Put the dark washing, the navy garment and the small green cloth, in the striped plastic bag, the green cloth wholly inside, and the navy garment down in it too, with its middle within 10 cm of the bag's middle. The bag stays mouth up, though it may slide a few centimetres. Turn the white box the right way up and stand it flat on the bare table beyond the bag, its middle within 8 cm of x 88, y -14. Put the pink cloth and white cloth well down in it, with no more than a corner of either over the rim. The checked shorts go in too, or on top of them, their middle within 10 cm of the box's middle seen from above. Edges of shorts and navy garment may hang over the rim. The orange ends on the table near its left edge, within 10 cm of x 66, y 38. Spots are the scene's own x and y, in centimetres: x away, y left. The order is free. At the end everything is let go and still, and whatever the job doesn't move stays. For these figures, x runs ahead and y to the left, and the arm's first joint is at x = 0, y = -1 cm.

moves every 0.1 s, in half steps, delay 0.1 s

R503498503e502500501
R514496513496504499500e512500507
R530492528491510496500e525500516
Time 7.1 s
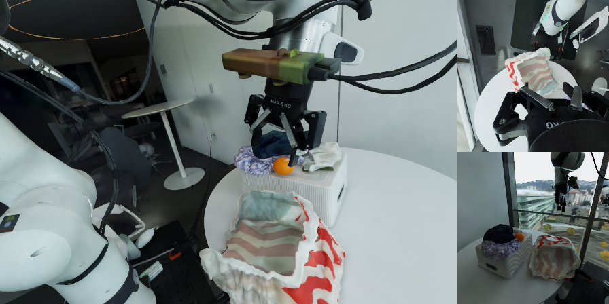C523 R515542333471596504439478576088e419459308

R551486547484516494500e540502529
R571480567479522491500e558504541
R586478587474528488500e573508554
R597480605472532487500e587514565
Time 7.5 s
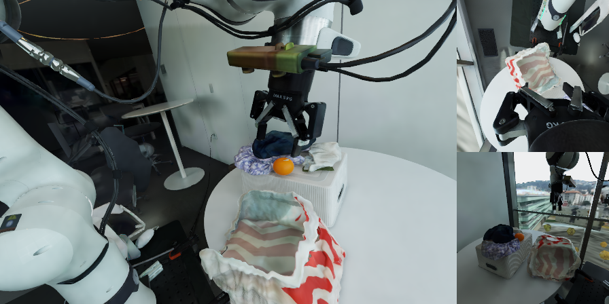C523 R520540340474596501444484581088e423460311

R603482622471536483500e595520575
R605486638470538481500e600528584
R603490653472540480500e601536590
R596496665476542477500e601544596
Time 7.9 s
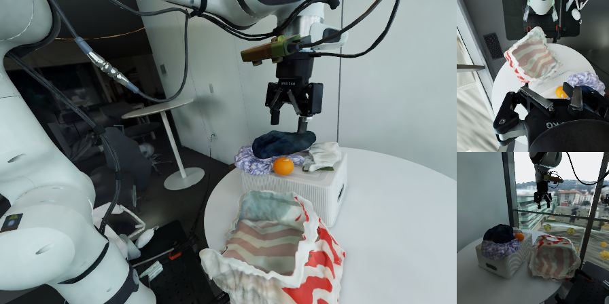C523 R531538360481598494458498591088e433462320

R587502678478542477500e596552601
R574508684481542476500e590558603
R561512685486542477500e582564603
R550514679490540478500e575568599
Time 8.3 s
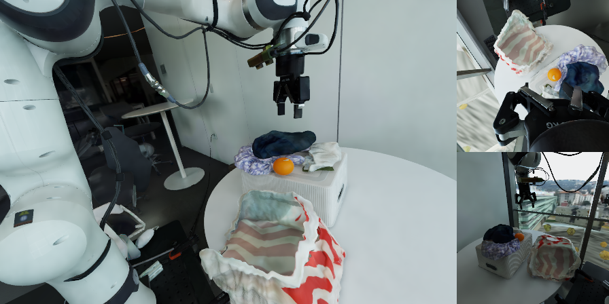C523 R539539388490599488478509597088e444467333

R539516668493540479500e565570593
R531518653495536481500e557570585
R524518634498534484500e548566576
R520516612498528486500e539560564
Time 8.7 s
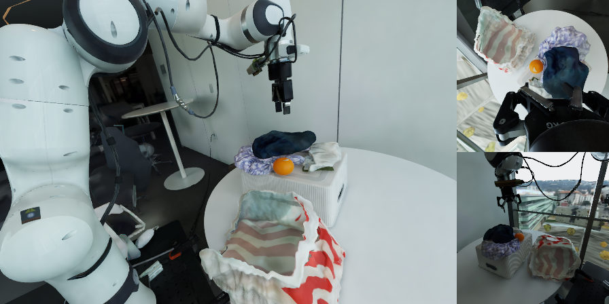C523 R541543414496599488497512599088e452475345

R518510586499524488500e532552552
R519504557498518492500e524540537
R518498529499512494500e519528524
R517496510497506497500
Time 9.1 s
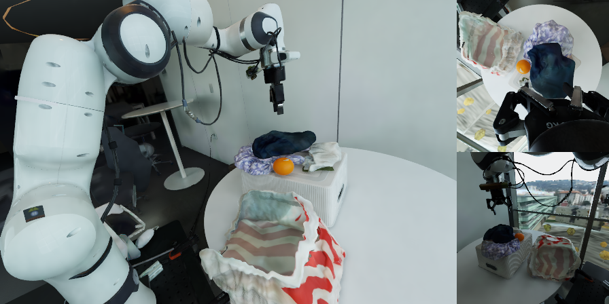C523 R541545427499599489508511599088e455481351

R513494501497504497500
R510494498
R507494496
R507494496
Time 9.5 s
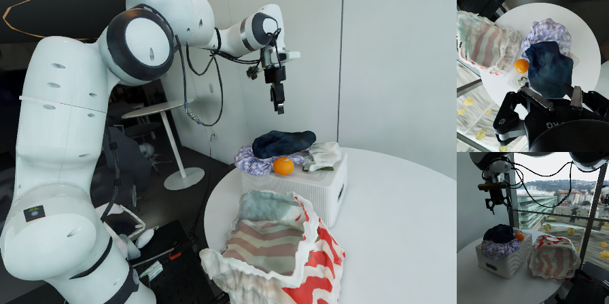C523 R542545429500599490509510599088e456482352

R505496497
R503498497
hold
hold
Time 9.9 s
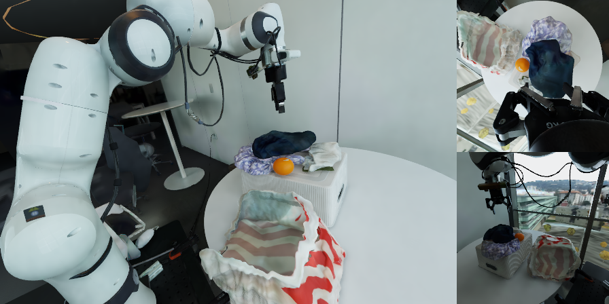C523 R543545428501599489510511599088e456482353

hold
hold
hold
hold
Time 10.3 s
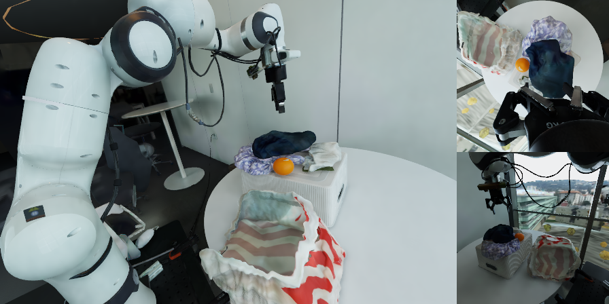C523 R543545428500599488510512599088e456483353

R506518509500500498500
R513534519499498496500
R522558531500496492500
R533576541501496489500
R533578541501496489500
R529584532499496490500
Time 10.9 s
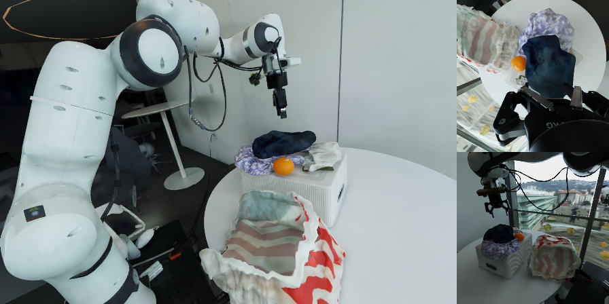C523 R545553431503599487509513599088e458486355

R525586525502496491500
R517562516502498491500
R512554505500498494500
R505548497
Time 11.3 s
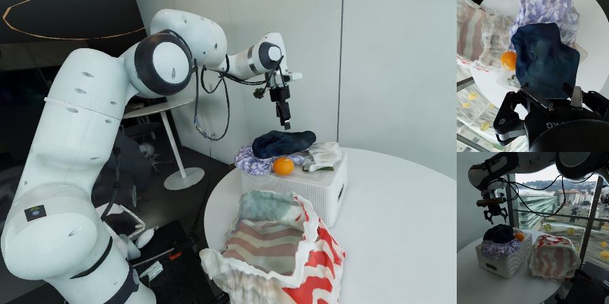C523 R549565435506599487508513599088e460490358

R503540495
R500534494
R500522494503500497460
R500512494503500497460
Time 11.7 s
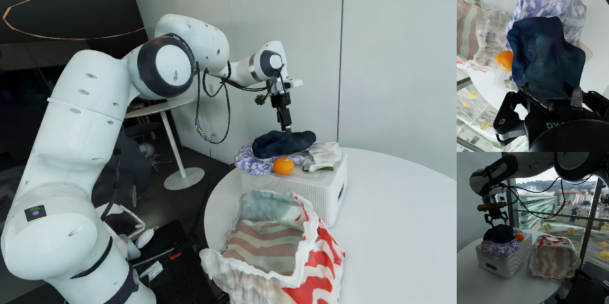C523 R549570435506599486508513599087e461491359

R500506494503500497460
R500506492501500498460
R500506492501500498460
R498504490501500498460
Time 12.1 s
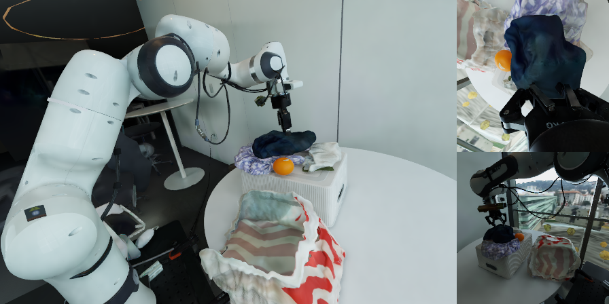C523 R550571435507599487508512599053e461491359

R494500491500500500460
R492498492500500500462
R493496496500500500472
R494498501500500500481
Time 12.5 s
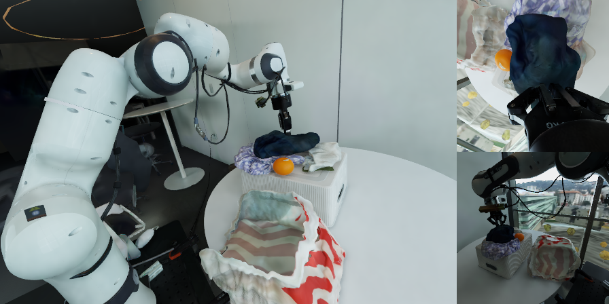C523 R550571434508599487508512599016e460490358

R495500503500500500488
R497500505500500500491
R499500504500500500491
R501500504500500500492
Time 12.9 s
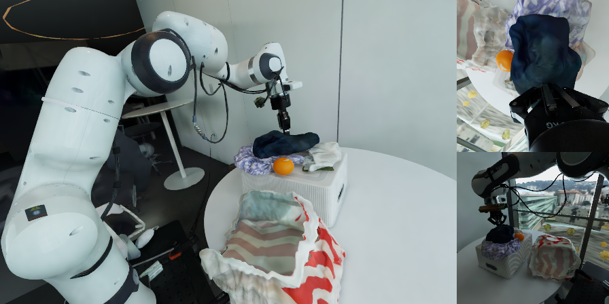C523 R549571434508599487508512599008e460489358

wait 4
R500490500
R500482498
R496454493
R493428487
R486392479
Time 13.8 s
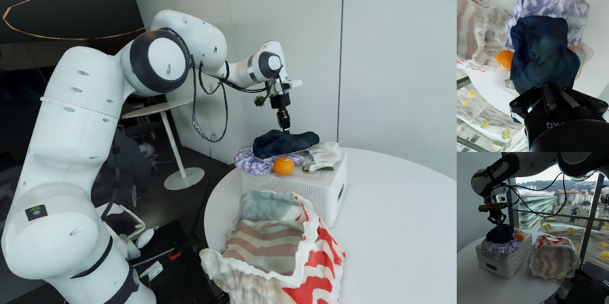C523 R549569434509599488508512599008e459488357

R482366471
R482370471
R485386475
R491430482
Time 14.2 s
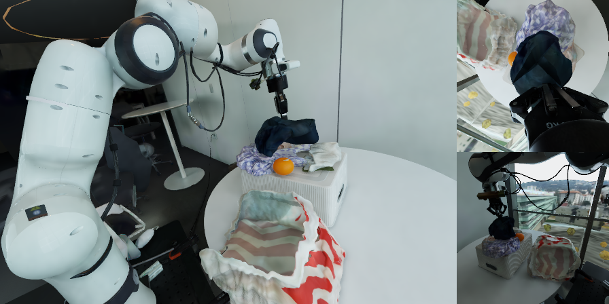C523 R547551431509599488510511599008e456484354

R498466490
R500490494499496504493
R501500496499496504493
R501500498499496504493
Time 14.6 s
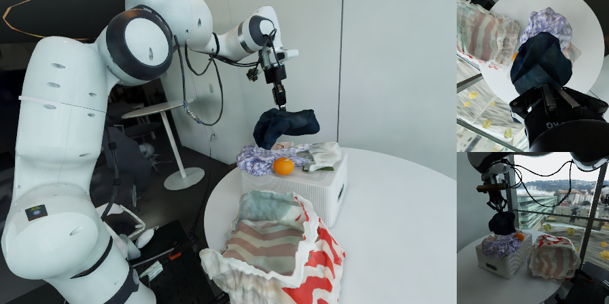C523 R546545430509599488510511599008e455482353

R501500498499496504493
R502498500499496504493
hold
R505498503
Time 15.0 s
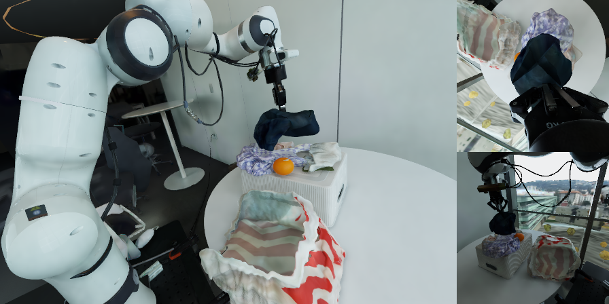C523 R546545429508599487509512599008e455482353

R505500503
R503502503
hold
hold
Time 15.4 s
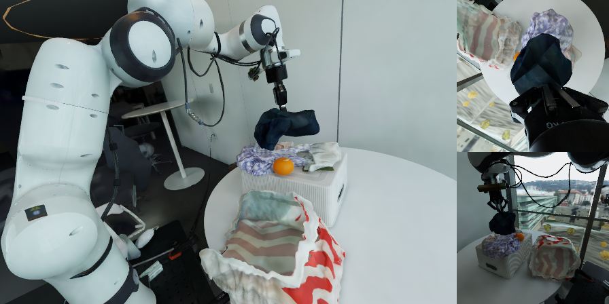C523 R546545429507599487508512599008e456483353

hold
hold
hold
R498484499
R498468499
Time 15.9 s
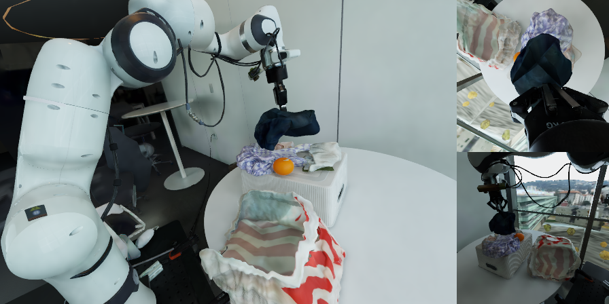C523 R547545429507599487508512599008e456483354

R498446500502504501493
R500432502504506501493
R497428495504508501493
R495432489504508501493
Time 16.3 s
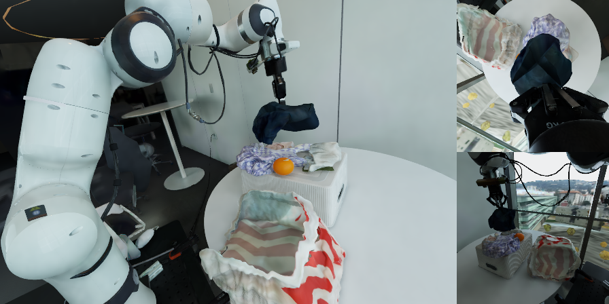C523 R546537429506599488509511599008e456483353

R486448469504510501493
R475458449504512501493
R459472428504512501493
R444482411502512501493
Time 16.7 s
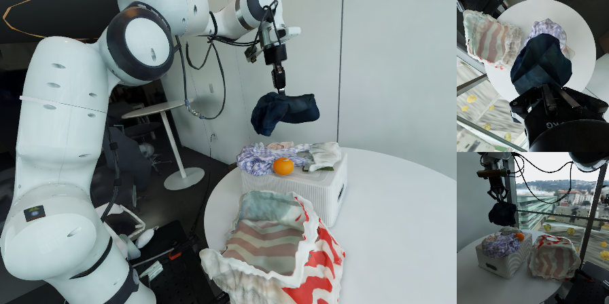C523 R545529426506599490512509599008e455481351

R437492407504512501493
R434500403504512499493
R431506400504510499493
R429512398506510499493
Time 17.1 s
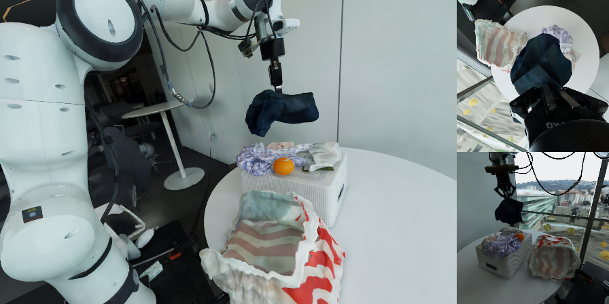C523 R539525414503599490515509598008e448472342

R440514418505510497493
R440514416505508497493
R439514414505508497493
R435514407505510497493
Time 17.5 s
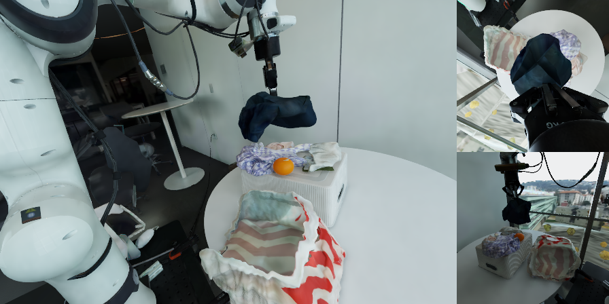C523 R533525403502600491517509598008e439465333

R445514423505508497493
R445512421507508496493
R442514420507508496493
R440514410507508496493
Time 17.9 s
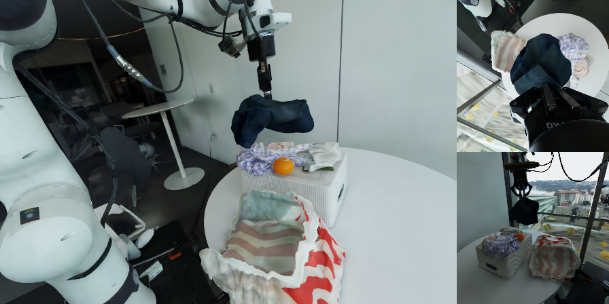C523 R526525392502600491520508598008e430461324

R448514426507506496493
R446514425507506496493
R445514421507506496493
R444516419507506496493
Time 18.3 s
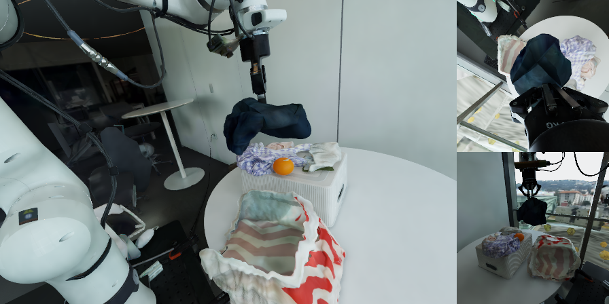C523 R520525382501600493524507597008e422460316

R443516413507506496493
R442516410507506496493
R453516429507504496493
R455526435507506496493
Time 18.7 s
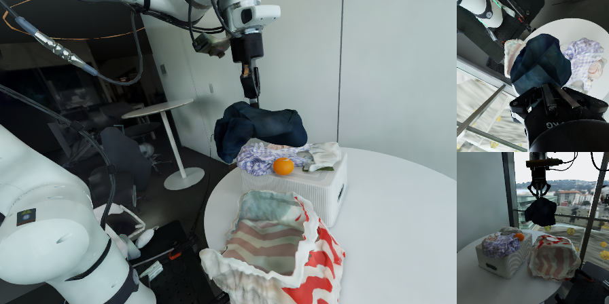C523 R514525370500600494527506596008e413459308

R455536437507506496493
R457558437507506496493
R459576436507508496493
R467568451505506495493
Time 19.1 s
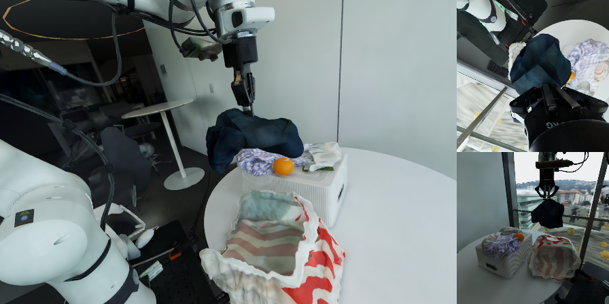C523 R509528362498600496530504595008e407460303

R468578456505504495493
R472586462504504493493
R473596459504504493493
R473604459505504495493
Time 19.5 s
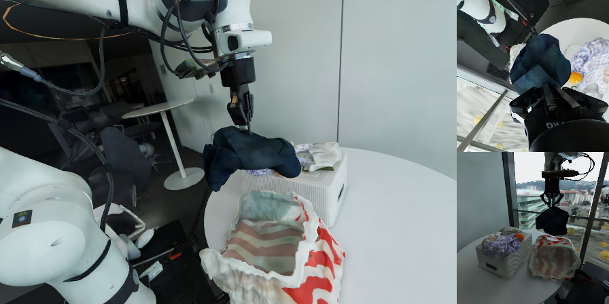C523 R505538356498600498533502594008e402461299

R476606463502504493493
R477608465502502493493
R480582472502500493493
R483584475500500494493
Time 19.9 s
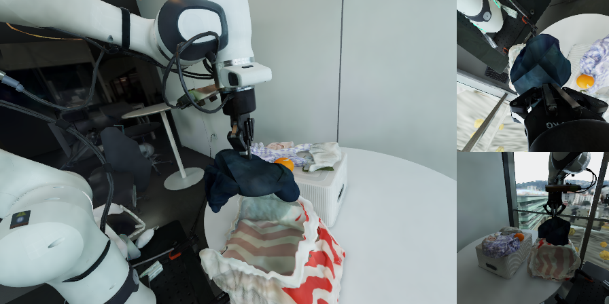C523 R503552353497600500535501593007e400462298

R488588478500500492493
R490600478500500492493
R491584480498498492493
R495588481499498494493
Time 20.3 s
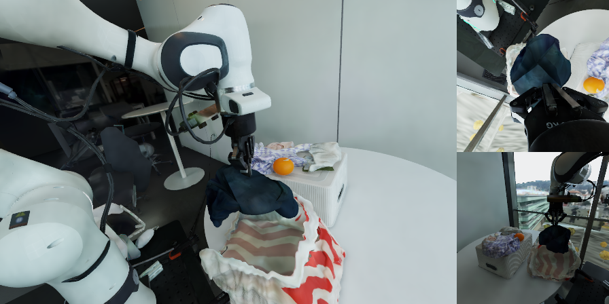C523 R502563352497600501537500593007e401462298

R497592482499498494493
R500600484497498495493
R499610482497496495493
R501614481497496495493
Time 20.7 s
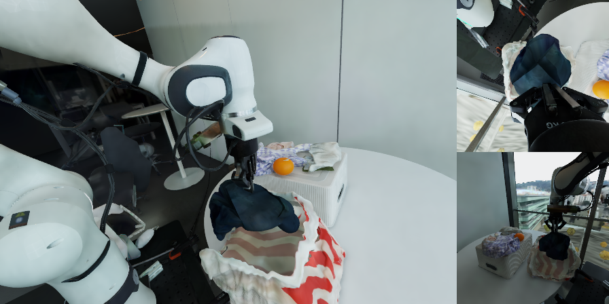C523 R502575351498600502537499593007e405461300

R501600481497496495493
R501598479497496495493
R503600479497496495493
R501580481497496495493
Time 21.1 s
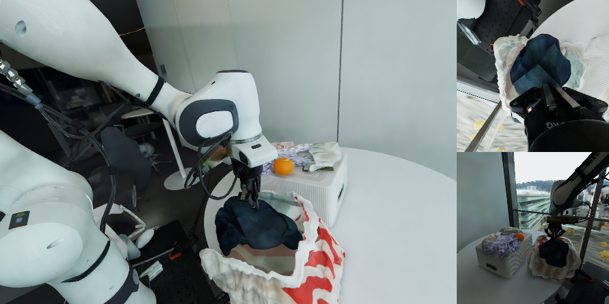C523 R503589350498600502537499593007e413460306

R501584479
R501588481
R498572484
R496578484
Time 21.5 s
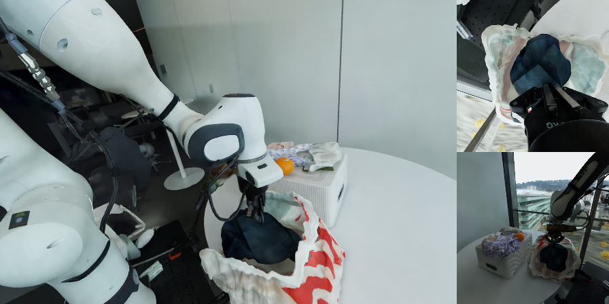C523 R505600348499600500537500593007e422460311

R497584486
R494576491
R490566492
R488544495502498500540
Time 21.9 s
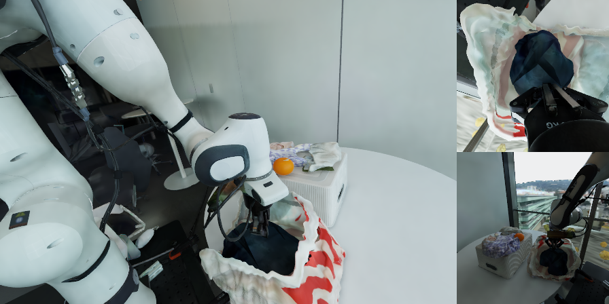C523 R507610346500600500537501593007e431461317

R487524499502498500540
R488510501501498498540
R490504501501498498540
R488504501501498498540
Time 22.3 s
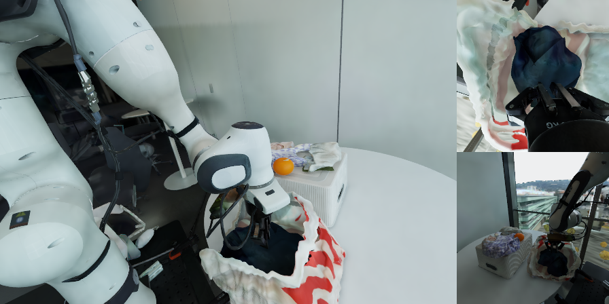C523 R507614346499600499537501593032e435462320

R487504499501498498540
R485504500501498498540
R485504498502498500534
R487502497502498500525
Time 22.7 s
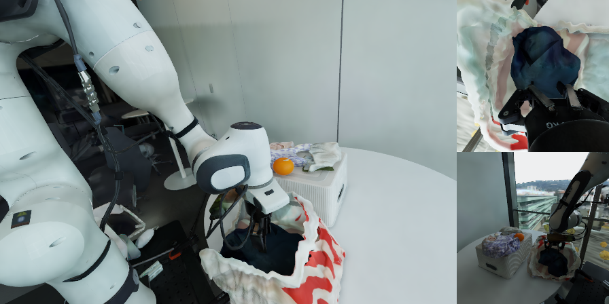C523 R506614346500600500536500593067e435462320

R491500498502500500517
R496496501502500500508
R499496502
R500494502
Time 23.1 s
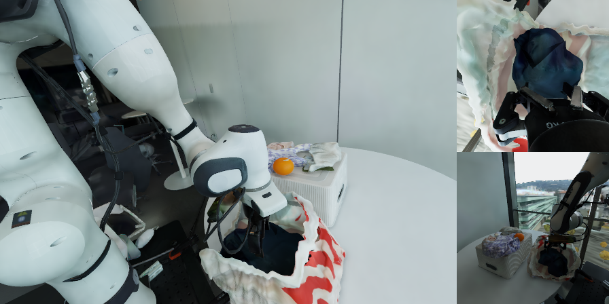C523 R505615345500600500535500594088e435462320

R500494502
R498496500
hold
hold
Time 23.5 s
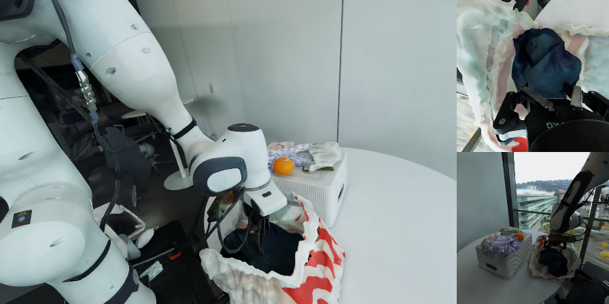C523 R505614346500600501535499594088e435462320

hold
R500486500
R500470500
R500432498
R499396496
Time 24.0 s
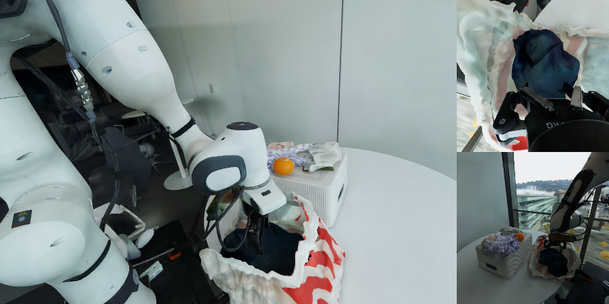C523 R505613346500600502535498594088e432461318

R502364493
R504346491
R505384486495504497500
R504428484493504498500
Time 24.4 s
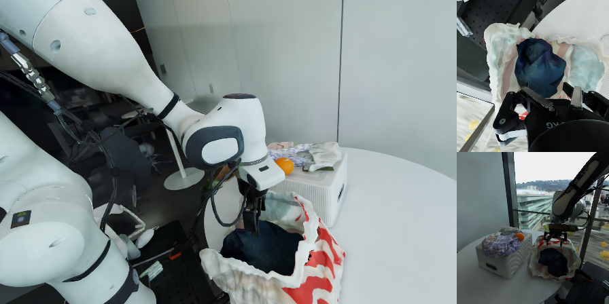C523 R505596348499600504534497594088e420459309

R504470483491504498500
R506494484489504499500
R506504484487504499500
R506504484487504499500
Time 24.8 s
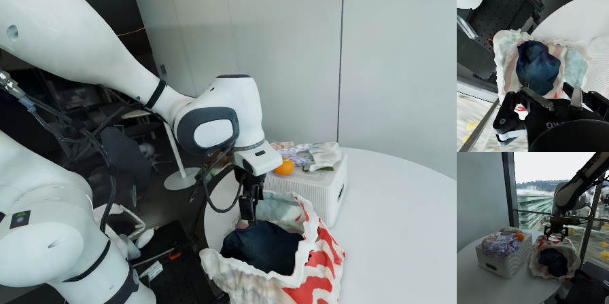C523 R504589347500600505534495594088e413460304

R507504488492504500500
R508504492494502501500
R507502496
R508500498
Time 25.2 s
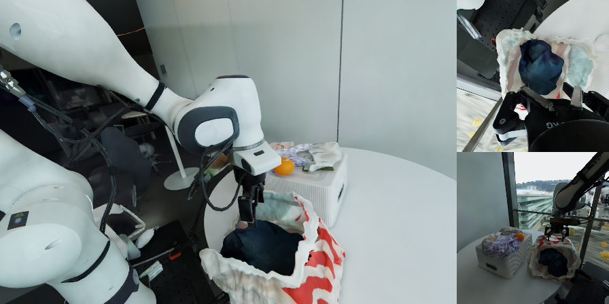C523 R504589346500600501535499594088e413460304

R507498502
R504498501
hold
hold
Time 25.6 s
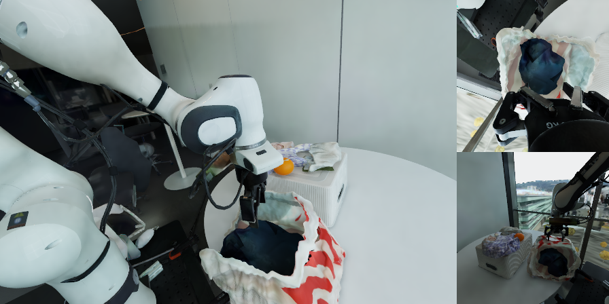C523 R505589346500600500535500594088e414460305

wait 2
R500492500501494498500
R500484500501490498500
R500462502503474497500
R499442504503460497500
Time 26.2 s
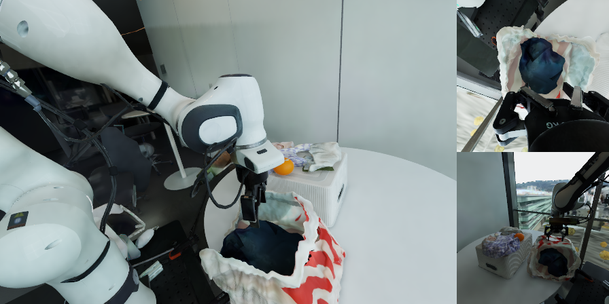C523 R506589345500600499534501594088e413460305

R501430512505450497500
R503426522507446494500
R509434535509442494500
R513442542507440496500
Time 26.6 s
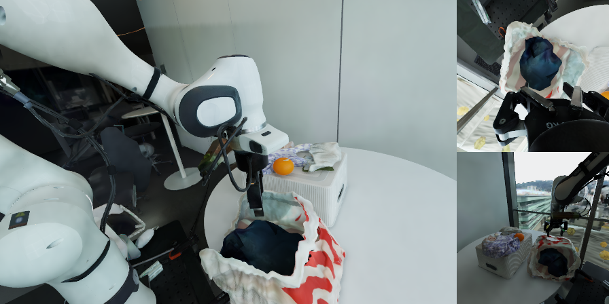C523 R507580347502600500512500599088e410460302

R522454552507440496500
R528462561507440496500
R531468566507440496500
R534474570506440499500
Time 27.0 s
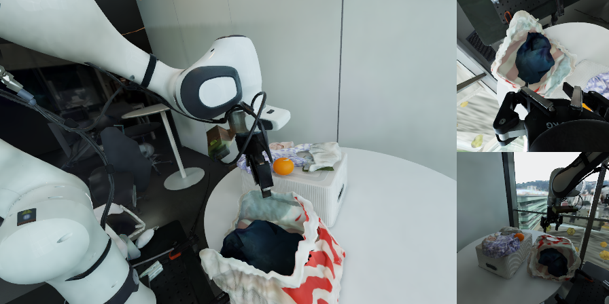C523 R511572354505600503483498599088e410460300

R537480573506440500500
R540484576506440500500
R541490580507442502500
R544494582507442502500
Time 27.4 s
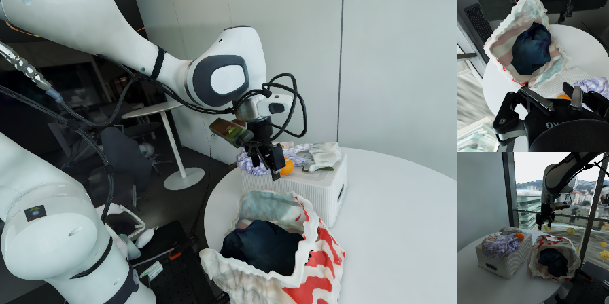C523 R516568363506600505455498589088e416460303

R544498582508442500500
R545502581508442500500
R545502581508442500500
R548502583508440498500
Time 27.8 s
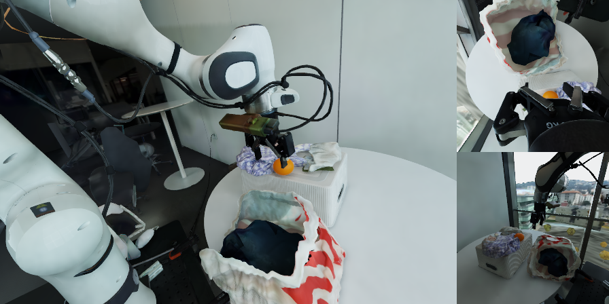C523 R521567373505600508431498573088e423460310

R550502584508440498500
R550504584508442498500
R547504579508446498500
R542502570506452499500
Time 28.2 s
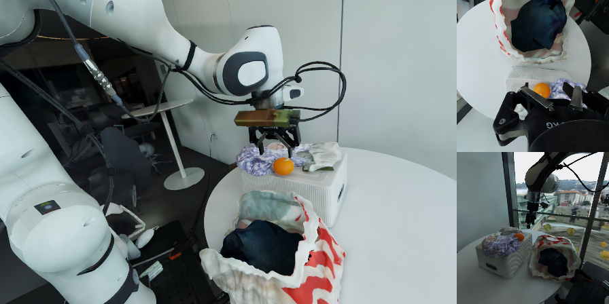C523 R527567384504599511413498550088e429461318

R536502561506458499500
R525500543506470500500
R522500538506476500500
R519498534506478500500
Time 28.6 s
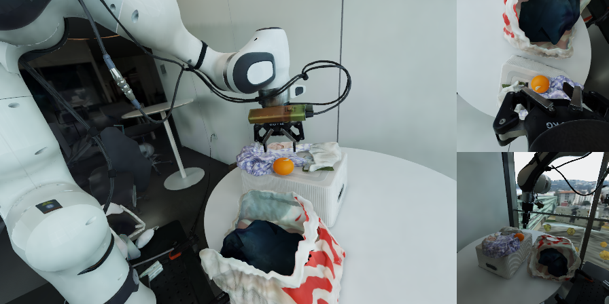C523 R532568391503599512406499533088e434462325

R517496535506480500500
R515498533506480500500
R513498534506482500500
R513500534506482500500
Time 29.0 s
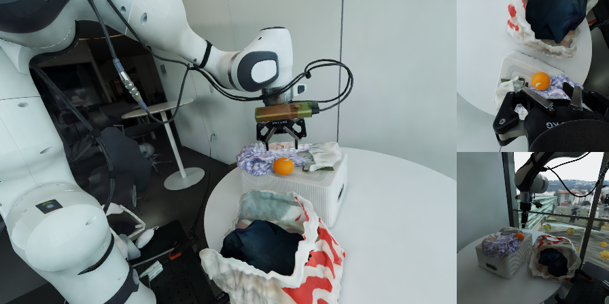C523 R534568393502599512403499524088e436463328

R513498534508484500500
R510498531508486500500
R506498523507490502500
R503498520507494502500
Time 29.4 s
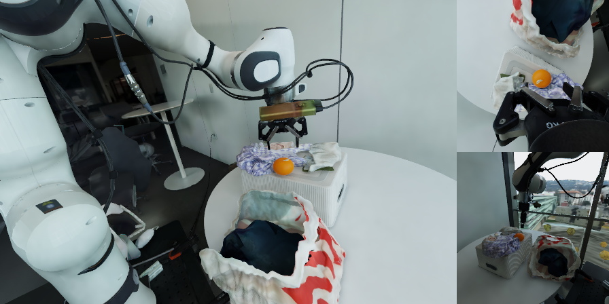C523 R536568396502599512402500518088e437464330

R503498518507496502500
R502498516506496500500
R502498516506496500500
R501498512506498500500
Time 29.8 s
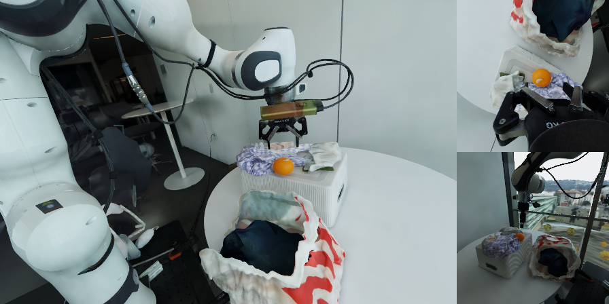C523 R536568397501599513401499517088e438464331

R502500508
R501500504
hold
hold
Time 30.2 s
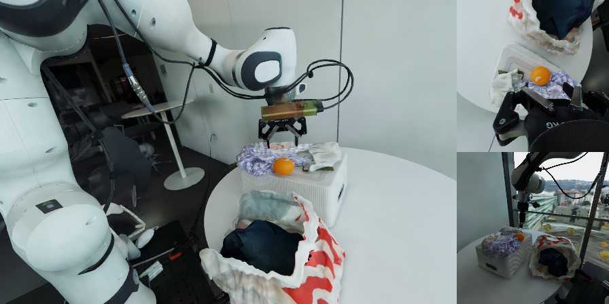C523 R536567398500599515401498516088e438464331

hold
hold
R503518503
R504536507
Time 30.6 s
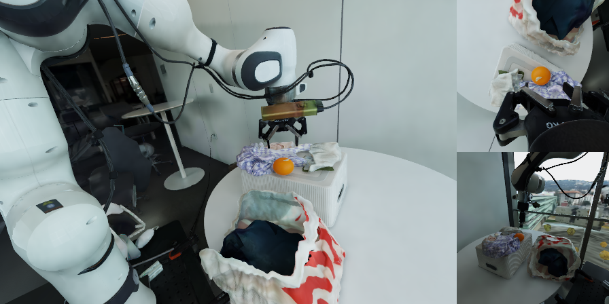C523 R536567398501599515401498516088e438465331

R503564512
R502586514
R499572511
R496572509
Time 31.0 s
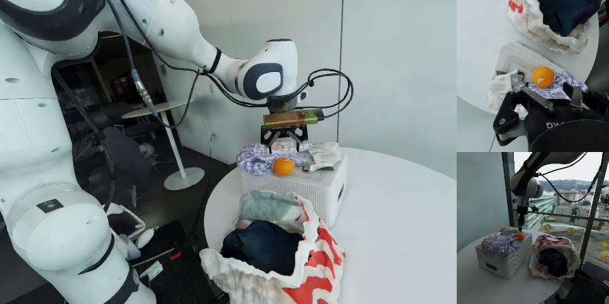C523 R537575400501599516401498516088e440466335

R494570510
R494566510
R494562508
R493546504
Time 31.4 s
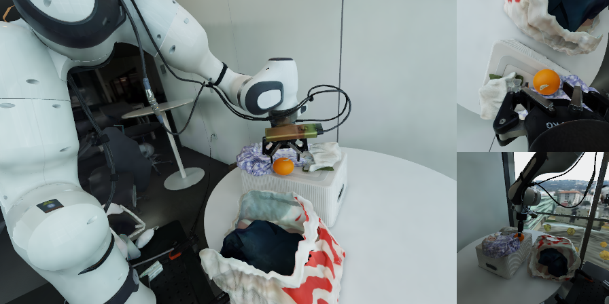C523 R538585402501599515401499516088e443469340

R492532502
R492518500502498500460
R491508498502498500460
R493504496502500501460
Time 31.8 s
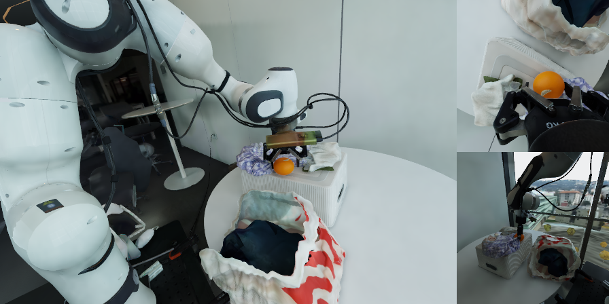C523 R538590403501599515401499516081e445471342

R493502496502500501460
R491504496502500501460
R491504496500500502460
R491502496500500502460
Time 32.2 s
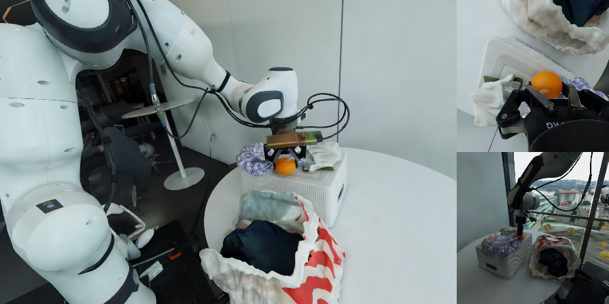C523 R538590403501599515401499516073e445471342

R491502496
R491502496
R491502496
R491502496
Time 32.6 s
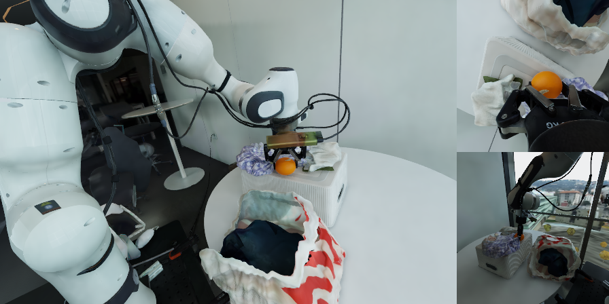C523 R538590403501599516401498516073e445471342

R491496496
R491490496
R493470496
R495450495
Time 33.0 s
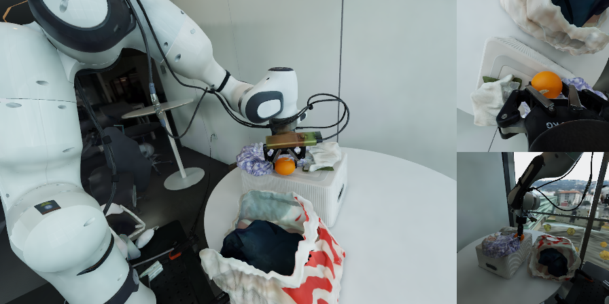C523 R537590403501599516401498516073e445470341

R499420496
R501394496
R505392495
R509400494
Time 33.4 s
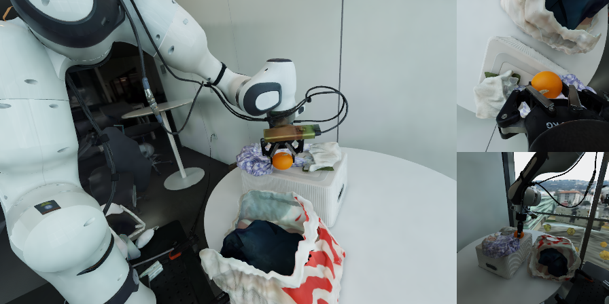C523 R535583403500599517401497514073e443468338

R512430491496504499490
R514458490493504498490
R516476490493504498490
R516484492494506500490
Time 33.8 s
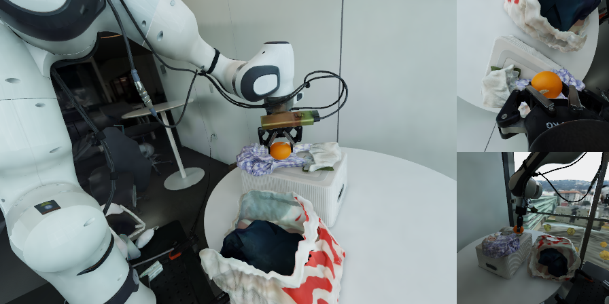C523 R535574403500598518401498513073e440466334

R516486492494506500490
R516486492494506500490
R516486496494504500490
R512488499
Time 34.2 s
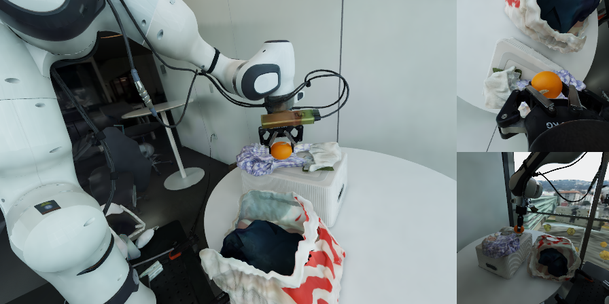C523 R535573402500599517401498515073e440466334

R507494504
R505500505
R503504503
R502506501
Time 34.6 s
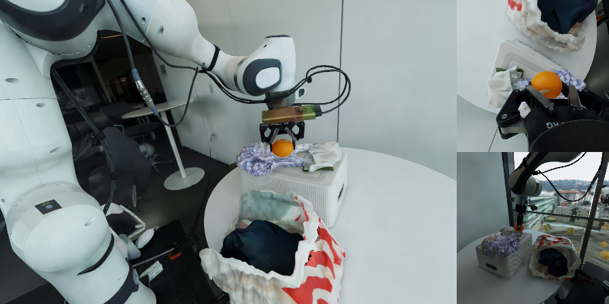C523 R536571402501599515401498516073e440466334

R502506501
hold
hold
hold
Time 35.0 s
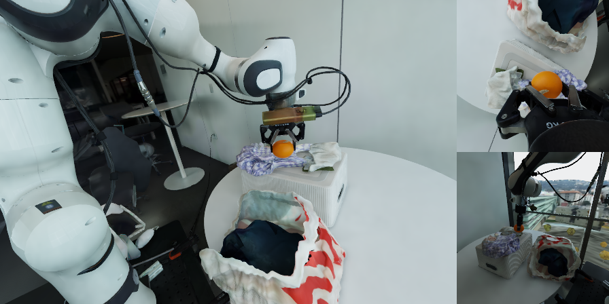C523 R537572402500599515401498516073e440466335

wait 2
R498494500502504500490
R498488500502510500490
R498476507501524498490
R495466514501536498490
R488464532503544497490
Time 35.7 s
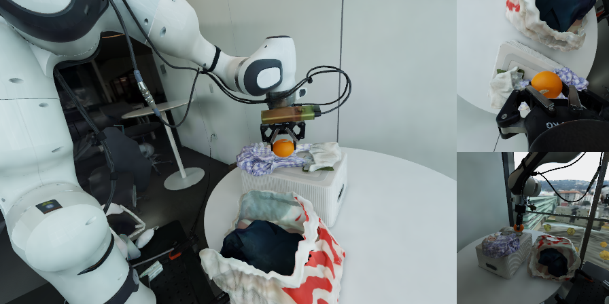C523 R537571403502599514403498523073e440466335

R481464546503548497490
R477472566503550497490
R477482580505550495490
R483490564503538495490
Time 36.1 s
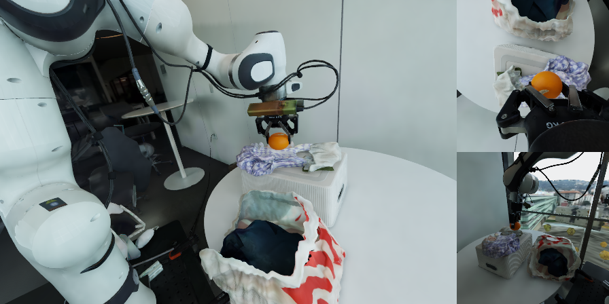C523 R535566410505599514411498546073e438466335

R485496570503536495490
R488502575503538495490
R493504570503534495490
R491506579503534495490
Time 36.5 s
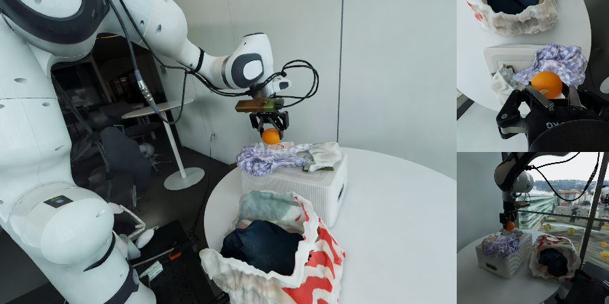C523 R531565420509599513422499562073e437466338

R491506585503538495490
R494504576501534498490
R492504582501536498490
R491506587501538498490
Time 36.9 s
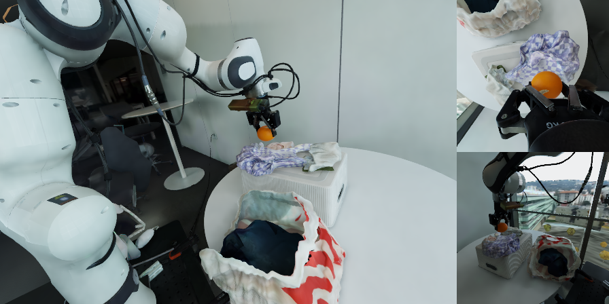C523 R528565432513598512434499576073e437468344

R492506574501534498490
R487506580500534498490
R486504582500538500490
R487504571500534500490
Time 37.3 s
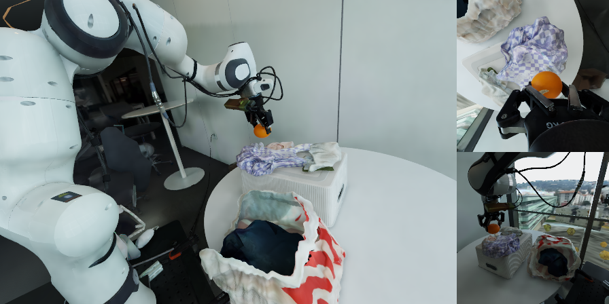C523 R526565444516598511449499586073e437472350

R487504578500536500490
R488506582498538499490
R492506572498534499490
R491506579500538498490
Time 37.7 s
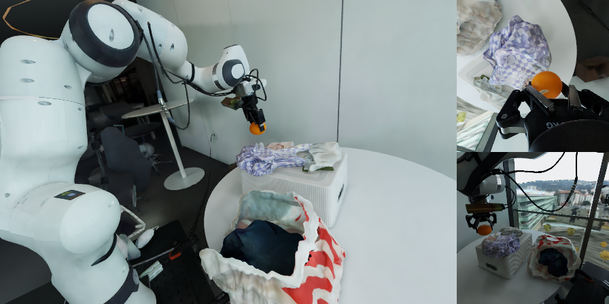C523 R522565455518598508466499594073e437476357

R490506583500542498490
R498506565500534498490
R496506567498536499490
R496506567498542499490
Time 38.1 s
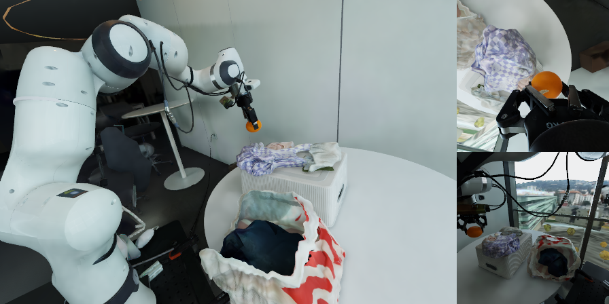C523 R519565466520598505484498599073e437483365

R497506569500548498490
R495508571501550498490
R498522565501548498490
R498534556502544500490
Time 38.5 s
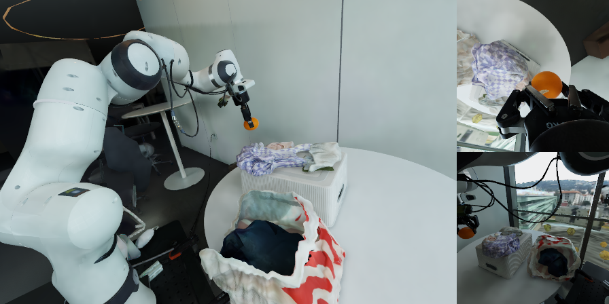C523 R517565475522598500508498600073e438491373

R502560547502536501490
R502582539502530501490
R501598529503520503490
R501604520503512505490
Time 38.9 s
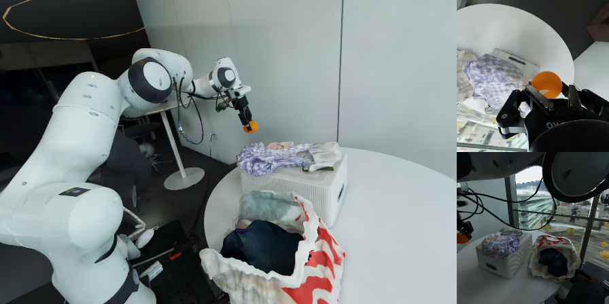C523 R517572480524597495526499597073e439500380

R502602516503506505490
R502600516505504505490
R502600514508502506490
R501602510508502506490
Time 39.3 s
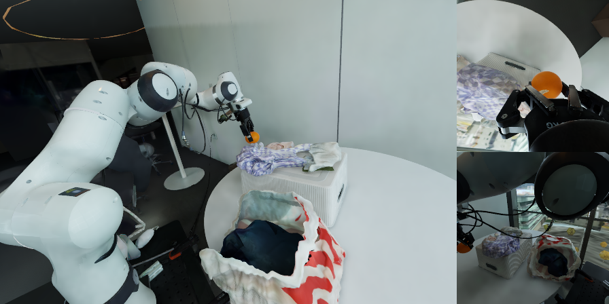C523 R517587481525597492529500596073e440507383

R498580507508502508490
R497582505508502508490
R495586503508502508490
R495596503508502508490
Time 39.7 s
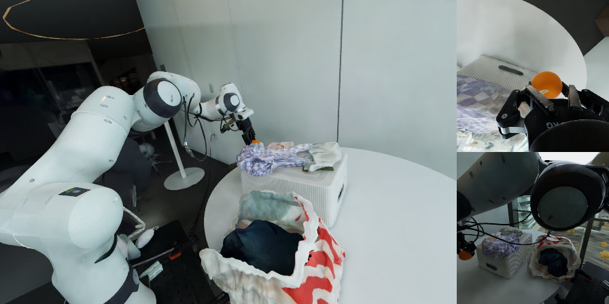C523 R518599482525596493529500596073e441512385

R492606502506502509490
R495606503506504509490
R495598503509504510490
R497568505509504510490
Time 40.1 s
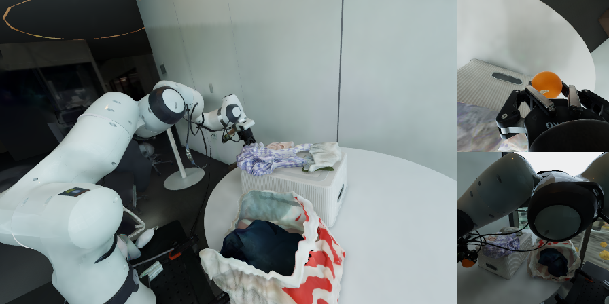C523 R517613482525596492529500596073e441518387

R498556507508502508490
R498548509508502508490
R497546511508502508490
R499546511508504508490
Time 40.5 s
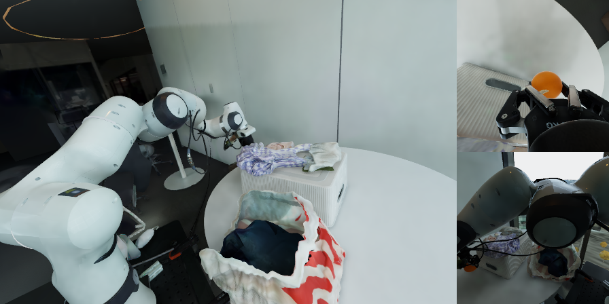C523 R517621481525596492529500596073e442521388

R501542510508504508490
R501536510510504508490
R501528510511502510490
R499526511509502510490
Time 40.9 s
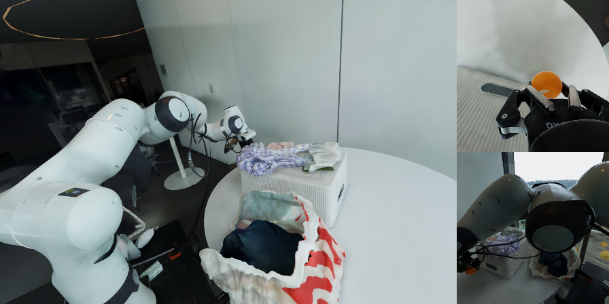C523 R517625481526596492529500596073e442524388

R498526509509502510490
R499530511508502508490
R499528511508502508490
R499524511508502508490
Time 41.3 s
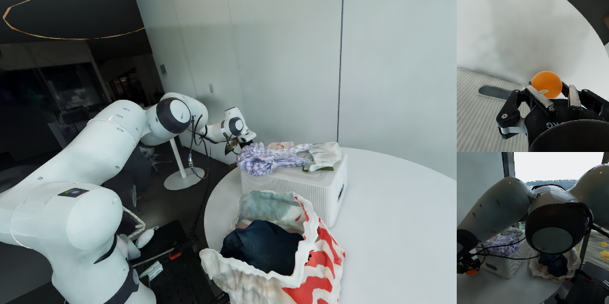C523 R517627481525596492529500596073e442525388

R501518510508504508490
R501514510508504508516
R500512508508504508516
R501512506508502506516
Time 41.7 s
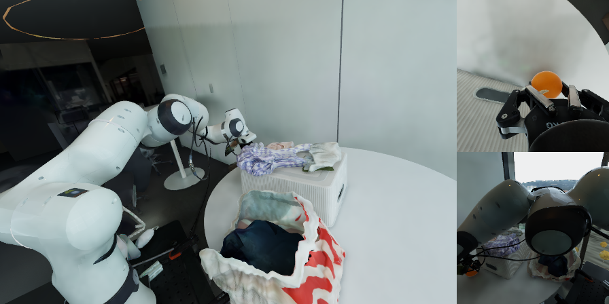C523 R517629482524597493530499596076e443526388

R501508504505500505510
R499506502
R496502501
R496500501
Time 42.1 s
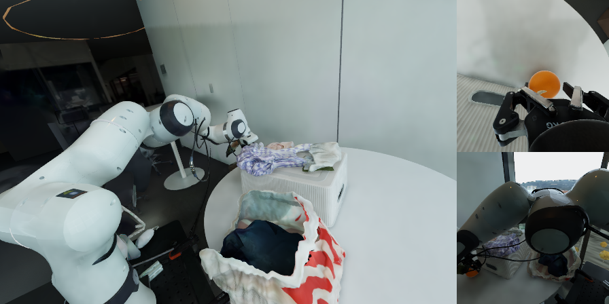C523 R517630482522597496531497595088e444527388

hold
hold
hold
hold
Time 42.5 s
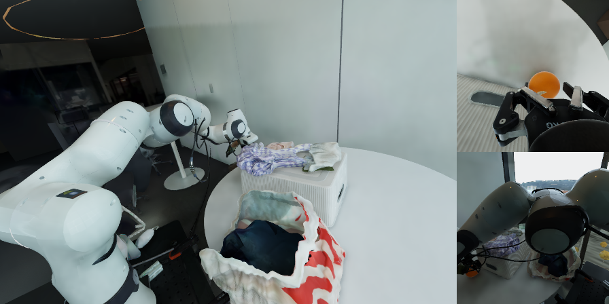C523 R517630483522598496530497595088e444527388

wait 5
R498482499
R498466499
R496424499
R493386496499500502500
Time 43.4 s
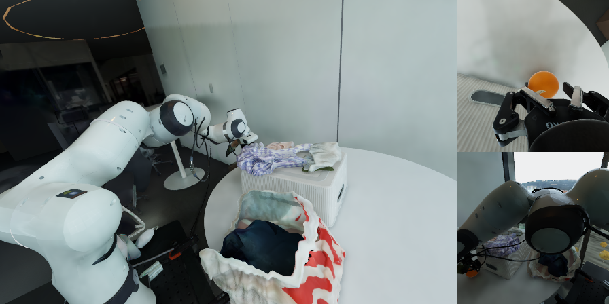C523 R517628484522598497530496595088e444526388

R489354490497498505500
R487336483494496508500
R486332477494494510500
R487336474494494510500
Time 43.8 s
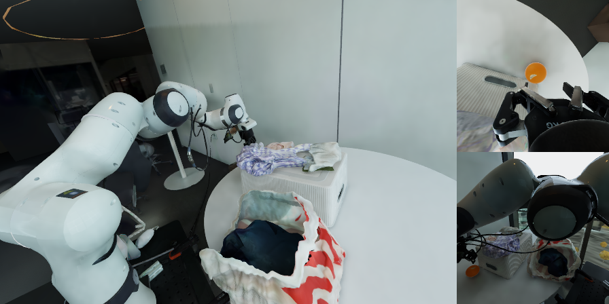C523 R517608486521598499528495596088e443517386

R491342471494494510500
R493348473495494512500
R498366459495492512500
R501382448497492513500
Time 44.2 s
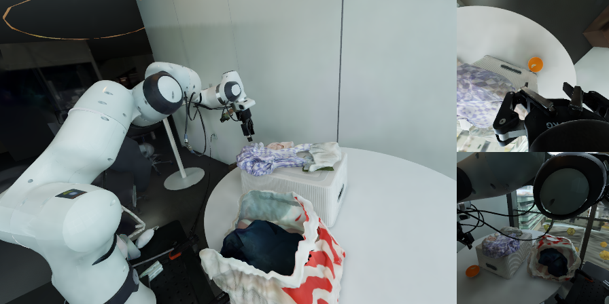C523 R516584484517599499524497597088e443507382

R506414428497492513500
R506438412497494513500
R500462411497496513500
R494480403497496513500
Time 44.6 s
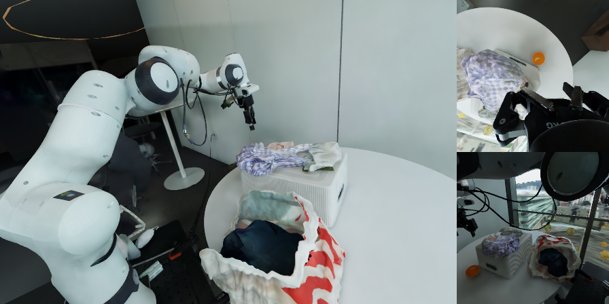C523 R520569477514599500520497598088e444499376

R490488395499496513500
R493494390499494511500
R489496408500496508500
R488496406500496508500
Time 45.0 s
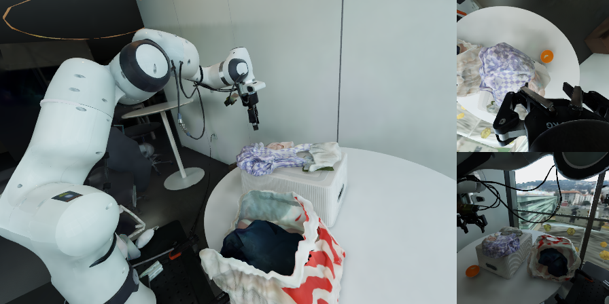C523 R523567465510600499518499598088e444490370

R491496401500496508500
R495496392500494508500
R495496408501496506500
R494496404501496506500
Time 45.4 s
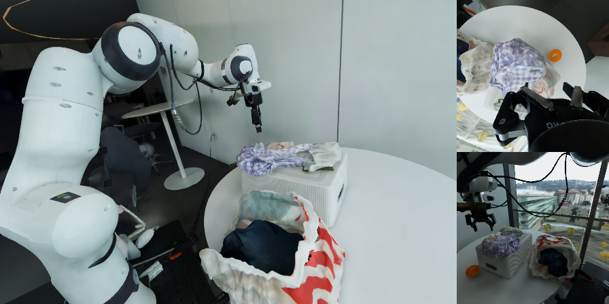C523 R525567453506600499516500599088e443483363

R495496400501496506500
R496496396501496506500
R496496410501496506500
R493494417501496504500
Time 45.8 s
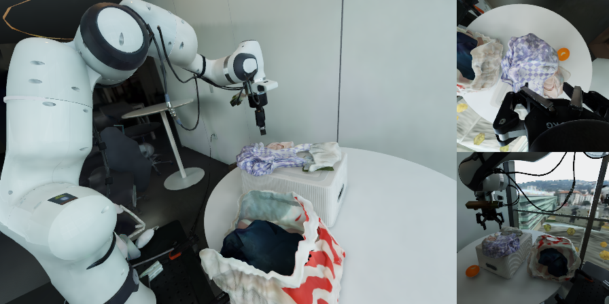C523 R527566441504600500514500599088e442477356

R492496428
R490498436501496504500
R492498442
R493498448
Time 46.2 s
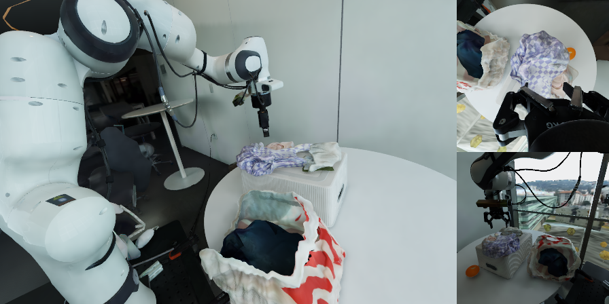C523 R528565433502600500512500599088e442474351

R493498456
R492500461
R491500463
R493500463500498502500
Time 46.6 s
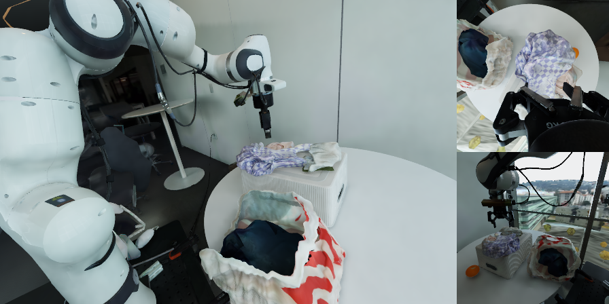C523 R529565428501600500511500599088e441472348

R493498463
R494498468
R492498475
R489498480
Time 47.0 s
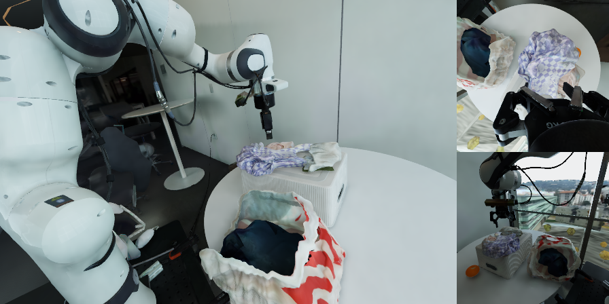C523 R529565425500600500510500599088e441471347

R490500484
R490500484
R492500485
R495498489
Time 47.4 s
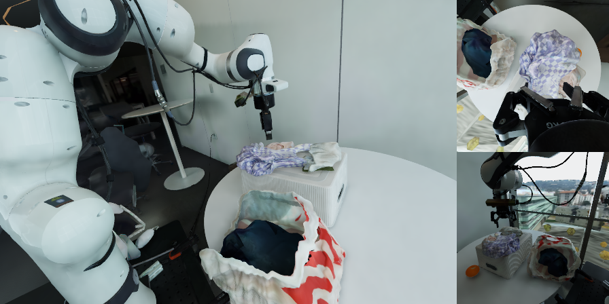C523 R528565424500600501510499599088e441471346

R498498492
hold
hold
hold
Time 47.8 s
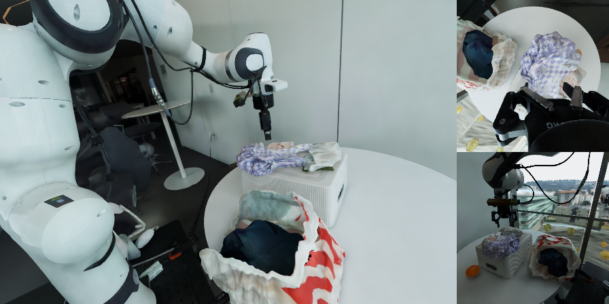C523 R527565423499600501511499599088e440470345

R504502501
R504502501
R504502501
hold
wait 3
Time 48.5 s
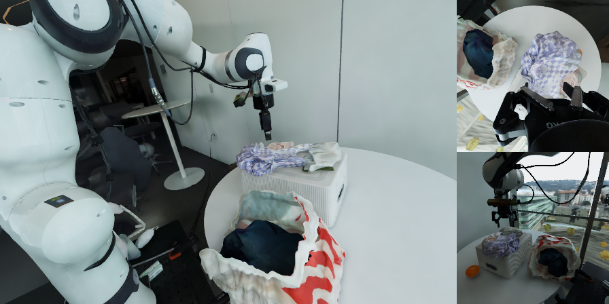C523 R528565423500600501510499599088e440470345

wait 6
R501498504
R501496504
hold
hold
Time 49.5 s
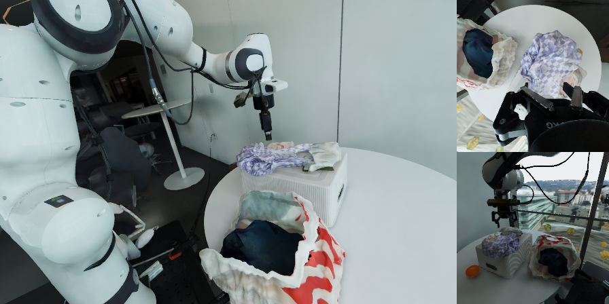C523 R528565423500600501510499599088e440470345

hold
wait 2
R500518498498502500500
R501536498498504500500
R506564499498506500500
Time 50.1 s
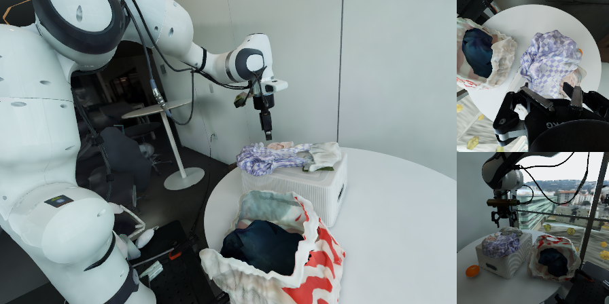C523 R528566423500600500510500599088e440470346

R508586500500508500500
R506576500502508500500
R502580500502508501500
R500578498505506503500
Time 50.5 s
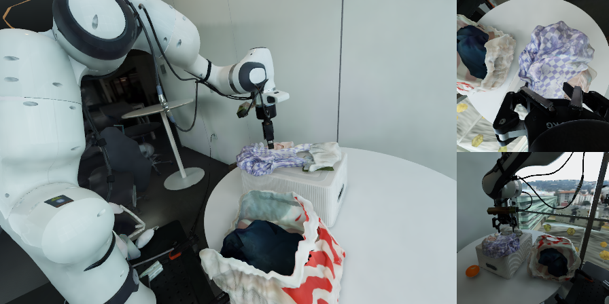C523 R530576424501600498512502599088e443473349

R496572499507506502500
R494566500507504502500
R492548500507504504500
R490534501507504504500
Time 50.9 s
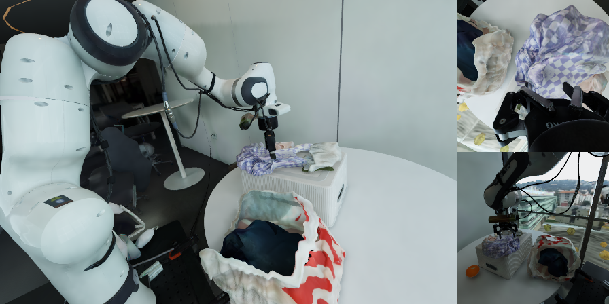C523 R530587423502600497513503599088e444476353

R492518500509504504500
R492510500509504504500
R491508498507504504460
R491508498507502504460
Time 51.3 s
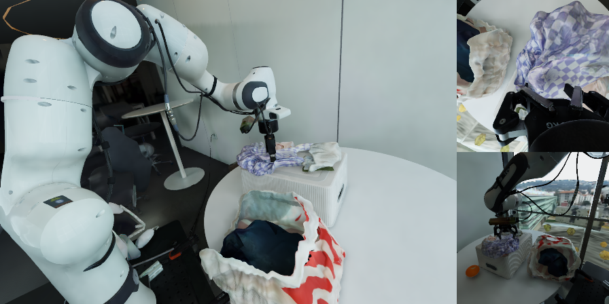C523 R531589424502600497514503599088e445477354

R491508498507502504460
R488510493505502505460
R486514487503502505460
R485516483504502507460
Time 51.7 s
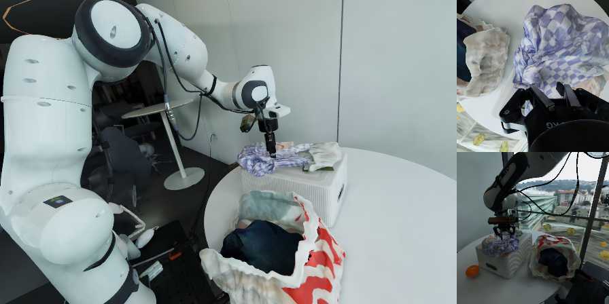C523 R531588425503600499513501599053e445477354

R485520483502502508460
R483522484502502508462
R482520486502502508471
R481520488502502508478
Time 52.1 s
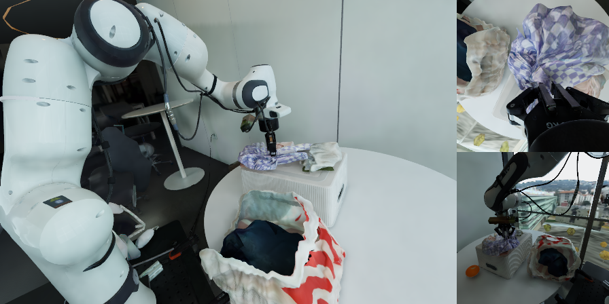C523 R532587425503600499514501599022e445476353

R483518490501502506479
R483516490501502506479
R483516490503502505490
R483516490503502505490
R483516490503500505490
R483516490503500505490
R483506490503500505490
R481498490503500505490
R479472489503500505490
R476446487503500505490
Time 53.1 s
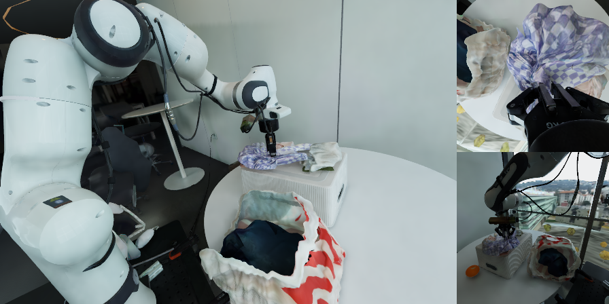C523 R531588425502600499514501599022e445476353

R474408486501500506490
R471374485
R474348486
R478336485
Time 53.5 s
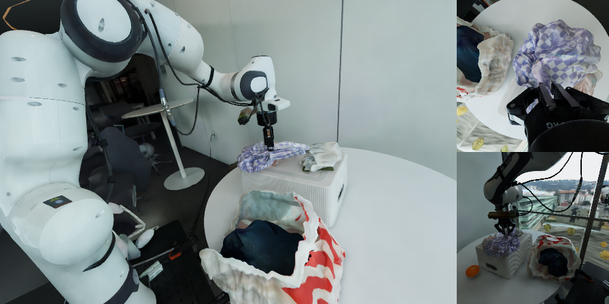C523 R529578424500600500514500599022e443473349

R482356484
R484380486
R489424488
R494458491
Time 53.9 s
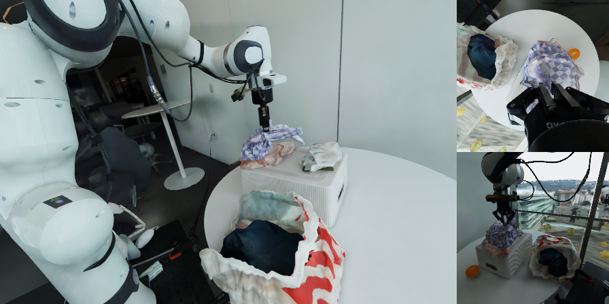C523 R527559423499600501514499599022e439469343

R496480493
R497486495
R497486497
R498486499
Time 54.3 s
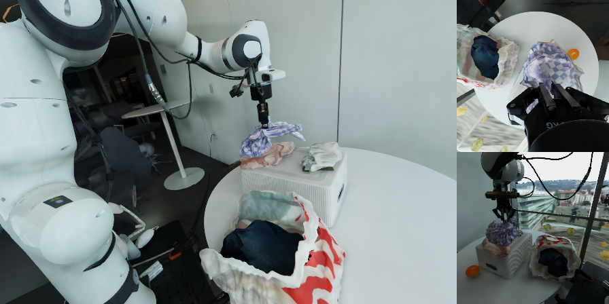C523 R526556422500600500514500599021e439468342

R499490496
R499494496
hold
hold
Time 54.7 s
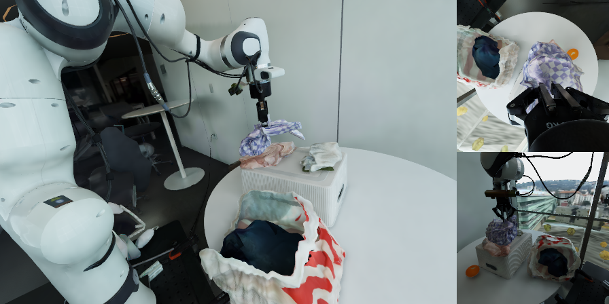C523 R526555422500600500514500599021e438468342

hold
hold
hold
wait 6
R500486502
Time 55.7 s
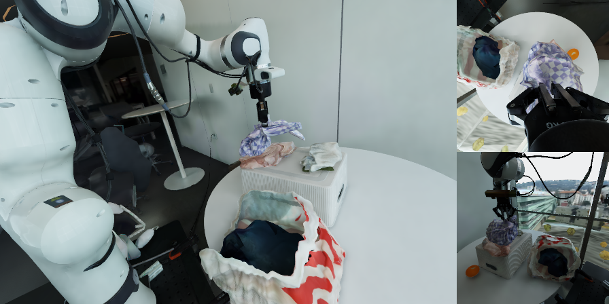C523 R526555422500600500515501599021e438468341

R500472502502502500490
R500452502502504500490
R502434500502506500490
R510426491500508500490
R518428481500508500490
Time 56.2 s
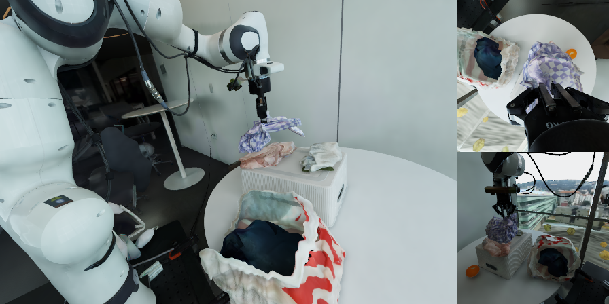C523 R526550421500600501516500599021e438467340

R533442461500510500490
R545454443500510500490
R540472453498506500490
R542482448498504500490
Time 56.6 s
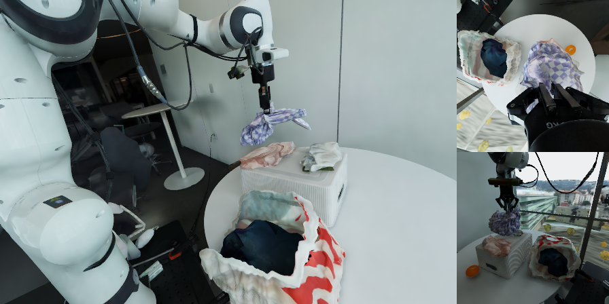C523 R529541415500600501521499598021e437466337

R545488443498502500490
R553490433
R542490448
R544490445500500500490
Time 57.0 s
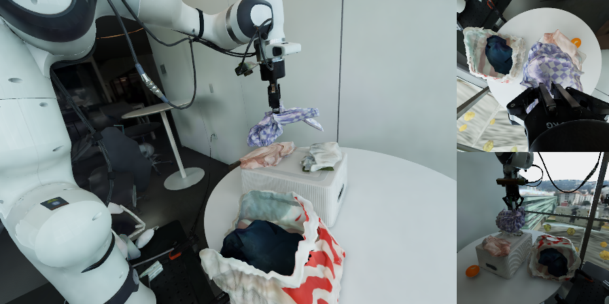C523 R536541406500600500525500597021e438466335

R543492444
R549492434502500500490
R541492444
R543494442
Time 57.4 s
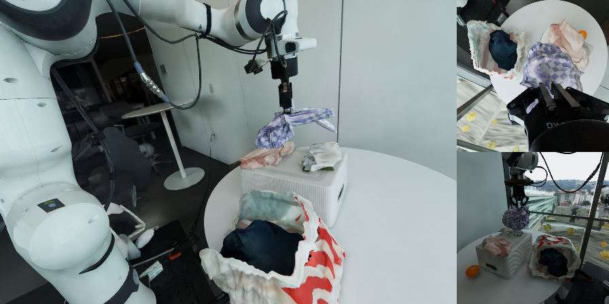C523 R543540396500600500527500596021e440466334

R544494439502498501490
R549494434502500501490
R542496446
R544496447
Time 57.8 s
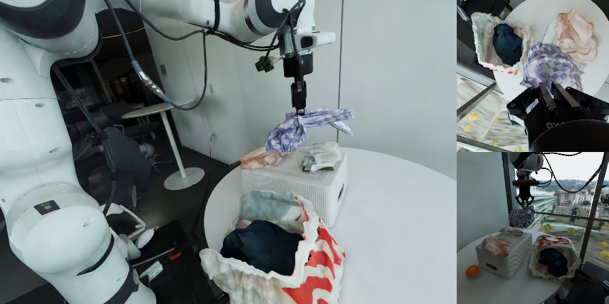C523 R549540385501600499529501596021e441466332

R548496446502500501490
R555496441
R548498455
R552498454502500501490
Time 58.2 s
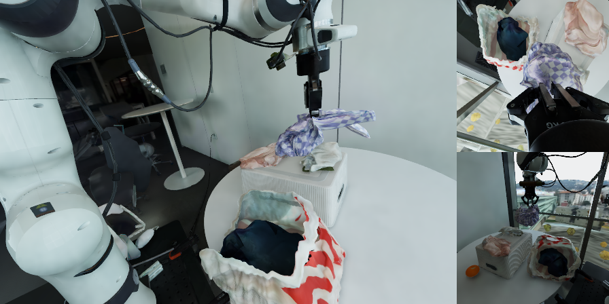C523 R555540375501600499530501595021e442466330

R556498453
R564498444505500503490
R556498459505500503490
R559500456505500503490
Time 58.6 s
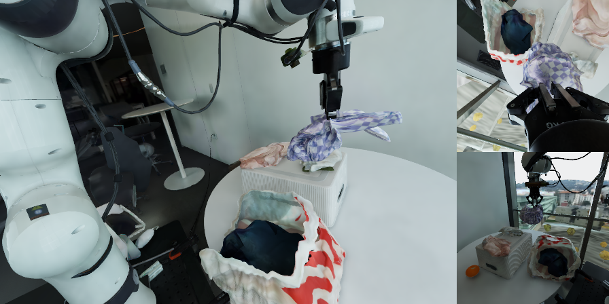C523 R561540364501600498532501595021e445467329

R560500454
R567500446505500503490
R558500459
R561500456504500501490
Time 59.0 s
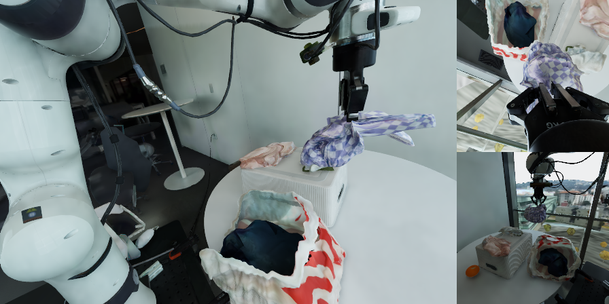C523 R567540354501600498534501594021e449468329

R562498453504500501490
R565498448504500501490
R570500441505502503490
R573502438505502503490
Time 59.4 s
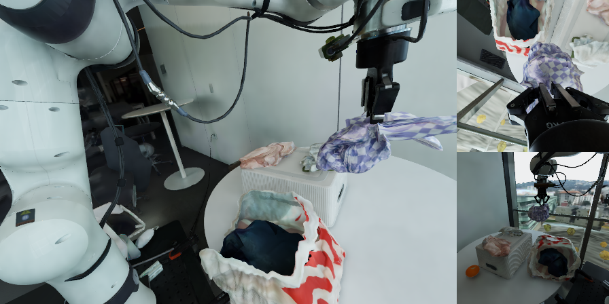C523 R574539345501600498537502593021e454471329

R563502455
R560512462504500501490
R559518464504502501490
R558542467
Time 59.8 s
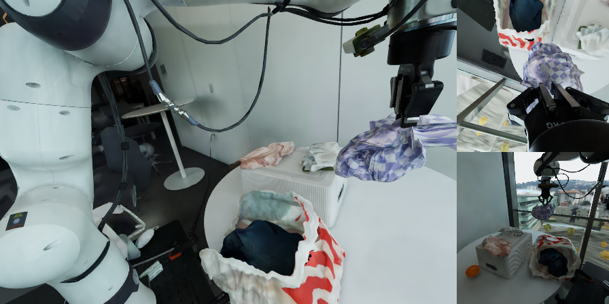C523 R580540335500600498540502592021e460475329

R555562465504502501490
R549582473504502499490
R547592482505502497490
R541596490505502497490
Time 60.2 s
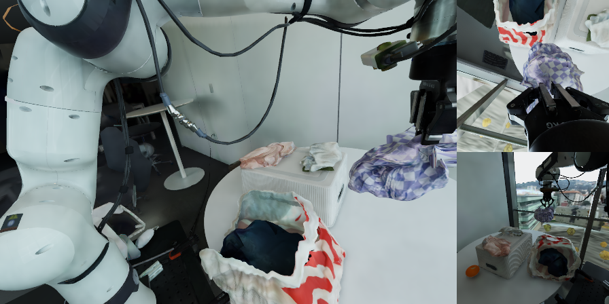C523 R585548328499600498543503590021e465478329

R533600494507502496490
R528600495507502496490
R526602496507502496490
R520580499508500498490
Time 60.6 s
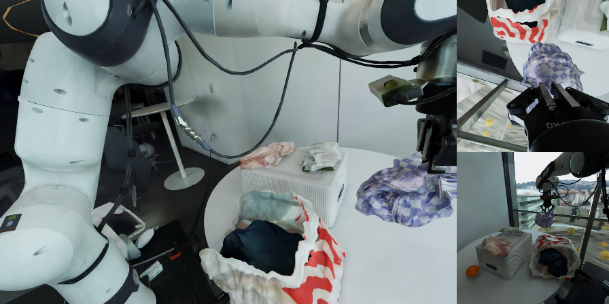C523 R587562326499600497545503589021e469482330

R521582501508500498490
R521586503509500496490
R523596500509500496490
R521580501509500496490
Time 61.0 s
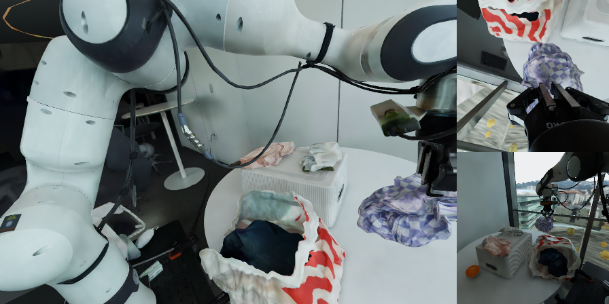C523 R588574325498600497547504588021e471484331

R521584501509500496490
R521588501509502496490
R519598501509502496490
R519580501508500498490
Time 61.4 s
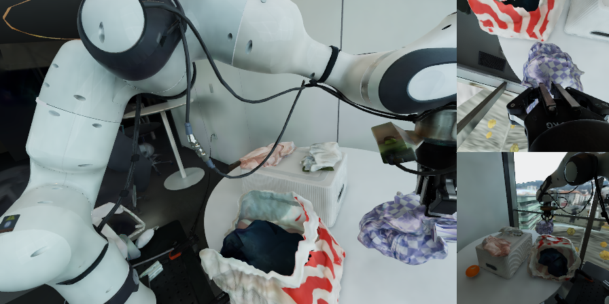C523 R589586324499600497548503588021e474488332

R517582502508500498490
R519586503507500496490
R519588503509502496490
R517598504509500496490
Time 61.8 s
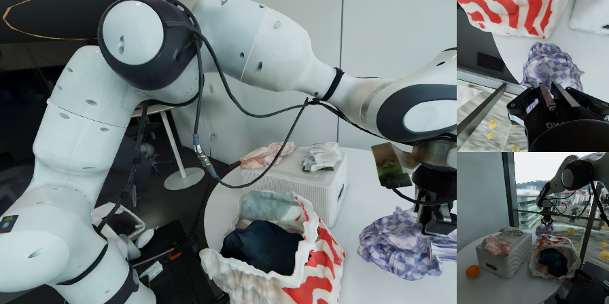C523 R590597323498600497549504587021e477492333

R517604502507500496490
R515582502507500496490
R516566504507500496490
R516550506509500496490
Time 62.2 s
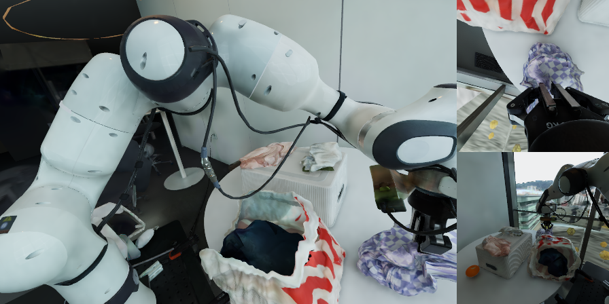C523 R590610323498600496550504586021e480497334

R516532506509500496540
R516522504509498496540
R514516505509498496540
R514514505510498498540
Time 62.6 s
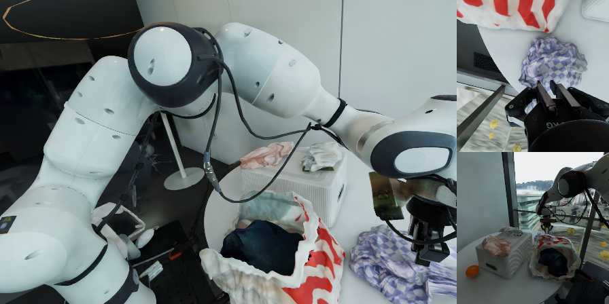C523 R590613323499600496550504586035e482499334

R512514505510498498540
R512514505510500498540
R511512503508500498531
R511510501504500499522
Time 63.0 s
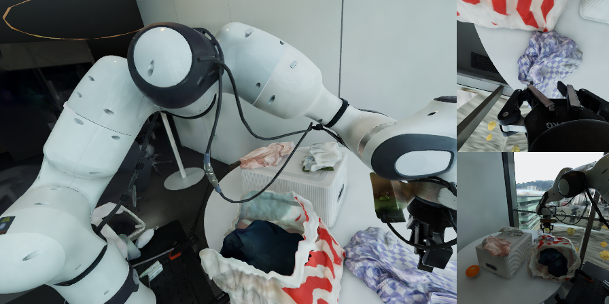C523 R590614323499600499550501587070e482499333

R509508502502500500513
R507504502
R505502503
hold
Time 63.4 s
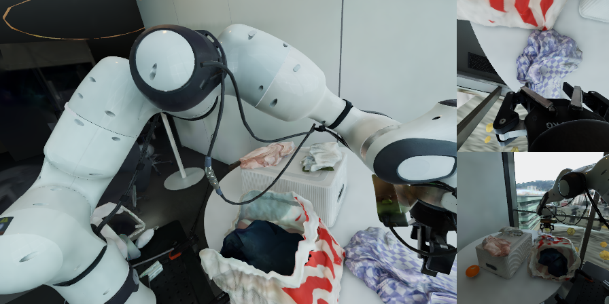C523 R591615323500600501550499587088e483500332

hold
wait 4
R498484499
R498470499
R498430499
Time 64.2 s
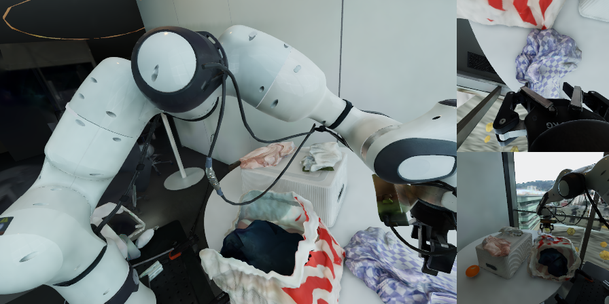C523 R592614324500600501550499587088e483500332

R493392498
R487360497
R481340497
R476382496495500503500
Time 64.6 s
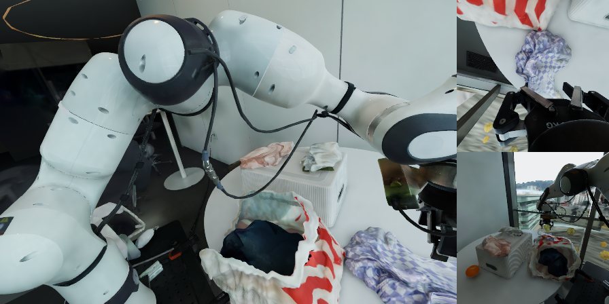C523 R595602324502600503549497587088e481496331

R474430496493502504500
R476474494493502506500
R475498492491502506500
R477502489491502506500
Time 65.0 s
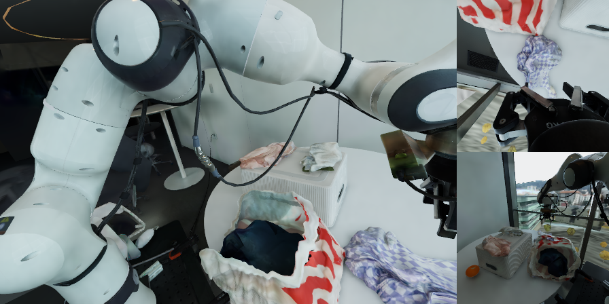C523 R594589325502600504549495587088e477491330

R479502489491502504500
R482500492495502503500
R486498495
R489494499
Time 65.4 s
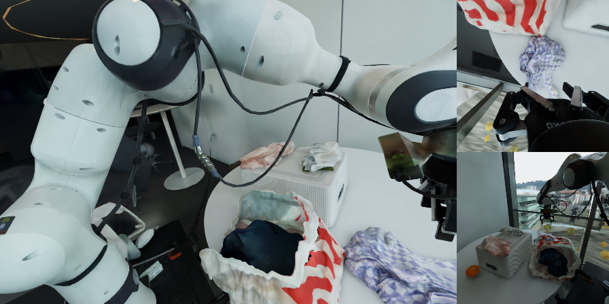C523 R593591324500600501549499587088e477491331

R491492498
R494492501
R496494501
R499496502
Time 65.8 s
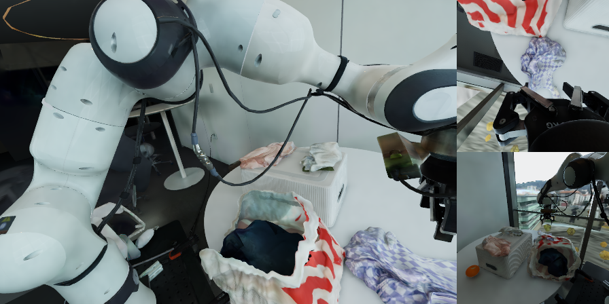C523 R592590323500600500550500587088e476490331

hold
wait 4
R497492511500496500500
R491482521500492500500
R475456550500480500500
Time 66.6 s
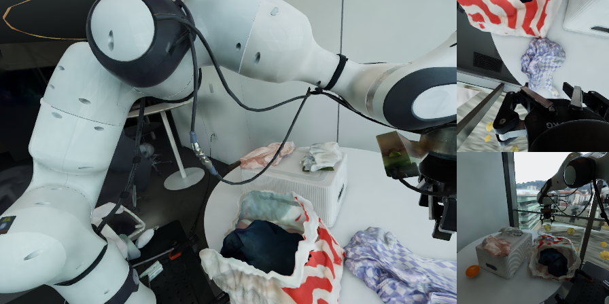C523 R591589324500600500549500587088e475489331

R461432574500470500500
R446418596502460500500
R436412607502454500500
R436430599502456501500
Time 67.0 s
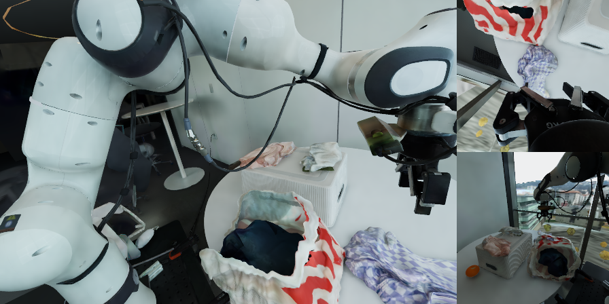C523 R587580335500600499537501593088e471484333

R440448588502462501500
R447462577502464501500
R450476572502466500500
R451484574502466500500
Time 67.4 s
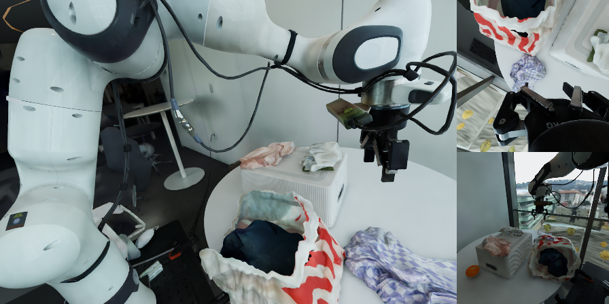C523 R579571350500600500520500598088e463478334

R452486578502466500500
R466490554502476500500
R469492555501476498500
R467494558501474498500
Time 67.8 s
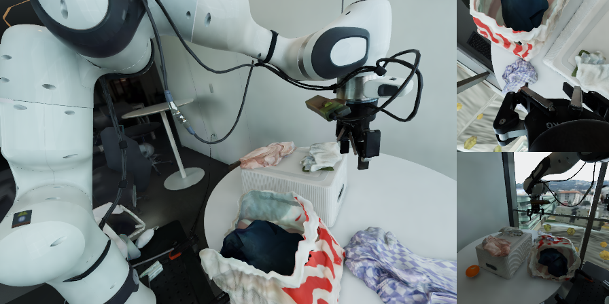C523 R572569362499600500506500600088e458475335

R462494571501470498500
R474496558501476498500
R472494561501476498500
R473494563503474497500
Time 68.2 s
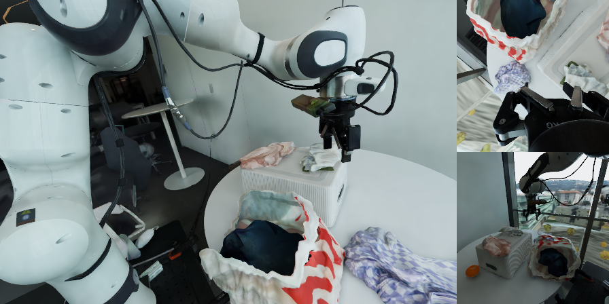C523 R566569372498600499495501600088e455474336

R467494572503470497500
R475494556501476498500
R474494558501474496500
R473494563501472498500
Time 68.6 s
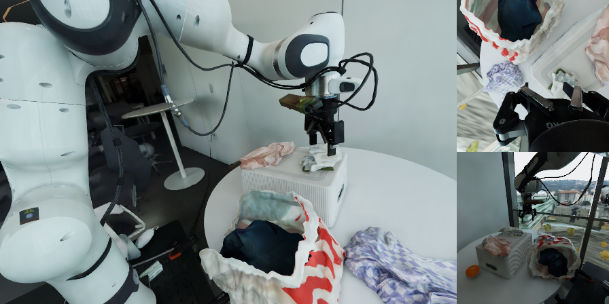C523 R560568382498600499483500599088e453473338

R467494574503470497500
R476494558503476497500
R476494560501476498500
R475494562501474498500
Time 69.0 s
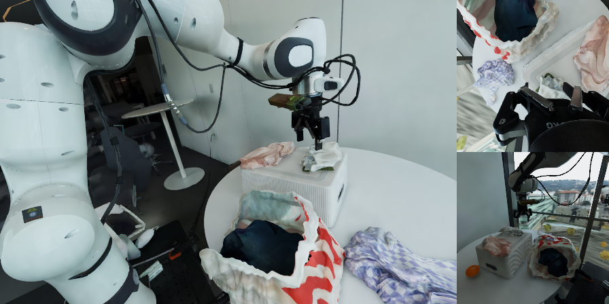C523 R555567392498600500472500596088e451473339

R469494574501470498500
R478494559501476498500
R478492561501476498500
R477492566501474498500
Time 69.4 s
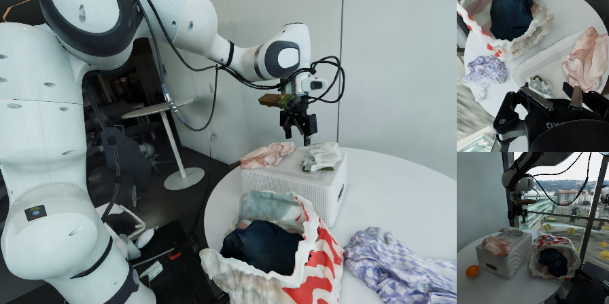C523 R549567402499600499461500592088e450472341

R474490577501470498500
R485490564501476498500
R484490566501476498500
R485490570502474500500
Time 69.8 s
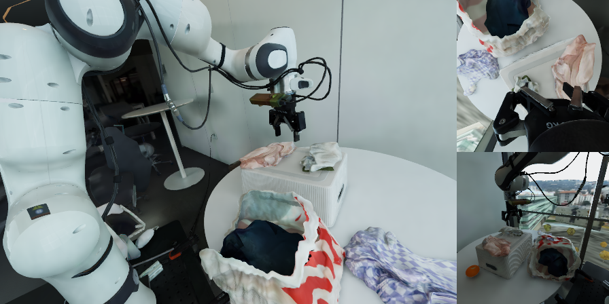C523 R542566412499600500451500587088e448472343

R479492582500472500500
R488496567500476500500
R489498571500476500500
R488500575500474500500
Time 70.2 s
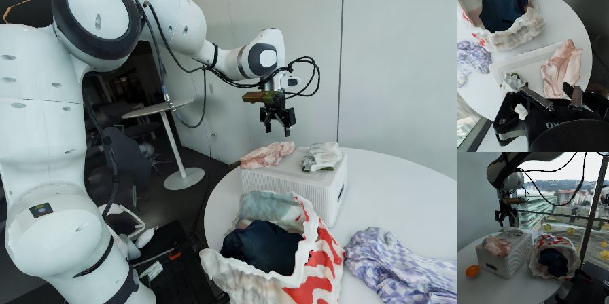C523 R536564421499600500441499581088e447473345

R488500582500472500500
R494502572500476500500
R496502567500478500500
R500504558500480500500
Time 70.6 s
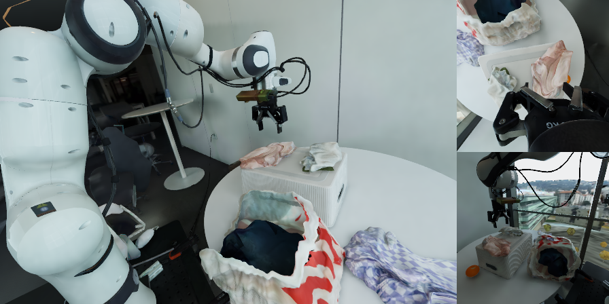C523 R531563431499600500433499574088e447474348

R503504553500482500500
R504504548500484500500
R507504544500486500500
R510504539500488500500
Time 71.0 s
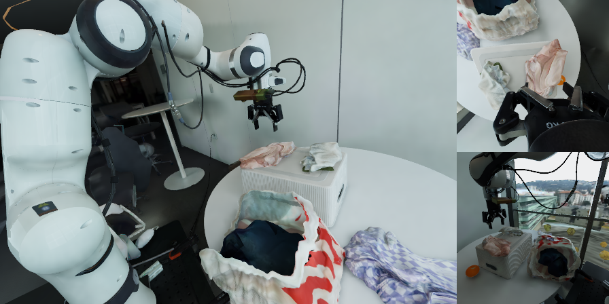C523 R528563437499600500428499569088e447476350

R511504534500488500500
R510504532500490500500
R510504532500490500500
R508504533500490500500
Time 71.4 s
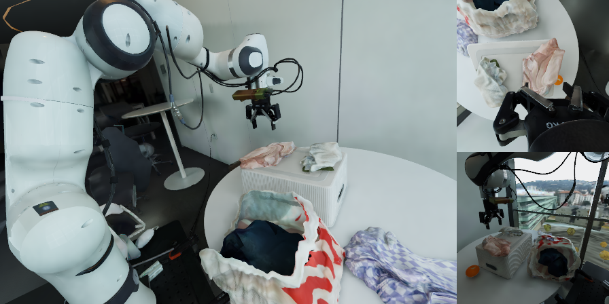C523 R527563440499600500425499566088e448477352

R511504528500490500500
R514506523500492500500
R517506518
R518506514
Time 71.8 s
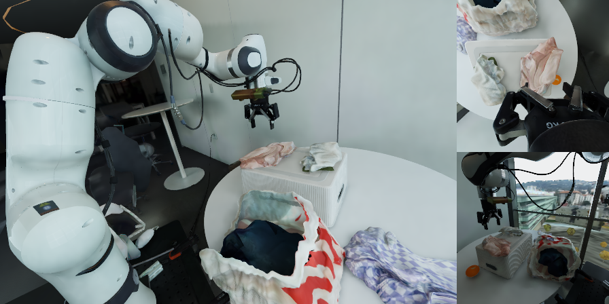C523 R526562442499600500424500565088e448477353

R518506514
R518506514
R516506513
R513504509
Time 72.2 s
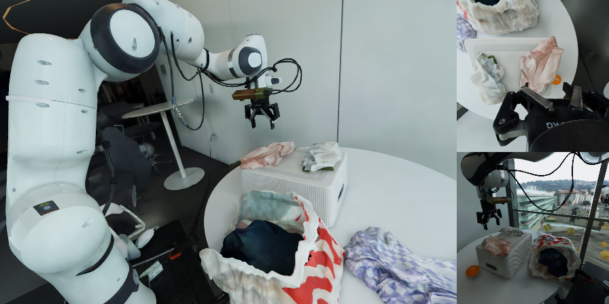C523 R527563443499600500423500563088e448478354

R509502504
R504498501
hold
R496496499
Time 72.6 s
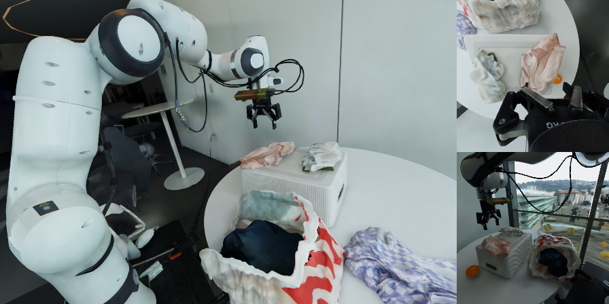C523 R529564444500600500422500563088e450480355

R496498499
R496500499
R496500499
R496500499
R496500499
R496500499
R496500499
R496500499
R496500499
R496500499
R496500499
R496500499
R496500499
R496500499
R498518499
R501538498
R505564497500502500500
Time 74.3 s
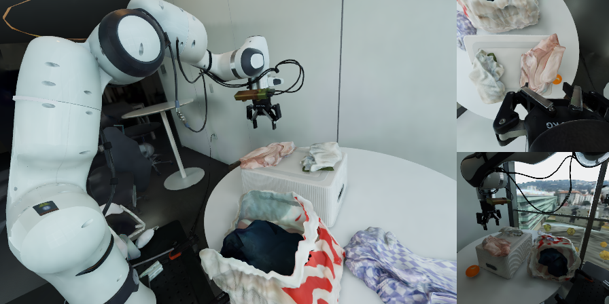C523 R528564443499600499422500563088e450480355

R513584501
R516584504503504497500
R517590508
R517594508
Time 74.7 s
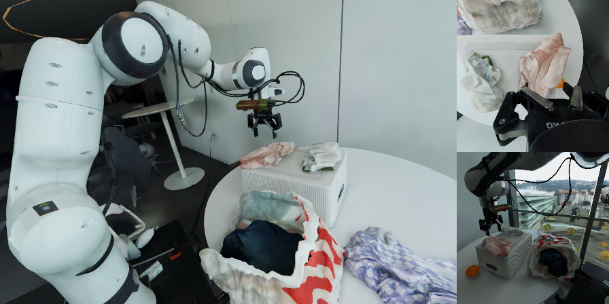C523 R528575442498600499423499563088e451481356

R515586509
R513578511
R513556511
R512540514
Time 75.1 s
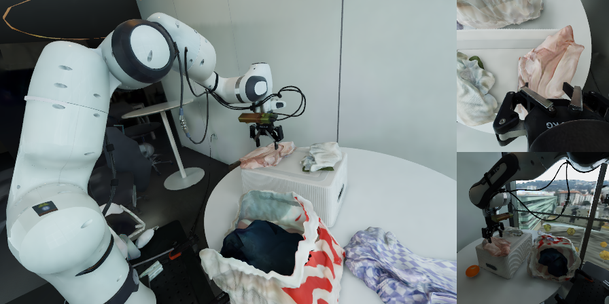C523 R528587441498600499423500564088e452484358

R512520514503500497479
R512508514503500497479
R512502514503500497460
R513502511503500497470
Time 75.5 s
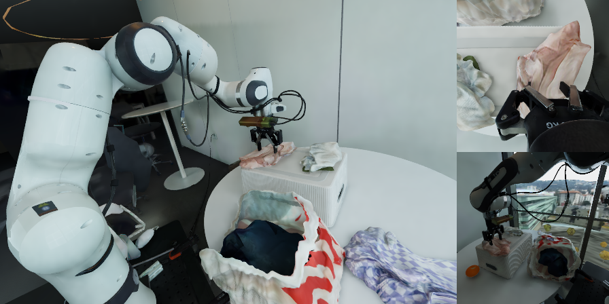C523 R528589442498600499423499564071e453484358

R514504507501502498460
R516504504501502498468
R516506504501502498460
R515508502500502498465
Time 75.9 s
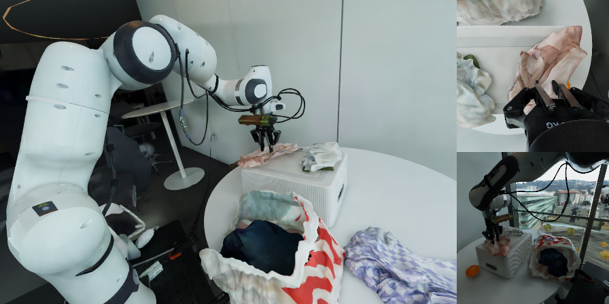C523 R528587443499600500423499564034e452484358

R513510503500502498471
R513510503500502498481
R513510503500502498490
R513510503500502498491
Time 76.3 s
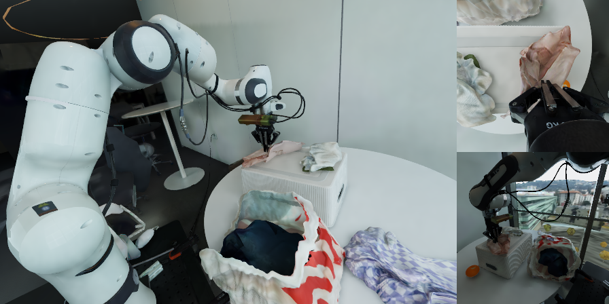C523 R528587443499600500423499564010e452484358

R513510503500502498491
R513510503
R513510503
R512510505
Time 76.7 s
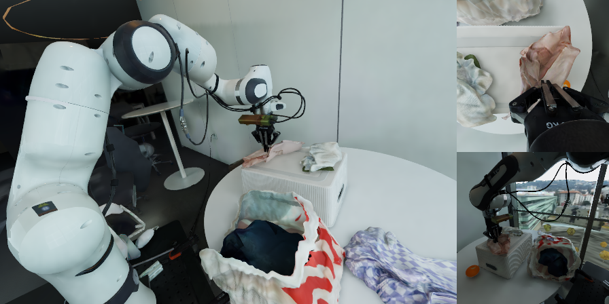C523 R529587442499600500423499564010e453484358

R510510506
R507500504
R505490503
R500462502
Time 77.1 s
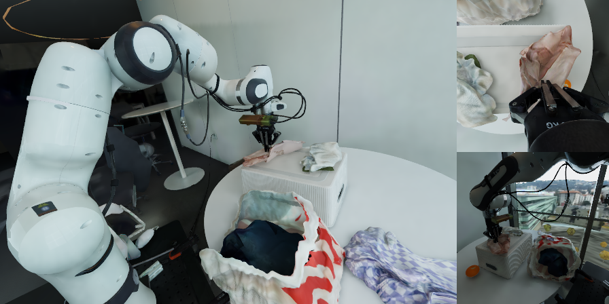C523 R529587442499600500424499564010e453484358

R496434499
R488394495
R481358490
R476330486
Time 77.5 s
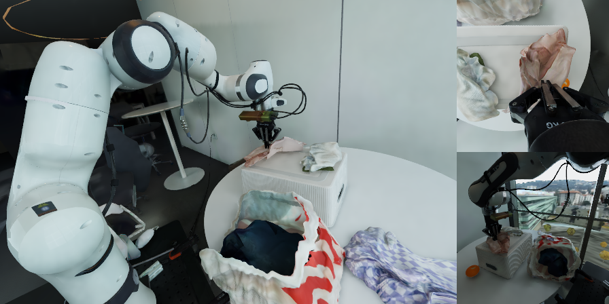C523 R530581443499600501424499565010e452483357

R471318483
R473342482
R475370484
R481418488
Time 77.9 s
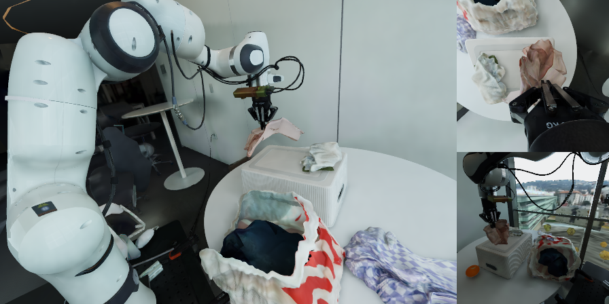C523 R528559442499600502424498565010e449478352

R485454491
R490476492
R490482494
R490482494
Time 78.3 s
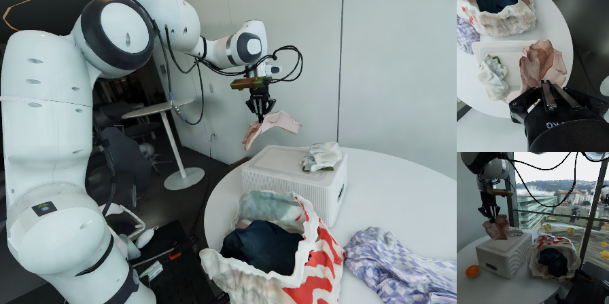C523 R527553441498600502424497565010e447476351

R492482494
R493482496
R493484496
R495488497
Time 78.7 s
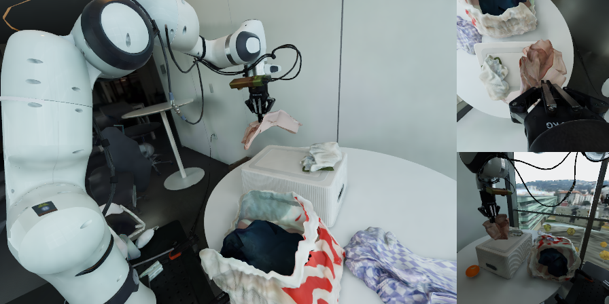C523 R526552441499600500424499565010e447476351

R497494497
hold
hold
hold
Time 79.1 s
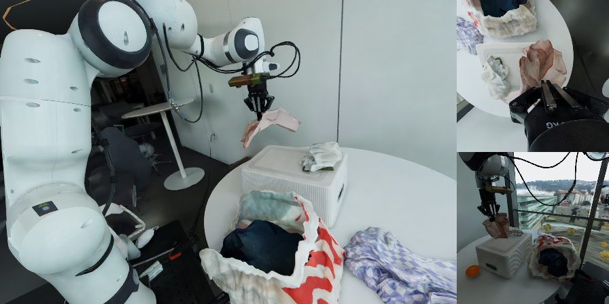C523 R525550441500600500424500564010e447476351

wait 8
R502488500
R502476500
R502456500502504500491
R502438500500508500491
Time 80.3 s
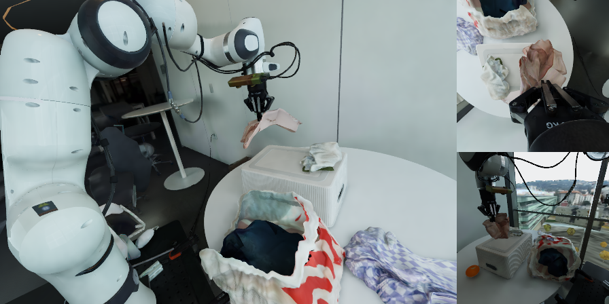C523 R525550441500600500424500565010e446475350

R509430485500510500491
R514432476500510500491
R527446452500510500491
R535458433500510500491
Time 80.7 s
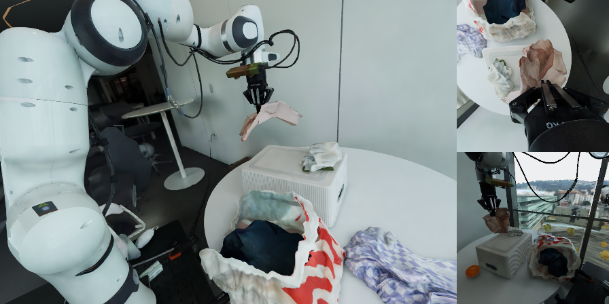C523 R526541438500600500427500568010e446474349

R529472443500508502491
R527484435500506502491
R523492430500504502491
R525496419
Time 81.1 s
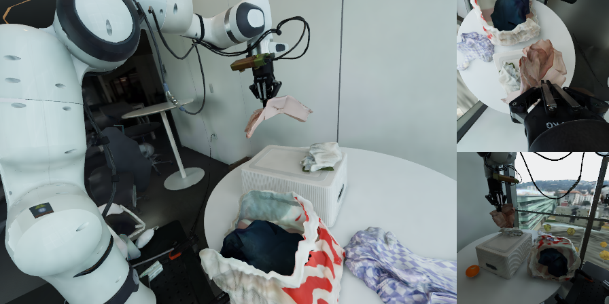C523 R532537429500600500431500572010e446472345

R517496438
R519496435502500501491
R522498431
R527498421504500499491
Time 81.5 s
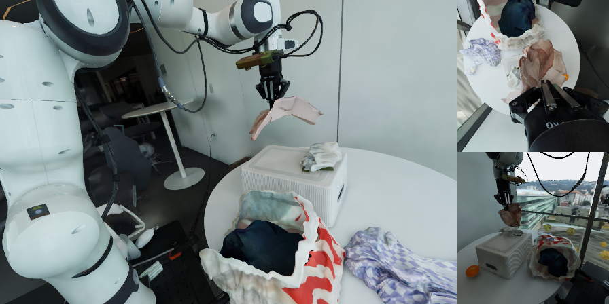C523 R536537418499600499433501574010e445470341

R523498436
R525498436504500499491
R526498433504500499491
R531500426504500499491
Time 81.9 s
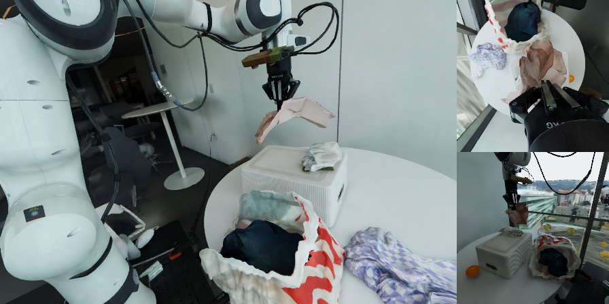C523 R540537407499600498435501576010e444469337

R526500442
R528498439506500499491
R529498435505500497491
R535496425505500497491
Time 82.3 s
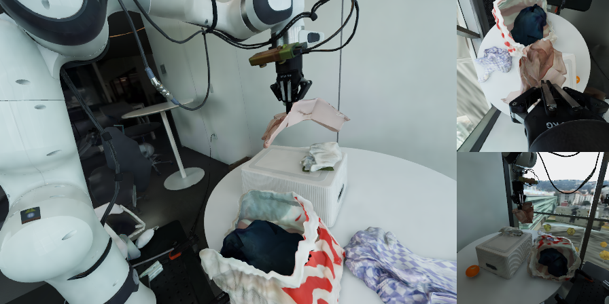C523 R545537396498600498438501578010e444467334

R526496442505500497491
R528496439
R529498437506500499491
R535498427
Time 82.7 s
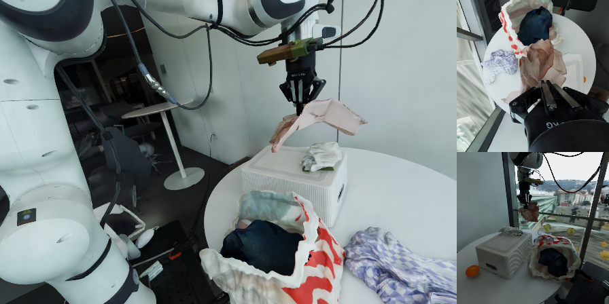C523 R549537385499600498440501580010e444467331

R529498443
R531498443506500499491
R530496441506500499491
R537496433506502499491
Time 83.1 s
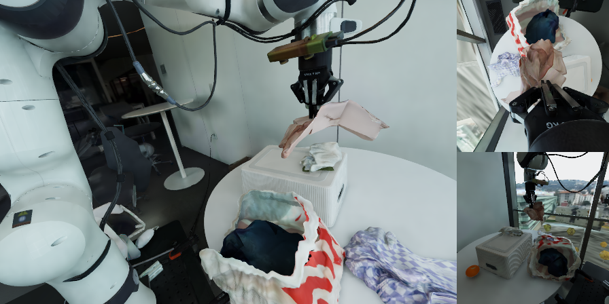C523 R554537373498600497442501581010e445466328

R530496447508500498491
R531496445508500498491
R533498442508500498491
R539498434508500498491
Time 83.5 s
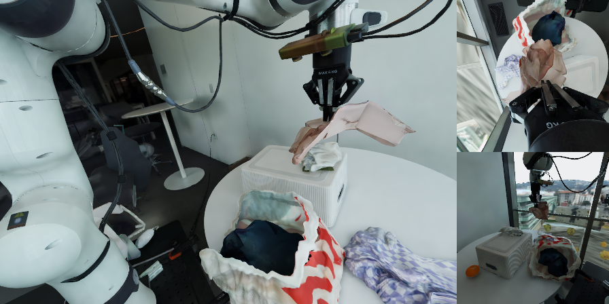C523 R558537362499600497444502583010e446466326

R533498452508500498491
R537498451508500498491
R541498448508500498491
R549500440508500498491
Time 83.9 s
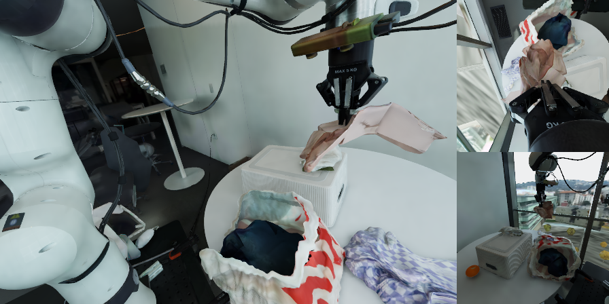C523 R562537351499600497446502584010e446466324

R544500456508500498491
R550502454508500498491
R554504451508502498491
R555504455507502496491
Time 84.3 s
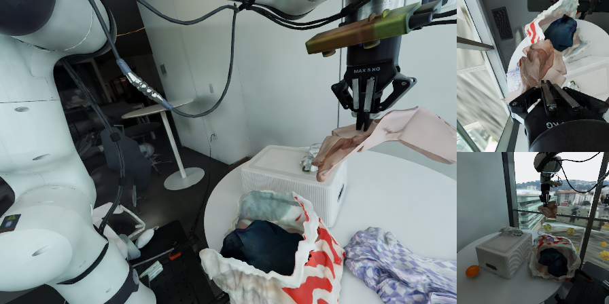C523 R565537340498600497449502586010e448467323

R557510448507502496491
R558516446507504496491
R556534453507504496491
R554550461507504496491
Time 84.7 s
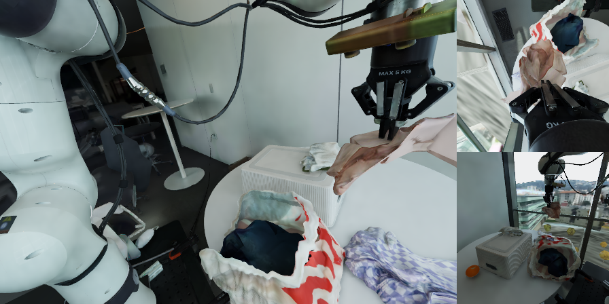C523 R569540330498600497452501588010e451468322

R546570478505502497491
R538584488505500497491
R531574498508498498491
R522576505508498498491
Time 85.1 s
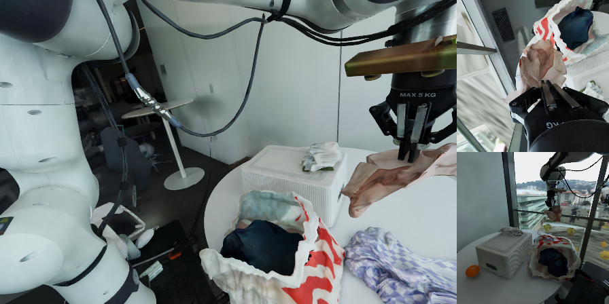C523 R574549324498600497455502589010e455470322

R520580505507498496491
R516588506507496496491
R515566509507496496491
R515570511507496496491
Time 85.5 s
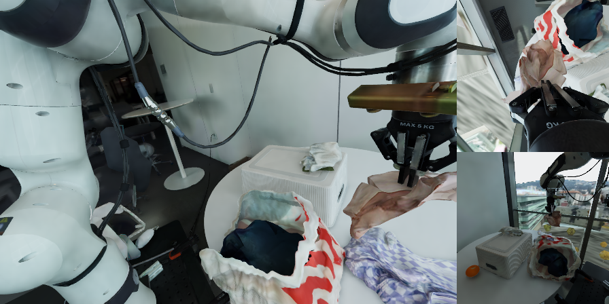C523 R575562323498600497456502590010e458472323

R518574512509496496491
R518586512509496496491
R518566512507496496491
R523570511507498496491
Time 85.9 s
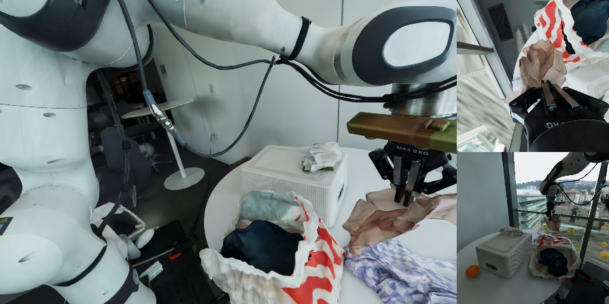C523 R575573323498600497455501589010e461474324

R530574513507498496491
R532572512507498496491
R542580512507496496491
R551582514507496496491
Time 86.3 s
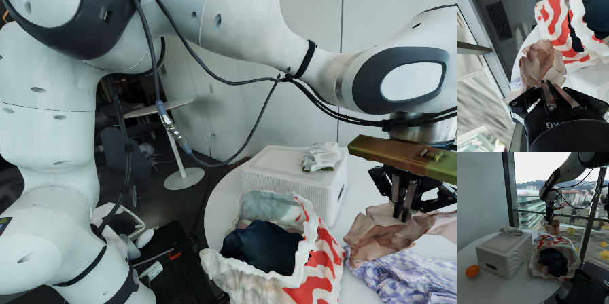C523 R576583324498600497456501590010e465477325

R550564512507498496491
R563562513507498496491
R576562516507498494491
R569548513507496494491
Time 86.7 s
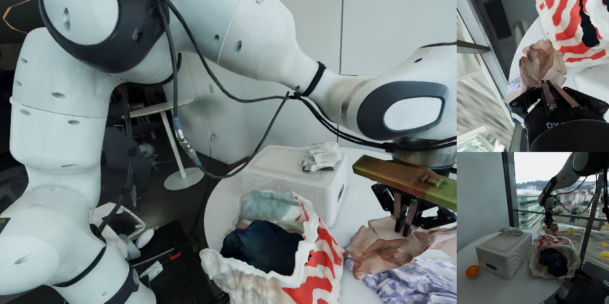C523 R580594324497600498456501590010e471483327

R576556514507496496491
R580564515507496496491
R572550515507498496491
R574558514505498497491
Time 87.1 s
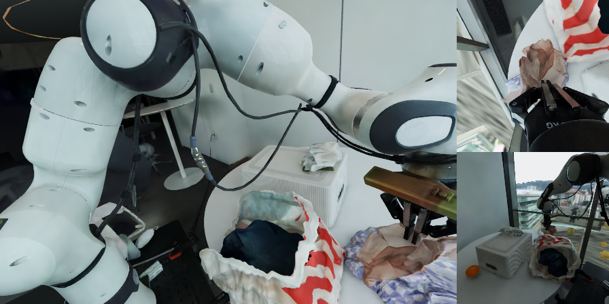C523 R586601325498600498455501589010e477490327

R578562515507498496491
R572556517507498496491
R566548514507498496491
R549532514508498498540
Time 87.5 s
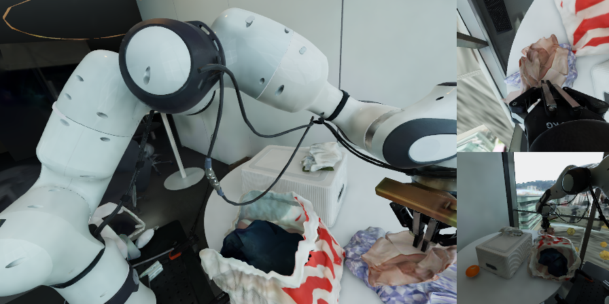C523 R593609325499600497455502589010e483498328

R538516513508498498540
R528506513508498498540
R520502513508498500540
R516504513508500500540
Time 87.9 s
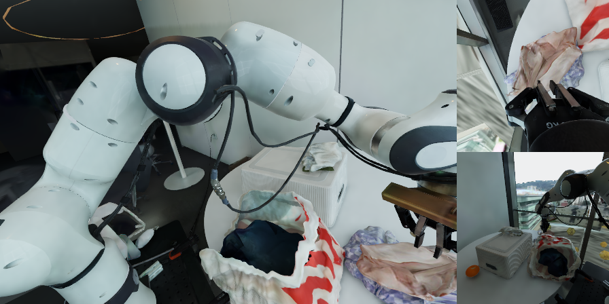C523 R597612325500600497455503589033e485502328

R514506513508500500540
R513508509506498500540
R509508504504498501533
R507504502502498500524
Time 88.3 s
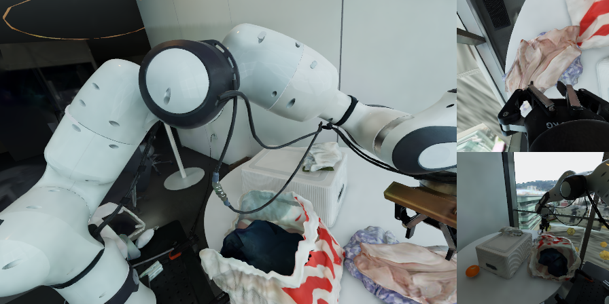C523 R598612327500600500455500589069e486503327

R502502501500500500515
R500498502500500500506
hold
hold
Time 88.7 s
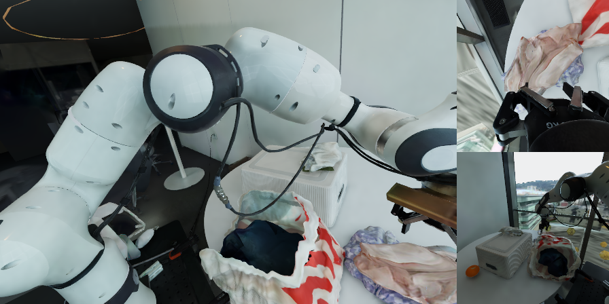C523 R599613327500600501454499589088e487505327

hold
R496500499
R496500499
R496500499
R496500499
R496484499
R496470499
R496430499
R498392499
R497360497
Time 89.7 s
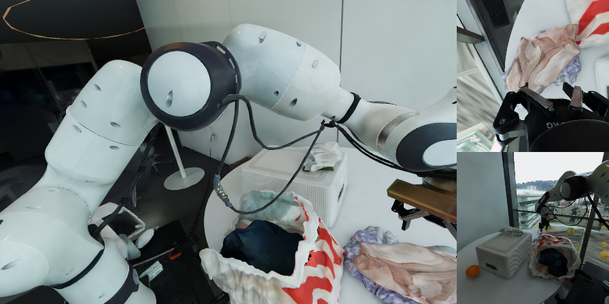C523 R599609328499600501454499589088e486503327

R494344493
R493386489
R493436487494500500500
R494480485492500500500
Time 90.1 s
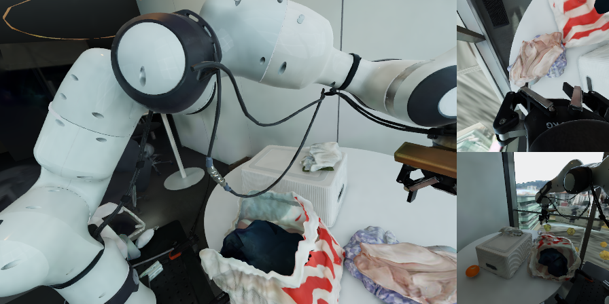C523 R599589329500600504454496589088e482496326

R494502485490500502500
R494506485490502502500
R496504484492502500500
R499502490494502500500
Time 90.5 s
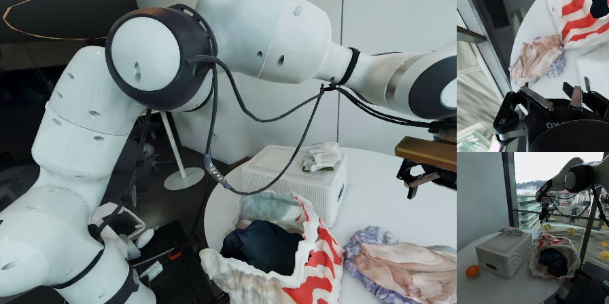C523 R599587328499600503454497589088e482495325

R500502494
hold
hold
hold
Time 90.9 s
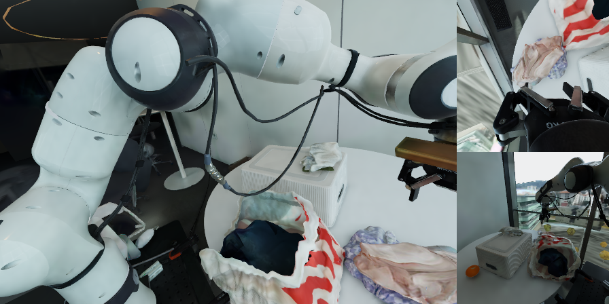C523 R598587327499600501454499589088e482495325

hold
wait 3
R497492513
R494484524500496498500
R484462558500492498500
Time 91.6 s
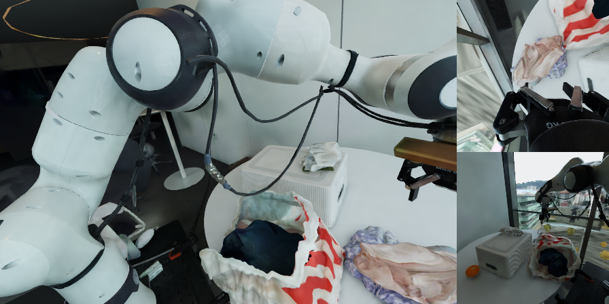C523 R599587328499600500454499589088e481495326

R474440585501488498500
R466430595501486498500
R460430593502488500500
R456438586502488501500
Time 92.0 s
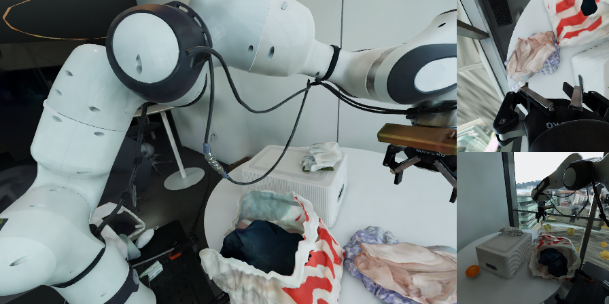C523 R598581340502600500449501586088e479493330

R455448582502488501500
R454456580502488501500
R454460580503488503500
R453466584503488503500
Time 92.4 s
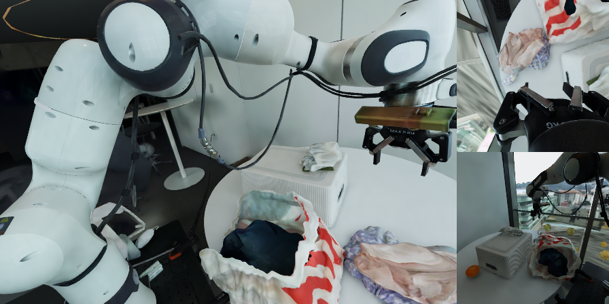C523 R594574353504600500444502583088e474489333

R454470586503488503500
R454474586502488501500
R454476588502488501500
R456478587502488501500
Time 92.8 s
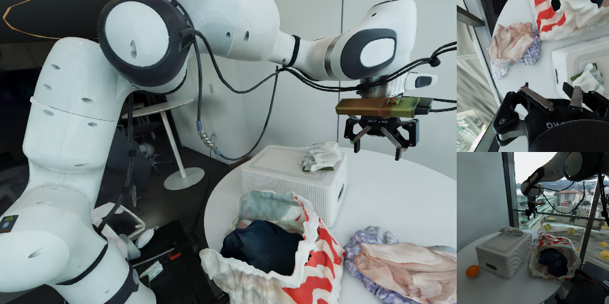C523 R590571367505600501439502579088e472487336

R458480587502490501500
R470484559502492501500
R470484559500492502500
R471484565502492500500
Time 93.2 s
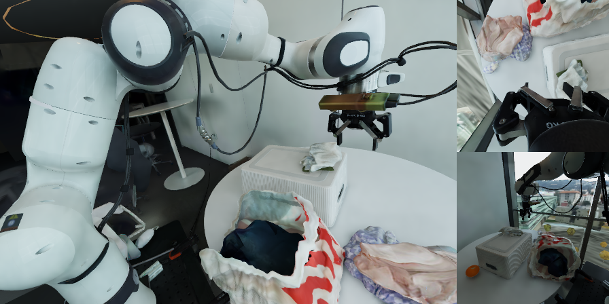C523 R585569380505600502435502576088e469486340

R470482578502490500500
R476482562502492500500
R479480565502492500500
R481478571501490498500
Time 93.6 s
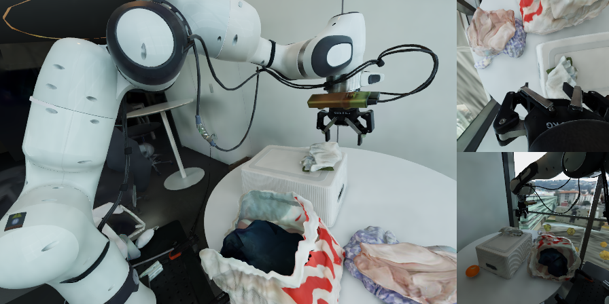C523 R581569390505600503431502573088e468486342

R480478577501490498500
R486482566501492498500
R490484558502494500500
R494488549502494500500
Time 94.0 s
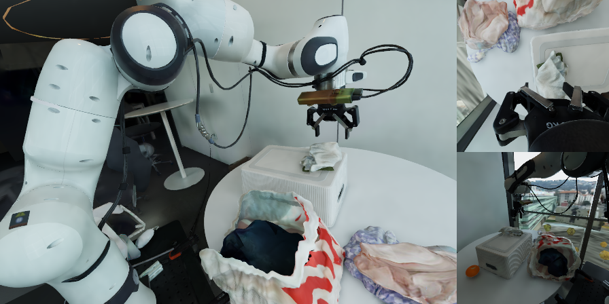C523 R577567401507600504428502570088e466486345

R497490544
R498492540500496500500
R501492535
R502494531500496500500
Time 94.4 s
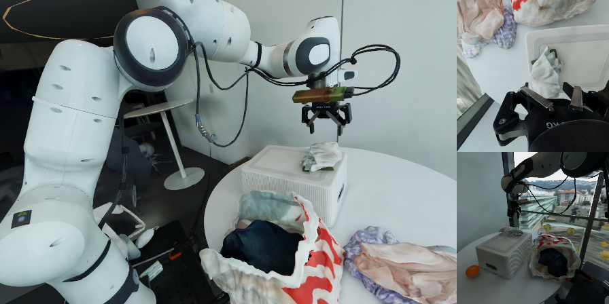C523 R576566407507600504427502568088e466486346

R503494526
R502494524
R502492524500496502500
R500492525
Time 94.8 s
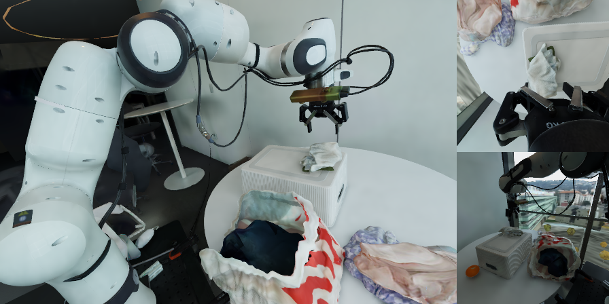C523 R575566410508600505426503567088e466487348

R501494518
R501494512
R502496508
R503494505
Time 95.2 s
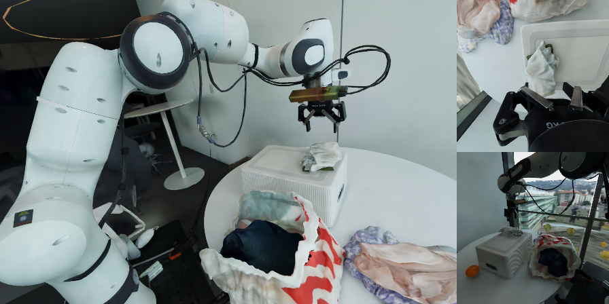C523 R575566412508600505425503566088e466488348

R501494504
R501494504
R503496503
R503498503
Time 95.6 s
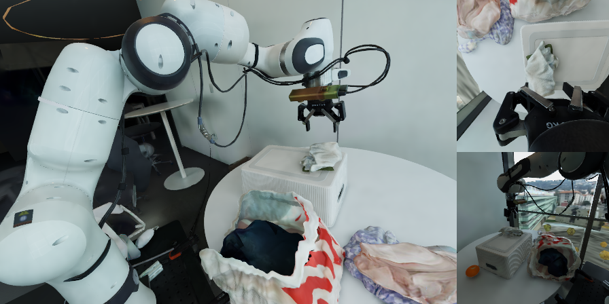C523 R575565412508600505425503566088e466488348

R504500501
hold
hold
hold
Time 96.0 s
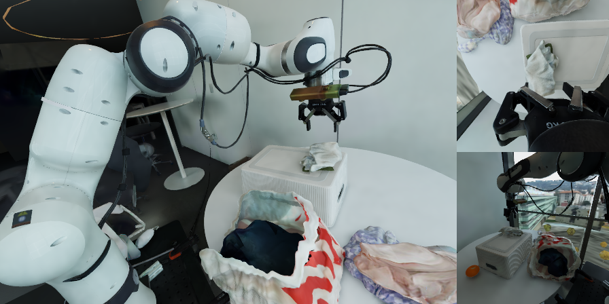C523 R575565413507600505425502566088e468490349

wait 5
R500518500
R502538501498496500500
R505566505
R508588508500492498500
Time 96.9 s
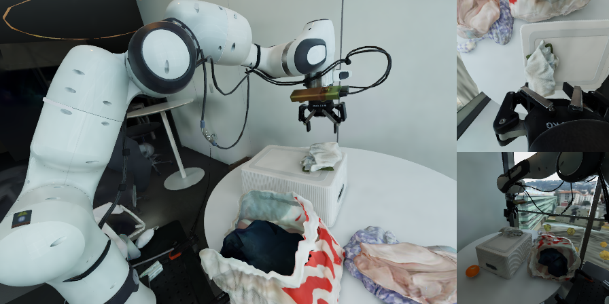C523 R575567413506600504425502566088e468491349

R513586509501492498500
R512590507501492498500
R512590505501492498500
R511582503503494495500
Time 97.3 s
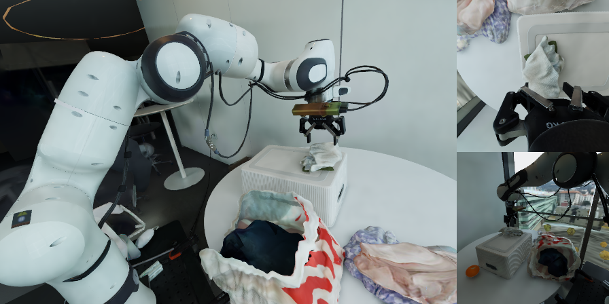C523 R576580414505600503424502565088e471495351

R511574501503494495500
R506552500503494495500
R504536499503494497500
R504518499501494498479
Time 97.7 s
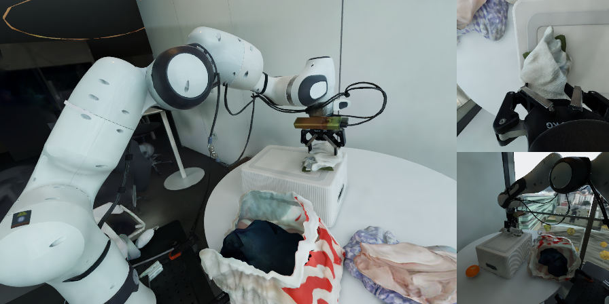C523 R577591415506600503423502564088e473499352

R503508497501496498479
R504502499503496497460
R504500499503496497470
R501502498501496498460
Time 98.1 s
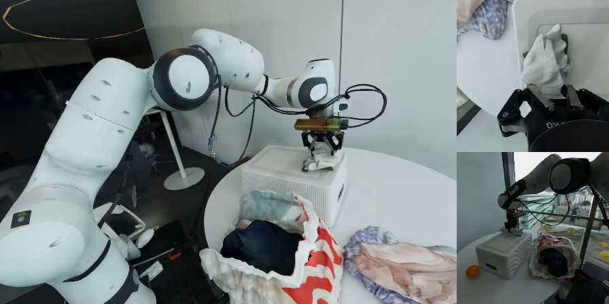C523 R578591415506600503423503564063e473499352

R500504498501496498467
R498504499501496498460
R498502499502496500460
R498502499502496500460
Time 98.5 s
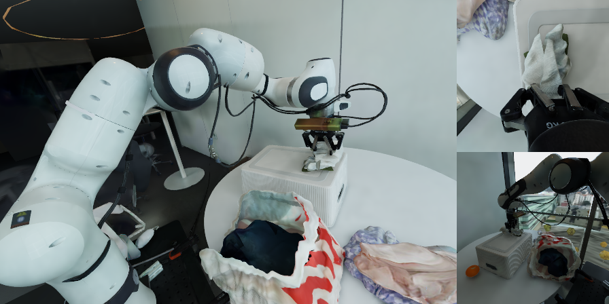C523 R578591415506600503423503564053e473499352

R498502499502496500460
hold
hold
R498504499
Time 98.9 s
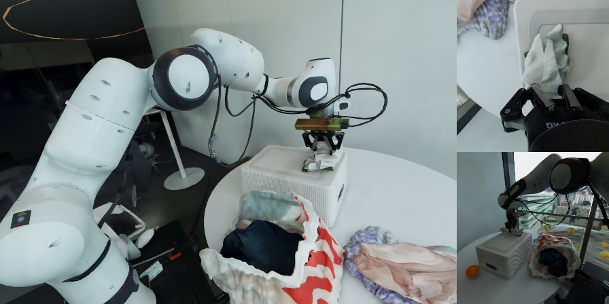C523 R578591415507600503423503563053e473499352

R498504499
R496504499
R496502499
R496502499
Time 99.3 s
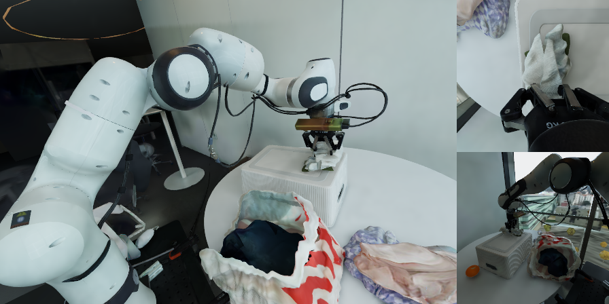C523 R578591415507600504422503563053e473499352

R495494497
R493488498
R491464496
R489442497
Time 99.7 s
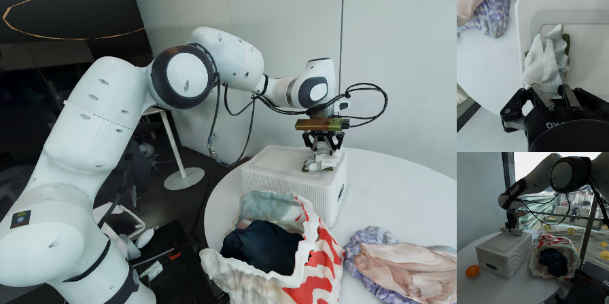C523 R578591414507600504422503563053e473498352

R484408496
R480382493
R480384493
R482396492
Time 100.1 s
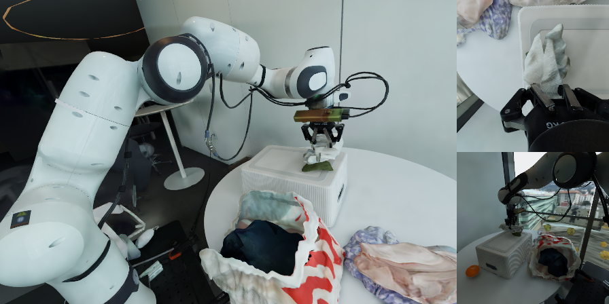C523 R577581414508600505422503563053e471494350

R486430493
R491460496
R495482497
R498490499
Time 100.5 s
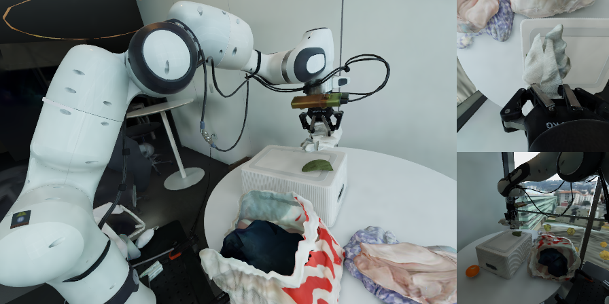C523 R575571413507600506422502563053e468490348

R498490499
R500488500
R502488501
R505488503
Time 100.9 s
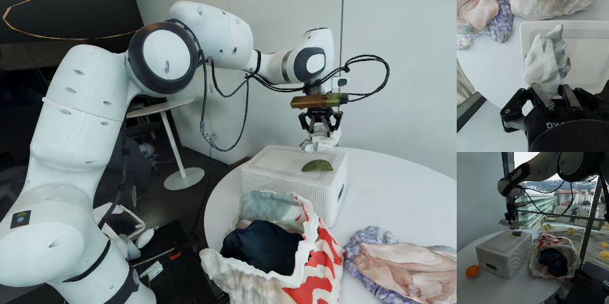C523 R574571413506600505422502562053e468490348

R504492501
R504498501
R504502501
R504504499
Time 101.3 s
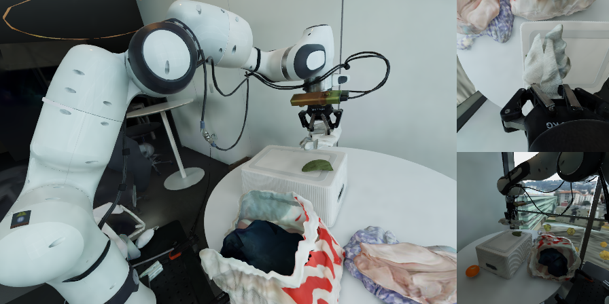C523 R575569413506600505422502562053e468490348

R502504501
R502504501
R502504501
R502504501
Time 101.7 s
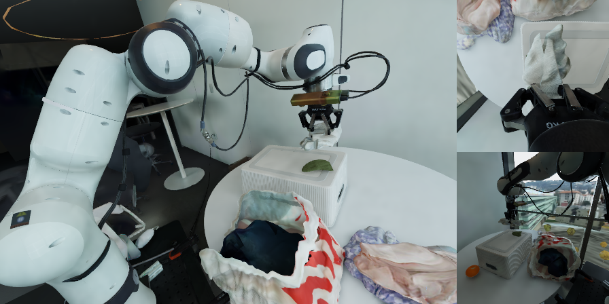C523 R575569413506600504422502562053e468490349

R502504501
hold
hold
hold
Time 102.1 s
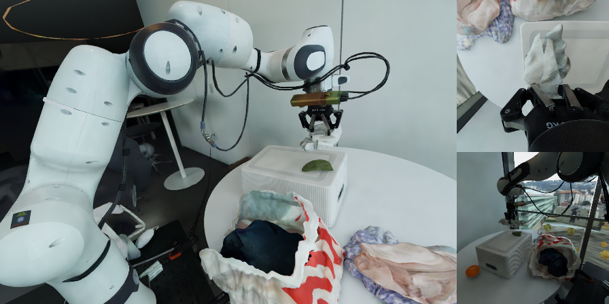C523 R575570413506600504422502563053e468490349

hold
R502492500500502500490
R500484500500506500490
R504474484500514500490
R506464466500520502490
R511466437499524502490
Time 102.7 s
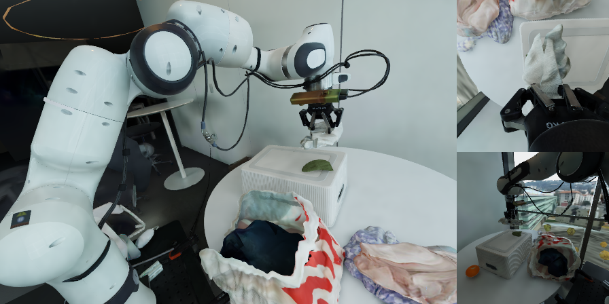C523 R576568413507600504425503566053e468490348

R514466416499524504490
R507472424501520504490
R506480420503518503490
R502488417503518505490
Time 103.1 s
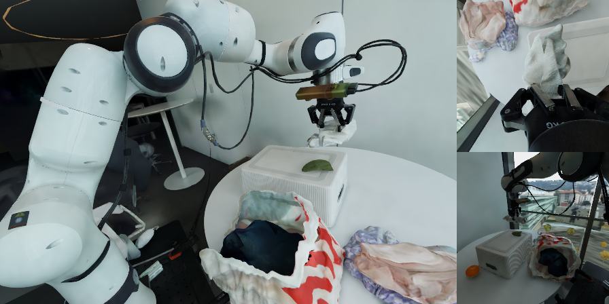C523 R580564403508600502433504574053e469489346

R499494407503518505490
R491496424503514505490
R491496424506514507490
R490496422506516507490
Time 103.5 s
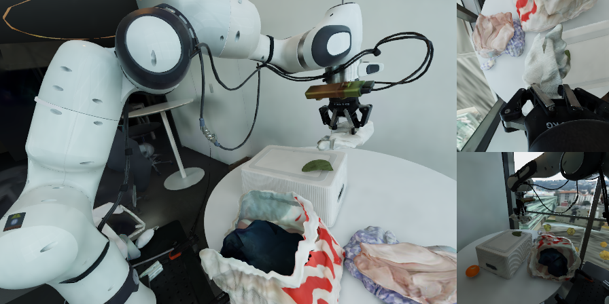C523 R584563391508600500439504579053e469488342

R492496413506518507490
R490496428508516506490
R490496426508516506490
R489496424508516506490
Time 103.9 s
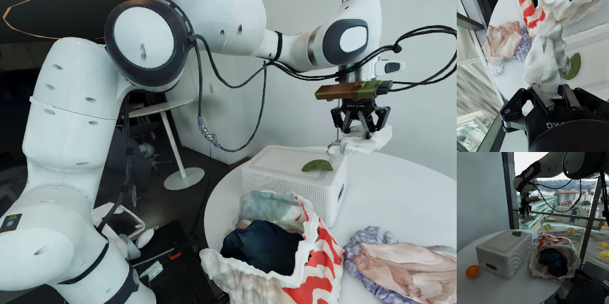C523 R587563379507600499446505584053e470486339

R491496416510518506490
R487498433510514506490
R489496431510516506490
R490496428510518506490
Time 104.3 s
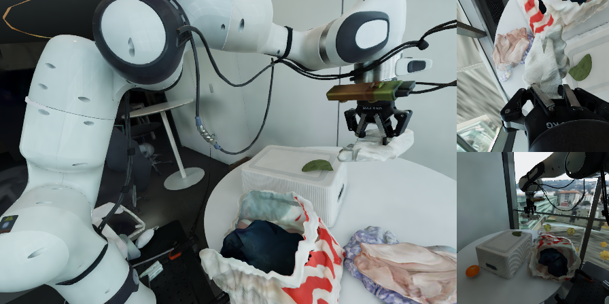C523 R590563366506600498453505588053e471486335

R491496426510518506490
R494498419510522506490
R495498417510526506490
R491498440510520506490
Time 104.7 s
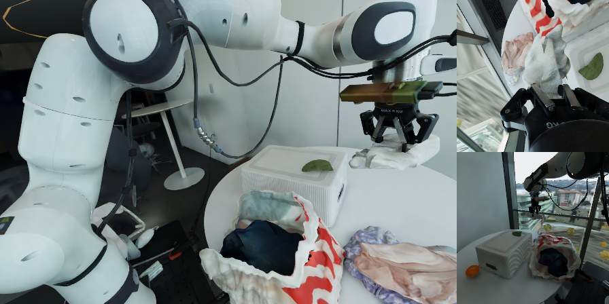C523 R593563354505600497461505592053e472485332

R492508444510522506490
R495518448510524506490
R498540445509528504490
R502560442509528504490
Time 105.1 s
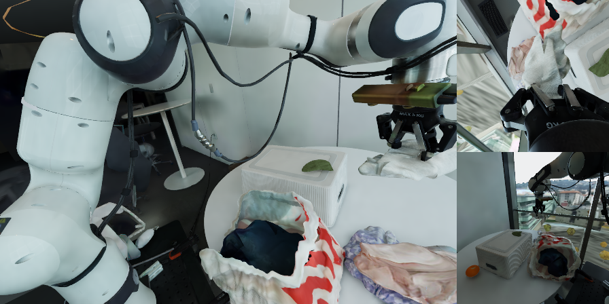C523 R594564344504600497472504596053e473486330

R501560456509522504490
R505568462509520502490
R506574466508520500490
R507582463508522500490
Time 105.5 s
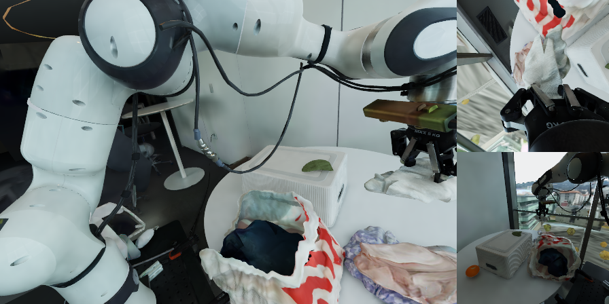C523 R595573335501600497483503598053e476488328

R505564472510516498490
R505568472510516498490
R505572472510518498490
R504582468508520500490
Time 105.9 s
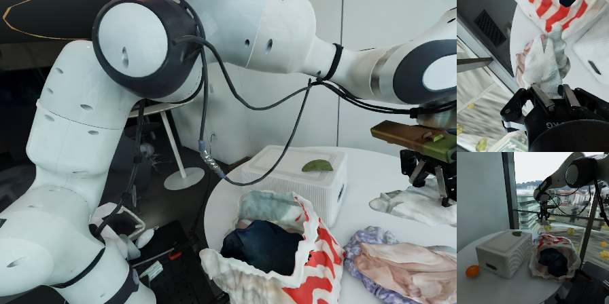C523 R596583330500600497490503599053e479492327

R502566475508516498490
R502570477508514498490
R503574481508514498490
R501576481508514498490
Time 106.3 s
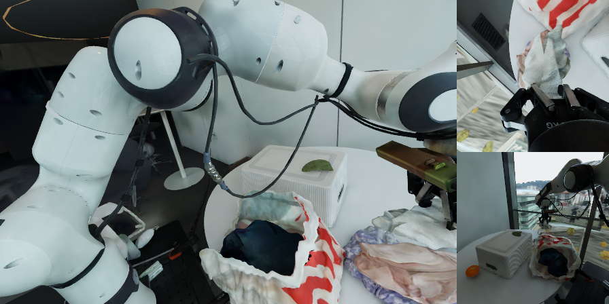C523 R597594326499600497497503600053e482496327

R502586485508512498490
R501592489508512498490
R499572494508510498490
R500554498508508498490
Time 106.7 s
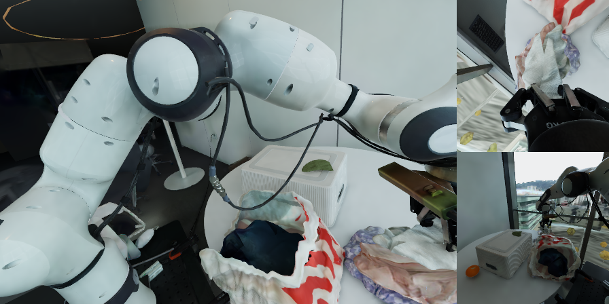C523 R597606323499600497501503600053e485501327

R500538502509506496490
R500520502509504496536
R499510502509504496536
R497504503510504498536
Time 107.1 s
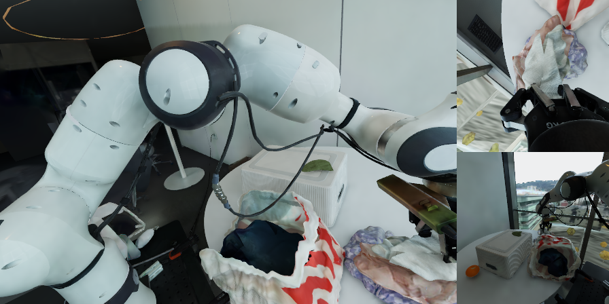C523 R598613323499600496502504600057e486504327

R497502503510504498528
R497502503510504498519
R497502503510504498510
R496502501508502498500
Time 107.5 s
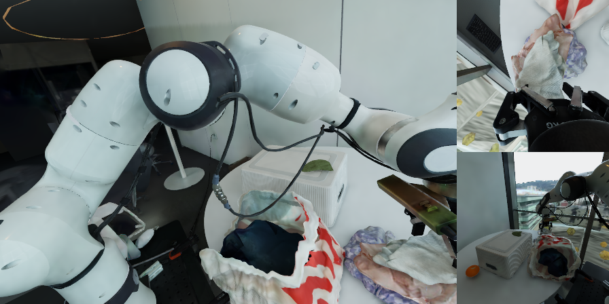C523 R598613323499600498503502600088e486504327

R494502500
R492498502
R492496502
R492494502
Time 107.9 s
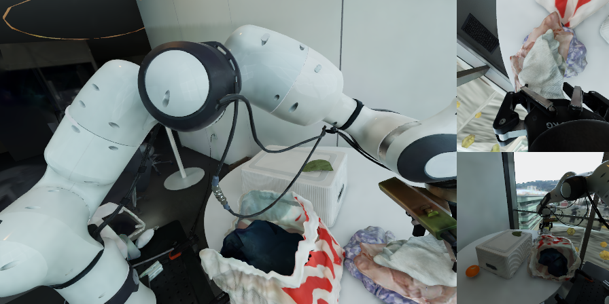C523 R598614323500600500505500600088e487504326

R494494501
R496496501
hold
R500486500
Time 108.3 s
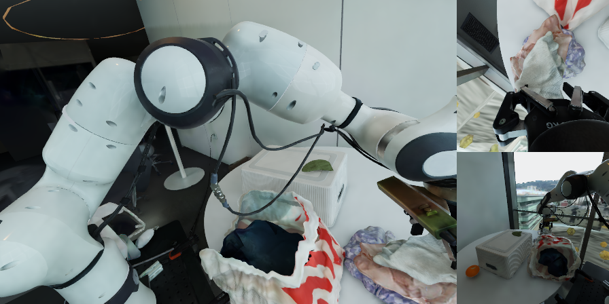C523 R597613323500600501504499600088e486502326

R500472500
R500432500
R498398499
R493370498
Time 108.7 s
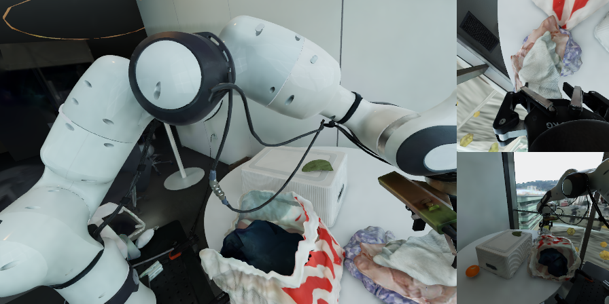C523 R598608324502600502504498600088e485500325

R492354494
R491394490493500506500
R495440487491500504500
R498484484491500504500
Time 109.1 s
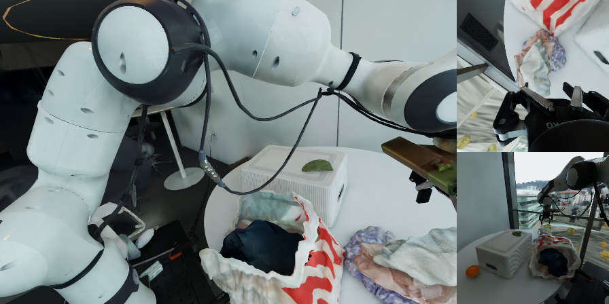C523 R597588325502600505504495600088e480493324

R500506484489502505500
R500512484489502505500
R502510485489502505500
R505508488491502504500
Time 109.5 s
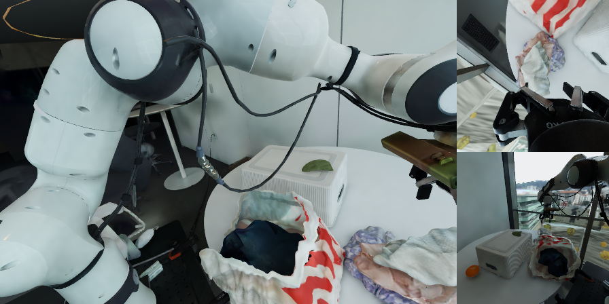C523 R597587324501600504503496600088e479492324

R509504494492502502500
R510500498
R508498500
R506498500
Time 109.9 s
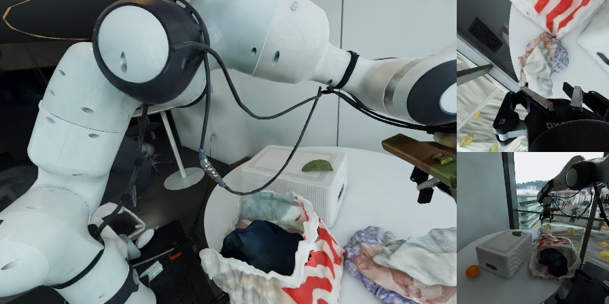C523 R597588323500600500504500600088e480493325

hold
hold
hold
hold
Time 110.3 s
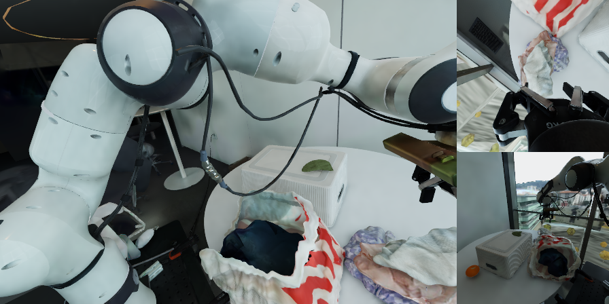C523 R598588323500600500504500600088e481494325

hold
R491496515
R487494528502498500500
R475490556502496500500
R464484577502494500500
R454480588502492500500
R447476592502492500500
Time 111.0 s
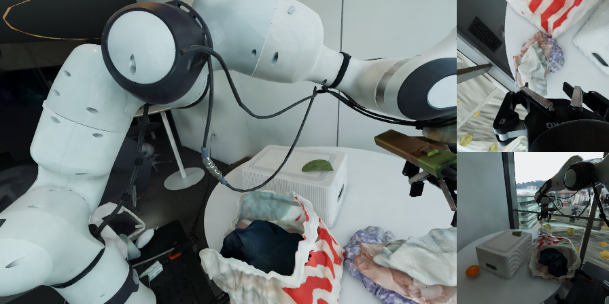C523 R597587331500600499502501600088e480493328

R442474589502492500500
R442476587502492500500
R450482564504494499500
R450484564504494499500
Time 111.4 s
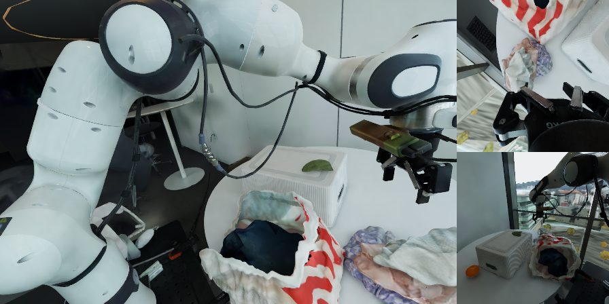C523 R592585345499600499498501600088e476490332

R449484567504494499500
R446482578502494500500
R452484564
R451484568501494498500
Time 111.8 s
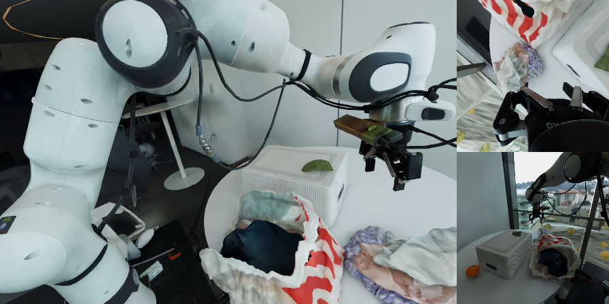C523 R587583355499600499495501600088e473487334

R450484571503494497500
R446484580504492499500
R454486563503494497500
R453486566501494498500
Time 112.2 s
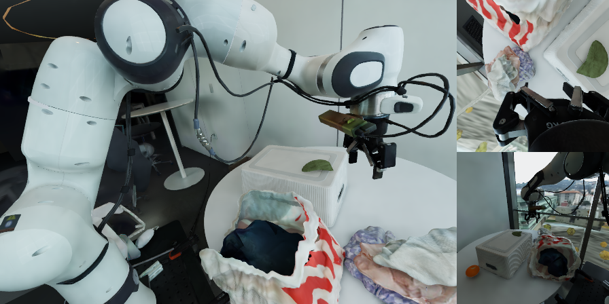C523 R582581366499600499492501600088e470486337

R451486568501494498500
R450486579503492497500
R454488563504494499500
R454488563504494499500
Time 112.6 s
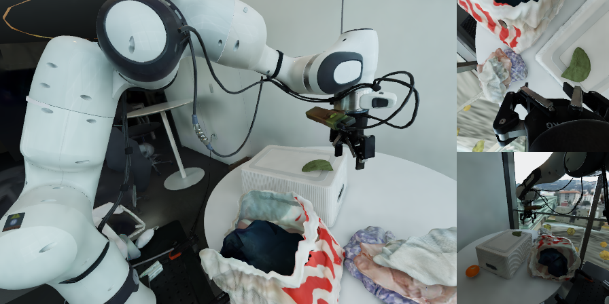C523 R578580378499600499489501599088e468485340

R453486566502494500500
R450486572502492500500
R454486561502494500500
R458486554502494500500
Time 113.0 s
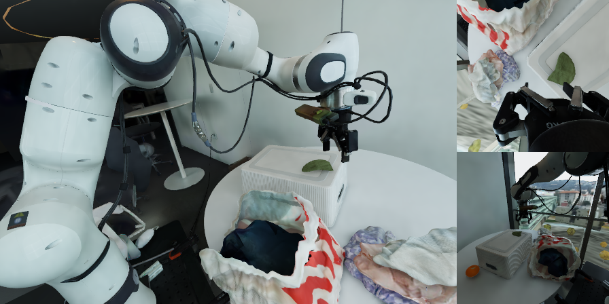C523 R574579388500600500486500599088e466484343

R462486545
R467486539
R470486535500496500500
R472486530
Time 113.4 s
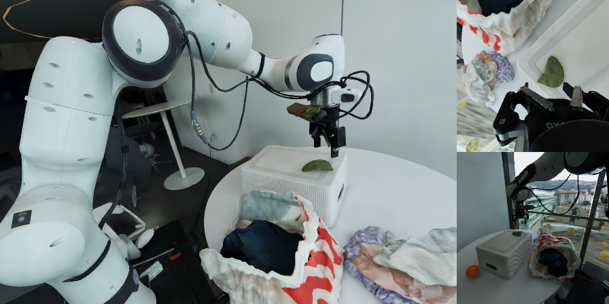C523 R570578396500600500484500599088e464484344

R475488525
R477488522502496501500
R478488520
R480488519
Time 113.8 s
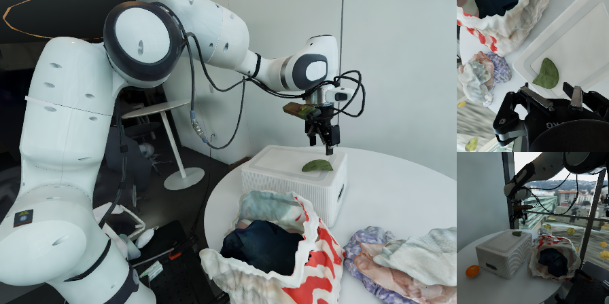C523 R568577399500600500482500598088e464484345

R481488521
R482490517
R483490513
R485492508
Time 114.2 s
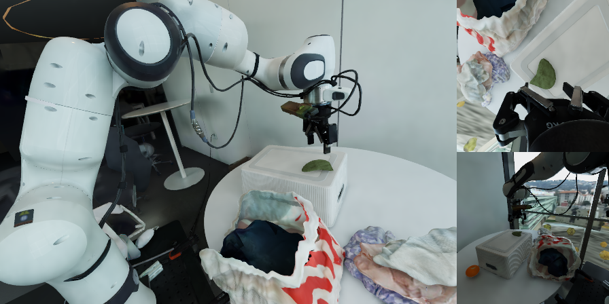C523 R567577402500600500482500598088e463484346

R487492505
R487492505
R487492505
R489492505
R490494502
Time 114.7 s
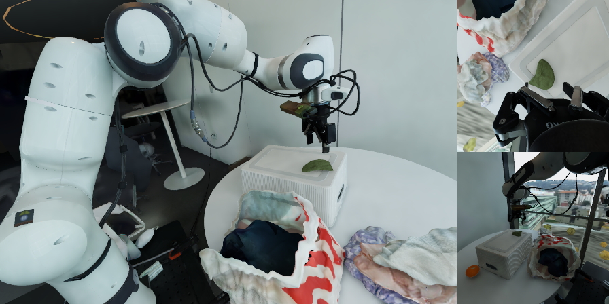C523 R566576402500600500482500598088e463484346

R493496498
R495500495
R497504495
R497504495
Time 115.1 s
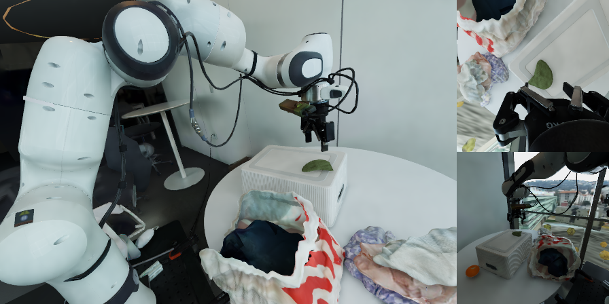C523 R566575403500600501481499598088e463483346

R497504497
hold
hold
hold
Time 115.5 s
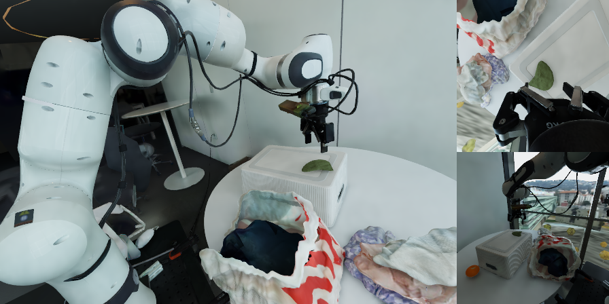C523 R565576402499600500481499598088e463483346

hold
hold
R504500501
R504502501
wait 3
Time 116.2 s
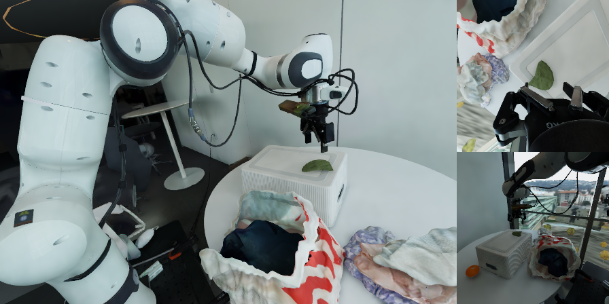C523 R565576402499600501482499598088e463483345

hold
hold
R497516503
R495532505
R492558508
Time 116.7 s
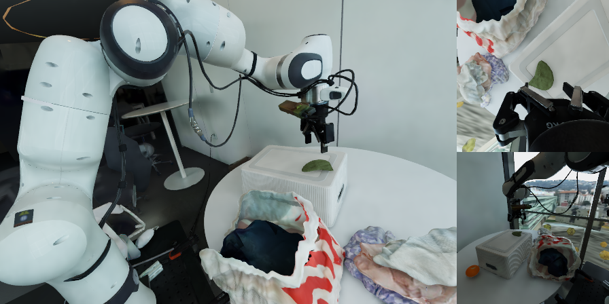C523 R565577402500600501481499598088e463483345

R492576510
R496586509
R500588506
R501578506
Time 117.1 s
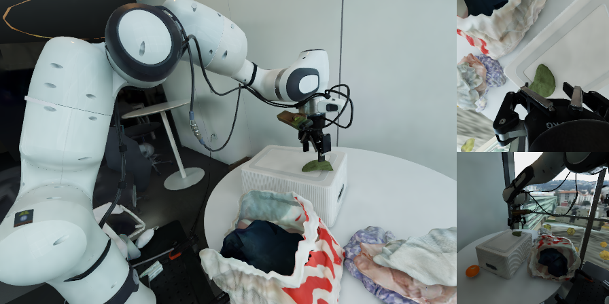C523 R563586403500600501481499598088e463484346

R503564505
R505546505
R505532505
R507518504
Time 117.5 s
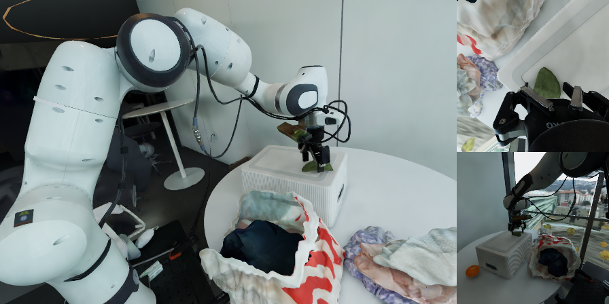C523 R563595403500600500481500598088e465487348

R505510505
R505506505500500500460
R505506505500500500460
R505506505500500500460
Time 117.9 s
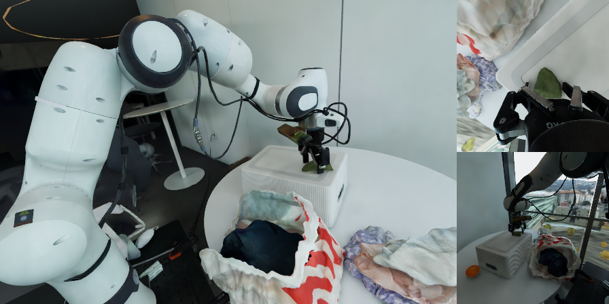C523 R563596403500600500480500598082e465487348

R505508505500502500460
R503514505500502500460
R501516506500502502460
R500518506500500502460
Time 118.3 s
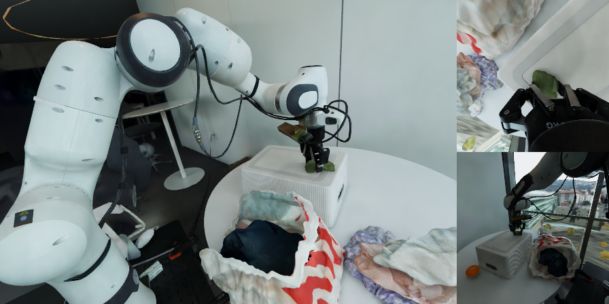C523 R564595403501600500481500598058e465487348

R500518506500500502460
R500518506500500502460
R500518506
R500518506
R500518506
R500518506
R499512504
R499504504
R497486503
R496468499
R493438496
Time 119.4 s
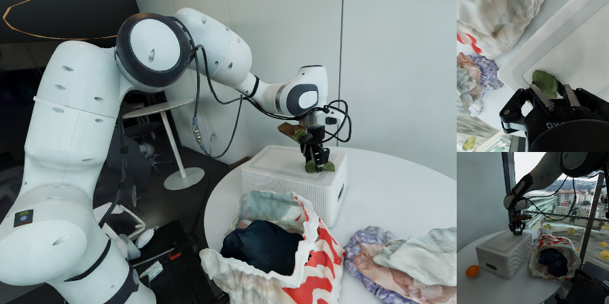C523 R564595403501600500481500598057e465486348

R489410490
R486404487
R488410485
R490438486
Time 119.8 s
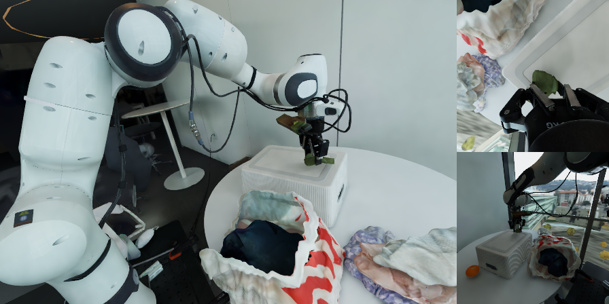C523 R563586403501600502481498598057e463483346

R493466487
R495484489
R496492491
R498492490
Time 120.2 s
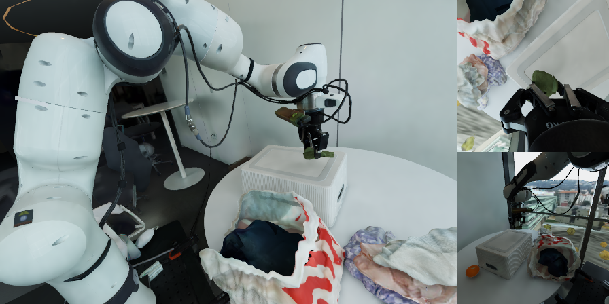C523 R562581403501600502481498598057e461481344

R498492490
R498490492
R501490496
R501490498
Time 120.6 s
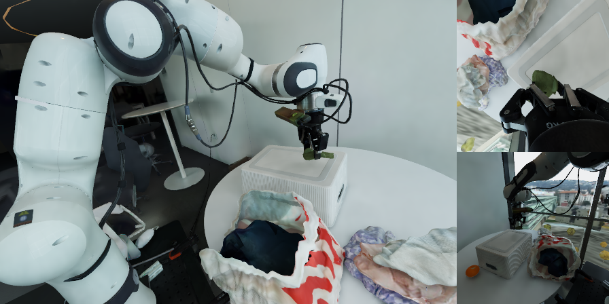C523 R562581402500600501480499598056e461481344

R502494500
hold
hold
hold
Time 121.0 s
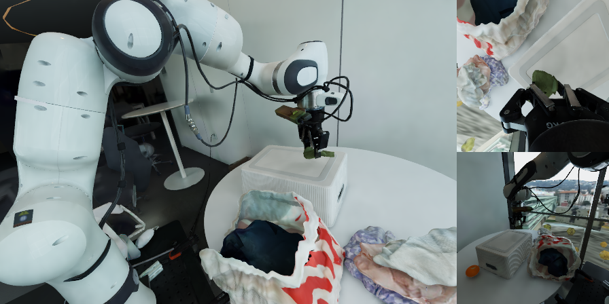C523 R562579402500600501480499598056e461481344

hold
R494500493498496500490
R488498486498490500490
R473494468496476499490
R457492451496462499490
R440490435496450501490
R429490425496444501490
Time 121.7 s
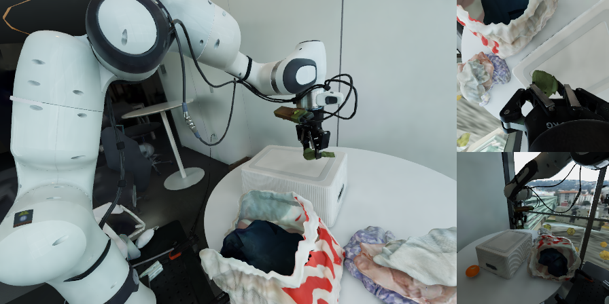C523 R560579398500600497470503595056e459479343

R426492422498442500490
R425494424500442498490
R424498427500440498490
R422500429500440498490
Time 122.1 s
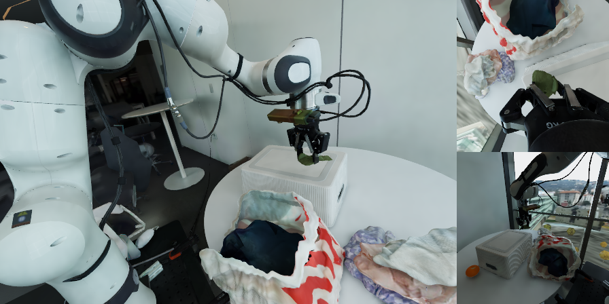C523 R552577386499600493446505584056e452472337

R422502429500440498490
R424502429499440496490
R426502428499438496490
R426502428499438496490
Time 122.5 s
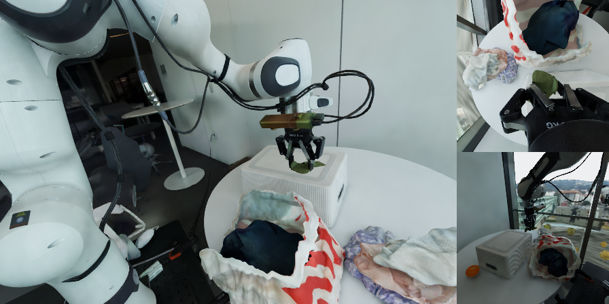C523 R543577375500599489425507566056e444467330

R426502430501438496490
R426502430501440496490
R426500430501440496490
R428500429499440496490
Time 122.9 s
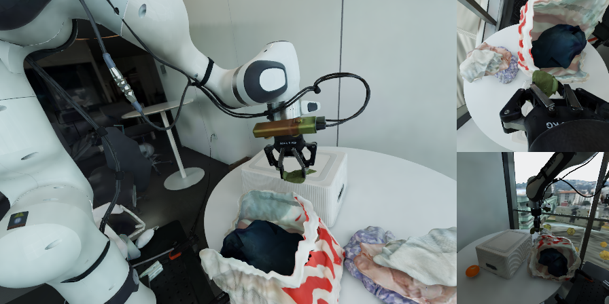C523 R534577364503599487409508541056e435462323

R431498431499440496490
R434500434501438496490
R440500441501438496490
R445500446501440496490
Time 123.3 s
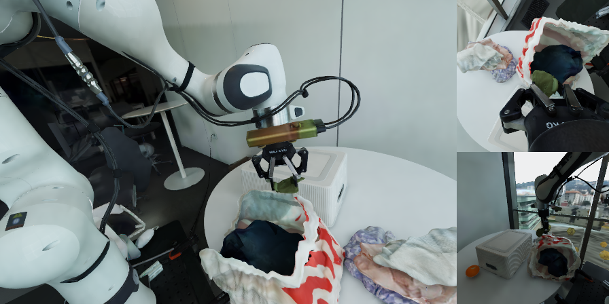C523 R525577354506599485401508514056e425460316

R451500455501440496490
R457500461501440496490
R463500466501438496490
R465502470501438496490
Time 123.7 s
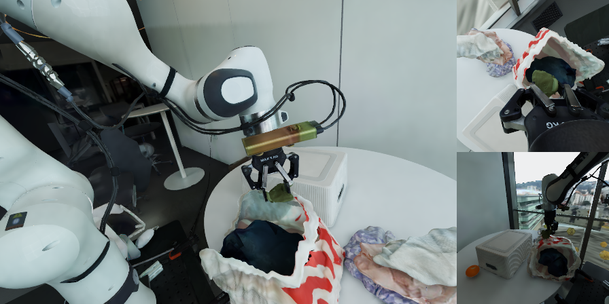C523 R518577346509598484401507486056e417459310

R471510476501438496490
R473520482501440498490
R481538488501444498490
R486552493501448498490
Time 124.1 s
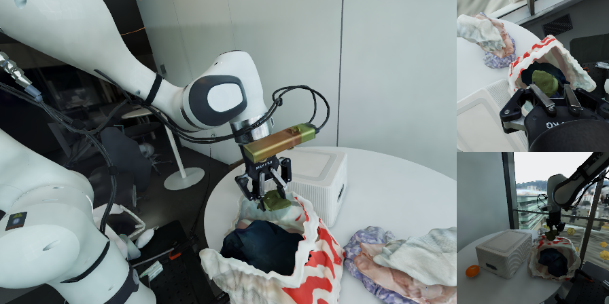C523 R515579341513598484409505459056e412460305

R497572497503456497490
R506586499503462497490
R518596497503474497490
R526602496504482499490
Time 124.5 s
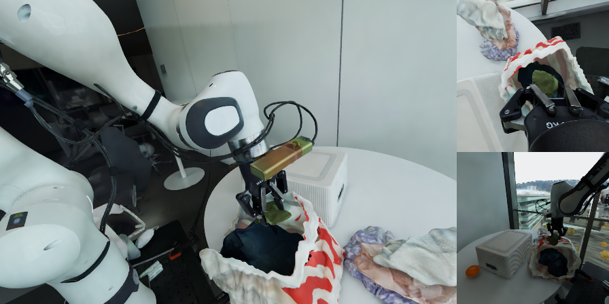C523 R514588339516598486419506442056e415460306

R522578498504488499490
R528580495502490500490
R533582492501492498490
R532564494503494497490
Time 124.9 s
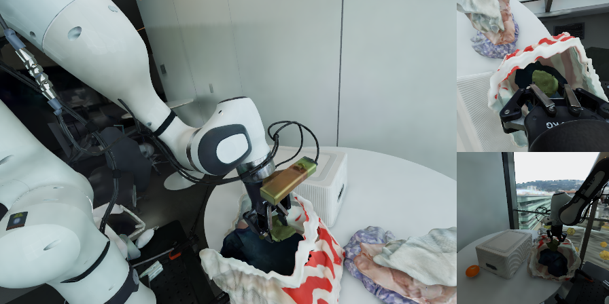C523 R516600338516598487421505438056e425460312

R536570489
R540576488
R539568490501496496490
R535560491501494498490
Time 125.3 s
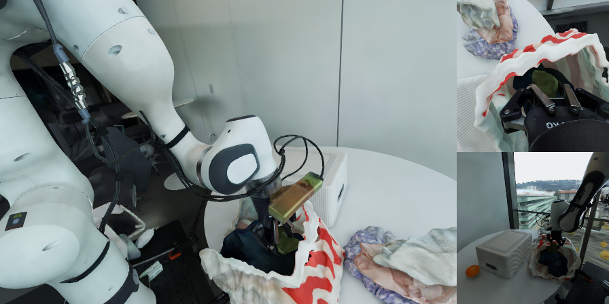C523 R518610336516598488422505438056e435462318

R528538495501496498532
R522520498503496495532
R519508501503496495532
R515502502505496495525
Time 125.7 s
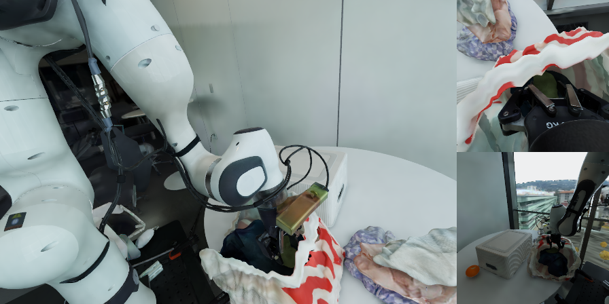C523 R521616335516598487422504437068e442464322

R513502503505498495516
R513502501503498497507
R508502500
R506502499
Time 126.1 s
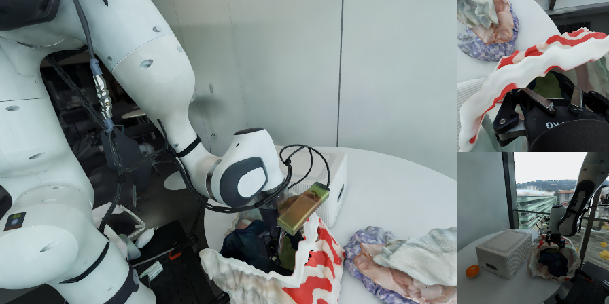C523 R522616335517598488422506437088e443465322

R502502501
hold
hold
hold
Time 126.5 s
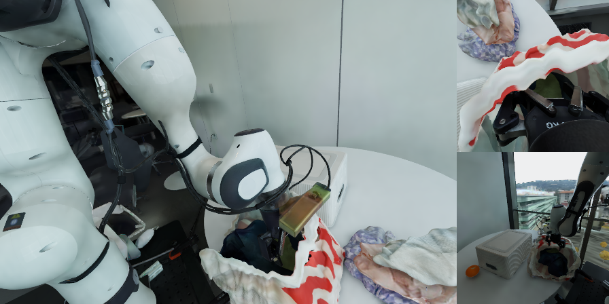C523 R522616335518598489423506436088e443465322

hold
R497486505
R495472505
R489432507
R481394507
R475360508
R468342510
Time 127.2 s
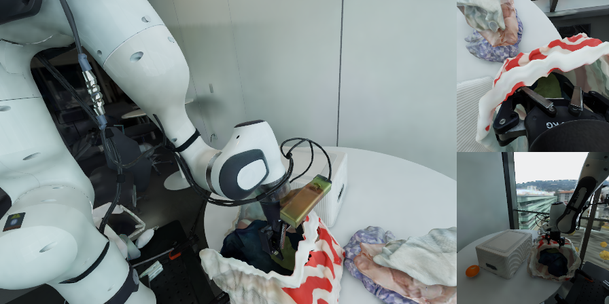C523 R523609336518598488423506436088e438463319

R460336512
R456338513
R454342514
R454346514
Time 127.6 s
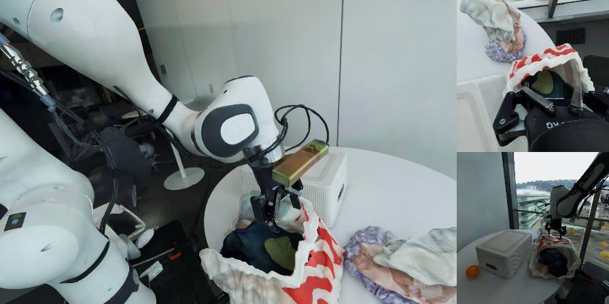C523 R522586337519597487423506437088e419460308

R461392510
R467436508
R472476505
R476496504
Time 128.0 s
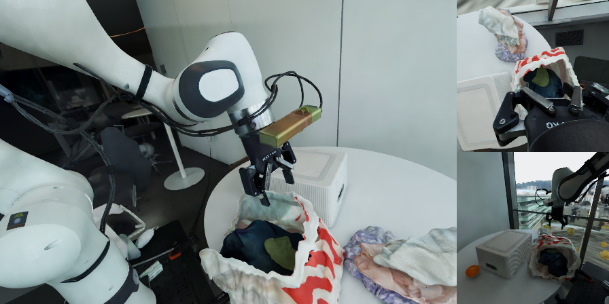C523 R519570338520597488423508437088e407461301

R479502505
R479502505
R483500504
R488498503
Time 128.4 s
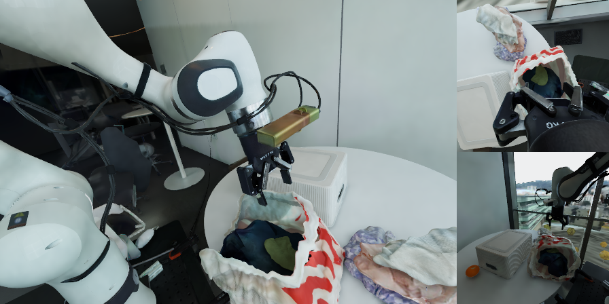C523 R518570338518598488423506437088e407461300

R494496500
R498496499
hold
hold
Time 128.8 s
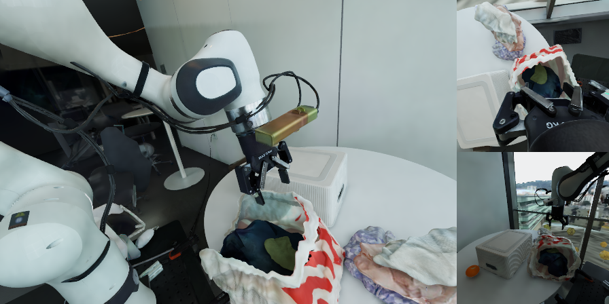C523 R517570339517598488423506437088e406461300

hold
hold
hold
hold
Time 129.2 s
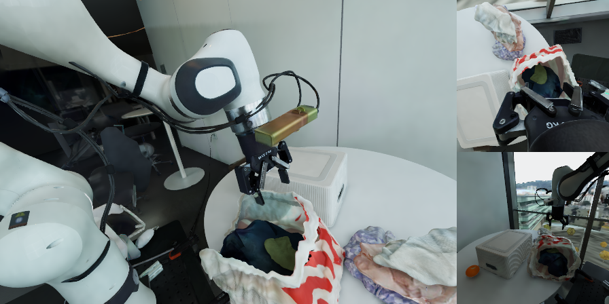C523 R517570338517598489423506437088e406461299

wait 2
R503500503500498498500e502500501
R511496510493496498500e515496511
R524492523483494498500e536492526
R541484541471490499500e560490549
R563478560458488496500e590488578
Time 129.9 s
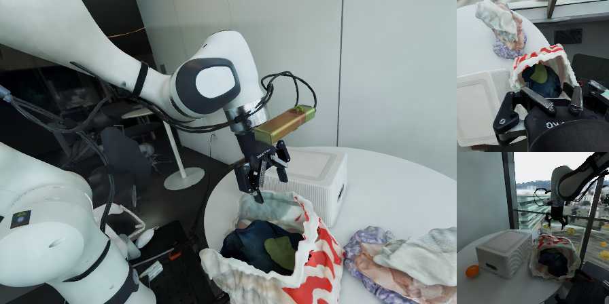C523 R516569341517598487425505434088e407461300

R582476588446486491500e616490609
R596480618439486487500e634498637
R601484652435484481500e644512661
R597488688433482474500e644530684
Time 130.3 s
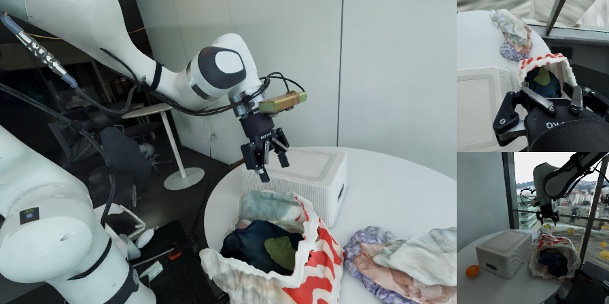C523 R523564353523592468432492428088e417460310

R587496721438482466500e640552700
R568508751445482460500e626576710
R544516770451482453500e605598717
R534518698466488463500e575584665
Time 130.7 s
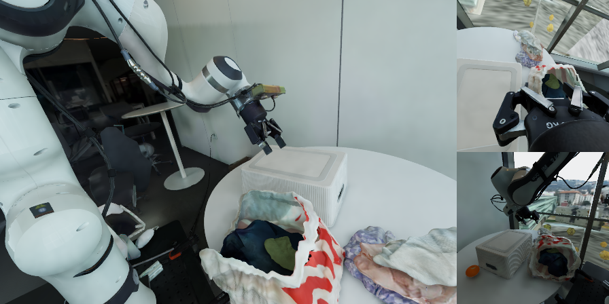C523 R530561384540575448439479423088e432464333

R514528703473488459500e558598663
R496530710478488456500e543614660
R467536733483486451500e528634668
R436550741489488449500e512650670
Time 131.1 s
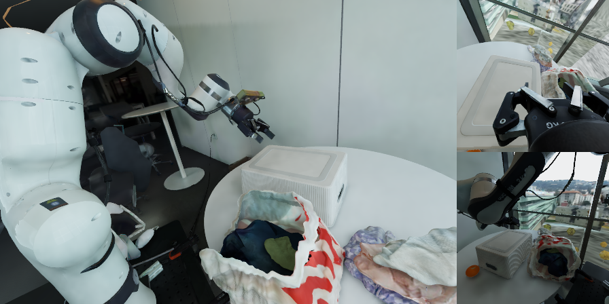C523 R527563413558557443443479421088e438475355

R418562723495490450500e499660659
R418568690503494454500e490660641
R426568655506498459500e486652617
R440560621508500467500e484636593
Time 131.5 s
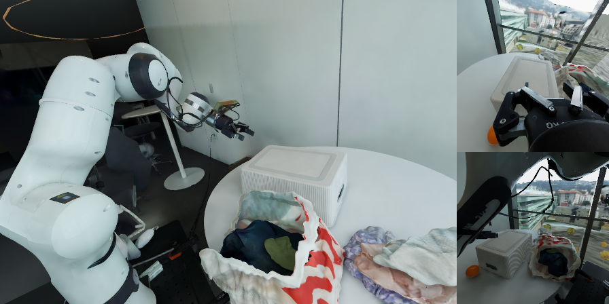C523 R511568444574540446446488417088e436492374

R457552589510502473500e487616571
R478540561509504479500e494590549
R495530538509504485500e502566532
R508524525508504490500
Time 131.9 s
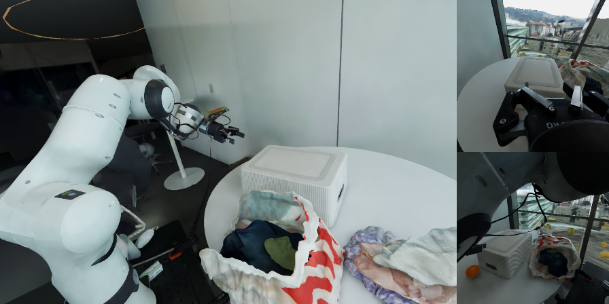C523 R502573456579532448447495416088e433504384

R513520517507504494500
R512520514507502494500
R509520512505502495500
R509522510505502495500
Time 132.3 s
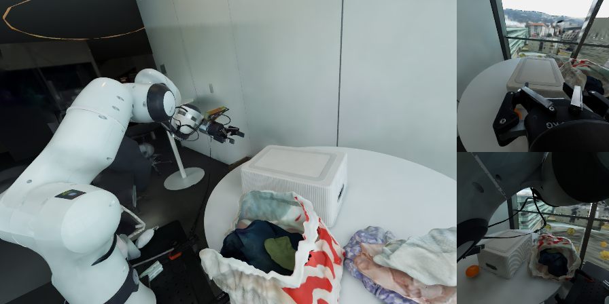C523 R502573457579531448446497416088e433507385

R508522508
R506516507
R503508505
hold
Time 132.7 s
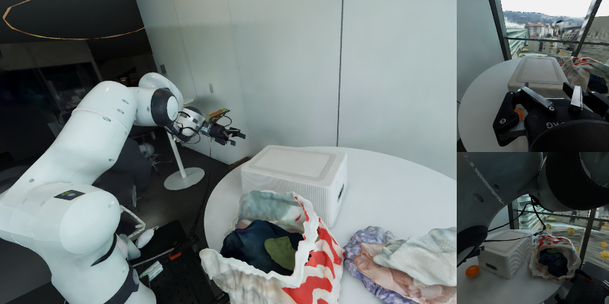C523 R503576458579531447445499416088e434509386

R498496500
R498496500
R498496499
hold
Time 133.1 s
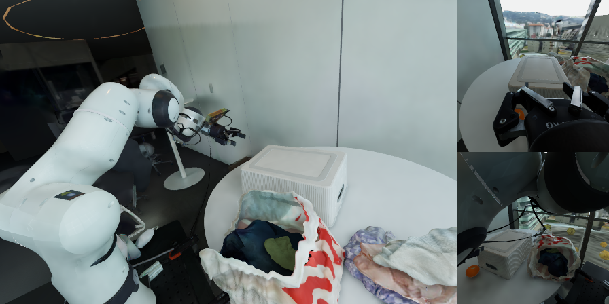C523 R503576458579531447445500417088e434510386

hold
hold
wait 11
R501514498500500500493
R502528500500500500493
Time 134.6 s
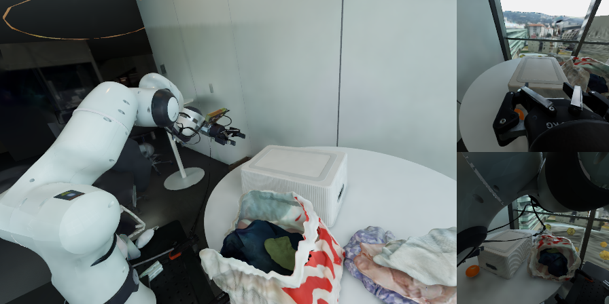C523 R503576458579531447445499417088e434510386

R504556499500500500476
R508582500502500500481
R509588502502500500483
R513602503504500501472
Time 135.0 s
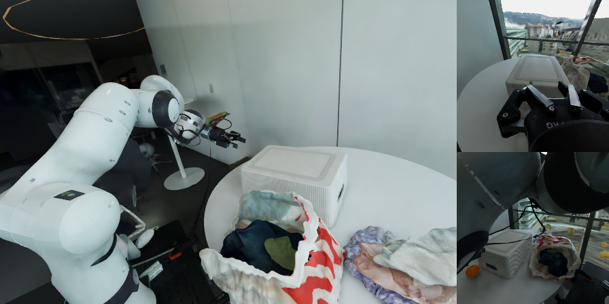C523 R503581457579530447445498416066e434511387

R514606507504500501480
R515600509504500501482
R515604509506500500471
R516602513506500499480
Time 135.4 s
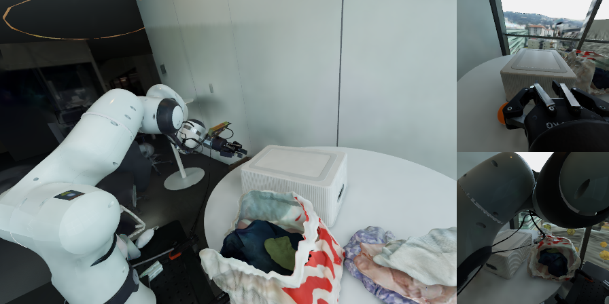C523 R503594455580530447446497416041e435517388

R518596514506502499481
R517574518506502499490
R518566520506500499479
R516558521508500498479
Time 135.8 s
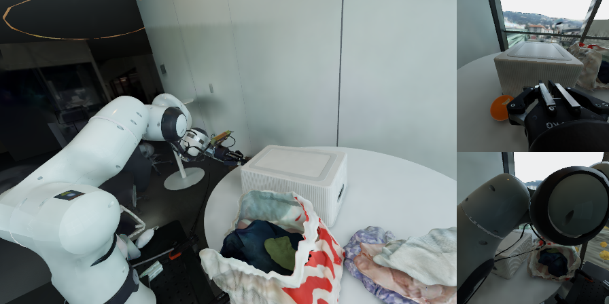C523 R503605454579530447445496416021e436523390

R514554521508500498480
R513550519506500499490
R513546519506500499500
R513542519506500499500
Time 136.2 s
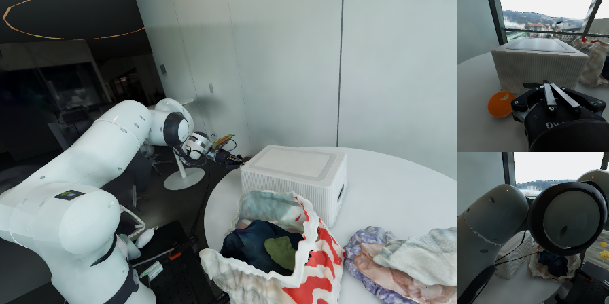C523 R504611454579530447445496416000e436527391

R513540519505500497500
R513538519505500497500
R513538519505500497500
R511534518505500497500
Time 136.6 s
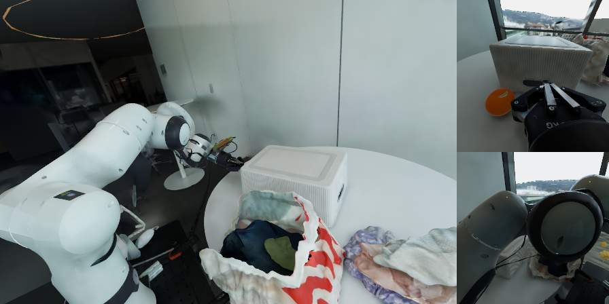C523 R504614454579530446445496417001e436530391

R511528518505498497500
R509522520505498497500
R509518520505498497500
R509516518505500497500
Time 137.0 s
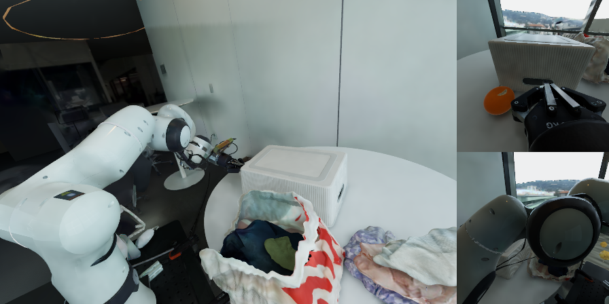C523 R504616454579530446445496417001e436532391

R511516518505500497500
R510514516
R507510513
R504502509
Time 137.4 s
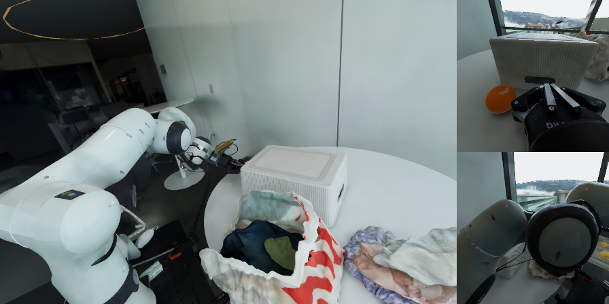C523 R505618455579530447445498416001e436535392

R501498506
R501494504
R500494500
hold
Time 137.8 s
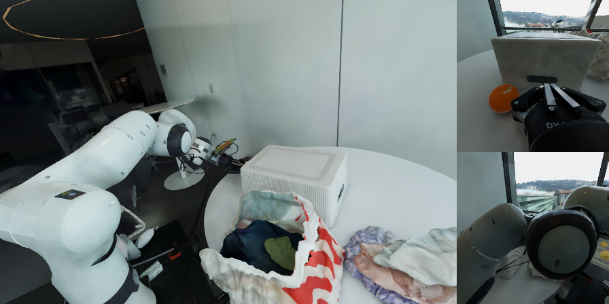C523 R506618457579530447445500417001e435537392

R499498496
R499500496
R499500496
R499500496
R499500496
R499500496
R499500496
R499500496
R499500496
R499498496
R499498496
hold
R500496498
R500496498
R500496498
R507502496500498502500
R515508494503496503500
R525516492503494505500
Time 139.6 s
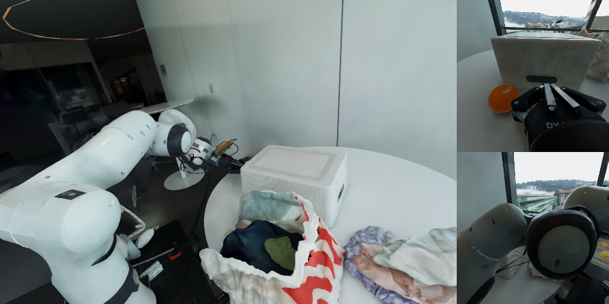C523 R506619456579530447445499417001e436536392

R533522492506492507500
R535516491505492505500
R532510490507492502500
R529504491506494500500
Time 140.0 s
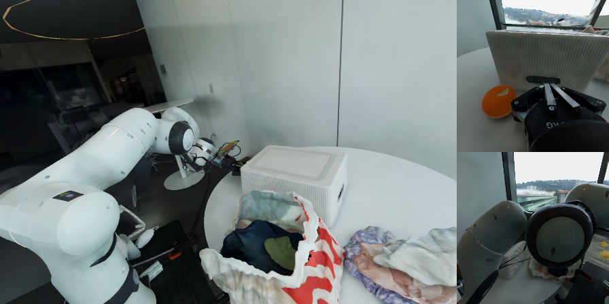C523 R510621454579533448446497416001e439534391

R527500491506494500500
R527502491506496500500
R529506491506496499500
R522506497508496498500
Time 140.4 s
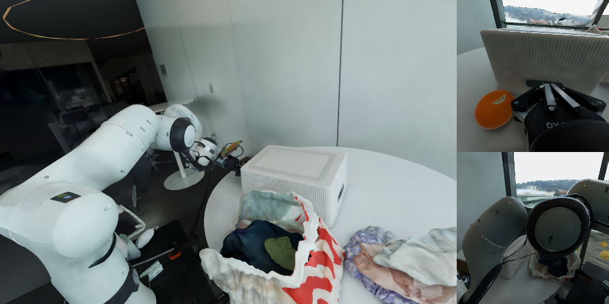C523 R514622451579533449447496415001e441532390

R520510497508496498500
R518508499508496498500
R518510499508496498500
R518508499508496498500
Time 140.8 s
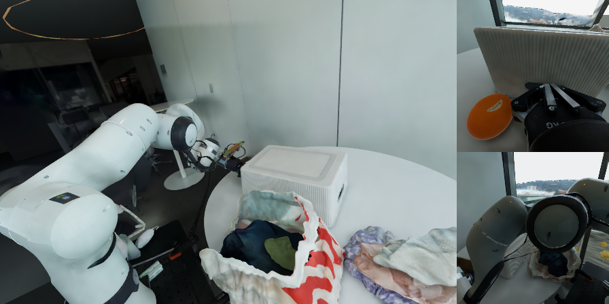C523 R517623449579534449447496415001e443531389

R518510499508496498500
R518510499508496498500
R518510499508496498500
R515506502508496498500
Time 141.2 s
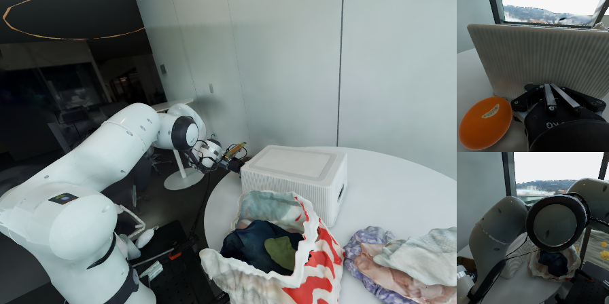C523 R519624448579534449447496415001e444531389

R510504506508496498540
R506502509508496498540
R506502507507498496540
R506500507505498497540
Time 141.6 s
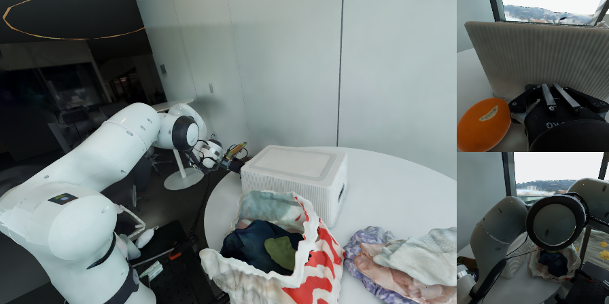C523 R520624448580534450448496415017e444530388

R505502505506498499540
R503502503504498499540
R502500501502498500540
R500500500500500500540
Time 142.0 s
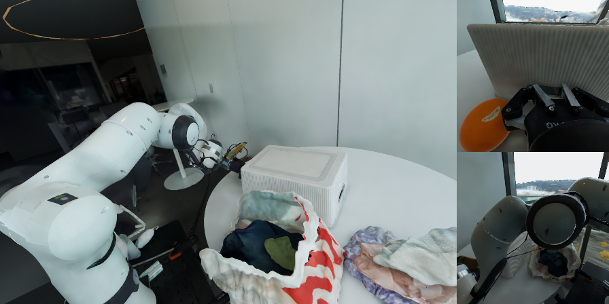C523 R520624448580534451448499414052e445530388

R498500500500500500532
R498500500500500500523
R499500502500500500519
R499500502500500500519
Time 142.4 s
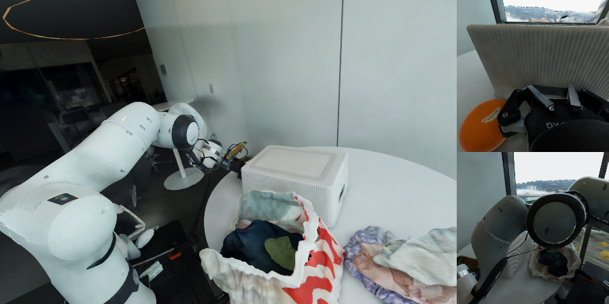C523 R520624448580534451449499414069e445529388

R499500502500500500519
R499500502500500500519
R499500502500500500519
R499500502500500500519
R499500502500500500519
R499500502500500500519
R499500502500500500519
R499500502500500500519
R499500502500500500519
R499492502500500500519
R500486500500500500519
R502462500500500502519
R505440497500500502519
R506406492501500504519
R509382487501500504519
R507366480501502506519
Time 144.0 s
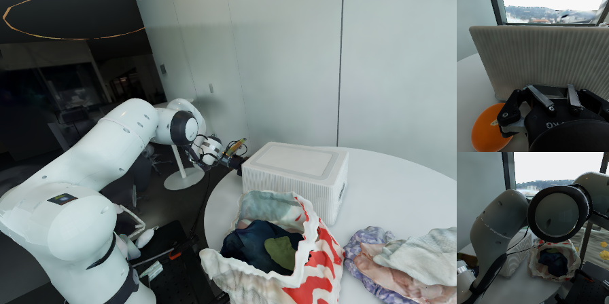C523 R521618449581534452449501414069e445525387

R504358474500502508519
R498358469501504510519
R493360465501506510519
R491362463501506510519
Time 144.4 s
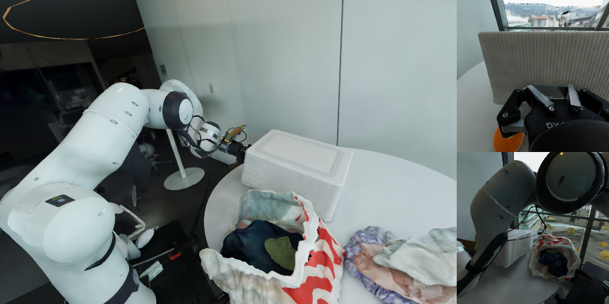C523 R523599449580537453449502414069e445511382

R488364460501508512519
R489364457499508513518
R492364452499510513518
R499366449499508513518
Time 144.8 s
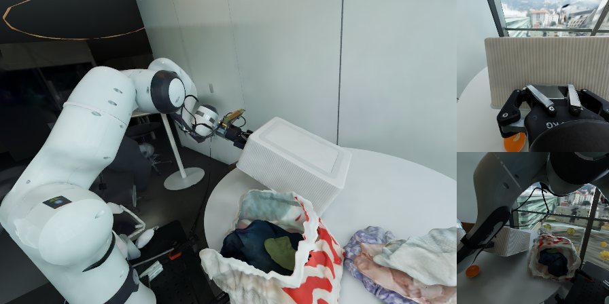C523 R523580447578542453447503415070e445498376

R507370447499508513518
R520380441505506521518
R530388439510504531518
R547400434518500539518
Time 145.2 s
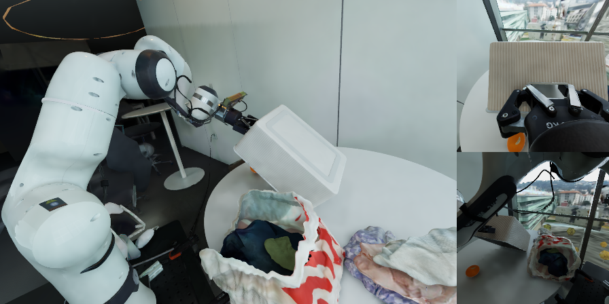C523 R526562443574548452445502417070e444488368

R561410433522498544518
R568428433521496540518
R566444436520496536518
R551464450516494531518
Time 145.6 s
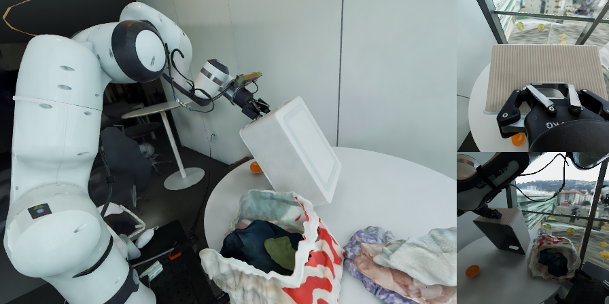C523 R537549433563566458444501417070e446479356

R548476455514494530518
R553480456513494528518
R548482461513496526518
R555484457513496528518
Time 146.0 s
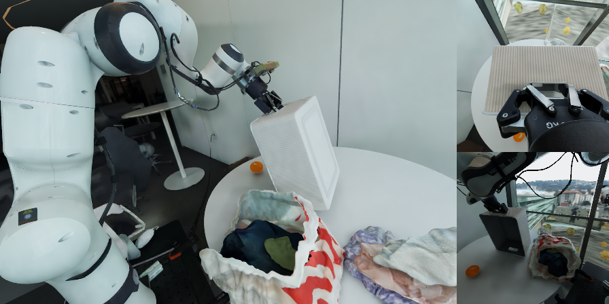C523 R547546426554576465444501417070e449476349

R561486456514496530518
R559488462513494528518
R565492463514494530518
R571496463516494529518
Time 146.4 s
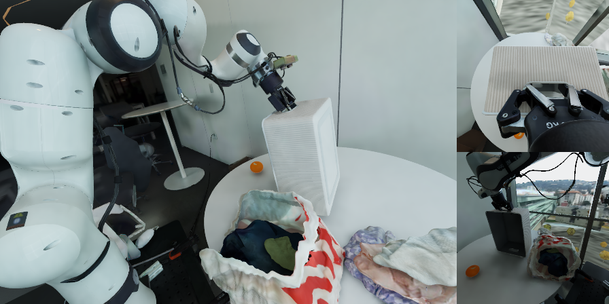C523 R556546418544584470444500417070e453476345

R569496472515494527518
R571498478517496525518
R566496485516496521518
R562494491515496519518
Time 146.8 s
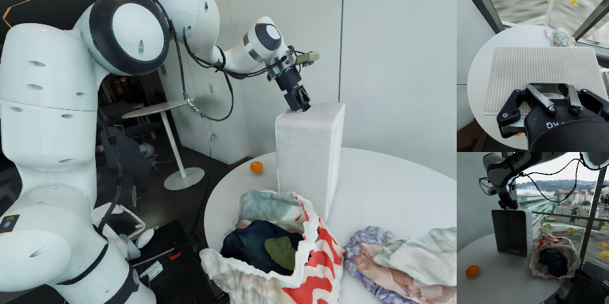C523 R565547410534591475444498417070e458478342

R550492495513496517518
R541494498512496515518
R533498500510496516518
R527500501510496514518
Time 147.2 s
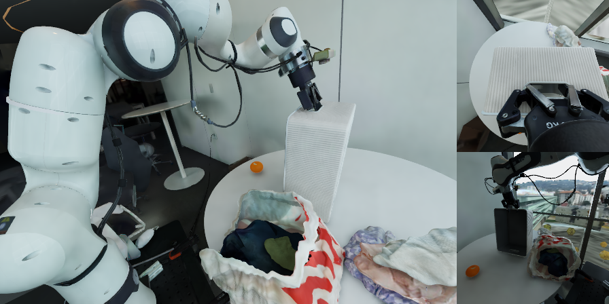C523 R572547407529593480444500417070e462481341

R523500502508496515518
R521502503508496515518
R518504506507496513518
R517506504507496513518
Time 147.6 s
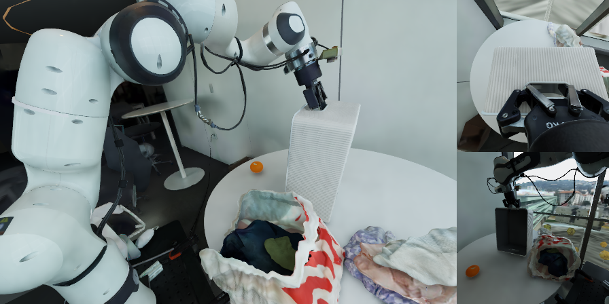C523 R575547405527595482445500417070e465482341

R517508504507496513518
R516508504507496513518
R512508507507496513518
R508508508507496511518
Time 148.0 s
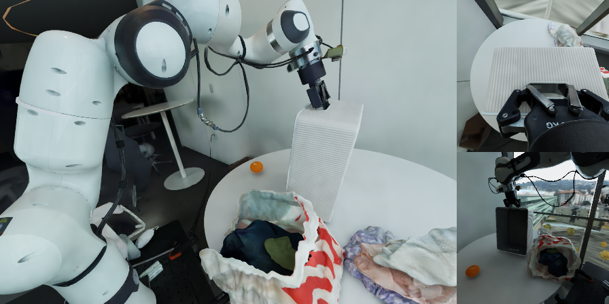C523 R576547404525595483445500417070e466483341

R507510511504496509518
R505510511504496509518
R503510512504498509518
R503510512504498509518
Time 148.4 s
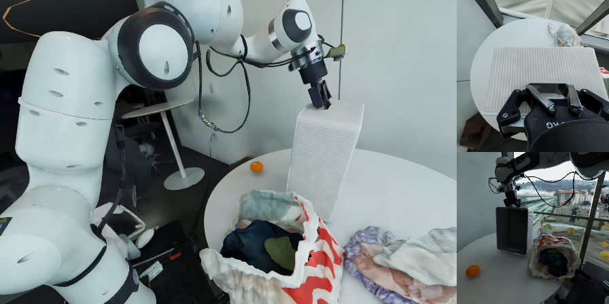C523 R577546404524596483445499416070e467484341

R502510510504498507518
R502510508503498505518
R500510508503498503518
R500510508502500501518
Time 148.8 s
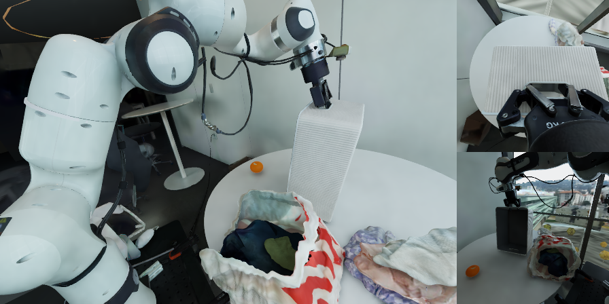C523 R577546405522596484446499416070e468486342

R500510508502500501518
R500510508502500501518
R492510510502500501518
R487510514502500500518
R479510516502500500518
R477508516500500500518
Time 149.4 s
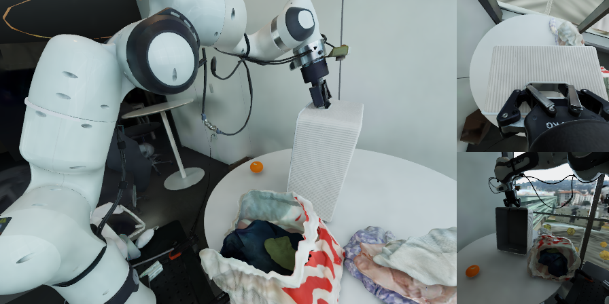C523 R577546405521596485446499416070e468486342

R474508513500502500518
R474506511500502498518
R475506506500504498518
R474504504499504496518
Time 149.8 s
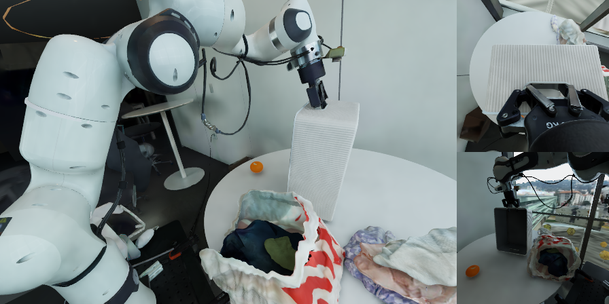C523 R575547408521597485447498415070e468486342

R474504503499504496518
R478502502499504496518
R481502499499504496518
R486500495499506496484
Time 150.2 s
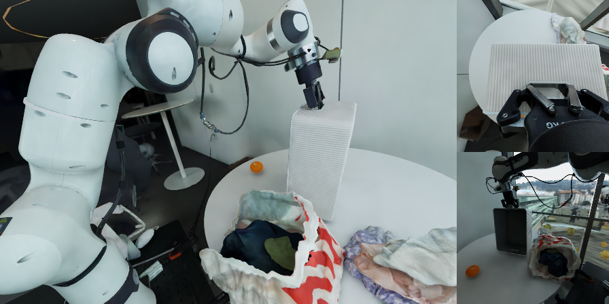C523 R573547409520597485448498415070e467486342

R488500493499506496484
R488500493499506496484
R488500493499504496490
R490498494499504496487
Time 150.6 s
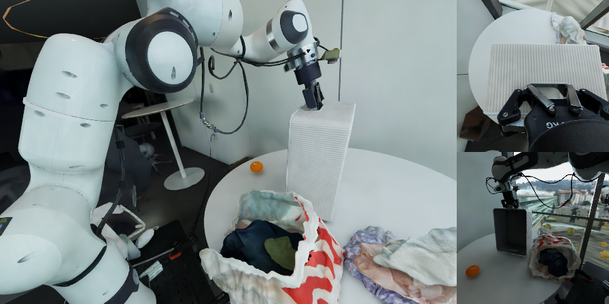C523 R572548409520597485447498415062e467485342

R494496493
R496494491
R500500500500500500500
R500500500
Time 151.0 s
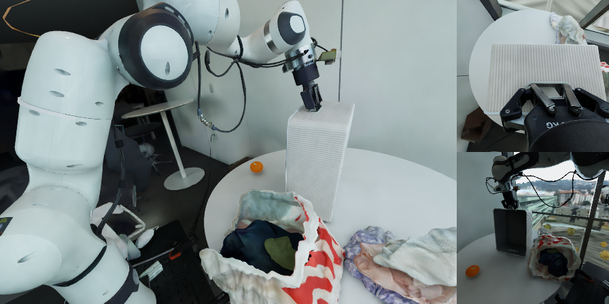C523 R571548409521597485446499416054e466484342

hold
R503502503
R501492504
R499484504
R494460508
R488438511500500500500
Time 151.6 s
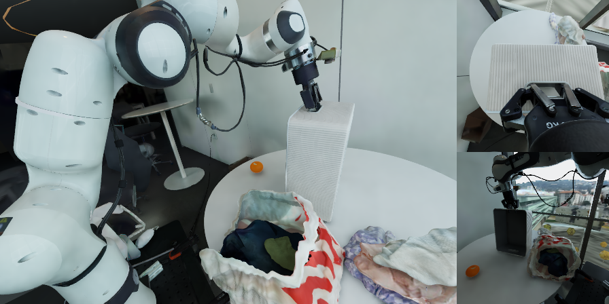C523 R571546409522597485446499416054e465483341

R476426510495500497500
R468422510492500494500
R454436507488498486500
R443452502482498478500
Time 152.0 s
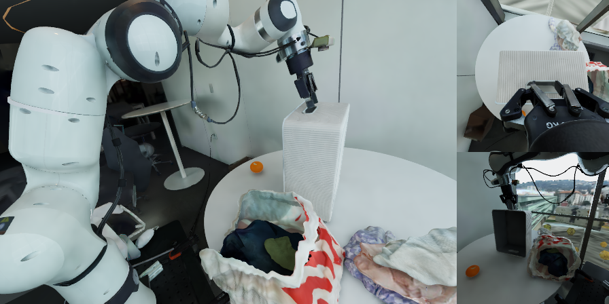C523 R567536411525596485446501416054e461480341

R427472490475498467500
R416486486471498460500
R436494483478498469500
R433496480477498467500
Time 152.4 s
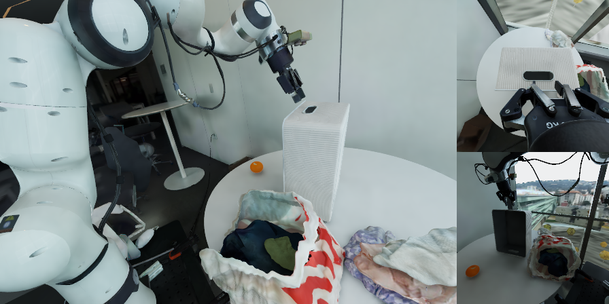C523 R556532413537590477446501416054e451473340

R432494478476496461500
R452494483479496468500
R443496488479496464500
R441496488478494460500
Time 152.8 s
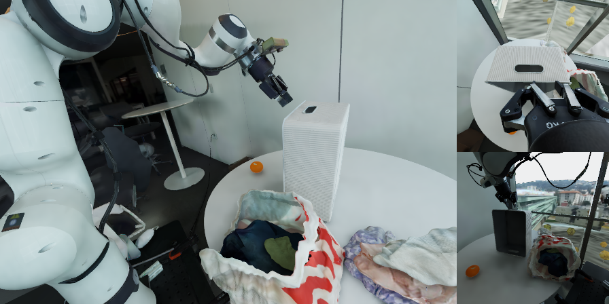C523 R546532410550580468446500416054e440467337

R444510481474494455500
R445522479473492451500
R457538470473492449500
R470550464471494450500
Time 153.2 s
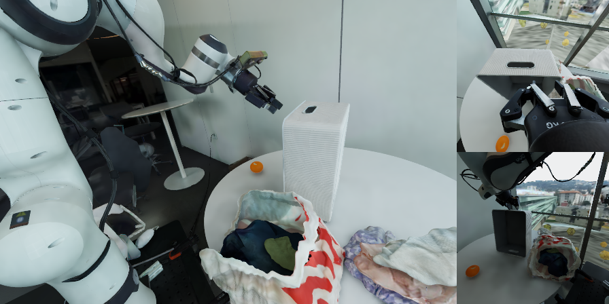C523 R537536406565564460447500415054e433464335

R478554460471494450500
R482556461471494450500
R489530482480494462500
R492528492483494465505
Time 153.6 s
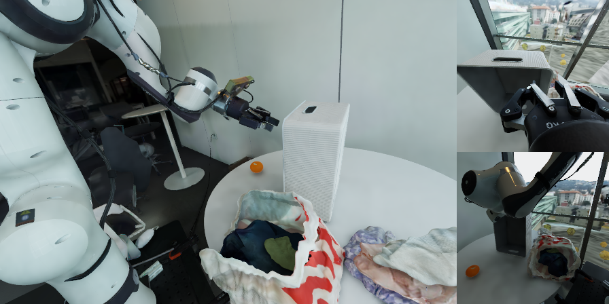C523 R532547397578542453449499414054e431464335

R498520499483494465505
R499520502483494465500
R502514514487494472500
R503512520490494476500
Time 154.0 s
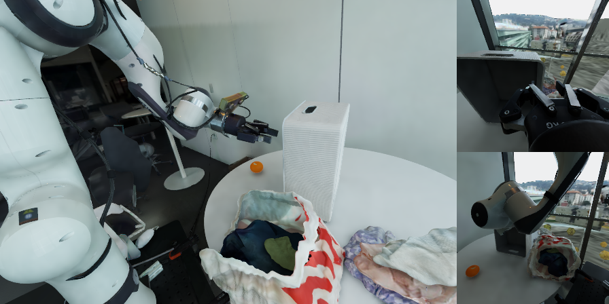C523 R530553391583527451449499414059e432465337

R506506523490494478500
R506504523490494478500
R504502526493494479500
R505502530493494481500
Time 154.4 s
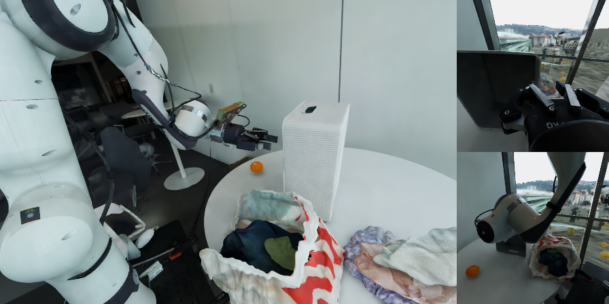C523 R528557389585519450450498414059e434466340

R505500530493494481500
R508500531493494481500
R508500531493494481500
R508498533496494484500
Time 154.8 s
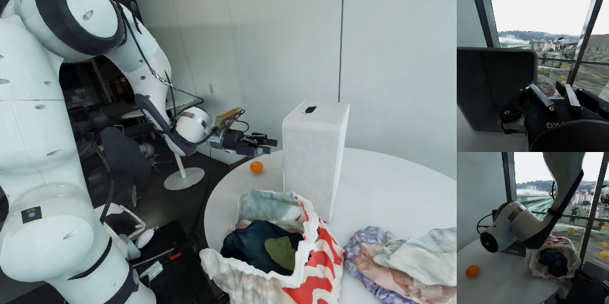C523 R528559387586513450450498413059e436467342

R509494537497494488500
R512488538499494490500
R512484538499494490500
R512484538499494490500
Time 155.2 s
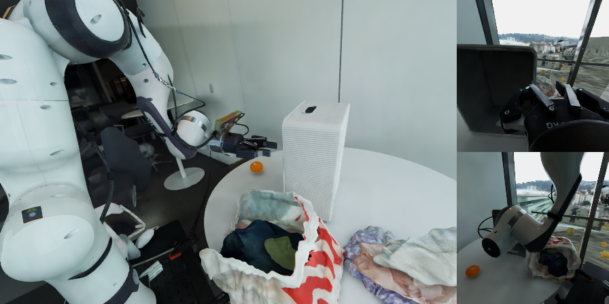C523 R527561387586511450450498413059e437468343

R512484538498494490500
R509488535499496494500
R507494527
R506498517
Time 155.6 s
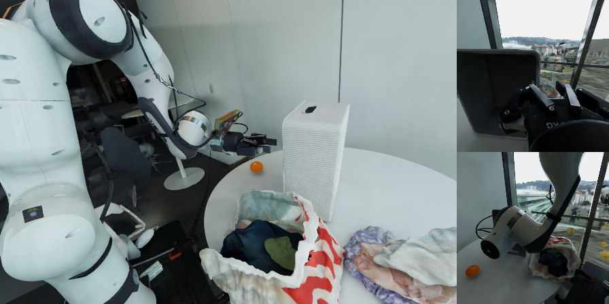C523 R528559390588507453452499412059e437469344

R504500509
hold
hold
hold
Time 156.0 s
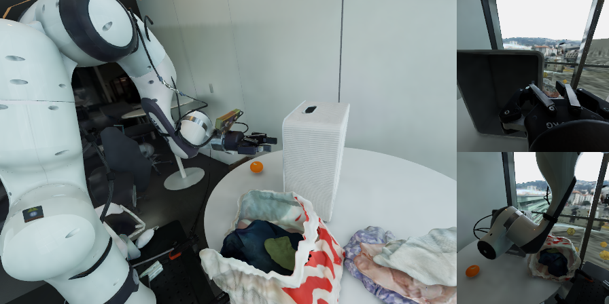C523 R529559392588507452452500412059e438470346

hold
R499498496
R499498496
R499498496
R499498496
R499498496
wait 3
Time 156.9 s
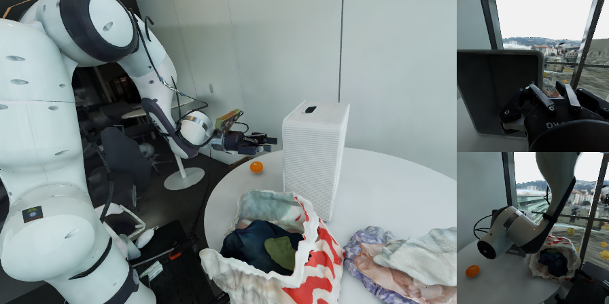C523 R529559392588507452452500412059e439470346

hold
hold
hold
hold
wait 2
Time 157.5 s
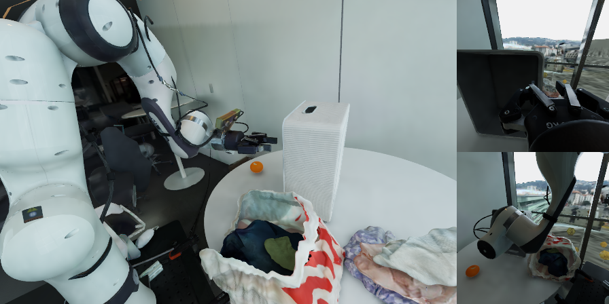C523 R529559392588507452452499412059e438470345

hold
hold
hold
hold
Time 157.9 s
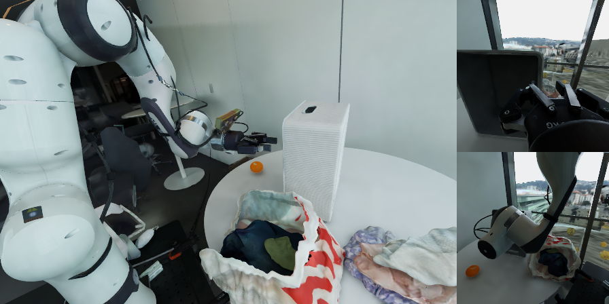C523 R529559391588507452452499412059e438469345

hold
R514504497
R527504491502502500500
R543506483
R555506482
R558506485
R553504491
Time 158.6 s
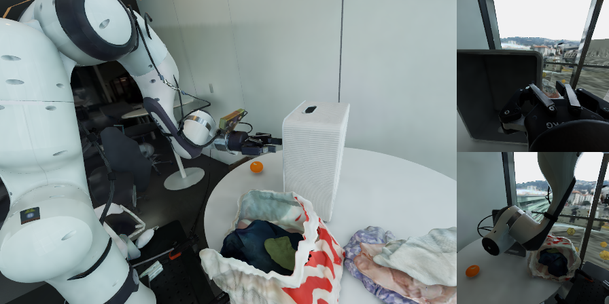C523 R533559388587507451451499413059e439469344

R546504494
R539504500
R535504501
R534504504
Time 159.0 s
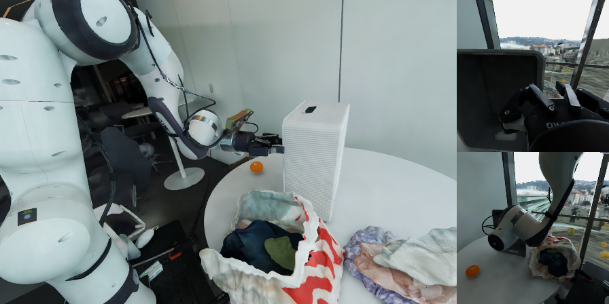C523 R538559385587507451451500413059e441470343

R528504505
R528504505
R530504505
R530504505
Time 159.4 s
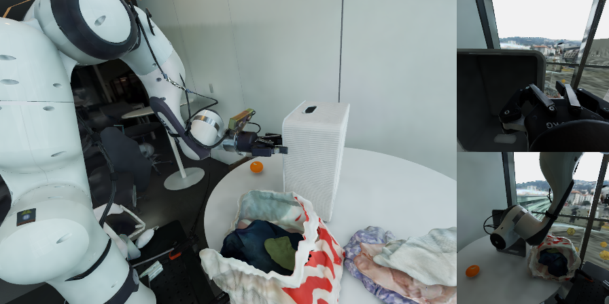C523 R540559384587507451451500413059e441470343

R527504508500498498460
R521504511500498498460
R518504514501498498460
R518504514501498498460
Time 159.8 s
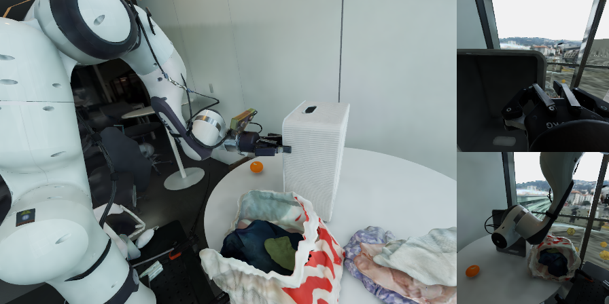C523 R541559383587507451451500413042e442470343

R518504514501498498463
R515508511500498500472
R510510508500498500482
R505508503500500500491
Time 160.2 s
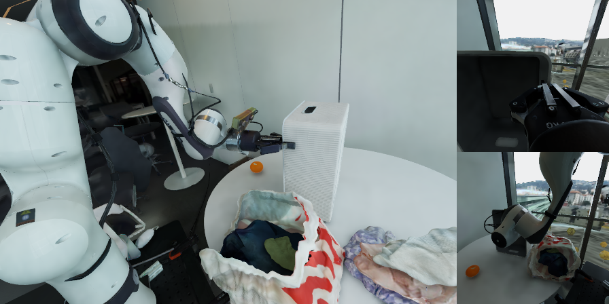C523 R543559384587507452452500413009e442470343

R501510504500500500492
R501508504500500500492
R499508504500498500492
R499508502
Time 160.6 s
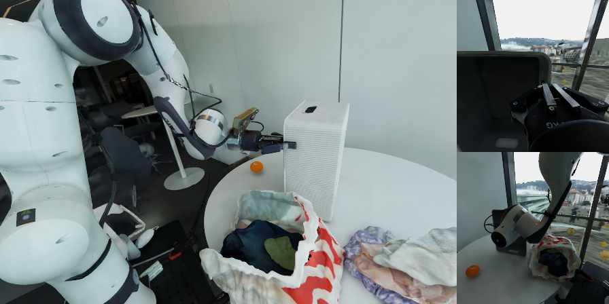C523 R544559384587506451451501413008e443470343

R499508502
R497508503
R497510503
R497510503
R497508503
R497508503
R497508503
R497508503
R497508503
R497508503
R497508503
R504506499501500504492
R509504496501500506492
R529496482507500513492
R545488472511500520492
R563480457515498527492
R573474446519500532492
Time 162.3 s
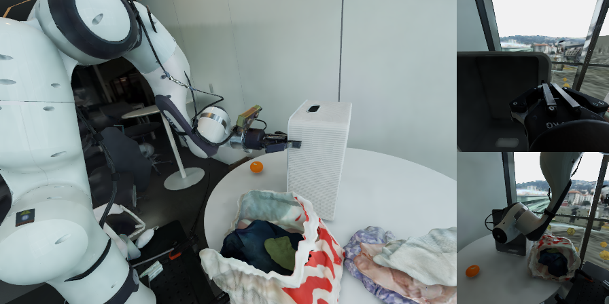C523 R548558383587511452452501412008e442469341

R552480454515500527492
R550484452516502529492
R547486451516502529492
R533490461513504526492
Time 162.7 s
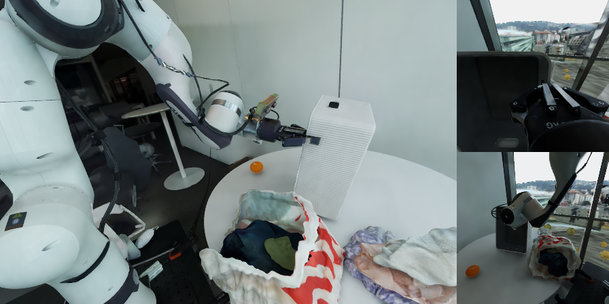C523 R560555377586525455453502412008e441467335

R540492455515502527492
R545494451516504529492
R535496458515504525492
R540494455515504527492
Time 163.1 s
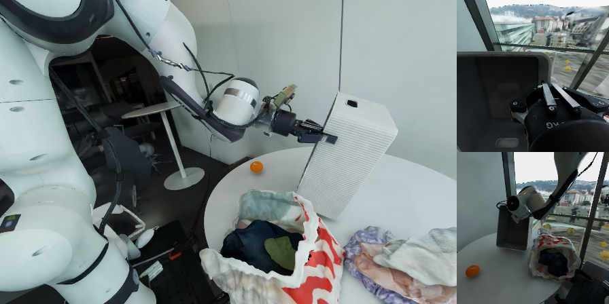C523 R569555371582538457453502412008e442466331

R545492451516504529492
R534492463515504525492
R544484462515502525492
R555476463515502527492
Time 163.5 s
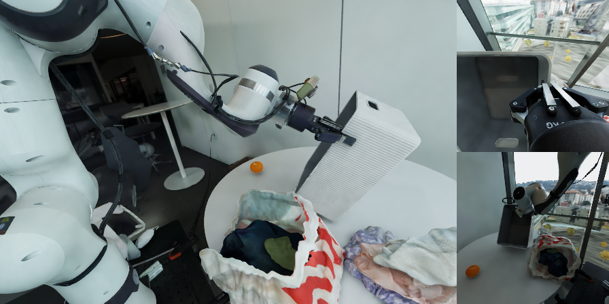C523 R576555365576551460452503412008e444466328

R545474474514500521492
R558474475516500523492
R566476477519502526492
R554474486518502520492
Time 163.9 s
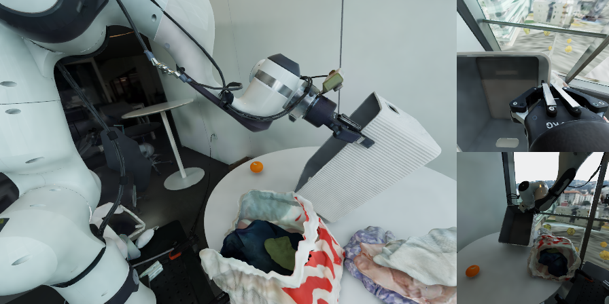C523 R583556358568563462451501413008e448468327

R565484490519500520492
R572494492522502523492
R560492499521502517492
R568500499521502517492
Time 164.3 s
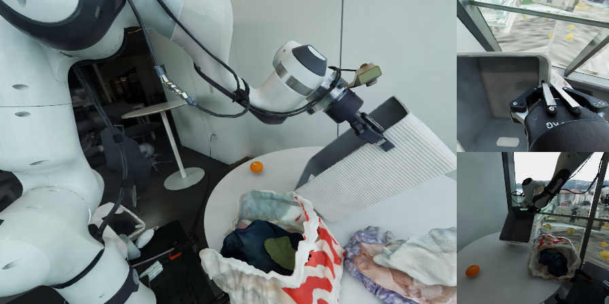C523 R592558354559574466450500413008e455471326

R573510502523502519492
R558504508520500515492
R564512508518502514492
R566520508516502513492
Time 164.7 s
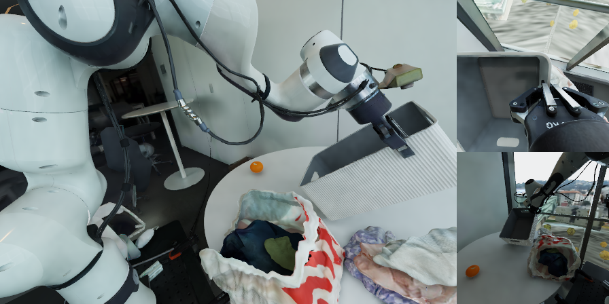C523 R601563351551581471450501414008e463476325

R550514512515502511492
R554524509513502511492
R556532508514504513492
R544522511513504511492
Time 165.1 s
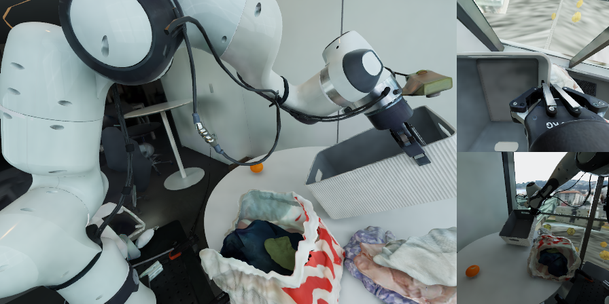C523 R609569349547584474449502414008e471483325

R544534511513502511492
R546544509513502511492
R534532512511502510492
R534542510511502512492
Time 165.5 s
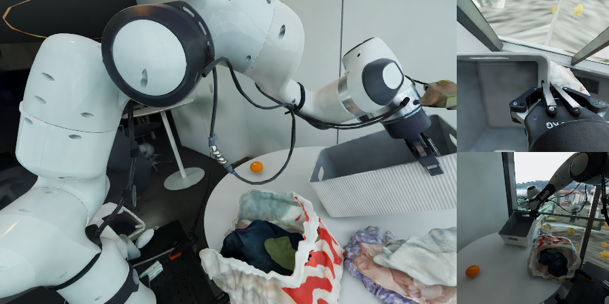C523 R615577347544587476448503415008e479491325

R532552511511500512492
R522538513511500510492
R523544511511498510492
R523544509511498512492
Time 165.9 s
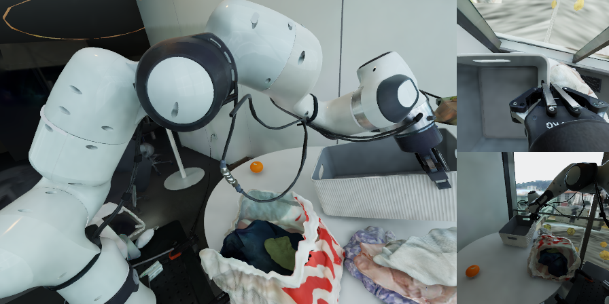C523 R620587346541588478447503415008e484499324

R519534512511498510492
R519530510511498510492
R515522511508498508492
R513516511508498508492
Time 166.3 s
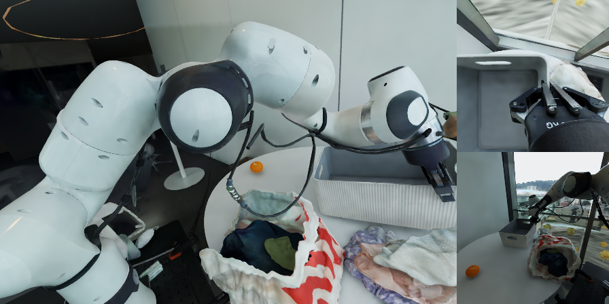C523 R623596344539590479447503415008e488507324

R509506512508500508492
R507502513510500508492
R507498513510500508492
R505496513510498506492
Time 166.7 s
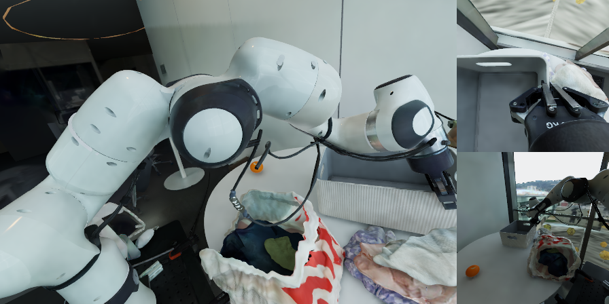C523 R625601343537590480447503415008e490512324

R505494513510498506492
R504490516508498506492
R502488516508500506492
R502488516508500506492
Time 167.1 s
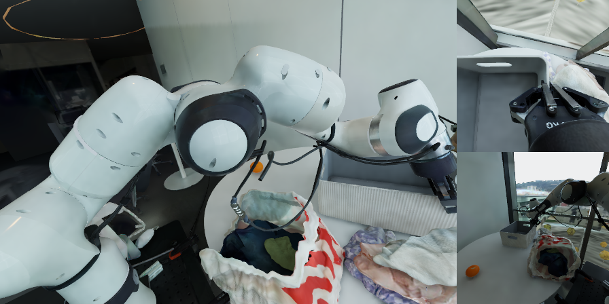C523 R626603343537591480447503415008e491514324

R500486516508500506492
R498486515508500506492
R496486516508500506492
R493486514508500506492
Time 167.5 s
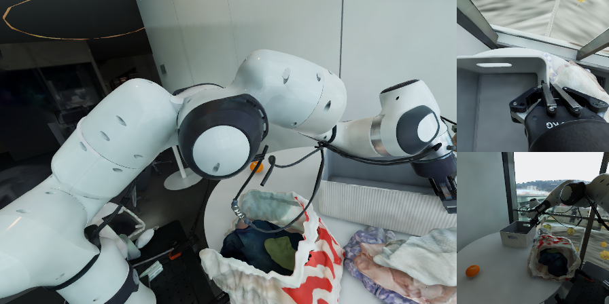C523 R627603343537591480448503415008e492516324

R493486514508500506492
R493486514508500506492
R493486514508500506492
R497486511507500502492
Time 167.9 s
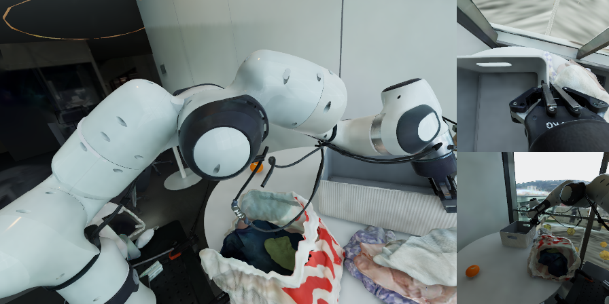C523 R626603344535592482447503415008e492516324

R500486506
R502490501
R502492500
R501492498
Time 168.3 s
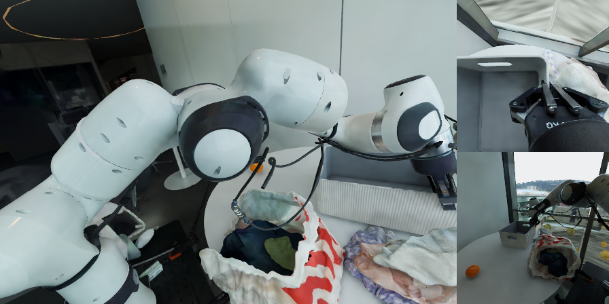C523 R626603345534593484448505415008e492516323

R501492498
R501494498
R501494498
R500494498
R500496498
R500496498
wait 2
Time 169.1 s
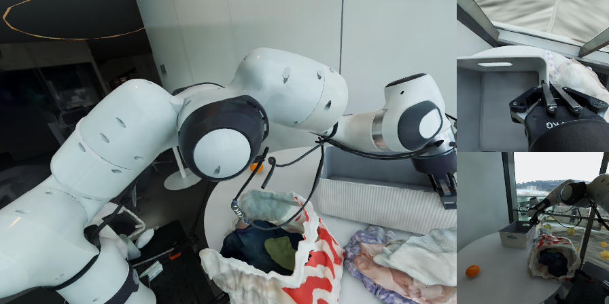C523 R626602345535592484448505415008e492516323

hold
hold
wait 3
R498502499500500500540
R498502499500500500540
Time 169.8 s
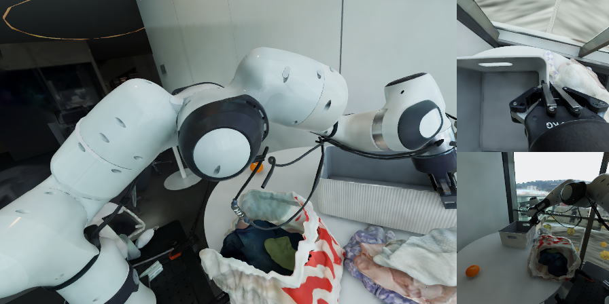C523 R626601345535592484448505415009e492516323

R498502499500500500540
R494508501499500502531
R492514502499500502522
R494514501499500502513
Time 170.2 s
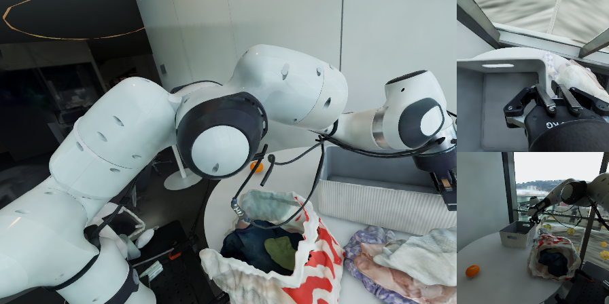C523 R627600345535592484448506415041e492515323

R496510501499502502505
R500504500
hold
hold
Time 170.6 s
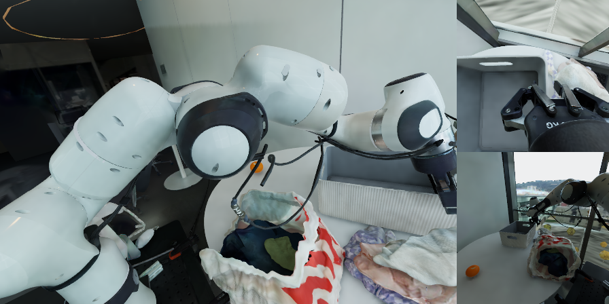C523 R626601345535593484448505415050e492515323

hold
hold
hold
R504500499
R504484499
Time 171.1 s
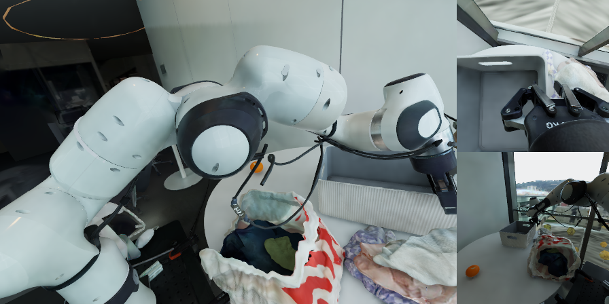C523 R625602345534593484447504415050e492515323

R502468501
R499440502502504500500
R491418504504510499500
R486410503506520499525
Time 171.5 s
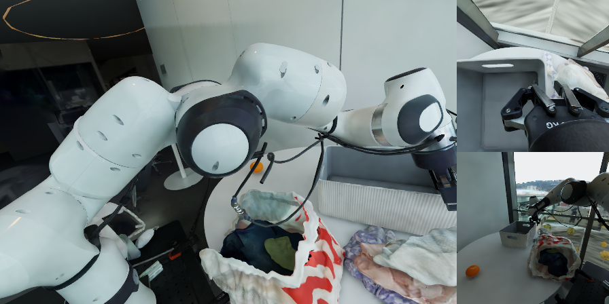C523 R626598345534592483446505416050e491514324

R483414504506528500525
R480438501508538500536
R481460497510544499527
R482480488510548499518
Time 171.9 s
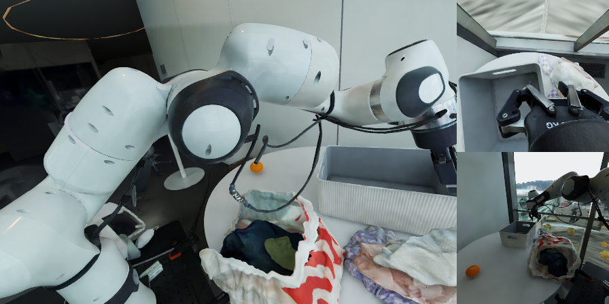C523 R624586345532593481433508426075e489509325

R482490484510550499509
R481494480510552499500
R480496478512554499500
R478496479512554497500
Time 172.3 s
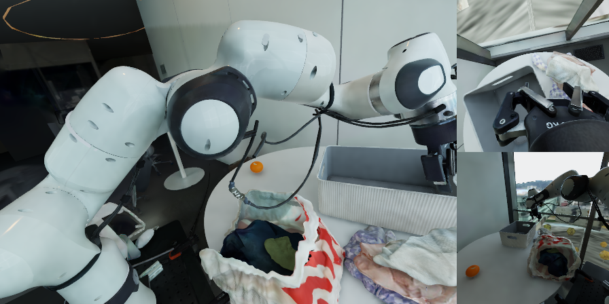C523 R621584343527594478416512446088e489509326

R478496477512554497500
R476494477510552498500
R474492478510552499500
R472492478510554499500
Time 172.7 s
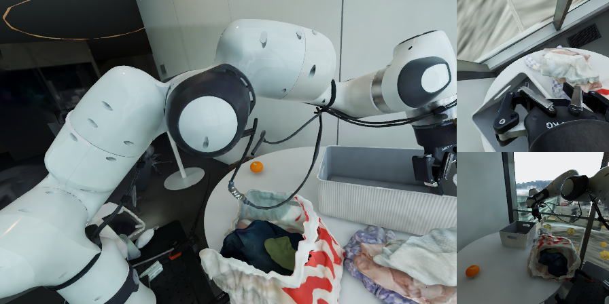C523 R619585340522595477405515473088e489509326

R474492478510554499500
R474492478512554497500
R474494478512552497500
R473494476510552499500
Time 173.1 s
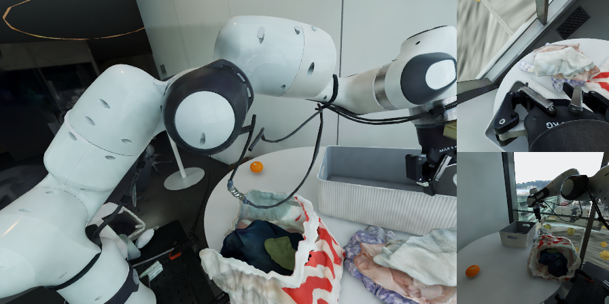C523 R615584338516596477401517501088e489508326

R469496475510554499500
R468496473510554499500
R469496475510554499500
R466498473512552499500
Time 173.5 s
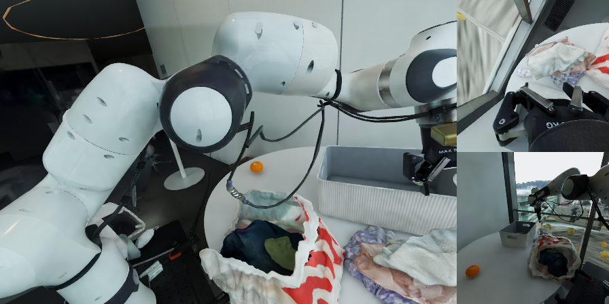C523 R613584335511597479406517529088e488507325

R464498474512552499500
R462500471513554501500
R462502471513554501500
R462504471511554501500
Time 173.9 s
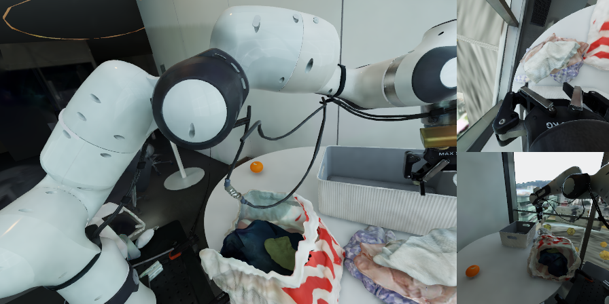C523 R610585332507598482418516555088e488505324

R462508473511554501500
R460508473511554501500
R460508473513554501500
R460508473512552499500
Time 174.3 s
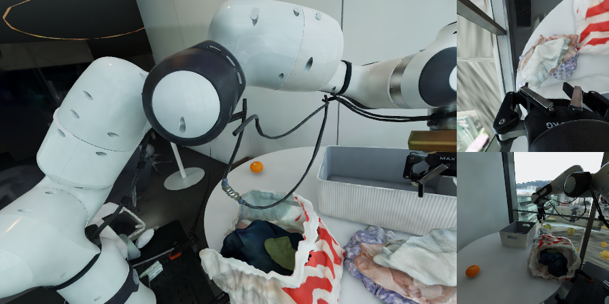C523 R607586330503599487437512576088e487504322

R462508473512552499500
R464508474512554497500
R467510475512554497500
R472506480508538498500
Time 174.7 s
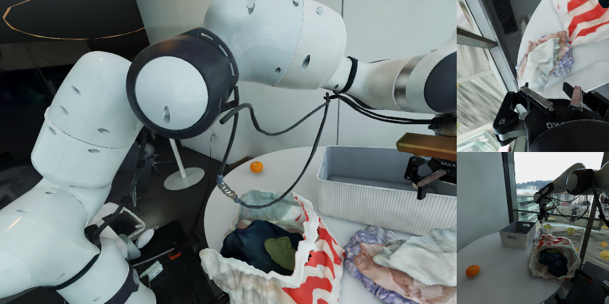C523 R603587327500600492460507592088e486501320

R473506482508534498500
R473506484507532496500
R475506484507532496500
R472506480507534496500
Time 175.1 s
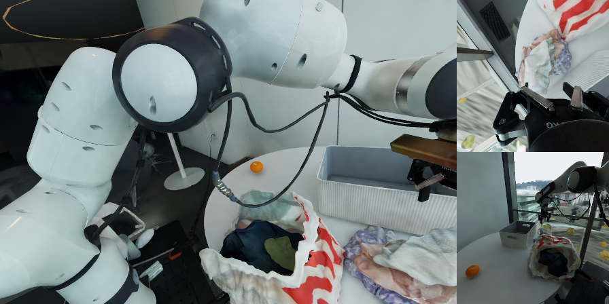C523 R601588325499600496479504598088e484498319

R472506480508534498500
R472506480510536498500
R477504483507524496500
R480502487503514497500
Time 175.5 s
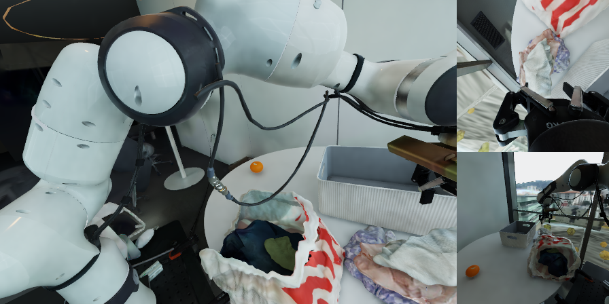C523 R599590324499600499496501600088e483496318

R483500492501506498500
R484500496
R486500495
R486500495
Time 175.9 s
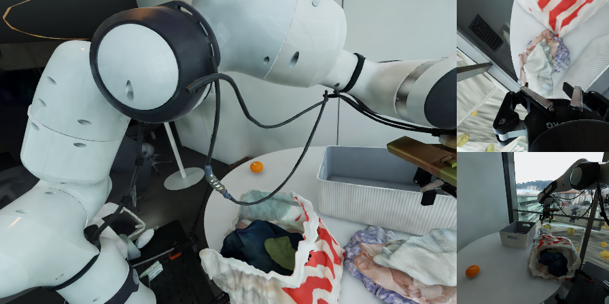C523 R599590323499600500500500600088e482495318

R486502495
R489502497
R491504498
R496504499
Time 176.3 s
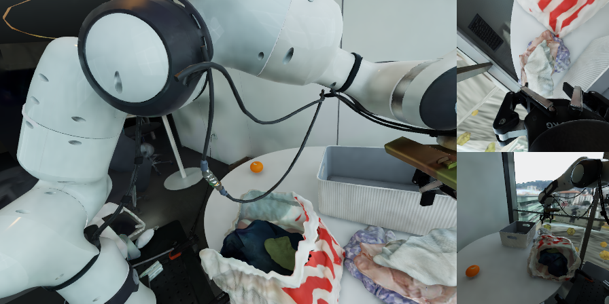C523 R597589322500600500500500600088e481493317

hold
hold
hold
R504500499
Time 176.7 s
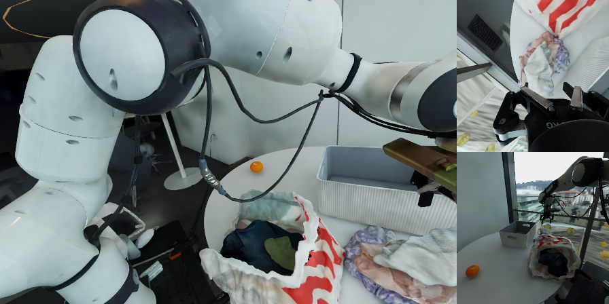C523 R597590322500600501501499600088e480492317

R504500499
R504500499
R504500499
R504500499
R504500499
R504500499
R504500499
R504500499
R504500499
R504500499
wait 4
R503522497500502500500
R505542497500504500500
R507570496500506500500
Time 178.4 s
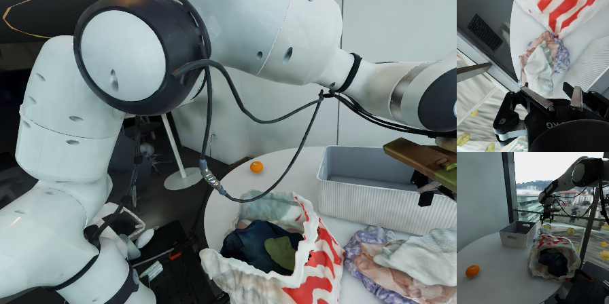C523 R597590322500600501500499600088e481493317

R509588496500510500500
R510584498500510500500
R508586498500510500500
R508586500500510500500
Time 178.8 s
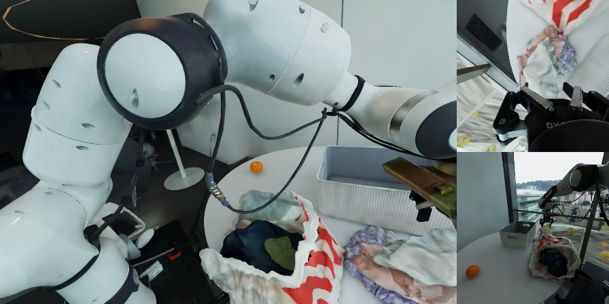C523 R597602322499600501502499600088e484498317

R508576500500508498500
R508568500501508498500
R508548500501508498500
R506532500501506498500
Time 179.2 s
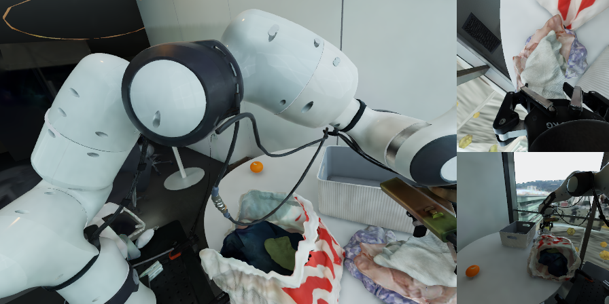C523 R598614322500600500503500600088e487503317

R504516501502506500479
R502510501502506500479
R504504501502506500460
R502500501502506500470
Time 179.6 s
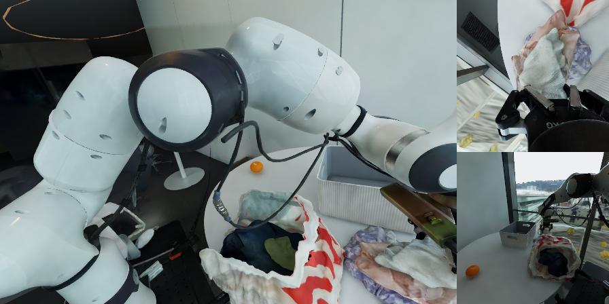C523 R598616322500600500503500600072e488504317

R501502504502506500460
R497504503500506500466
R497504503500506500460
R497502503500506500460
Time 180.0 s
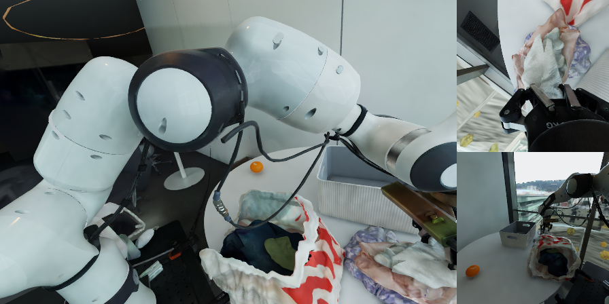C523 R599616322500600500504500600057e488504317

R497502503500506500460
R497502503
R497502503
R497502503
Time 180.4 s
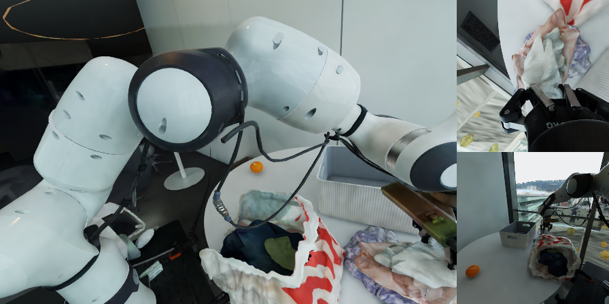C523 R599616322500600500504500600056e488504317

R497502503
R497502503
R496504501
R496502501
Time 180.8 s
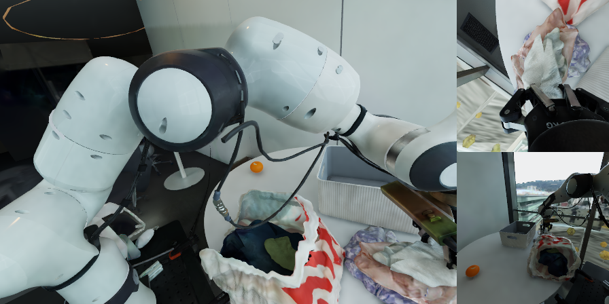C523 R599616322500600500506500600056e488504317

R498502499
R498496499
R498488499
R498464499
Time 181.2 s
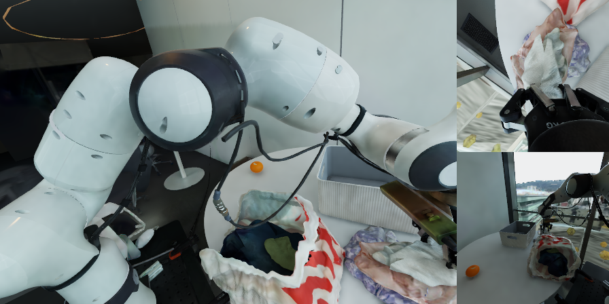C523 R599616322500600500506500600056e488504318

R498442499
R496406499
R492378500
R487358499
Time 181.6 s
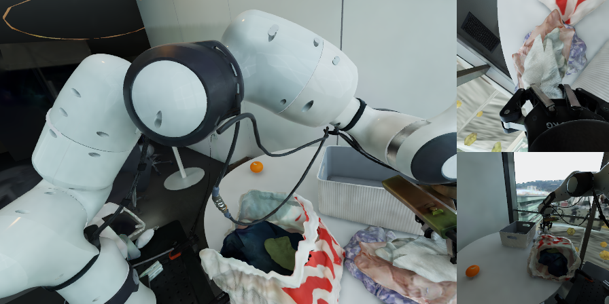C523 R600610322502600500506500600056e486502318

R487350499
R487370499
R487394499
R489434499
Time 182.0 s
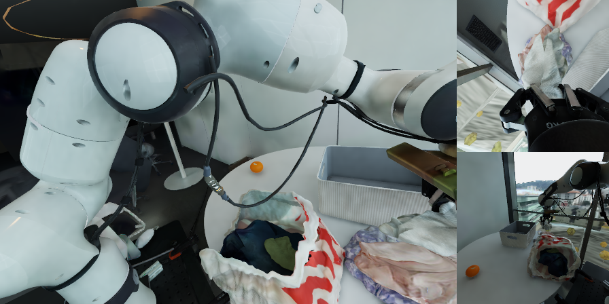C523 R600591322502600500506500600056e482495317

R491464498
R494482500
R494488500
R496488499
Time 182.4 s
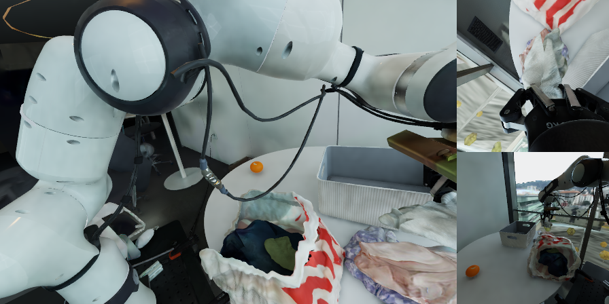C523 R599586322502600500506500600056e481492317

R498486499
R500488498
R500492500
hold
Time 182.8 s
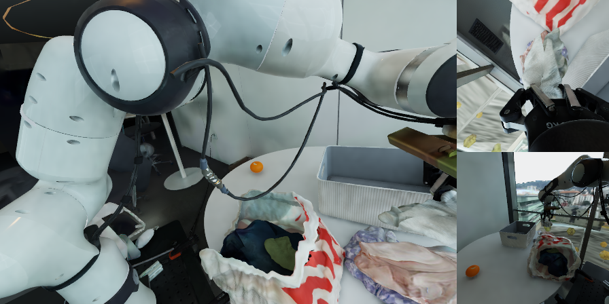C523 R598585322500600500506500600056e481492317

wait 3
R501496504502502500490
R502490508503504497490
R507476521507512494490
R511462536508518492490
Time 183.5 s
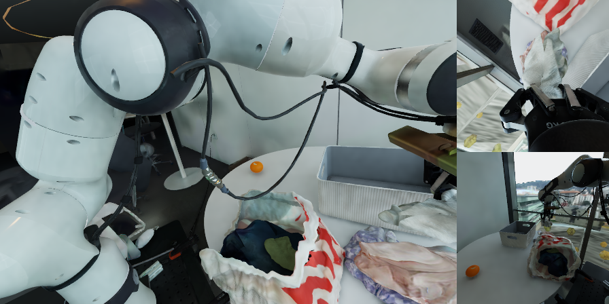C523 R599584322501600500507500600056e480492317

R517458560510522489490
R524460577511524487490
R529472590511524485490
R532484595511522485490
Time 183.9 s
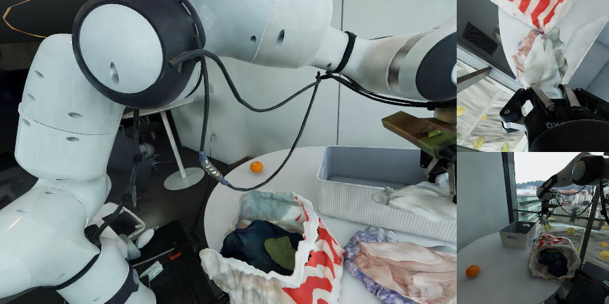C523 R601578330505600504517495598056e479491319

R532492587509520487490
R534498584509518487490
R538502585510518489490
R544506590509518487490
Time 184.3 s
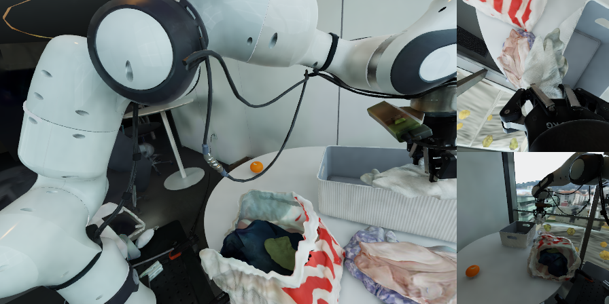C523 R603575344510599506526491596056e479491323

R540510568508514490490
R541512570508514490490
R544510575508514490490
R548508585510516489490
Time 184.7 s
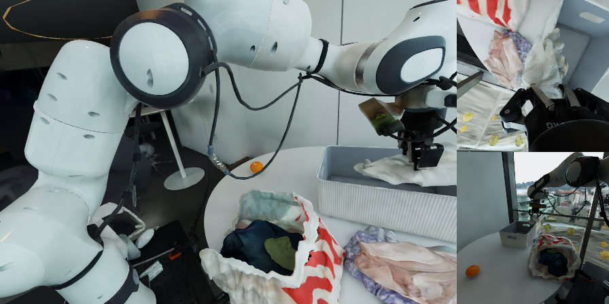C523 R606575355514599508533488594056e480493327

R542508570508514490490
R543510572510514489490
R546510575509516487490
R546508577509518487490
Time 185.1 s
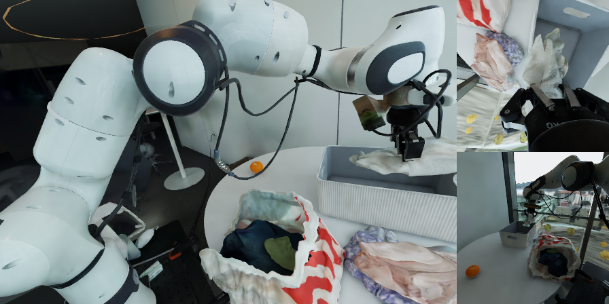C523 R610575367518598510538484591056e481497332

R549508587509520487490
R550508591511522485490
R546508567509518487490
R544516559509518487490
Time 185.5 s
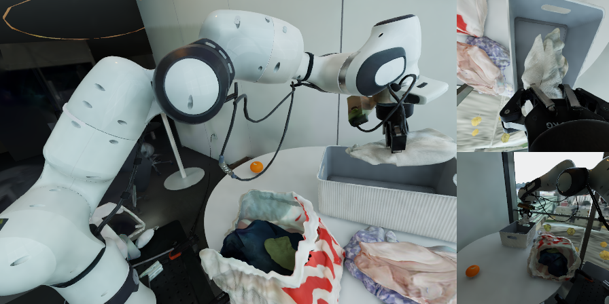C523 R613575380523597511546479586055e483502336

R544520551509520485490
R540534545509520485490
R535546541507518488490
R530566529506514490490
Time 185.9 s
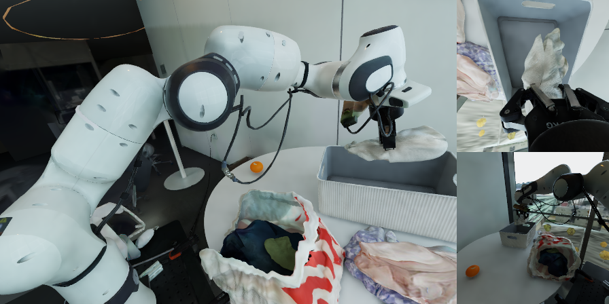C523 R616577388529595512552473581055e484507340

R527580518504510491490
R525592508504506493490
R521600501502504493490
R518574497503504495490
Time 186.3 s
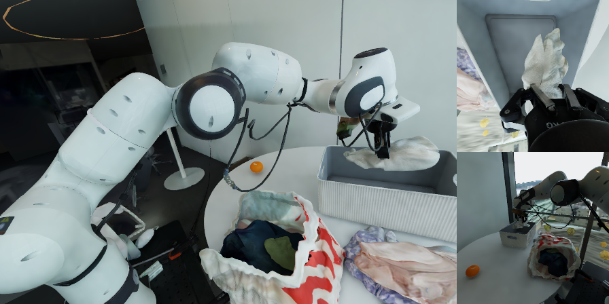C523 R618588391531594512555471579055e486512342

R514576498503504495490
R512578499503502495490
R512560499
R512572499
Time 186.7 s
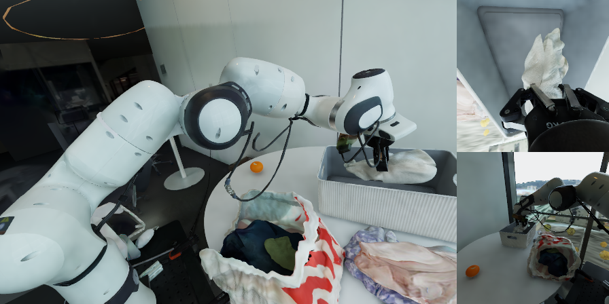C523 R619600391532594512555471578055e487517343

R510580499
R510564499
R513572501
R513576503503502495490
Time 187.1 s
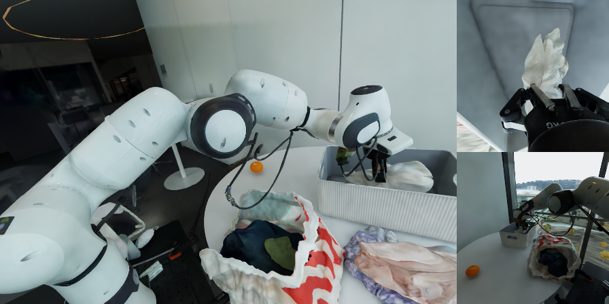C523 R618610391532594512555472578055e488522343

R515568502505502495490
R516560504505502495490
R516538504505502495533
R516520504505502497533
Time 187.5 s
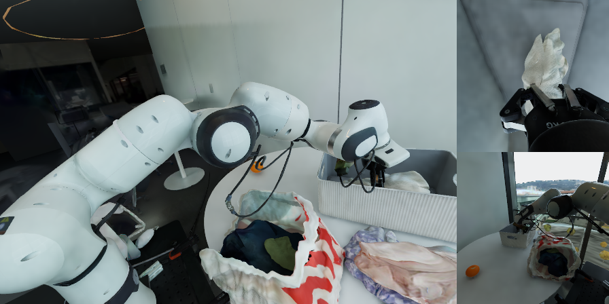C523 R618619391532594511555472579055e489527344

R516508504505502497533
R515504502505502497525
R513506501505502497517
R510508499503502497508
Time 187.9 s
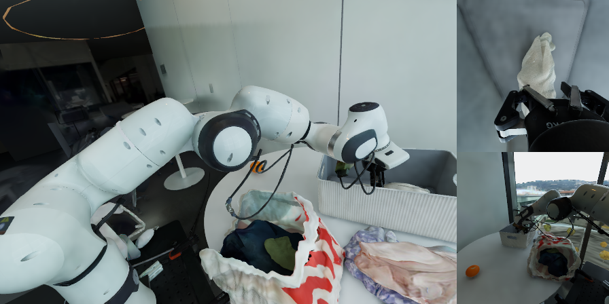C523 R619620391533594512555471579084e490529344

R508508500
R508506500
R504502501
hold
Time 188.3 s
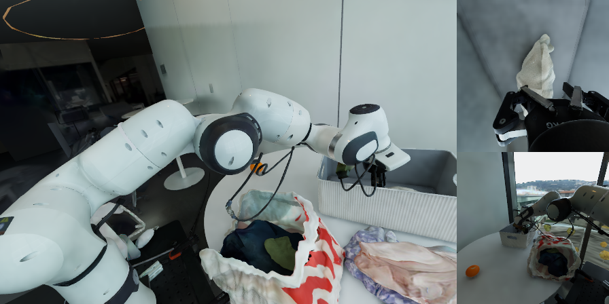C523 R620621391534593512555470578088e490530344

hold
hold
hold
R495488497
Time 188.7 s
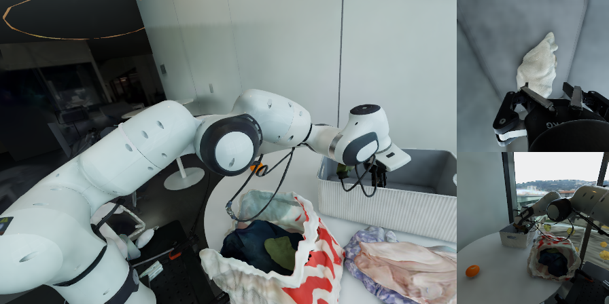C523 R620621391534593513555469577088e490530343

R491474496
R482440494
R472408488
R459382484
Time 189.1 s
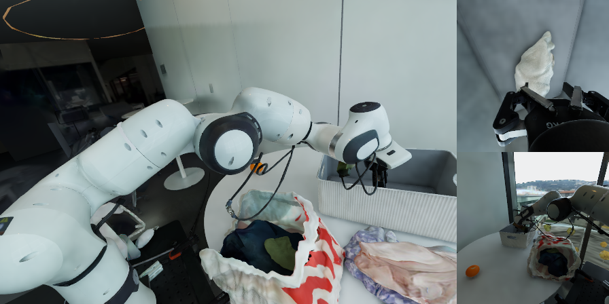C523 R621617392536592513555468577088e490528343

R446370481498500507500
R434368477498500507500
R426372476496498509500
R430414477494498510500
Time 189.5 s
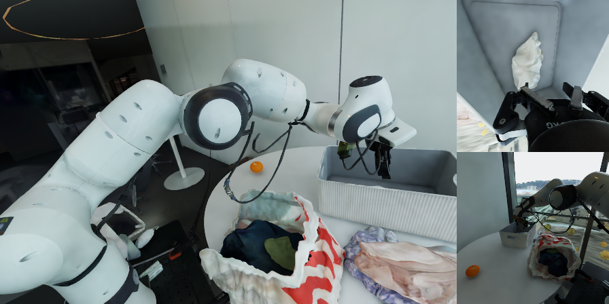C523 R621597391538591515554465576088e487515342

R439456478495498512500
R448490480494498510500
R459508484494498508500
R464510487494498508500
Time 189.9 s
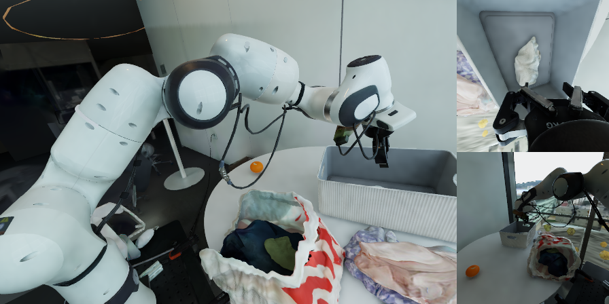C523 R617588390537592515555466576088e483505341

R468504489495498505500
R474500488495498505500
R478500487495498503500
R484504487
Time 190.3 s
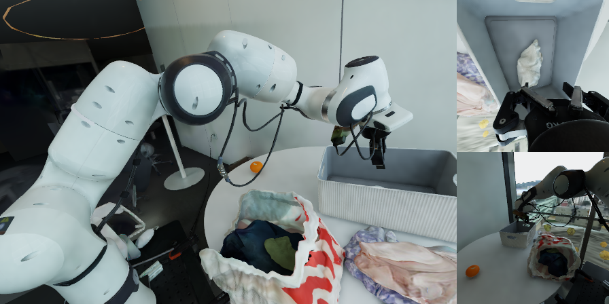C523 R614589390535593514555467576088e482503341

R491506490
R499506494
R503504497
R506502500
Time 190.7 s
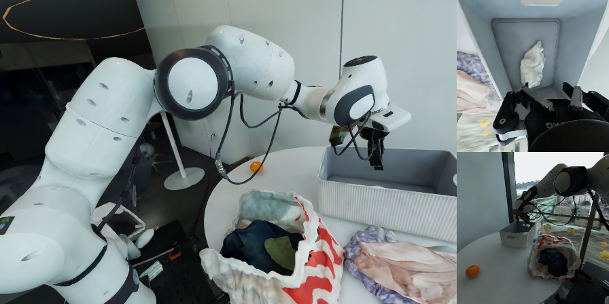C523 R612589388534593513555469577088e481501340

R507500502
R505500503
R505500503
R507500502
R507500502
R507500502
R507500502
R505502503
R505502503
R504504501
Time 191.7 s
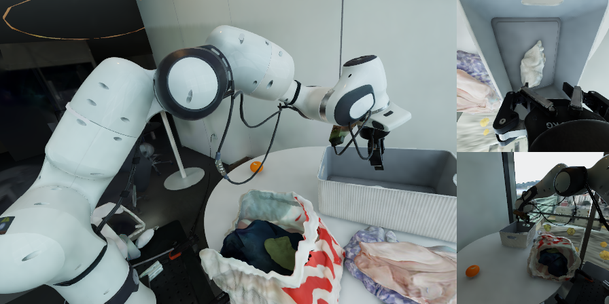C523 R612589388534593513555469578088e481501341

R504504501
R504504501
hold
hold
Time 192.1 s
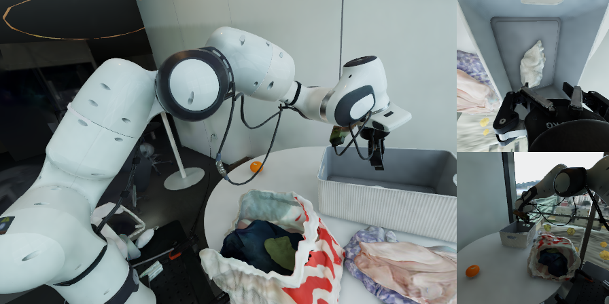C523 R612589388534593513555469578088e481502341

hold
hold
hold
R498486499499496502500
R497474497499492504500
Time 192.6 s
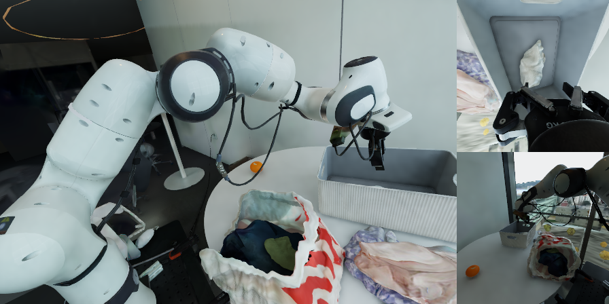C523 R613589388534593513555469578088e481502341

R492470467496482507500
R485472440494476508500
R482478438494478508500
R474482430494476510500
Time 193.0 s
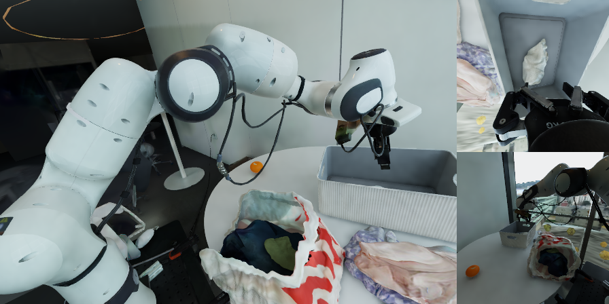C523 R613586383531594511550474583088e482502339

R465484426495472512500
R459486430495472512500
R456488423495470512500
R451490420495470514500
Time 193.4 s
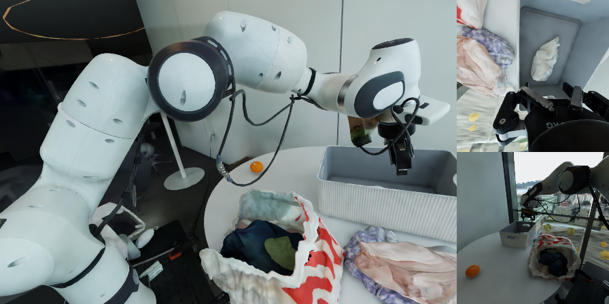C523 R612585371525596510540480589088e482500333

R449492422495470514500
R449494420495470512500
R448494418495470512500
R449494422495470512500
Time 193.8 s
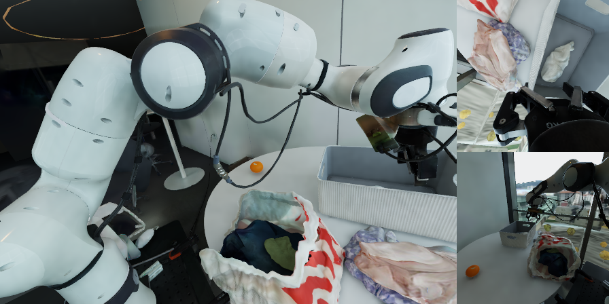C523 R609585357518598509528486595088e482497328

R449496420495470512500
R451500420495468512500
R452502424494470510500
R454506423494470510500
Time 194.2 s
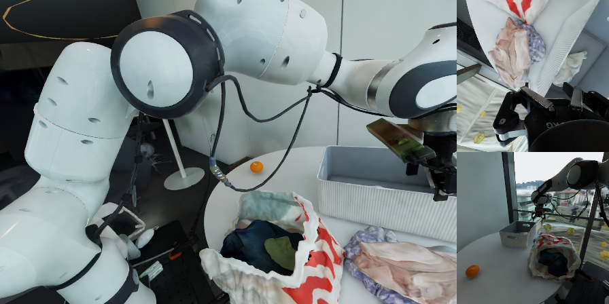C523 R606585343511599507515491598088e482495322

R454508423492470510500
R455508429494470510500
R461504454496478507500
R464504466498480507500
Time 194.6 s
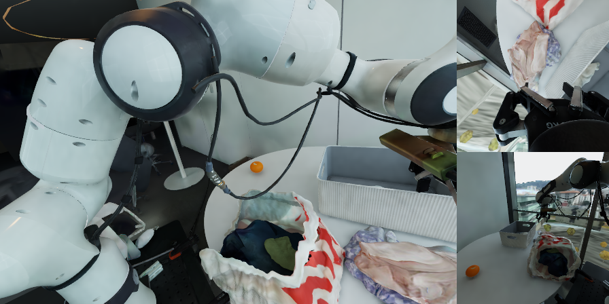C523 R602588330505600504502496600088e482494318

R466506473497482505500
R469508475499484504500
R469508477499486504500
R472506480499488504500
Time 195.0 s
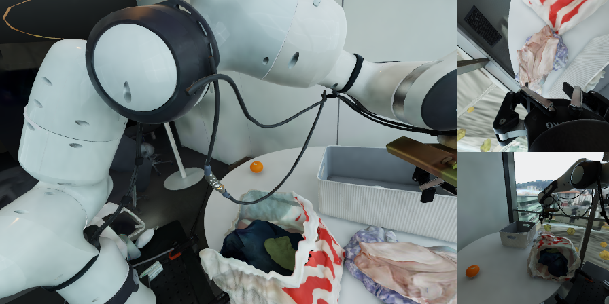C523 R600590324503600502495498600088e482494317

R476504486499488504500
R477504489500490502500
R479504491500490502500
R479504489500490502500
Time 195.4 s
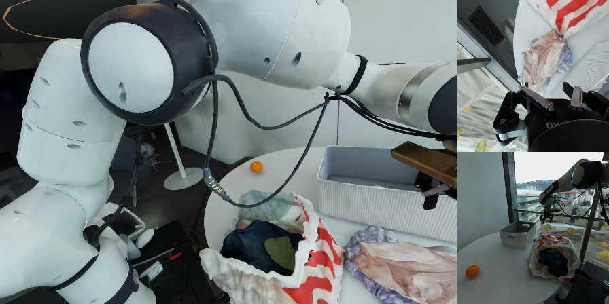C523 R599591321501600501491499600088e482494315

R479504491500492502500
R483502496500494502500
R484500502
R485500506
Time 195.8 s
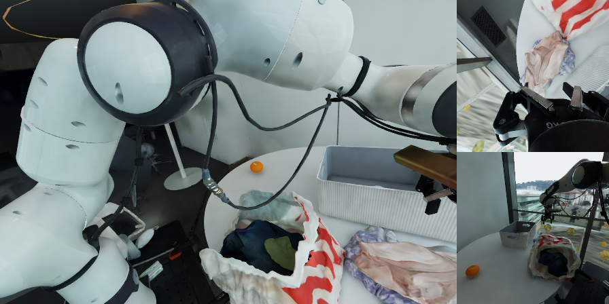C523 R598591318500600500489500599088e482494315

R485500508
R485500508
R487498505
R490496502
R494494500
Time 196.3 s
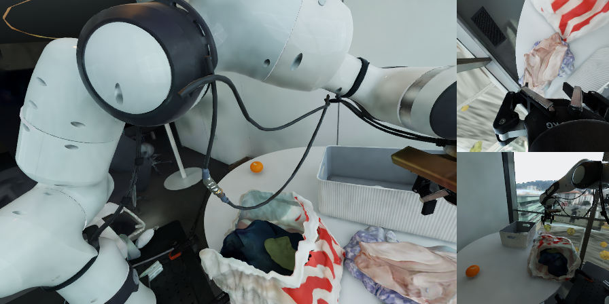C523 R597592319499600500487500599088e482494315

R496494499
hold
hold
R504502501
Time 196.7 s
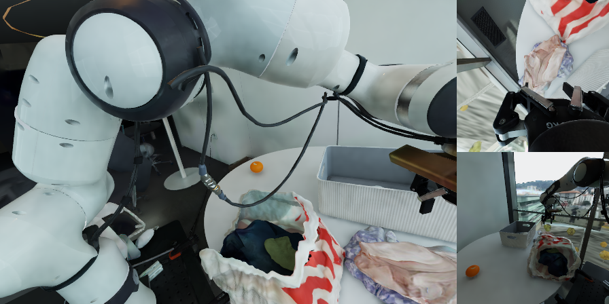C523 R596591319499600501487499599088e481493314

R504502501
R504502501
R504502501
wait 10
R502520501
R503538503
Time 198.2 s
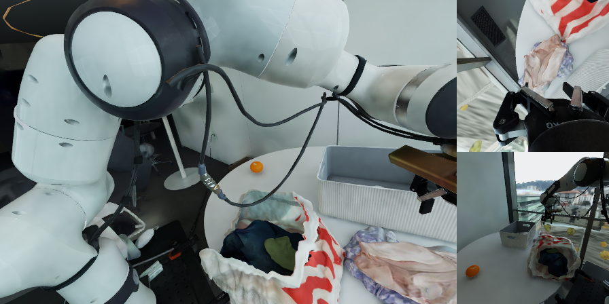C523 R596591319499600501487499599088e481493314

R501566506
R498586509
R496582507
R494584508
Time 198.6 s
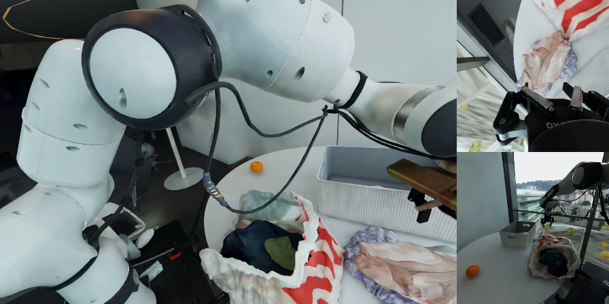C523 R597600320500600501487499599088e483496315

R493584506
R493568506
R493570504
R495574503
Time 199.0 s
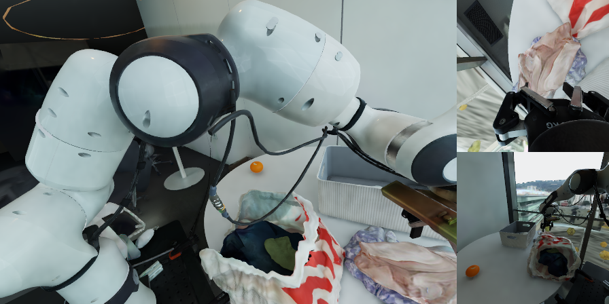C523 R596613321499600501486499599088e486501315

R494570501
R494564500
R496546499
R494540500
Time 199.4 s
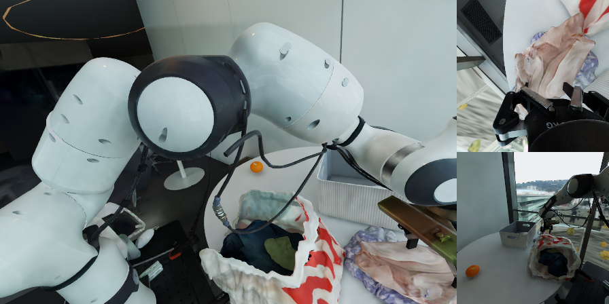C523 R596622321500600501486499599088e488505315

R494534500500502500479
R492528500500502502479
R492524500500502502460
R485526500501502504470
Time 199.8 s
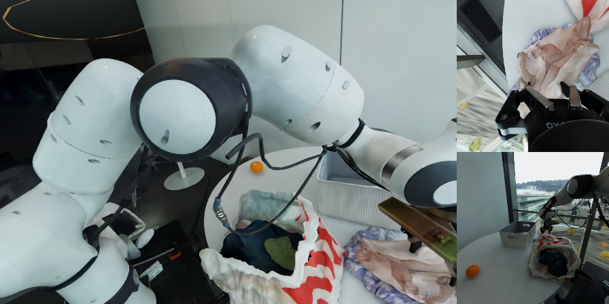C523 R598622321502600501486500599072e489505315

R481528499499502504460
R476530496500502506468
R472534495500504508460
R468540496500504508465
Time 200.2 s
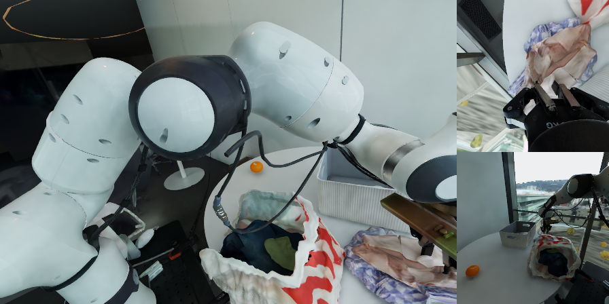C523 R600619322504600501485500599034e488505315

R466546494499504511471
R464550495499504511480
R462550495499504511486
R462550495499504511486
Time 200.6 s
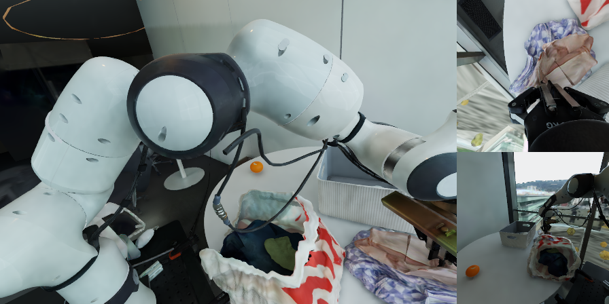C523 R600618322505600501485500599014e488505315

R462550495499504511486
R462550495499504511490
R462550495499504511490
R462550495499504511490
R462550495499504511490
R462542495499504511490
R462534495499504511490
R462510495499504511490
R462486495499504511490
R461448493499504511490
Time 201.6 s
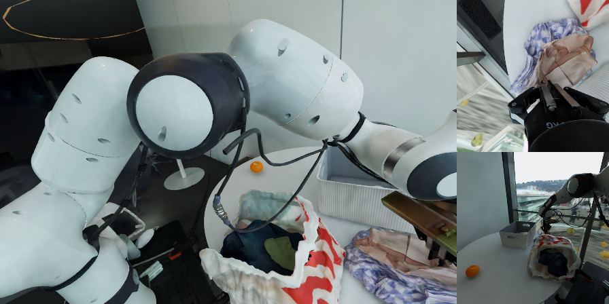C523 R600618322505600501485500599014e488504315

R464412495499504511490
R466380494500504508490
R470358495500504506490
R472348495500504506490
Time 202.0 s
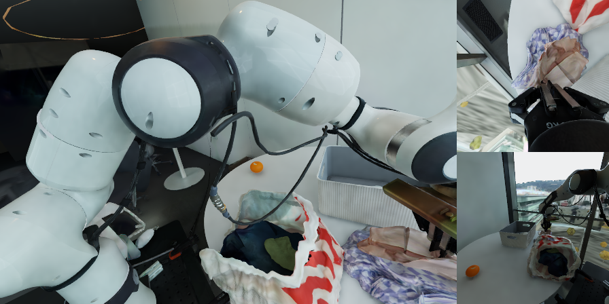C523 R599608322502600501485500599013e485500315

R472348495500504506490
R476372496500504506490
R478396495501504506490
R483436496501504504490
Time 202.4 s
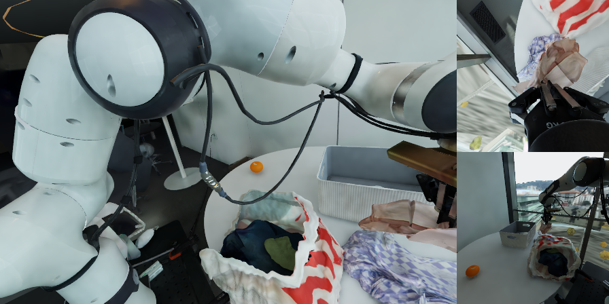C523 R598588322502600500485500599013e480492315

R485466498
R485486498501504506490
R485492498501504506490
R485490498501504506490
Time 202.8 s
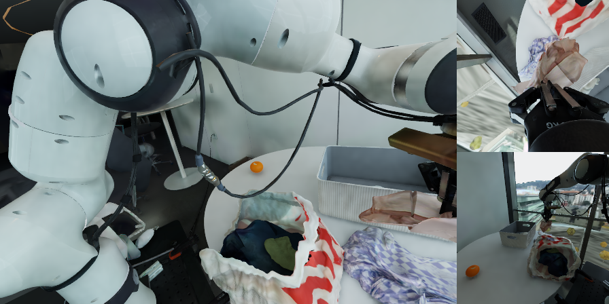C523 R597583321502600500485500599013e479490315

R489490499
R494488500
R496490501
R497494503
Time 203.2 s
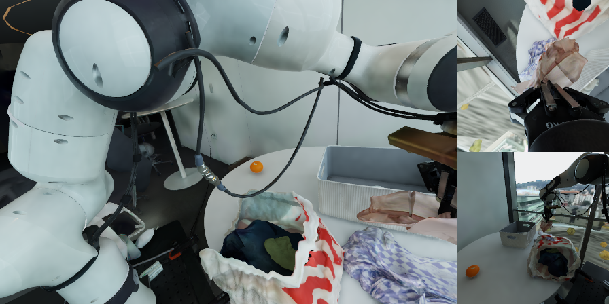C523 R596582321500600500487500599013e479490315

R499498502
hold
hold
hold
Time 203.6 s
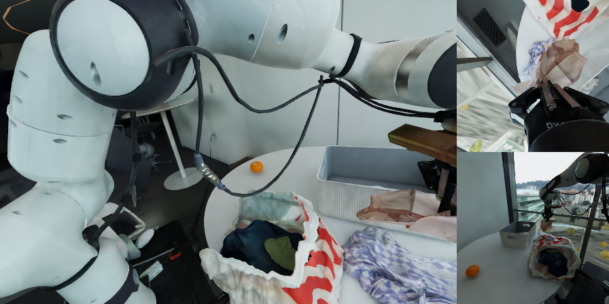C523 R596581321499600500487500599013e479490315

hold
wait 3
R500486500
R500470502501500498490
R501434512502504493490
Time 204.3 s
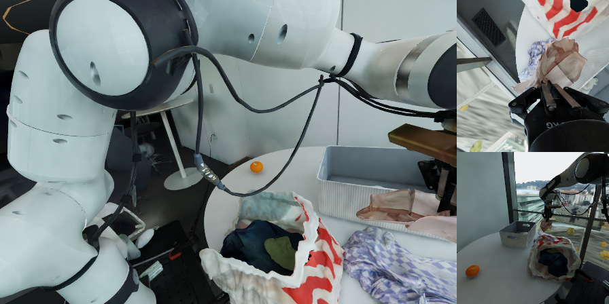C523 R596581321500600501488499599013e478489315

R502400522504506491490
R500382531505508488490
R499378535505510488490
R498394542505510488490
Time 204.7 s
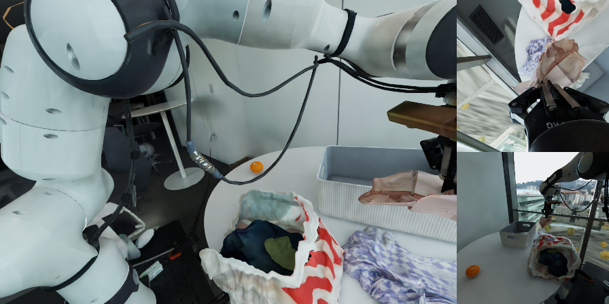C523 R597568323505600503490497599013e475485315

R498410542507510488490
R502436555508510490490
R503452567508510490490
R505472583506510490490
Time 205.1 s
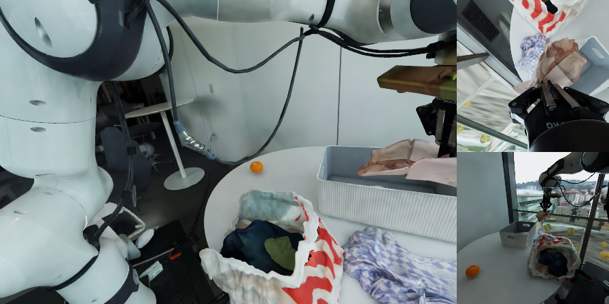C523 R597554330511599507495494600013e470481316

R507482593505510488490
R510490586505508488490
R510496586503508489490
R510500586503508489490
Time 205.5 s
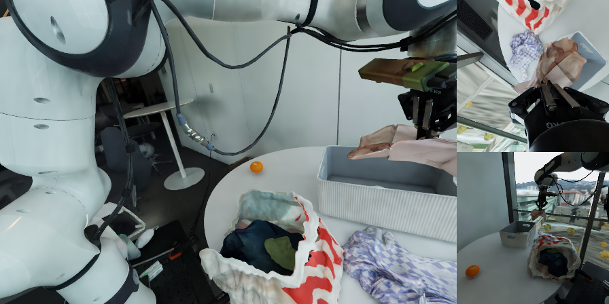C523 R598550343515598509498491600013e469480320

R511502590503508489490
R509502568502506491490
R511504569501506489490
R516506572501508489490
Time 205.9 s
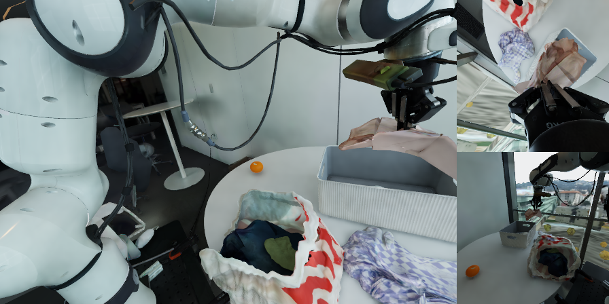C523 R598549356518598511501488599013e468480323

R517508584501508487490
R517508568499506490490
R518510572499506490490
R523508573499506488490
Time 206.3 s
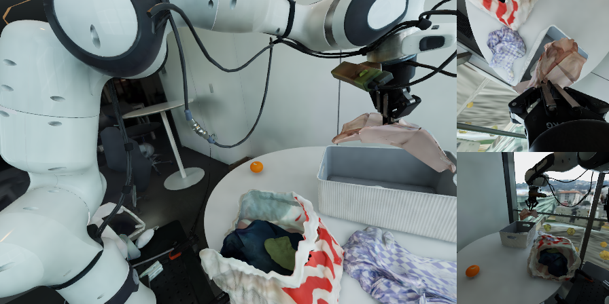C523 R598549368521597513504485599013e468480326

R528506584498506486490
R527506567499506488490
R529504573499506488490
R532502577498506486490
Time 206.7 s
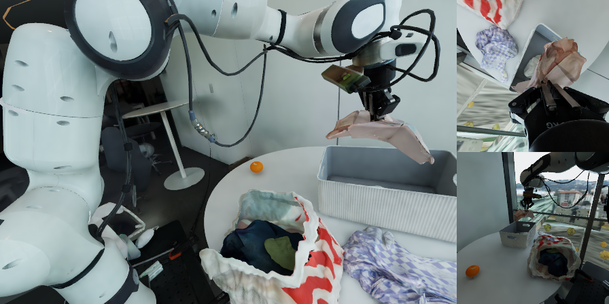C523 R598550379524596515506483598013e468481330

R533502582498506486490
R533502591500508485490
R535504596502510483490
R535504574500508485490
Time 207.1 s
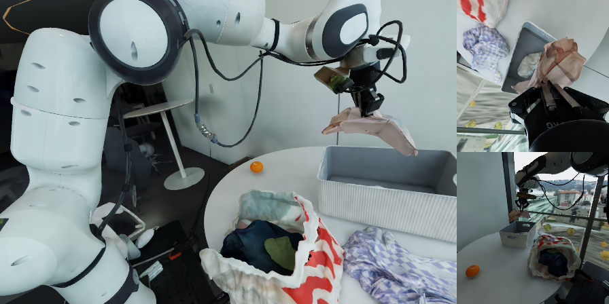C523 R598550391528595516509481598013e469483334

R535510565500508485490
R536516559500508484490
R534536553500508484490
R531558548500508484490
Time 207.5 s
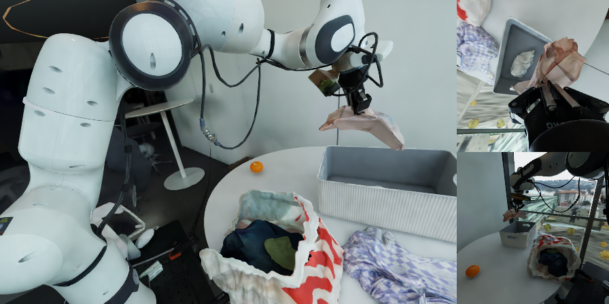C523 R600551401533593517512478597013e471486338

R527578534498506486490
R522594521497504488490
R517590510498502490490
R515592502496502493490
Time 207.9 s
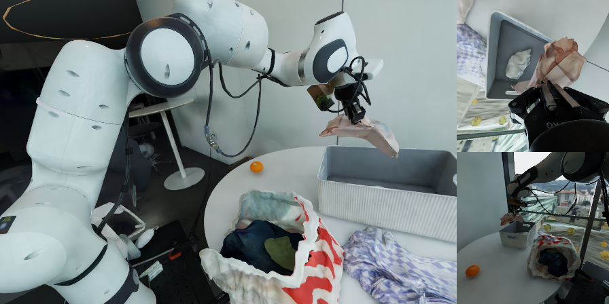C523 R602562407536592517514476596013e473490341

R515592500496500493490
R512592499496500493490
R518596497496500493490
R521596495496500493490
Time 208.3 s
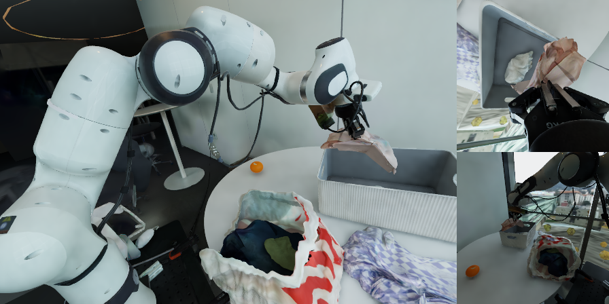C523 R603576407536592517514476596013e475494342

R523582494496500493490
R532580490496498493490
R542580485496498493490
R541560490498498492490
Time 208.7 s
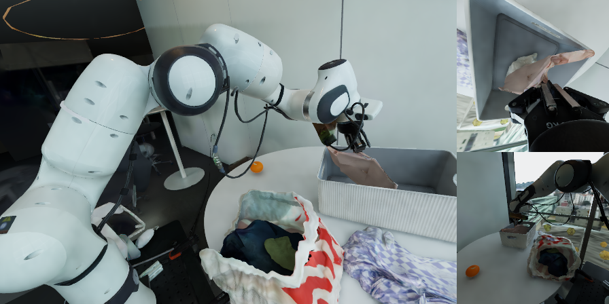C523 R604589405536592516515477596013e479499343

R552560487498496490490
R562562484498496490490
R553548491498494492490
R556564484497494495490
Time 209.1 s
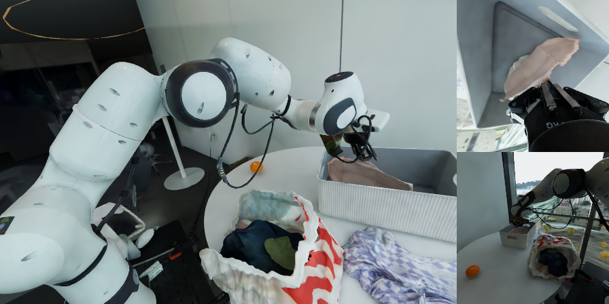C523 R609596402538591516516476596013e482506343

R559580481497494495490
R547574484497494497490
R552574485497494497490
R554572486497494497490
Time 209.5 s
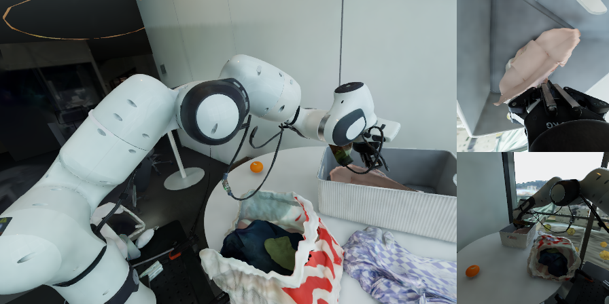C523 R615604398539591515516477596013e486514342

R548568488497494497490
R543560491499494496490
R532540498500494498540
R521530501498494499540
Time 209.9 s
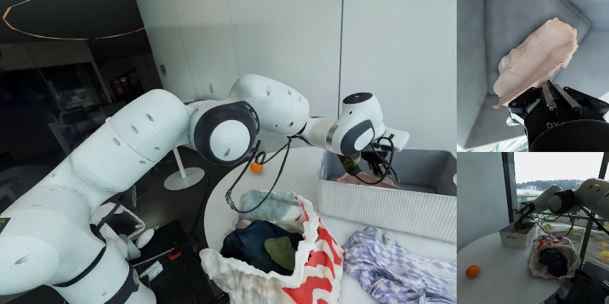C523 R621610396539591515516477596013e489523342

R513526501498494499540
R508526498498494500540
R504524499498494500540
R503522497498494500540
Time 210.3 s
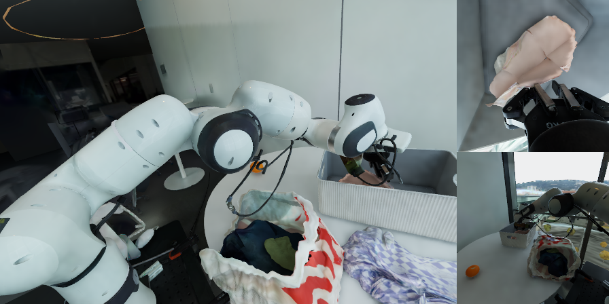C523 R622611396540590516515476596045e490527342

R503520495496496501539
R500518494496498501530
R500516494496500501521
R499512494498500500512
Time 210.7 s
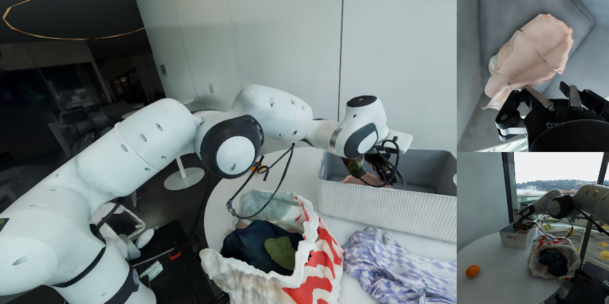C523 R623613396539590517513477596081e490529342

R499508496
R498504499
hold
hold
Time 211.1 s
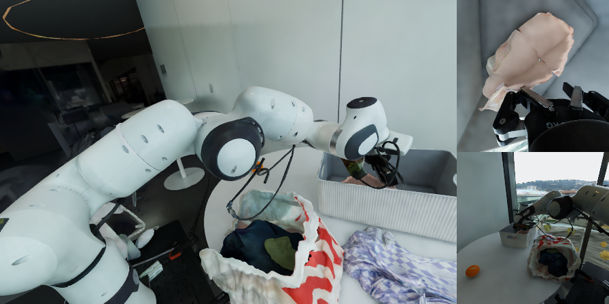C523 R623614396539591516513477596088e491530341

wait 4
R493488498
R491476496
R482442492
R470408489
R457374486
R447352485
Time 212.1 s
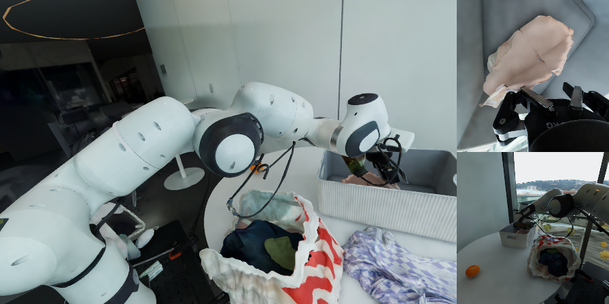C523 R623609395540590516513477596088e490526341

R436344483
R427346481
R434390484
R443434486
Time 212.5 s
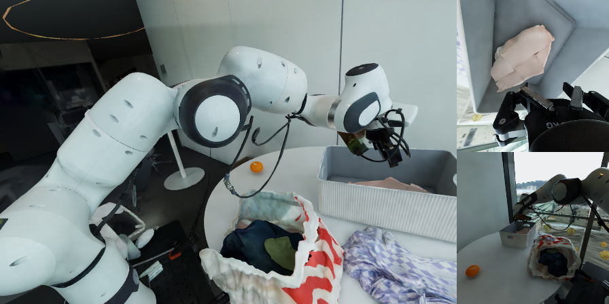C523 R620589394541590516513477596088e486511339

R456470489
R465488492
R472488495
R477482498
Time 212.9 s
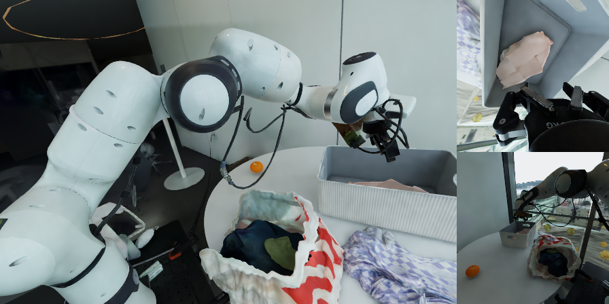C523 R617585393539591516513478597088e484504338

R481480499
R481490497
R483504496
R487516497
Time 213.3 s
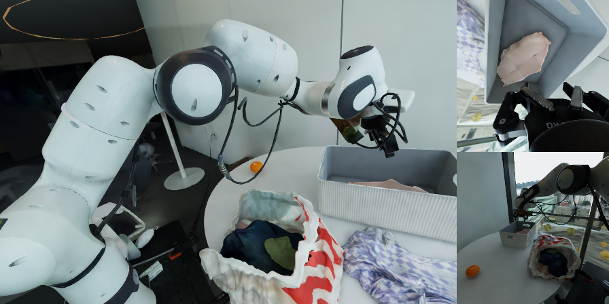C523 R615581393540590516512477597088e482501337

R493516498
R500512500
R504504501
R506498500
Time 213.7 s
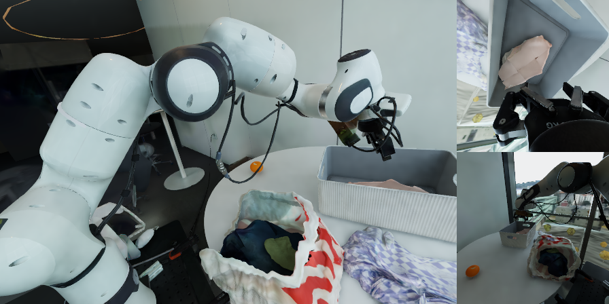C523 R613583392539591516513477596088e481500337

R506498500
R506498500
R507498502
R507498502
R507498502
R505500503
R505502503
R502502501
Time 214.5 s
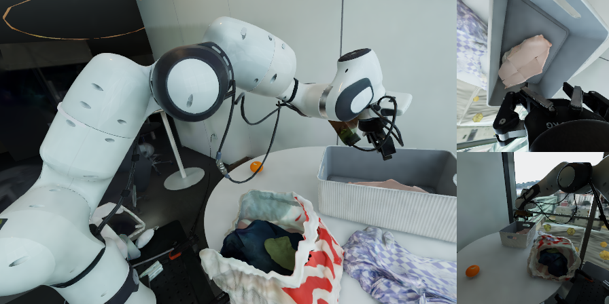C523 R614582392539591516513477596088e481500337

R502504501
R502504501
R502504501
R502504501
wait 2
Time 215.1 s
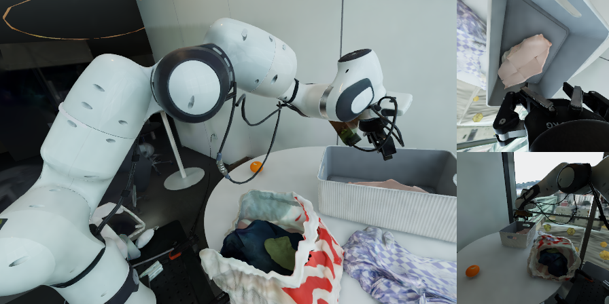C523 R614583392540590516513477596088e482500337

hold
hold
hold
hold
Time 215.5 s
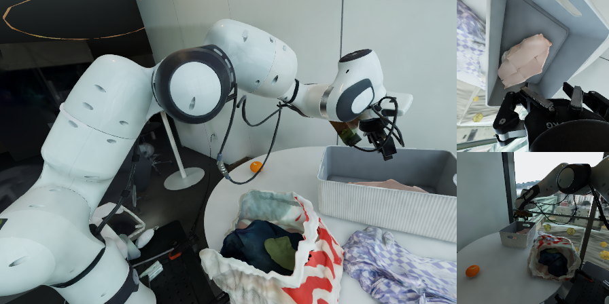C523 R614583392540590516513477596088e482501337

hold
hold
R494500485499500502500
R491500471497502505500
R483500442498504509500
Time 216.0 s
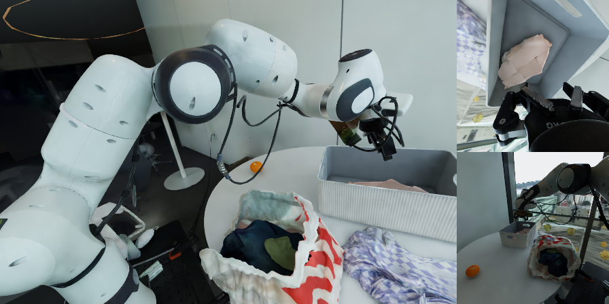C523 R614583392539591516514477596088e482500337

R475498420497508511500
R469496411497508513500
R459494405498508515500
R451494405498508515500
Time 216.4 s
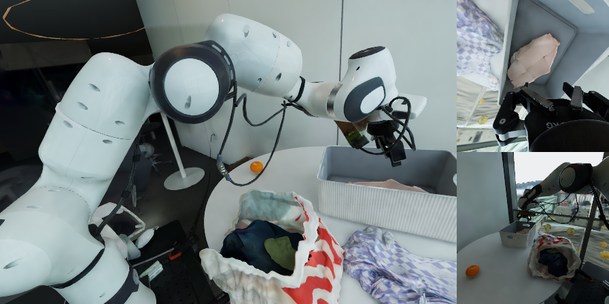C523 R614584382535593512519480596088e482499334

R445494407498506517500
R443496405498506517500
R442496403499506519500
R443496405501506518500
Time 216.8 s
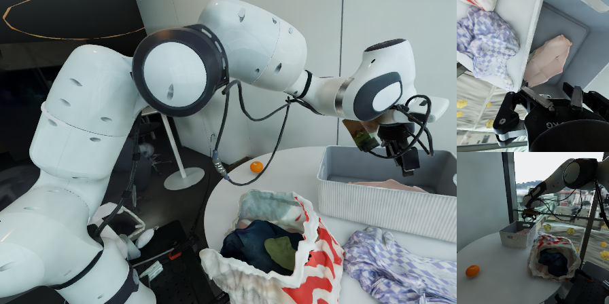C523 R611584368529595508526485595088e481495329

R443498405501506518500
R443500407503506518500
R444500411502506516500
R445508413502506516500
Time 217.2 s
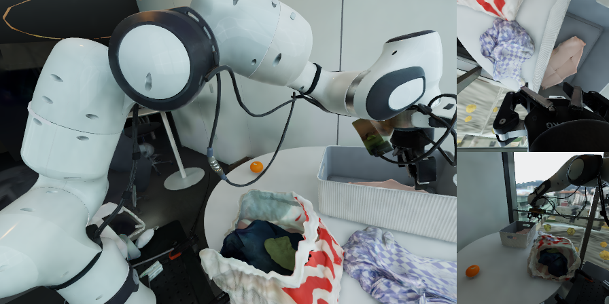C523 R607585353521598504532489594088e479492325

R445514415503506518500
R447518423502506516500
R450526424504506516500
R453534427504506516500
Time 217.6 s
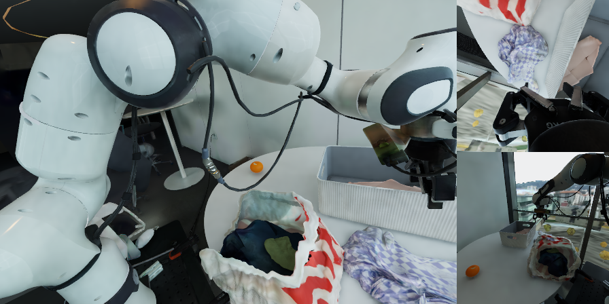C523 R602588339514599501538494593088e479491321

R454536433504506516500
R464524457505502511500
R472526470504502509500
R476530477506502509500
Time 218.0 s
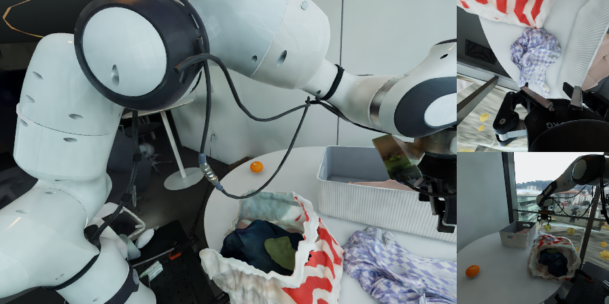C523 R598592329507600499542498591088e479491318

R478532479506502509500
R481532480506502507500
R483526482505500505500
R486522487507500504500
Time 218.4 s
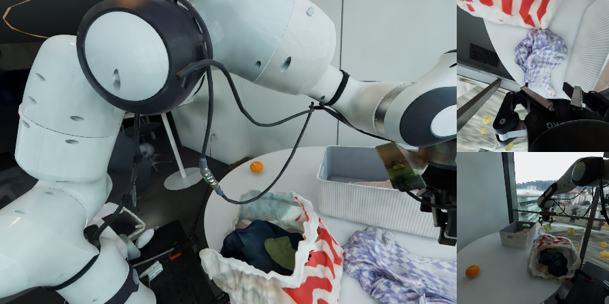C523 R596596325503600498543501590088e480492318

R487518489507500504500
R487516491507500504500
R487516491507500504500
R490514492507500504500
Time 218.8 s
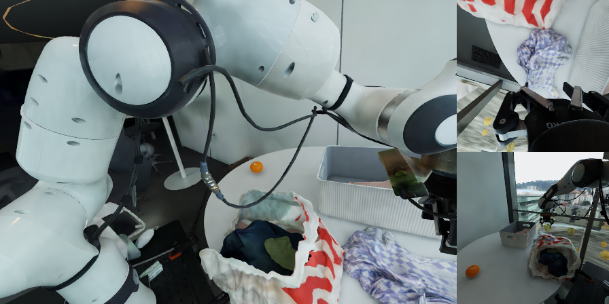C523 R595599323501600497545502589088e481493317

R491510496507498502500
R494506500506498500500
R496504501506498500500
R497502503506498500500
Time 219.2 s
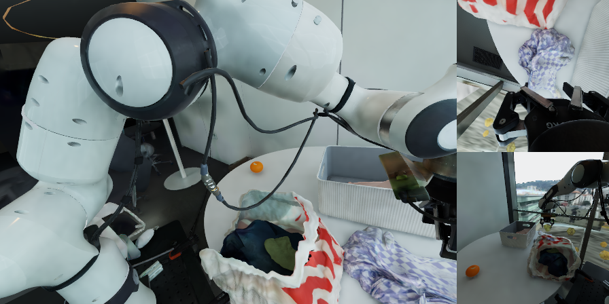C523 R594600321500600497545502589088e481493317

R497502503506498500500
R497502503506498500500
R497502503506498500500
R496502501
R496502501
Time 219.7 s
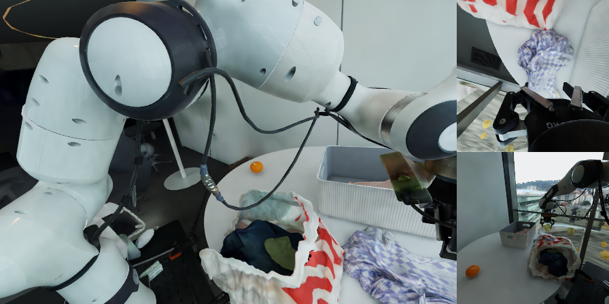C523 R594600322500600500545500590088e481494317

R496502501
R496500501
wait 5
R496514499500502498500
R491532498500504498500
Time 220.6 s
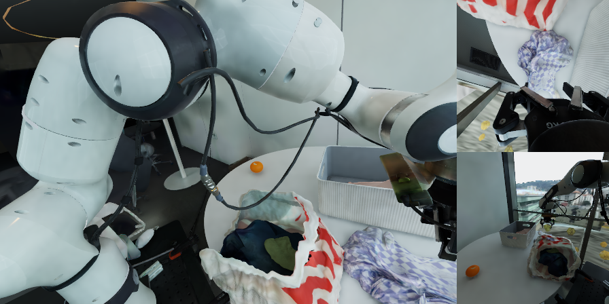C523 R594601322499600501544500590088e481494317

R485560498500508498500
R481580497500512498500
R485574498500512498500
R489582497500512498500
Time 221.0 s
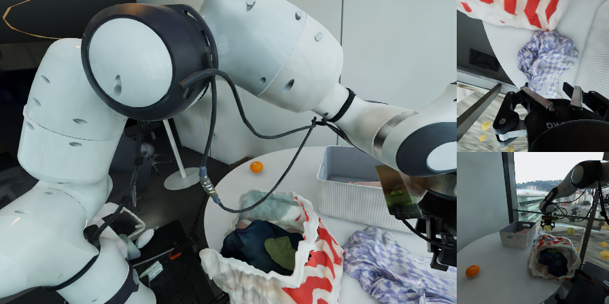C523 R591609321499600501546500589088e482494317

R491584498500514498500
R496568499500512498500
R500570500500510498500
R505574503500508498500
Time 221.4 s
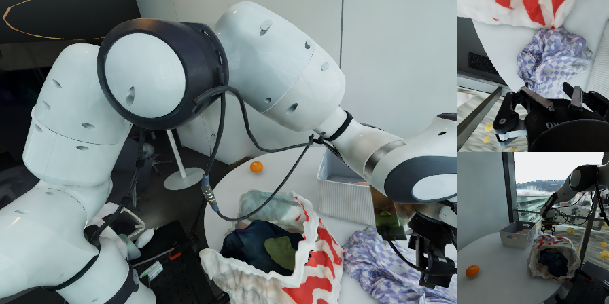C523 R588620320499600501549500587088e484497317

R507570502500508498500
R509568504500506498500
R511552503500506498500
R514536505
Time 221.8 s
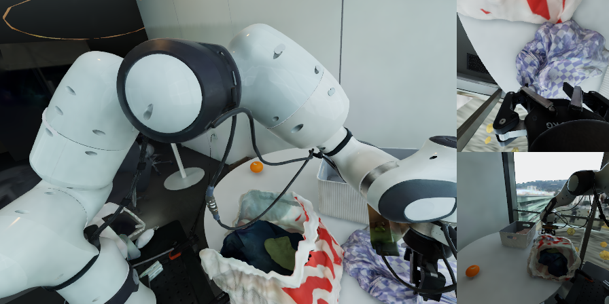C523 R587630320499600501550500586088e486501317

R516522506
R518512506
R518506506499504496460
R518506506499504496460
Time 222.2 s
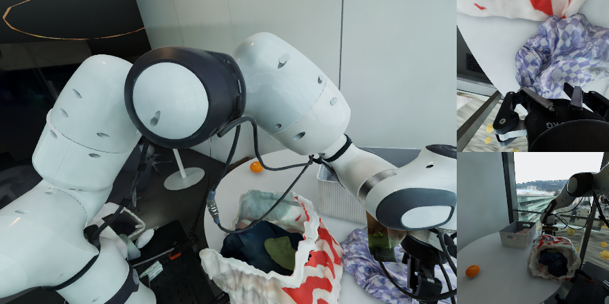C523 R586633320499600501550500586087e487503317

R518506506500504498460
R516506504500504498460
R511508501500502500460
R503512497498502500460
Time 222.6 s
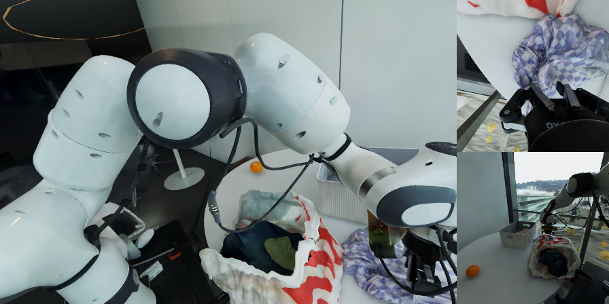C523 R589632321501600501551499586053e487503318

R497514495499502502460
R492516494499500502462
R490516494499500504470
R490514494499498502472
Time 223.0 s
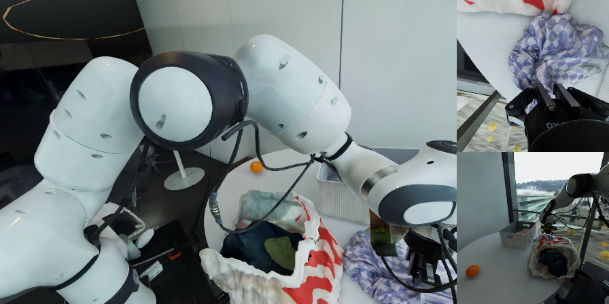C523 R590632321501600501553499585028e488504318

R491514496499498502472
R491514496499498502472
R491514496
R491514496
R491514496
R491512496
R489504497
R488496495
R486472495
R484450494
R482412492
R477378491
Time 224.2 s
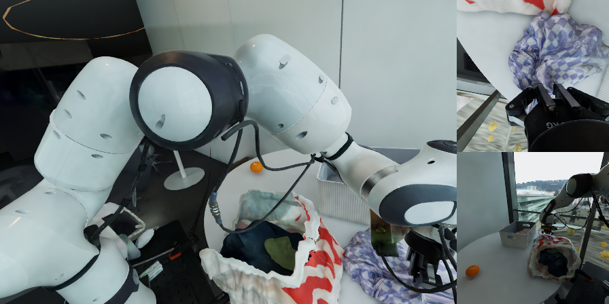C523 R590631321502600501553499585027e487503318

R471350493
R463338493
R457338492
R452342491
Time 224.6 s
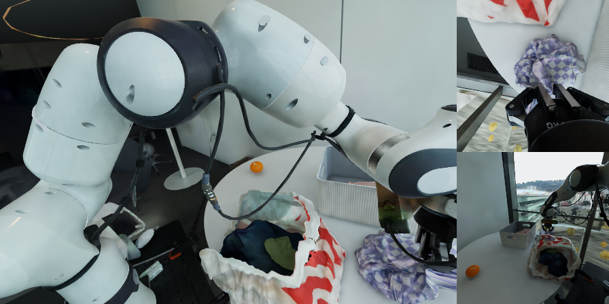C523 R592613320502600501553498585027e483496317

R452366491
R453388493
R457428494
R462458495499496504490
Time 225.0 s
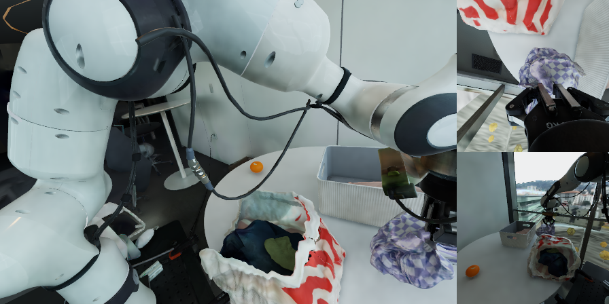C523 R590595320502600501553498584027e477487317

R466478494497496505490
R467484494
R470482495
R472480495
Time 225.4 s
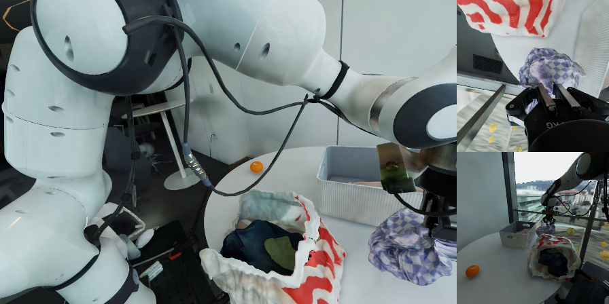C523 R589593320501600501554498584027e475486317

R476480496
R482482494
R488488495
R495496497
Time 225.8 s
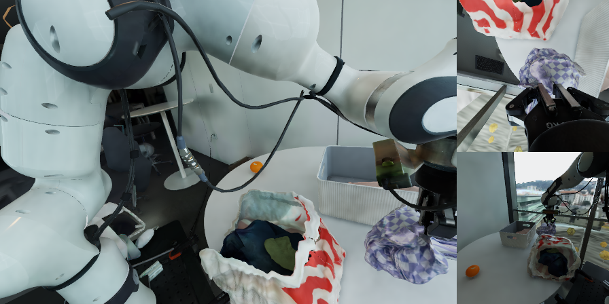C523 R586591319500600501553500585027e473484317

hold
R502506500
R504504501
R506504500
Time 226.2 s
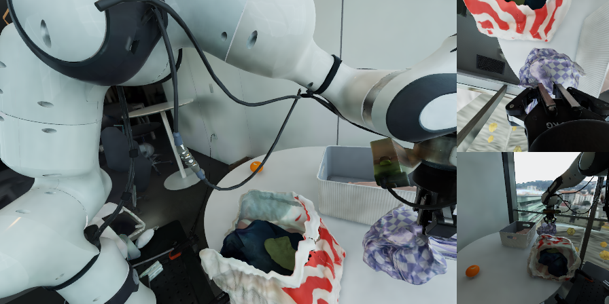C523 R585591319499600500552500585027e472483317

R506502500
R506502500
R506502500
R506502500
R506502500
R506502500
R506502500
R506502500
R506502500
R506502500
R506502500
R506502500
R504500501
hold
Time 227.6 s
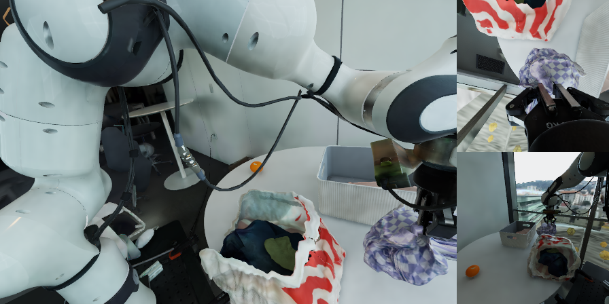C523 R585591319500600500552500585027e473483317

hold
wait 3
R501486506
R503470512501500498490
R509432527
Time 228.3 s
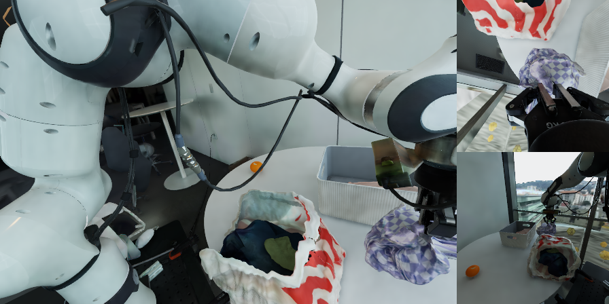C523 R586590319500600500552500586027e473483317

R508398539503500495490
R506372548
R501362551503502497490
R498372548505502497490
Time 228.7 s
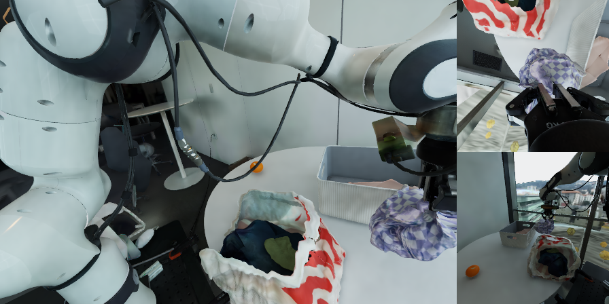C523 R590578325504600501550497587027e471482318

R496388542505502497490
R499414546505502497490
R504432555505502497490
R510452572505502497490
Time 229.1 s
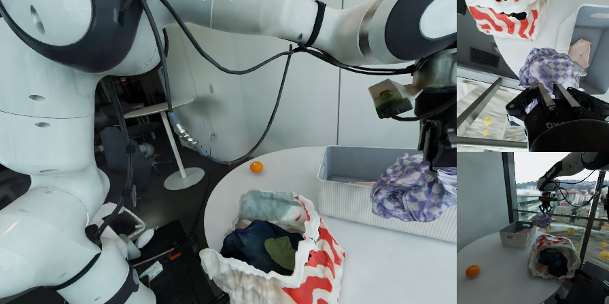C523 R593561331509600502548494587027e468479319

R515466585506504499490
R512478573504504501490
R519488574504504501490
R526496576504504499490
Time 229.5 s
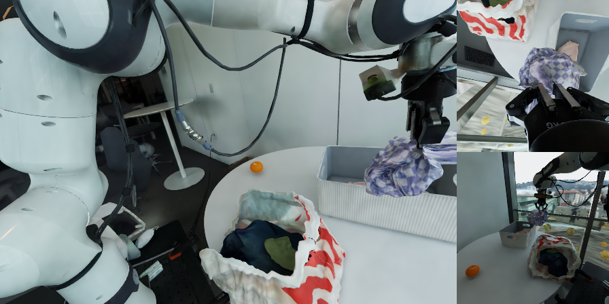C523 R595555342512599503547491588027e468480322

R532500585
R525500566
R527500567502504501490
R530500569502504500490
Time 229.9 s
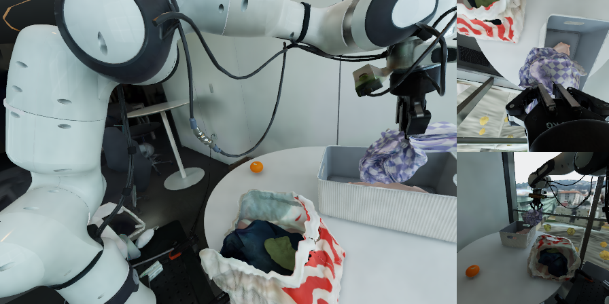C523 R599555354514599505547489588026e472484326

R534498578
R527498565502502500490
R528500569
R531500573501504498490
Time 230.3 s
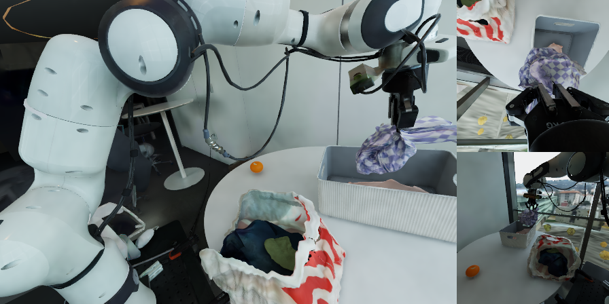C523 R603555365515599506546488588026e476489330

R530498571
R526498578501504496490
R523498581503502495490
R516506570
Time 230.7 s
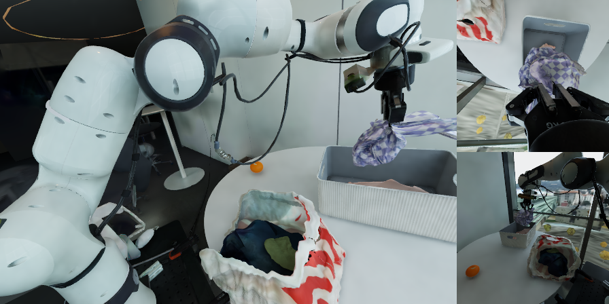C523 R606555376518598507545486588026e480496334

R513514559503504497490
R513532542503504497490
R517544533
R525564525
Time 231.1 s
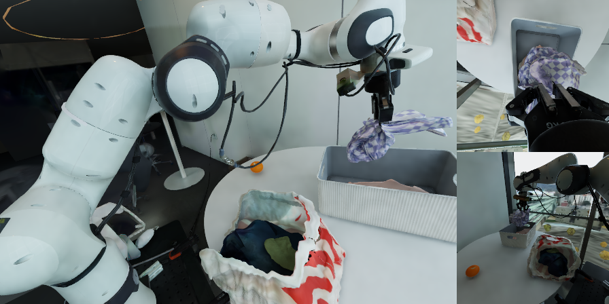C523 R608558386520598508544484588026e482501338

R530578519
R526560514
R525564510503504497490
R525566510503504497490e517540504
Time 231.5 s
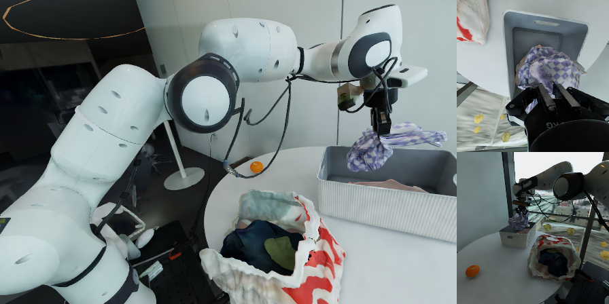C523 R610569388520598507544484588026e484507340

R520552507
R516562506
R514570505
R509556504
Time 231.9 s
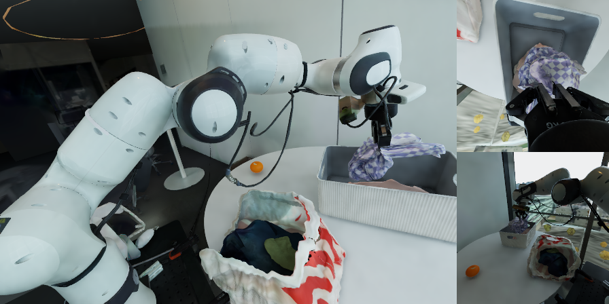C523 R612579389520598508544484588026e486512340

R505564503
R502572501
R500558500
R498566499
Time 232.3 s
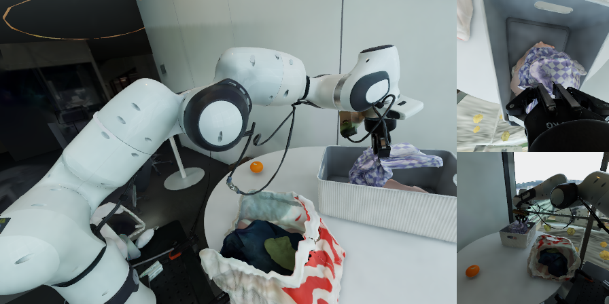C523 R614590389521597508544484588026e488516341

R496572499
R496564499
R496554499
R496530499502504500540
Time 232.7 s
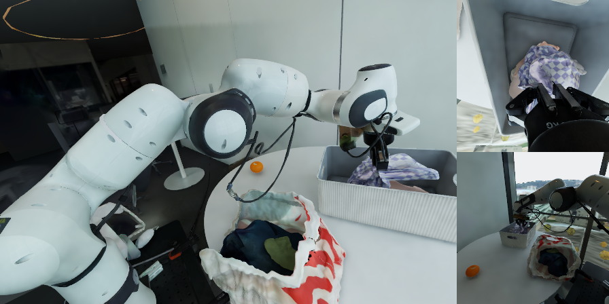C523 R614600389521597508544484588026e489519341

R496512499502504500540
R496502499502504500540
R495498497502504500540
R493500496500504502540
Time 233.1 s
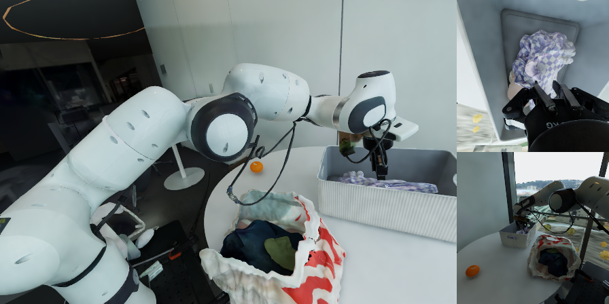C523 R614603390522597508544483588048e489521341

R491500496500504502536
R491500496500504502527
R493498498500502502518
R493496498500502502510
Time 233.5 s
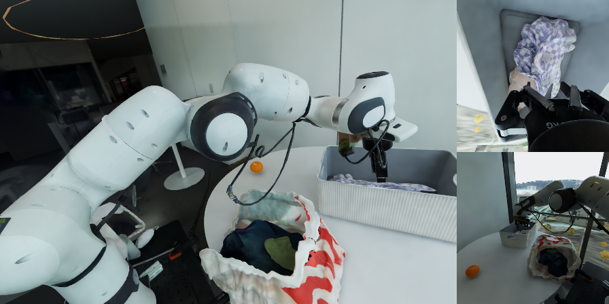C523 R614603390522597508545483588083e489520341

R497496497
R497498497
hold
hold
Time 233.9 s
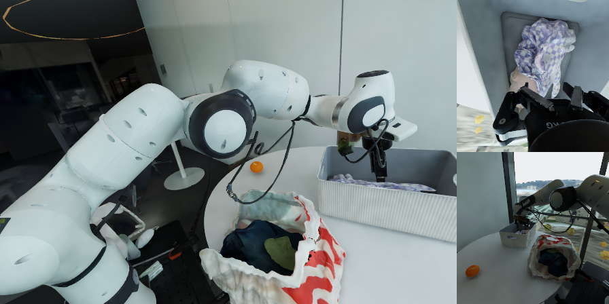C523 R613602389521597508546483587088e488519341

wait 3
R500488500
R498474499
R493438498
R486410495
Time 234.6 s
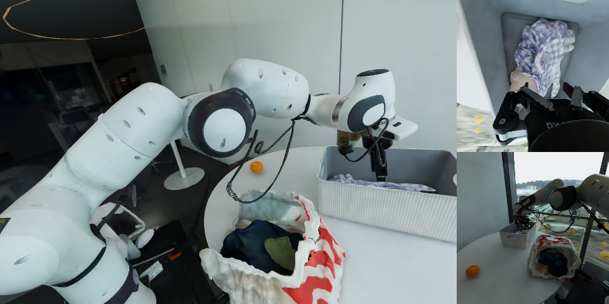C523 R613601389522597508546482587088e488517341

R477384491
R470372489
R466370488
R464372489
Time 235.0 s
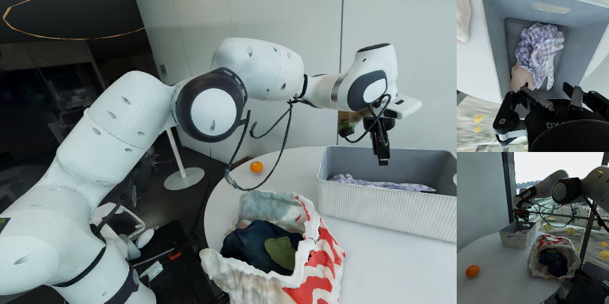C523 R613584389523597509545481587088e485510340

R471416491
R478458493
R486494495
R491512496
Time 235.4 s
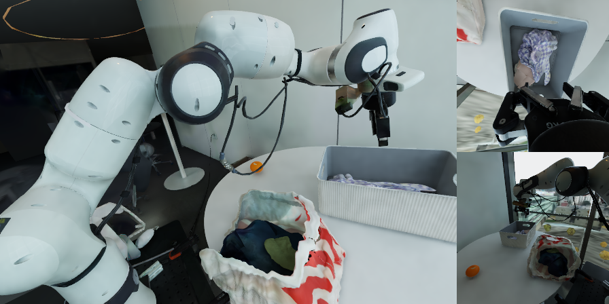C523 R610569388523597509546482587088e482502339

R493512498
R496506499
hold
hold
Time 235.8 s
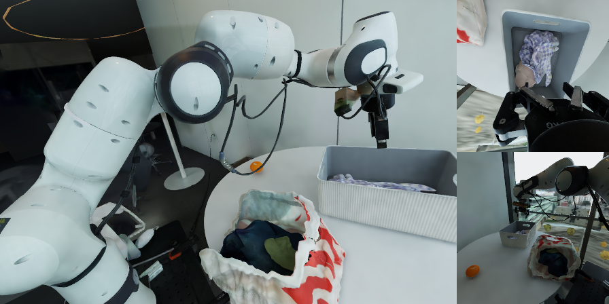C523 R609571388522597508546483587088e482502339

hold
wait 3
R493490498
R482484494
R457470484
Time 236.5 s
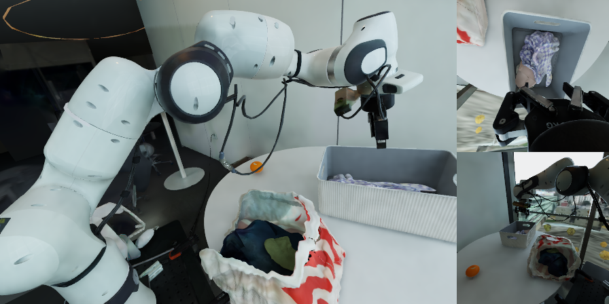C523 R608570387521597508546483587088e481501338

R434462476
R434464476
R423460472
R416460470
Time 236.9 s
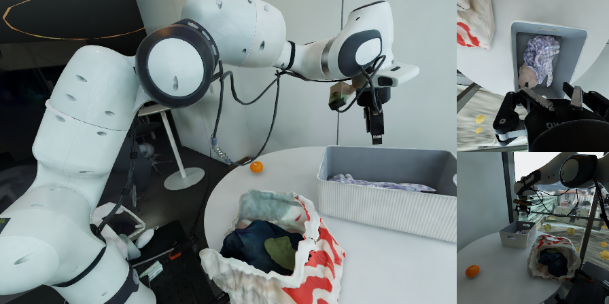C523 R602565385520598508546484587088e477493336

R418466471
R423470472
R431474474
R441480478
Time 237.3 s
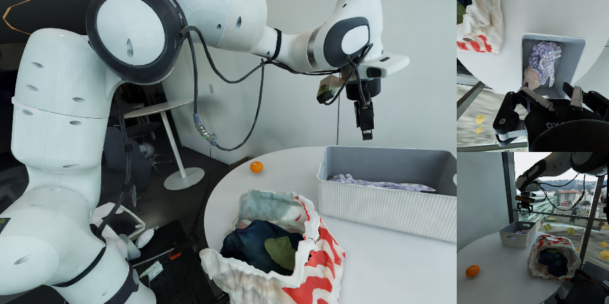C523 R593559381520598507546484587088e468482333

R452484483
R462488487
R470492489
R470490489
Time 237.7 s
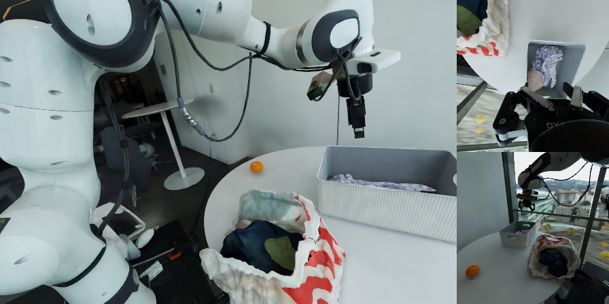C523 R586555379519598507546485587088e462476331

R468488489
R475490492
R484492496
R493498498
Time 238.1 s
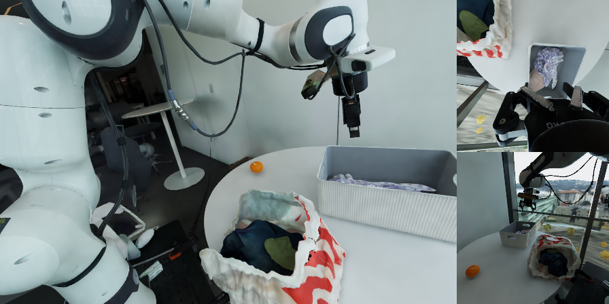C523 R582554378519598507546485587088e458474329

hold
hold
hold
hold
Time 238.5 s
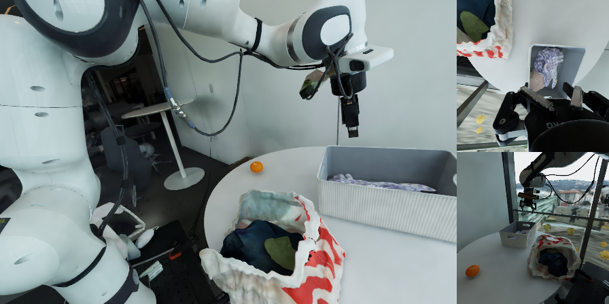C523 R581554377520598507546484587088e457473329

hold
hold
hold
hold
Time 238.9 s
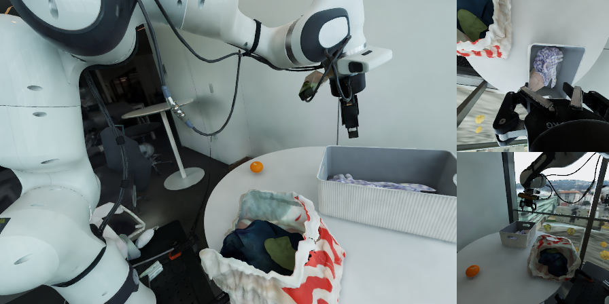C523 R581554377521597508546483587088e457472329

hold
hold
hold
hold
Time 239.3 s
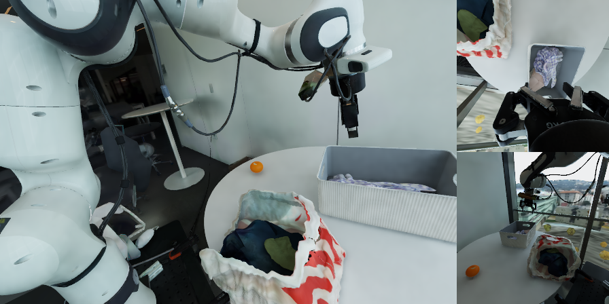C523 R581554377521597508546483587088e456472329

hold
hold
hold
hold
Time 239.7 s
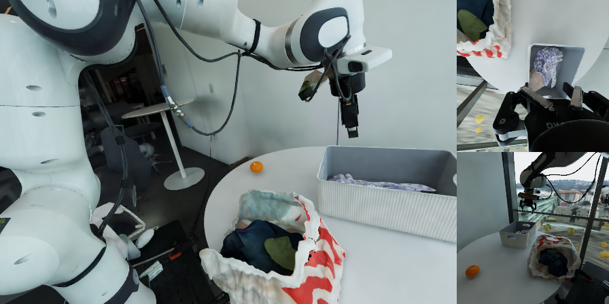C523 R581554377521597508546483587088e456472329

hold
hold
hold
hold
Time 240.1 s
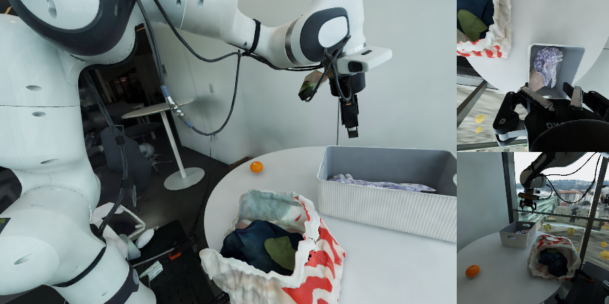C523 R581554377521597508546483587088e456472329

done
